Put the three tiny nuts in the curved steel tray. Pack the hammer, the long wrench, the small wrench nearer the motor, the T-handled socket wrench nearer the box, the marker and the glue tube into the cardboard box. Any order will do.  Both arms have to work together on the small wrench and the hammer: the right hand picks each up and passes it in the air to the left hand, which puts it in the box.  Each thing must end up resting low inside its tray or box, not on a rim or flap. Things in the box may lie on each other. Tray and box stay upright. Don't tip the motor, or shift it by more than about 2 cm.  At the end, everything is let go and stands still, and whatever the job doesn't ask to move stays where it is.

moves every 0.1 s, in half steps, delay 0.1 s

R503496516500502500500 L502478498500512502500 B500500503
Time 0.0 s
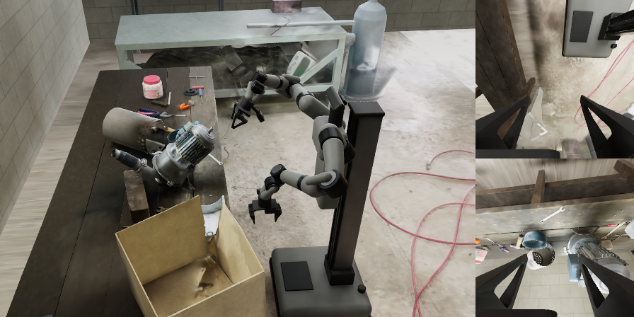C535 R490761704445583496502496400089e567746772 L526833615503600497599498511089e582743568

R506494530500504498500 L502454498500522502500
R511494545500506496500e557432514 L502432494498530504500
R513498551500506494500e570418510 L502426492496534504500
R508500539504504494500 L504452494498520502500e533446514
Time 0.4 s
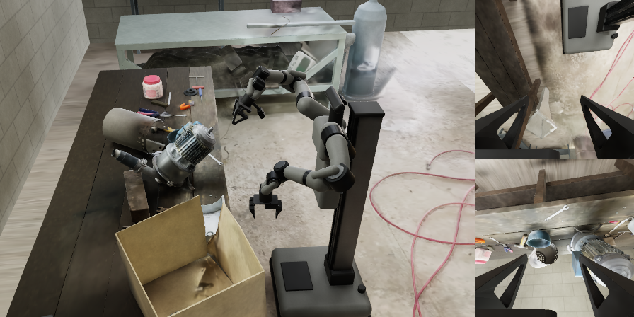C535 R492757710443582497499495400089e573741774 L527824615501600496600499494089e588736568

R510514539503504490494 L502452494498520504494e537448516
R511506549498506494494e491570513 L494432498498530508494
R506506536496506496500 L490440499498524508500
R508522537499506490500 L499448492498522504500
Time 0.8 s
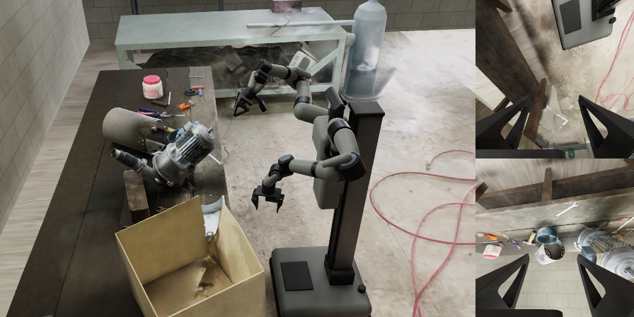C535 R493754720444583500494496400083e577742775 L527812613497600494597501475083e598725571

R511502547500506492500 L504438496498530502500
R504492534 L499448492498520504500
R506496534496504498500 L500448494498522504495e537474516
R511494547498504496500 L506438496498532502495e543474519
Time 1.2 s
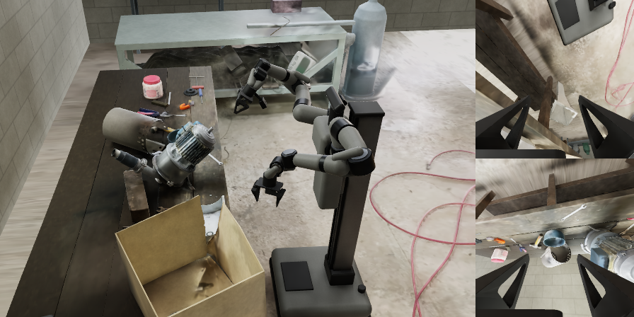C535 R495754726447585502491497400083e577747776 L528804612496600494592501460082e604722572

R506498538498506496500e516502501 L494442498498522506500
R506512536503506492494 L494442498498520506500
R509510547501506492494 L506438498498530502500
R506504538499506492500 L504448494498520502500
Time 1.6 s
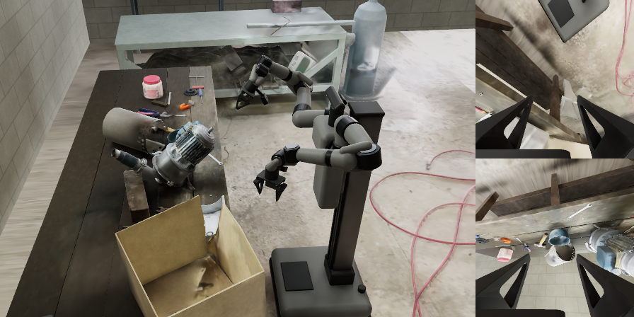C535 R496750734445584504488496401079e580749776 L529794612493600494582502443078e610717574

R508514539501504488500 L499436492498520504495
R509500549500504494500 L500424496500530504495
R505486540500506496500 L500444498500520504500
R503492522500506494500 L494466498500506504500
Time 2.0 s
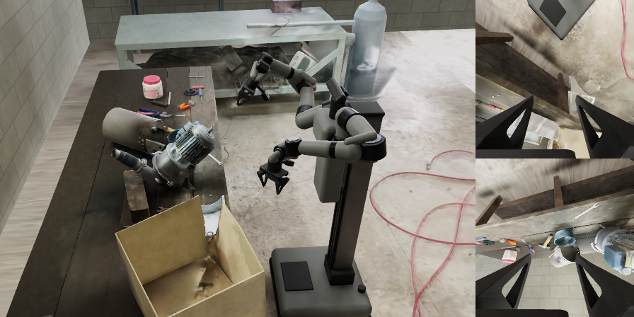C535 R498751741448585504486496401077e584747776 L530783610491599493571502430073e613708575

R506488532502506496495 L498452502500516502500
R509488553502508496495 L504436500500530502500
R507498543503506492500 L498446496500522504500
R507494543503506492500 L496438494500520506495
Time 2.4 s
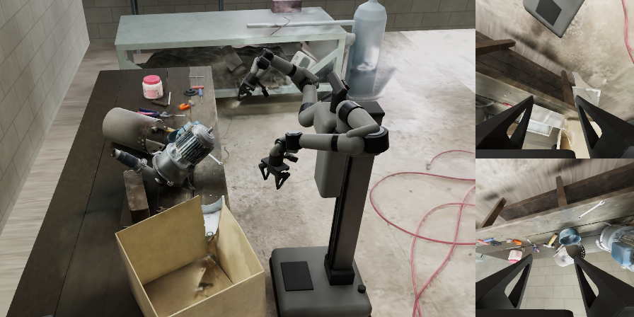C535 R499749748450586506481495402072e588744776 L530774609488599493560502420073e614699575

R511486553502506496500 L500426498500530504495
R507486543500506498500 L500442500500522504500
R509488545500508496500 L496440498500522504500e503452510
R511490553502508496500 L502430498500532504500e503444510
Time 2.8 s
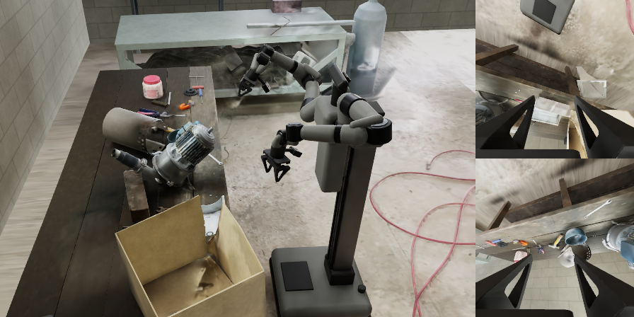C535 R501746755451587507479496402072e590739776 L532765608487599495546502411068e615691575

R507492543502508496500 L492434501500524506500
R509488541500506496494 L491428509500526506495
R511488553500508496494 L500430504500532504495
R509492547500508496500 L498446504500522504500
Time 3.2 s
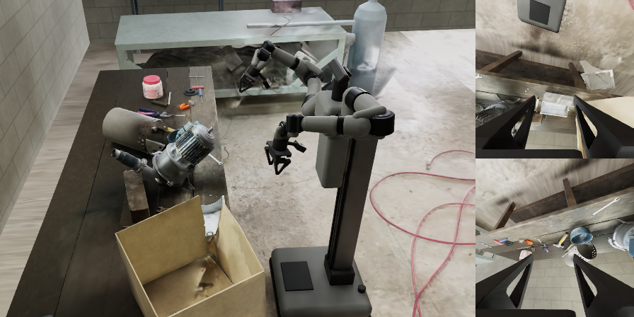C535 R502744764453587510475498403066e593735776 L532753607484599497527501404063e616684576

R509488545500506496500 L500442504500522504500
R511490549502506496500 L502432502500532504500
R509492541502506496500 L496440502500524504500e496474500
R508502533502504494495 L496452504500520504495
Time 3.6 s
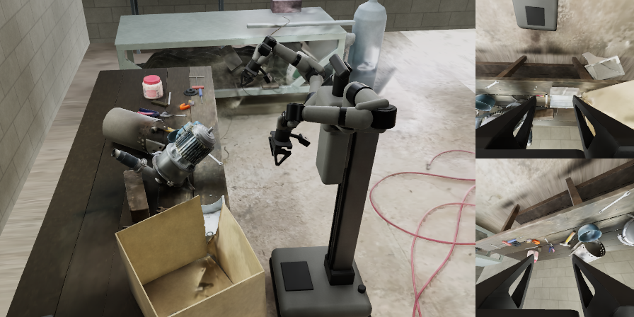C535 R503740772453587511471497404066e594732776 L532743606481598498513501401063e616679577

R508506533503504492495 L504458506500522500495
R508498539500508496500 L500456504500520502500
R506490530 L500460504500518502500
R506496528502504496500 L500468506502516502500
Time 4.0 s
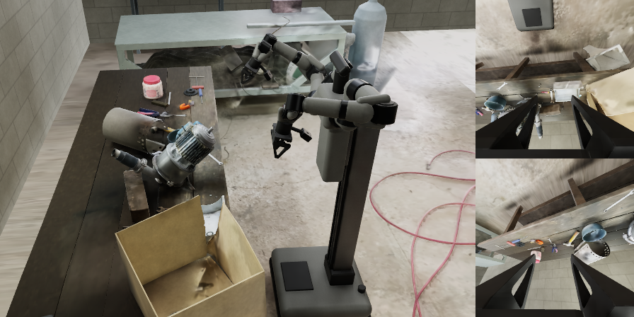C535 R504739777454588512469497405061e595729775 L533735605480598500499499400058e615675577

R507500522502504496500 L500476506502512500500
R507498520 L500474506500510500500
R507498518 L500480508500510500500
R505500516 L500484508502508500500
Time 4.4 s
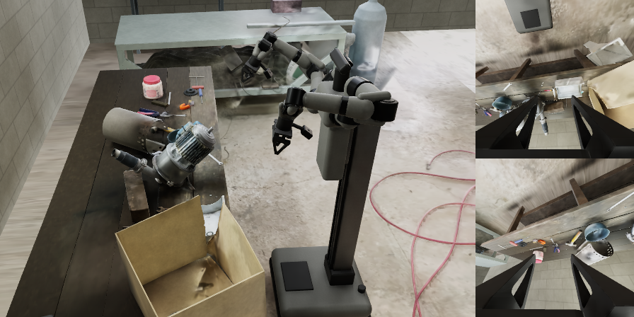C535 R505739779455588513468498405061e595727775 L533731605479598500492498400058e615673577

R505502514 L498486508502508500500
R505502514502502496500 L498486508502508500500
R505502514 L498486508502508500500
R505500514 L500486508502506500500
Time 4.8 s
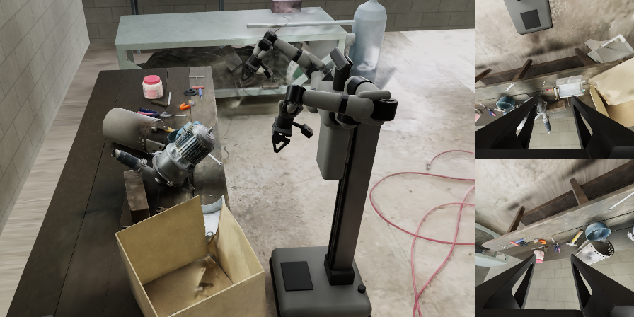C535 R505738781456589514468498405061e595727775 L533729605479598501489499401058e614672577

R505502512 L501490508
R503504510 L501496508
R503506510 L500496508
R503506510 L500496508
R503506508 L500496508
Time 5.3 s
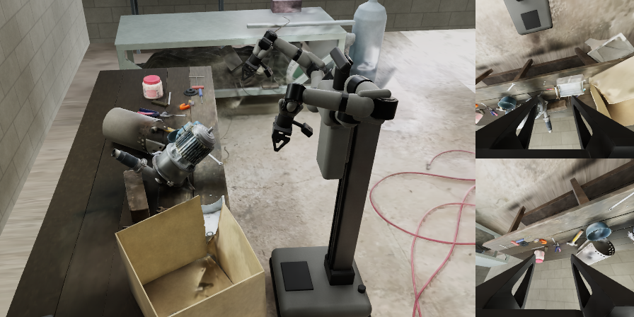C535 R505738781456589514468499405061e595726775 L533728605478598502488499401058e614671577

R504502506 L501498508
R504502504 L500498506
R502502504
hold
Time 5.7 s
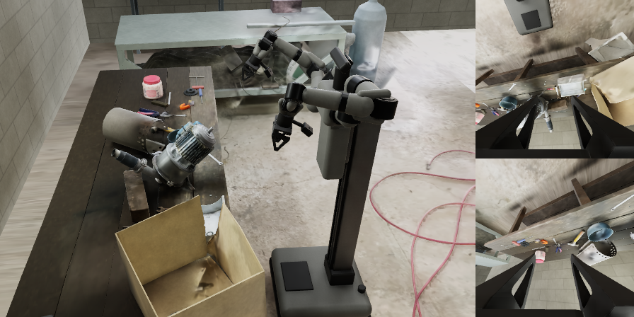C535 R505739782456589515467499406061e595726775 L533728605478598502487499401058e614671577

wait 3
B505502500
B509503500
B514505500
B517507500
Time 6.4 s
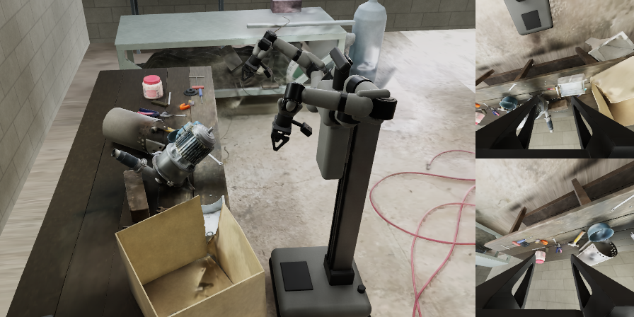C535 R504739782456589515467499406061e593726775 L531728605479598502487499401058e612671576

B518507500
B518508500
B517508500
B517508500
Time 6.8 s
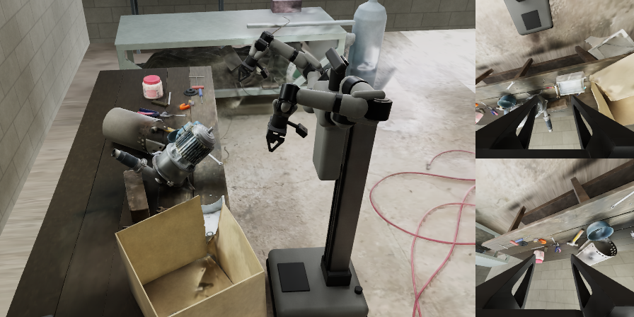C535 R500739780456589515467499406061e590726773 L527728603479598502487499401058e609671574

B517507500
B517507500
B518507501
B518508500
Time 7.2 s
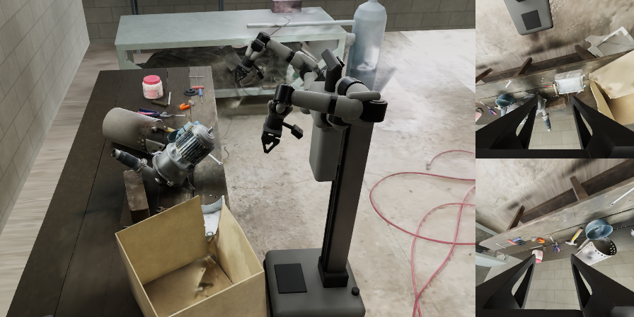C535 R496739778456589515467499406061e585726771 L523728601479598502487499401058e604671572

B518508500
B518508500
B517507500
B517507500
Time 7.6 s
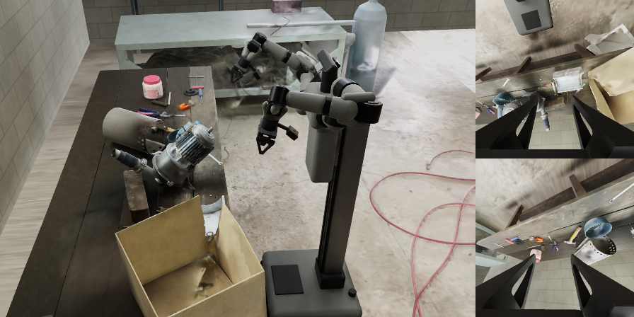C535 R491739776456589515467499406061e580726769 L518728599479598502487499401058e599671570

B517507500
B517508500
B518508500
B518508500
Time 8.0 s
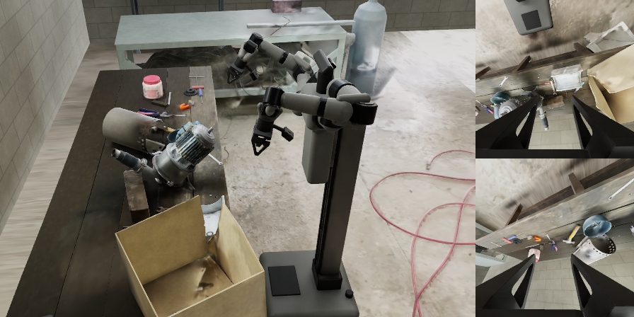C535 R487739774456589515467499406061e576726767 L514728597479598502487499401058e595671568

B518507500
B518507500
B517507500
B517508500
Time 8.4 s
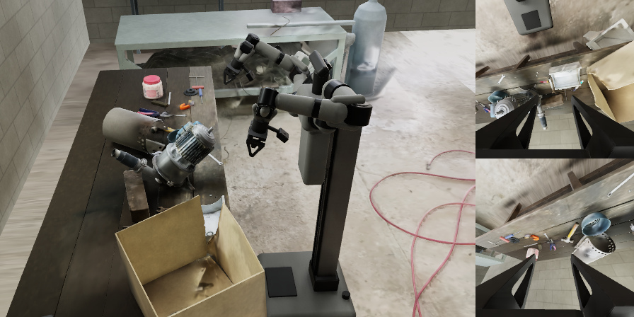C535 R482739772456589515467499406061e571726765 L509728595479598502487499401058e590671566

B517508500
B518508500
B518507500
B518507500
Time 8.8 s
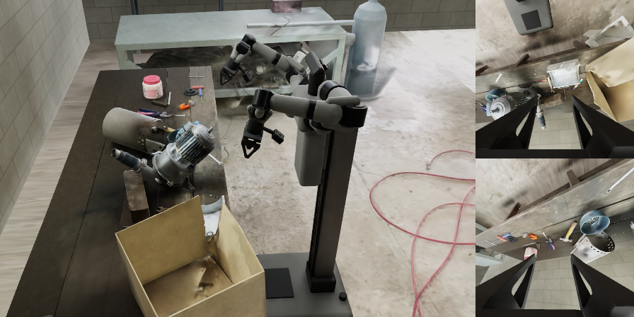C535 R478739770456589515467499406061e567726763 L505728593479598502487499401058e586671564

B518507500
B517508500
B517508500
B517508500
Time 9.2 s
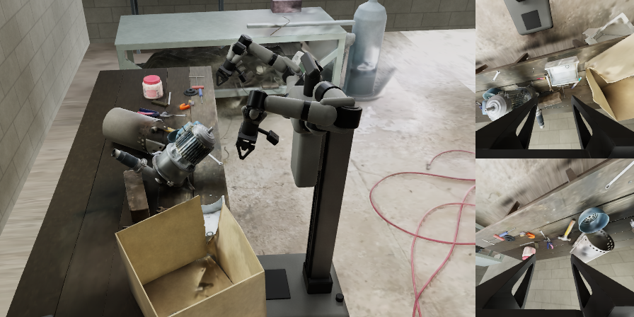C535 R473739768456589515467499406061e562726761 L500728591479598502487499401058e581671562

B518507500
B518507500
B518507500
B518508500
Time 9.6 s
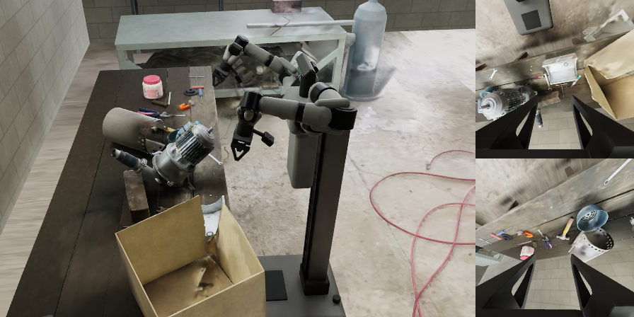C535 R468739766456589515467499406061e558726759 L495728589479598502487499401058e577671560

B517508500
B517508500
B517507500
B517507500
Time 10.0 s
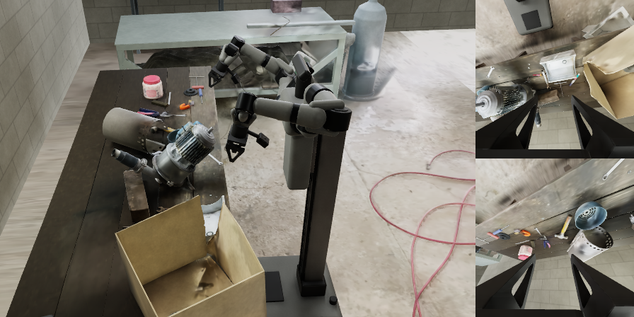C535 R464739764456589515467499406061e554726757 L492728587479598502487499401058e573671558

B518507500
B518507500
B518508500
B518508500
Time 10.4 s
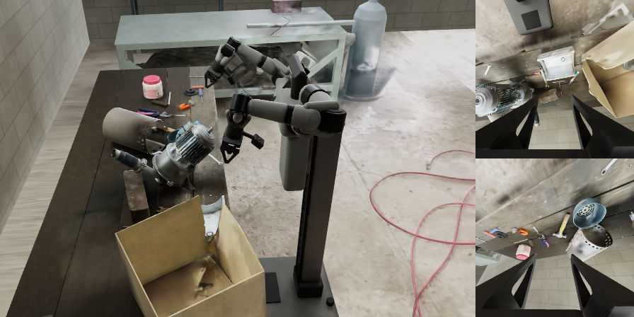C535 R460739762456589515467499406061e550726755 L487728585479598502487499401058e568671556

B517508500
B517507500
B517507500
B517507500
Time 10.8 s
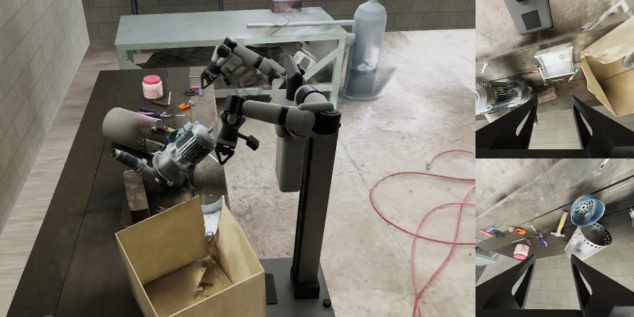C535 R455739759456589515467499406061e544726752 L482728582479598502487499401058e563671553

B518508500
B518508500
B518508500
B518507500
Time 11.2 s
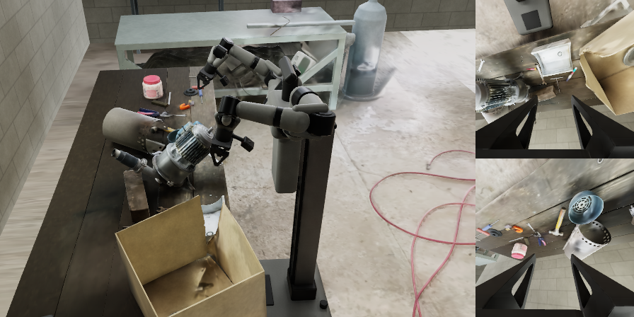C535 R450739757456589515467499406061e540726750 L478728580479598502487499401058e559671551

B518507500
B517507500
B517508500
B517508500
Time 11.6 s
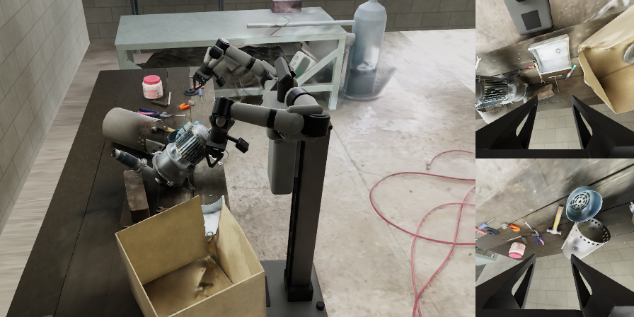C535 R446739755456589515467499406061e535726748 L473728578479598502487499401058e554671549

B517508500
B518507500
B518507500
B518507500
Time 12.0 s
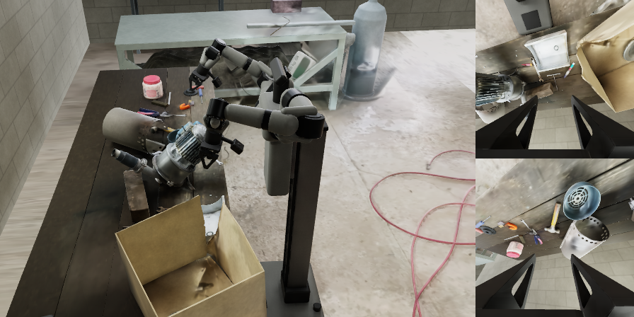C535 R442739753456589515467499406061e532726746 L469728577479598502487499401058e551671547

B518508500
B517508500
B517508500
B517507500
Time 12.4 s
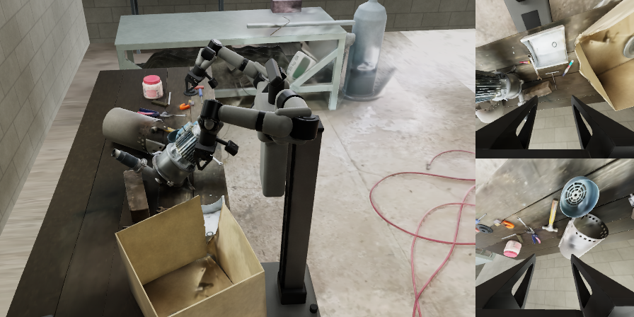C535 R437739751456589515467499406061e527726744 L464728574479598502487499401058e545671545

B518507500
B518507500
B518508500
B518508500
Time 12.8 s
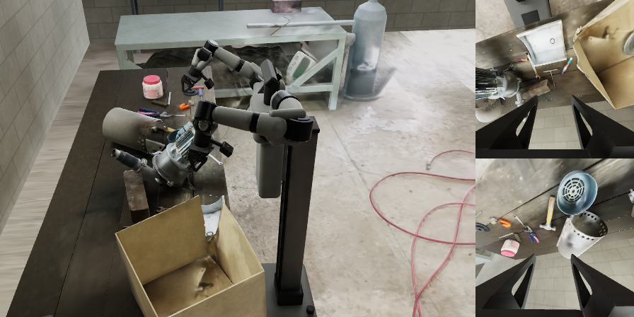C535 R433739749456589515467499406061e522726742 L460728572479598502487499401058e541671543

B517508500
B513506500
B508504500
hold
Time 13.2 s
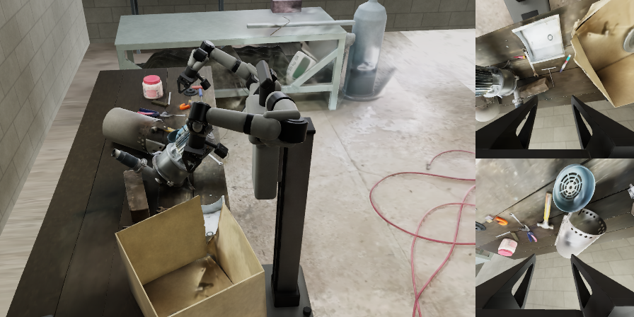C535 R429739747456589515467499406061e519726740 L456728570479598502487499401058e538671541

hold
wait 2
R491524509
R481550517
R487540509
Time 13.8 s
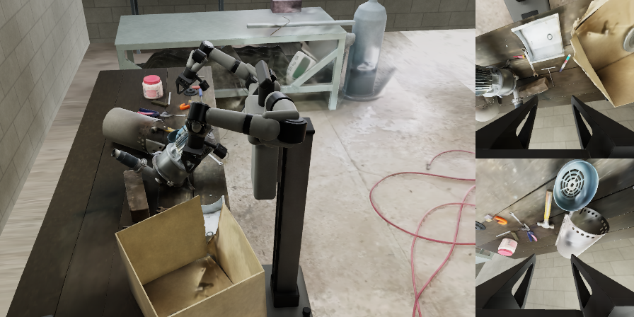C535 R427745750457589516466500406061e518727740 L456728570479598502487499401058e537671541

R488534507
R479546513496498502500
R481552517
R479550515498498502500
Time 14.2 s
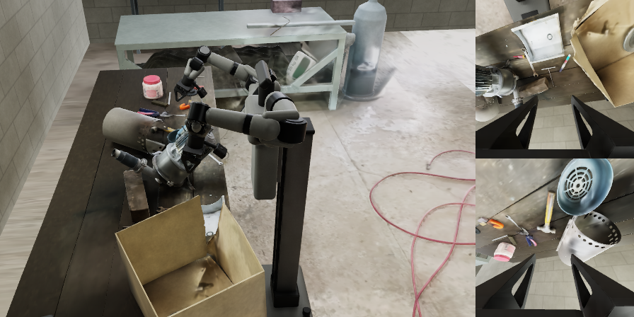C535 R424756753459590515467500406061e518728740 L456728570479598502487499401058e537671541

R473548512e490518503
R477548513498496502500e488518505
R469534512496496506495
R459520515497498512495
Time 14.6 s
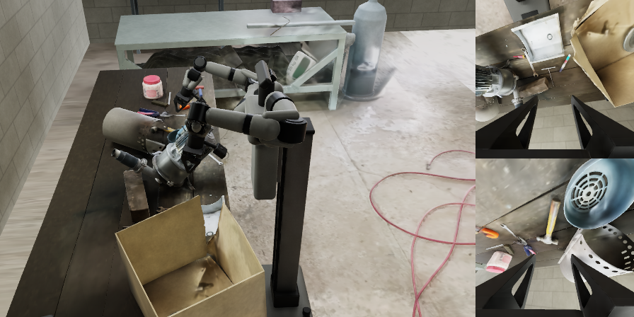C535 R421770757460591513469500405058e516730741 L456728570479598502487499401058e537671541

R469534514500498506500
R479552515
R477558515
R479552515498498500500
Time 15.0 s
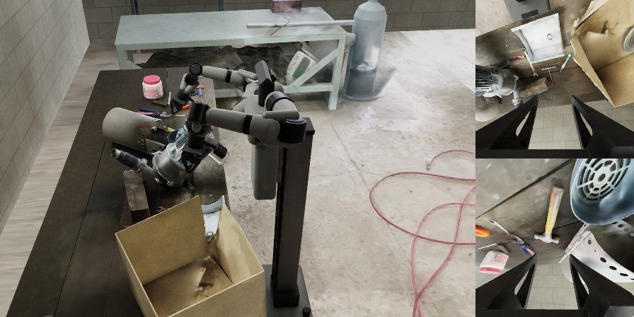C535 R415779761457589513469499405056e513729741 L456728570479598502487499401058e537671541

R481552515
R477546517
R483544513500496500500
R487530509
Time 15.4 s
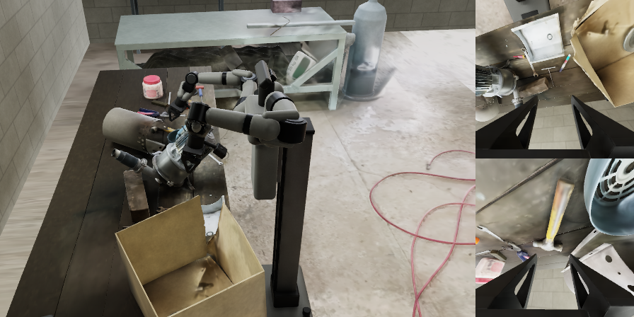C535 R412790764457590512470499404056e509726742 L456728570479598502487499401058e537671541

R488522505
R488520505
R490518503
R492514501e478472501
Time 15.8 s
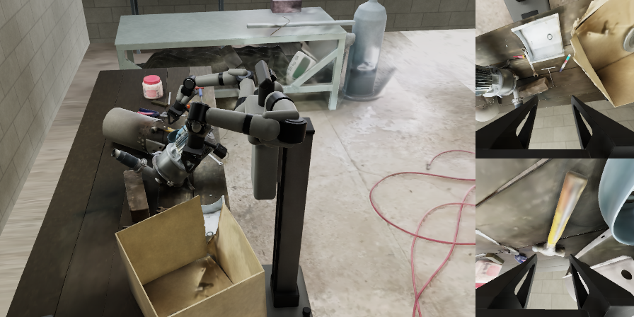C535 R410794766457589513471500404056e506723742 L456728570479598502487499401058e537671541

R492512500e480470501
R476488495498496506500
R466478498500496508500
R480494501
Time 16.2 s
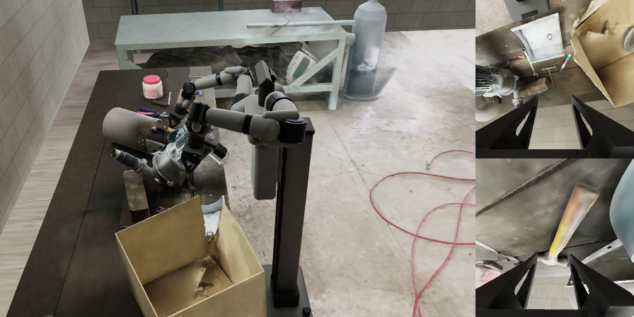C535 R410798767459590512472500404056e502719742 L456728570479598502487499401058e537671541

R494506500e488494495
R504510496
R502506494
R500498494
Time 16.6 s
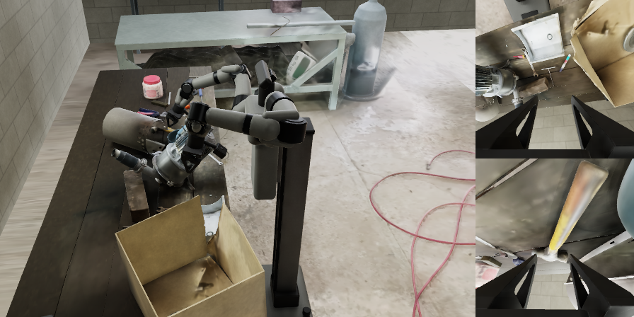C535 R408798768458590513472501404056e500717741 L456728570479598502487499401058e537671541

R498498494
R498498494
R498498494
hold
hold
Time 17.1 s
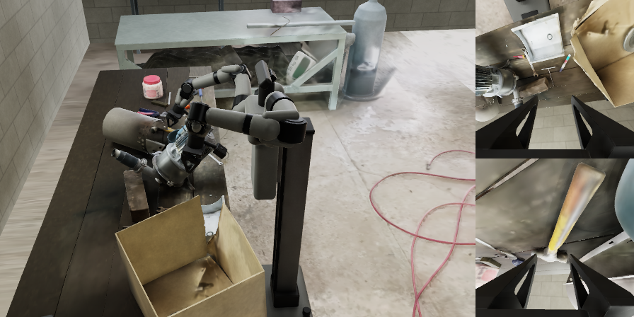C535 R408798767458590512472500404056e498717740 L456728570479598502487499401058e537671541

R488514499
R480530501
R480540505
R480546501500500498500
R486542499e446500471
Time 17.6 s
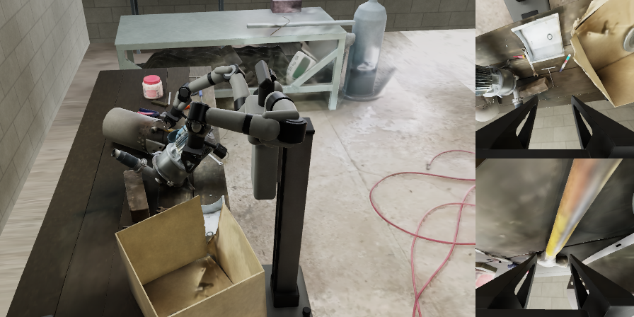C535 R404805768457589511471497404056e490715737 L456728570479598502487499401058e537671541

R494534498e457498475
R498520500
R494510500
R498504500502500500460
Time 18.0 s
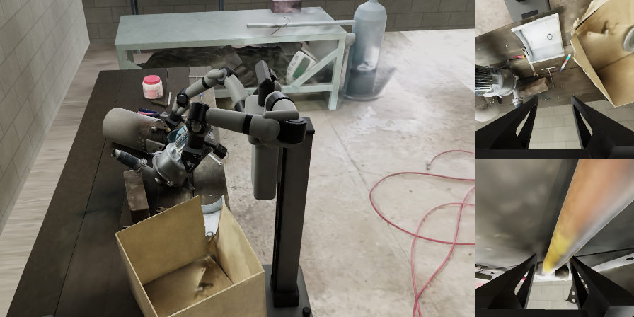C535 R403810768457590511471498404056e484716734 L456728570479598502487499401058e537671541

R500502498502500500460
R500500500502500500460
R500500498500498498473
R500500500500498498473
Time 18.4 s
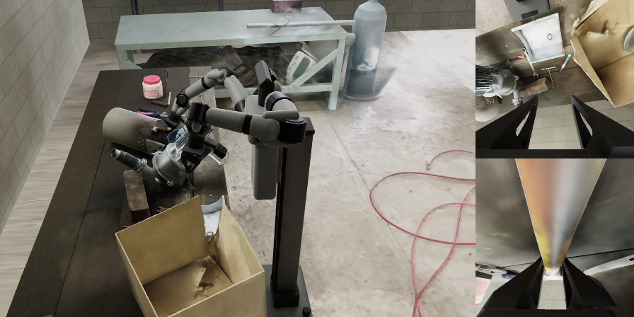C535 R402810768457590512471499404028e484716734 L456728570479598502487499401058e537671541

R502502498500500498474
R506476500
R508448506
R505428516
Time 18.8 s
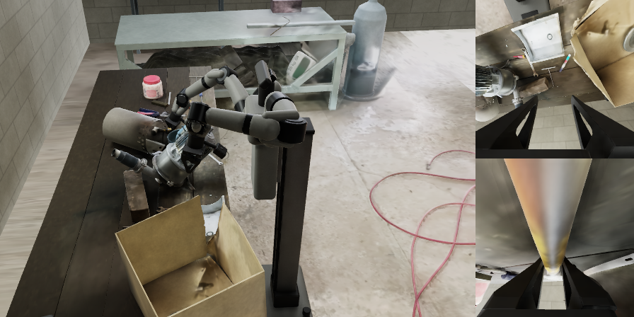C535 R404810766459591510471498404027e485715734 L456728570479598502487499401058e537671541

R494412532503500508490e521446511
R479426521503500510490e508460504
R468448506503498510490
R472468500504496508490
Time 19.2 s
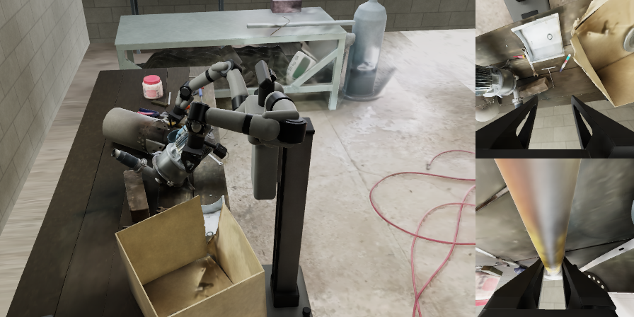C535 R408802770460591511470498405026e489709737 L456728570479598502487499401058e537671541

R482476505504498506490
R482476507504500506490
R481474509504500506490
R486478507
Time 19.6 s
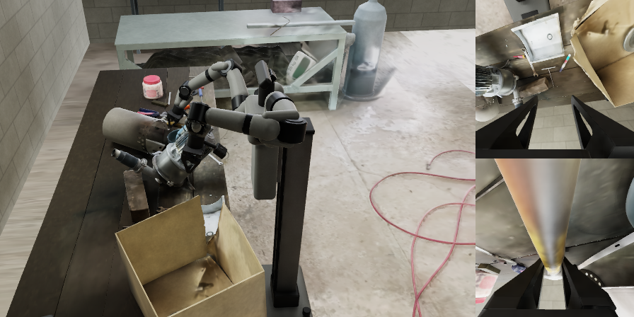C535 R407801769460591510471498404026e489708737 L456728570479598502487499401058e537671541

R490484507
R496492504
hold
hold
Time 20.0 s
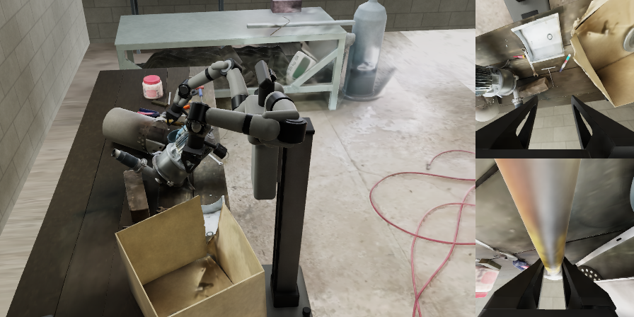C535 R406799770458590511471498404026e489707737 L456728570479598502487499401058e536671541

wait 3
R516474501 L491500513508500495500
R532448502 L482500527517498489500
R516444497 L484500523513500491500
R503434486 L485502521513500491500
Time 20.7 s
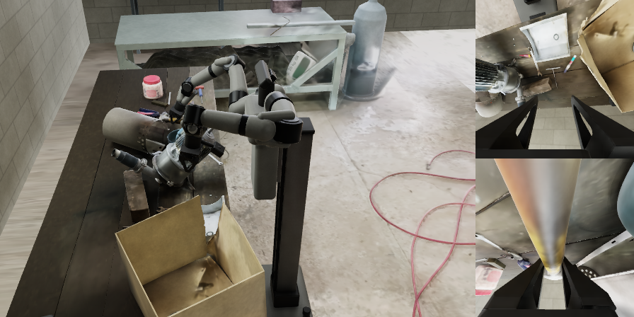C535 R411796770460591512470499404026e493702738 L454728573482598509489507401058e533671541

R509424479 L480500527517498489500
R517418477 L476502531519496487500
R501438484e515450489 L487502521512500493500
R495436478e517454489 L487502519512498493500
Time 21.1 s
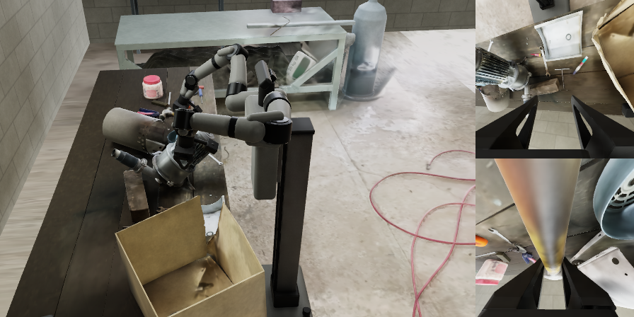C535 R415783767458590512471499404026e497688735 L450729579490597521491520402058e524672540

R508440468 L480500527519496489500
R519438459 L476500533521496487500
R506450476 L487502523513498491500
R499444478498498502490 L487502523514498493500
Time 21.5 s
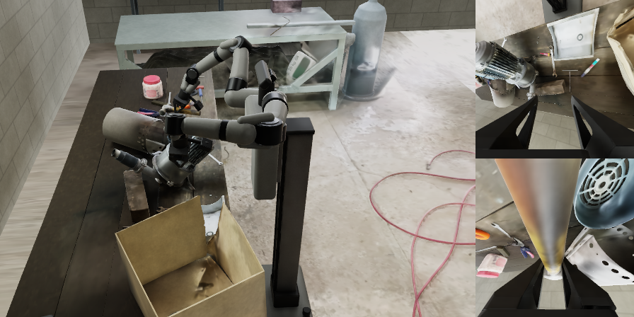C535 R418773760458590511472498404026e500678732 L446729584495595532494532405058e518673540

R506446464492498498490 L480500527519496491500
R511442449488498495490 L478502533523494487500
R504458464492498498490 L484498525514496493500
R504458466486496495490 L484500525516496493495
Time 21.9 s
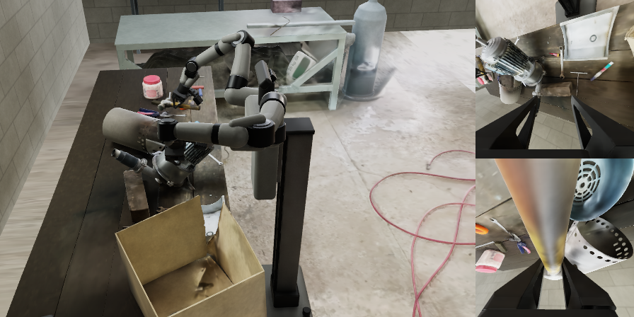C535 R418764754459591507473495404026e503672729 L443730588500591542499542409058e513674540

R507456454476494493490e514496503 L478498533523492491495
R501446448474492494490e516500507 L476500535523492489500
R493440447474494496490 L476498537523492489500
R496444440472494494490 L474498536525492490500
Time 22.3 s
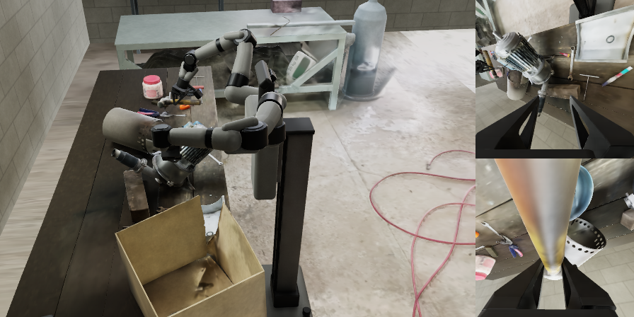C535 R420756746464593494477485404026e505671729 L439730594503585553506553415053e508676540

R498452442472494494490 L476500533525492492500
R499452446472496492490e505520518 L476498533525490492500
R500450442470496492490e505526522 L476498535525490490500
R494450441472496496490 L476498533523492491500
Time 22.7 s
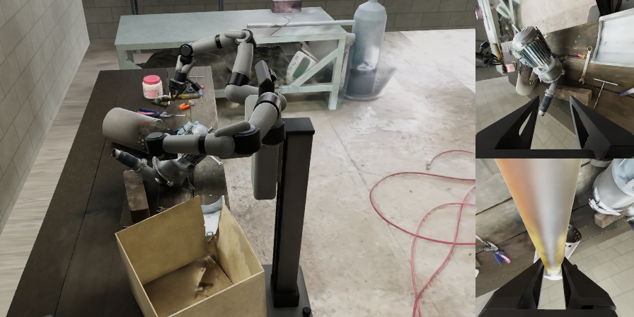C535 R419745734470592474479468408026e505672730 L434731601504573568516567427053e502681540

R496450440472496494490 L476498535523490491500
R500450442472496492490 L474496534525488492500e480528493
R503460446473498490490e486512505 L474496530522490493500e482528493
R504476440473498488490e484508503 L480502533523490491500
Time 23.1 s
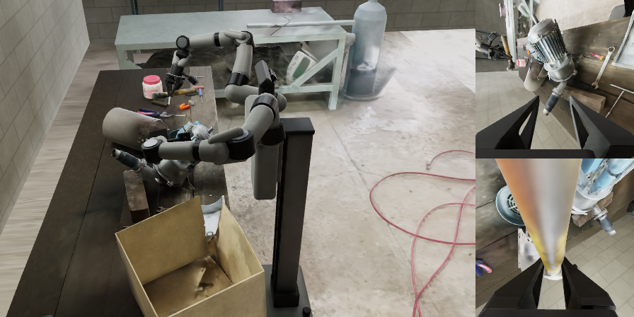C535 R418735723474587459480453414026e503674731 L428730607502562579523576440053e498685540

R498482430471498490490 L478500535525488492500
R503490426471498490490 L478496535525490492500
R504494428473498490490 L478496533522490493500
R501492422471498490490 L476496535524488494500
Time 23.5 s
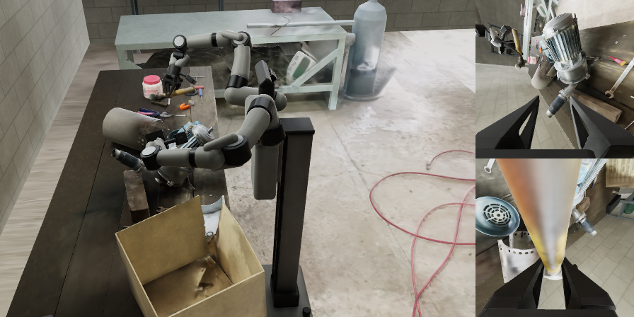C535 R418732710479580444478440423026e500674730 L424731614499548588532583455053e495690539

R499492424471500490490 L478498531522488493500
R499492424469500490490 L478500533522488493500
R497494422469502490490e486506499 L476496535522486493500
R497492422468502492490 L478498533520488495500
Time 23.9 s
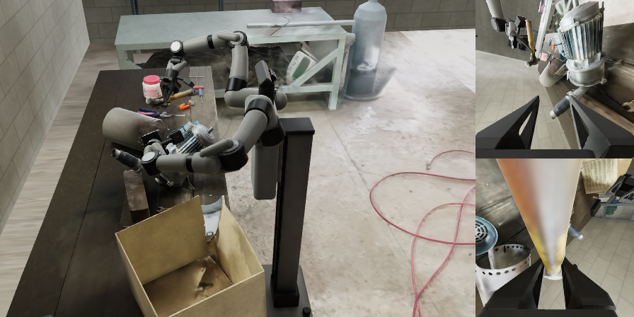C535 R416731696482570431474429435026e497674729 L419731620492534594539587471053e492694539

R501494426470502492490 L480496533522488495500
R499494422468502492490 L478498533522486495500
R497490426468502492490 L480498531520486495500
R499488424469504490490 L482500527518488495500
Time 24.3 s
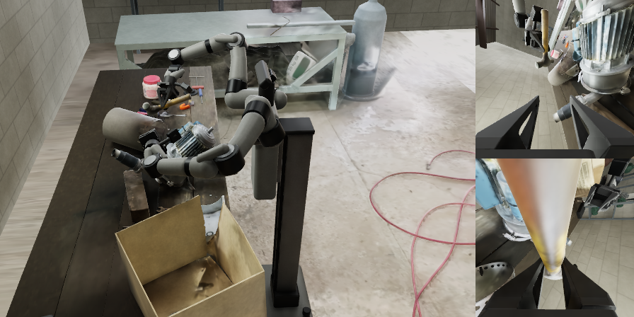C535 R416731683484560421471421446026e495675729 L414731625484522596544589487053e490698540

R499490424467506490490 L485500523516490495500
R499490426468504492490e491524511 L487502521514490497500
R498490428469506490490e491530515 L493498514508494499500
R496492428467508490490 L500500506
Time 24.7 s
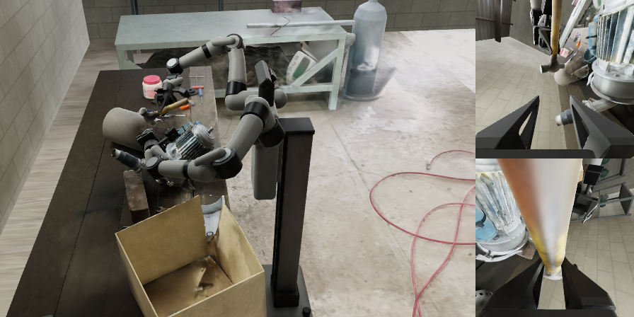C535 R415730669484547413465415461026e493677728 L411731630477512597546589500053e488702540

R500492430469506490490
R502492430469506490490
R498492436471508490490
R499492444473508490490e491540515
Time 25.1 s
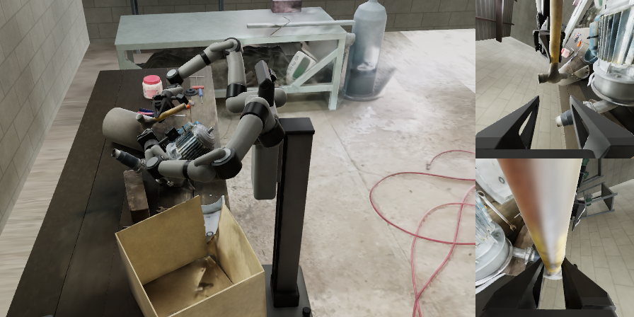C535 R414729655481532407460411477026e490682730 L411731630477511597546589501053e488702540

R501494456476506493490e495544518
R500494468478506493490
R500494474482504493490
R501490476484504495490
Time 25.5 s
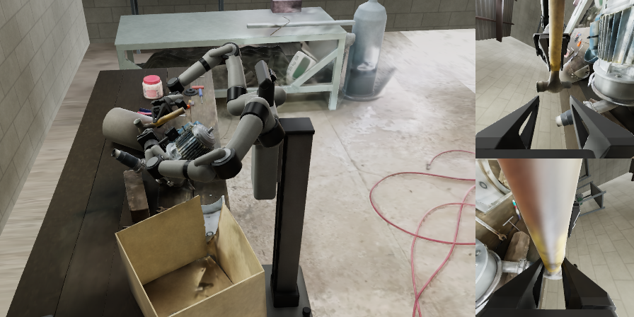C535 R414730646479523405456411488026e488688732 L411731630477511597546589501053e488702540

R501490480484504495490e499528510
R501490484486504495490e501534514
R503494488486502495490
R501494490488502495490
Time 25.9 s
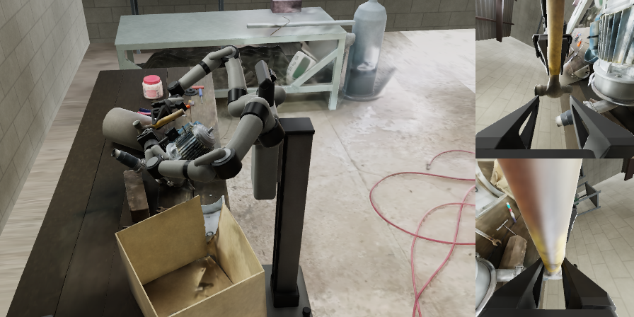C535 R414730643477520405455411492026e488691732 L411731630477511597546589501053e488702540

R501490490488502495490
R499488490488502497490e502522506
R501488488488502497490e501526508
R500494496490502495490
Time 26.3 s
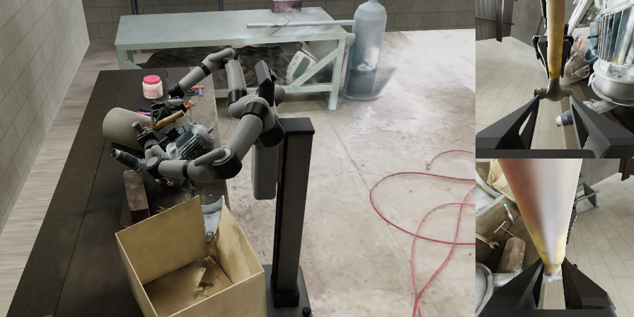C535 R414729640477518404455411494026e487693732 L411731630477511597546589501053e488702540

R500496502492502496490
R504490500492500498490
R502488500492500498490
R502490498492500498490
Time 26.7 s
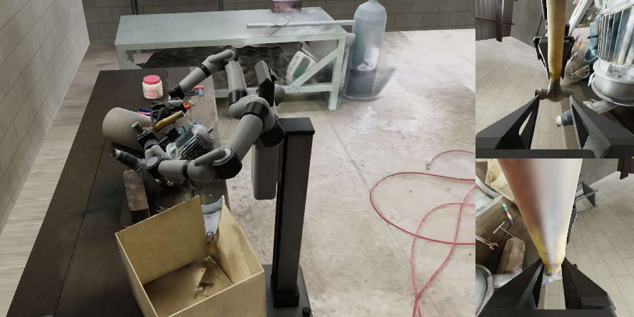C535 R414730640476517404454411495026e487694733 L411731630477511597546589501053e488702540

R502490498492500498490
R502490498494500498490
R500492500
R502494500
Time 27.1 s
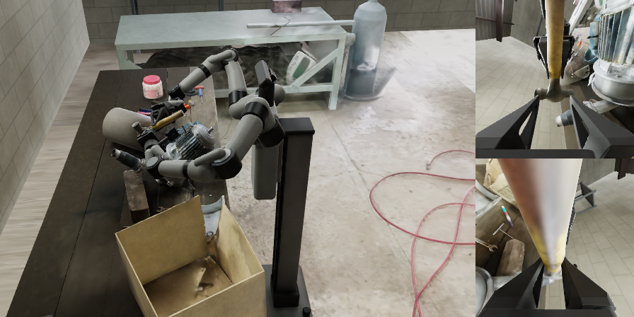C535 R414729640476515404453412498026e487695733 L411731630477511597546589501053e488702540

R502494500
hold
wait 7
L494500526
L489502543
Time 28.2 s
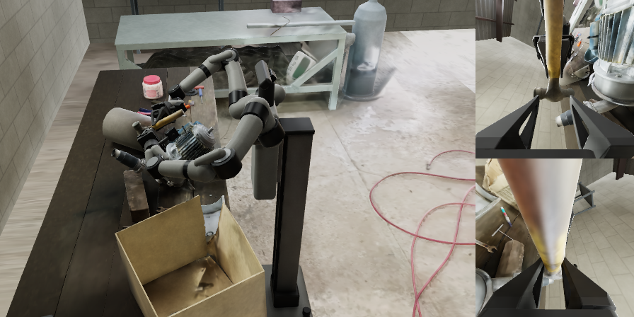C535 R414729640476514404453412498026e488695733 L410731630476512596546589501053e487702541

L493500550
L496500534
L494502524
L495502522
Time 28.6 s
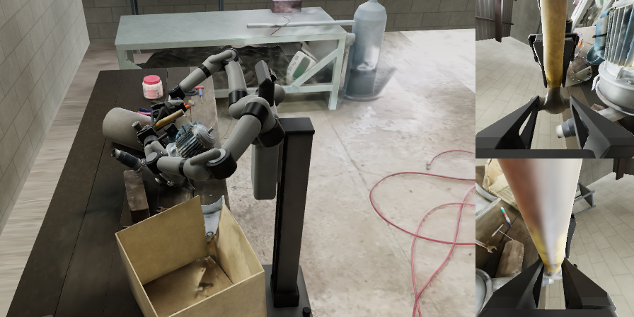C535 R414729640476514404453412498026e487695733 L409732639477511597546589501053e483704543

L495500522
L495500516
L497500512
L496502508
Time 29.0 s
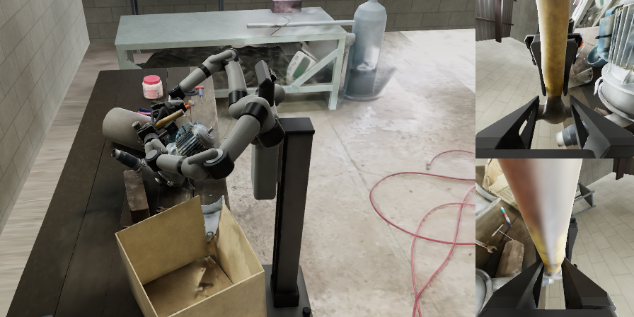C535 R414729640476514404453412498026e487695733 L409732643477511597546589501053e481705545

L496502508
L496502508
L494502506
L494502504
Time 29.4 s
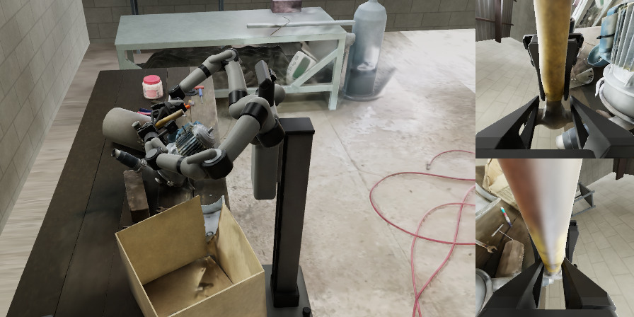C535 R414729640476514404453412498026e487695733 L408732645477511597546589501053e481706546

L496502502500500498460
L496500500500500498460
L498500498500500498463
L498502498500500500470
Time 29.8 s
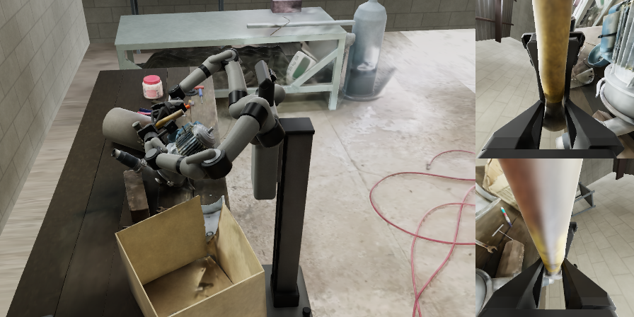C535 R414729640476514404453412498026e487695733 L408732646477511597546589501032e480706546

L498502498500500500470
L498502498500500498470
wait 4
R500498500500500500529
R500498500500500502529
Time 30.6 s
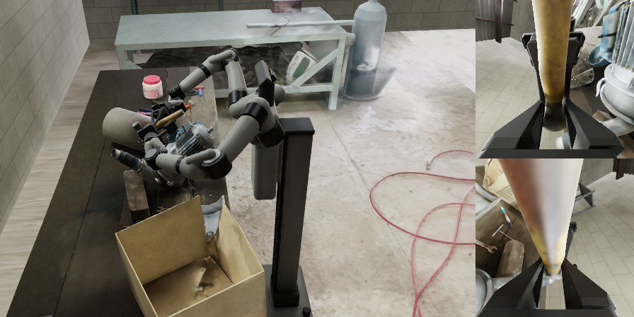C535 R414729640476514404453412498027e488695733 L408732646478511597546589501031e480707546

R500498500500500500527
R498508502502500498508 L506488502500502502474
R498508502 L504486504500502502474
R498508502 L506486504502502502474
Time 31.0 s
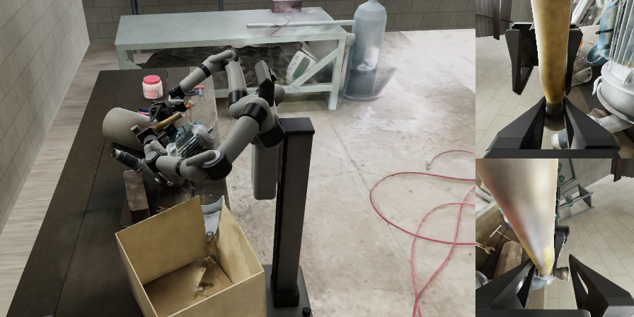C535 R414727640477513404454411499054e488695733 L407735645477512597548588500027e480707546

R498508502 L504488502
R506502530504500498500 L510488475
R514496559 L514486445500500502490
R515488549 L504492442
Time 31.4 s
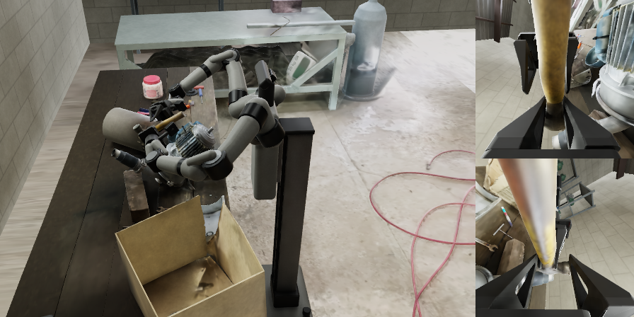C535 R414728644476515404452412498054e490696735 L410734643479511597547588500027e481706545

R519492541508498503500 L502492440490494501490
R525508554516496501500 L512488439482498503490
R514498557510498505500 L513484431480498505490
R512496559524498508495e510404477 L507486426482494505490
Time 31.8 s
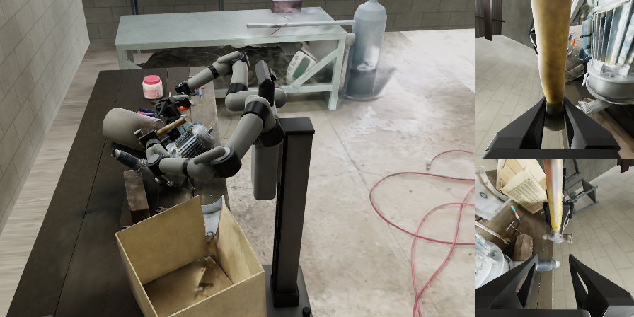C535 R418732658476522405450414492054e498696739 L412733629478522595546588491027e490699540

R512506559524498504495e515432481 L513490427480494503490
R516526561526498498500 L513490429480496503490
R514526563526500498500 L509486426482494505490
R516528563526500496500 L509488426480494503490
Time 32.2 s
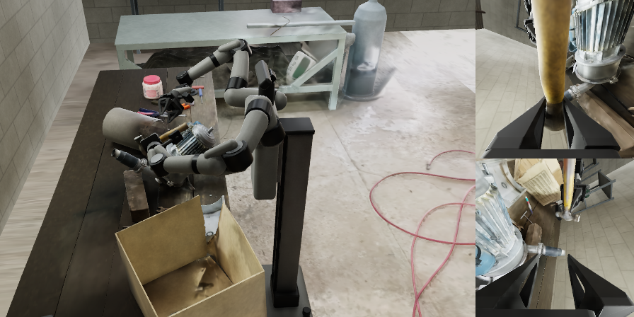C535 R420734669476535409450415481049e500684735 L415733617476533591545587480027e497692537

R516530561524500496500 L511492427480494501490
R520534559524500494494 L511488427480494501490
R524536560524500494494 L509488422480492501490
R524536558524500494500 L507488422480492503490
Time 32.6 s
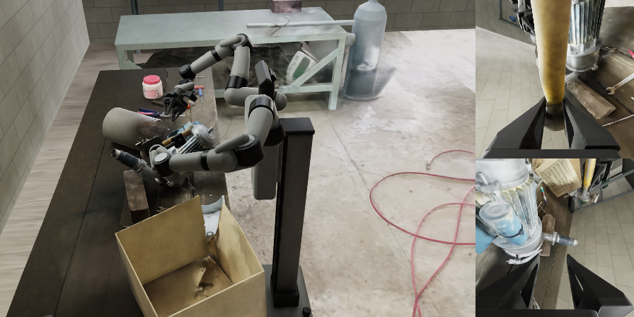C535 R424742683477552418446423466043e501676731 L420732602474548584545583467027e506686536

R527536552524500494500 L507488422482492501490
R535540548525500492500 L509490422480494499490
R535542546523502491500 L509490422480494499490
R537542544523502491494e514484493 L509488422482492501490
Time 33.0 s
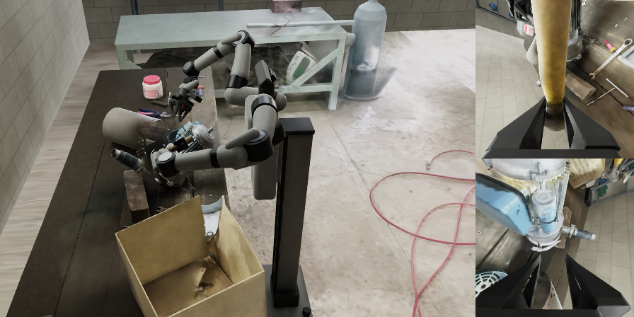C535 R429749692479564426442431456043e503672729 L422732590473559576547577457027e512682536

R542542539525502492494e515482491 L511486423482492501490
R542544537525500492500 L509488422482492499490
R544544535525500490500 L509488422482492499490
R546548535525502488500 L511486425482494499490
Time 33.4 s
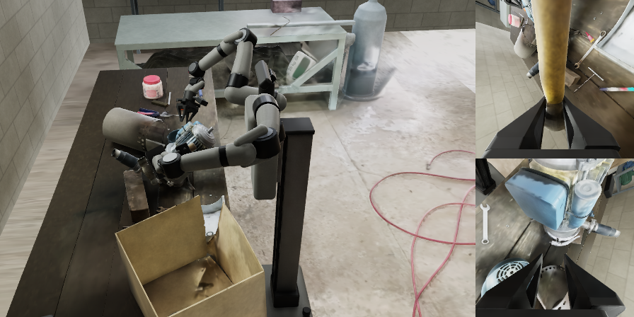C535 R437760702482577439436444448037e505669727 L426732574473570566550569447027e518680536

R548548533523502487500 L511486425484494501490
R548548533523502487500 L509488424484492501490
R550554531525502486500 L513492423482494499490
R548552527523502485500 L513494423482494497490
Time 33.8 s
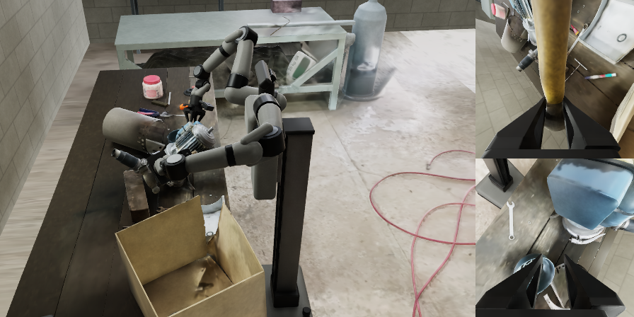C535 R445769708487587452431457442037e505666725 L430732561474578557552561440027e521679536

R549558523521502483500 L513496423482494497490
R549564521523502483500 L515500423484494497490
R549562517521502483500e499510508 L515500425484496499490
R547564513521502481500e499518514 L517508423484496497490
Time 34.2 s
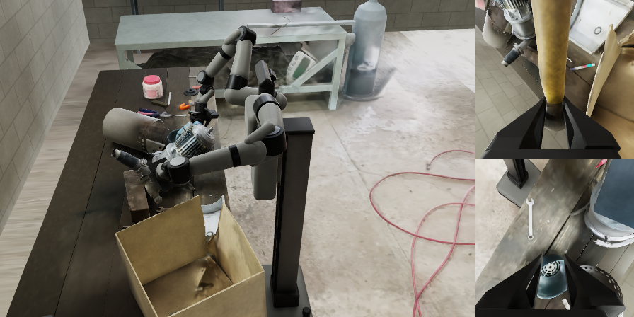C535 R453779712493593465426472439037e504666724 L433732549475584548554553435027e522678536

R538566504521504483500 L517514423484496495490
R534564496519502485500 L517516425484494495490
R533560492515502483500 L514524429484496495490
R525556490513502485500 L514528431486498495490
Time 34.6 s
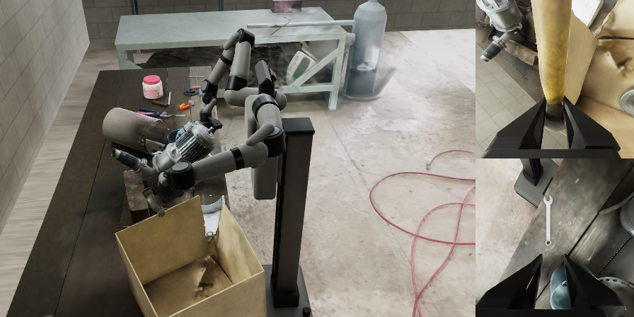C535 R460793715504598481421492439037e502671727 L438737534479591537557542429027e521679535

R519550487513504487500 L512528437488496497490
R515530487507502490500e505528520 L509536446490498497490
R509510489e513516515 L507542450490500497490
L507542448490498495490
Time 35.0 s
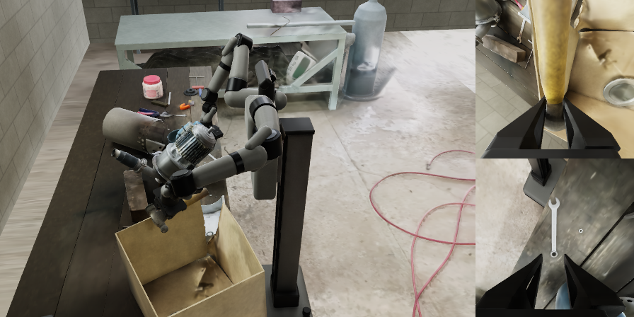C535 R464801711511598484419500441037e501676730 L441744522482594528558534425027e518681534

R496498504 L507550456490498495490
R500498506 L503554460490500495490
R502500504 L502556464490500495490
L502560466490500495490e491526487
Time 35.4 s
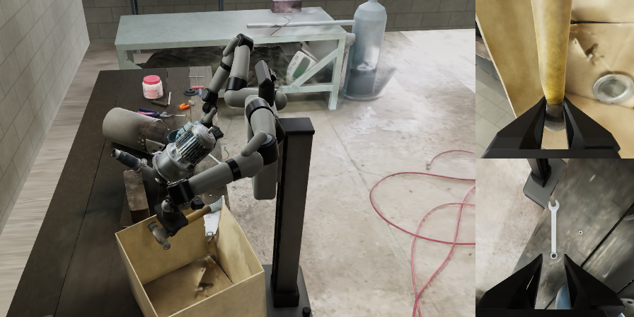C535 R463800712510598485420500441037e502677731 L443756514487597521558525422027e515685532

Re514506507 L500562466488500497490
Re515506509 L506564468490500495490
R498496498 L512566465488500493490
R496496500 L498562470490500497490
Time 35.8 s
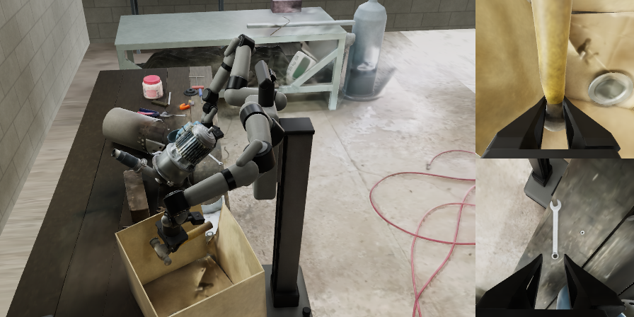C535 R464801712511598486420500441037e503678732 L444767510491599515556517419027e513690531

L494560476492502498490
L495564480492502498490
L498566476488502497490
Re514506507 L500562476488502497490
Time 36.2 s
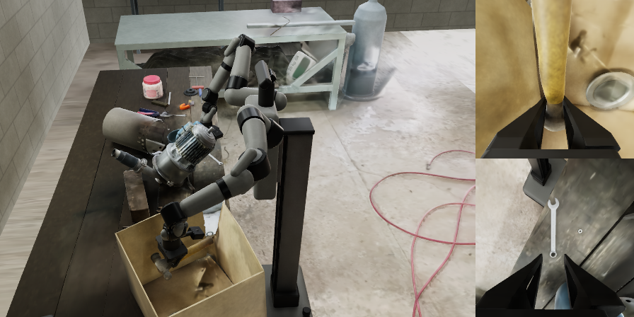C535 R463800712510598486420499440037e504678732 L444782505495600507554508416027e509697529

Re516508507 L495562480490502497490
R496496498 L493566482492502497490
R498496498 L495566480490502497490
L499564484492502497490
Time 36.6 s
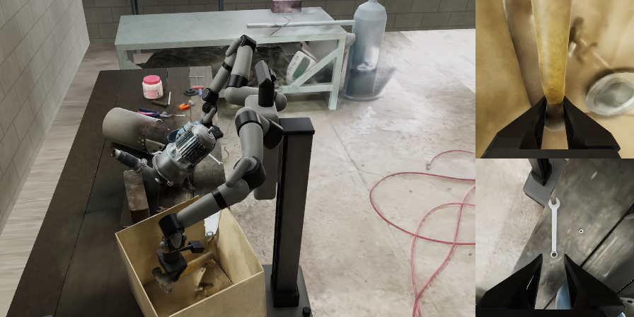C535 R463800713510598486420500441037e505679733 L444796502499600500551501414027e506705529

L497562486
L497550488
Re514508507 L501540492
Re512506507 L499518492498498502514
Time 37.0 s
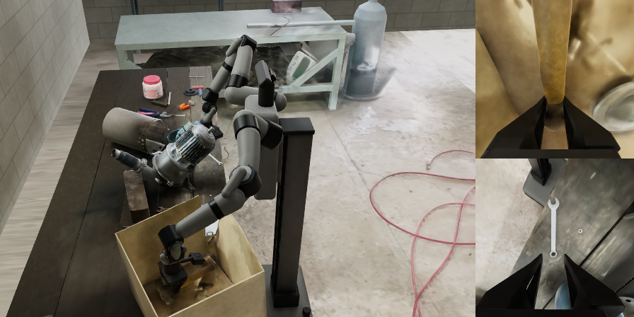C535 R464800713511598486420500440037e506679733 L444807502500600500550500414027e503711529

R494496500 L495502490496498502514
R496496500 L497498488496498502513
R504500498 L501502490
R504500498 L505504490
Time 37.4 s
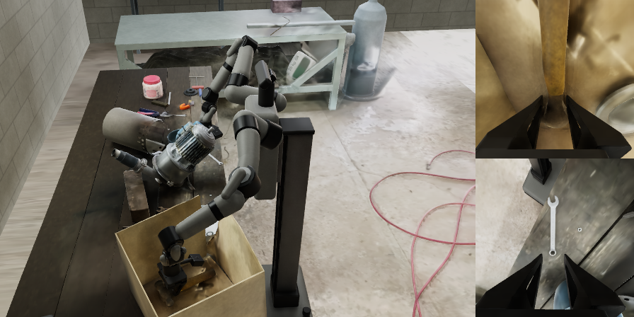C535 R462800713510599486420500440037e507680733 L443806501499600499551500414040e503712529

L507504490
L506502492
L504472498
L504442502
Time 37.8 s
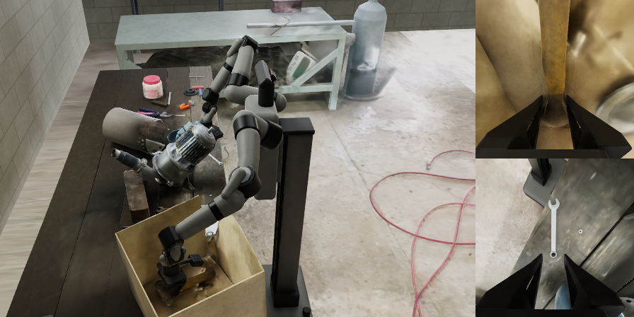C535 R463800712510598486420499440037e507680733 L443806501499600498551499414040e503710529

L500446500
L500446504496498504500
L505440520498498504500
L503430522498500504500
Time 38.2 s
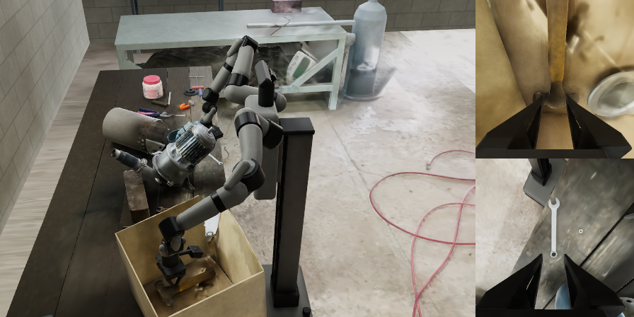C535 R463800712510598486420500440037e507680734 L444796504498600498552499414040e507702529

Re512506505 L497420512494498508500
Re514506505 L497422516494496508500
R494496498 L505430520496498504500
R494496498 L501428520496498506500
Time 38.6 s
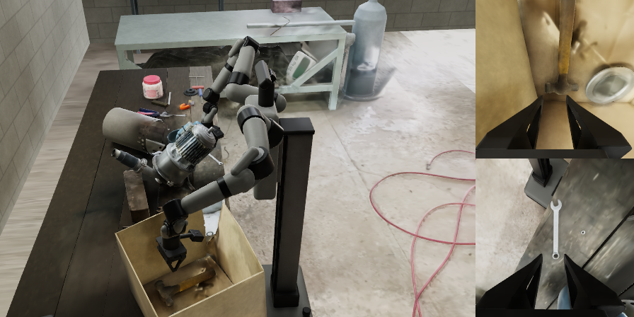C535 R463800713510598486420500441037e508681734 L442781508493600495553499415040e514692530

L501426522496498506500
L503428522496498504500
L503428522498498506500
L502428524498498506500
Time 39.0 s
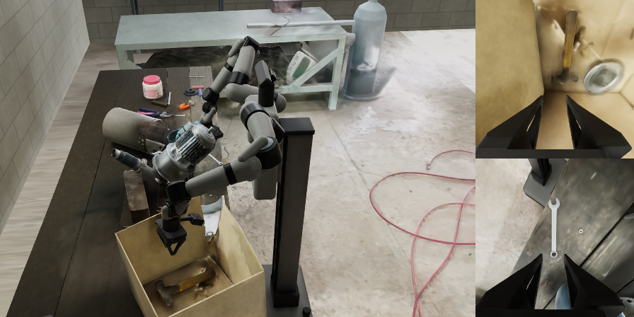C535 R463800712510598486420499440037e508681734 L442767514489599492553499415040e520685532

L503430520496496504500
L501430522496496506500
Re512506503 L503436522498498506500
Re512506505 L505444518
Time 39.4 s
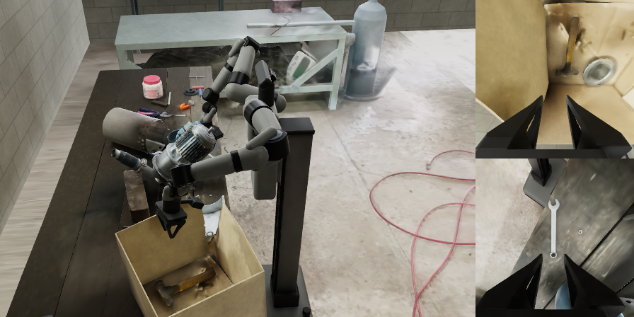C535 R463800712510598486420500440037e509681734 L441755518486598490555499416040e524680534

R492494499 L505456512498498502500
R494494498 L503466514
R506500498 L501470512498500502500
R506500498 L503474508
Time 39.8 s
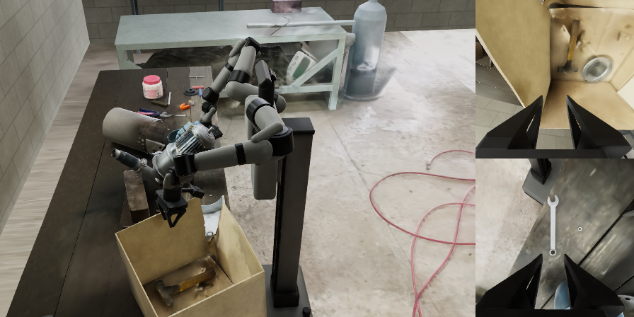C535 R463800713510599486420500441037e510682735 L442747521485598489555499417040e528677535

L503478508
L502482504498498502500
L502484506
L502486504
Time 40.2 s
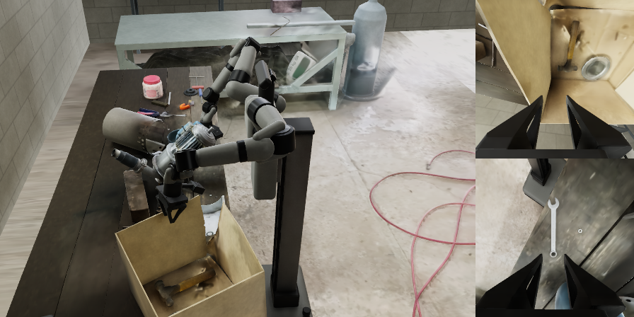C535 R463800712510598486420499441037e510682735 L442743522484598488556499417040e529677535

L502486502
L502486504
L502484504
Re510506503 L502488502
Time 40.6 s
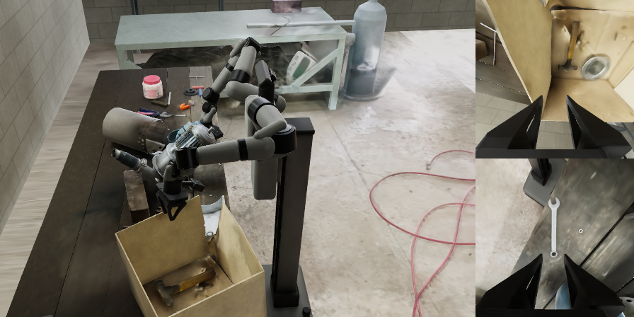C535 R463800713510598486420500441037e510682735 L442742523484598487556499417040e529676536

Re510506503 L502492502
R492496497 L502496502
R494496498 L502496502
R506500496 L502496502
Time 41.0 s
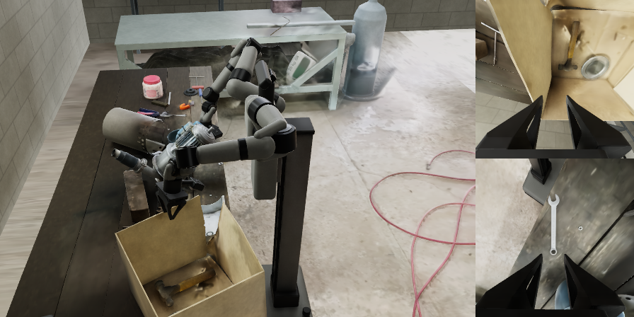C535 R462800713509599486420499440037e511683735 L442741523484598487556499417040e529676536

R506502498 L502496502
L502496502
L502496500
hold
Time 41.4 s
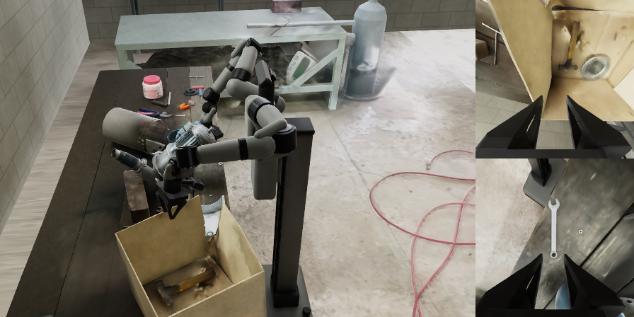C535 R463800712510598485420499440037e511683735 L442741523484598487556499417040e530676536

hold
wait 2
R504514494
R509528489
R509534485498502500496
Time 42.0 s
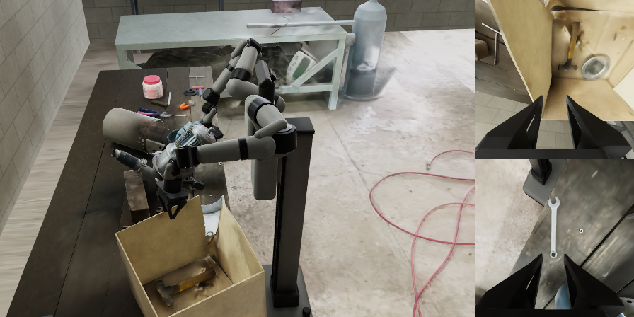C535 R463802712510599487420500440037e511684736 L442741523484598487556499417040e530676536

R511532483
R509526489
R504514494
R502512496
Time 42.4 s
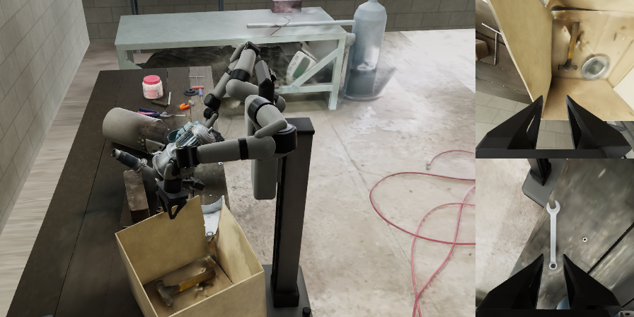C535 R464807710510598486420500441033e509688737 L442741523484598487556499417040e530676536

R500514498
R502516496
R502512496
R500512498
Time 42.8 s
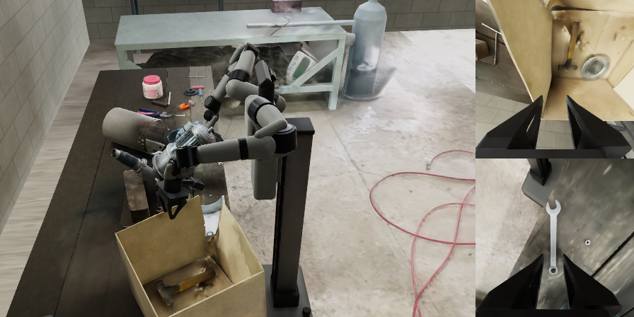C535 R464810710510598486420500441033e509690737 L442741523484598487556499417040e530676536

R500514500
R500510498
R500506498
R500506498
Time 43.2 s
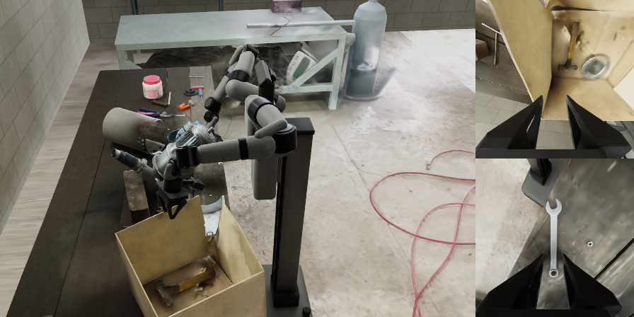C535 R465811710510598486420500441033e508691737 L442741523484598487556499417040e530676536

R500506498
R502506498
R502506496
R500506498
R500506498
R500506498
R500506498
R502506498
R502506498
R500506498
R500506498
R502504496500502500468
R502502498500502500468
R502474496498500502482
R502450498498502502491
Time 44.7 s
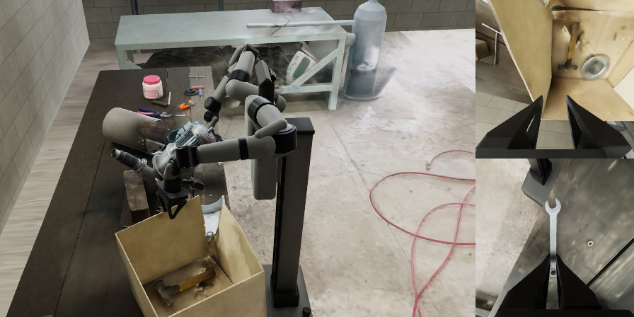C535 R465810710511598486420500441010e509689737 L442741523484598487556499417040e530676536

R498434500500502502491
R496432500500502502492
R500460498
R502486500
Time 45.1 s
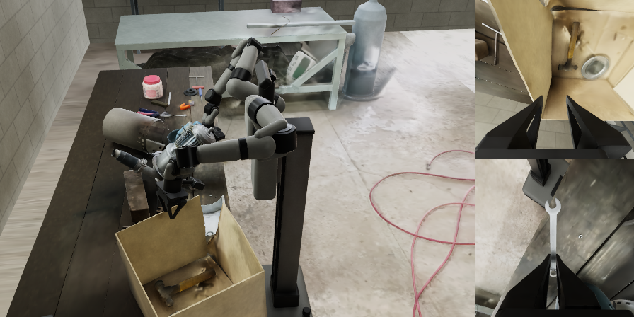C535 R464799711508599487419499441009e512682735 L442741523484598487556499417040e530676536

R504496498
R504498494
R506498494
R504498496
R504498496
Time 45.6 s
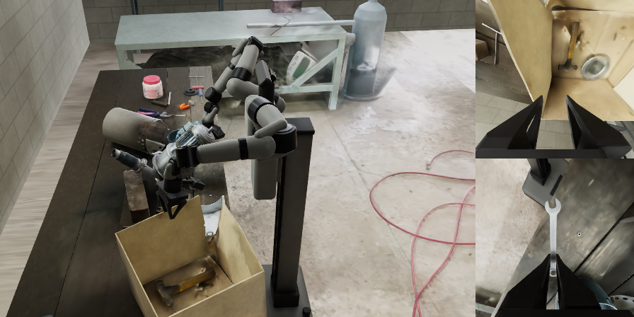C535 R464799710509599486419499441009e513680734 L442741523484598487556499417040e530676536

hold
hold
R506470504496494504492 L498494528506506504500
R509442513496488508492 L497490556514512507500
R501446520499492510492 L495492550514512507500
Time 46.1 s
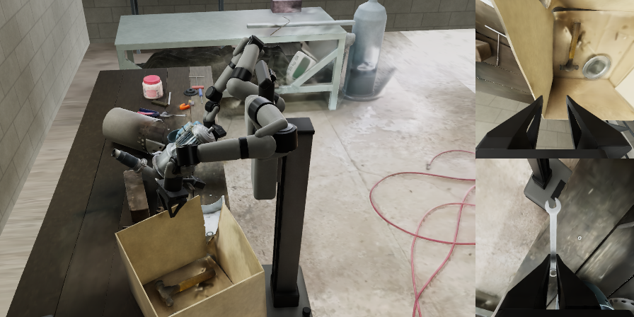C535 R467794710509598483421497438009e515677732 L441739528480598491553503415040e531675536

R495442516499490512492 L499496548512510503500
R498432506495486512492 L500496556514512503500
R496422506495486514492 L498492568518514505500
R493448510499492510492e541480485 L499496544512508505500
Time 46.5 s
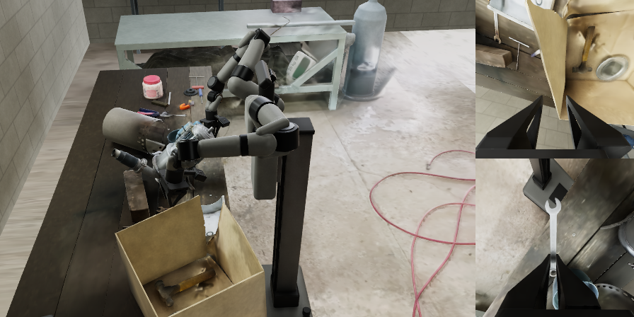C535 R468782711505598480427490433009e521670728 L441738539477597501545512412040e532675536

R492448501497492510492e541488489 L499496544512508503500
R493436492495486512492 L499494554514512503500
R485422491495484514492 L498494568518514505500
R488446497497490510492 L499498550514510503500
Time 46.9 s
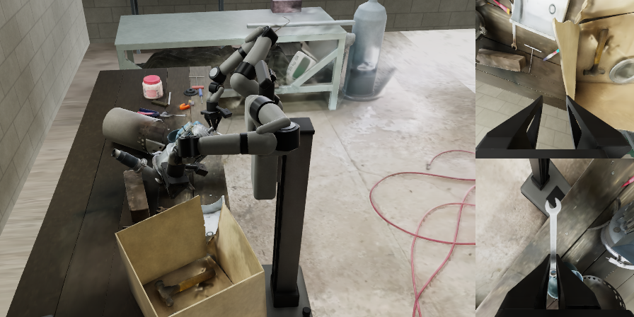C535 R468770710501597477434484427009e528666724 L441737548475596511538520410040e532675537

R487448487495492510492 L497496548512510503500
R486436475491490511492 L494494560516512503500
R480424473491486513492e537498492 L495492574520514503500
R485448485495492510492e528504500 L497496552514510501500
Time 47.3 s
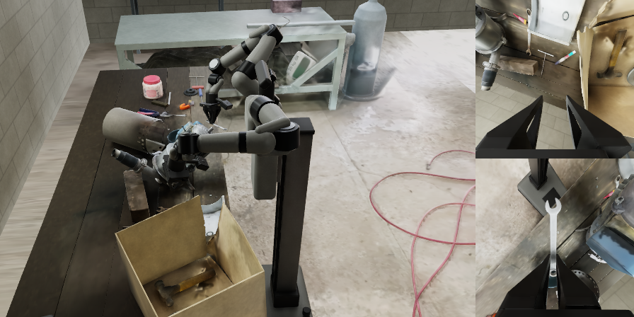C535 R466759705498596472441476423009e533663722 L440735558474594521531528409040e532675537

R483452483495492510492 L497496550512510503500
R486444469494488508492 L496494562516512503500
R480432467493486510492 L496492572518516503500
R485454479496490508492 L495496548514510501500
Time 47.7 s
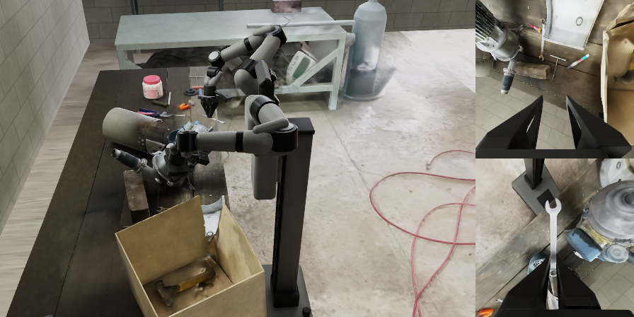C535 R464750701495595468446470421009e537664721 L440734567475592529524535410040e530675536

R486460475496490508492 L497496550514510501500
R482450463492488507492e505510510 L496492562516512501500
R477438454489484509492e503512512 L497492576520514501500
R482458473494490508492 L497494552514508501500
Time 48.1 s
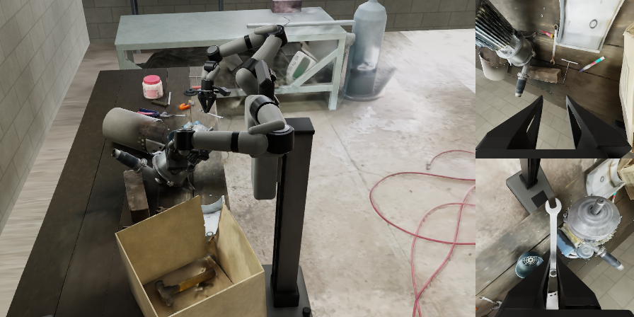C535 R461739693494592461455462419009e537664722 L439733579477588540516544412040e527677535

R480464471496490508492 L497494552514510501500
R477458456494488508492 L496492564518512501500
R473454448492486507492 L497490578520514499500
R473470444490486505492 L497490576520514499500
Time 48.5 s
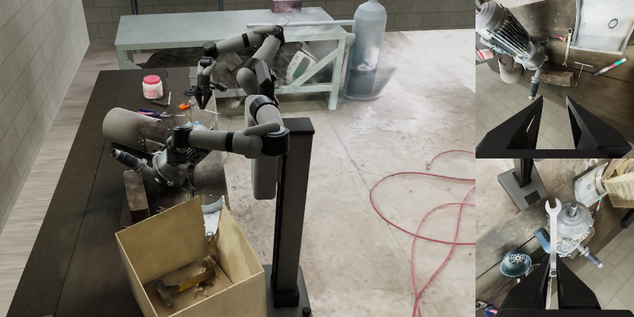C535 R456731686493590456463457418009e534666725 L439731590479584550509552415040e523678535

R470482436490484507492 L495492576520514499500
R470490436490486505492 L497492574520514499500
R468496434490486505492e448534529 L498490568518514499500
R466502434490486505492e440538528 L498490564518512499500
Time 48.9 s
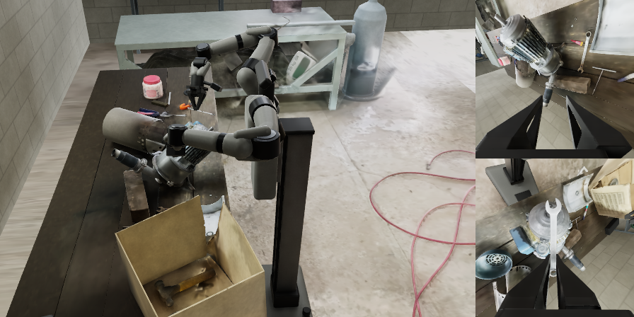C535 R451729673495586449473449418009e526670729 L439730603485578560502561421040e516681534

R466500436490486507492 L496490560516510499500
R464498438490486507492 L498494538510506499500
R462502436488486505492 L499496518506502498500
R464506436490486505492 L498496506
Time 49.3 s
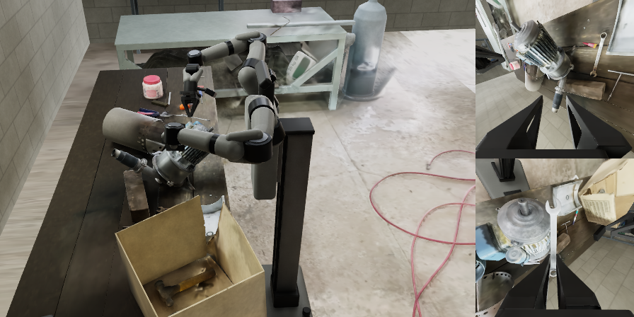C535 R445729659498581442484442420009e514678733 L439729610488575565499566425040e512683534

R466506436490486505492 L498498506
R466504434488486505492 L496498506
R466508438490488503492 L496498504
R468510438490486503492 L500498504
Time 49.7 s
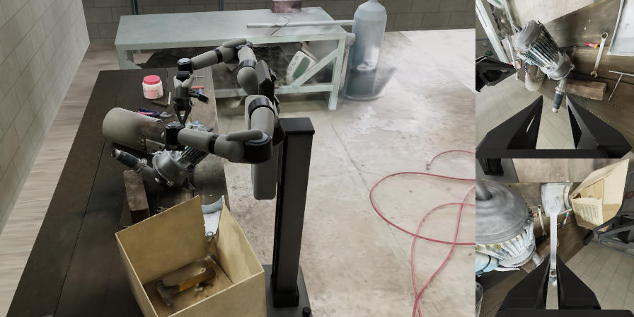C535 R439731646503576435493436424009e499687734 L438729610488574566499566425040e512683534

R466508434490486503492
R468508434490486503492
R470508434488486503492
R472508438488488503492
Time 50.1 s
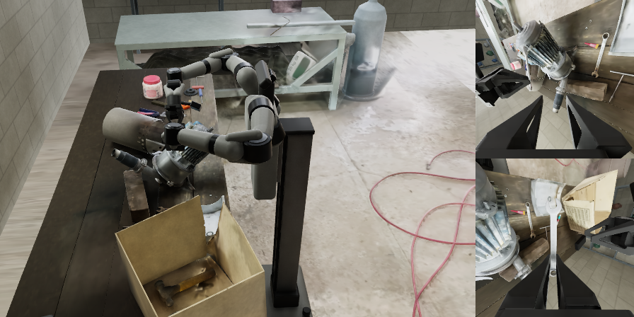C535 R433732634508571430501430429009e485699731 L438729611488574566499567426040e512683534

R477508444490488501492
R485504459494490502492
R484502467494494504492
R486502471496494504492
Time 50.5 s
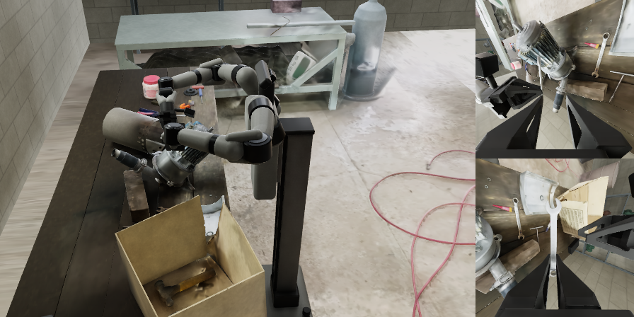C535 R430734625513567427506426433009e476707725 L438729611488574567499567426040e512683534

R488504475496494502492
R489504479
R491504485498498502492
R491504487
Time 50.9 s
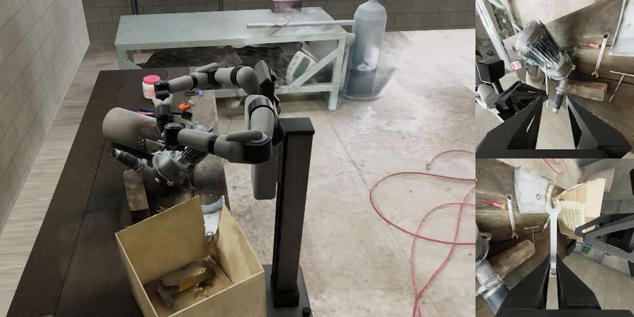C535 R429734621515565426508424435009e472710722 L438729611488574567499567426040e512683534

R491504489498498500492
R491502491
R493502492498498502492
R495502490
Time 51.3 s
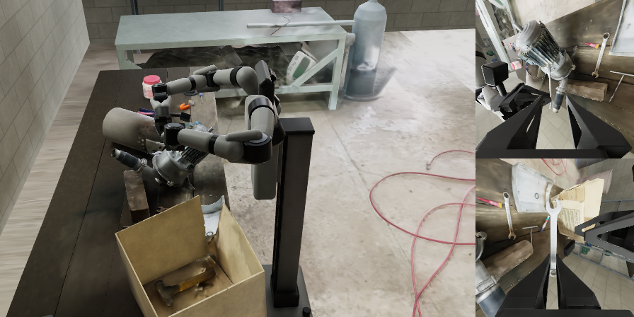C535 R428735619517564425509423437009e470712720 L438729611488574567499567426040e512683534

R493502492
R492500498
R494500500
R494500502
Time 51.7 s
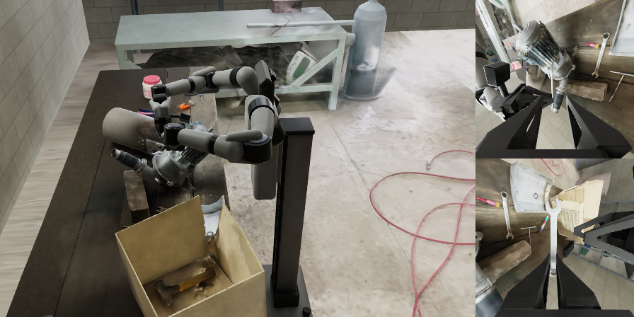C535 R428735618517564425510423437009e470713720 L438729611488574567499567426040e512683534

R494500500
R494500500
R496498500
R496498500
hold
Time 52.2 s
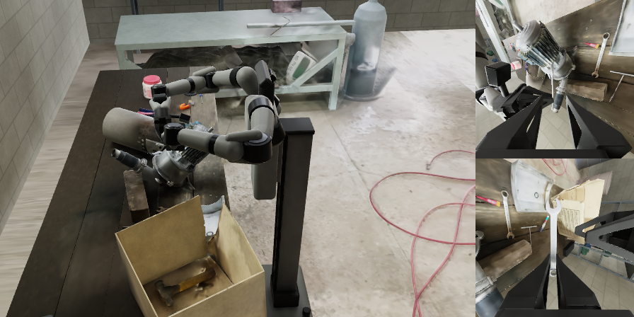C535 R427735618517564425510423437009e470713720 L438729611488574567499567426040e512683534

hold
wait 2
L497514518
L494524530
L498526534
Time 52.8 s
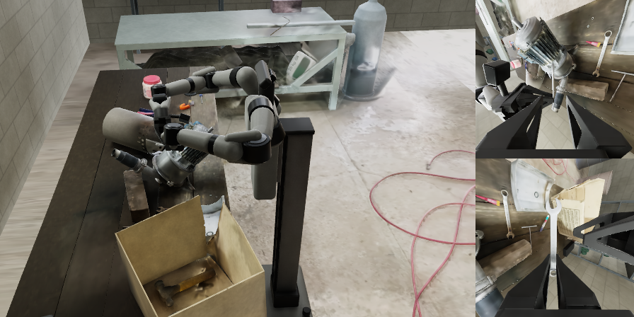C535 R427735618516564425510423437009e469713719 L437731614487573567499567426040e510684534

L501520522
L501518518
L501516516
L501516514
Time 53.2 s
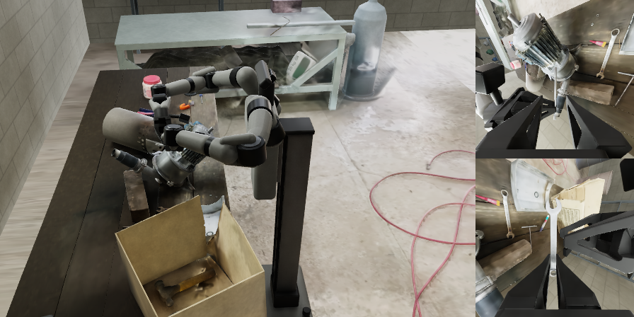C535 R427735618516564425510423437009e469713719 L436734618488573567499567426040e507686534

L501512510
L501510508
L501510508
L501510508
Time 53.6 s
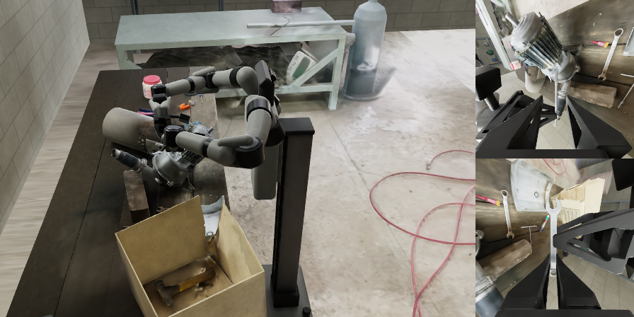C535 R427735618516564425510423437009e469713719 L436736619488573567499567426040e505688534

L501510508
L502508506
L502506504
L502506500498502500460
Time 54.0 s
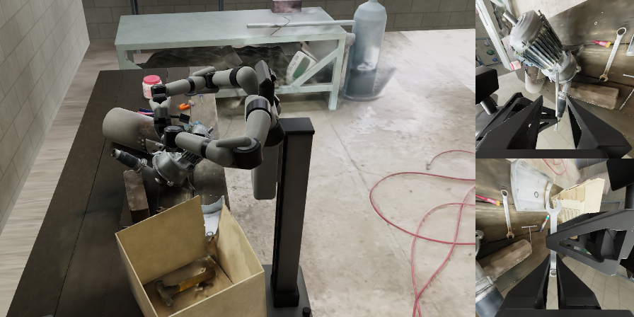C535 R427735618516564425510423437009e469713719 L436737621488573567499568426040e504688534

L504504500498502500460
L502502498498502500476
L504498500
L504498502
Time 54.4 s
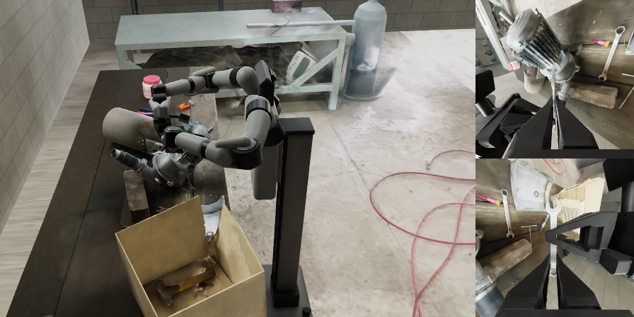C535 R427735618516564425510423437009e469713719 L436738620488574566499567426003e504689534

L504498502
L504498502
L504498502
L504498502
L504498502
L504498502
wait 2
R500498500500500500522
R500498500500500500522
R500498500500500500517
L491502491
L491502491
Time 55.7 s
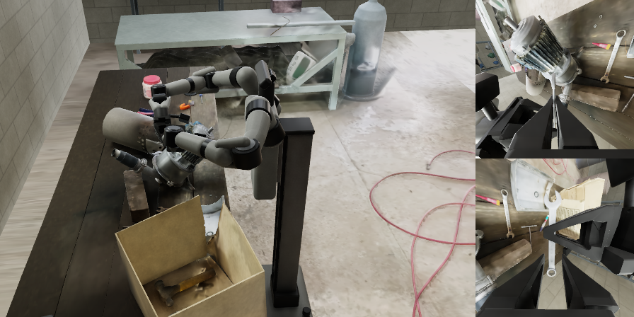C535 R427735618516564425510423437029e469713719 L437738622490573567497567426003e504689534

L492500494
L494500496
R497480524 L496500496
R491460546 L498500496
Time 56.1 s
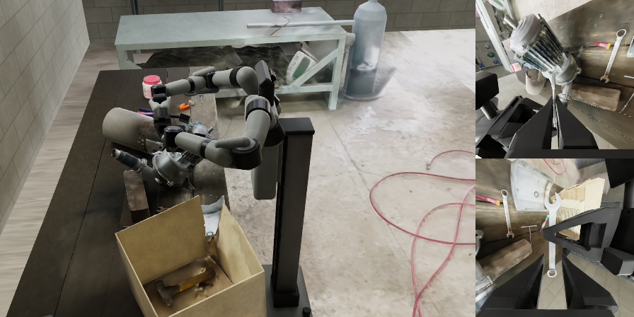C535 R427735618517564425510423437029e470712720 L437738622489573567498567426004e504689534

R487462547
R499474554 L501484480
R518488565 L504470462
R520492569 L505464456
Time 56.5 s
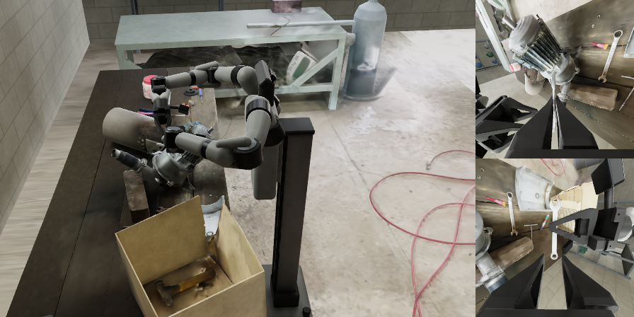C535 R427729629516564425510423437030e475706724 L438737618490574566499567425004e506687534

R522494568 L507472448
R528502568 L514484441
R528506570 L512494431
R528506570 L510496431498496502498
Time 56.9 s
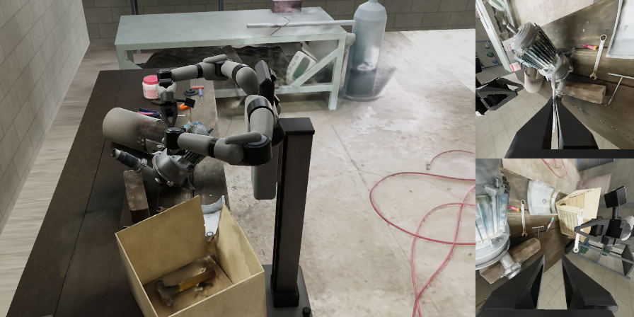C535 R432729642516564425511423437030e484701731 L440733606489574567498567426004e513684534

R530506570 L514502431494496502498
R530508570 L514500431492496501498
R532510570 L512500431490494503498
R534510570 L512502431486492503498
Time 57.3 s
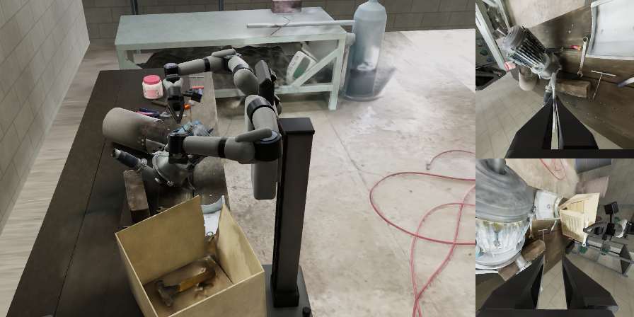C535 R438729655516563424510422438030e493696735 L442734592486578562500562422004e521680534

R534508570e547472515 L514502433482492503498
R534510570 L516500433482494503498
R540518569 L516500431482494503498
R540520569504500494500 L512498433482492503498
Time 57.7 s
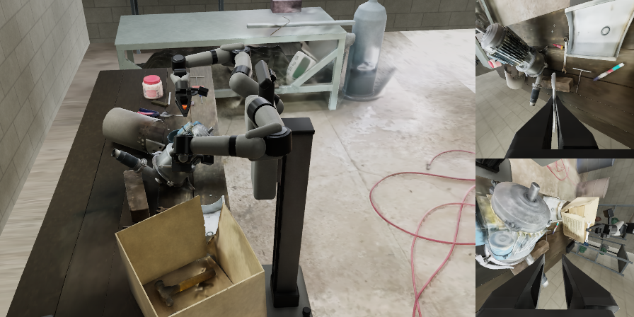C535 R444730668515562423511422439030e503688737 L446737578482585550505552415004e528677535

R536516566510508497500 L512498431482492501498
R532512562516516497500 L517500429480492501498
R528508558518518499500 L514500431480492501498
R523510556518518501500 L516498433482494499498
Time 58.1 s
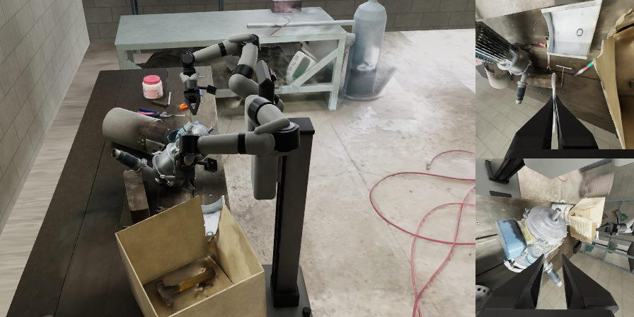C535 R451733681511568427503427432030e513676733 L449738564480591537510540409004e533675537

R527518556518520499500 L517500429482494497498
R525518552518520497500 L514500433482494497498
R521524549518520497496e541486489 L514504435482494497498
R521534549520522495500e539494492 L514508431480496495498
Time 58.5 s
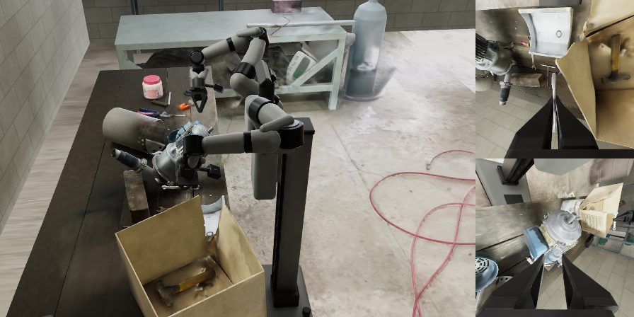C535 R457739691504576435491435424028e521669729 L452739550480595524515527405004e535673538

R517530545518520497500 L514508431480496493498
R512530539516520497500 L512518437482496493498
R517542543518522493500 L514530437481496491498
R518546537517520491500 L514530443481496491498
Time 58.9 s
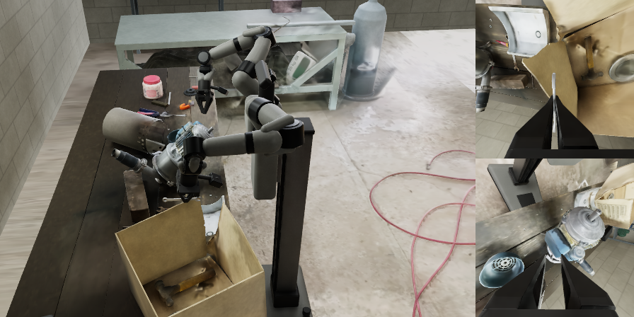C535 R459745699497582443479444420026e526667727 L454741538483598512518515403004e535673538

R518550533515520489500 L511538449481498489498
R514556531515522489500 L511548449481498487498
R516556527515520489500e502504500 L509550454481498487498
R515558521515520489500e498508504 L509554460483500487498
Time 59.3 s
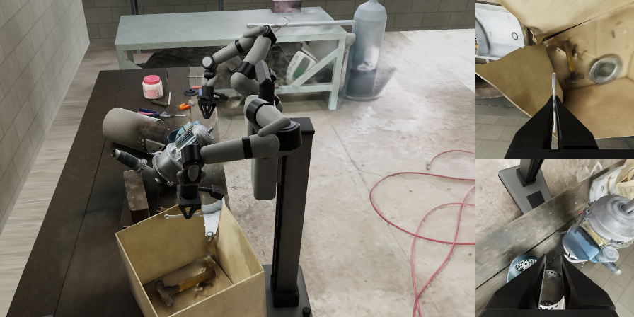C535 R462756705496588453464454419026e526666726 L456749526491600498522500402004e532675536

R505558516515520489500 L509560460481502487498
R501554516513520489500 L508558462481502485498
R508562506511518485500 L508558466483502485498
R506566500511520485500 L508560462481502485498
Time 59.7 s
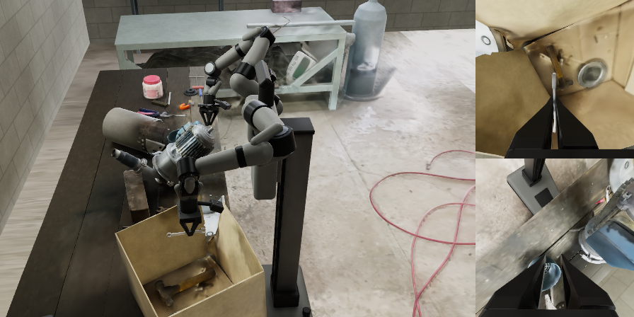C535 R462768710496593463449466421026e524668727 L458760517500599484521485404004e528678534

R506564496511518485500 L510560465481502485498
R505564490509518485500 L508560468483504485498
R499566484509520483500 L508562466483504485498
R499564480507520482500 L510560469483504485498
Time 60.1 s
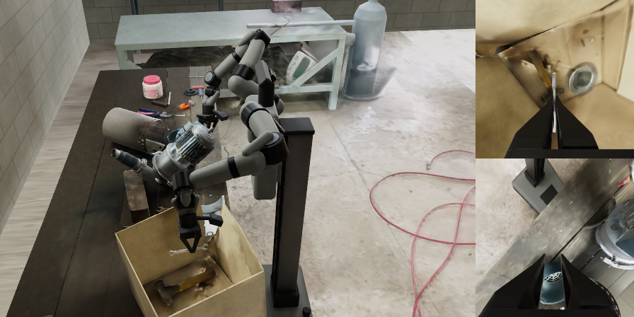C535 R462781710499596471435478427026e519672730 L461771509510595471518470407004e522684532

R496560474507518482500 L510562471491504489498
R492558469509520483500 L506562468496504496498
R492556463507518482500 L510560471500500496498
R490546463503514484500 L508560474
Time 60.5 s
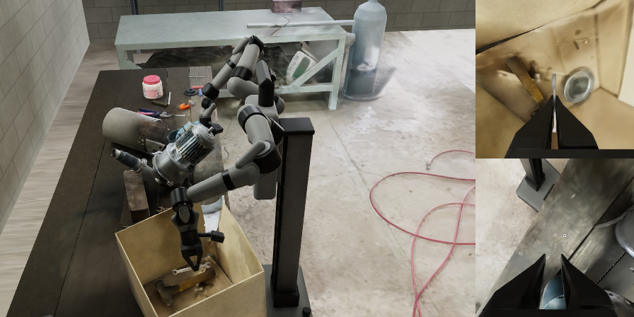C535 R460794706507597477423490437026e513681734 L464784501516592463514461409004e517690530

R490540465503514484500 L502562474
R490534467503514486500 L503562478
R497520482502508492500 L503564484
R502506494 L499566490
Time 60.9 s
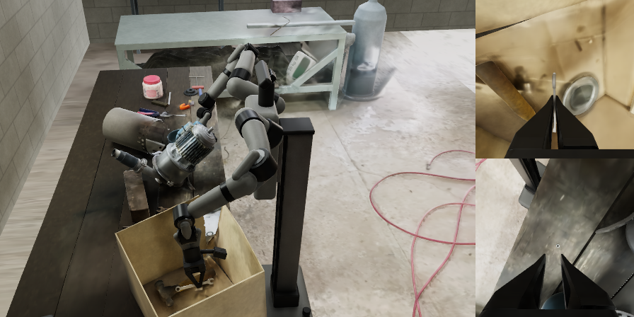C535 R457802698513596477417498445026e508690737 L466797494517591463514460409004e514697529

R504498504 L498556500
R504498504 L495544510
R504498504 L491522509502502502516
R504498504 L492508505502502502516
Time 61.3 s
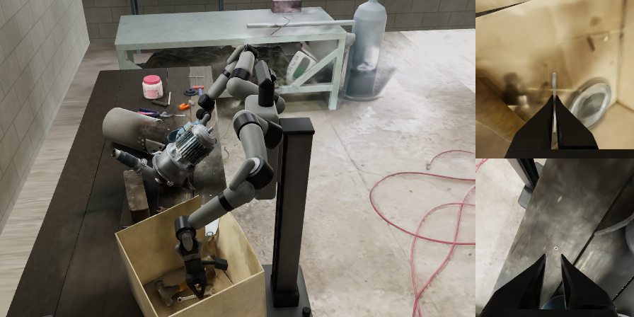C535 R457802698513597477417499445026e507691738 L466805493517591463514461409005e512702528

L494500504502502502512
L494500506
L496500504
L496500506
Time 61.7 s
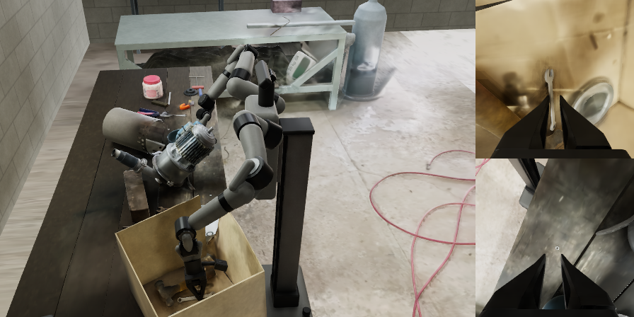C535 R458802698514597478416499445026e507691738 L466806493517592464514461409018e512702528

L493470512
L491440517
L496442508
L496440506
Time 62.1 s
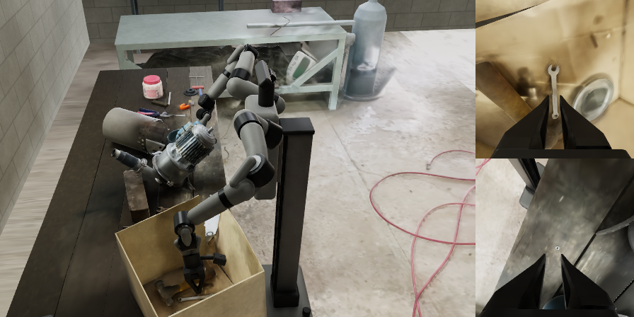C535 R458802698514597478416500445026e508691738 L463798496514592465513463408018e513699529

L497438524
L494432534
L493448516
L499450516496498498506
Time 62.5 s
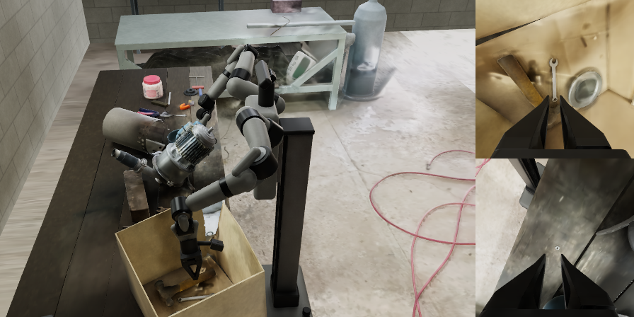C535 R458802698514597478416500445026e508691738 L461787501514592464514462408018e515693530

L500444528498498498506
L490432535
L491448517
L497452518
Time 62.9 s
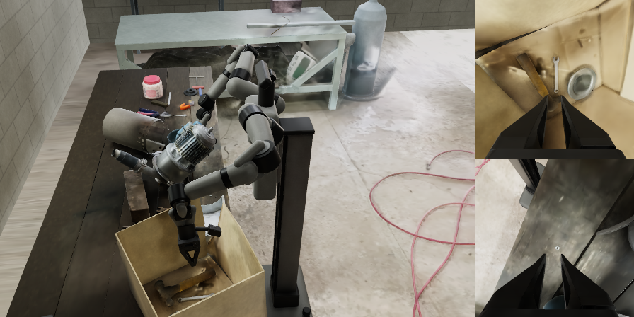C535 R458802698514597478416500445026e508691738 L459777507514592464515462409023e517688531

L498446530500502500500
L492434538502504502500
L493450520
L495454520502502504505
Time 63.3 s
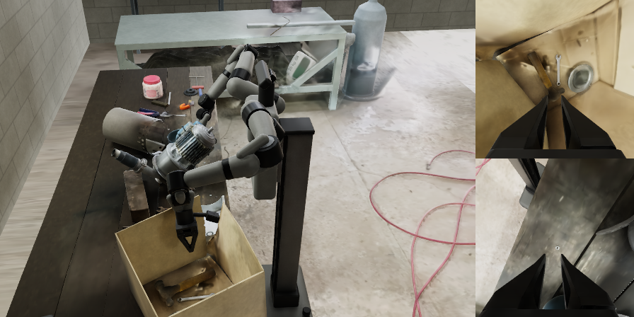C535 R458802698514597478416500445026e508691738 L458767513513593465514463408023e520684532

L496446532504502506506
L492434538503504508500
L493450522502504506500
L497458524502504504500
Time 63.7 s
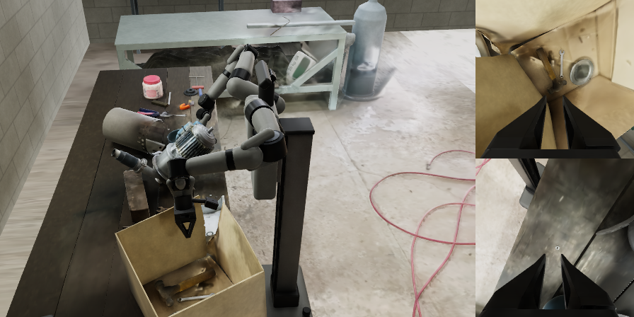C535 R458802698514597478416500445026e508691738 L456757520507595468514467406028e522681533

L494450534504504504500
L487438541504504506500
L490454525
L490462533504504504505
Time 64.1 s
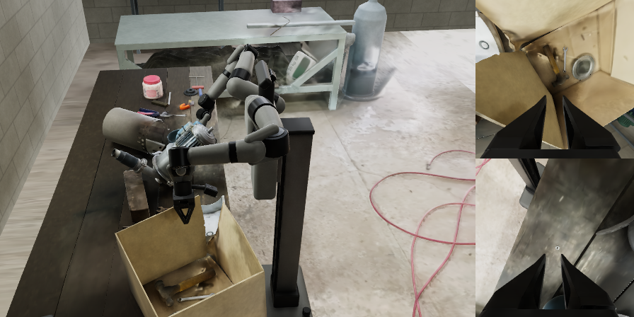C535 R458802698514597478416500445026e508691738 L454747526503595470514470406028e524678535

L487458545506504504505
L483450553506506504500
L478458559506506504500
L480472563506506502500
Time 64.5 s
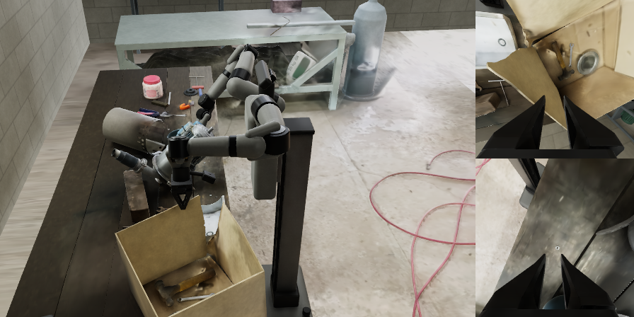C535 R458802698514597478416500445026e508691738 L451741535501597475512475404032e524677535

L482482563504504502500
L482498567504506502505
L484514569506506500505
L486524567506504500500
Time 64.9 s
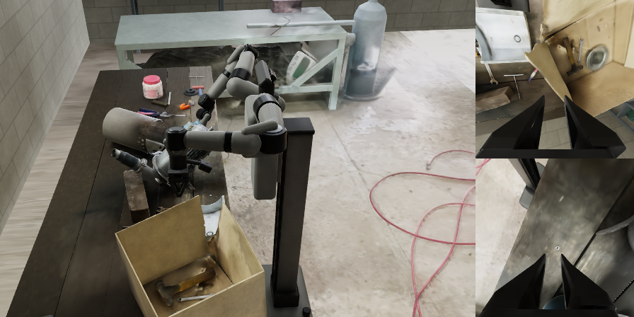C535 R458802698514597478416500445026e507691738 L447739547498598478511478403035e522677536

L486532565506504498500
L488540561506504498500
L490546560508504497500
L490548558508504495500
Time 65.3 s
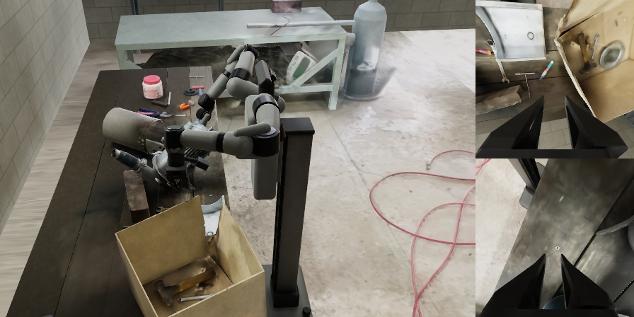C535 R458802698514597478416500445026e507691738 L444746561497598483509483402036e516679536

L489550555506504494500
L492552558506504494500
L492552558506502494500
L493554556508502493500
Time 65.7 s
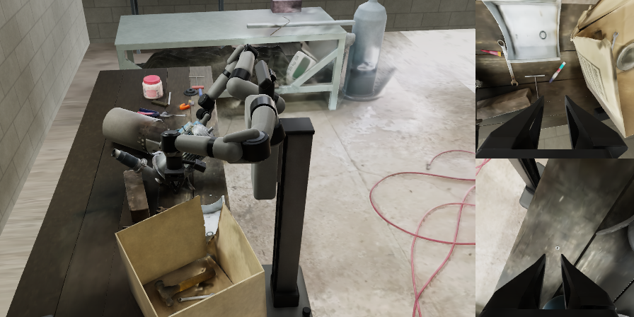C535 R458802698514597478416500445026e507691738 L441755571499599486508486401036e508684535

L495554554508504493500
L493554554506502492500
L491554552507500490500
L493554550507502490500
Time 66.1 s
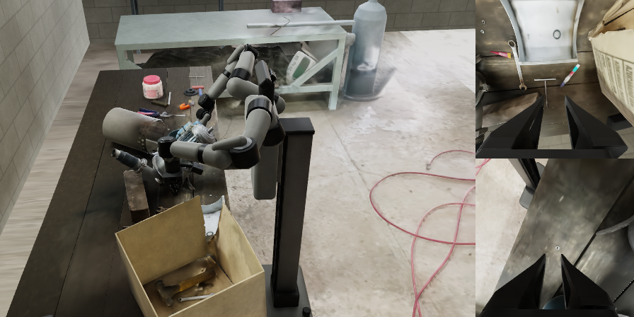C535 R458802698514597478416500445026e507691738 L438766582504600492507492401036e500691536

L493556548507502490500
L491556550507502490500
L491554552507502490500e453534521
L493554552507500490500e452534525
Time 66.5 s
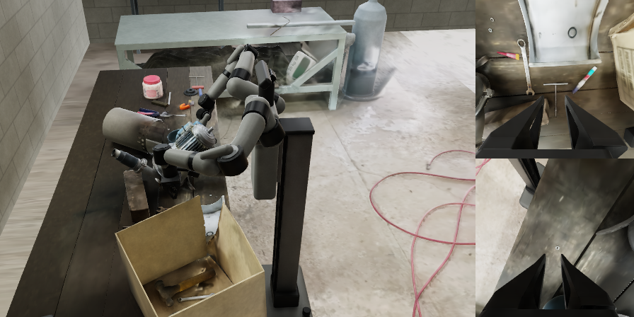C535 R458802698514597478416500445026e507691738 L436777590510599496506495400036e490699539

L489554551507500490500
L489552551507500490500
L491552554504502494500
L489548549
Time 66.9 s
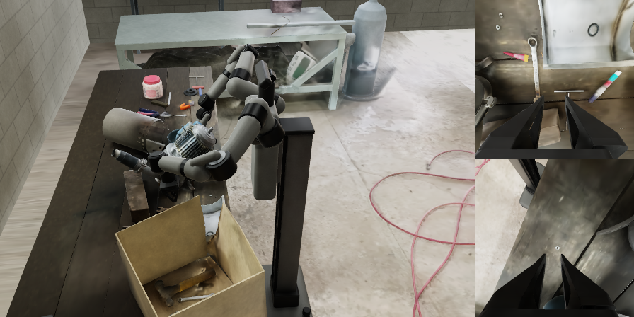C535 R458802698514597478416500445026e507691738 L434788599516599499506498400036e483707544

L489540545
L492530534
L492522530
L492518526
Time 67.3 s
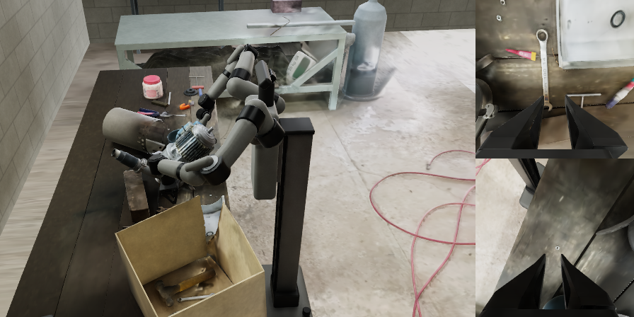C535 R458802698514597478416500445026e507691738 L432795606516599499505498400036e478714547

L495516522
L495514518
L495510516
L497508514
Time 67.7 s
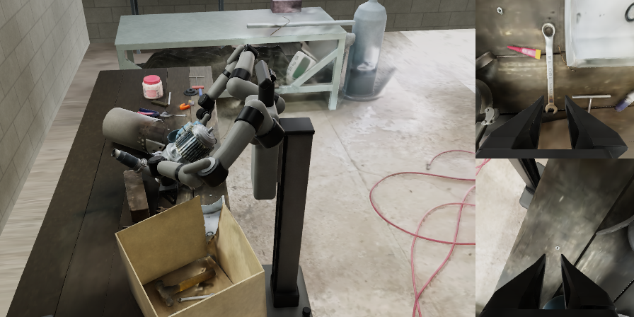C535 R458802698514597478416500445026e507691738 L431798609516599499505498400036e476717549

L497506512
L495506510
L495506512
L497504512
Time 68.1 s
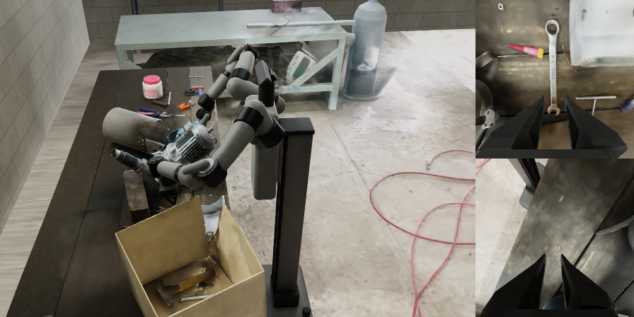C535 R458802698514597478416500445026e507691738 L431800611516599499505498400036e475718551

L497504510
L498502506
hold
hold
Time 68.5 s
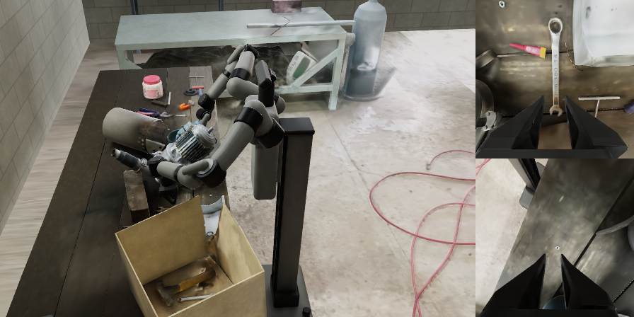C535 R458802698514597478416500445026e507691738 L431801612516599499505498400036e475719551

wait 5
L504512498500498498500
L508528499
L514536497
L516536499
L510532501
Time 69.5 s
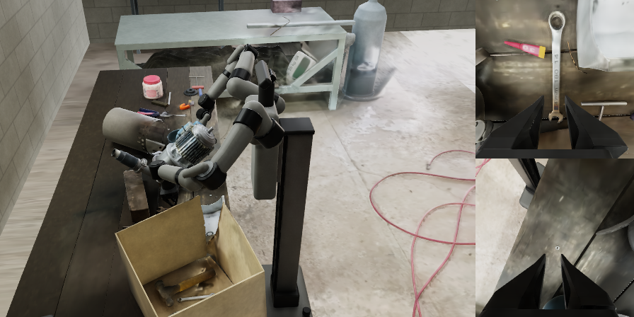C535 R458802698514597478416500445026e507691738 L431806612516599500506499400036e475722552

L510530499
L508522501
L506516500
L506508500500502498465
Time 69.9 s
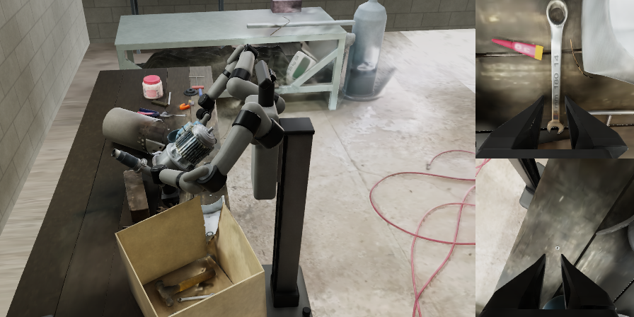C535 R458802698514597478416500445026e507691738 L432811611516599500507499400036e475724552

L506504500500502498465
L506504496498500498480
L506504494498500498485
L506504494498502498485
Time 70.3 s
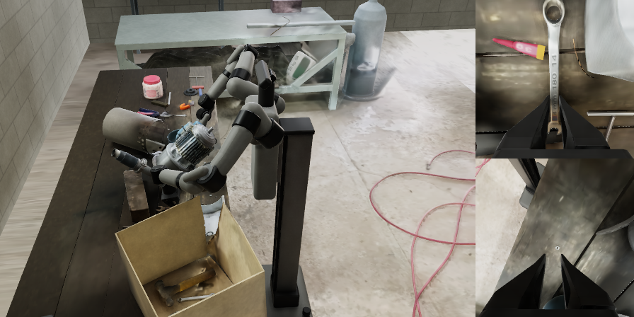C535 R458802698514597478416500445026e507691738 L432811612516599501507499400016e475725552

L506502494498502498485
L506478494
L506452496
L504436496
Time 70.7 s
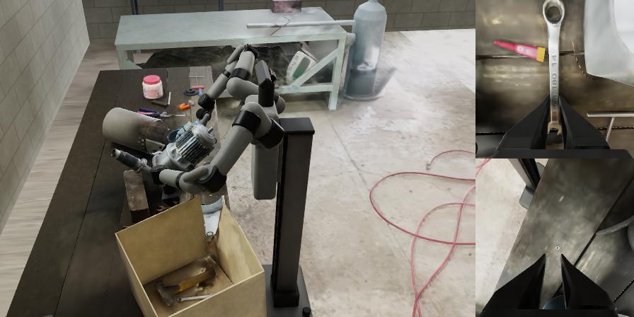C535 R458802698514597478416500445026e507691738 L433810612518598500506499400016e475724552

L490426495
L490452493
L494480494
L496492496
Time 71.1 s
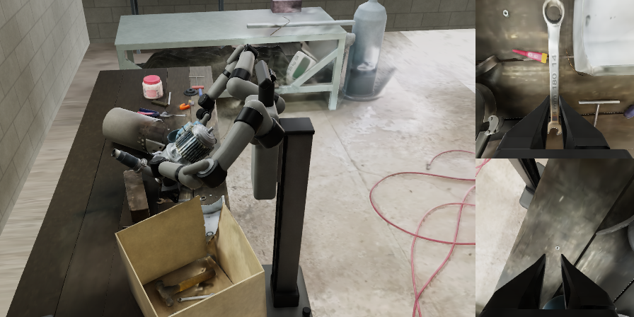C535 R458802698514597478416500445026e507691738 L433800612518598500505499400016e476718550

L498492498
L498492498
L498492498
L498492500
L498494500
L498496500
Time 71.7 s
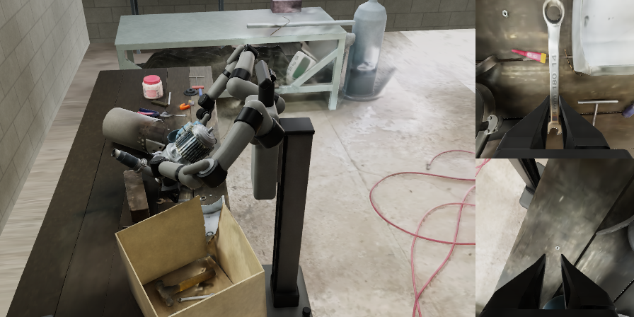C535 R458802698514597478416500445026e507691738 L433800612518598499505498400016e476717550

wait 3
L507470482502496502490
L514442465502492504490
L512420439500488506490
L513414425500486506490
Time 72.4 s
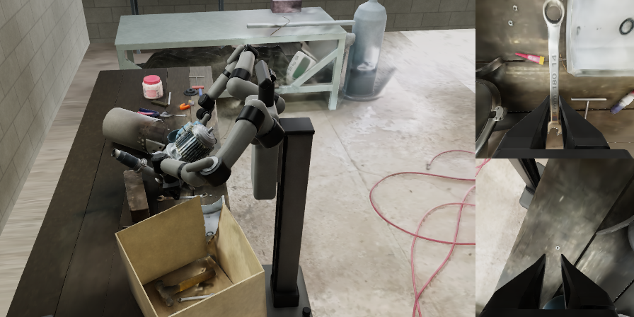C535 R458802698514597478416500445026e508691738 L435792608516599501509500400016e480712546

L511412421500486506490
L511412421500488504490
L511414421500488504490
L507412420500488506490
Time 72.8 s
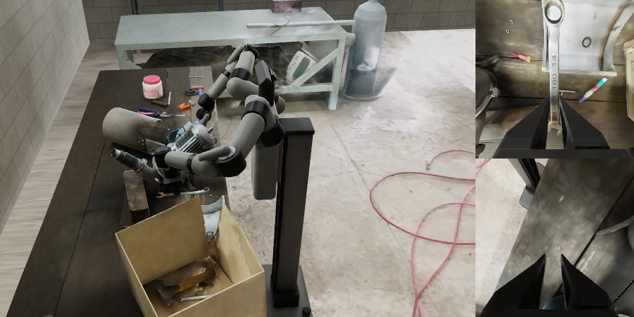C535 R458802698514597478416500445026e508691738 L439773590514599503519500402016e495695538

L509410418500488508490
L511410421498488508490
L515410421498488506490
L515410423498490506490
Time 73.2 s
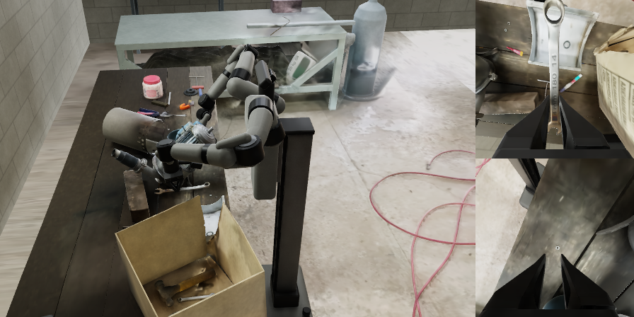C535 R458802698514597478416500445026e508691738 L442755576510599504527501404016e508685535

L515414419498488506490
L515418417498488506490
L515430413498490506490
L514440409498490506490
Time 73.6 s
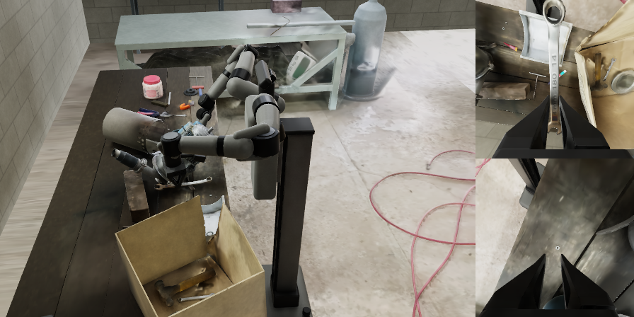C535 R458802698514597478416500445026e508691738 L445739560506600503533501406016e519678536

L509468414498490504490
L505490422498492504490
L504504434
L504520434500494502490
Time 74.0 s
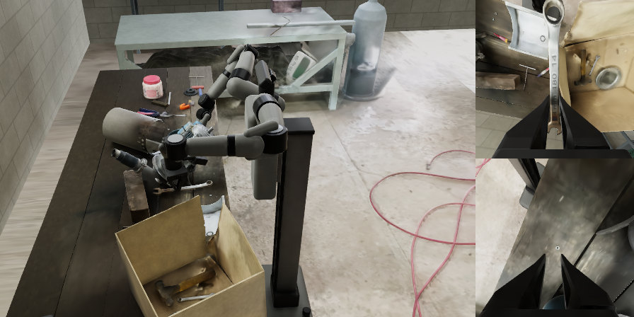C535 R458802698514597478416500445026e508691738 L446734546503600502538501407016e523677536

L502532434500492502490
L502534438500494500490
L501540444500494502490
L503548448500494502490
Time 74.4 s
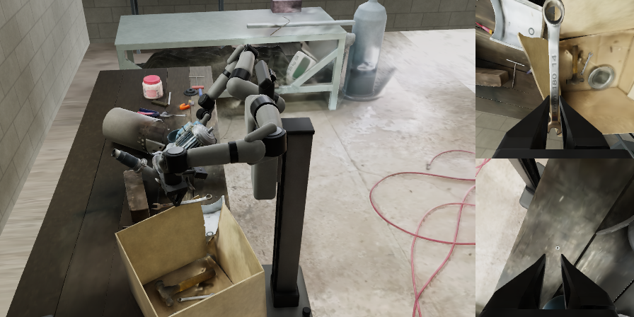C535 R458802698514597478416500445026e508691738 L446741531501600501542501409016e522679535

L507550448
L509552450500494500490
L511554455500494502490
L513554457500494502490
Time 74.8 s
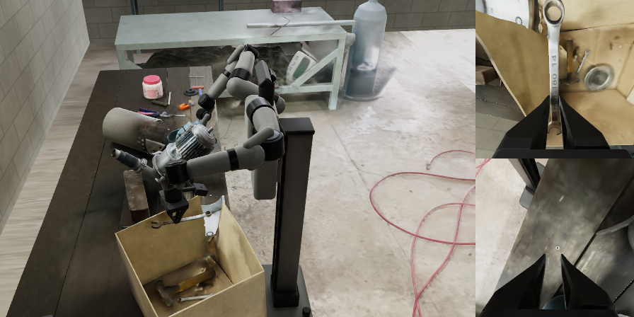C535 R458802698514597478416500445026e508691738 L448751521500600500545500411016e521681533

L513554459500494502490
L514558461500494502490
L516558463498496500490
L518558465498496500490
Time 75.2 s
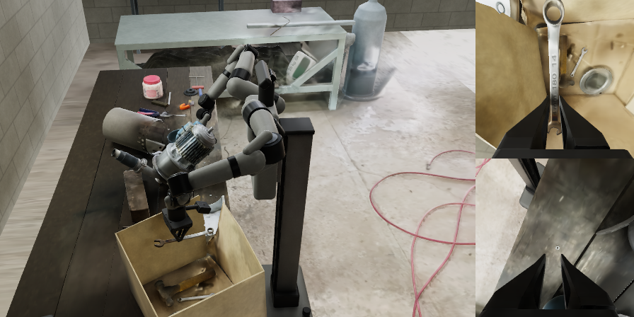C535 R458802698514597478416500445026e508691738 L450763513499600498548499412016e520683532

L518558465500494502490
L520556465
L524560467500496500490
L526564466
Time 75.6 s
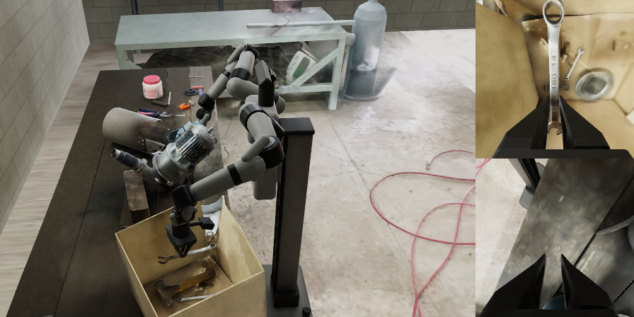C535 R458802698514597478416500445026e508691738 L452772507496600497550500414016e519686531

L528562470
L528564470
L524566473
L523566477
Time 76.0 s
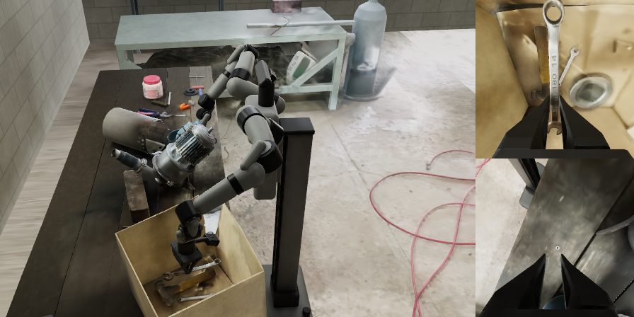C535 R458802698514597478416500445026e508691738 L457785499496600496552499414016e517690530

L517570487
L513572491
L508562499
L506548506
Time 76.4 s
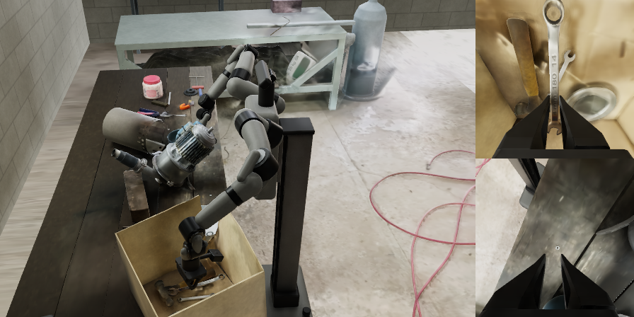C535 R458802698514597478416500445026e508691738 L460798496497600496552498415016e515696529

L502526506502500500514
L500510502502500500514
L502502502502500500512
L502504504
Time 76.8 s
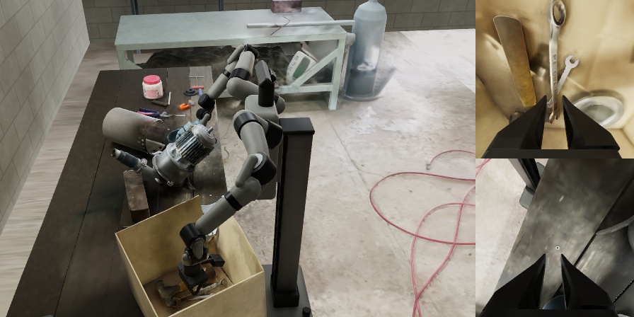C535 R458802698514597478416500445026e508691738 L460801495497600496552498415028e514699528

L500504506
L502504506
hold
L496468508500504502500
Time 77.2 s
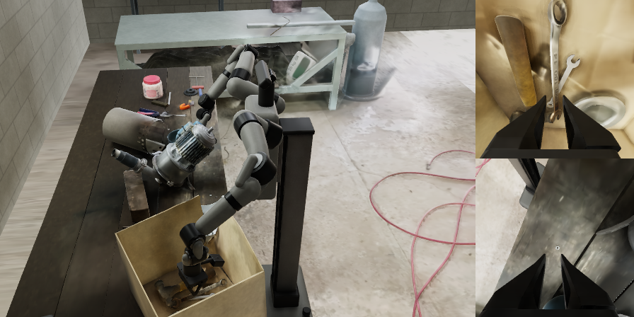C535 R458802698514597478416500445026e508691738 L460801496497600497552499415028e514697529

L489434515502506504500
L472402528503510510500
L464392534505510514500
L457390547509514517500
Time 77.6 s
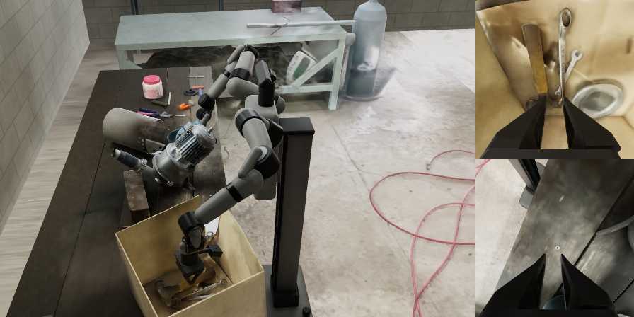C535 R458802698514597478416500445026e508691738 L455786502491600500546504411028e517691530

L461394550509514515500
L459394550509514515500
L457392549509514515500
L459394552509514513500
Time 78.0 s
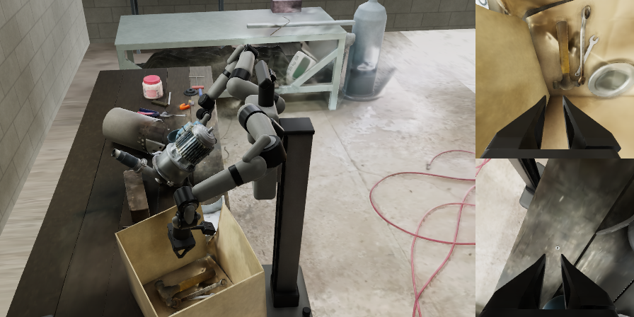C535 R458802698514597478416500445026e508691738 L447767513483598508535514407028e521684532

L459394554509514511500
L458398558509514509500
L456404563507514508500
L456420567506514506500
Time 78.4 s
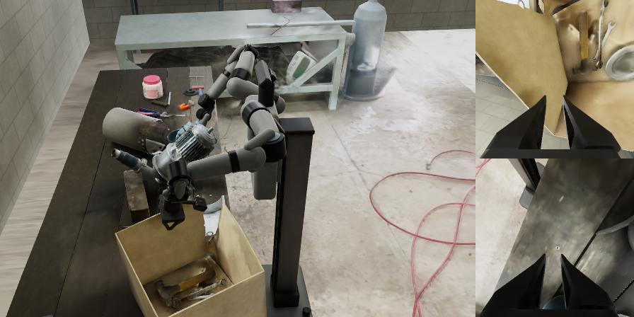C535 R458802698514597478416500445026e508691738 L439747524478596517525523406028e521681533

L455430573506512504500
L457468573506510502500
L460494568504510502500
L468514560504508500500
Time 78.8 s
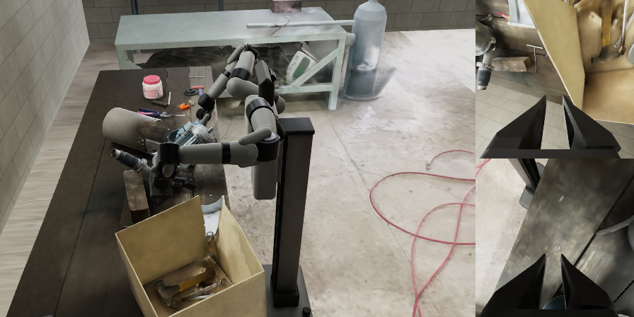C535 R458802698514597478416500445026e508691738 L431737537476595522518527405028e516681533

L470526556504506500500
L473534552502506498500
L475540555502508498500
L475546553504506498500
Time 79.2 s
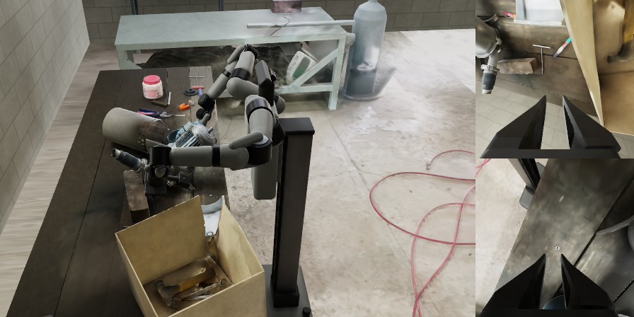C535 R458802698514597478416500445026e508691738 L424744549477594526513530405028e510685533

L479554549502506496500
L483560545502506494500
L483560543500506494500
L483562541500504494500
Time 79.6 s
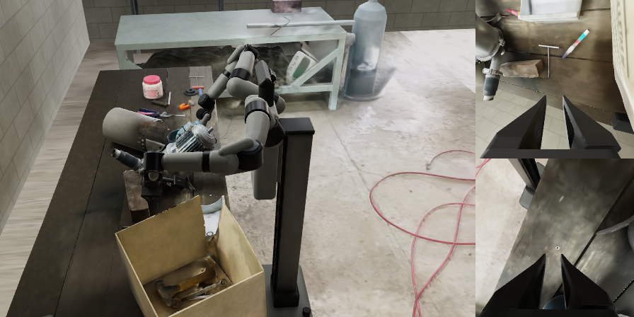C535 R458802698514597478416500445026e508691738 L419754559480593530510532406028e503691533

L484562537500504494500
L484564533500504494500
L484566531500504494500
L486564533500504494500e463532514
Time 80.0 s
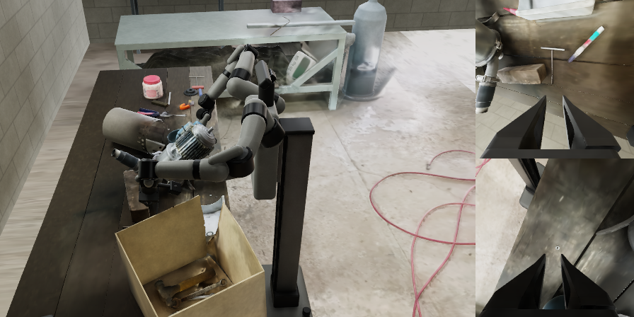C535 R458802698514597478416500445026e508691738 L416764565484594532508533406028e497697534

L486566533500504494500e463532516
L486564535500504494500
L482556537502504496500
L484564533502504494500
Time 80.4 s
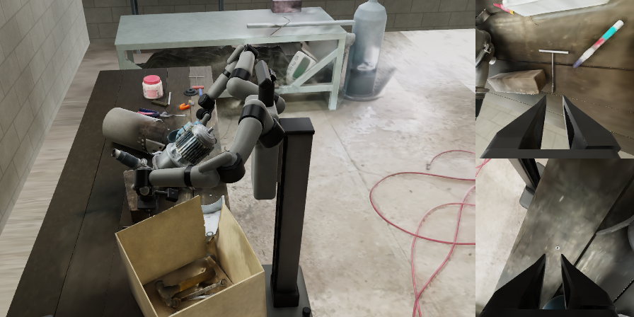C535 R458802698514597478416500445026e508691738 L413778571489594532507533406028e490704537

L484562529502502494500
L490552531502504494500
L494536526502504494500
L493528520
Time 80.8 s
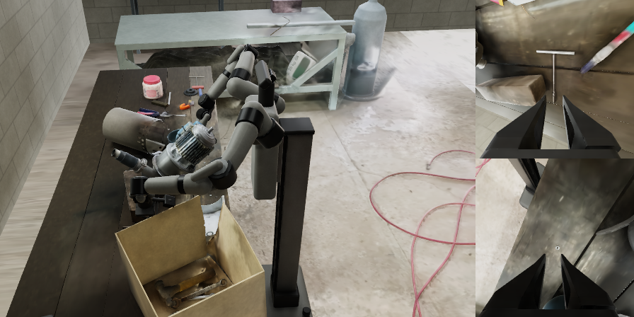C535 R458802698514597478416500445026e508691738 L410790577494594532507533406028e483713541

L491524513
L495522514500502496500
L495518510
L495514510
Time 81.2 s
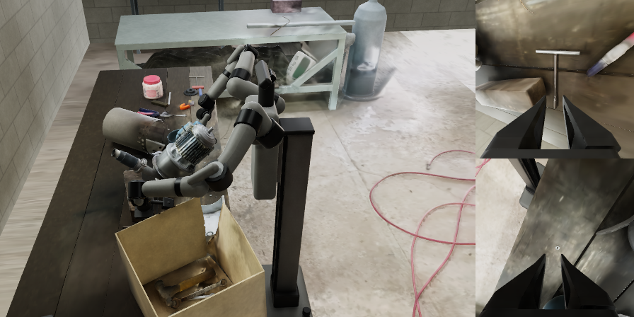C535 R458802698514597478416500445026e508691738 L409794579496595532507533406028e481716543

L498512508
L498510506
L498508504
L498506504502500498500
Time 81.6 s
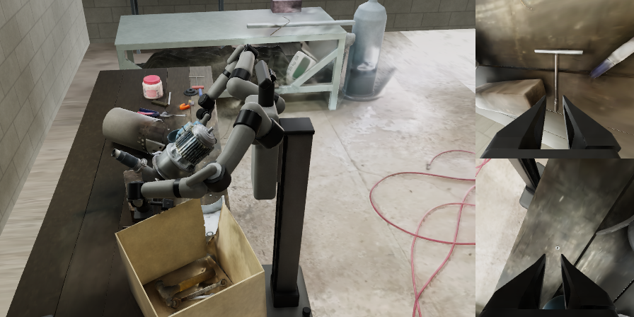C535 R458802698514597478416500445026e508691738 L408797580496595532506532406028e479719545

L498508506
L498506506
L500504504
L500500500
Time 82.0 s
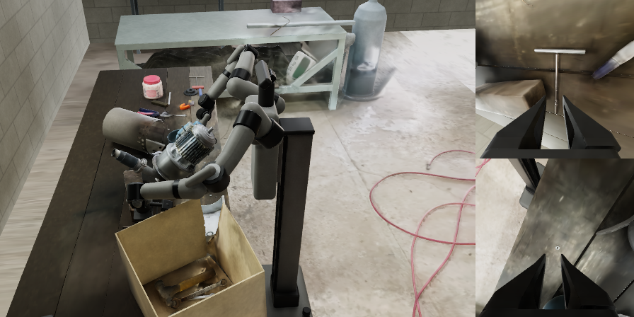C535 R458802698514597478416500445026e508691738 L408798581497594533507533406028e478720546

hold
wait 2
L510514507492502496500
L519530513485502491500
L523540521481502489500
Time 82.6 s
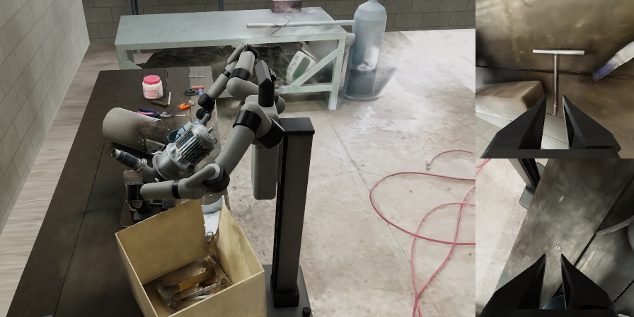C535 R458802698514597478416500445026e508691738 L410802581500596528507528404028e477720547

L519536523481502489500
L507526512488502495500
L498522508
L498520498
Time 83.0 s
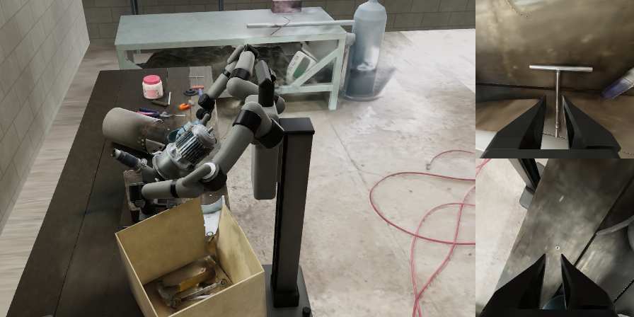C535 R458802698514597478416500445026e508691738 L412808584505598520506519402028e475722550

L500516500
L498508502500498500482
L496504502500498500482
L498502504500500500482
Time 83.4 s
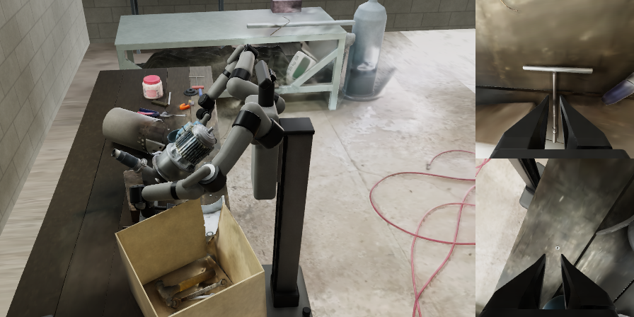C535 R458802698514597478416500445026e508691738 L413811584506598520507519402008e475723550

L500502502500500500492
L498500500500500500495
L498500502500500500495
L500500502500500500495
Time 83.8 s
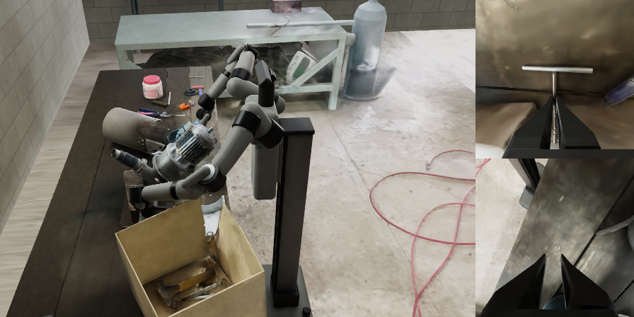C535 R458802698514597478416500445026e508691738 L412811584505598520507520402006e475723551

L500474500
L500448502
L498430496
L493424488
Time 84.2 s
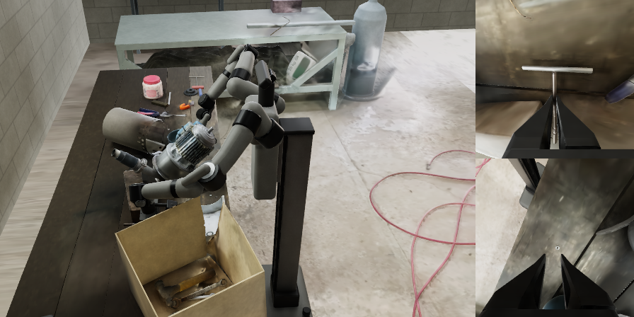C535 R458802698514597478416500445026e508691738 L413804586506597522507522403006e475720550

L497454486
L501484488
L504496492
L504498492
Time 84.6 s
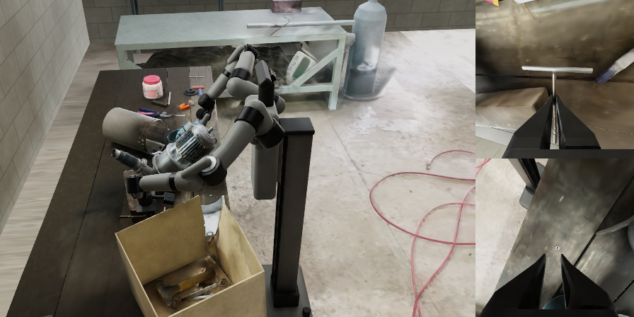C535 R458802698514597478416500445026e508691738 L411798585505598521507521402006e476715549

L504498492
L502498492
L502498496
hold
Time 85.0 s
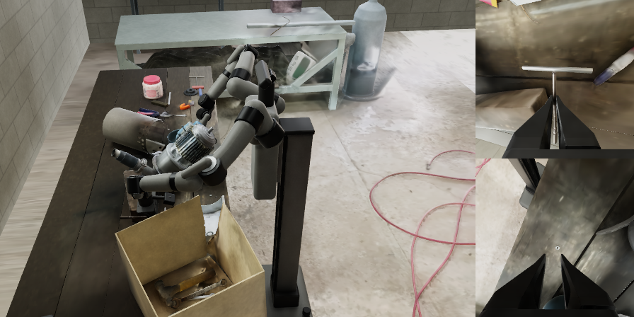C535 R458802698514597478416500445026e508691738 L412798584505598520507520402006e476714548

hold
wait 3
L509466489496496502495
L515434477492490503495
L511400457486486507495
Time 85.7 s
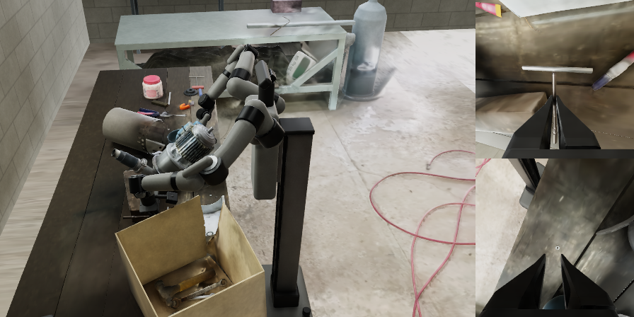C535 R458802698514597478416500445026e508691738 L417794584507598518509518402006e480709546

L511384445483484509495
L522382443483484509495
L526388443484484507495
L527388446486486505495
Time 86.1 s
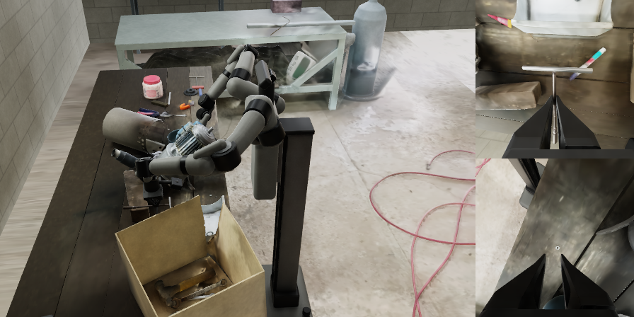C535 R458802698514597478416500445026e508691738 L421775575502600510518509402006e489694542

L527386450488486505495
L529388452488488505495
L533388452488490503495
L539396448490492501495
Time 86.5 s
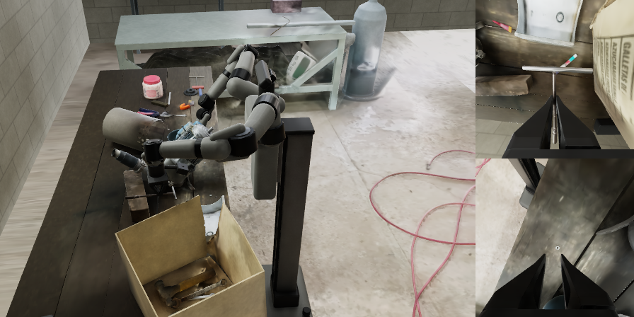C535 R458802698514597478416500445026e508691738 L429750565501600500527500404006e503680540

L544400443492492501495
L542428438494492502495
L536450438494494502495
L536466444496496500495
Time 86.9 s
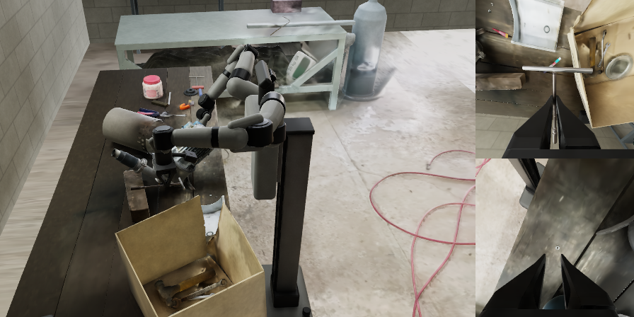C535 R458802698514597478416500445026e508691738 L438736554501600496530496405006e514674541

L538480444
L538488438498496500495
L538496436
L536510438
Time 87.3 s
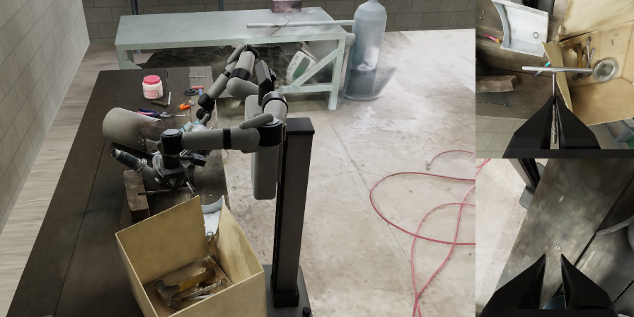C535 R458802698514597478416500445026e508691738 L445734544502600495531495405006e520673540

L534522442498498498495
L534528444
L523536453502500498495
L521548457
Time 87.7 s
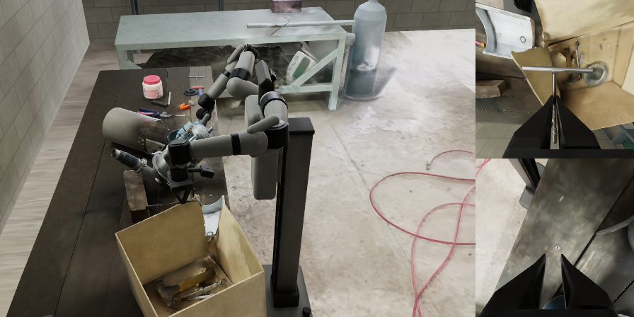C535 R458802698514597478416500445026e508691738 L453738533504600493531492405006e524674538

L520556461504500496495
L516560469504502494495
L512564473502502494495
L509568481504504496495
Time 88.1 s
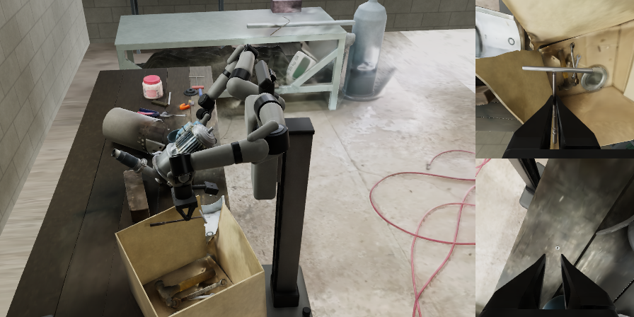C535 R458802698514597478416500445026e508691738 L457751525507600495528493404006e523678536

L503568480504502496495
L501568482504502496495
L499570486504502496495
L497570492506504496495
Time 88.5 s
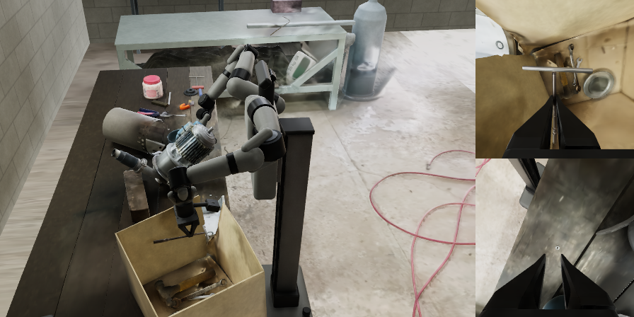C535 R458802698514597478416500445026e508691738 L459765520511599497527494404006e520683533

L495570492506506496495
L490570497506506496495
L490572497506506496495
L488574495506504496495
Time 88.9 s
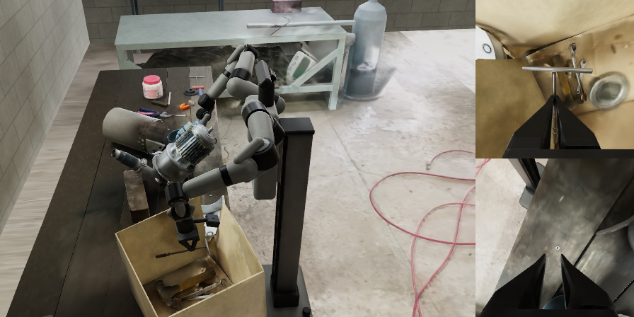C535 R458802698514597478416500445026e508691738 L459780518514599499522496403006e514690531

L490572495506504496495
L492574500504504498495
L490574501504504500495
L492544503
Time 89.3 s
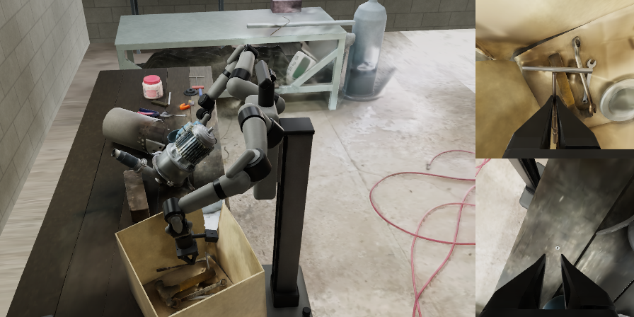C535 R458802698514597478416500445026e508691738 L458794517517598501519497402006e509697530

L492530505
L488528501
L488520501502500502516
L494510506502500500516
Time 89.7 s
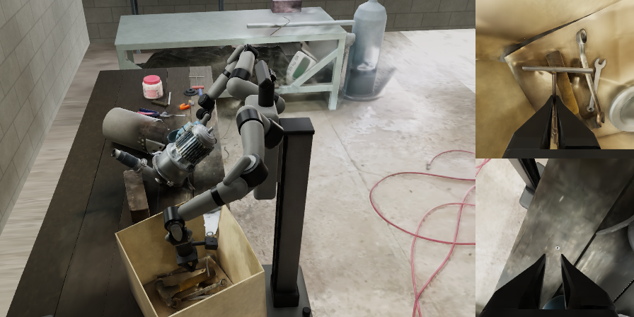C535 R458802698514597478416500445026e508691738 L458799517518598501519498402007e507701530

L490500503502500502513
L490498501
L490498501
L492498503
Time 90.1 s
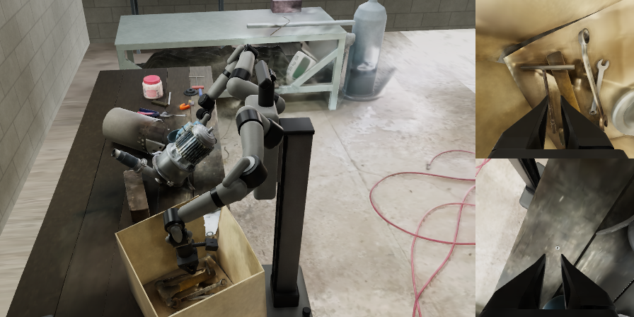C535 R458802698514597478416500445026e508691738 L458800517518598502519498402020e507702530

L494498502
L494466502
L494432502
L490398503
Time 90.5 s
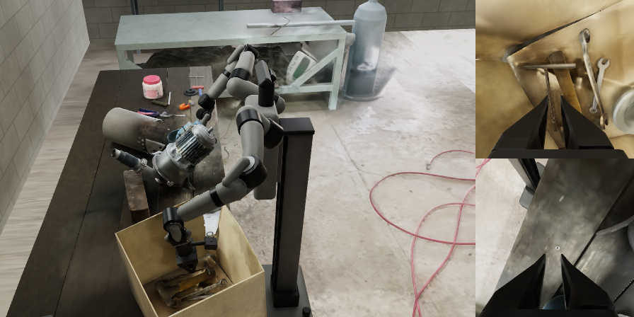C535 R458802698514597478416500445026e508691738 L457797518518598503519500402020e507701530

L492384498
L488380501
L486382505
L485386509496500504506e506440524
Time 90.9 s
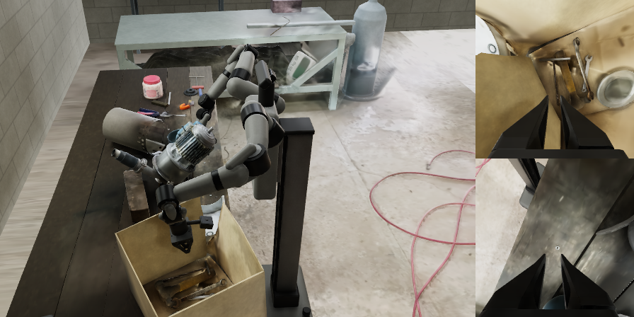C535 R458802698514597478416500445026e508691738 L454772520517598503520500402020e510689532

L481388519496500508506e506438530
L466382534495500514505
L460380536491500517500
L465402550491502513500
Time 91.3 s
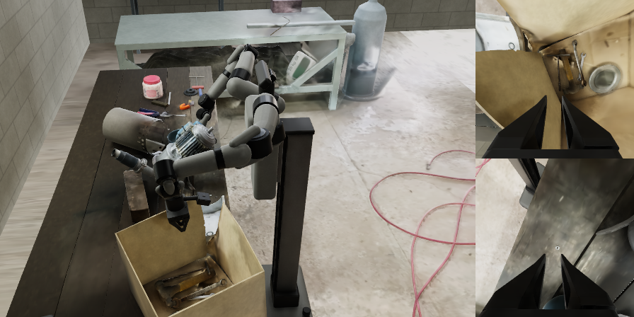C535 R458802698514597478416500445026e508691738 L451753524512599501521499402026e512679537

L460414564491504513500
L454444569493504512500
L456468567493504510500
L468486556496504506500
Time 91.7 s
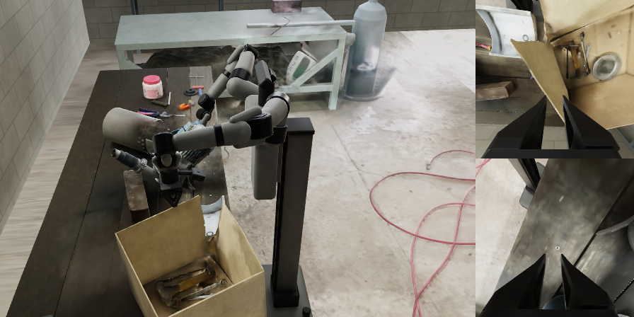C535 R458802698514597478416500445026e508691738 L444739537504600498520497402027e512670545

L473506552496506504506
L471520554496508504506
L475528555498508500500
L477540547498508498500
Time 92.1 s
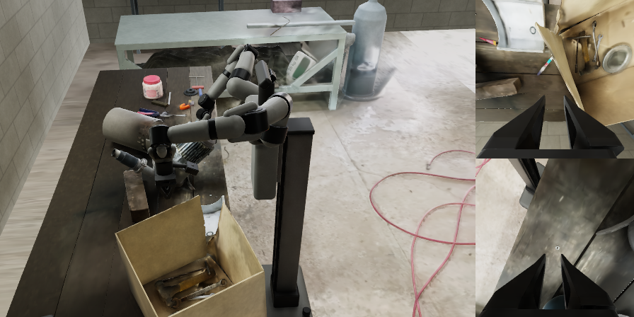C535 R458802698514597478416500445026e507691738 L437741548500600496516496401032e508668548

L478554539498508498500
L480558537498510498500
L478558533502512498500
L478562531502514496500
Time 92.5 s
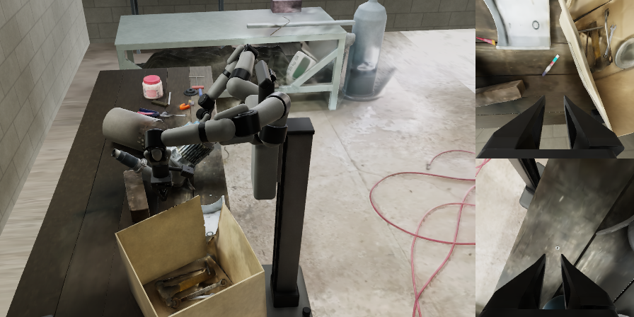C535 R458802698514597478416500445026e507691738 L431752556500600495509495401032e501672548

L484566525502514496500
L487568523502516494500
L487570519502516494500e456534503
L491570517502516492500
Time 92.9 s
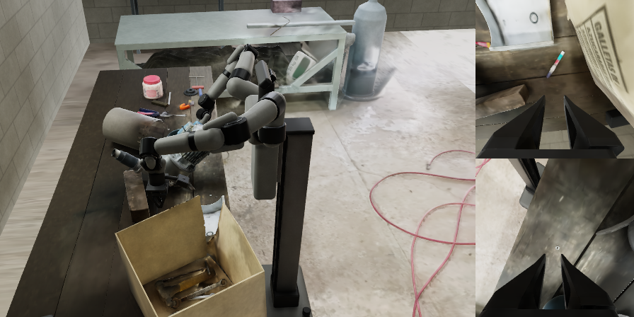C535 R458802698514597478416500445026e507691738 L427765561503600495497495400032e493679548

L491568511500518492500
L494572506500520492500
L500570508503518490500
L506572502503518490500
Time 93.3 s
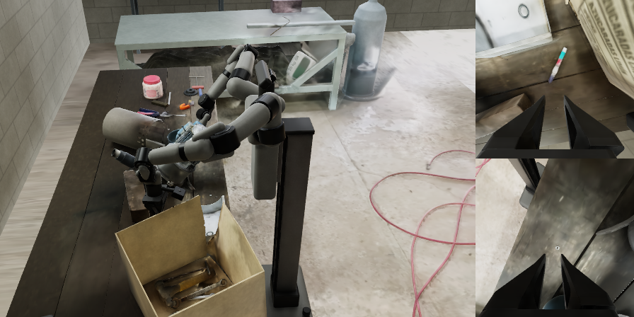C535 R458802698514597478416500445026e507691738 L425778562507600495484496401032e485688548

L506568496501520490500
L512560497501516490500
L510546501502512492500
L508534497500510494500
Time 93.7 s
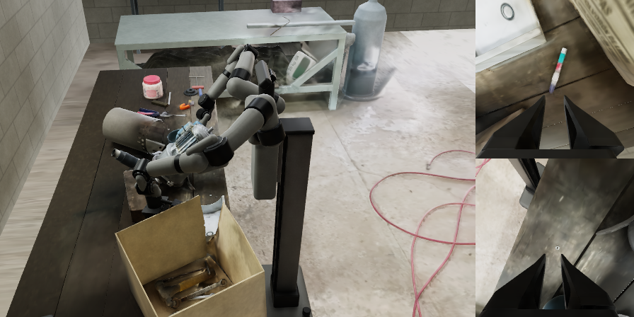C535 R458802698514597478416500445026e507691738 L426790561511599494472497404032e481696548

L508528497500508494500e489510509
L510524497500508494500e491504511
L506520496500508498500
L502514498
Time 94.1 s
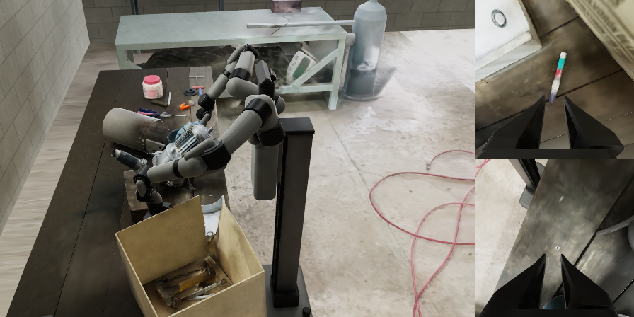C535 R458802698514597478416500445026e507691738 L427795560514599493467498406032e479699549

L504512498500504498500
L506512496
L506512500500504498500
L504512498
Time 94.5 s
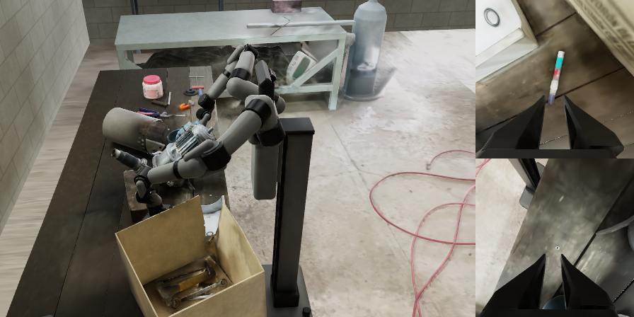C535 R458802698514597478416500445026e507691738 L427796559514599492465498406032e479700549

L504510500500504498500
L504508500
L502504500
hold
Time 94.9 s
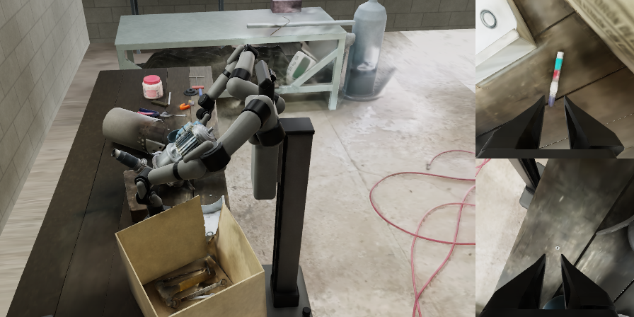C535 R458802698514597478416500445026e507691738 L427798559515599492463498407032e479701549

L502502500
L504502500
L504502500
hold
L506518498
L512536495
L519546491500502498500
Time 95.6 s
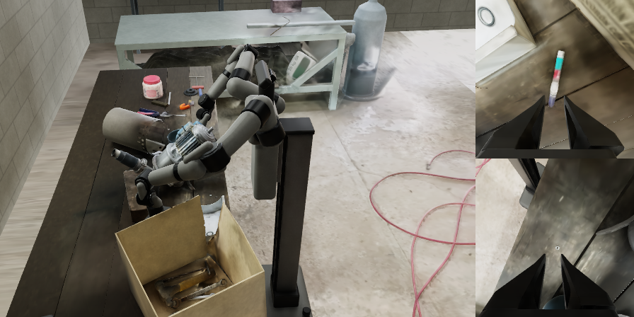C535 R458802698514597478416500445026e507691738 L427800559514599493463499407032e479702549

L519546487
L512538493
L508530497
L502520500
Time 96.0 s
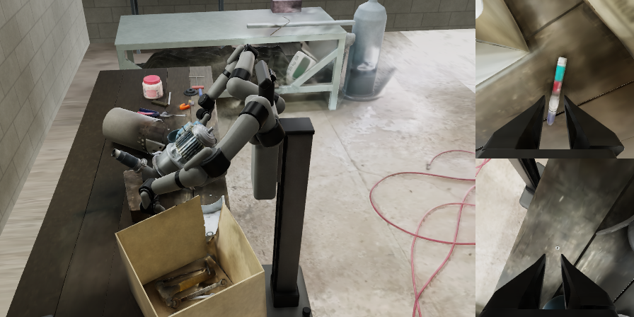C535 R458802698514597478416500445026e507691738 L430809558515599493463499407032e478707549

L500514500
L500508500500502500469
L500502500500502500469
L500500500500500500484
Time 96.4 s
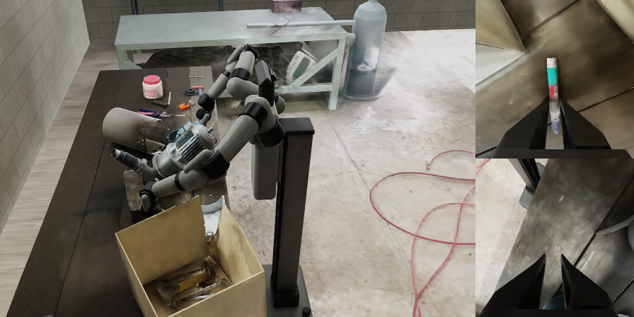C535 R458802698514597478416500445026e507691738 L430811558515599493462499408016e478708549

L500500500500500500485
L500500500500500500485
L500500500500500500485
L498474500
L496450502
L492434503
L484428497
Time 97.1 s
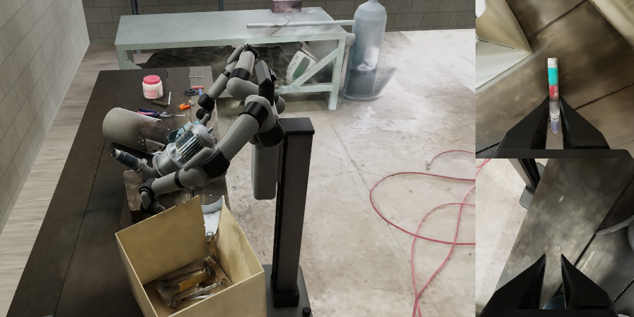C535 R458802698514597478416500445026e507691738 L429805559515599493461499408016e478706549

L492456496
L498480498
L502492498
L504494498
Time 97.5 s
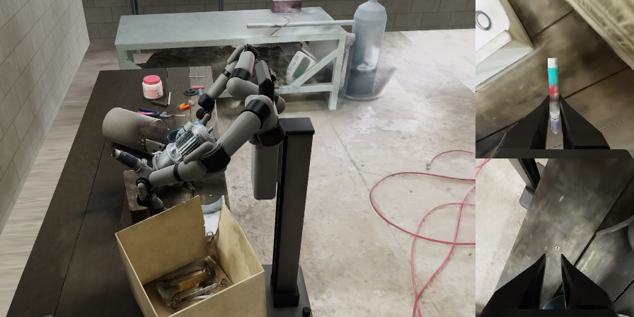C535 R458802698514597478416500445026e507691738 L428800558514599492461498408016e479702549

L504494498
L504494498
L502494498
L500496500
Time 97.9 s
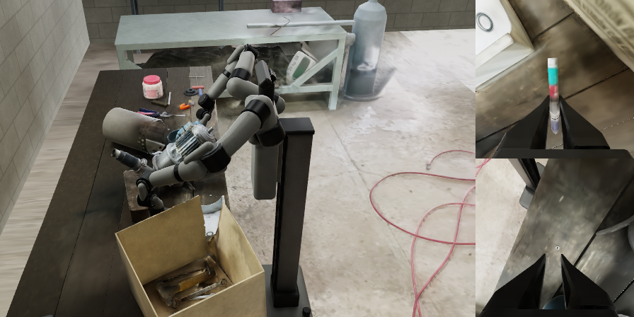C535 R458802698514597478416500445026e507691738 L429800558515599492461498408016e479701549

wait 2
L493464510498490502490
L487432517494482506490
L473398508487476511490
L476382502485472511490
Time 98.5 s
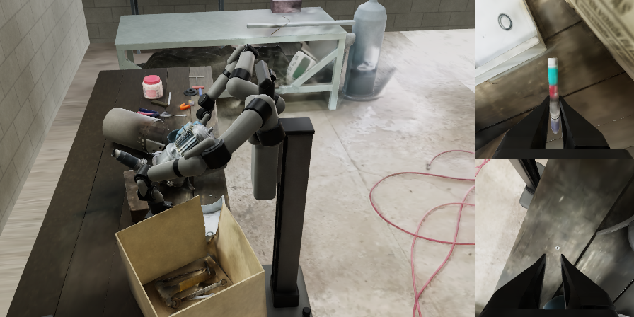C535 R458802698514597478416500445026e508691738 L427788563514599494473498404016e481694550

L485380487483470511490
L487378483483470511490
L487376479483470511490
L490378473481472511490
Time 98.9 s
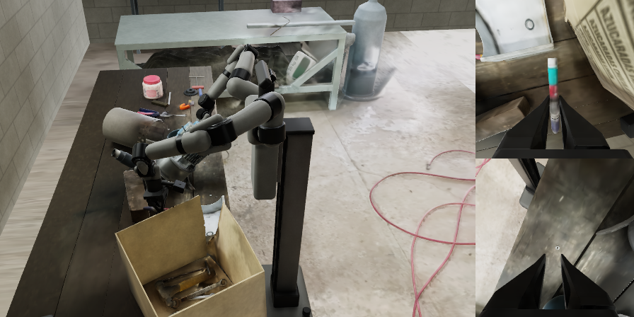C535 R458802698514597478416500445026e508691738 L427765561512599488497489401016e486678555

L500384464483472509490
L509386454484472507490
L522400437486482505490
L526412432490492503490
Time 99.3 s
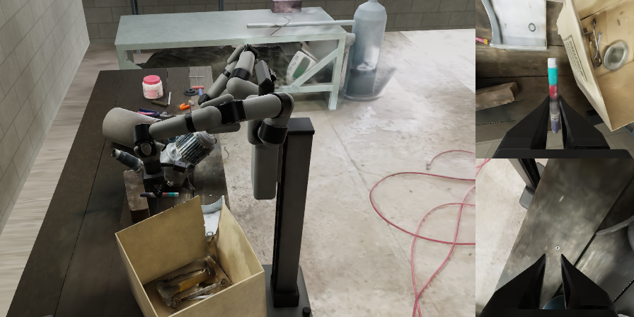C535 R458802698514597478416500445026e508691738 L429746554511598484515482403016e493668560

L533444426494496502490
L535468420494496502490
L534482430
L532502440
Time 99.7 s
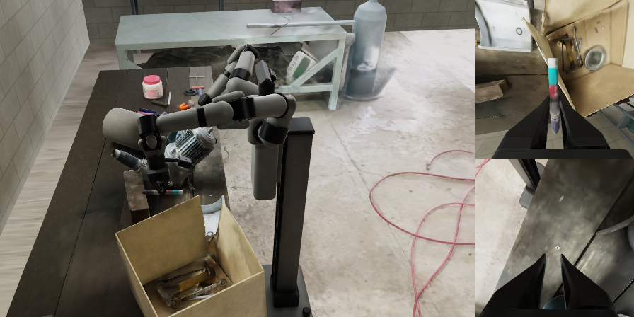C535 R458802698514597478416500445026e508691738 L436734539510598480517479404016e501665556

L532518436
L536526434
L536536436
L532544442
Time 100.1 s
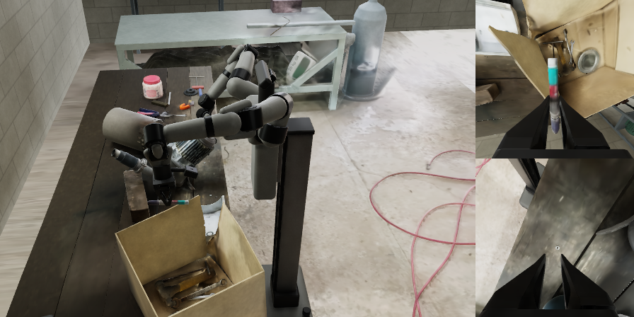C535 R458802698514597478416500445026e508691738 L441737529509598480517479404016e506668549

L531550446
L531554448
L531556450
L529556452
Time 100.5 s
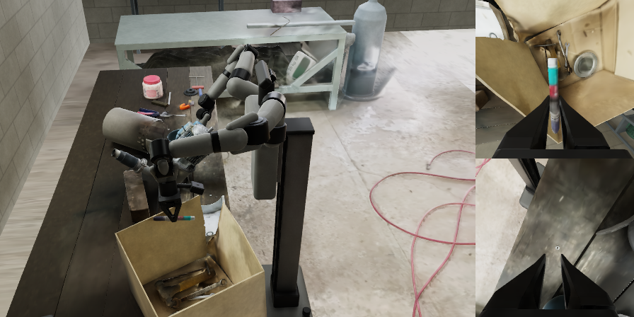C535 R458802698514597478416500445026e508691738 L446746520510598480516479404016e510674542

L531558452e515518483
L531562454e513516489
L527556460
L527556460
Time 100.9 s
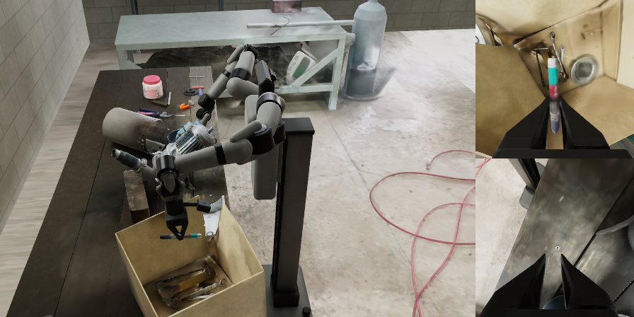C535 R458802698514597478416500445026e508691738 L453759511511598481517479404016e513679537

L527558460
L529556460
L528556462
L526556462
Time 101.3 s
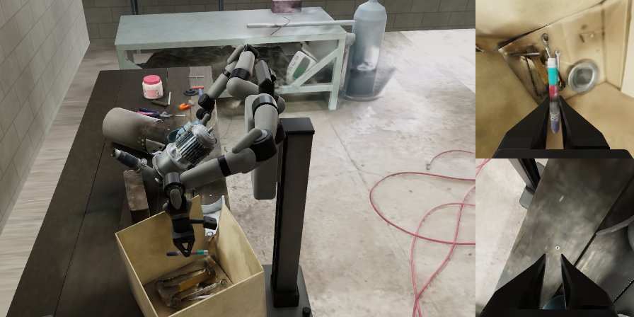C535 R458802698514597478416500445026e508691738 L457770503510598481517479404016e514683535

L528556464
L530558464
L531560460
L537562460
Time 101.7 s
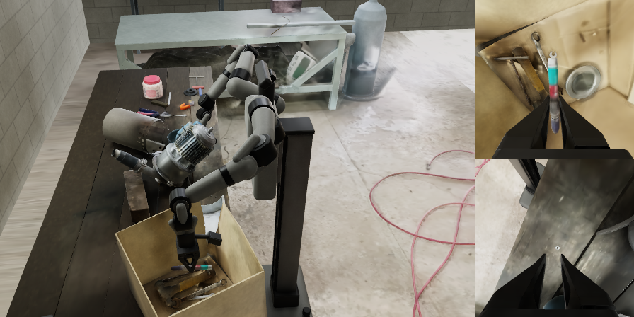C535 R458802698514597478416500445026e508691738 L461781497509598481517479404016e514687534

L534562462
L532562464
L532560466
L526566476
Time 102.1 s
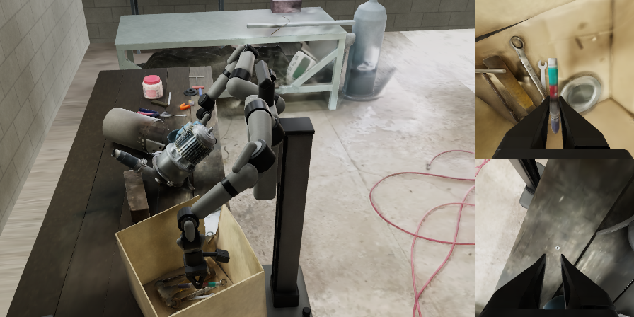C535 R458802698514597478416500445026e508691738 L467792489509598480519479404016e512692532

L517570485
L508562495
L502548500
L498526502498502500515
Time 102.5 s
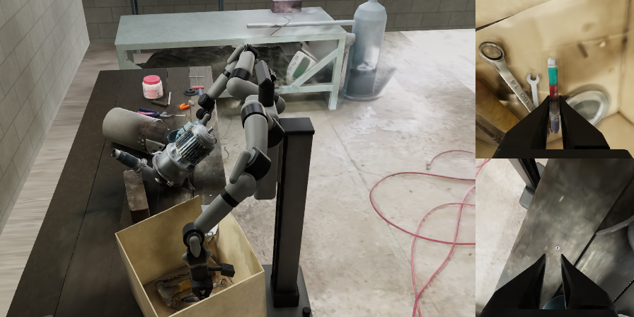C535 R458802698514597478416500445026e508691738 L470803487511597480518479404016e509697532

L496510500498502500515
L496502496498502500513
L496502498
L496502498
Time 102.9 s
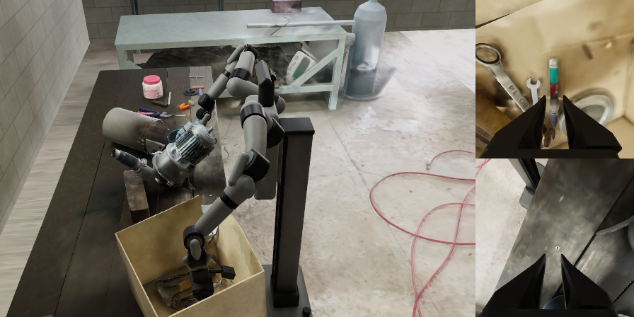C535 R458802698514597478416500445026e508691738 L471805488511597480518479404029e508698532

L494500498
L496500500
L494466508
L491432517
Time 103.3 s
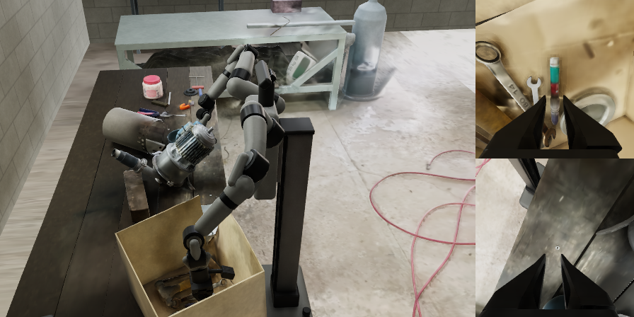C535 R458802698514597478416500445026e508691738 L470805488511597481517479404029e509697532

L482402533500502504500
L485394541500500506500
L487394553502500504500
L484396557502500504500
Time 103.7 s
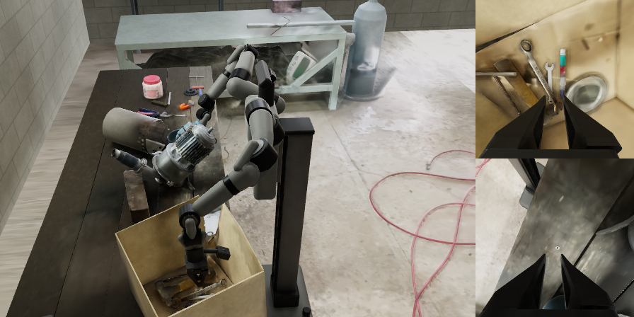C535 R458802698514597478416500445026e508691738 L465787497508598481516480403029e515688533

L488398561502500504500
L494402564502500504500
L500406568502500504500
L505408572502502504500
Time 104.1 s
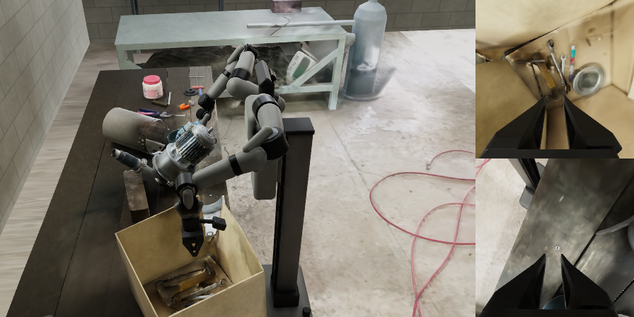C535 R458802698514597478416500445026e508691738 L462765513505599484516483403029e525679536

L511416575502502504500
L517422573502500504500
L525432576502502504500
L527436580
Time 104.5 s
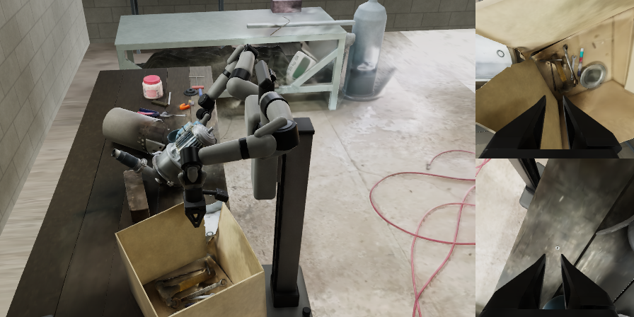C535 R458802698514597478416500445026e508691738 L464750530502599486515486402029e534675539

L527452574502502504500
L526466564
L526474558502500504500
L522484562
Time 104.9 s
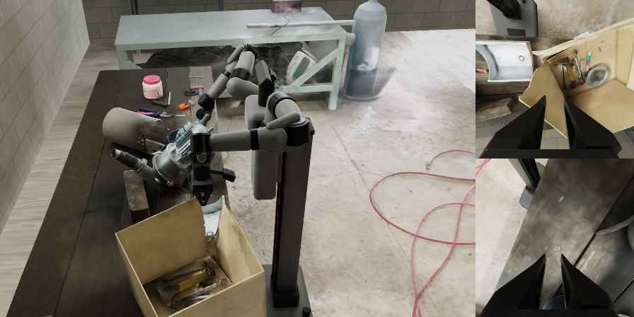C535 R458802698514597478416500445026e508691738 L469743545500599487514487402029e542674542

L522492565502500504500
L522498565
L516508563502500502500
L512522563502500502500
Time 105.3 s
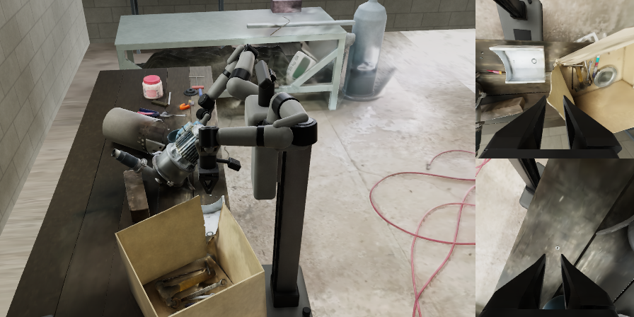C535 R458802698514597478416500445026e508691738 L472742557498599488513488402029e546674543

L514526563504502502500
L508532559504502502496
L502538558
L502542558502502502500
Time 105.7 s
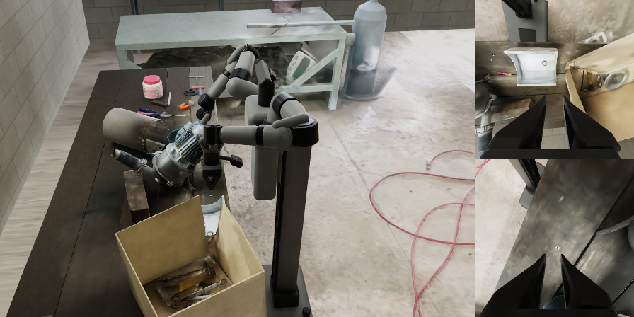C535 R458802698514597478416500445026e508691738 L473749570495599489514490401025e546675543

L502544560
L502548558504504500500
L501548556504504500500
L502550558504504500500
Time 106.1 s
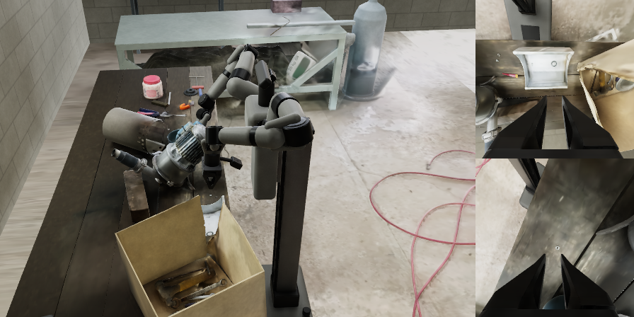C535 R458802698514597478416500445026e508691738 L471758581492599490513491401025e539674542

L502550560
L504550558504504500500
L504548558504504500500
L506548561504504500500
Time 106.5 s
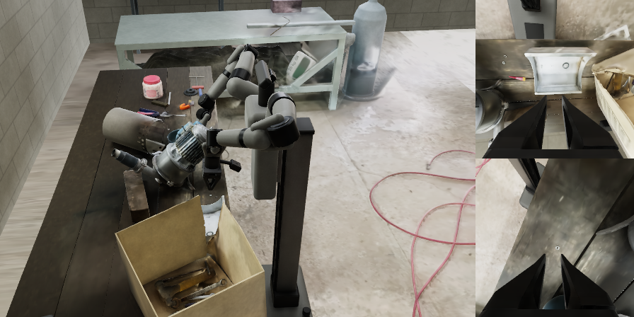C535 R458802698514597478416500445026e508691738 L470768592490599491512493401025e527674542

L506546563504504500500
L512546565506504498500e417498517
L512544565504506498500e412500525
L506540561502506500500
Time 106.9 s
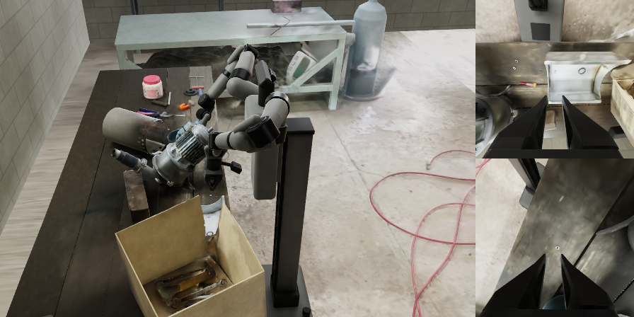C535 R458802698514597478416500445026e508691738 L472778604490599494510495401025e511675543

L504538562504504502500
L512542563
L514542563
L516544559502504500500
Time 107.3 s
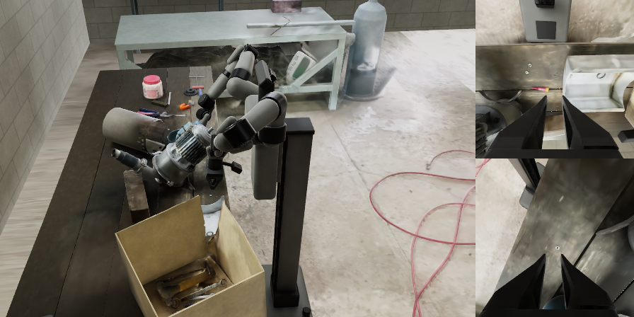C535 R458802698514597478416500445026e508691738 L471784615488599496510497401025e496679548

L511542553
L513536547500504500500e435536540
L512528535e452526535
L512524527
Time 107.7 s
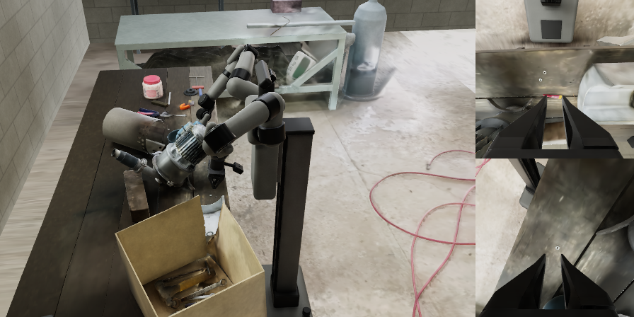C535 R458802698514597478416500445026e508691738 L472792626485599497509499400025e482688554

L511524521500502498500
L511520515
L509516511
L505514508
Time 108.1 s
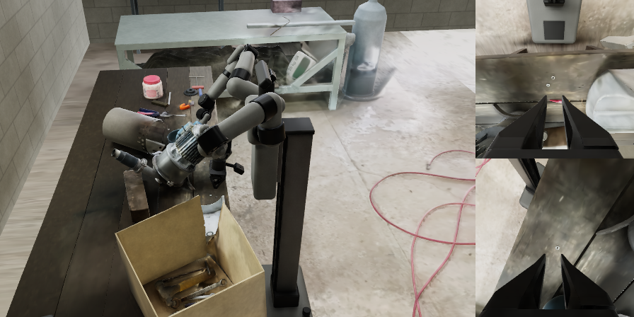C535 R458802698514597478416500445026e508691738 L473796631486599498508500400025e476692559

L506512506
L506508504500502500500
L504508504
L504510502
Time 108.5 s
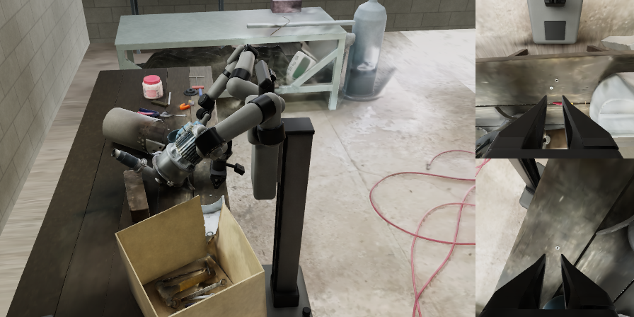C535 R458802698514597478416500445026e508691738 L473798632486599499507499400025e474695560

L506508504
L506506504
L504506500
L502504496
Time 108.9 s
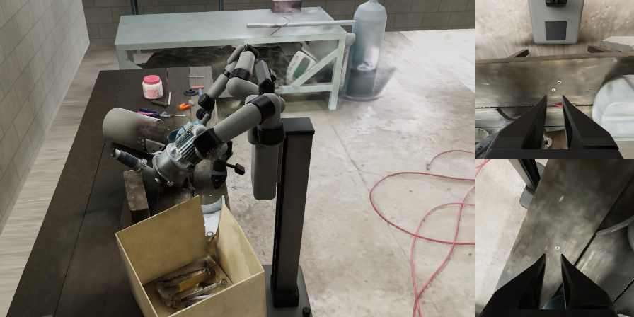C535 R458802698514597478416500445026e508691738 L474799634486599499507500400025e473696561

L502502496
L502500496
L504502496
L504502496
L504500496
hold
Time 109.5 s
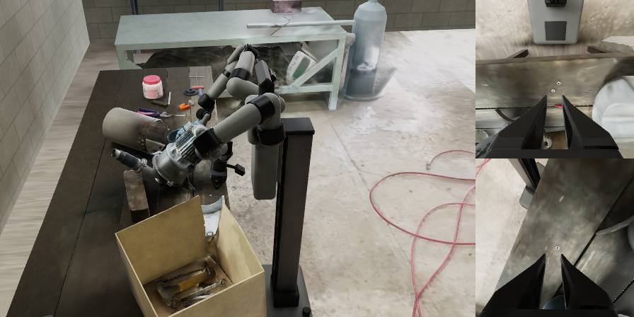C535 R458802698514597478416500445026e508691738 L474799633486599499507500400025e473697561

hold
L498516494
L499534490
L499540492500500502500
L500530502
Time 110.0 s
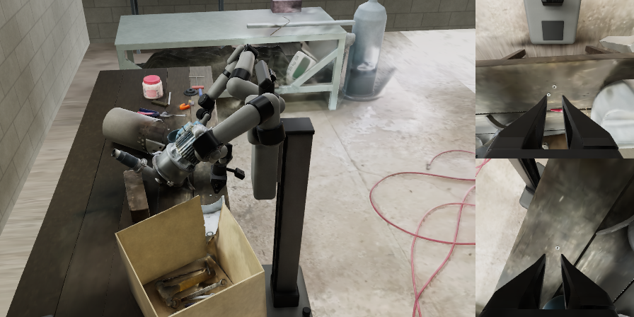C535 R458802698514597478416500445026e508691738 L473804631485599496507497400025e472699562

L502522504
L500512504
L500510504e503518490
L500510506e503522490
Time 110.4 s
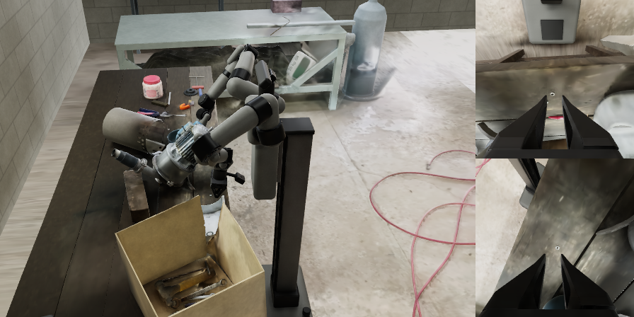C535 R458802698514597478416500445026e508691738 L474808631484599497506498400025e471703562

L500512500
L494510498
L496504500
L498504502
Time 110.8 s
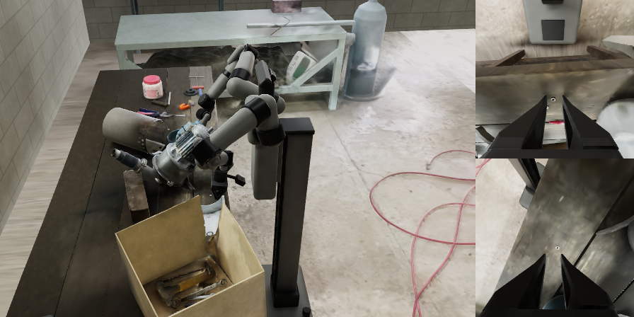C535 R458802698514597478416500445026e507691738 L474811630485599497507498400025e471706561

L498506502
L498510504e505520490
L496510504e505524488
L500500500500500500500
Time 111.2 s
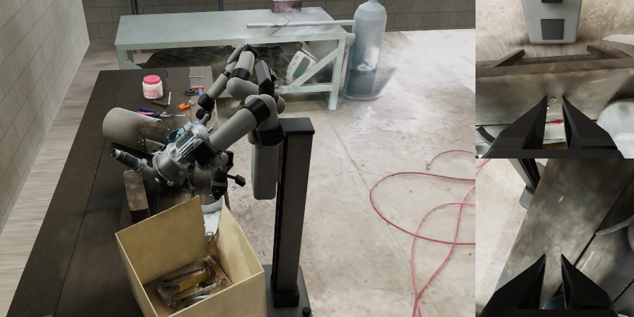C535 R458802698514597478417500445026e507691737 L474811631484599497506498400024e471706561

L500500500
L503494512
L503492510
L502494504
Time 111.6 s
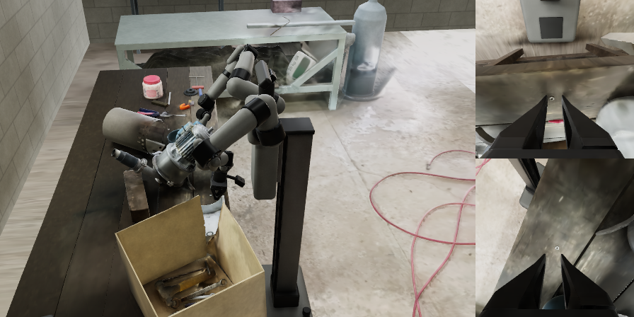C535 R458802698514597478417500445026e507691737 L473811630484599496506496400024e471706561

L500496504
L500496504
L498496506506498498500
L497498508508498497500
L497500508506498496500
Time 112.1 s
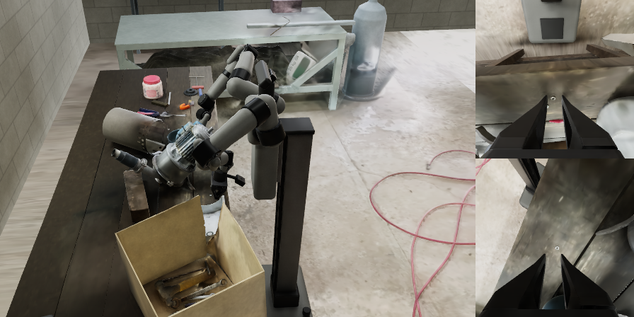C535 R458802698514597478417500445026e507691737 L473810631484599498506499400024e472706561

L498504504
L498502502502498498476
L500500502502500498476e505508492
L500498504502500500490e505506492
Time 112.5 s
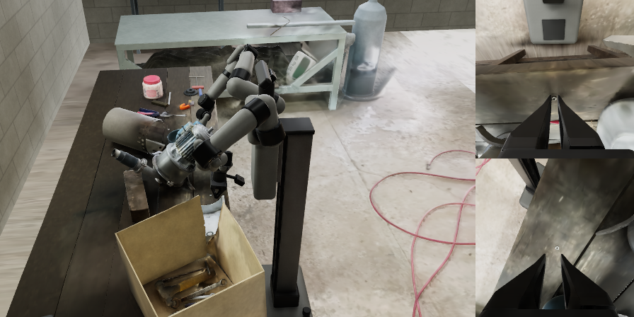C535 R458802698514597478417500445026e507691737 L473811631485599498506499400008e472707560

L498500500502498500495
L500500500500500500495
L500500498500500500495
L500474500
L502448500
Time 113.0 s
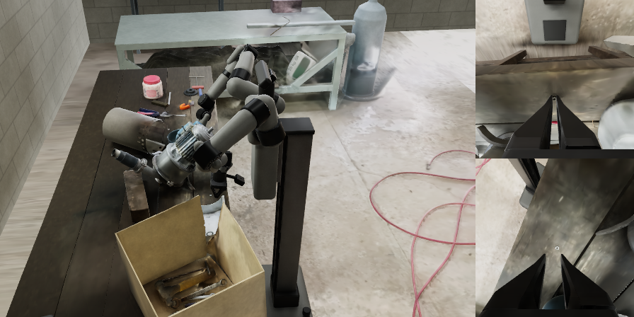C535 R458802698514597478417500445026e507691737 L474810631486599499507500400006e473706559

L502434500
L502436494
L500464494
L496486498
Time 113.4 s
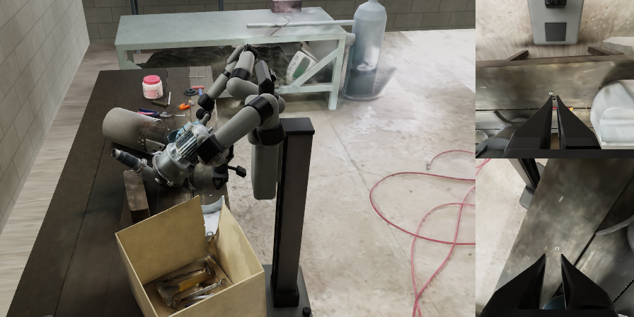C535 R458802698514597478417500445026e507691737 L475798632485599500506501400006e476699556

L496498496
L498500496
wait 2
L494478476
L489458455500498496495
L480446437502498496495
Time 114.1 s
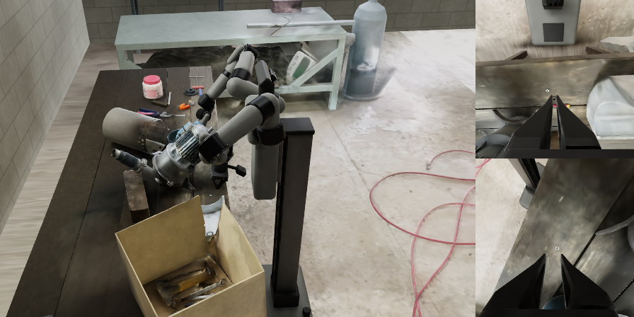C535 R458802698514597478416500445026e507691737 L475796628487599498506499400006e479695554

L475448428502498496495
L477468426502496496495
L476486432502498496495
L484496441e545470491
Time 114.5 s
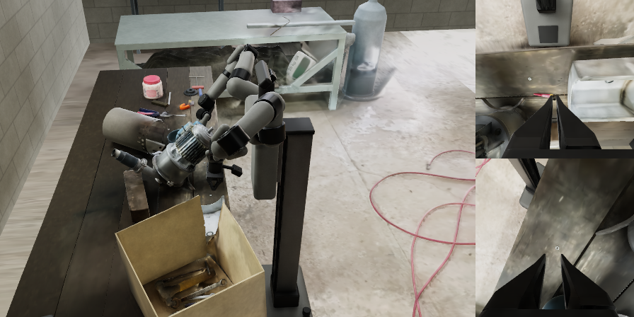C535 R458802698514597478416500445026e507691737 L472789614492600499506499400006e495684546

L486506443502498496495e534478494
L490518439502500494495
L492520443502498494495
L497532454502500494495
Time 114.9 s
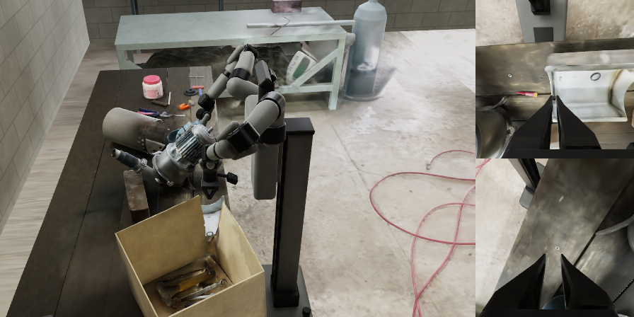C535 R458802698514597478416500445026e507691737 L468791600495600498507499400006e501681544

L501546458502500494495
L504548462500500494495
L507546482
L506552496e476540492
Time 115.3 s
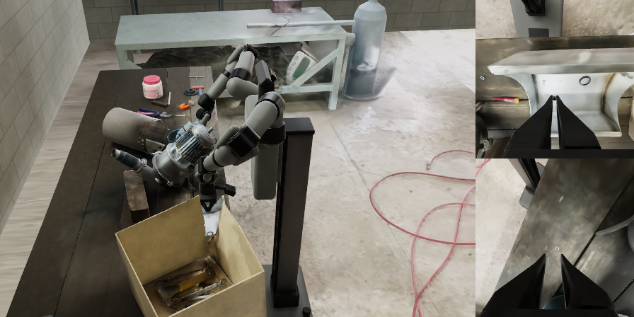C535 R458802698514597478416500445026e507691737 L467799592498600498508498400006e501684542

L508550504e476542492
L504540506
L496518506502502500515
L493504510504502500515
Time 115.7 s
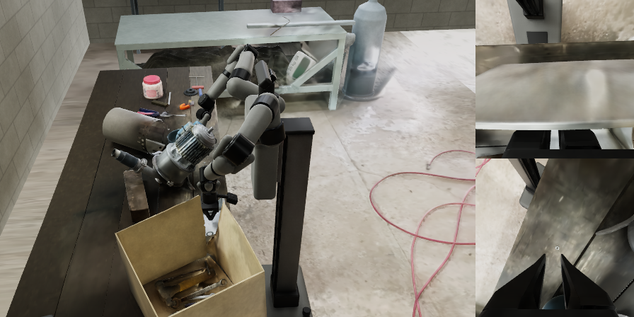C535 R458802698514597478416500445026e507691737 L469807590500600498508498400008e498690541

L497500512504502500512
L499500510
L499500510
L499500508
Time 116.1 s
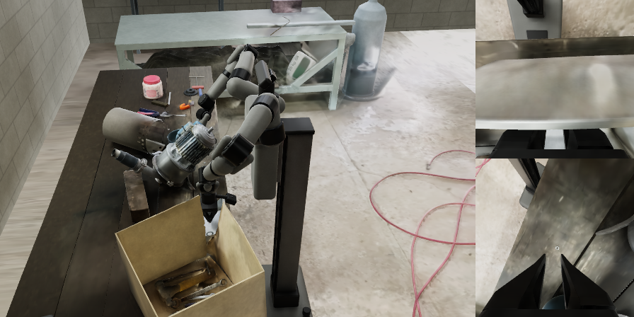C535 R458802698514597478416500445026e507691737 L468807591500600498508498400020e497690541

L500498506
L499468508502502502500
L499438510500504502500
L498416526500508506500
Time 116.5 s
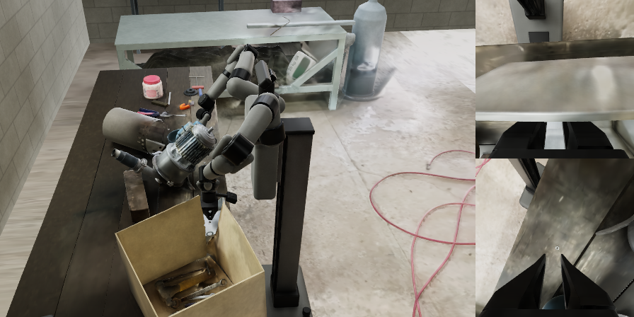C535 R458802698514597478416500445026e507691737 L469802594501600501505501400020e498687542

L494410536497512510500
L498440556497512508500
L496472560497510508500
L503492552498508506500
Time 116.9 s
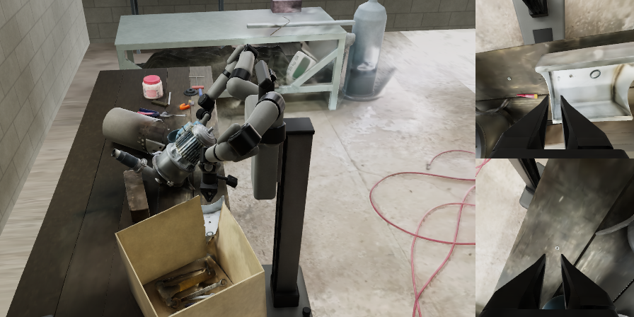C535 R458802698514597478416500445026e507691737 L467790604493600500497500400020e500682544

L508500561500510504506
L508510567498510504506
L508512561498510504500
L512518559500510504500
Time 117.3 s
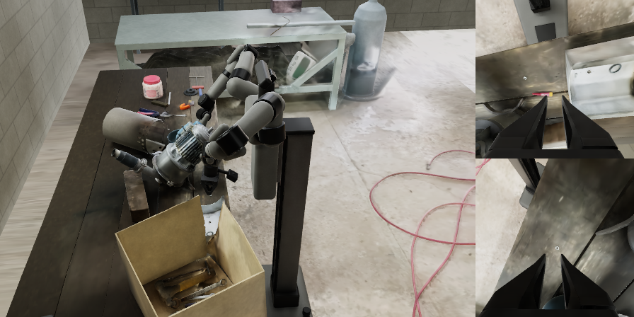C535 R458802698514597478416500445026e507691737 L468791615491600500492500400025e492685547

L507522553500508504500
L507520549500510504500
L500514532498506504500
L500512524498504504500
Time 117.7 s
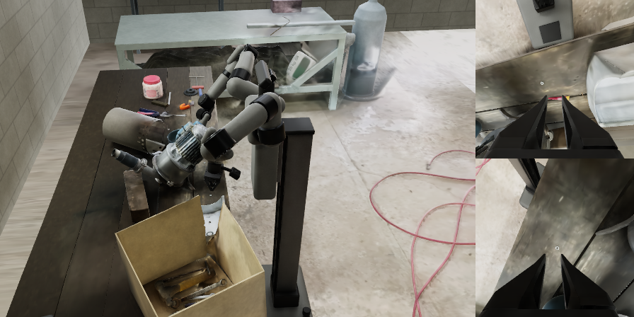C535 R458802698514597478416500445026e507691737 L470795627489599502485501401025e482691553

L499512520e476506525
L501512516498504502500e478504525
L503510512
L503506510
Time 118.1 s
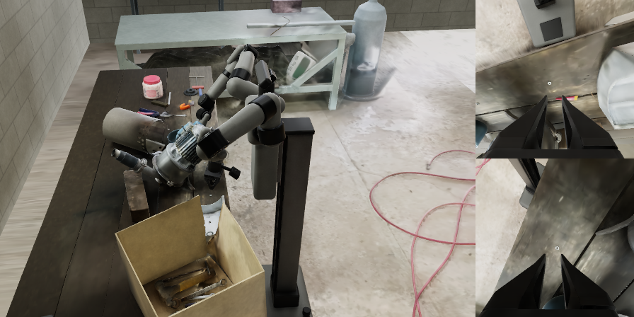C535 R458802698514597478416500445026e507691737 L469797631486599503482500402025e477694556

L504506506498502502500
L504506504
L502506502
L500508500
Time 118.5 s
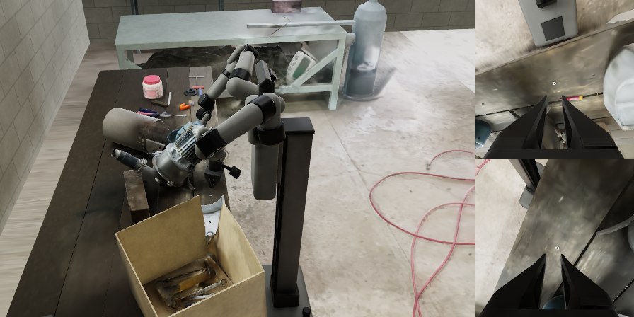C535 R458802698514597478416500445026e507691737 L469797633486599503481501402025e476694558

L500508502
L500504500
hold
L500502494
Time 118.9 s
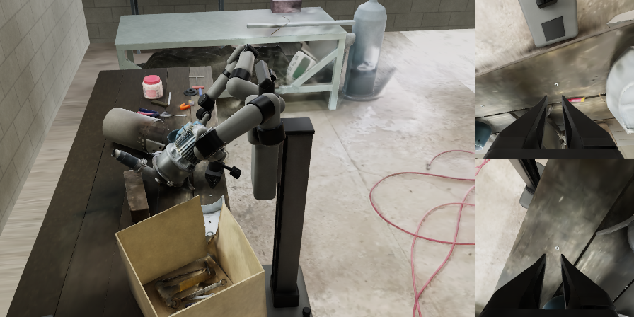C535 R458802698514597478416500445026e507691737 L470798634486599503481501402025e475696559

L498502494
L498500494
L500500496
hold
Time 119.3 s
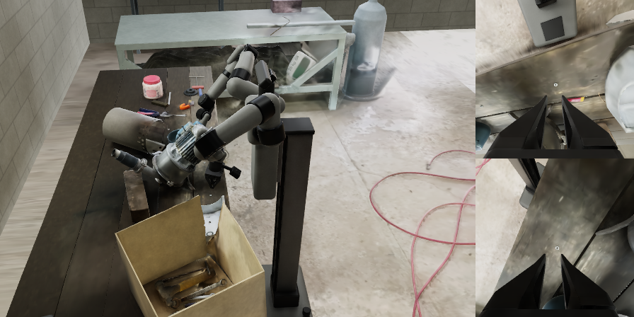C535 R458802698514597478416500445026e507691737 L469798634486599502482500402025e474696559

hold
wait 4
L496516500
L492532499500502502500
L490542499
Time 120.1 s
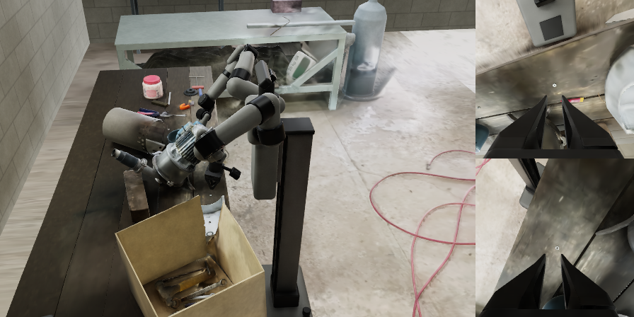C535 R458802698514597478416500445026e507691737 L469800633485599501481498402025e474697559

L494540504
L495534508
L501528508
L503518508
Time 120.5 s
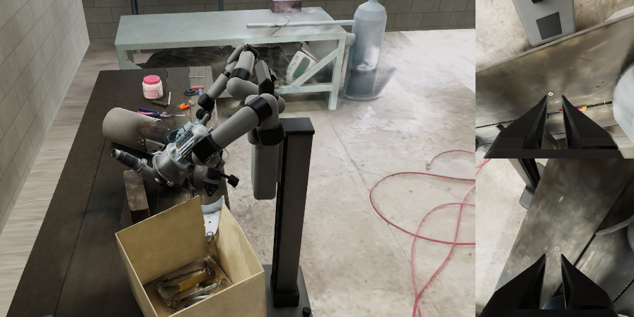C535 R458802698514597478416500445026e507691737 L467809633484599500481497402025e472702561

L504514506
L501506508504500498476
L500502506504500498476
L500498506502500498490
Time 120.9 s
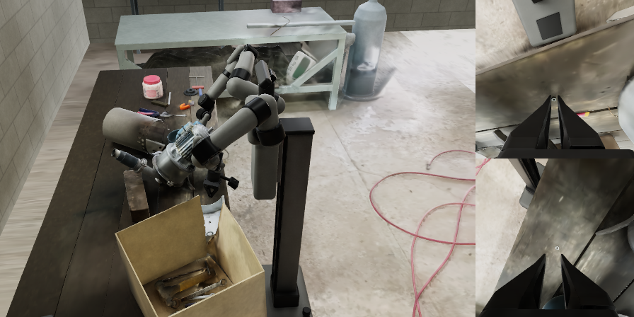C535 R458802698514597478416500445026e507691737 L467811633485599501481498402007e471704562

L500498506502500500495
L500500504502500500495
L502498504502500498495
L502474504
L500450502
L498434500
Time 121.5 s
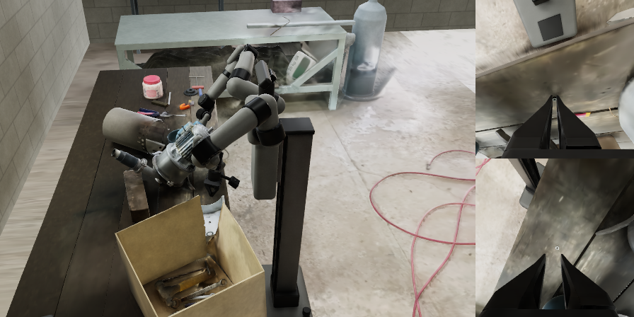C535 R458802698514597478416500445026e507691737 L469807634487599503480500402007e472702561

L490434495
L495460492
L497486492
L499498492
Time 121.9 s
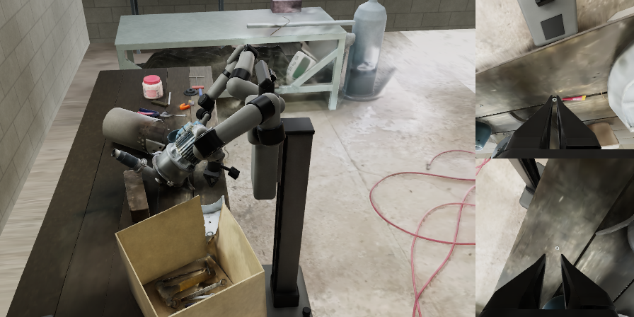C535 R458802698514597478416500445026e507691737 L468799635486599503480500402007e474696559

L499498492
L499498492
L501498492
L500498496
hold
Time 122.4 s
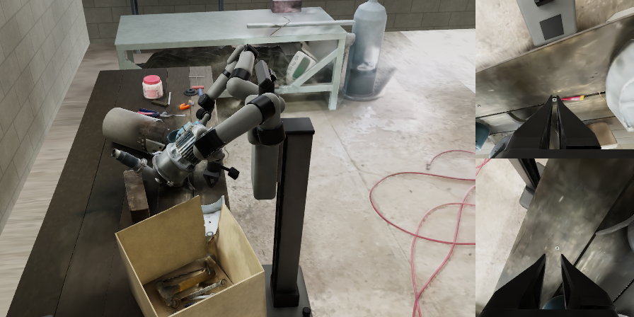C535 R458802698514597478416500445026e507691737 L468799634486599502481499402007e475694558

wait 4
L500476476498500496495
L499454454499500492495
L488450439499498492495
L488460437501498492495
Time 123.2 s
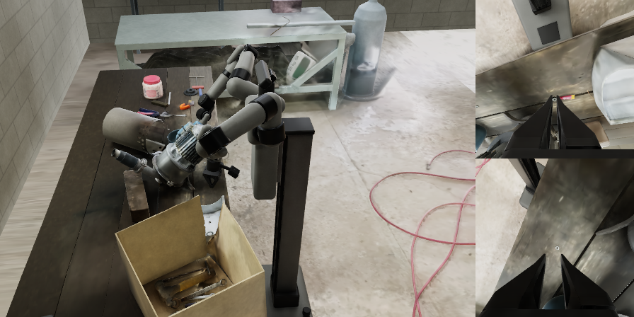C535 R458802698514597478416500445026e507691737 L469794627491600500480498402007e480690555

L491468445501498492495
L492482443501498492495
L490494439501500492494
L488502435501498492495
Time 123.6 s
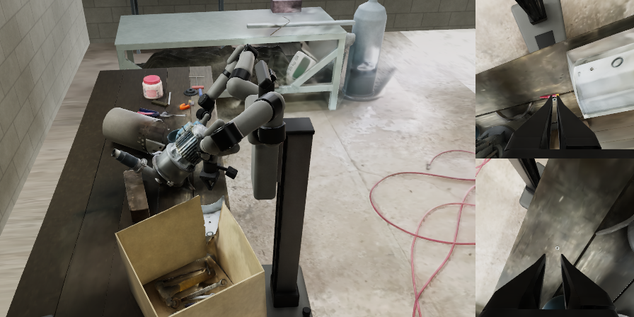C535 R458802698514597478416500445026e507691737 L468789613499600499480498402007e490683549

L490508435501498492494
L492518431499498492495
L494518435499498492495
L496528442499500490495
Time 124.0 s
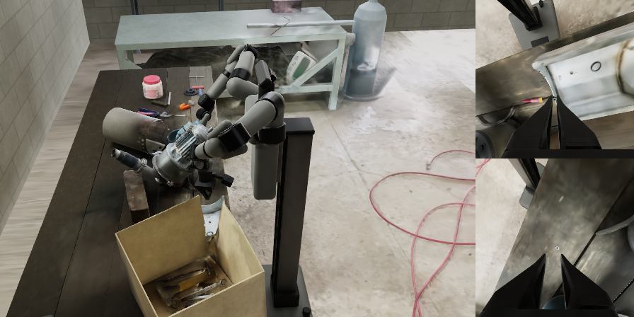C535 R458802698514597478416500445026e507691737 L466790600505600497481498402007e494682546

L498540442499500490495
L501542448501500490495
L504548468501500492495
L501558480500500494495
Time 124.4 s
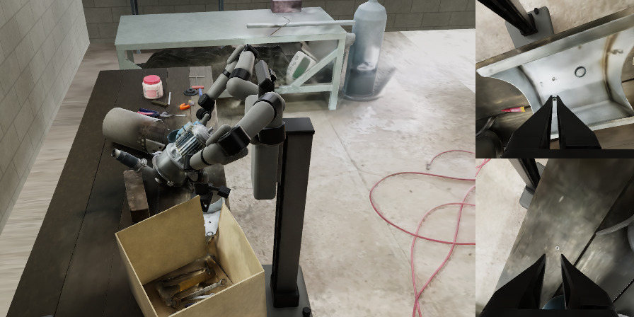C535 R458802698514597478416500445026e507691737 L465798589510599496482498402007e493686545

L504554494
L506542504
L503522508502502500515
L502510506502502500514
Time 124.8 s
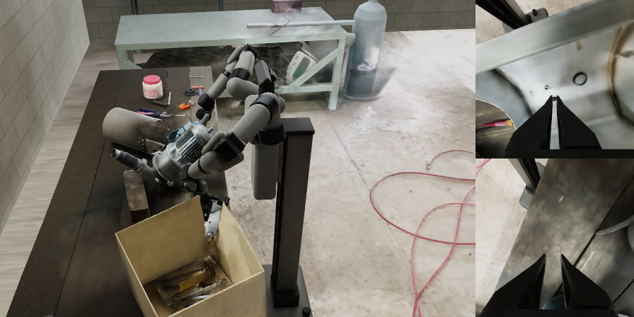C535 R458802698514597478416500445026e507691737 L465806587512599496481498402009e490690545

L500504504502502500511
L500504504
L500504504
L500502504
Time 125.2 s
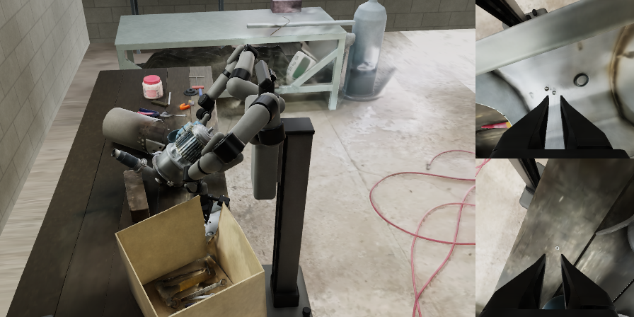C535 R458802698514597478416500445026e507691737 L465806588512599496481498402019e490690545

L500478504502496500500
L500454504500488500500
L495444510500474502500
L490450507498466504500
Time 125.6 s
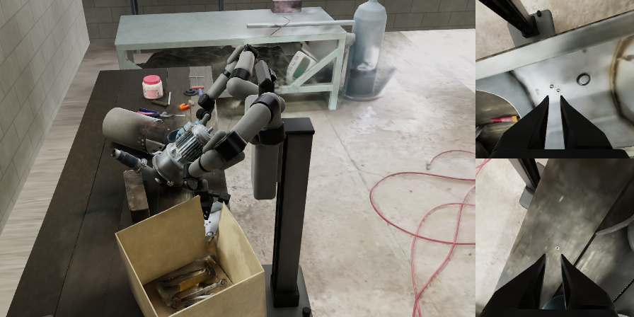C535 R458802698514597478416500445026e507691737 L466802590513599498487500401019e492688545

L487458513498462504507
L487460517498462502507
L485464521498462502507
L480464525498462504500
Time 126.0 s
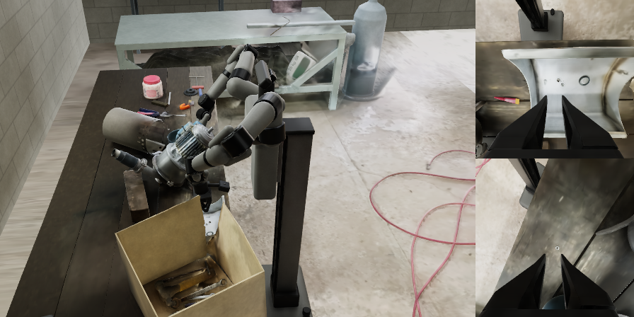C535 R458802698514597478416500445026e507691737 L464794594513599501517499401026e497684544

L482470529500462502505
L482474533500462502500
L482482533498462502506
L484484537498464502500
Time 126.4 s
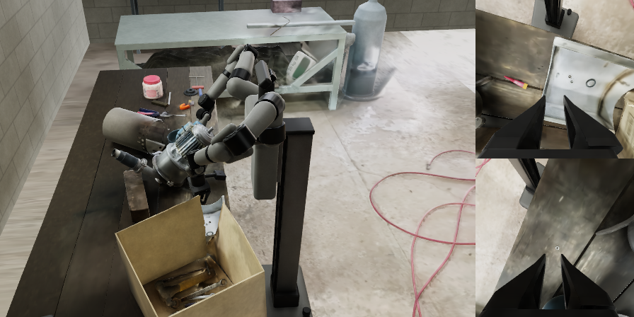C535 R458802698514597478416500445026e507691737 L461789601510599504544500410032e498683544

L484494539498464500505
L485500543500464500500
L487510541500466498500
L487516541500466498500
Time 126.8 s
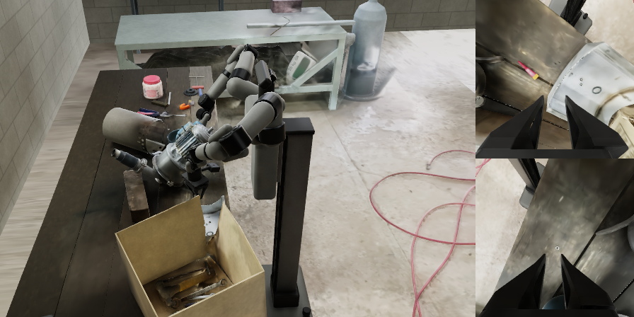C535 R458802698514597478416500445026e507691737 L456790607507600505566499425036e493685545

L485520539500464500500
L487522539502466500500
L494512528502482500500
L495510522502484500500
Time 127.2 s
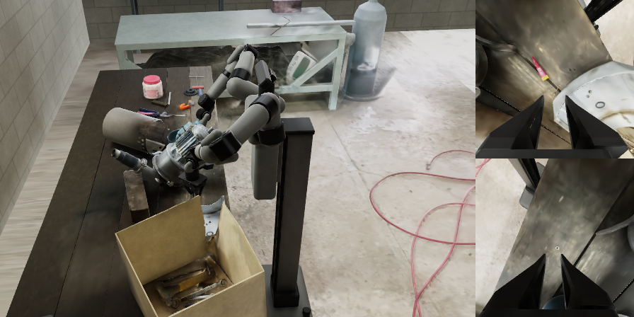C535 R458802698514597478416500445026e507691737 L453794613505600506581499441036e486691548

L489512519502478500500
L491514521502482500500
L493510516500486500500
L493508512500488500500
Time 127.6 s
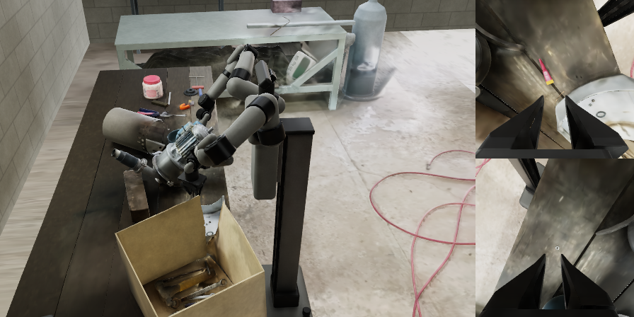C535 R458802698514597478416500445026e507691737 L452796616504600506587500451036e483695549

L491506511502490500500
L493506510502490500500
L493504510500490500500
L493504510500490500500
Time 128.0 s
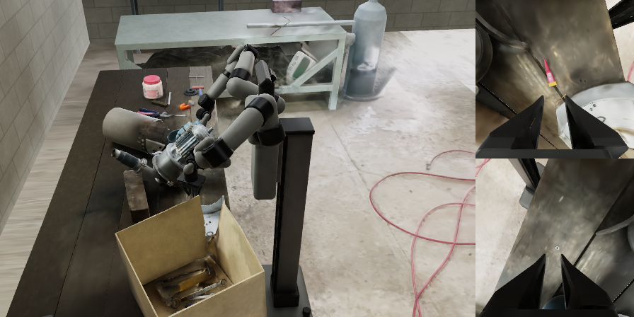C535 R458802698514597478416500445026e507691737 L451798617503600506591499458036e480698550

L493504512502492500500
L496502508502494500500
L498498504
L496496504
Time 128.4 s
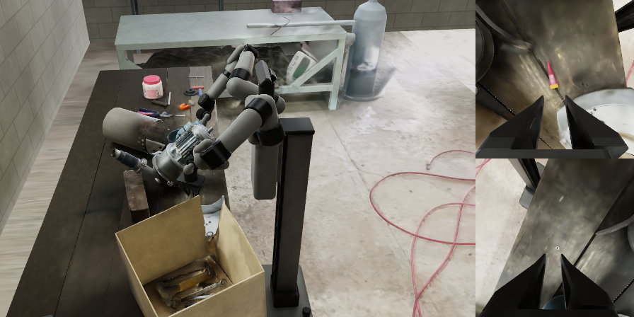C535 R458802698514597478416500445026e507691737 L450799618503600506592500462036e479700550

L498496504
L498496504
L498498504
hold
hold
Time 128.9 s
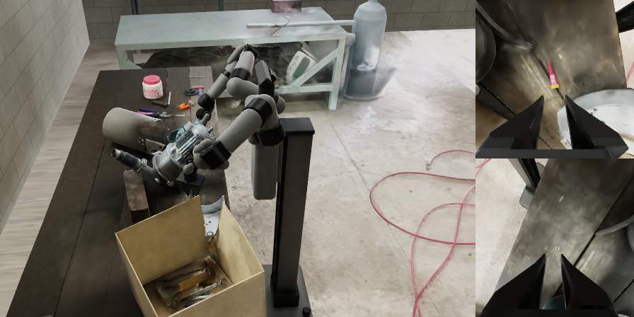C535 R458802698514597478416500445026e507691737 L450799619503600507592500462036e479701551

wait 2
L500516506
L501532514
L507540520
L509540523
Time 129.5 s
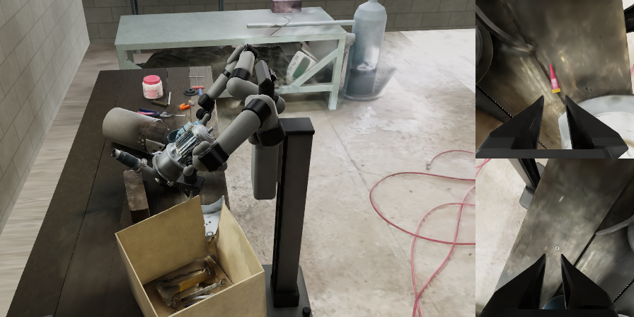C535 R458802698514597478416500445026e507691737 L450803620503600507593500463036e477704552

L503536514
L502530504
L502522498
L504518498
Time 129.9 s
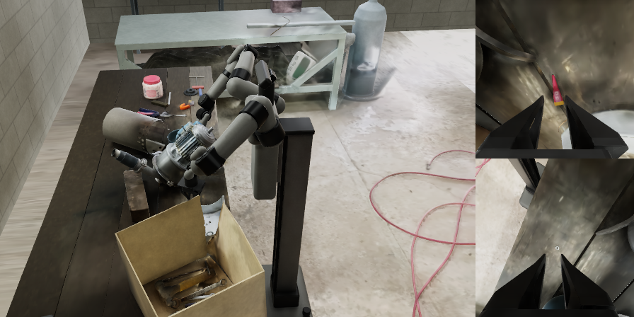C535 R458802698514597478416500445026e507691737 L450810622503600507593500464036e475710554

L504510500500502500464
L504504500500502500464
L504502500500502500480
L502502500500502500489
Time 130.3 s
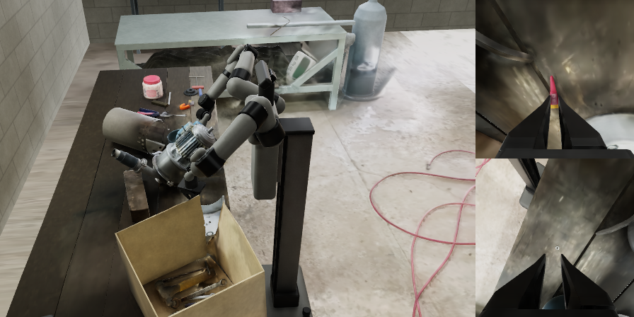C535 R458802698514597478416500445026e507691737 L450811623503600507593500464012e474711554

L502502500498502500490
L508506495498502498495
L510506493
L510506493
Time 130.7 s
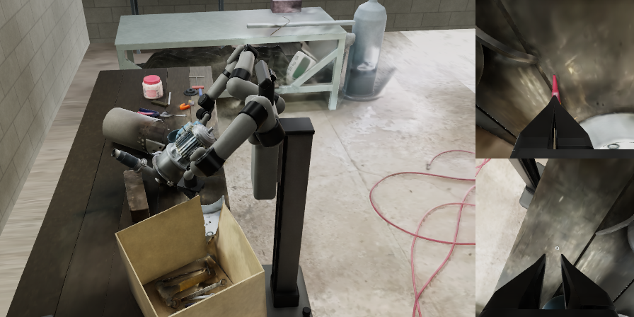C535 R458802698514597478416500445026e507691737 L449810624502600508593501463000e475709554

L510506493
L513480489
L517456485
L515438477
L510436471
L506462476
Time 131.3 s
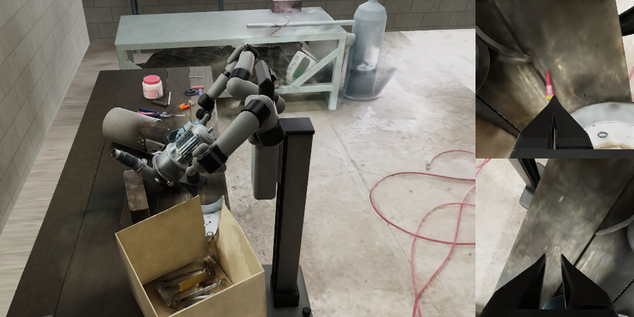C535 R458802698514597478416500445026e507691737 L453800621503600508593500462000e477704552

L501486488
L502496496
L504498498
L504498496
L502496496
L502498496
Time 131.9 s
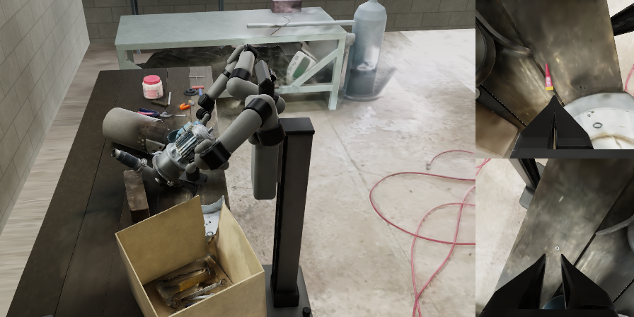C535 R458802698514597478416500445026e507691737 L452799619502600507593500462000e479701550

hold
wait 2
L500498500500500500534
L500498500500500500534
L500498500500500500526
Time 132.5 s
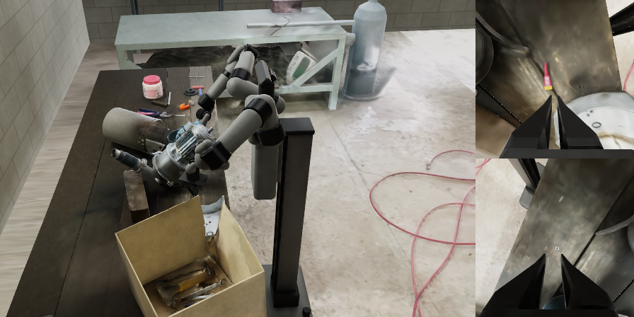C535 R458802698514597478416500445026e507691737 L452799619503600507593500463019e479701550

L502498502500500500506
L502500502
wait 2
L493518510
L489536517500498500500
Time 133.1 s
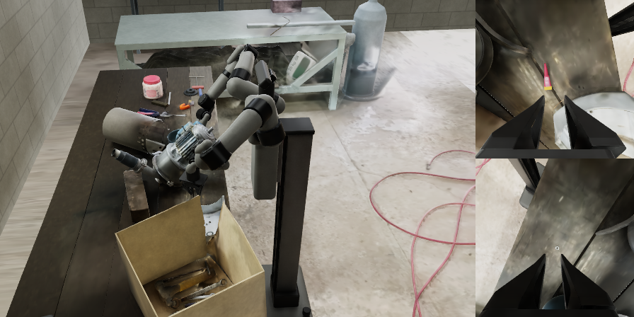C535 R458802698514597478417500445026e507691737 L453799619503600507593499463034e479702551

L491528515
L489522519502498502500
L485522519
L483524519
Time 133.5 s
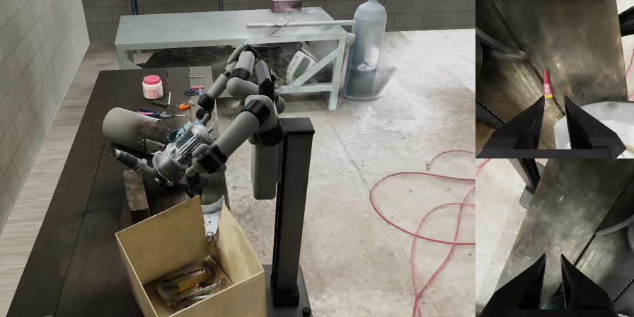C535 R458802698514597478417500445026e507691737 L452805621505600506593497464034e476706553

L489518515500498504500
L489514509
L492512507
L490512505
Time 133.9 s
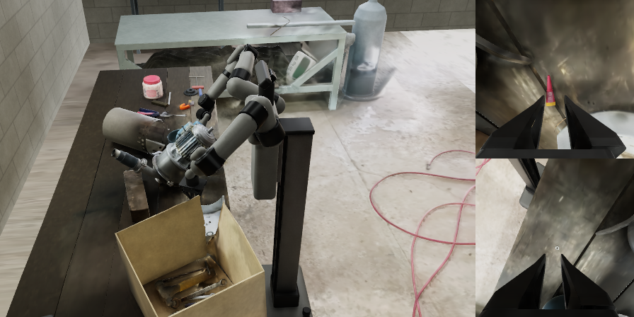C535 R458802698514597478417500445026e507691737 L452809623505600506594497465034e474710555

L492510503
L494508506
L492508505
L492506503
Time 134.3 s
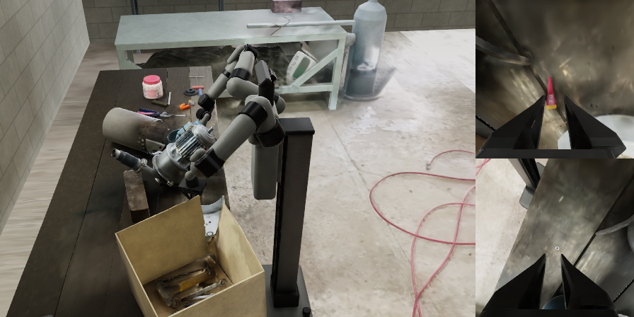C535 R458802698514597478417500445026e507691737 L451811623505600506594497466034e474712555

L492506503
L492508503
L492508503
L492508505
L490506503
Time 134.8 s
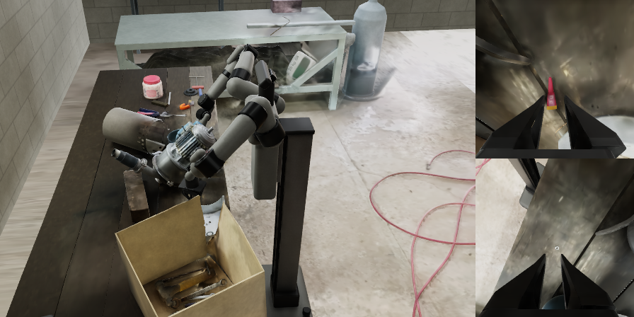C535 R458802698514597478417500445026e507691737 L451811623505600506594498466034e474712555

L490506503
L492506503
L492506503
L492506503
L492506503
L490506503
L492506503
L492506501
L492506503
L492506503
L490504503502500504467
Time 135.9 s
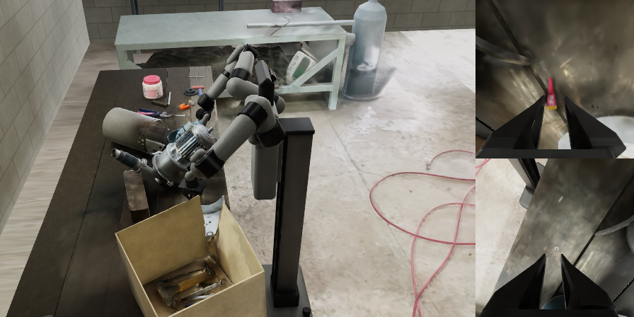C535 R458802698514597478417500445026e507691737 L451811623505600506594498466034e474712555

L492502503502502504467
L502482498500502502482
L504462494500500500489
L509454485500500500490
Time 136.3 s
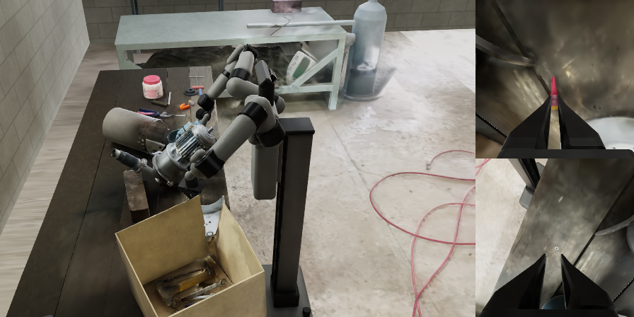C535 R458802698514597478417500445026e507691737 L452808624504600508593499464011e475711554

L510456471498498500491
L505474478498498502491
L501490490
L500498494
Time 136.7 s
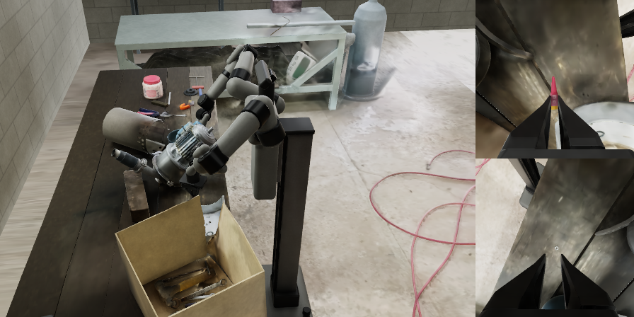C535 R458802698514597478417500445026e507691737 L452803621503600507594500465011e477706552

L500498494
L500498496
hold
hold
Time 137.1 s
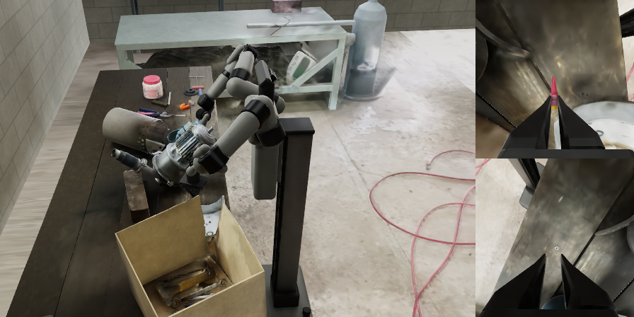C535 R458802698514597478417500445026e507691737 L452803621503600507594500465011e477706551

hold
R496514494
R495526490
R497530488
R499524492
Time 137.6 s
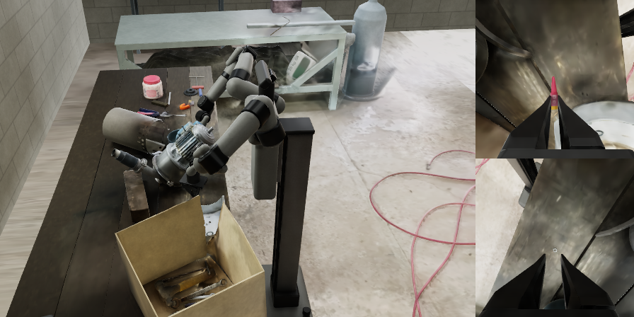C535 R457806696514596478416500445026e506694738 L452803621503600507594500465011e477706551

R496518498
R498516500
R500516500
R500516500
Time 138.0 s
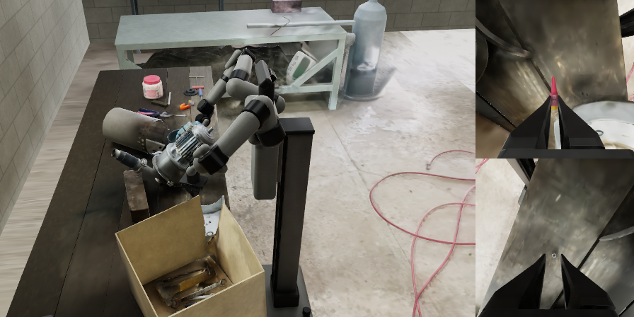C535 R457808696515596478417500445026e505697738 L452803621503600507594500465011e477706551

R498514500
R496512500
R496510500
R496508502
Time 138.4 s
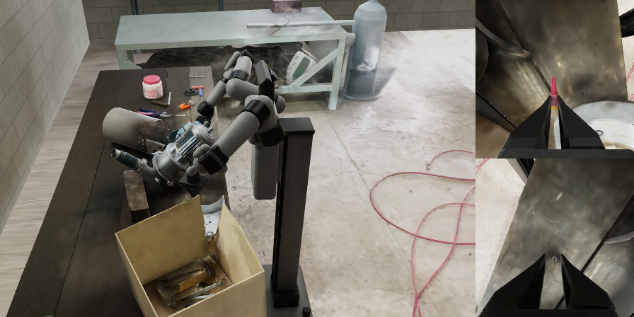C535 R458811696515596478417500445026e504698739 L452803621503600507594500465011e477706551

R496504502
R496504502
R496504502
R496504502
R498504502
R498504502
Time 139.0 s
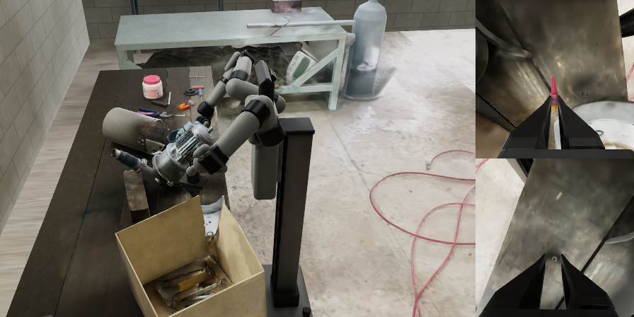C535 R457811696515596478417500445025e504699739 L452803621503600507594500465011e477706551

R498504502
R498504502
R498504502
R498504502
R498504502
R498504502
R498504502500500502475
R498504502500500502475
R498480504500500502488
R501460508500500502494
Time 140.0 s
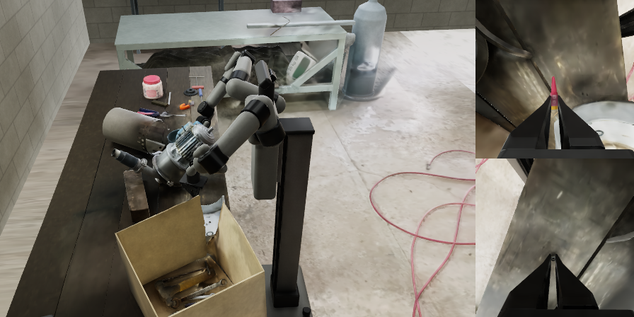C535 R458811696515596478416500445007e505697738 L452803621503600507594500465011e477706552

R505454520500500500494
R506458530498500500494
R507476520
R499490510
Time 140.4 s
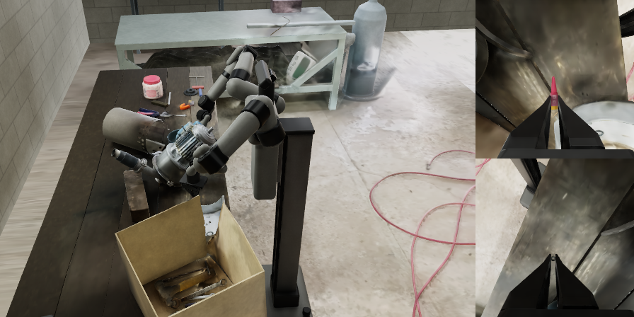C535 R458804700515597478417500444007e507692738 L452803621503600507594500465011e477706552

R500496496
R500496494
R500496494
R500496494
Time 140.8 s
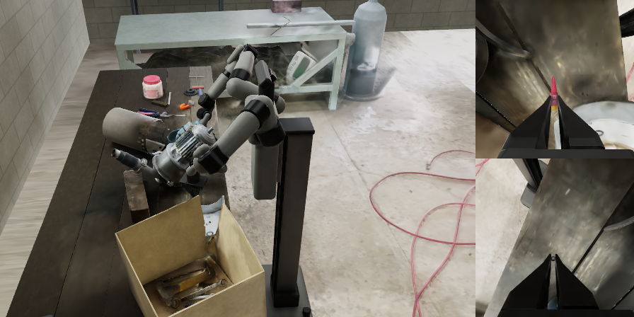C535 R459803702515597479417500445007e507691737 L452803621503600507594500465011e478705551

R500498496
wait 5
R499490514497494508494 L511474489
R496484528495486516494 L522448477500502500491
R497488540501488512494 L515452479
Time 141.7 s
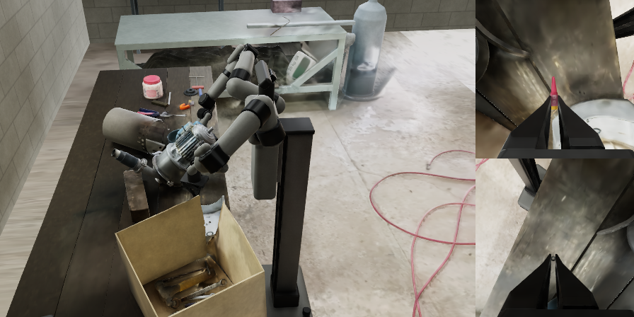C535 R458801701510596474420493441007e508689737 L455798619502600507594500465011e480702550

R493486540501490512494 L510454471500502500491
R490478531497486516494 L514446465500504498491
R487474541497484516494 L513438459500504500491
R490482533499490510494 L504458470
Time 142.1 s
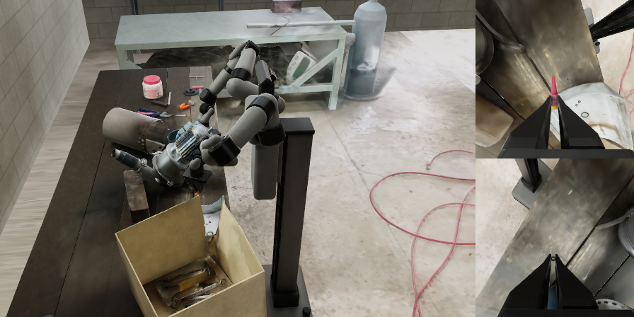C535 R457799705505596471425485436007e509686736 L457789614503600507593500463011e488692546

R482480525499490512494 L504462466e549448493
R481474517495484514494 L505452458500504498491e565440492
R474470524495482516494 L497438448
R481480521497488512494 L496458464
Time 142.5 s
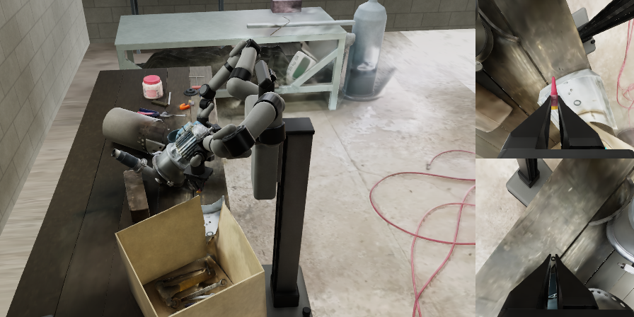C535 R454794708499594467433475430007e510684736 L459780607505600508592499461011e499682543

R481480513497490510494 L498460466500502502491
R478474507493486512494 L503454458500506502491
R467468508493482516494 L498444444498504504491e586462501
R478480507497488510494 L498462462e556470508
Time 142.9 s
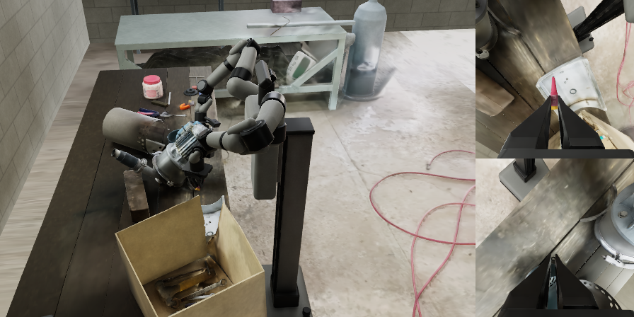C535 R449788710494592461443464426007e510684736 L460770598504600508591500458011e515676541

R478480499495488510494 L494458462
R474474496491484511494 L501450456500504500491
R464468498491482513494 L500444444
R476480498495488510494 L497462460
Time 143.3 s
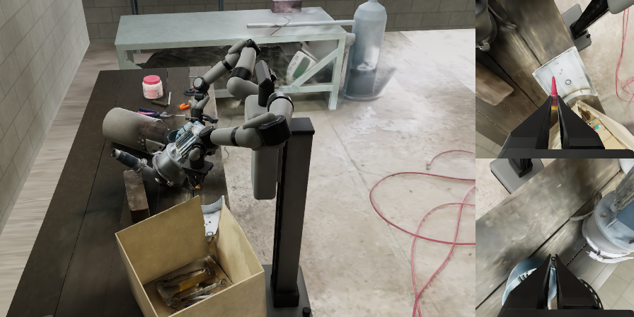C535 R445784709492589455452457424007e509685736 L461763591505600508590499457011e526673542

R478482493494488508494 L496458462498502502491
R473474490491484509494 L503450456498506500491
R463468490489484513494 L500440444
R476480492494488508494 L500458462
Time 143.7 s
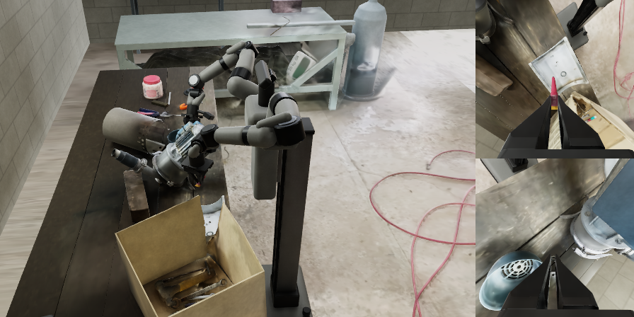C535 R439777706490584446464447423007e506688737 L462753581505600507590499456011e538673542

R469472484491484509494 L505450452500502502491
R452452471485476513494 L512432433500506500491
R444444466483478513494 L507436418498502504491
R452452465487482511494 L510456429
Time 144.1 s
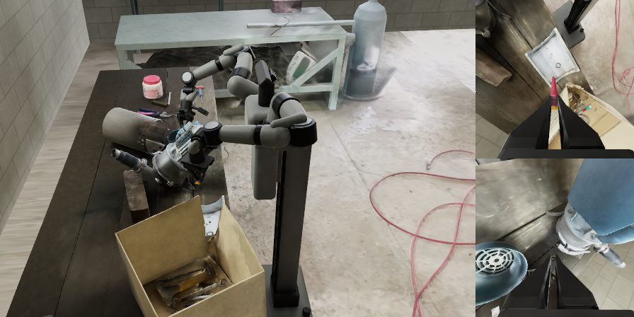C535 R430768701492577437479437426007e502694738 L463742569504600507589500454011e547675543

R460460467490486507494 L512468439500504500491
R462458468492488505494 L504480432
R460450465494490506494 L504496428498502500491
R462448464494490508494 L506504428
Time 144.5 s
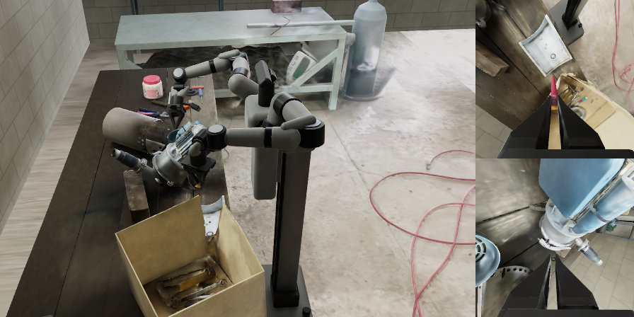C535 R424760694496572430488431429007e496699738 L465738557504600508587501451011e552677544

R466446464498494506494 L504516430498504500491
R470444464 L502526434
R472440464502498504494 L500532438500502500491
R477458479 L498522460
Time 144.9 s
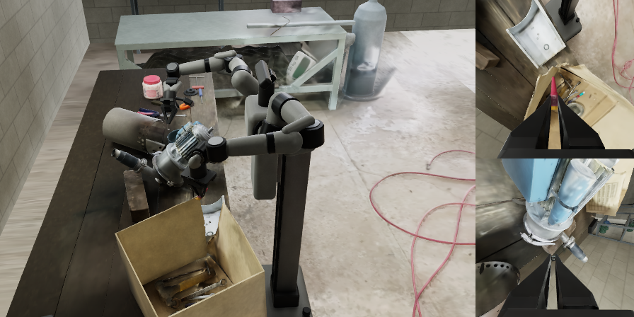C535 R417748686496570429491429431007e492699735 L466742544504600508587501450011e551677543

R487460477504502502494 L498526464498504500491
R492454469506506500494 L495536460498506500491
R486438463508508502494 L497546446498504498491
R485448477508506504494 L500532468
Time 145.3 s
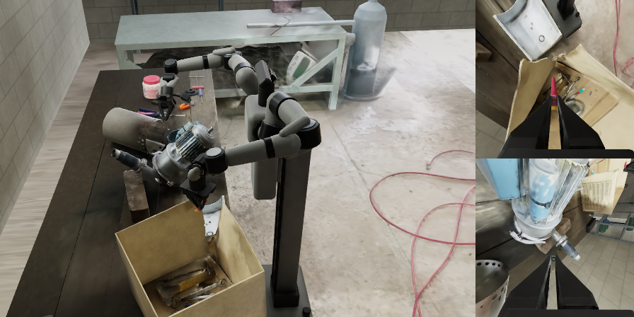C535 R416740680494571430488430430007e492693733 L466748535504600507586500449011e547676542

R496456472510508503494 L498534472
R506462464512512497494 L494544462500506500491
R513448457514512497494 L497556450
R499454480510510503494 L500536474
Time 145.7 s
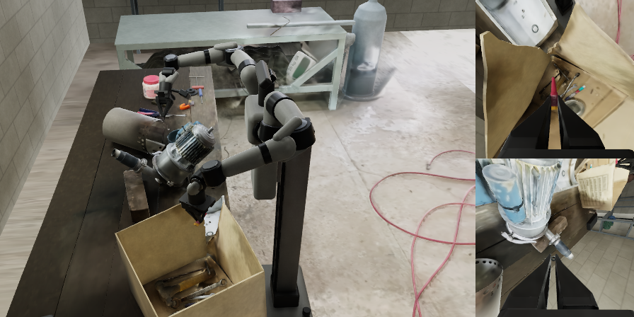C535 R417731671492575435483435426007e495687731 L466756527503600507586500448011e542676541

R509468477510510501494 L498536476500506498491
R520484465514518493494 L494548464500508500491
R531476452516516495494 L497556454
R527472452516518497494 L496556462500506498491
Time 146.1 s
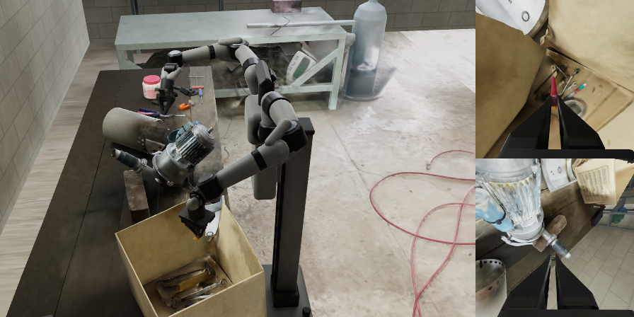C535 R421725662488580441475440424007e500681730 L466765519504600506585500447011e534677539

R531490456518520493494 L494558462500508498491
R535504454519518491494 L492556461500506498491
R533508456516518493494 L492558463500506500491
R533508454514516493494 L494560464500506500491
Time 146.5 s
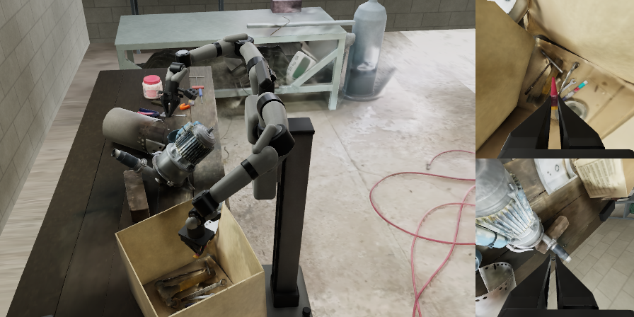C535 R427725652485587453461451422007e504677729 L465776510504600506583500444011e524681537

R535512454514516493494 L496560466500506498491
R537516450508508495494 L494560468502506498491
R541518446 L492562469502508498491
R535520450 L494564470500506498491
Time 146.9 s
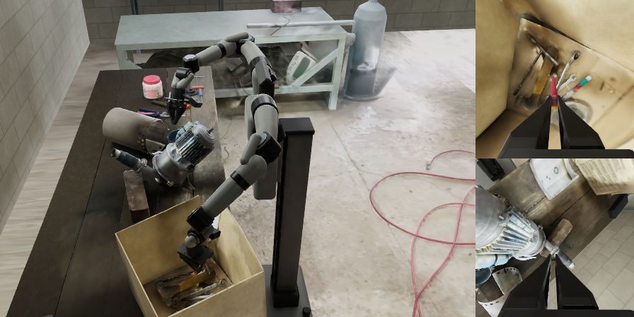C535 R434728643485590459454457422007e504675728 L465786503504600505582500443011e516686535

R535518448 L497564482502506498491
R535516446 L497564488
R524512461 L498546496
R507504486 L498538504
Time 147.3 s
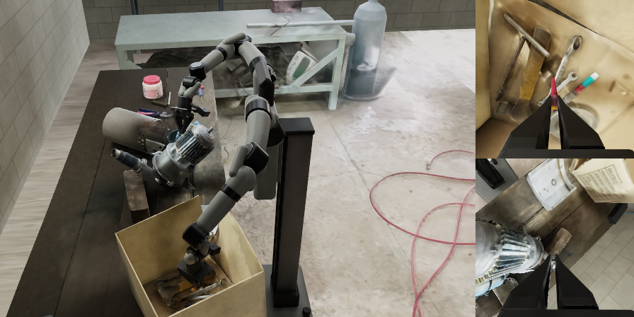C535 R443732631487590458454457422007e501675726 L465799498506600506580499441011e507694534

R494498502e507484490 L494534504
R494498504e509484491 L494522502500502500515
R494492502 L496512504500502498515
R496494500 L492502501500502500512
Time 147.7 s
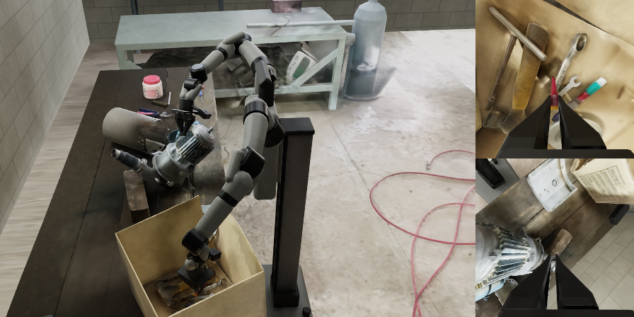C535 R442733632486590459454458422007e501673725 L465803498506600506580499440023e505697534

R498496500 L494500502
L496502504
L496502504
L498502504
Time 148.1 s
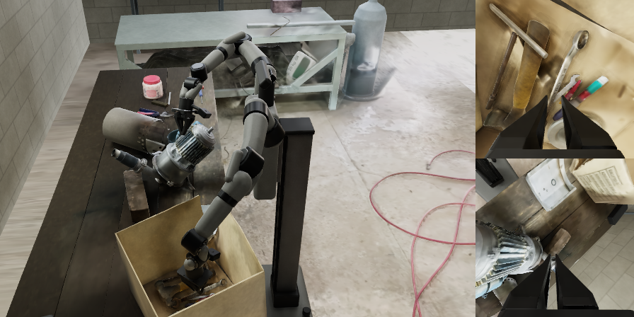C535 R442732632485590459454457422007e501673725 L464803498506600505580499440024e505697534

L498470502500500502500
L498440502498500502500
L498438498
L502436492494498504506
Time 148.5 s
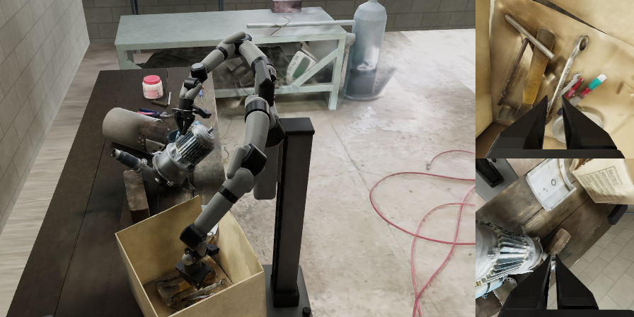C535 R442732632485590459454457422007e501673725 L462797499504600505579500439024e507694534

Re507484488 L506432498494498504506
Re509482487 L502424500494498504500
R496494498 L498442494494498504500
R498496496 L504446500496498504505
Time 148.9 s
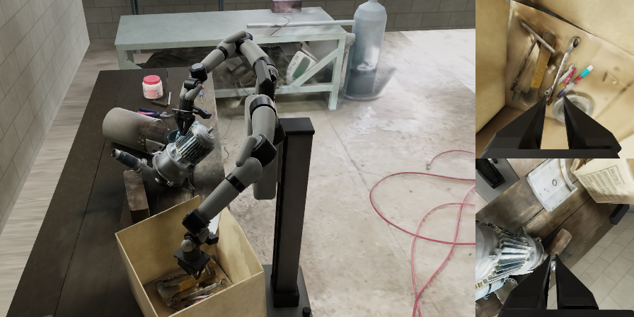C535 R442732632486590459454457422007e502672724 L461784499501600501580499439029e514686535

L506438504496498502505
L502422500494498504500
L500442498496498506500
Re509484489 L502444502496500506500
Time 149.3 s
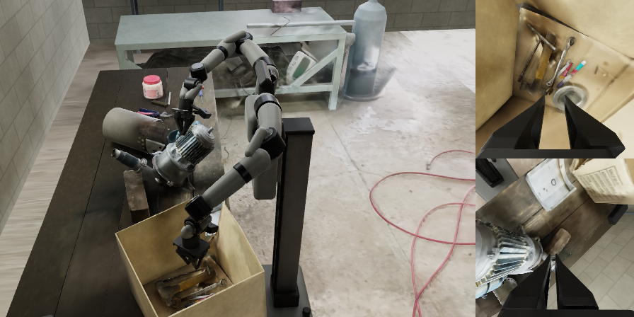C535 R442732631485590459454457422007e502671723 L460771499498600497580500440033e522680536

Re509484489 L504436502496498504500
R500494500 L500422502494498504500
R500494498 L502446500
L500446504498500504500
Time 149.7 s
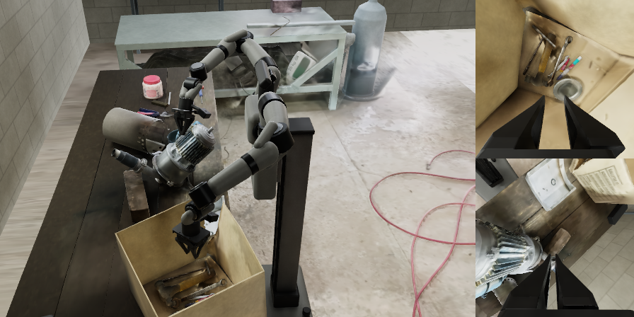C535 R442732631485590459454457422007e503670722 L461761500497600494580498440033e527677538

L500436504496500506500
L500432502494498506500
L498440502496498506500
Re507488490 L502454504
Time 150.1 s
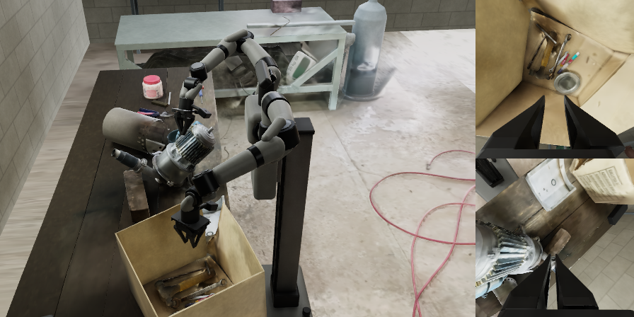C535 R442732631485590459454457422007e503669722 L460750500495599491580498440033e532675539

Re507486490 L502464502498500502500
R498496500 L502470500
L504476500
L504478500500498502500
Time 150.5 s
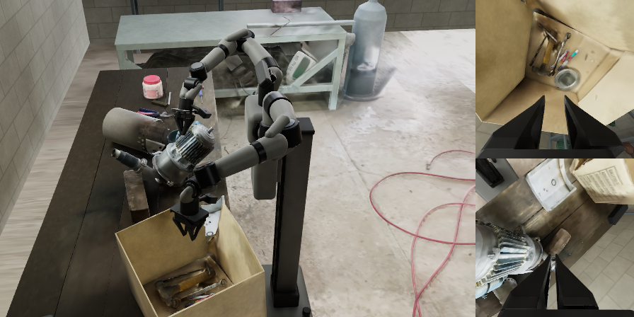C535 R442732632486590459454457422007e504668721 L460743501494599489580498440033e534674540

L504482498
L504484498498498502500
L504484500
L504486500
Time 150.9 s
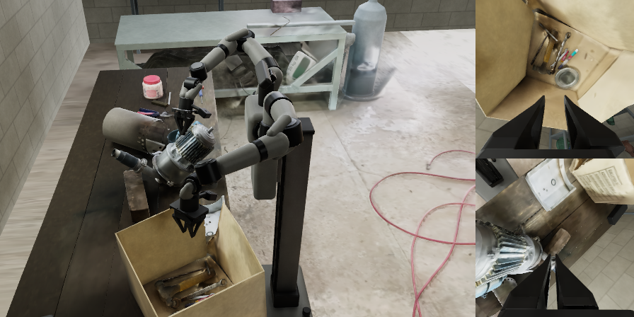C535 R442732631485590459454457422007e504668721 L460741501493599489580499440033e534674540

L502486500
Re504490492 L504488500
Re504490492 L504490500
R500496498 L504494500
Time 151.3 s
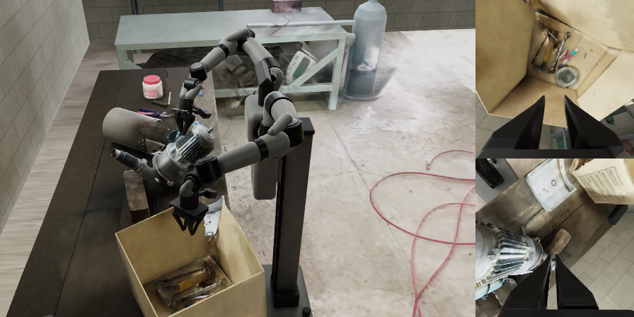C535 R442732632486590459454457422007e504667720 L460739502493599488580499440033e535674540

L504496498
L504496498
L504496498
L504496498
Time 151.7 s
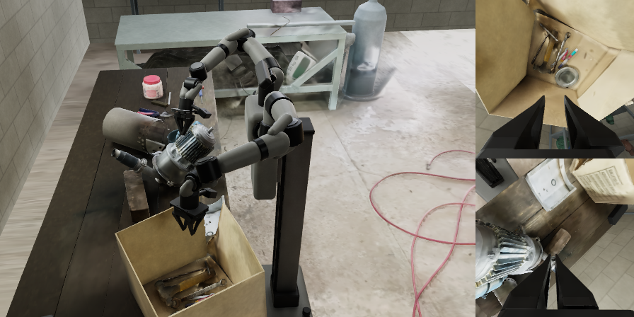C535 R442732632485590459454457422007e504667720 L460739502493599488580499440033e535674540

L502496498
hold
hold
hold
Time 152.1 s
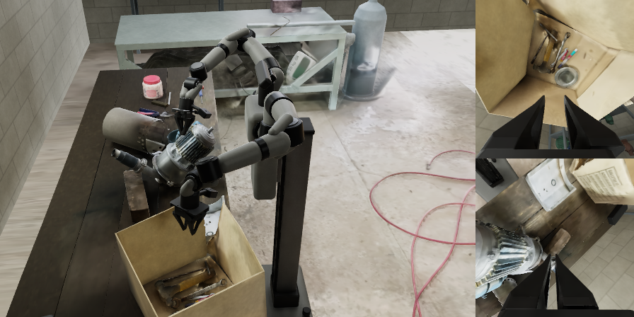C535 R442732631485590459454457422007e504667719 L460739501493599488580499440033e535674540

hold
B500505501
B500509501
B500514500
B500517500
B500518500
B500518500
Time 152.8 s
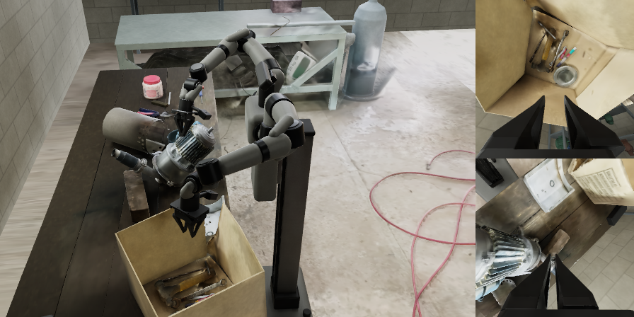C535 R442732628485590459454457422007e505667717 L460739498493599488580499440033e536674537

B500518500
B500518500
B500518500
B499518500
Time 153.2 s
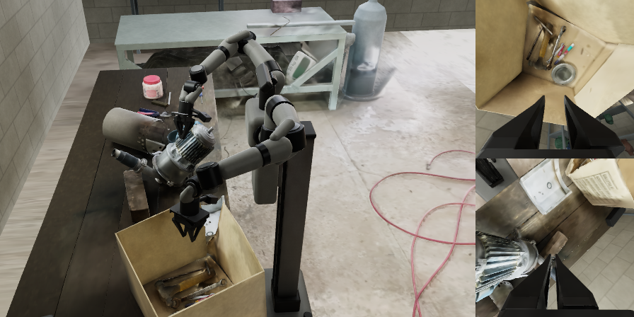C535 R442732624485590459454457422007e505667712 L461739494493599488580499440033e536674532

B499518500
B499518500
B499519500
B499519500
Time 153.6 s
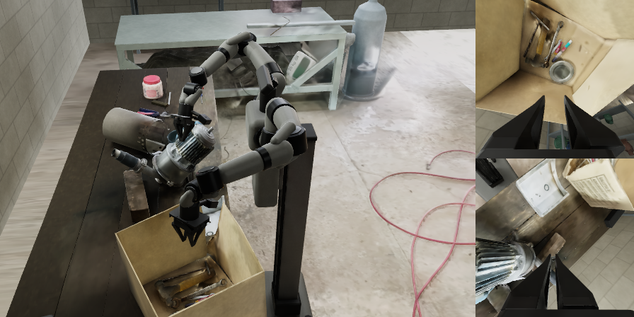C535 R443732618485590459454457422007e505667707 L461739488493599488580499440033e536674527

B499518500
B499518500
B499518500
B499518500
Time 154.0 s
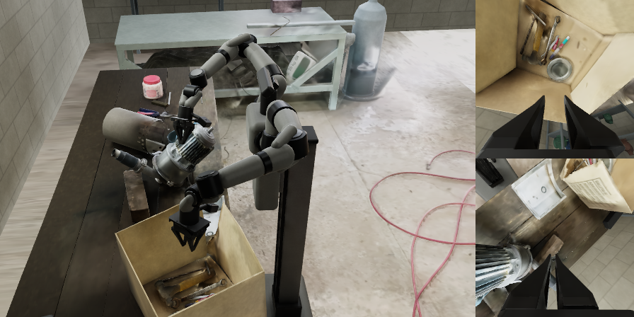C535 R443732613485590459454457422007e505667702 L461739483493599488580499440033e537674522

B499518500
B499518500
B499518500
B499513500
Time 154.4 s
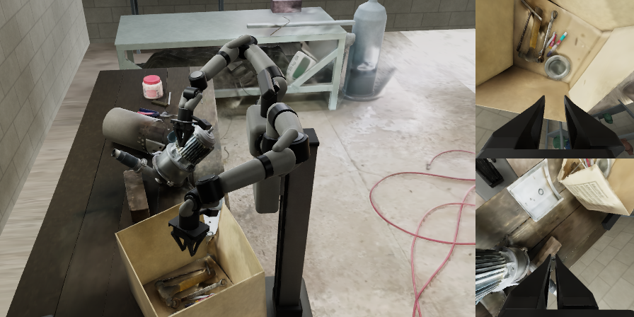C535 R443732609485590459454457422007e506667698 L462739479493599488580499440033e537674518

B499509500
hold
hold
hold
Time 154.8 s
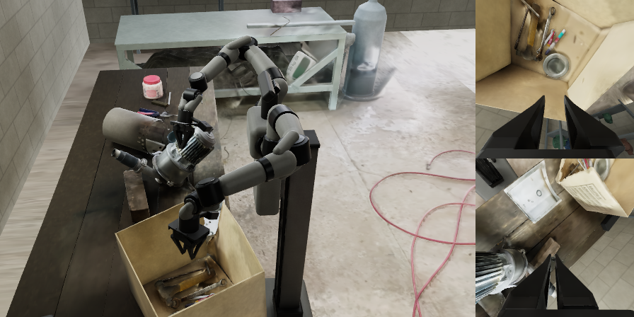C535 R444732607485590459454457422007e505667695 L462739477493599488580499440033e537674516

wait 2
R508526493504500498494
R519554483506498496494
R517548485506496496494
R517546483506496496494
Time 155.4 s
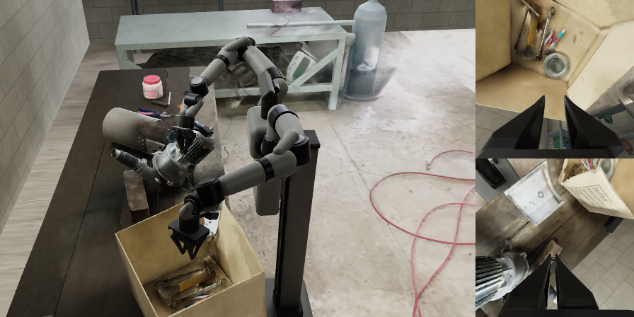C535 R447739604489591461454460420007e502667693 L462739477493599488580499440033e537674516

R515558483508498497494
R523566481508496495494
R525564480508496495494
R521564479508496495494
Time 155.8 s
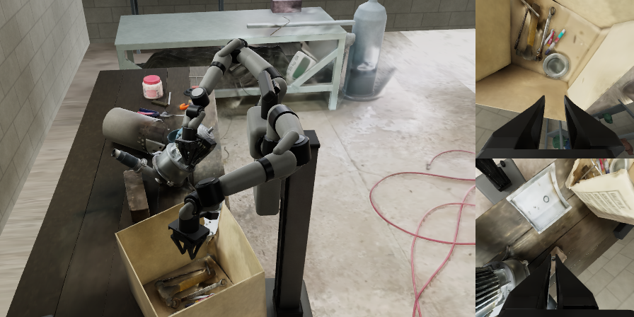C535 R450750601491593465454466418007e494669690 L462739477493599488580499440033e537674516

R521562479508496495494
R521564479508496495494
R519564477508496497494
R519562479506496496494
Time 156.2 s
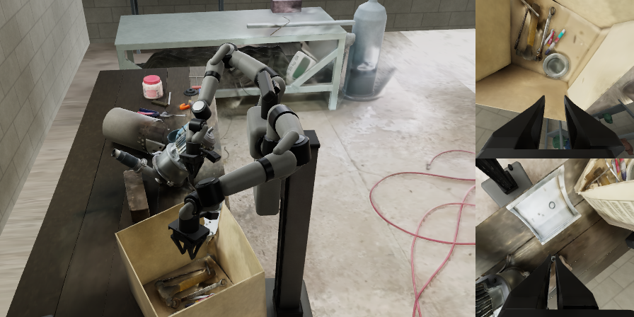C535 R454761597496595470454472416007e486672685 L462739477493599488580499440033e537674516

R521562479506496494494
R519566479508496495494
R519562479508496497494
R521562479508496497494
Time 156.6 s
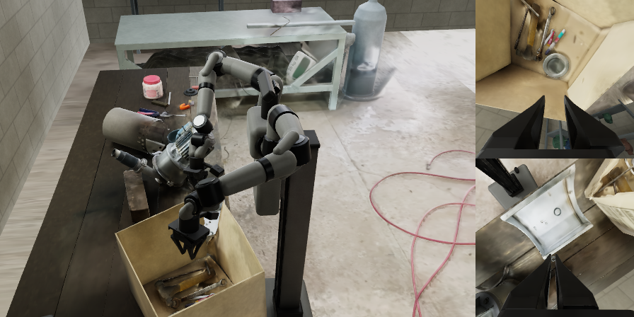C535 R459776592501597476455479413007e475678677 L462739477493599488580499440033e537674516

R521564479508496497494
R521564479506496494494
R521564477506494494494
R517566479506496496494
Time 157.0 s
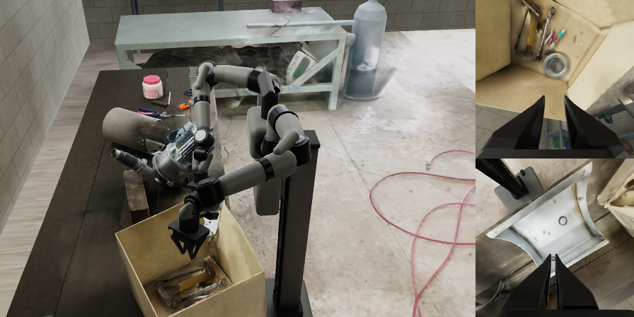C535 R463788588506598481457485411007e466686669 L462739477493599488580499440033e537674516

R519562481506496496494
R515562487504496498494
R504564492
R502556496
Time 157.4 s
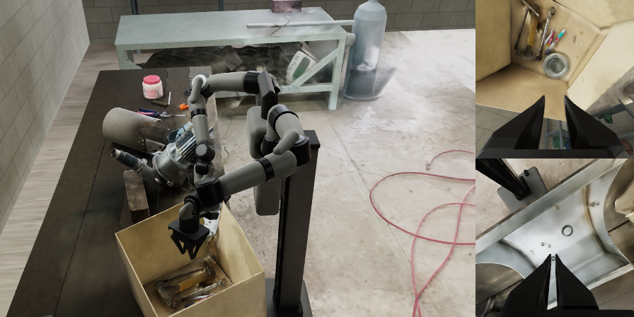C535 R466801586508598484458489410007e461695663 L462739477493599488580499440033e537674516

R500542496
R498520496500500500514
R498506500500500500514e498514506
R498500500500500500512
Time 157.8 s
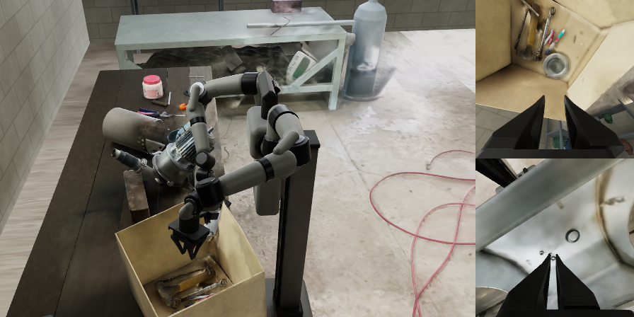C535 R466807586508598484458489410018e460700661 L462739477493599488580499440033e537674516

hold
hold
hold
hold
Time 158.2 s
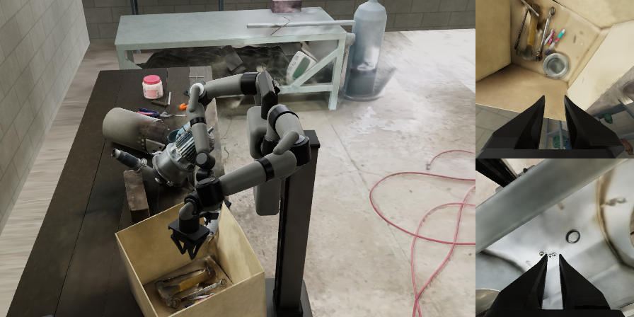C535 R466807586508598484458489410020e460701662 L462739477493599488580499440033e537674516

R496472504500500504500
R494444504500500506500
R486416507499500510509
R479404513499502512509
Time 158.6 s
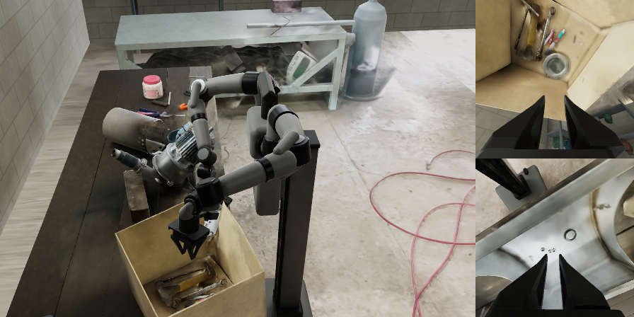C535 R466798586505598483459487410023e462694665 L462739477493599488580499440033e537674516

R483402517499502512510
R481402515499502512506
R483414513501502508506e540446537
R487426511499502508500e538456532
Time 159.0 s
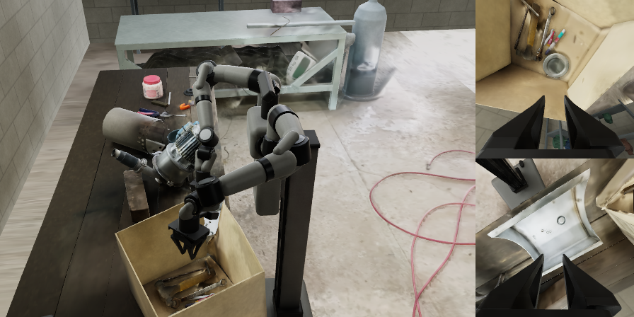C535 R462778588497598483460483410034e469682670 L462739477493599488580499440033e537674516

R495460510
R501488508
R504500502
hold
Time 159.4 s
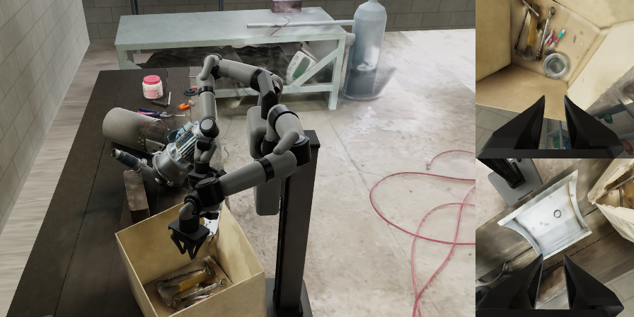C535 R461773589494598482460481410035e473677673 L462739477493599488580499440033e537674516

R504500502
R504500502
hold
hold
hold
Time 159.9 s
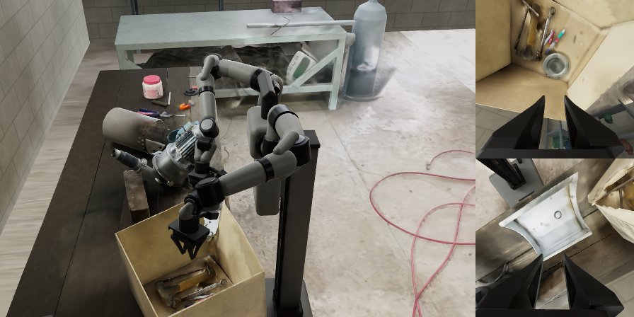C535 R462773589495598482460481410035e473677673 L462739477493599488580499440033e537674516

hold
hold
hold
hold
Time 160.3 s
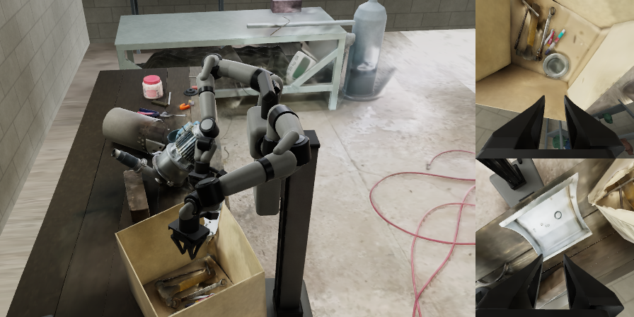C535 R462773589495598482460481410035e473677673 L462739477493599488580499440033e537674516

hold
hold
hold
hold
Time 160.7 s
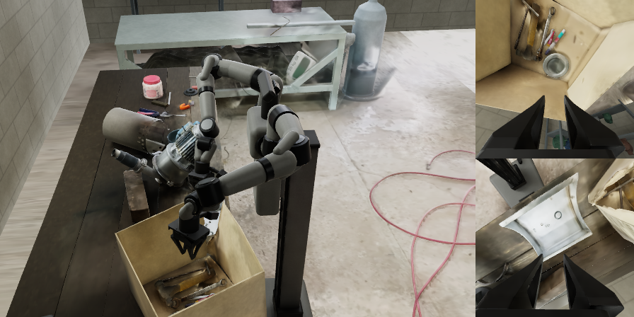C535 R462773589495598482460481410035e473677674 L462739477493599488580499440033e537674516

hold
hold
hold
hold
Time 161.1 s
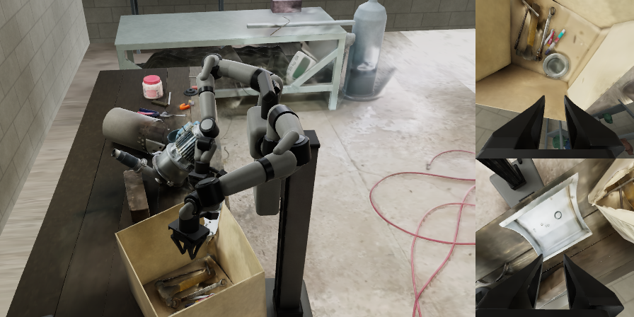C535 R462773589495598482460481410035e473677674 L462739477493599488580499440033e537674516

done
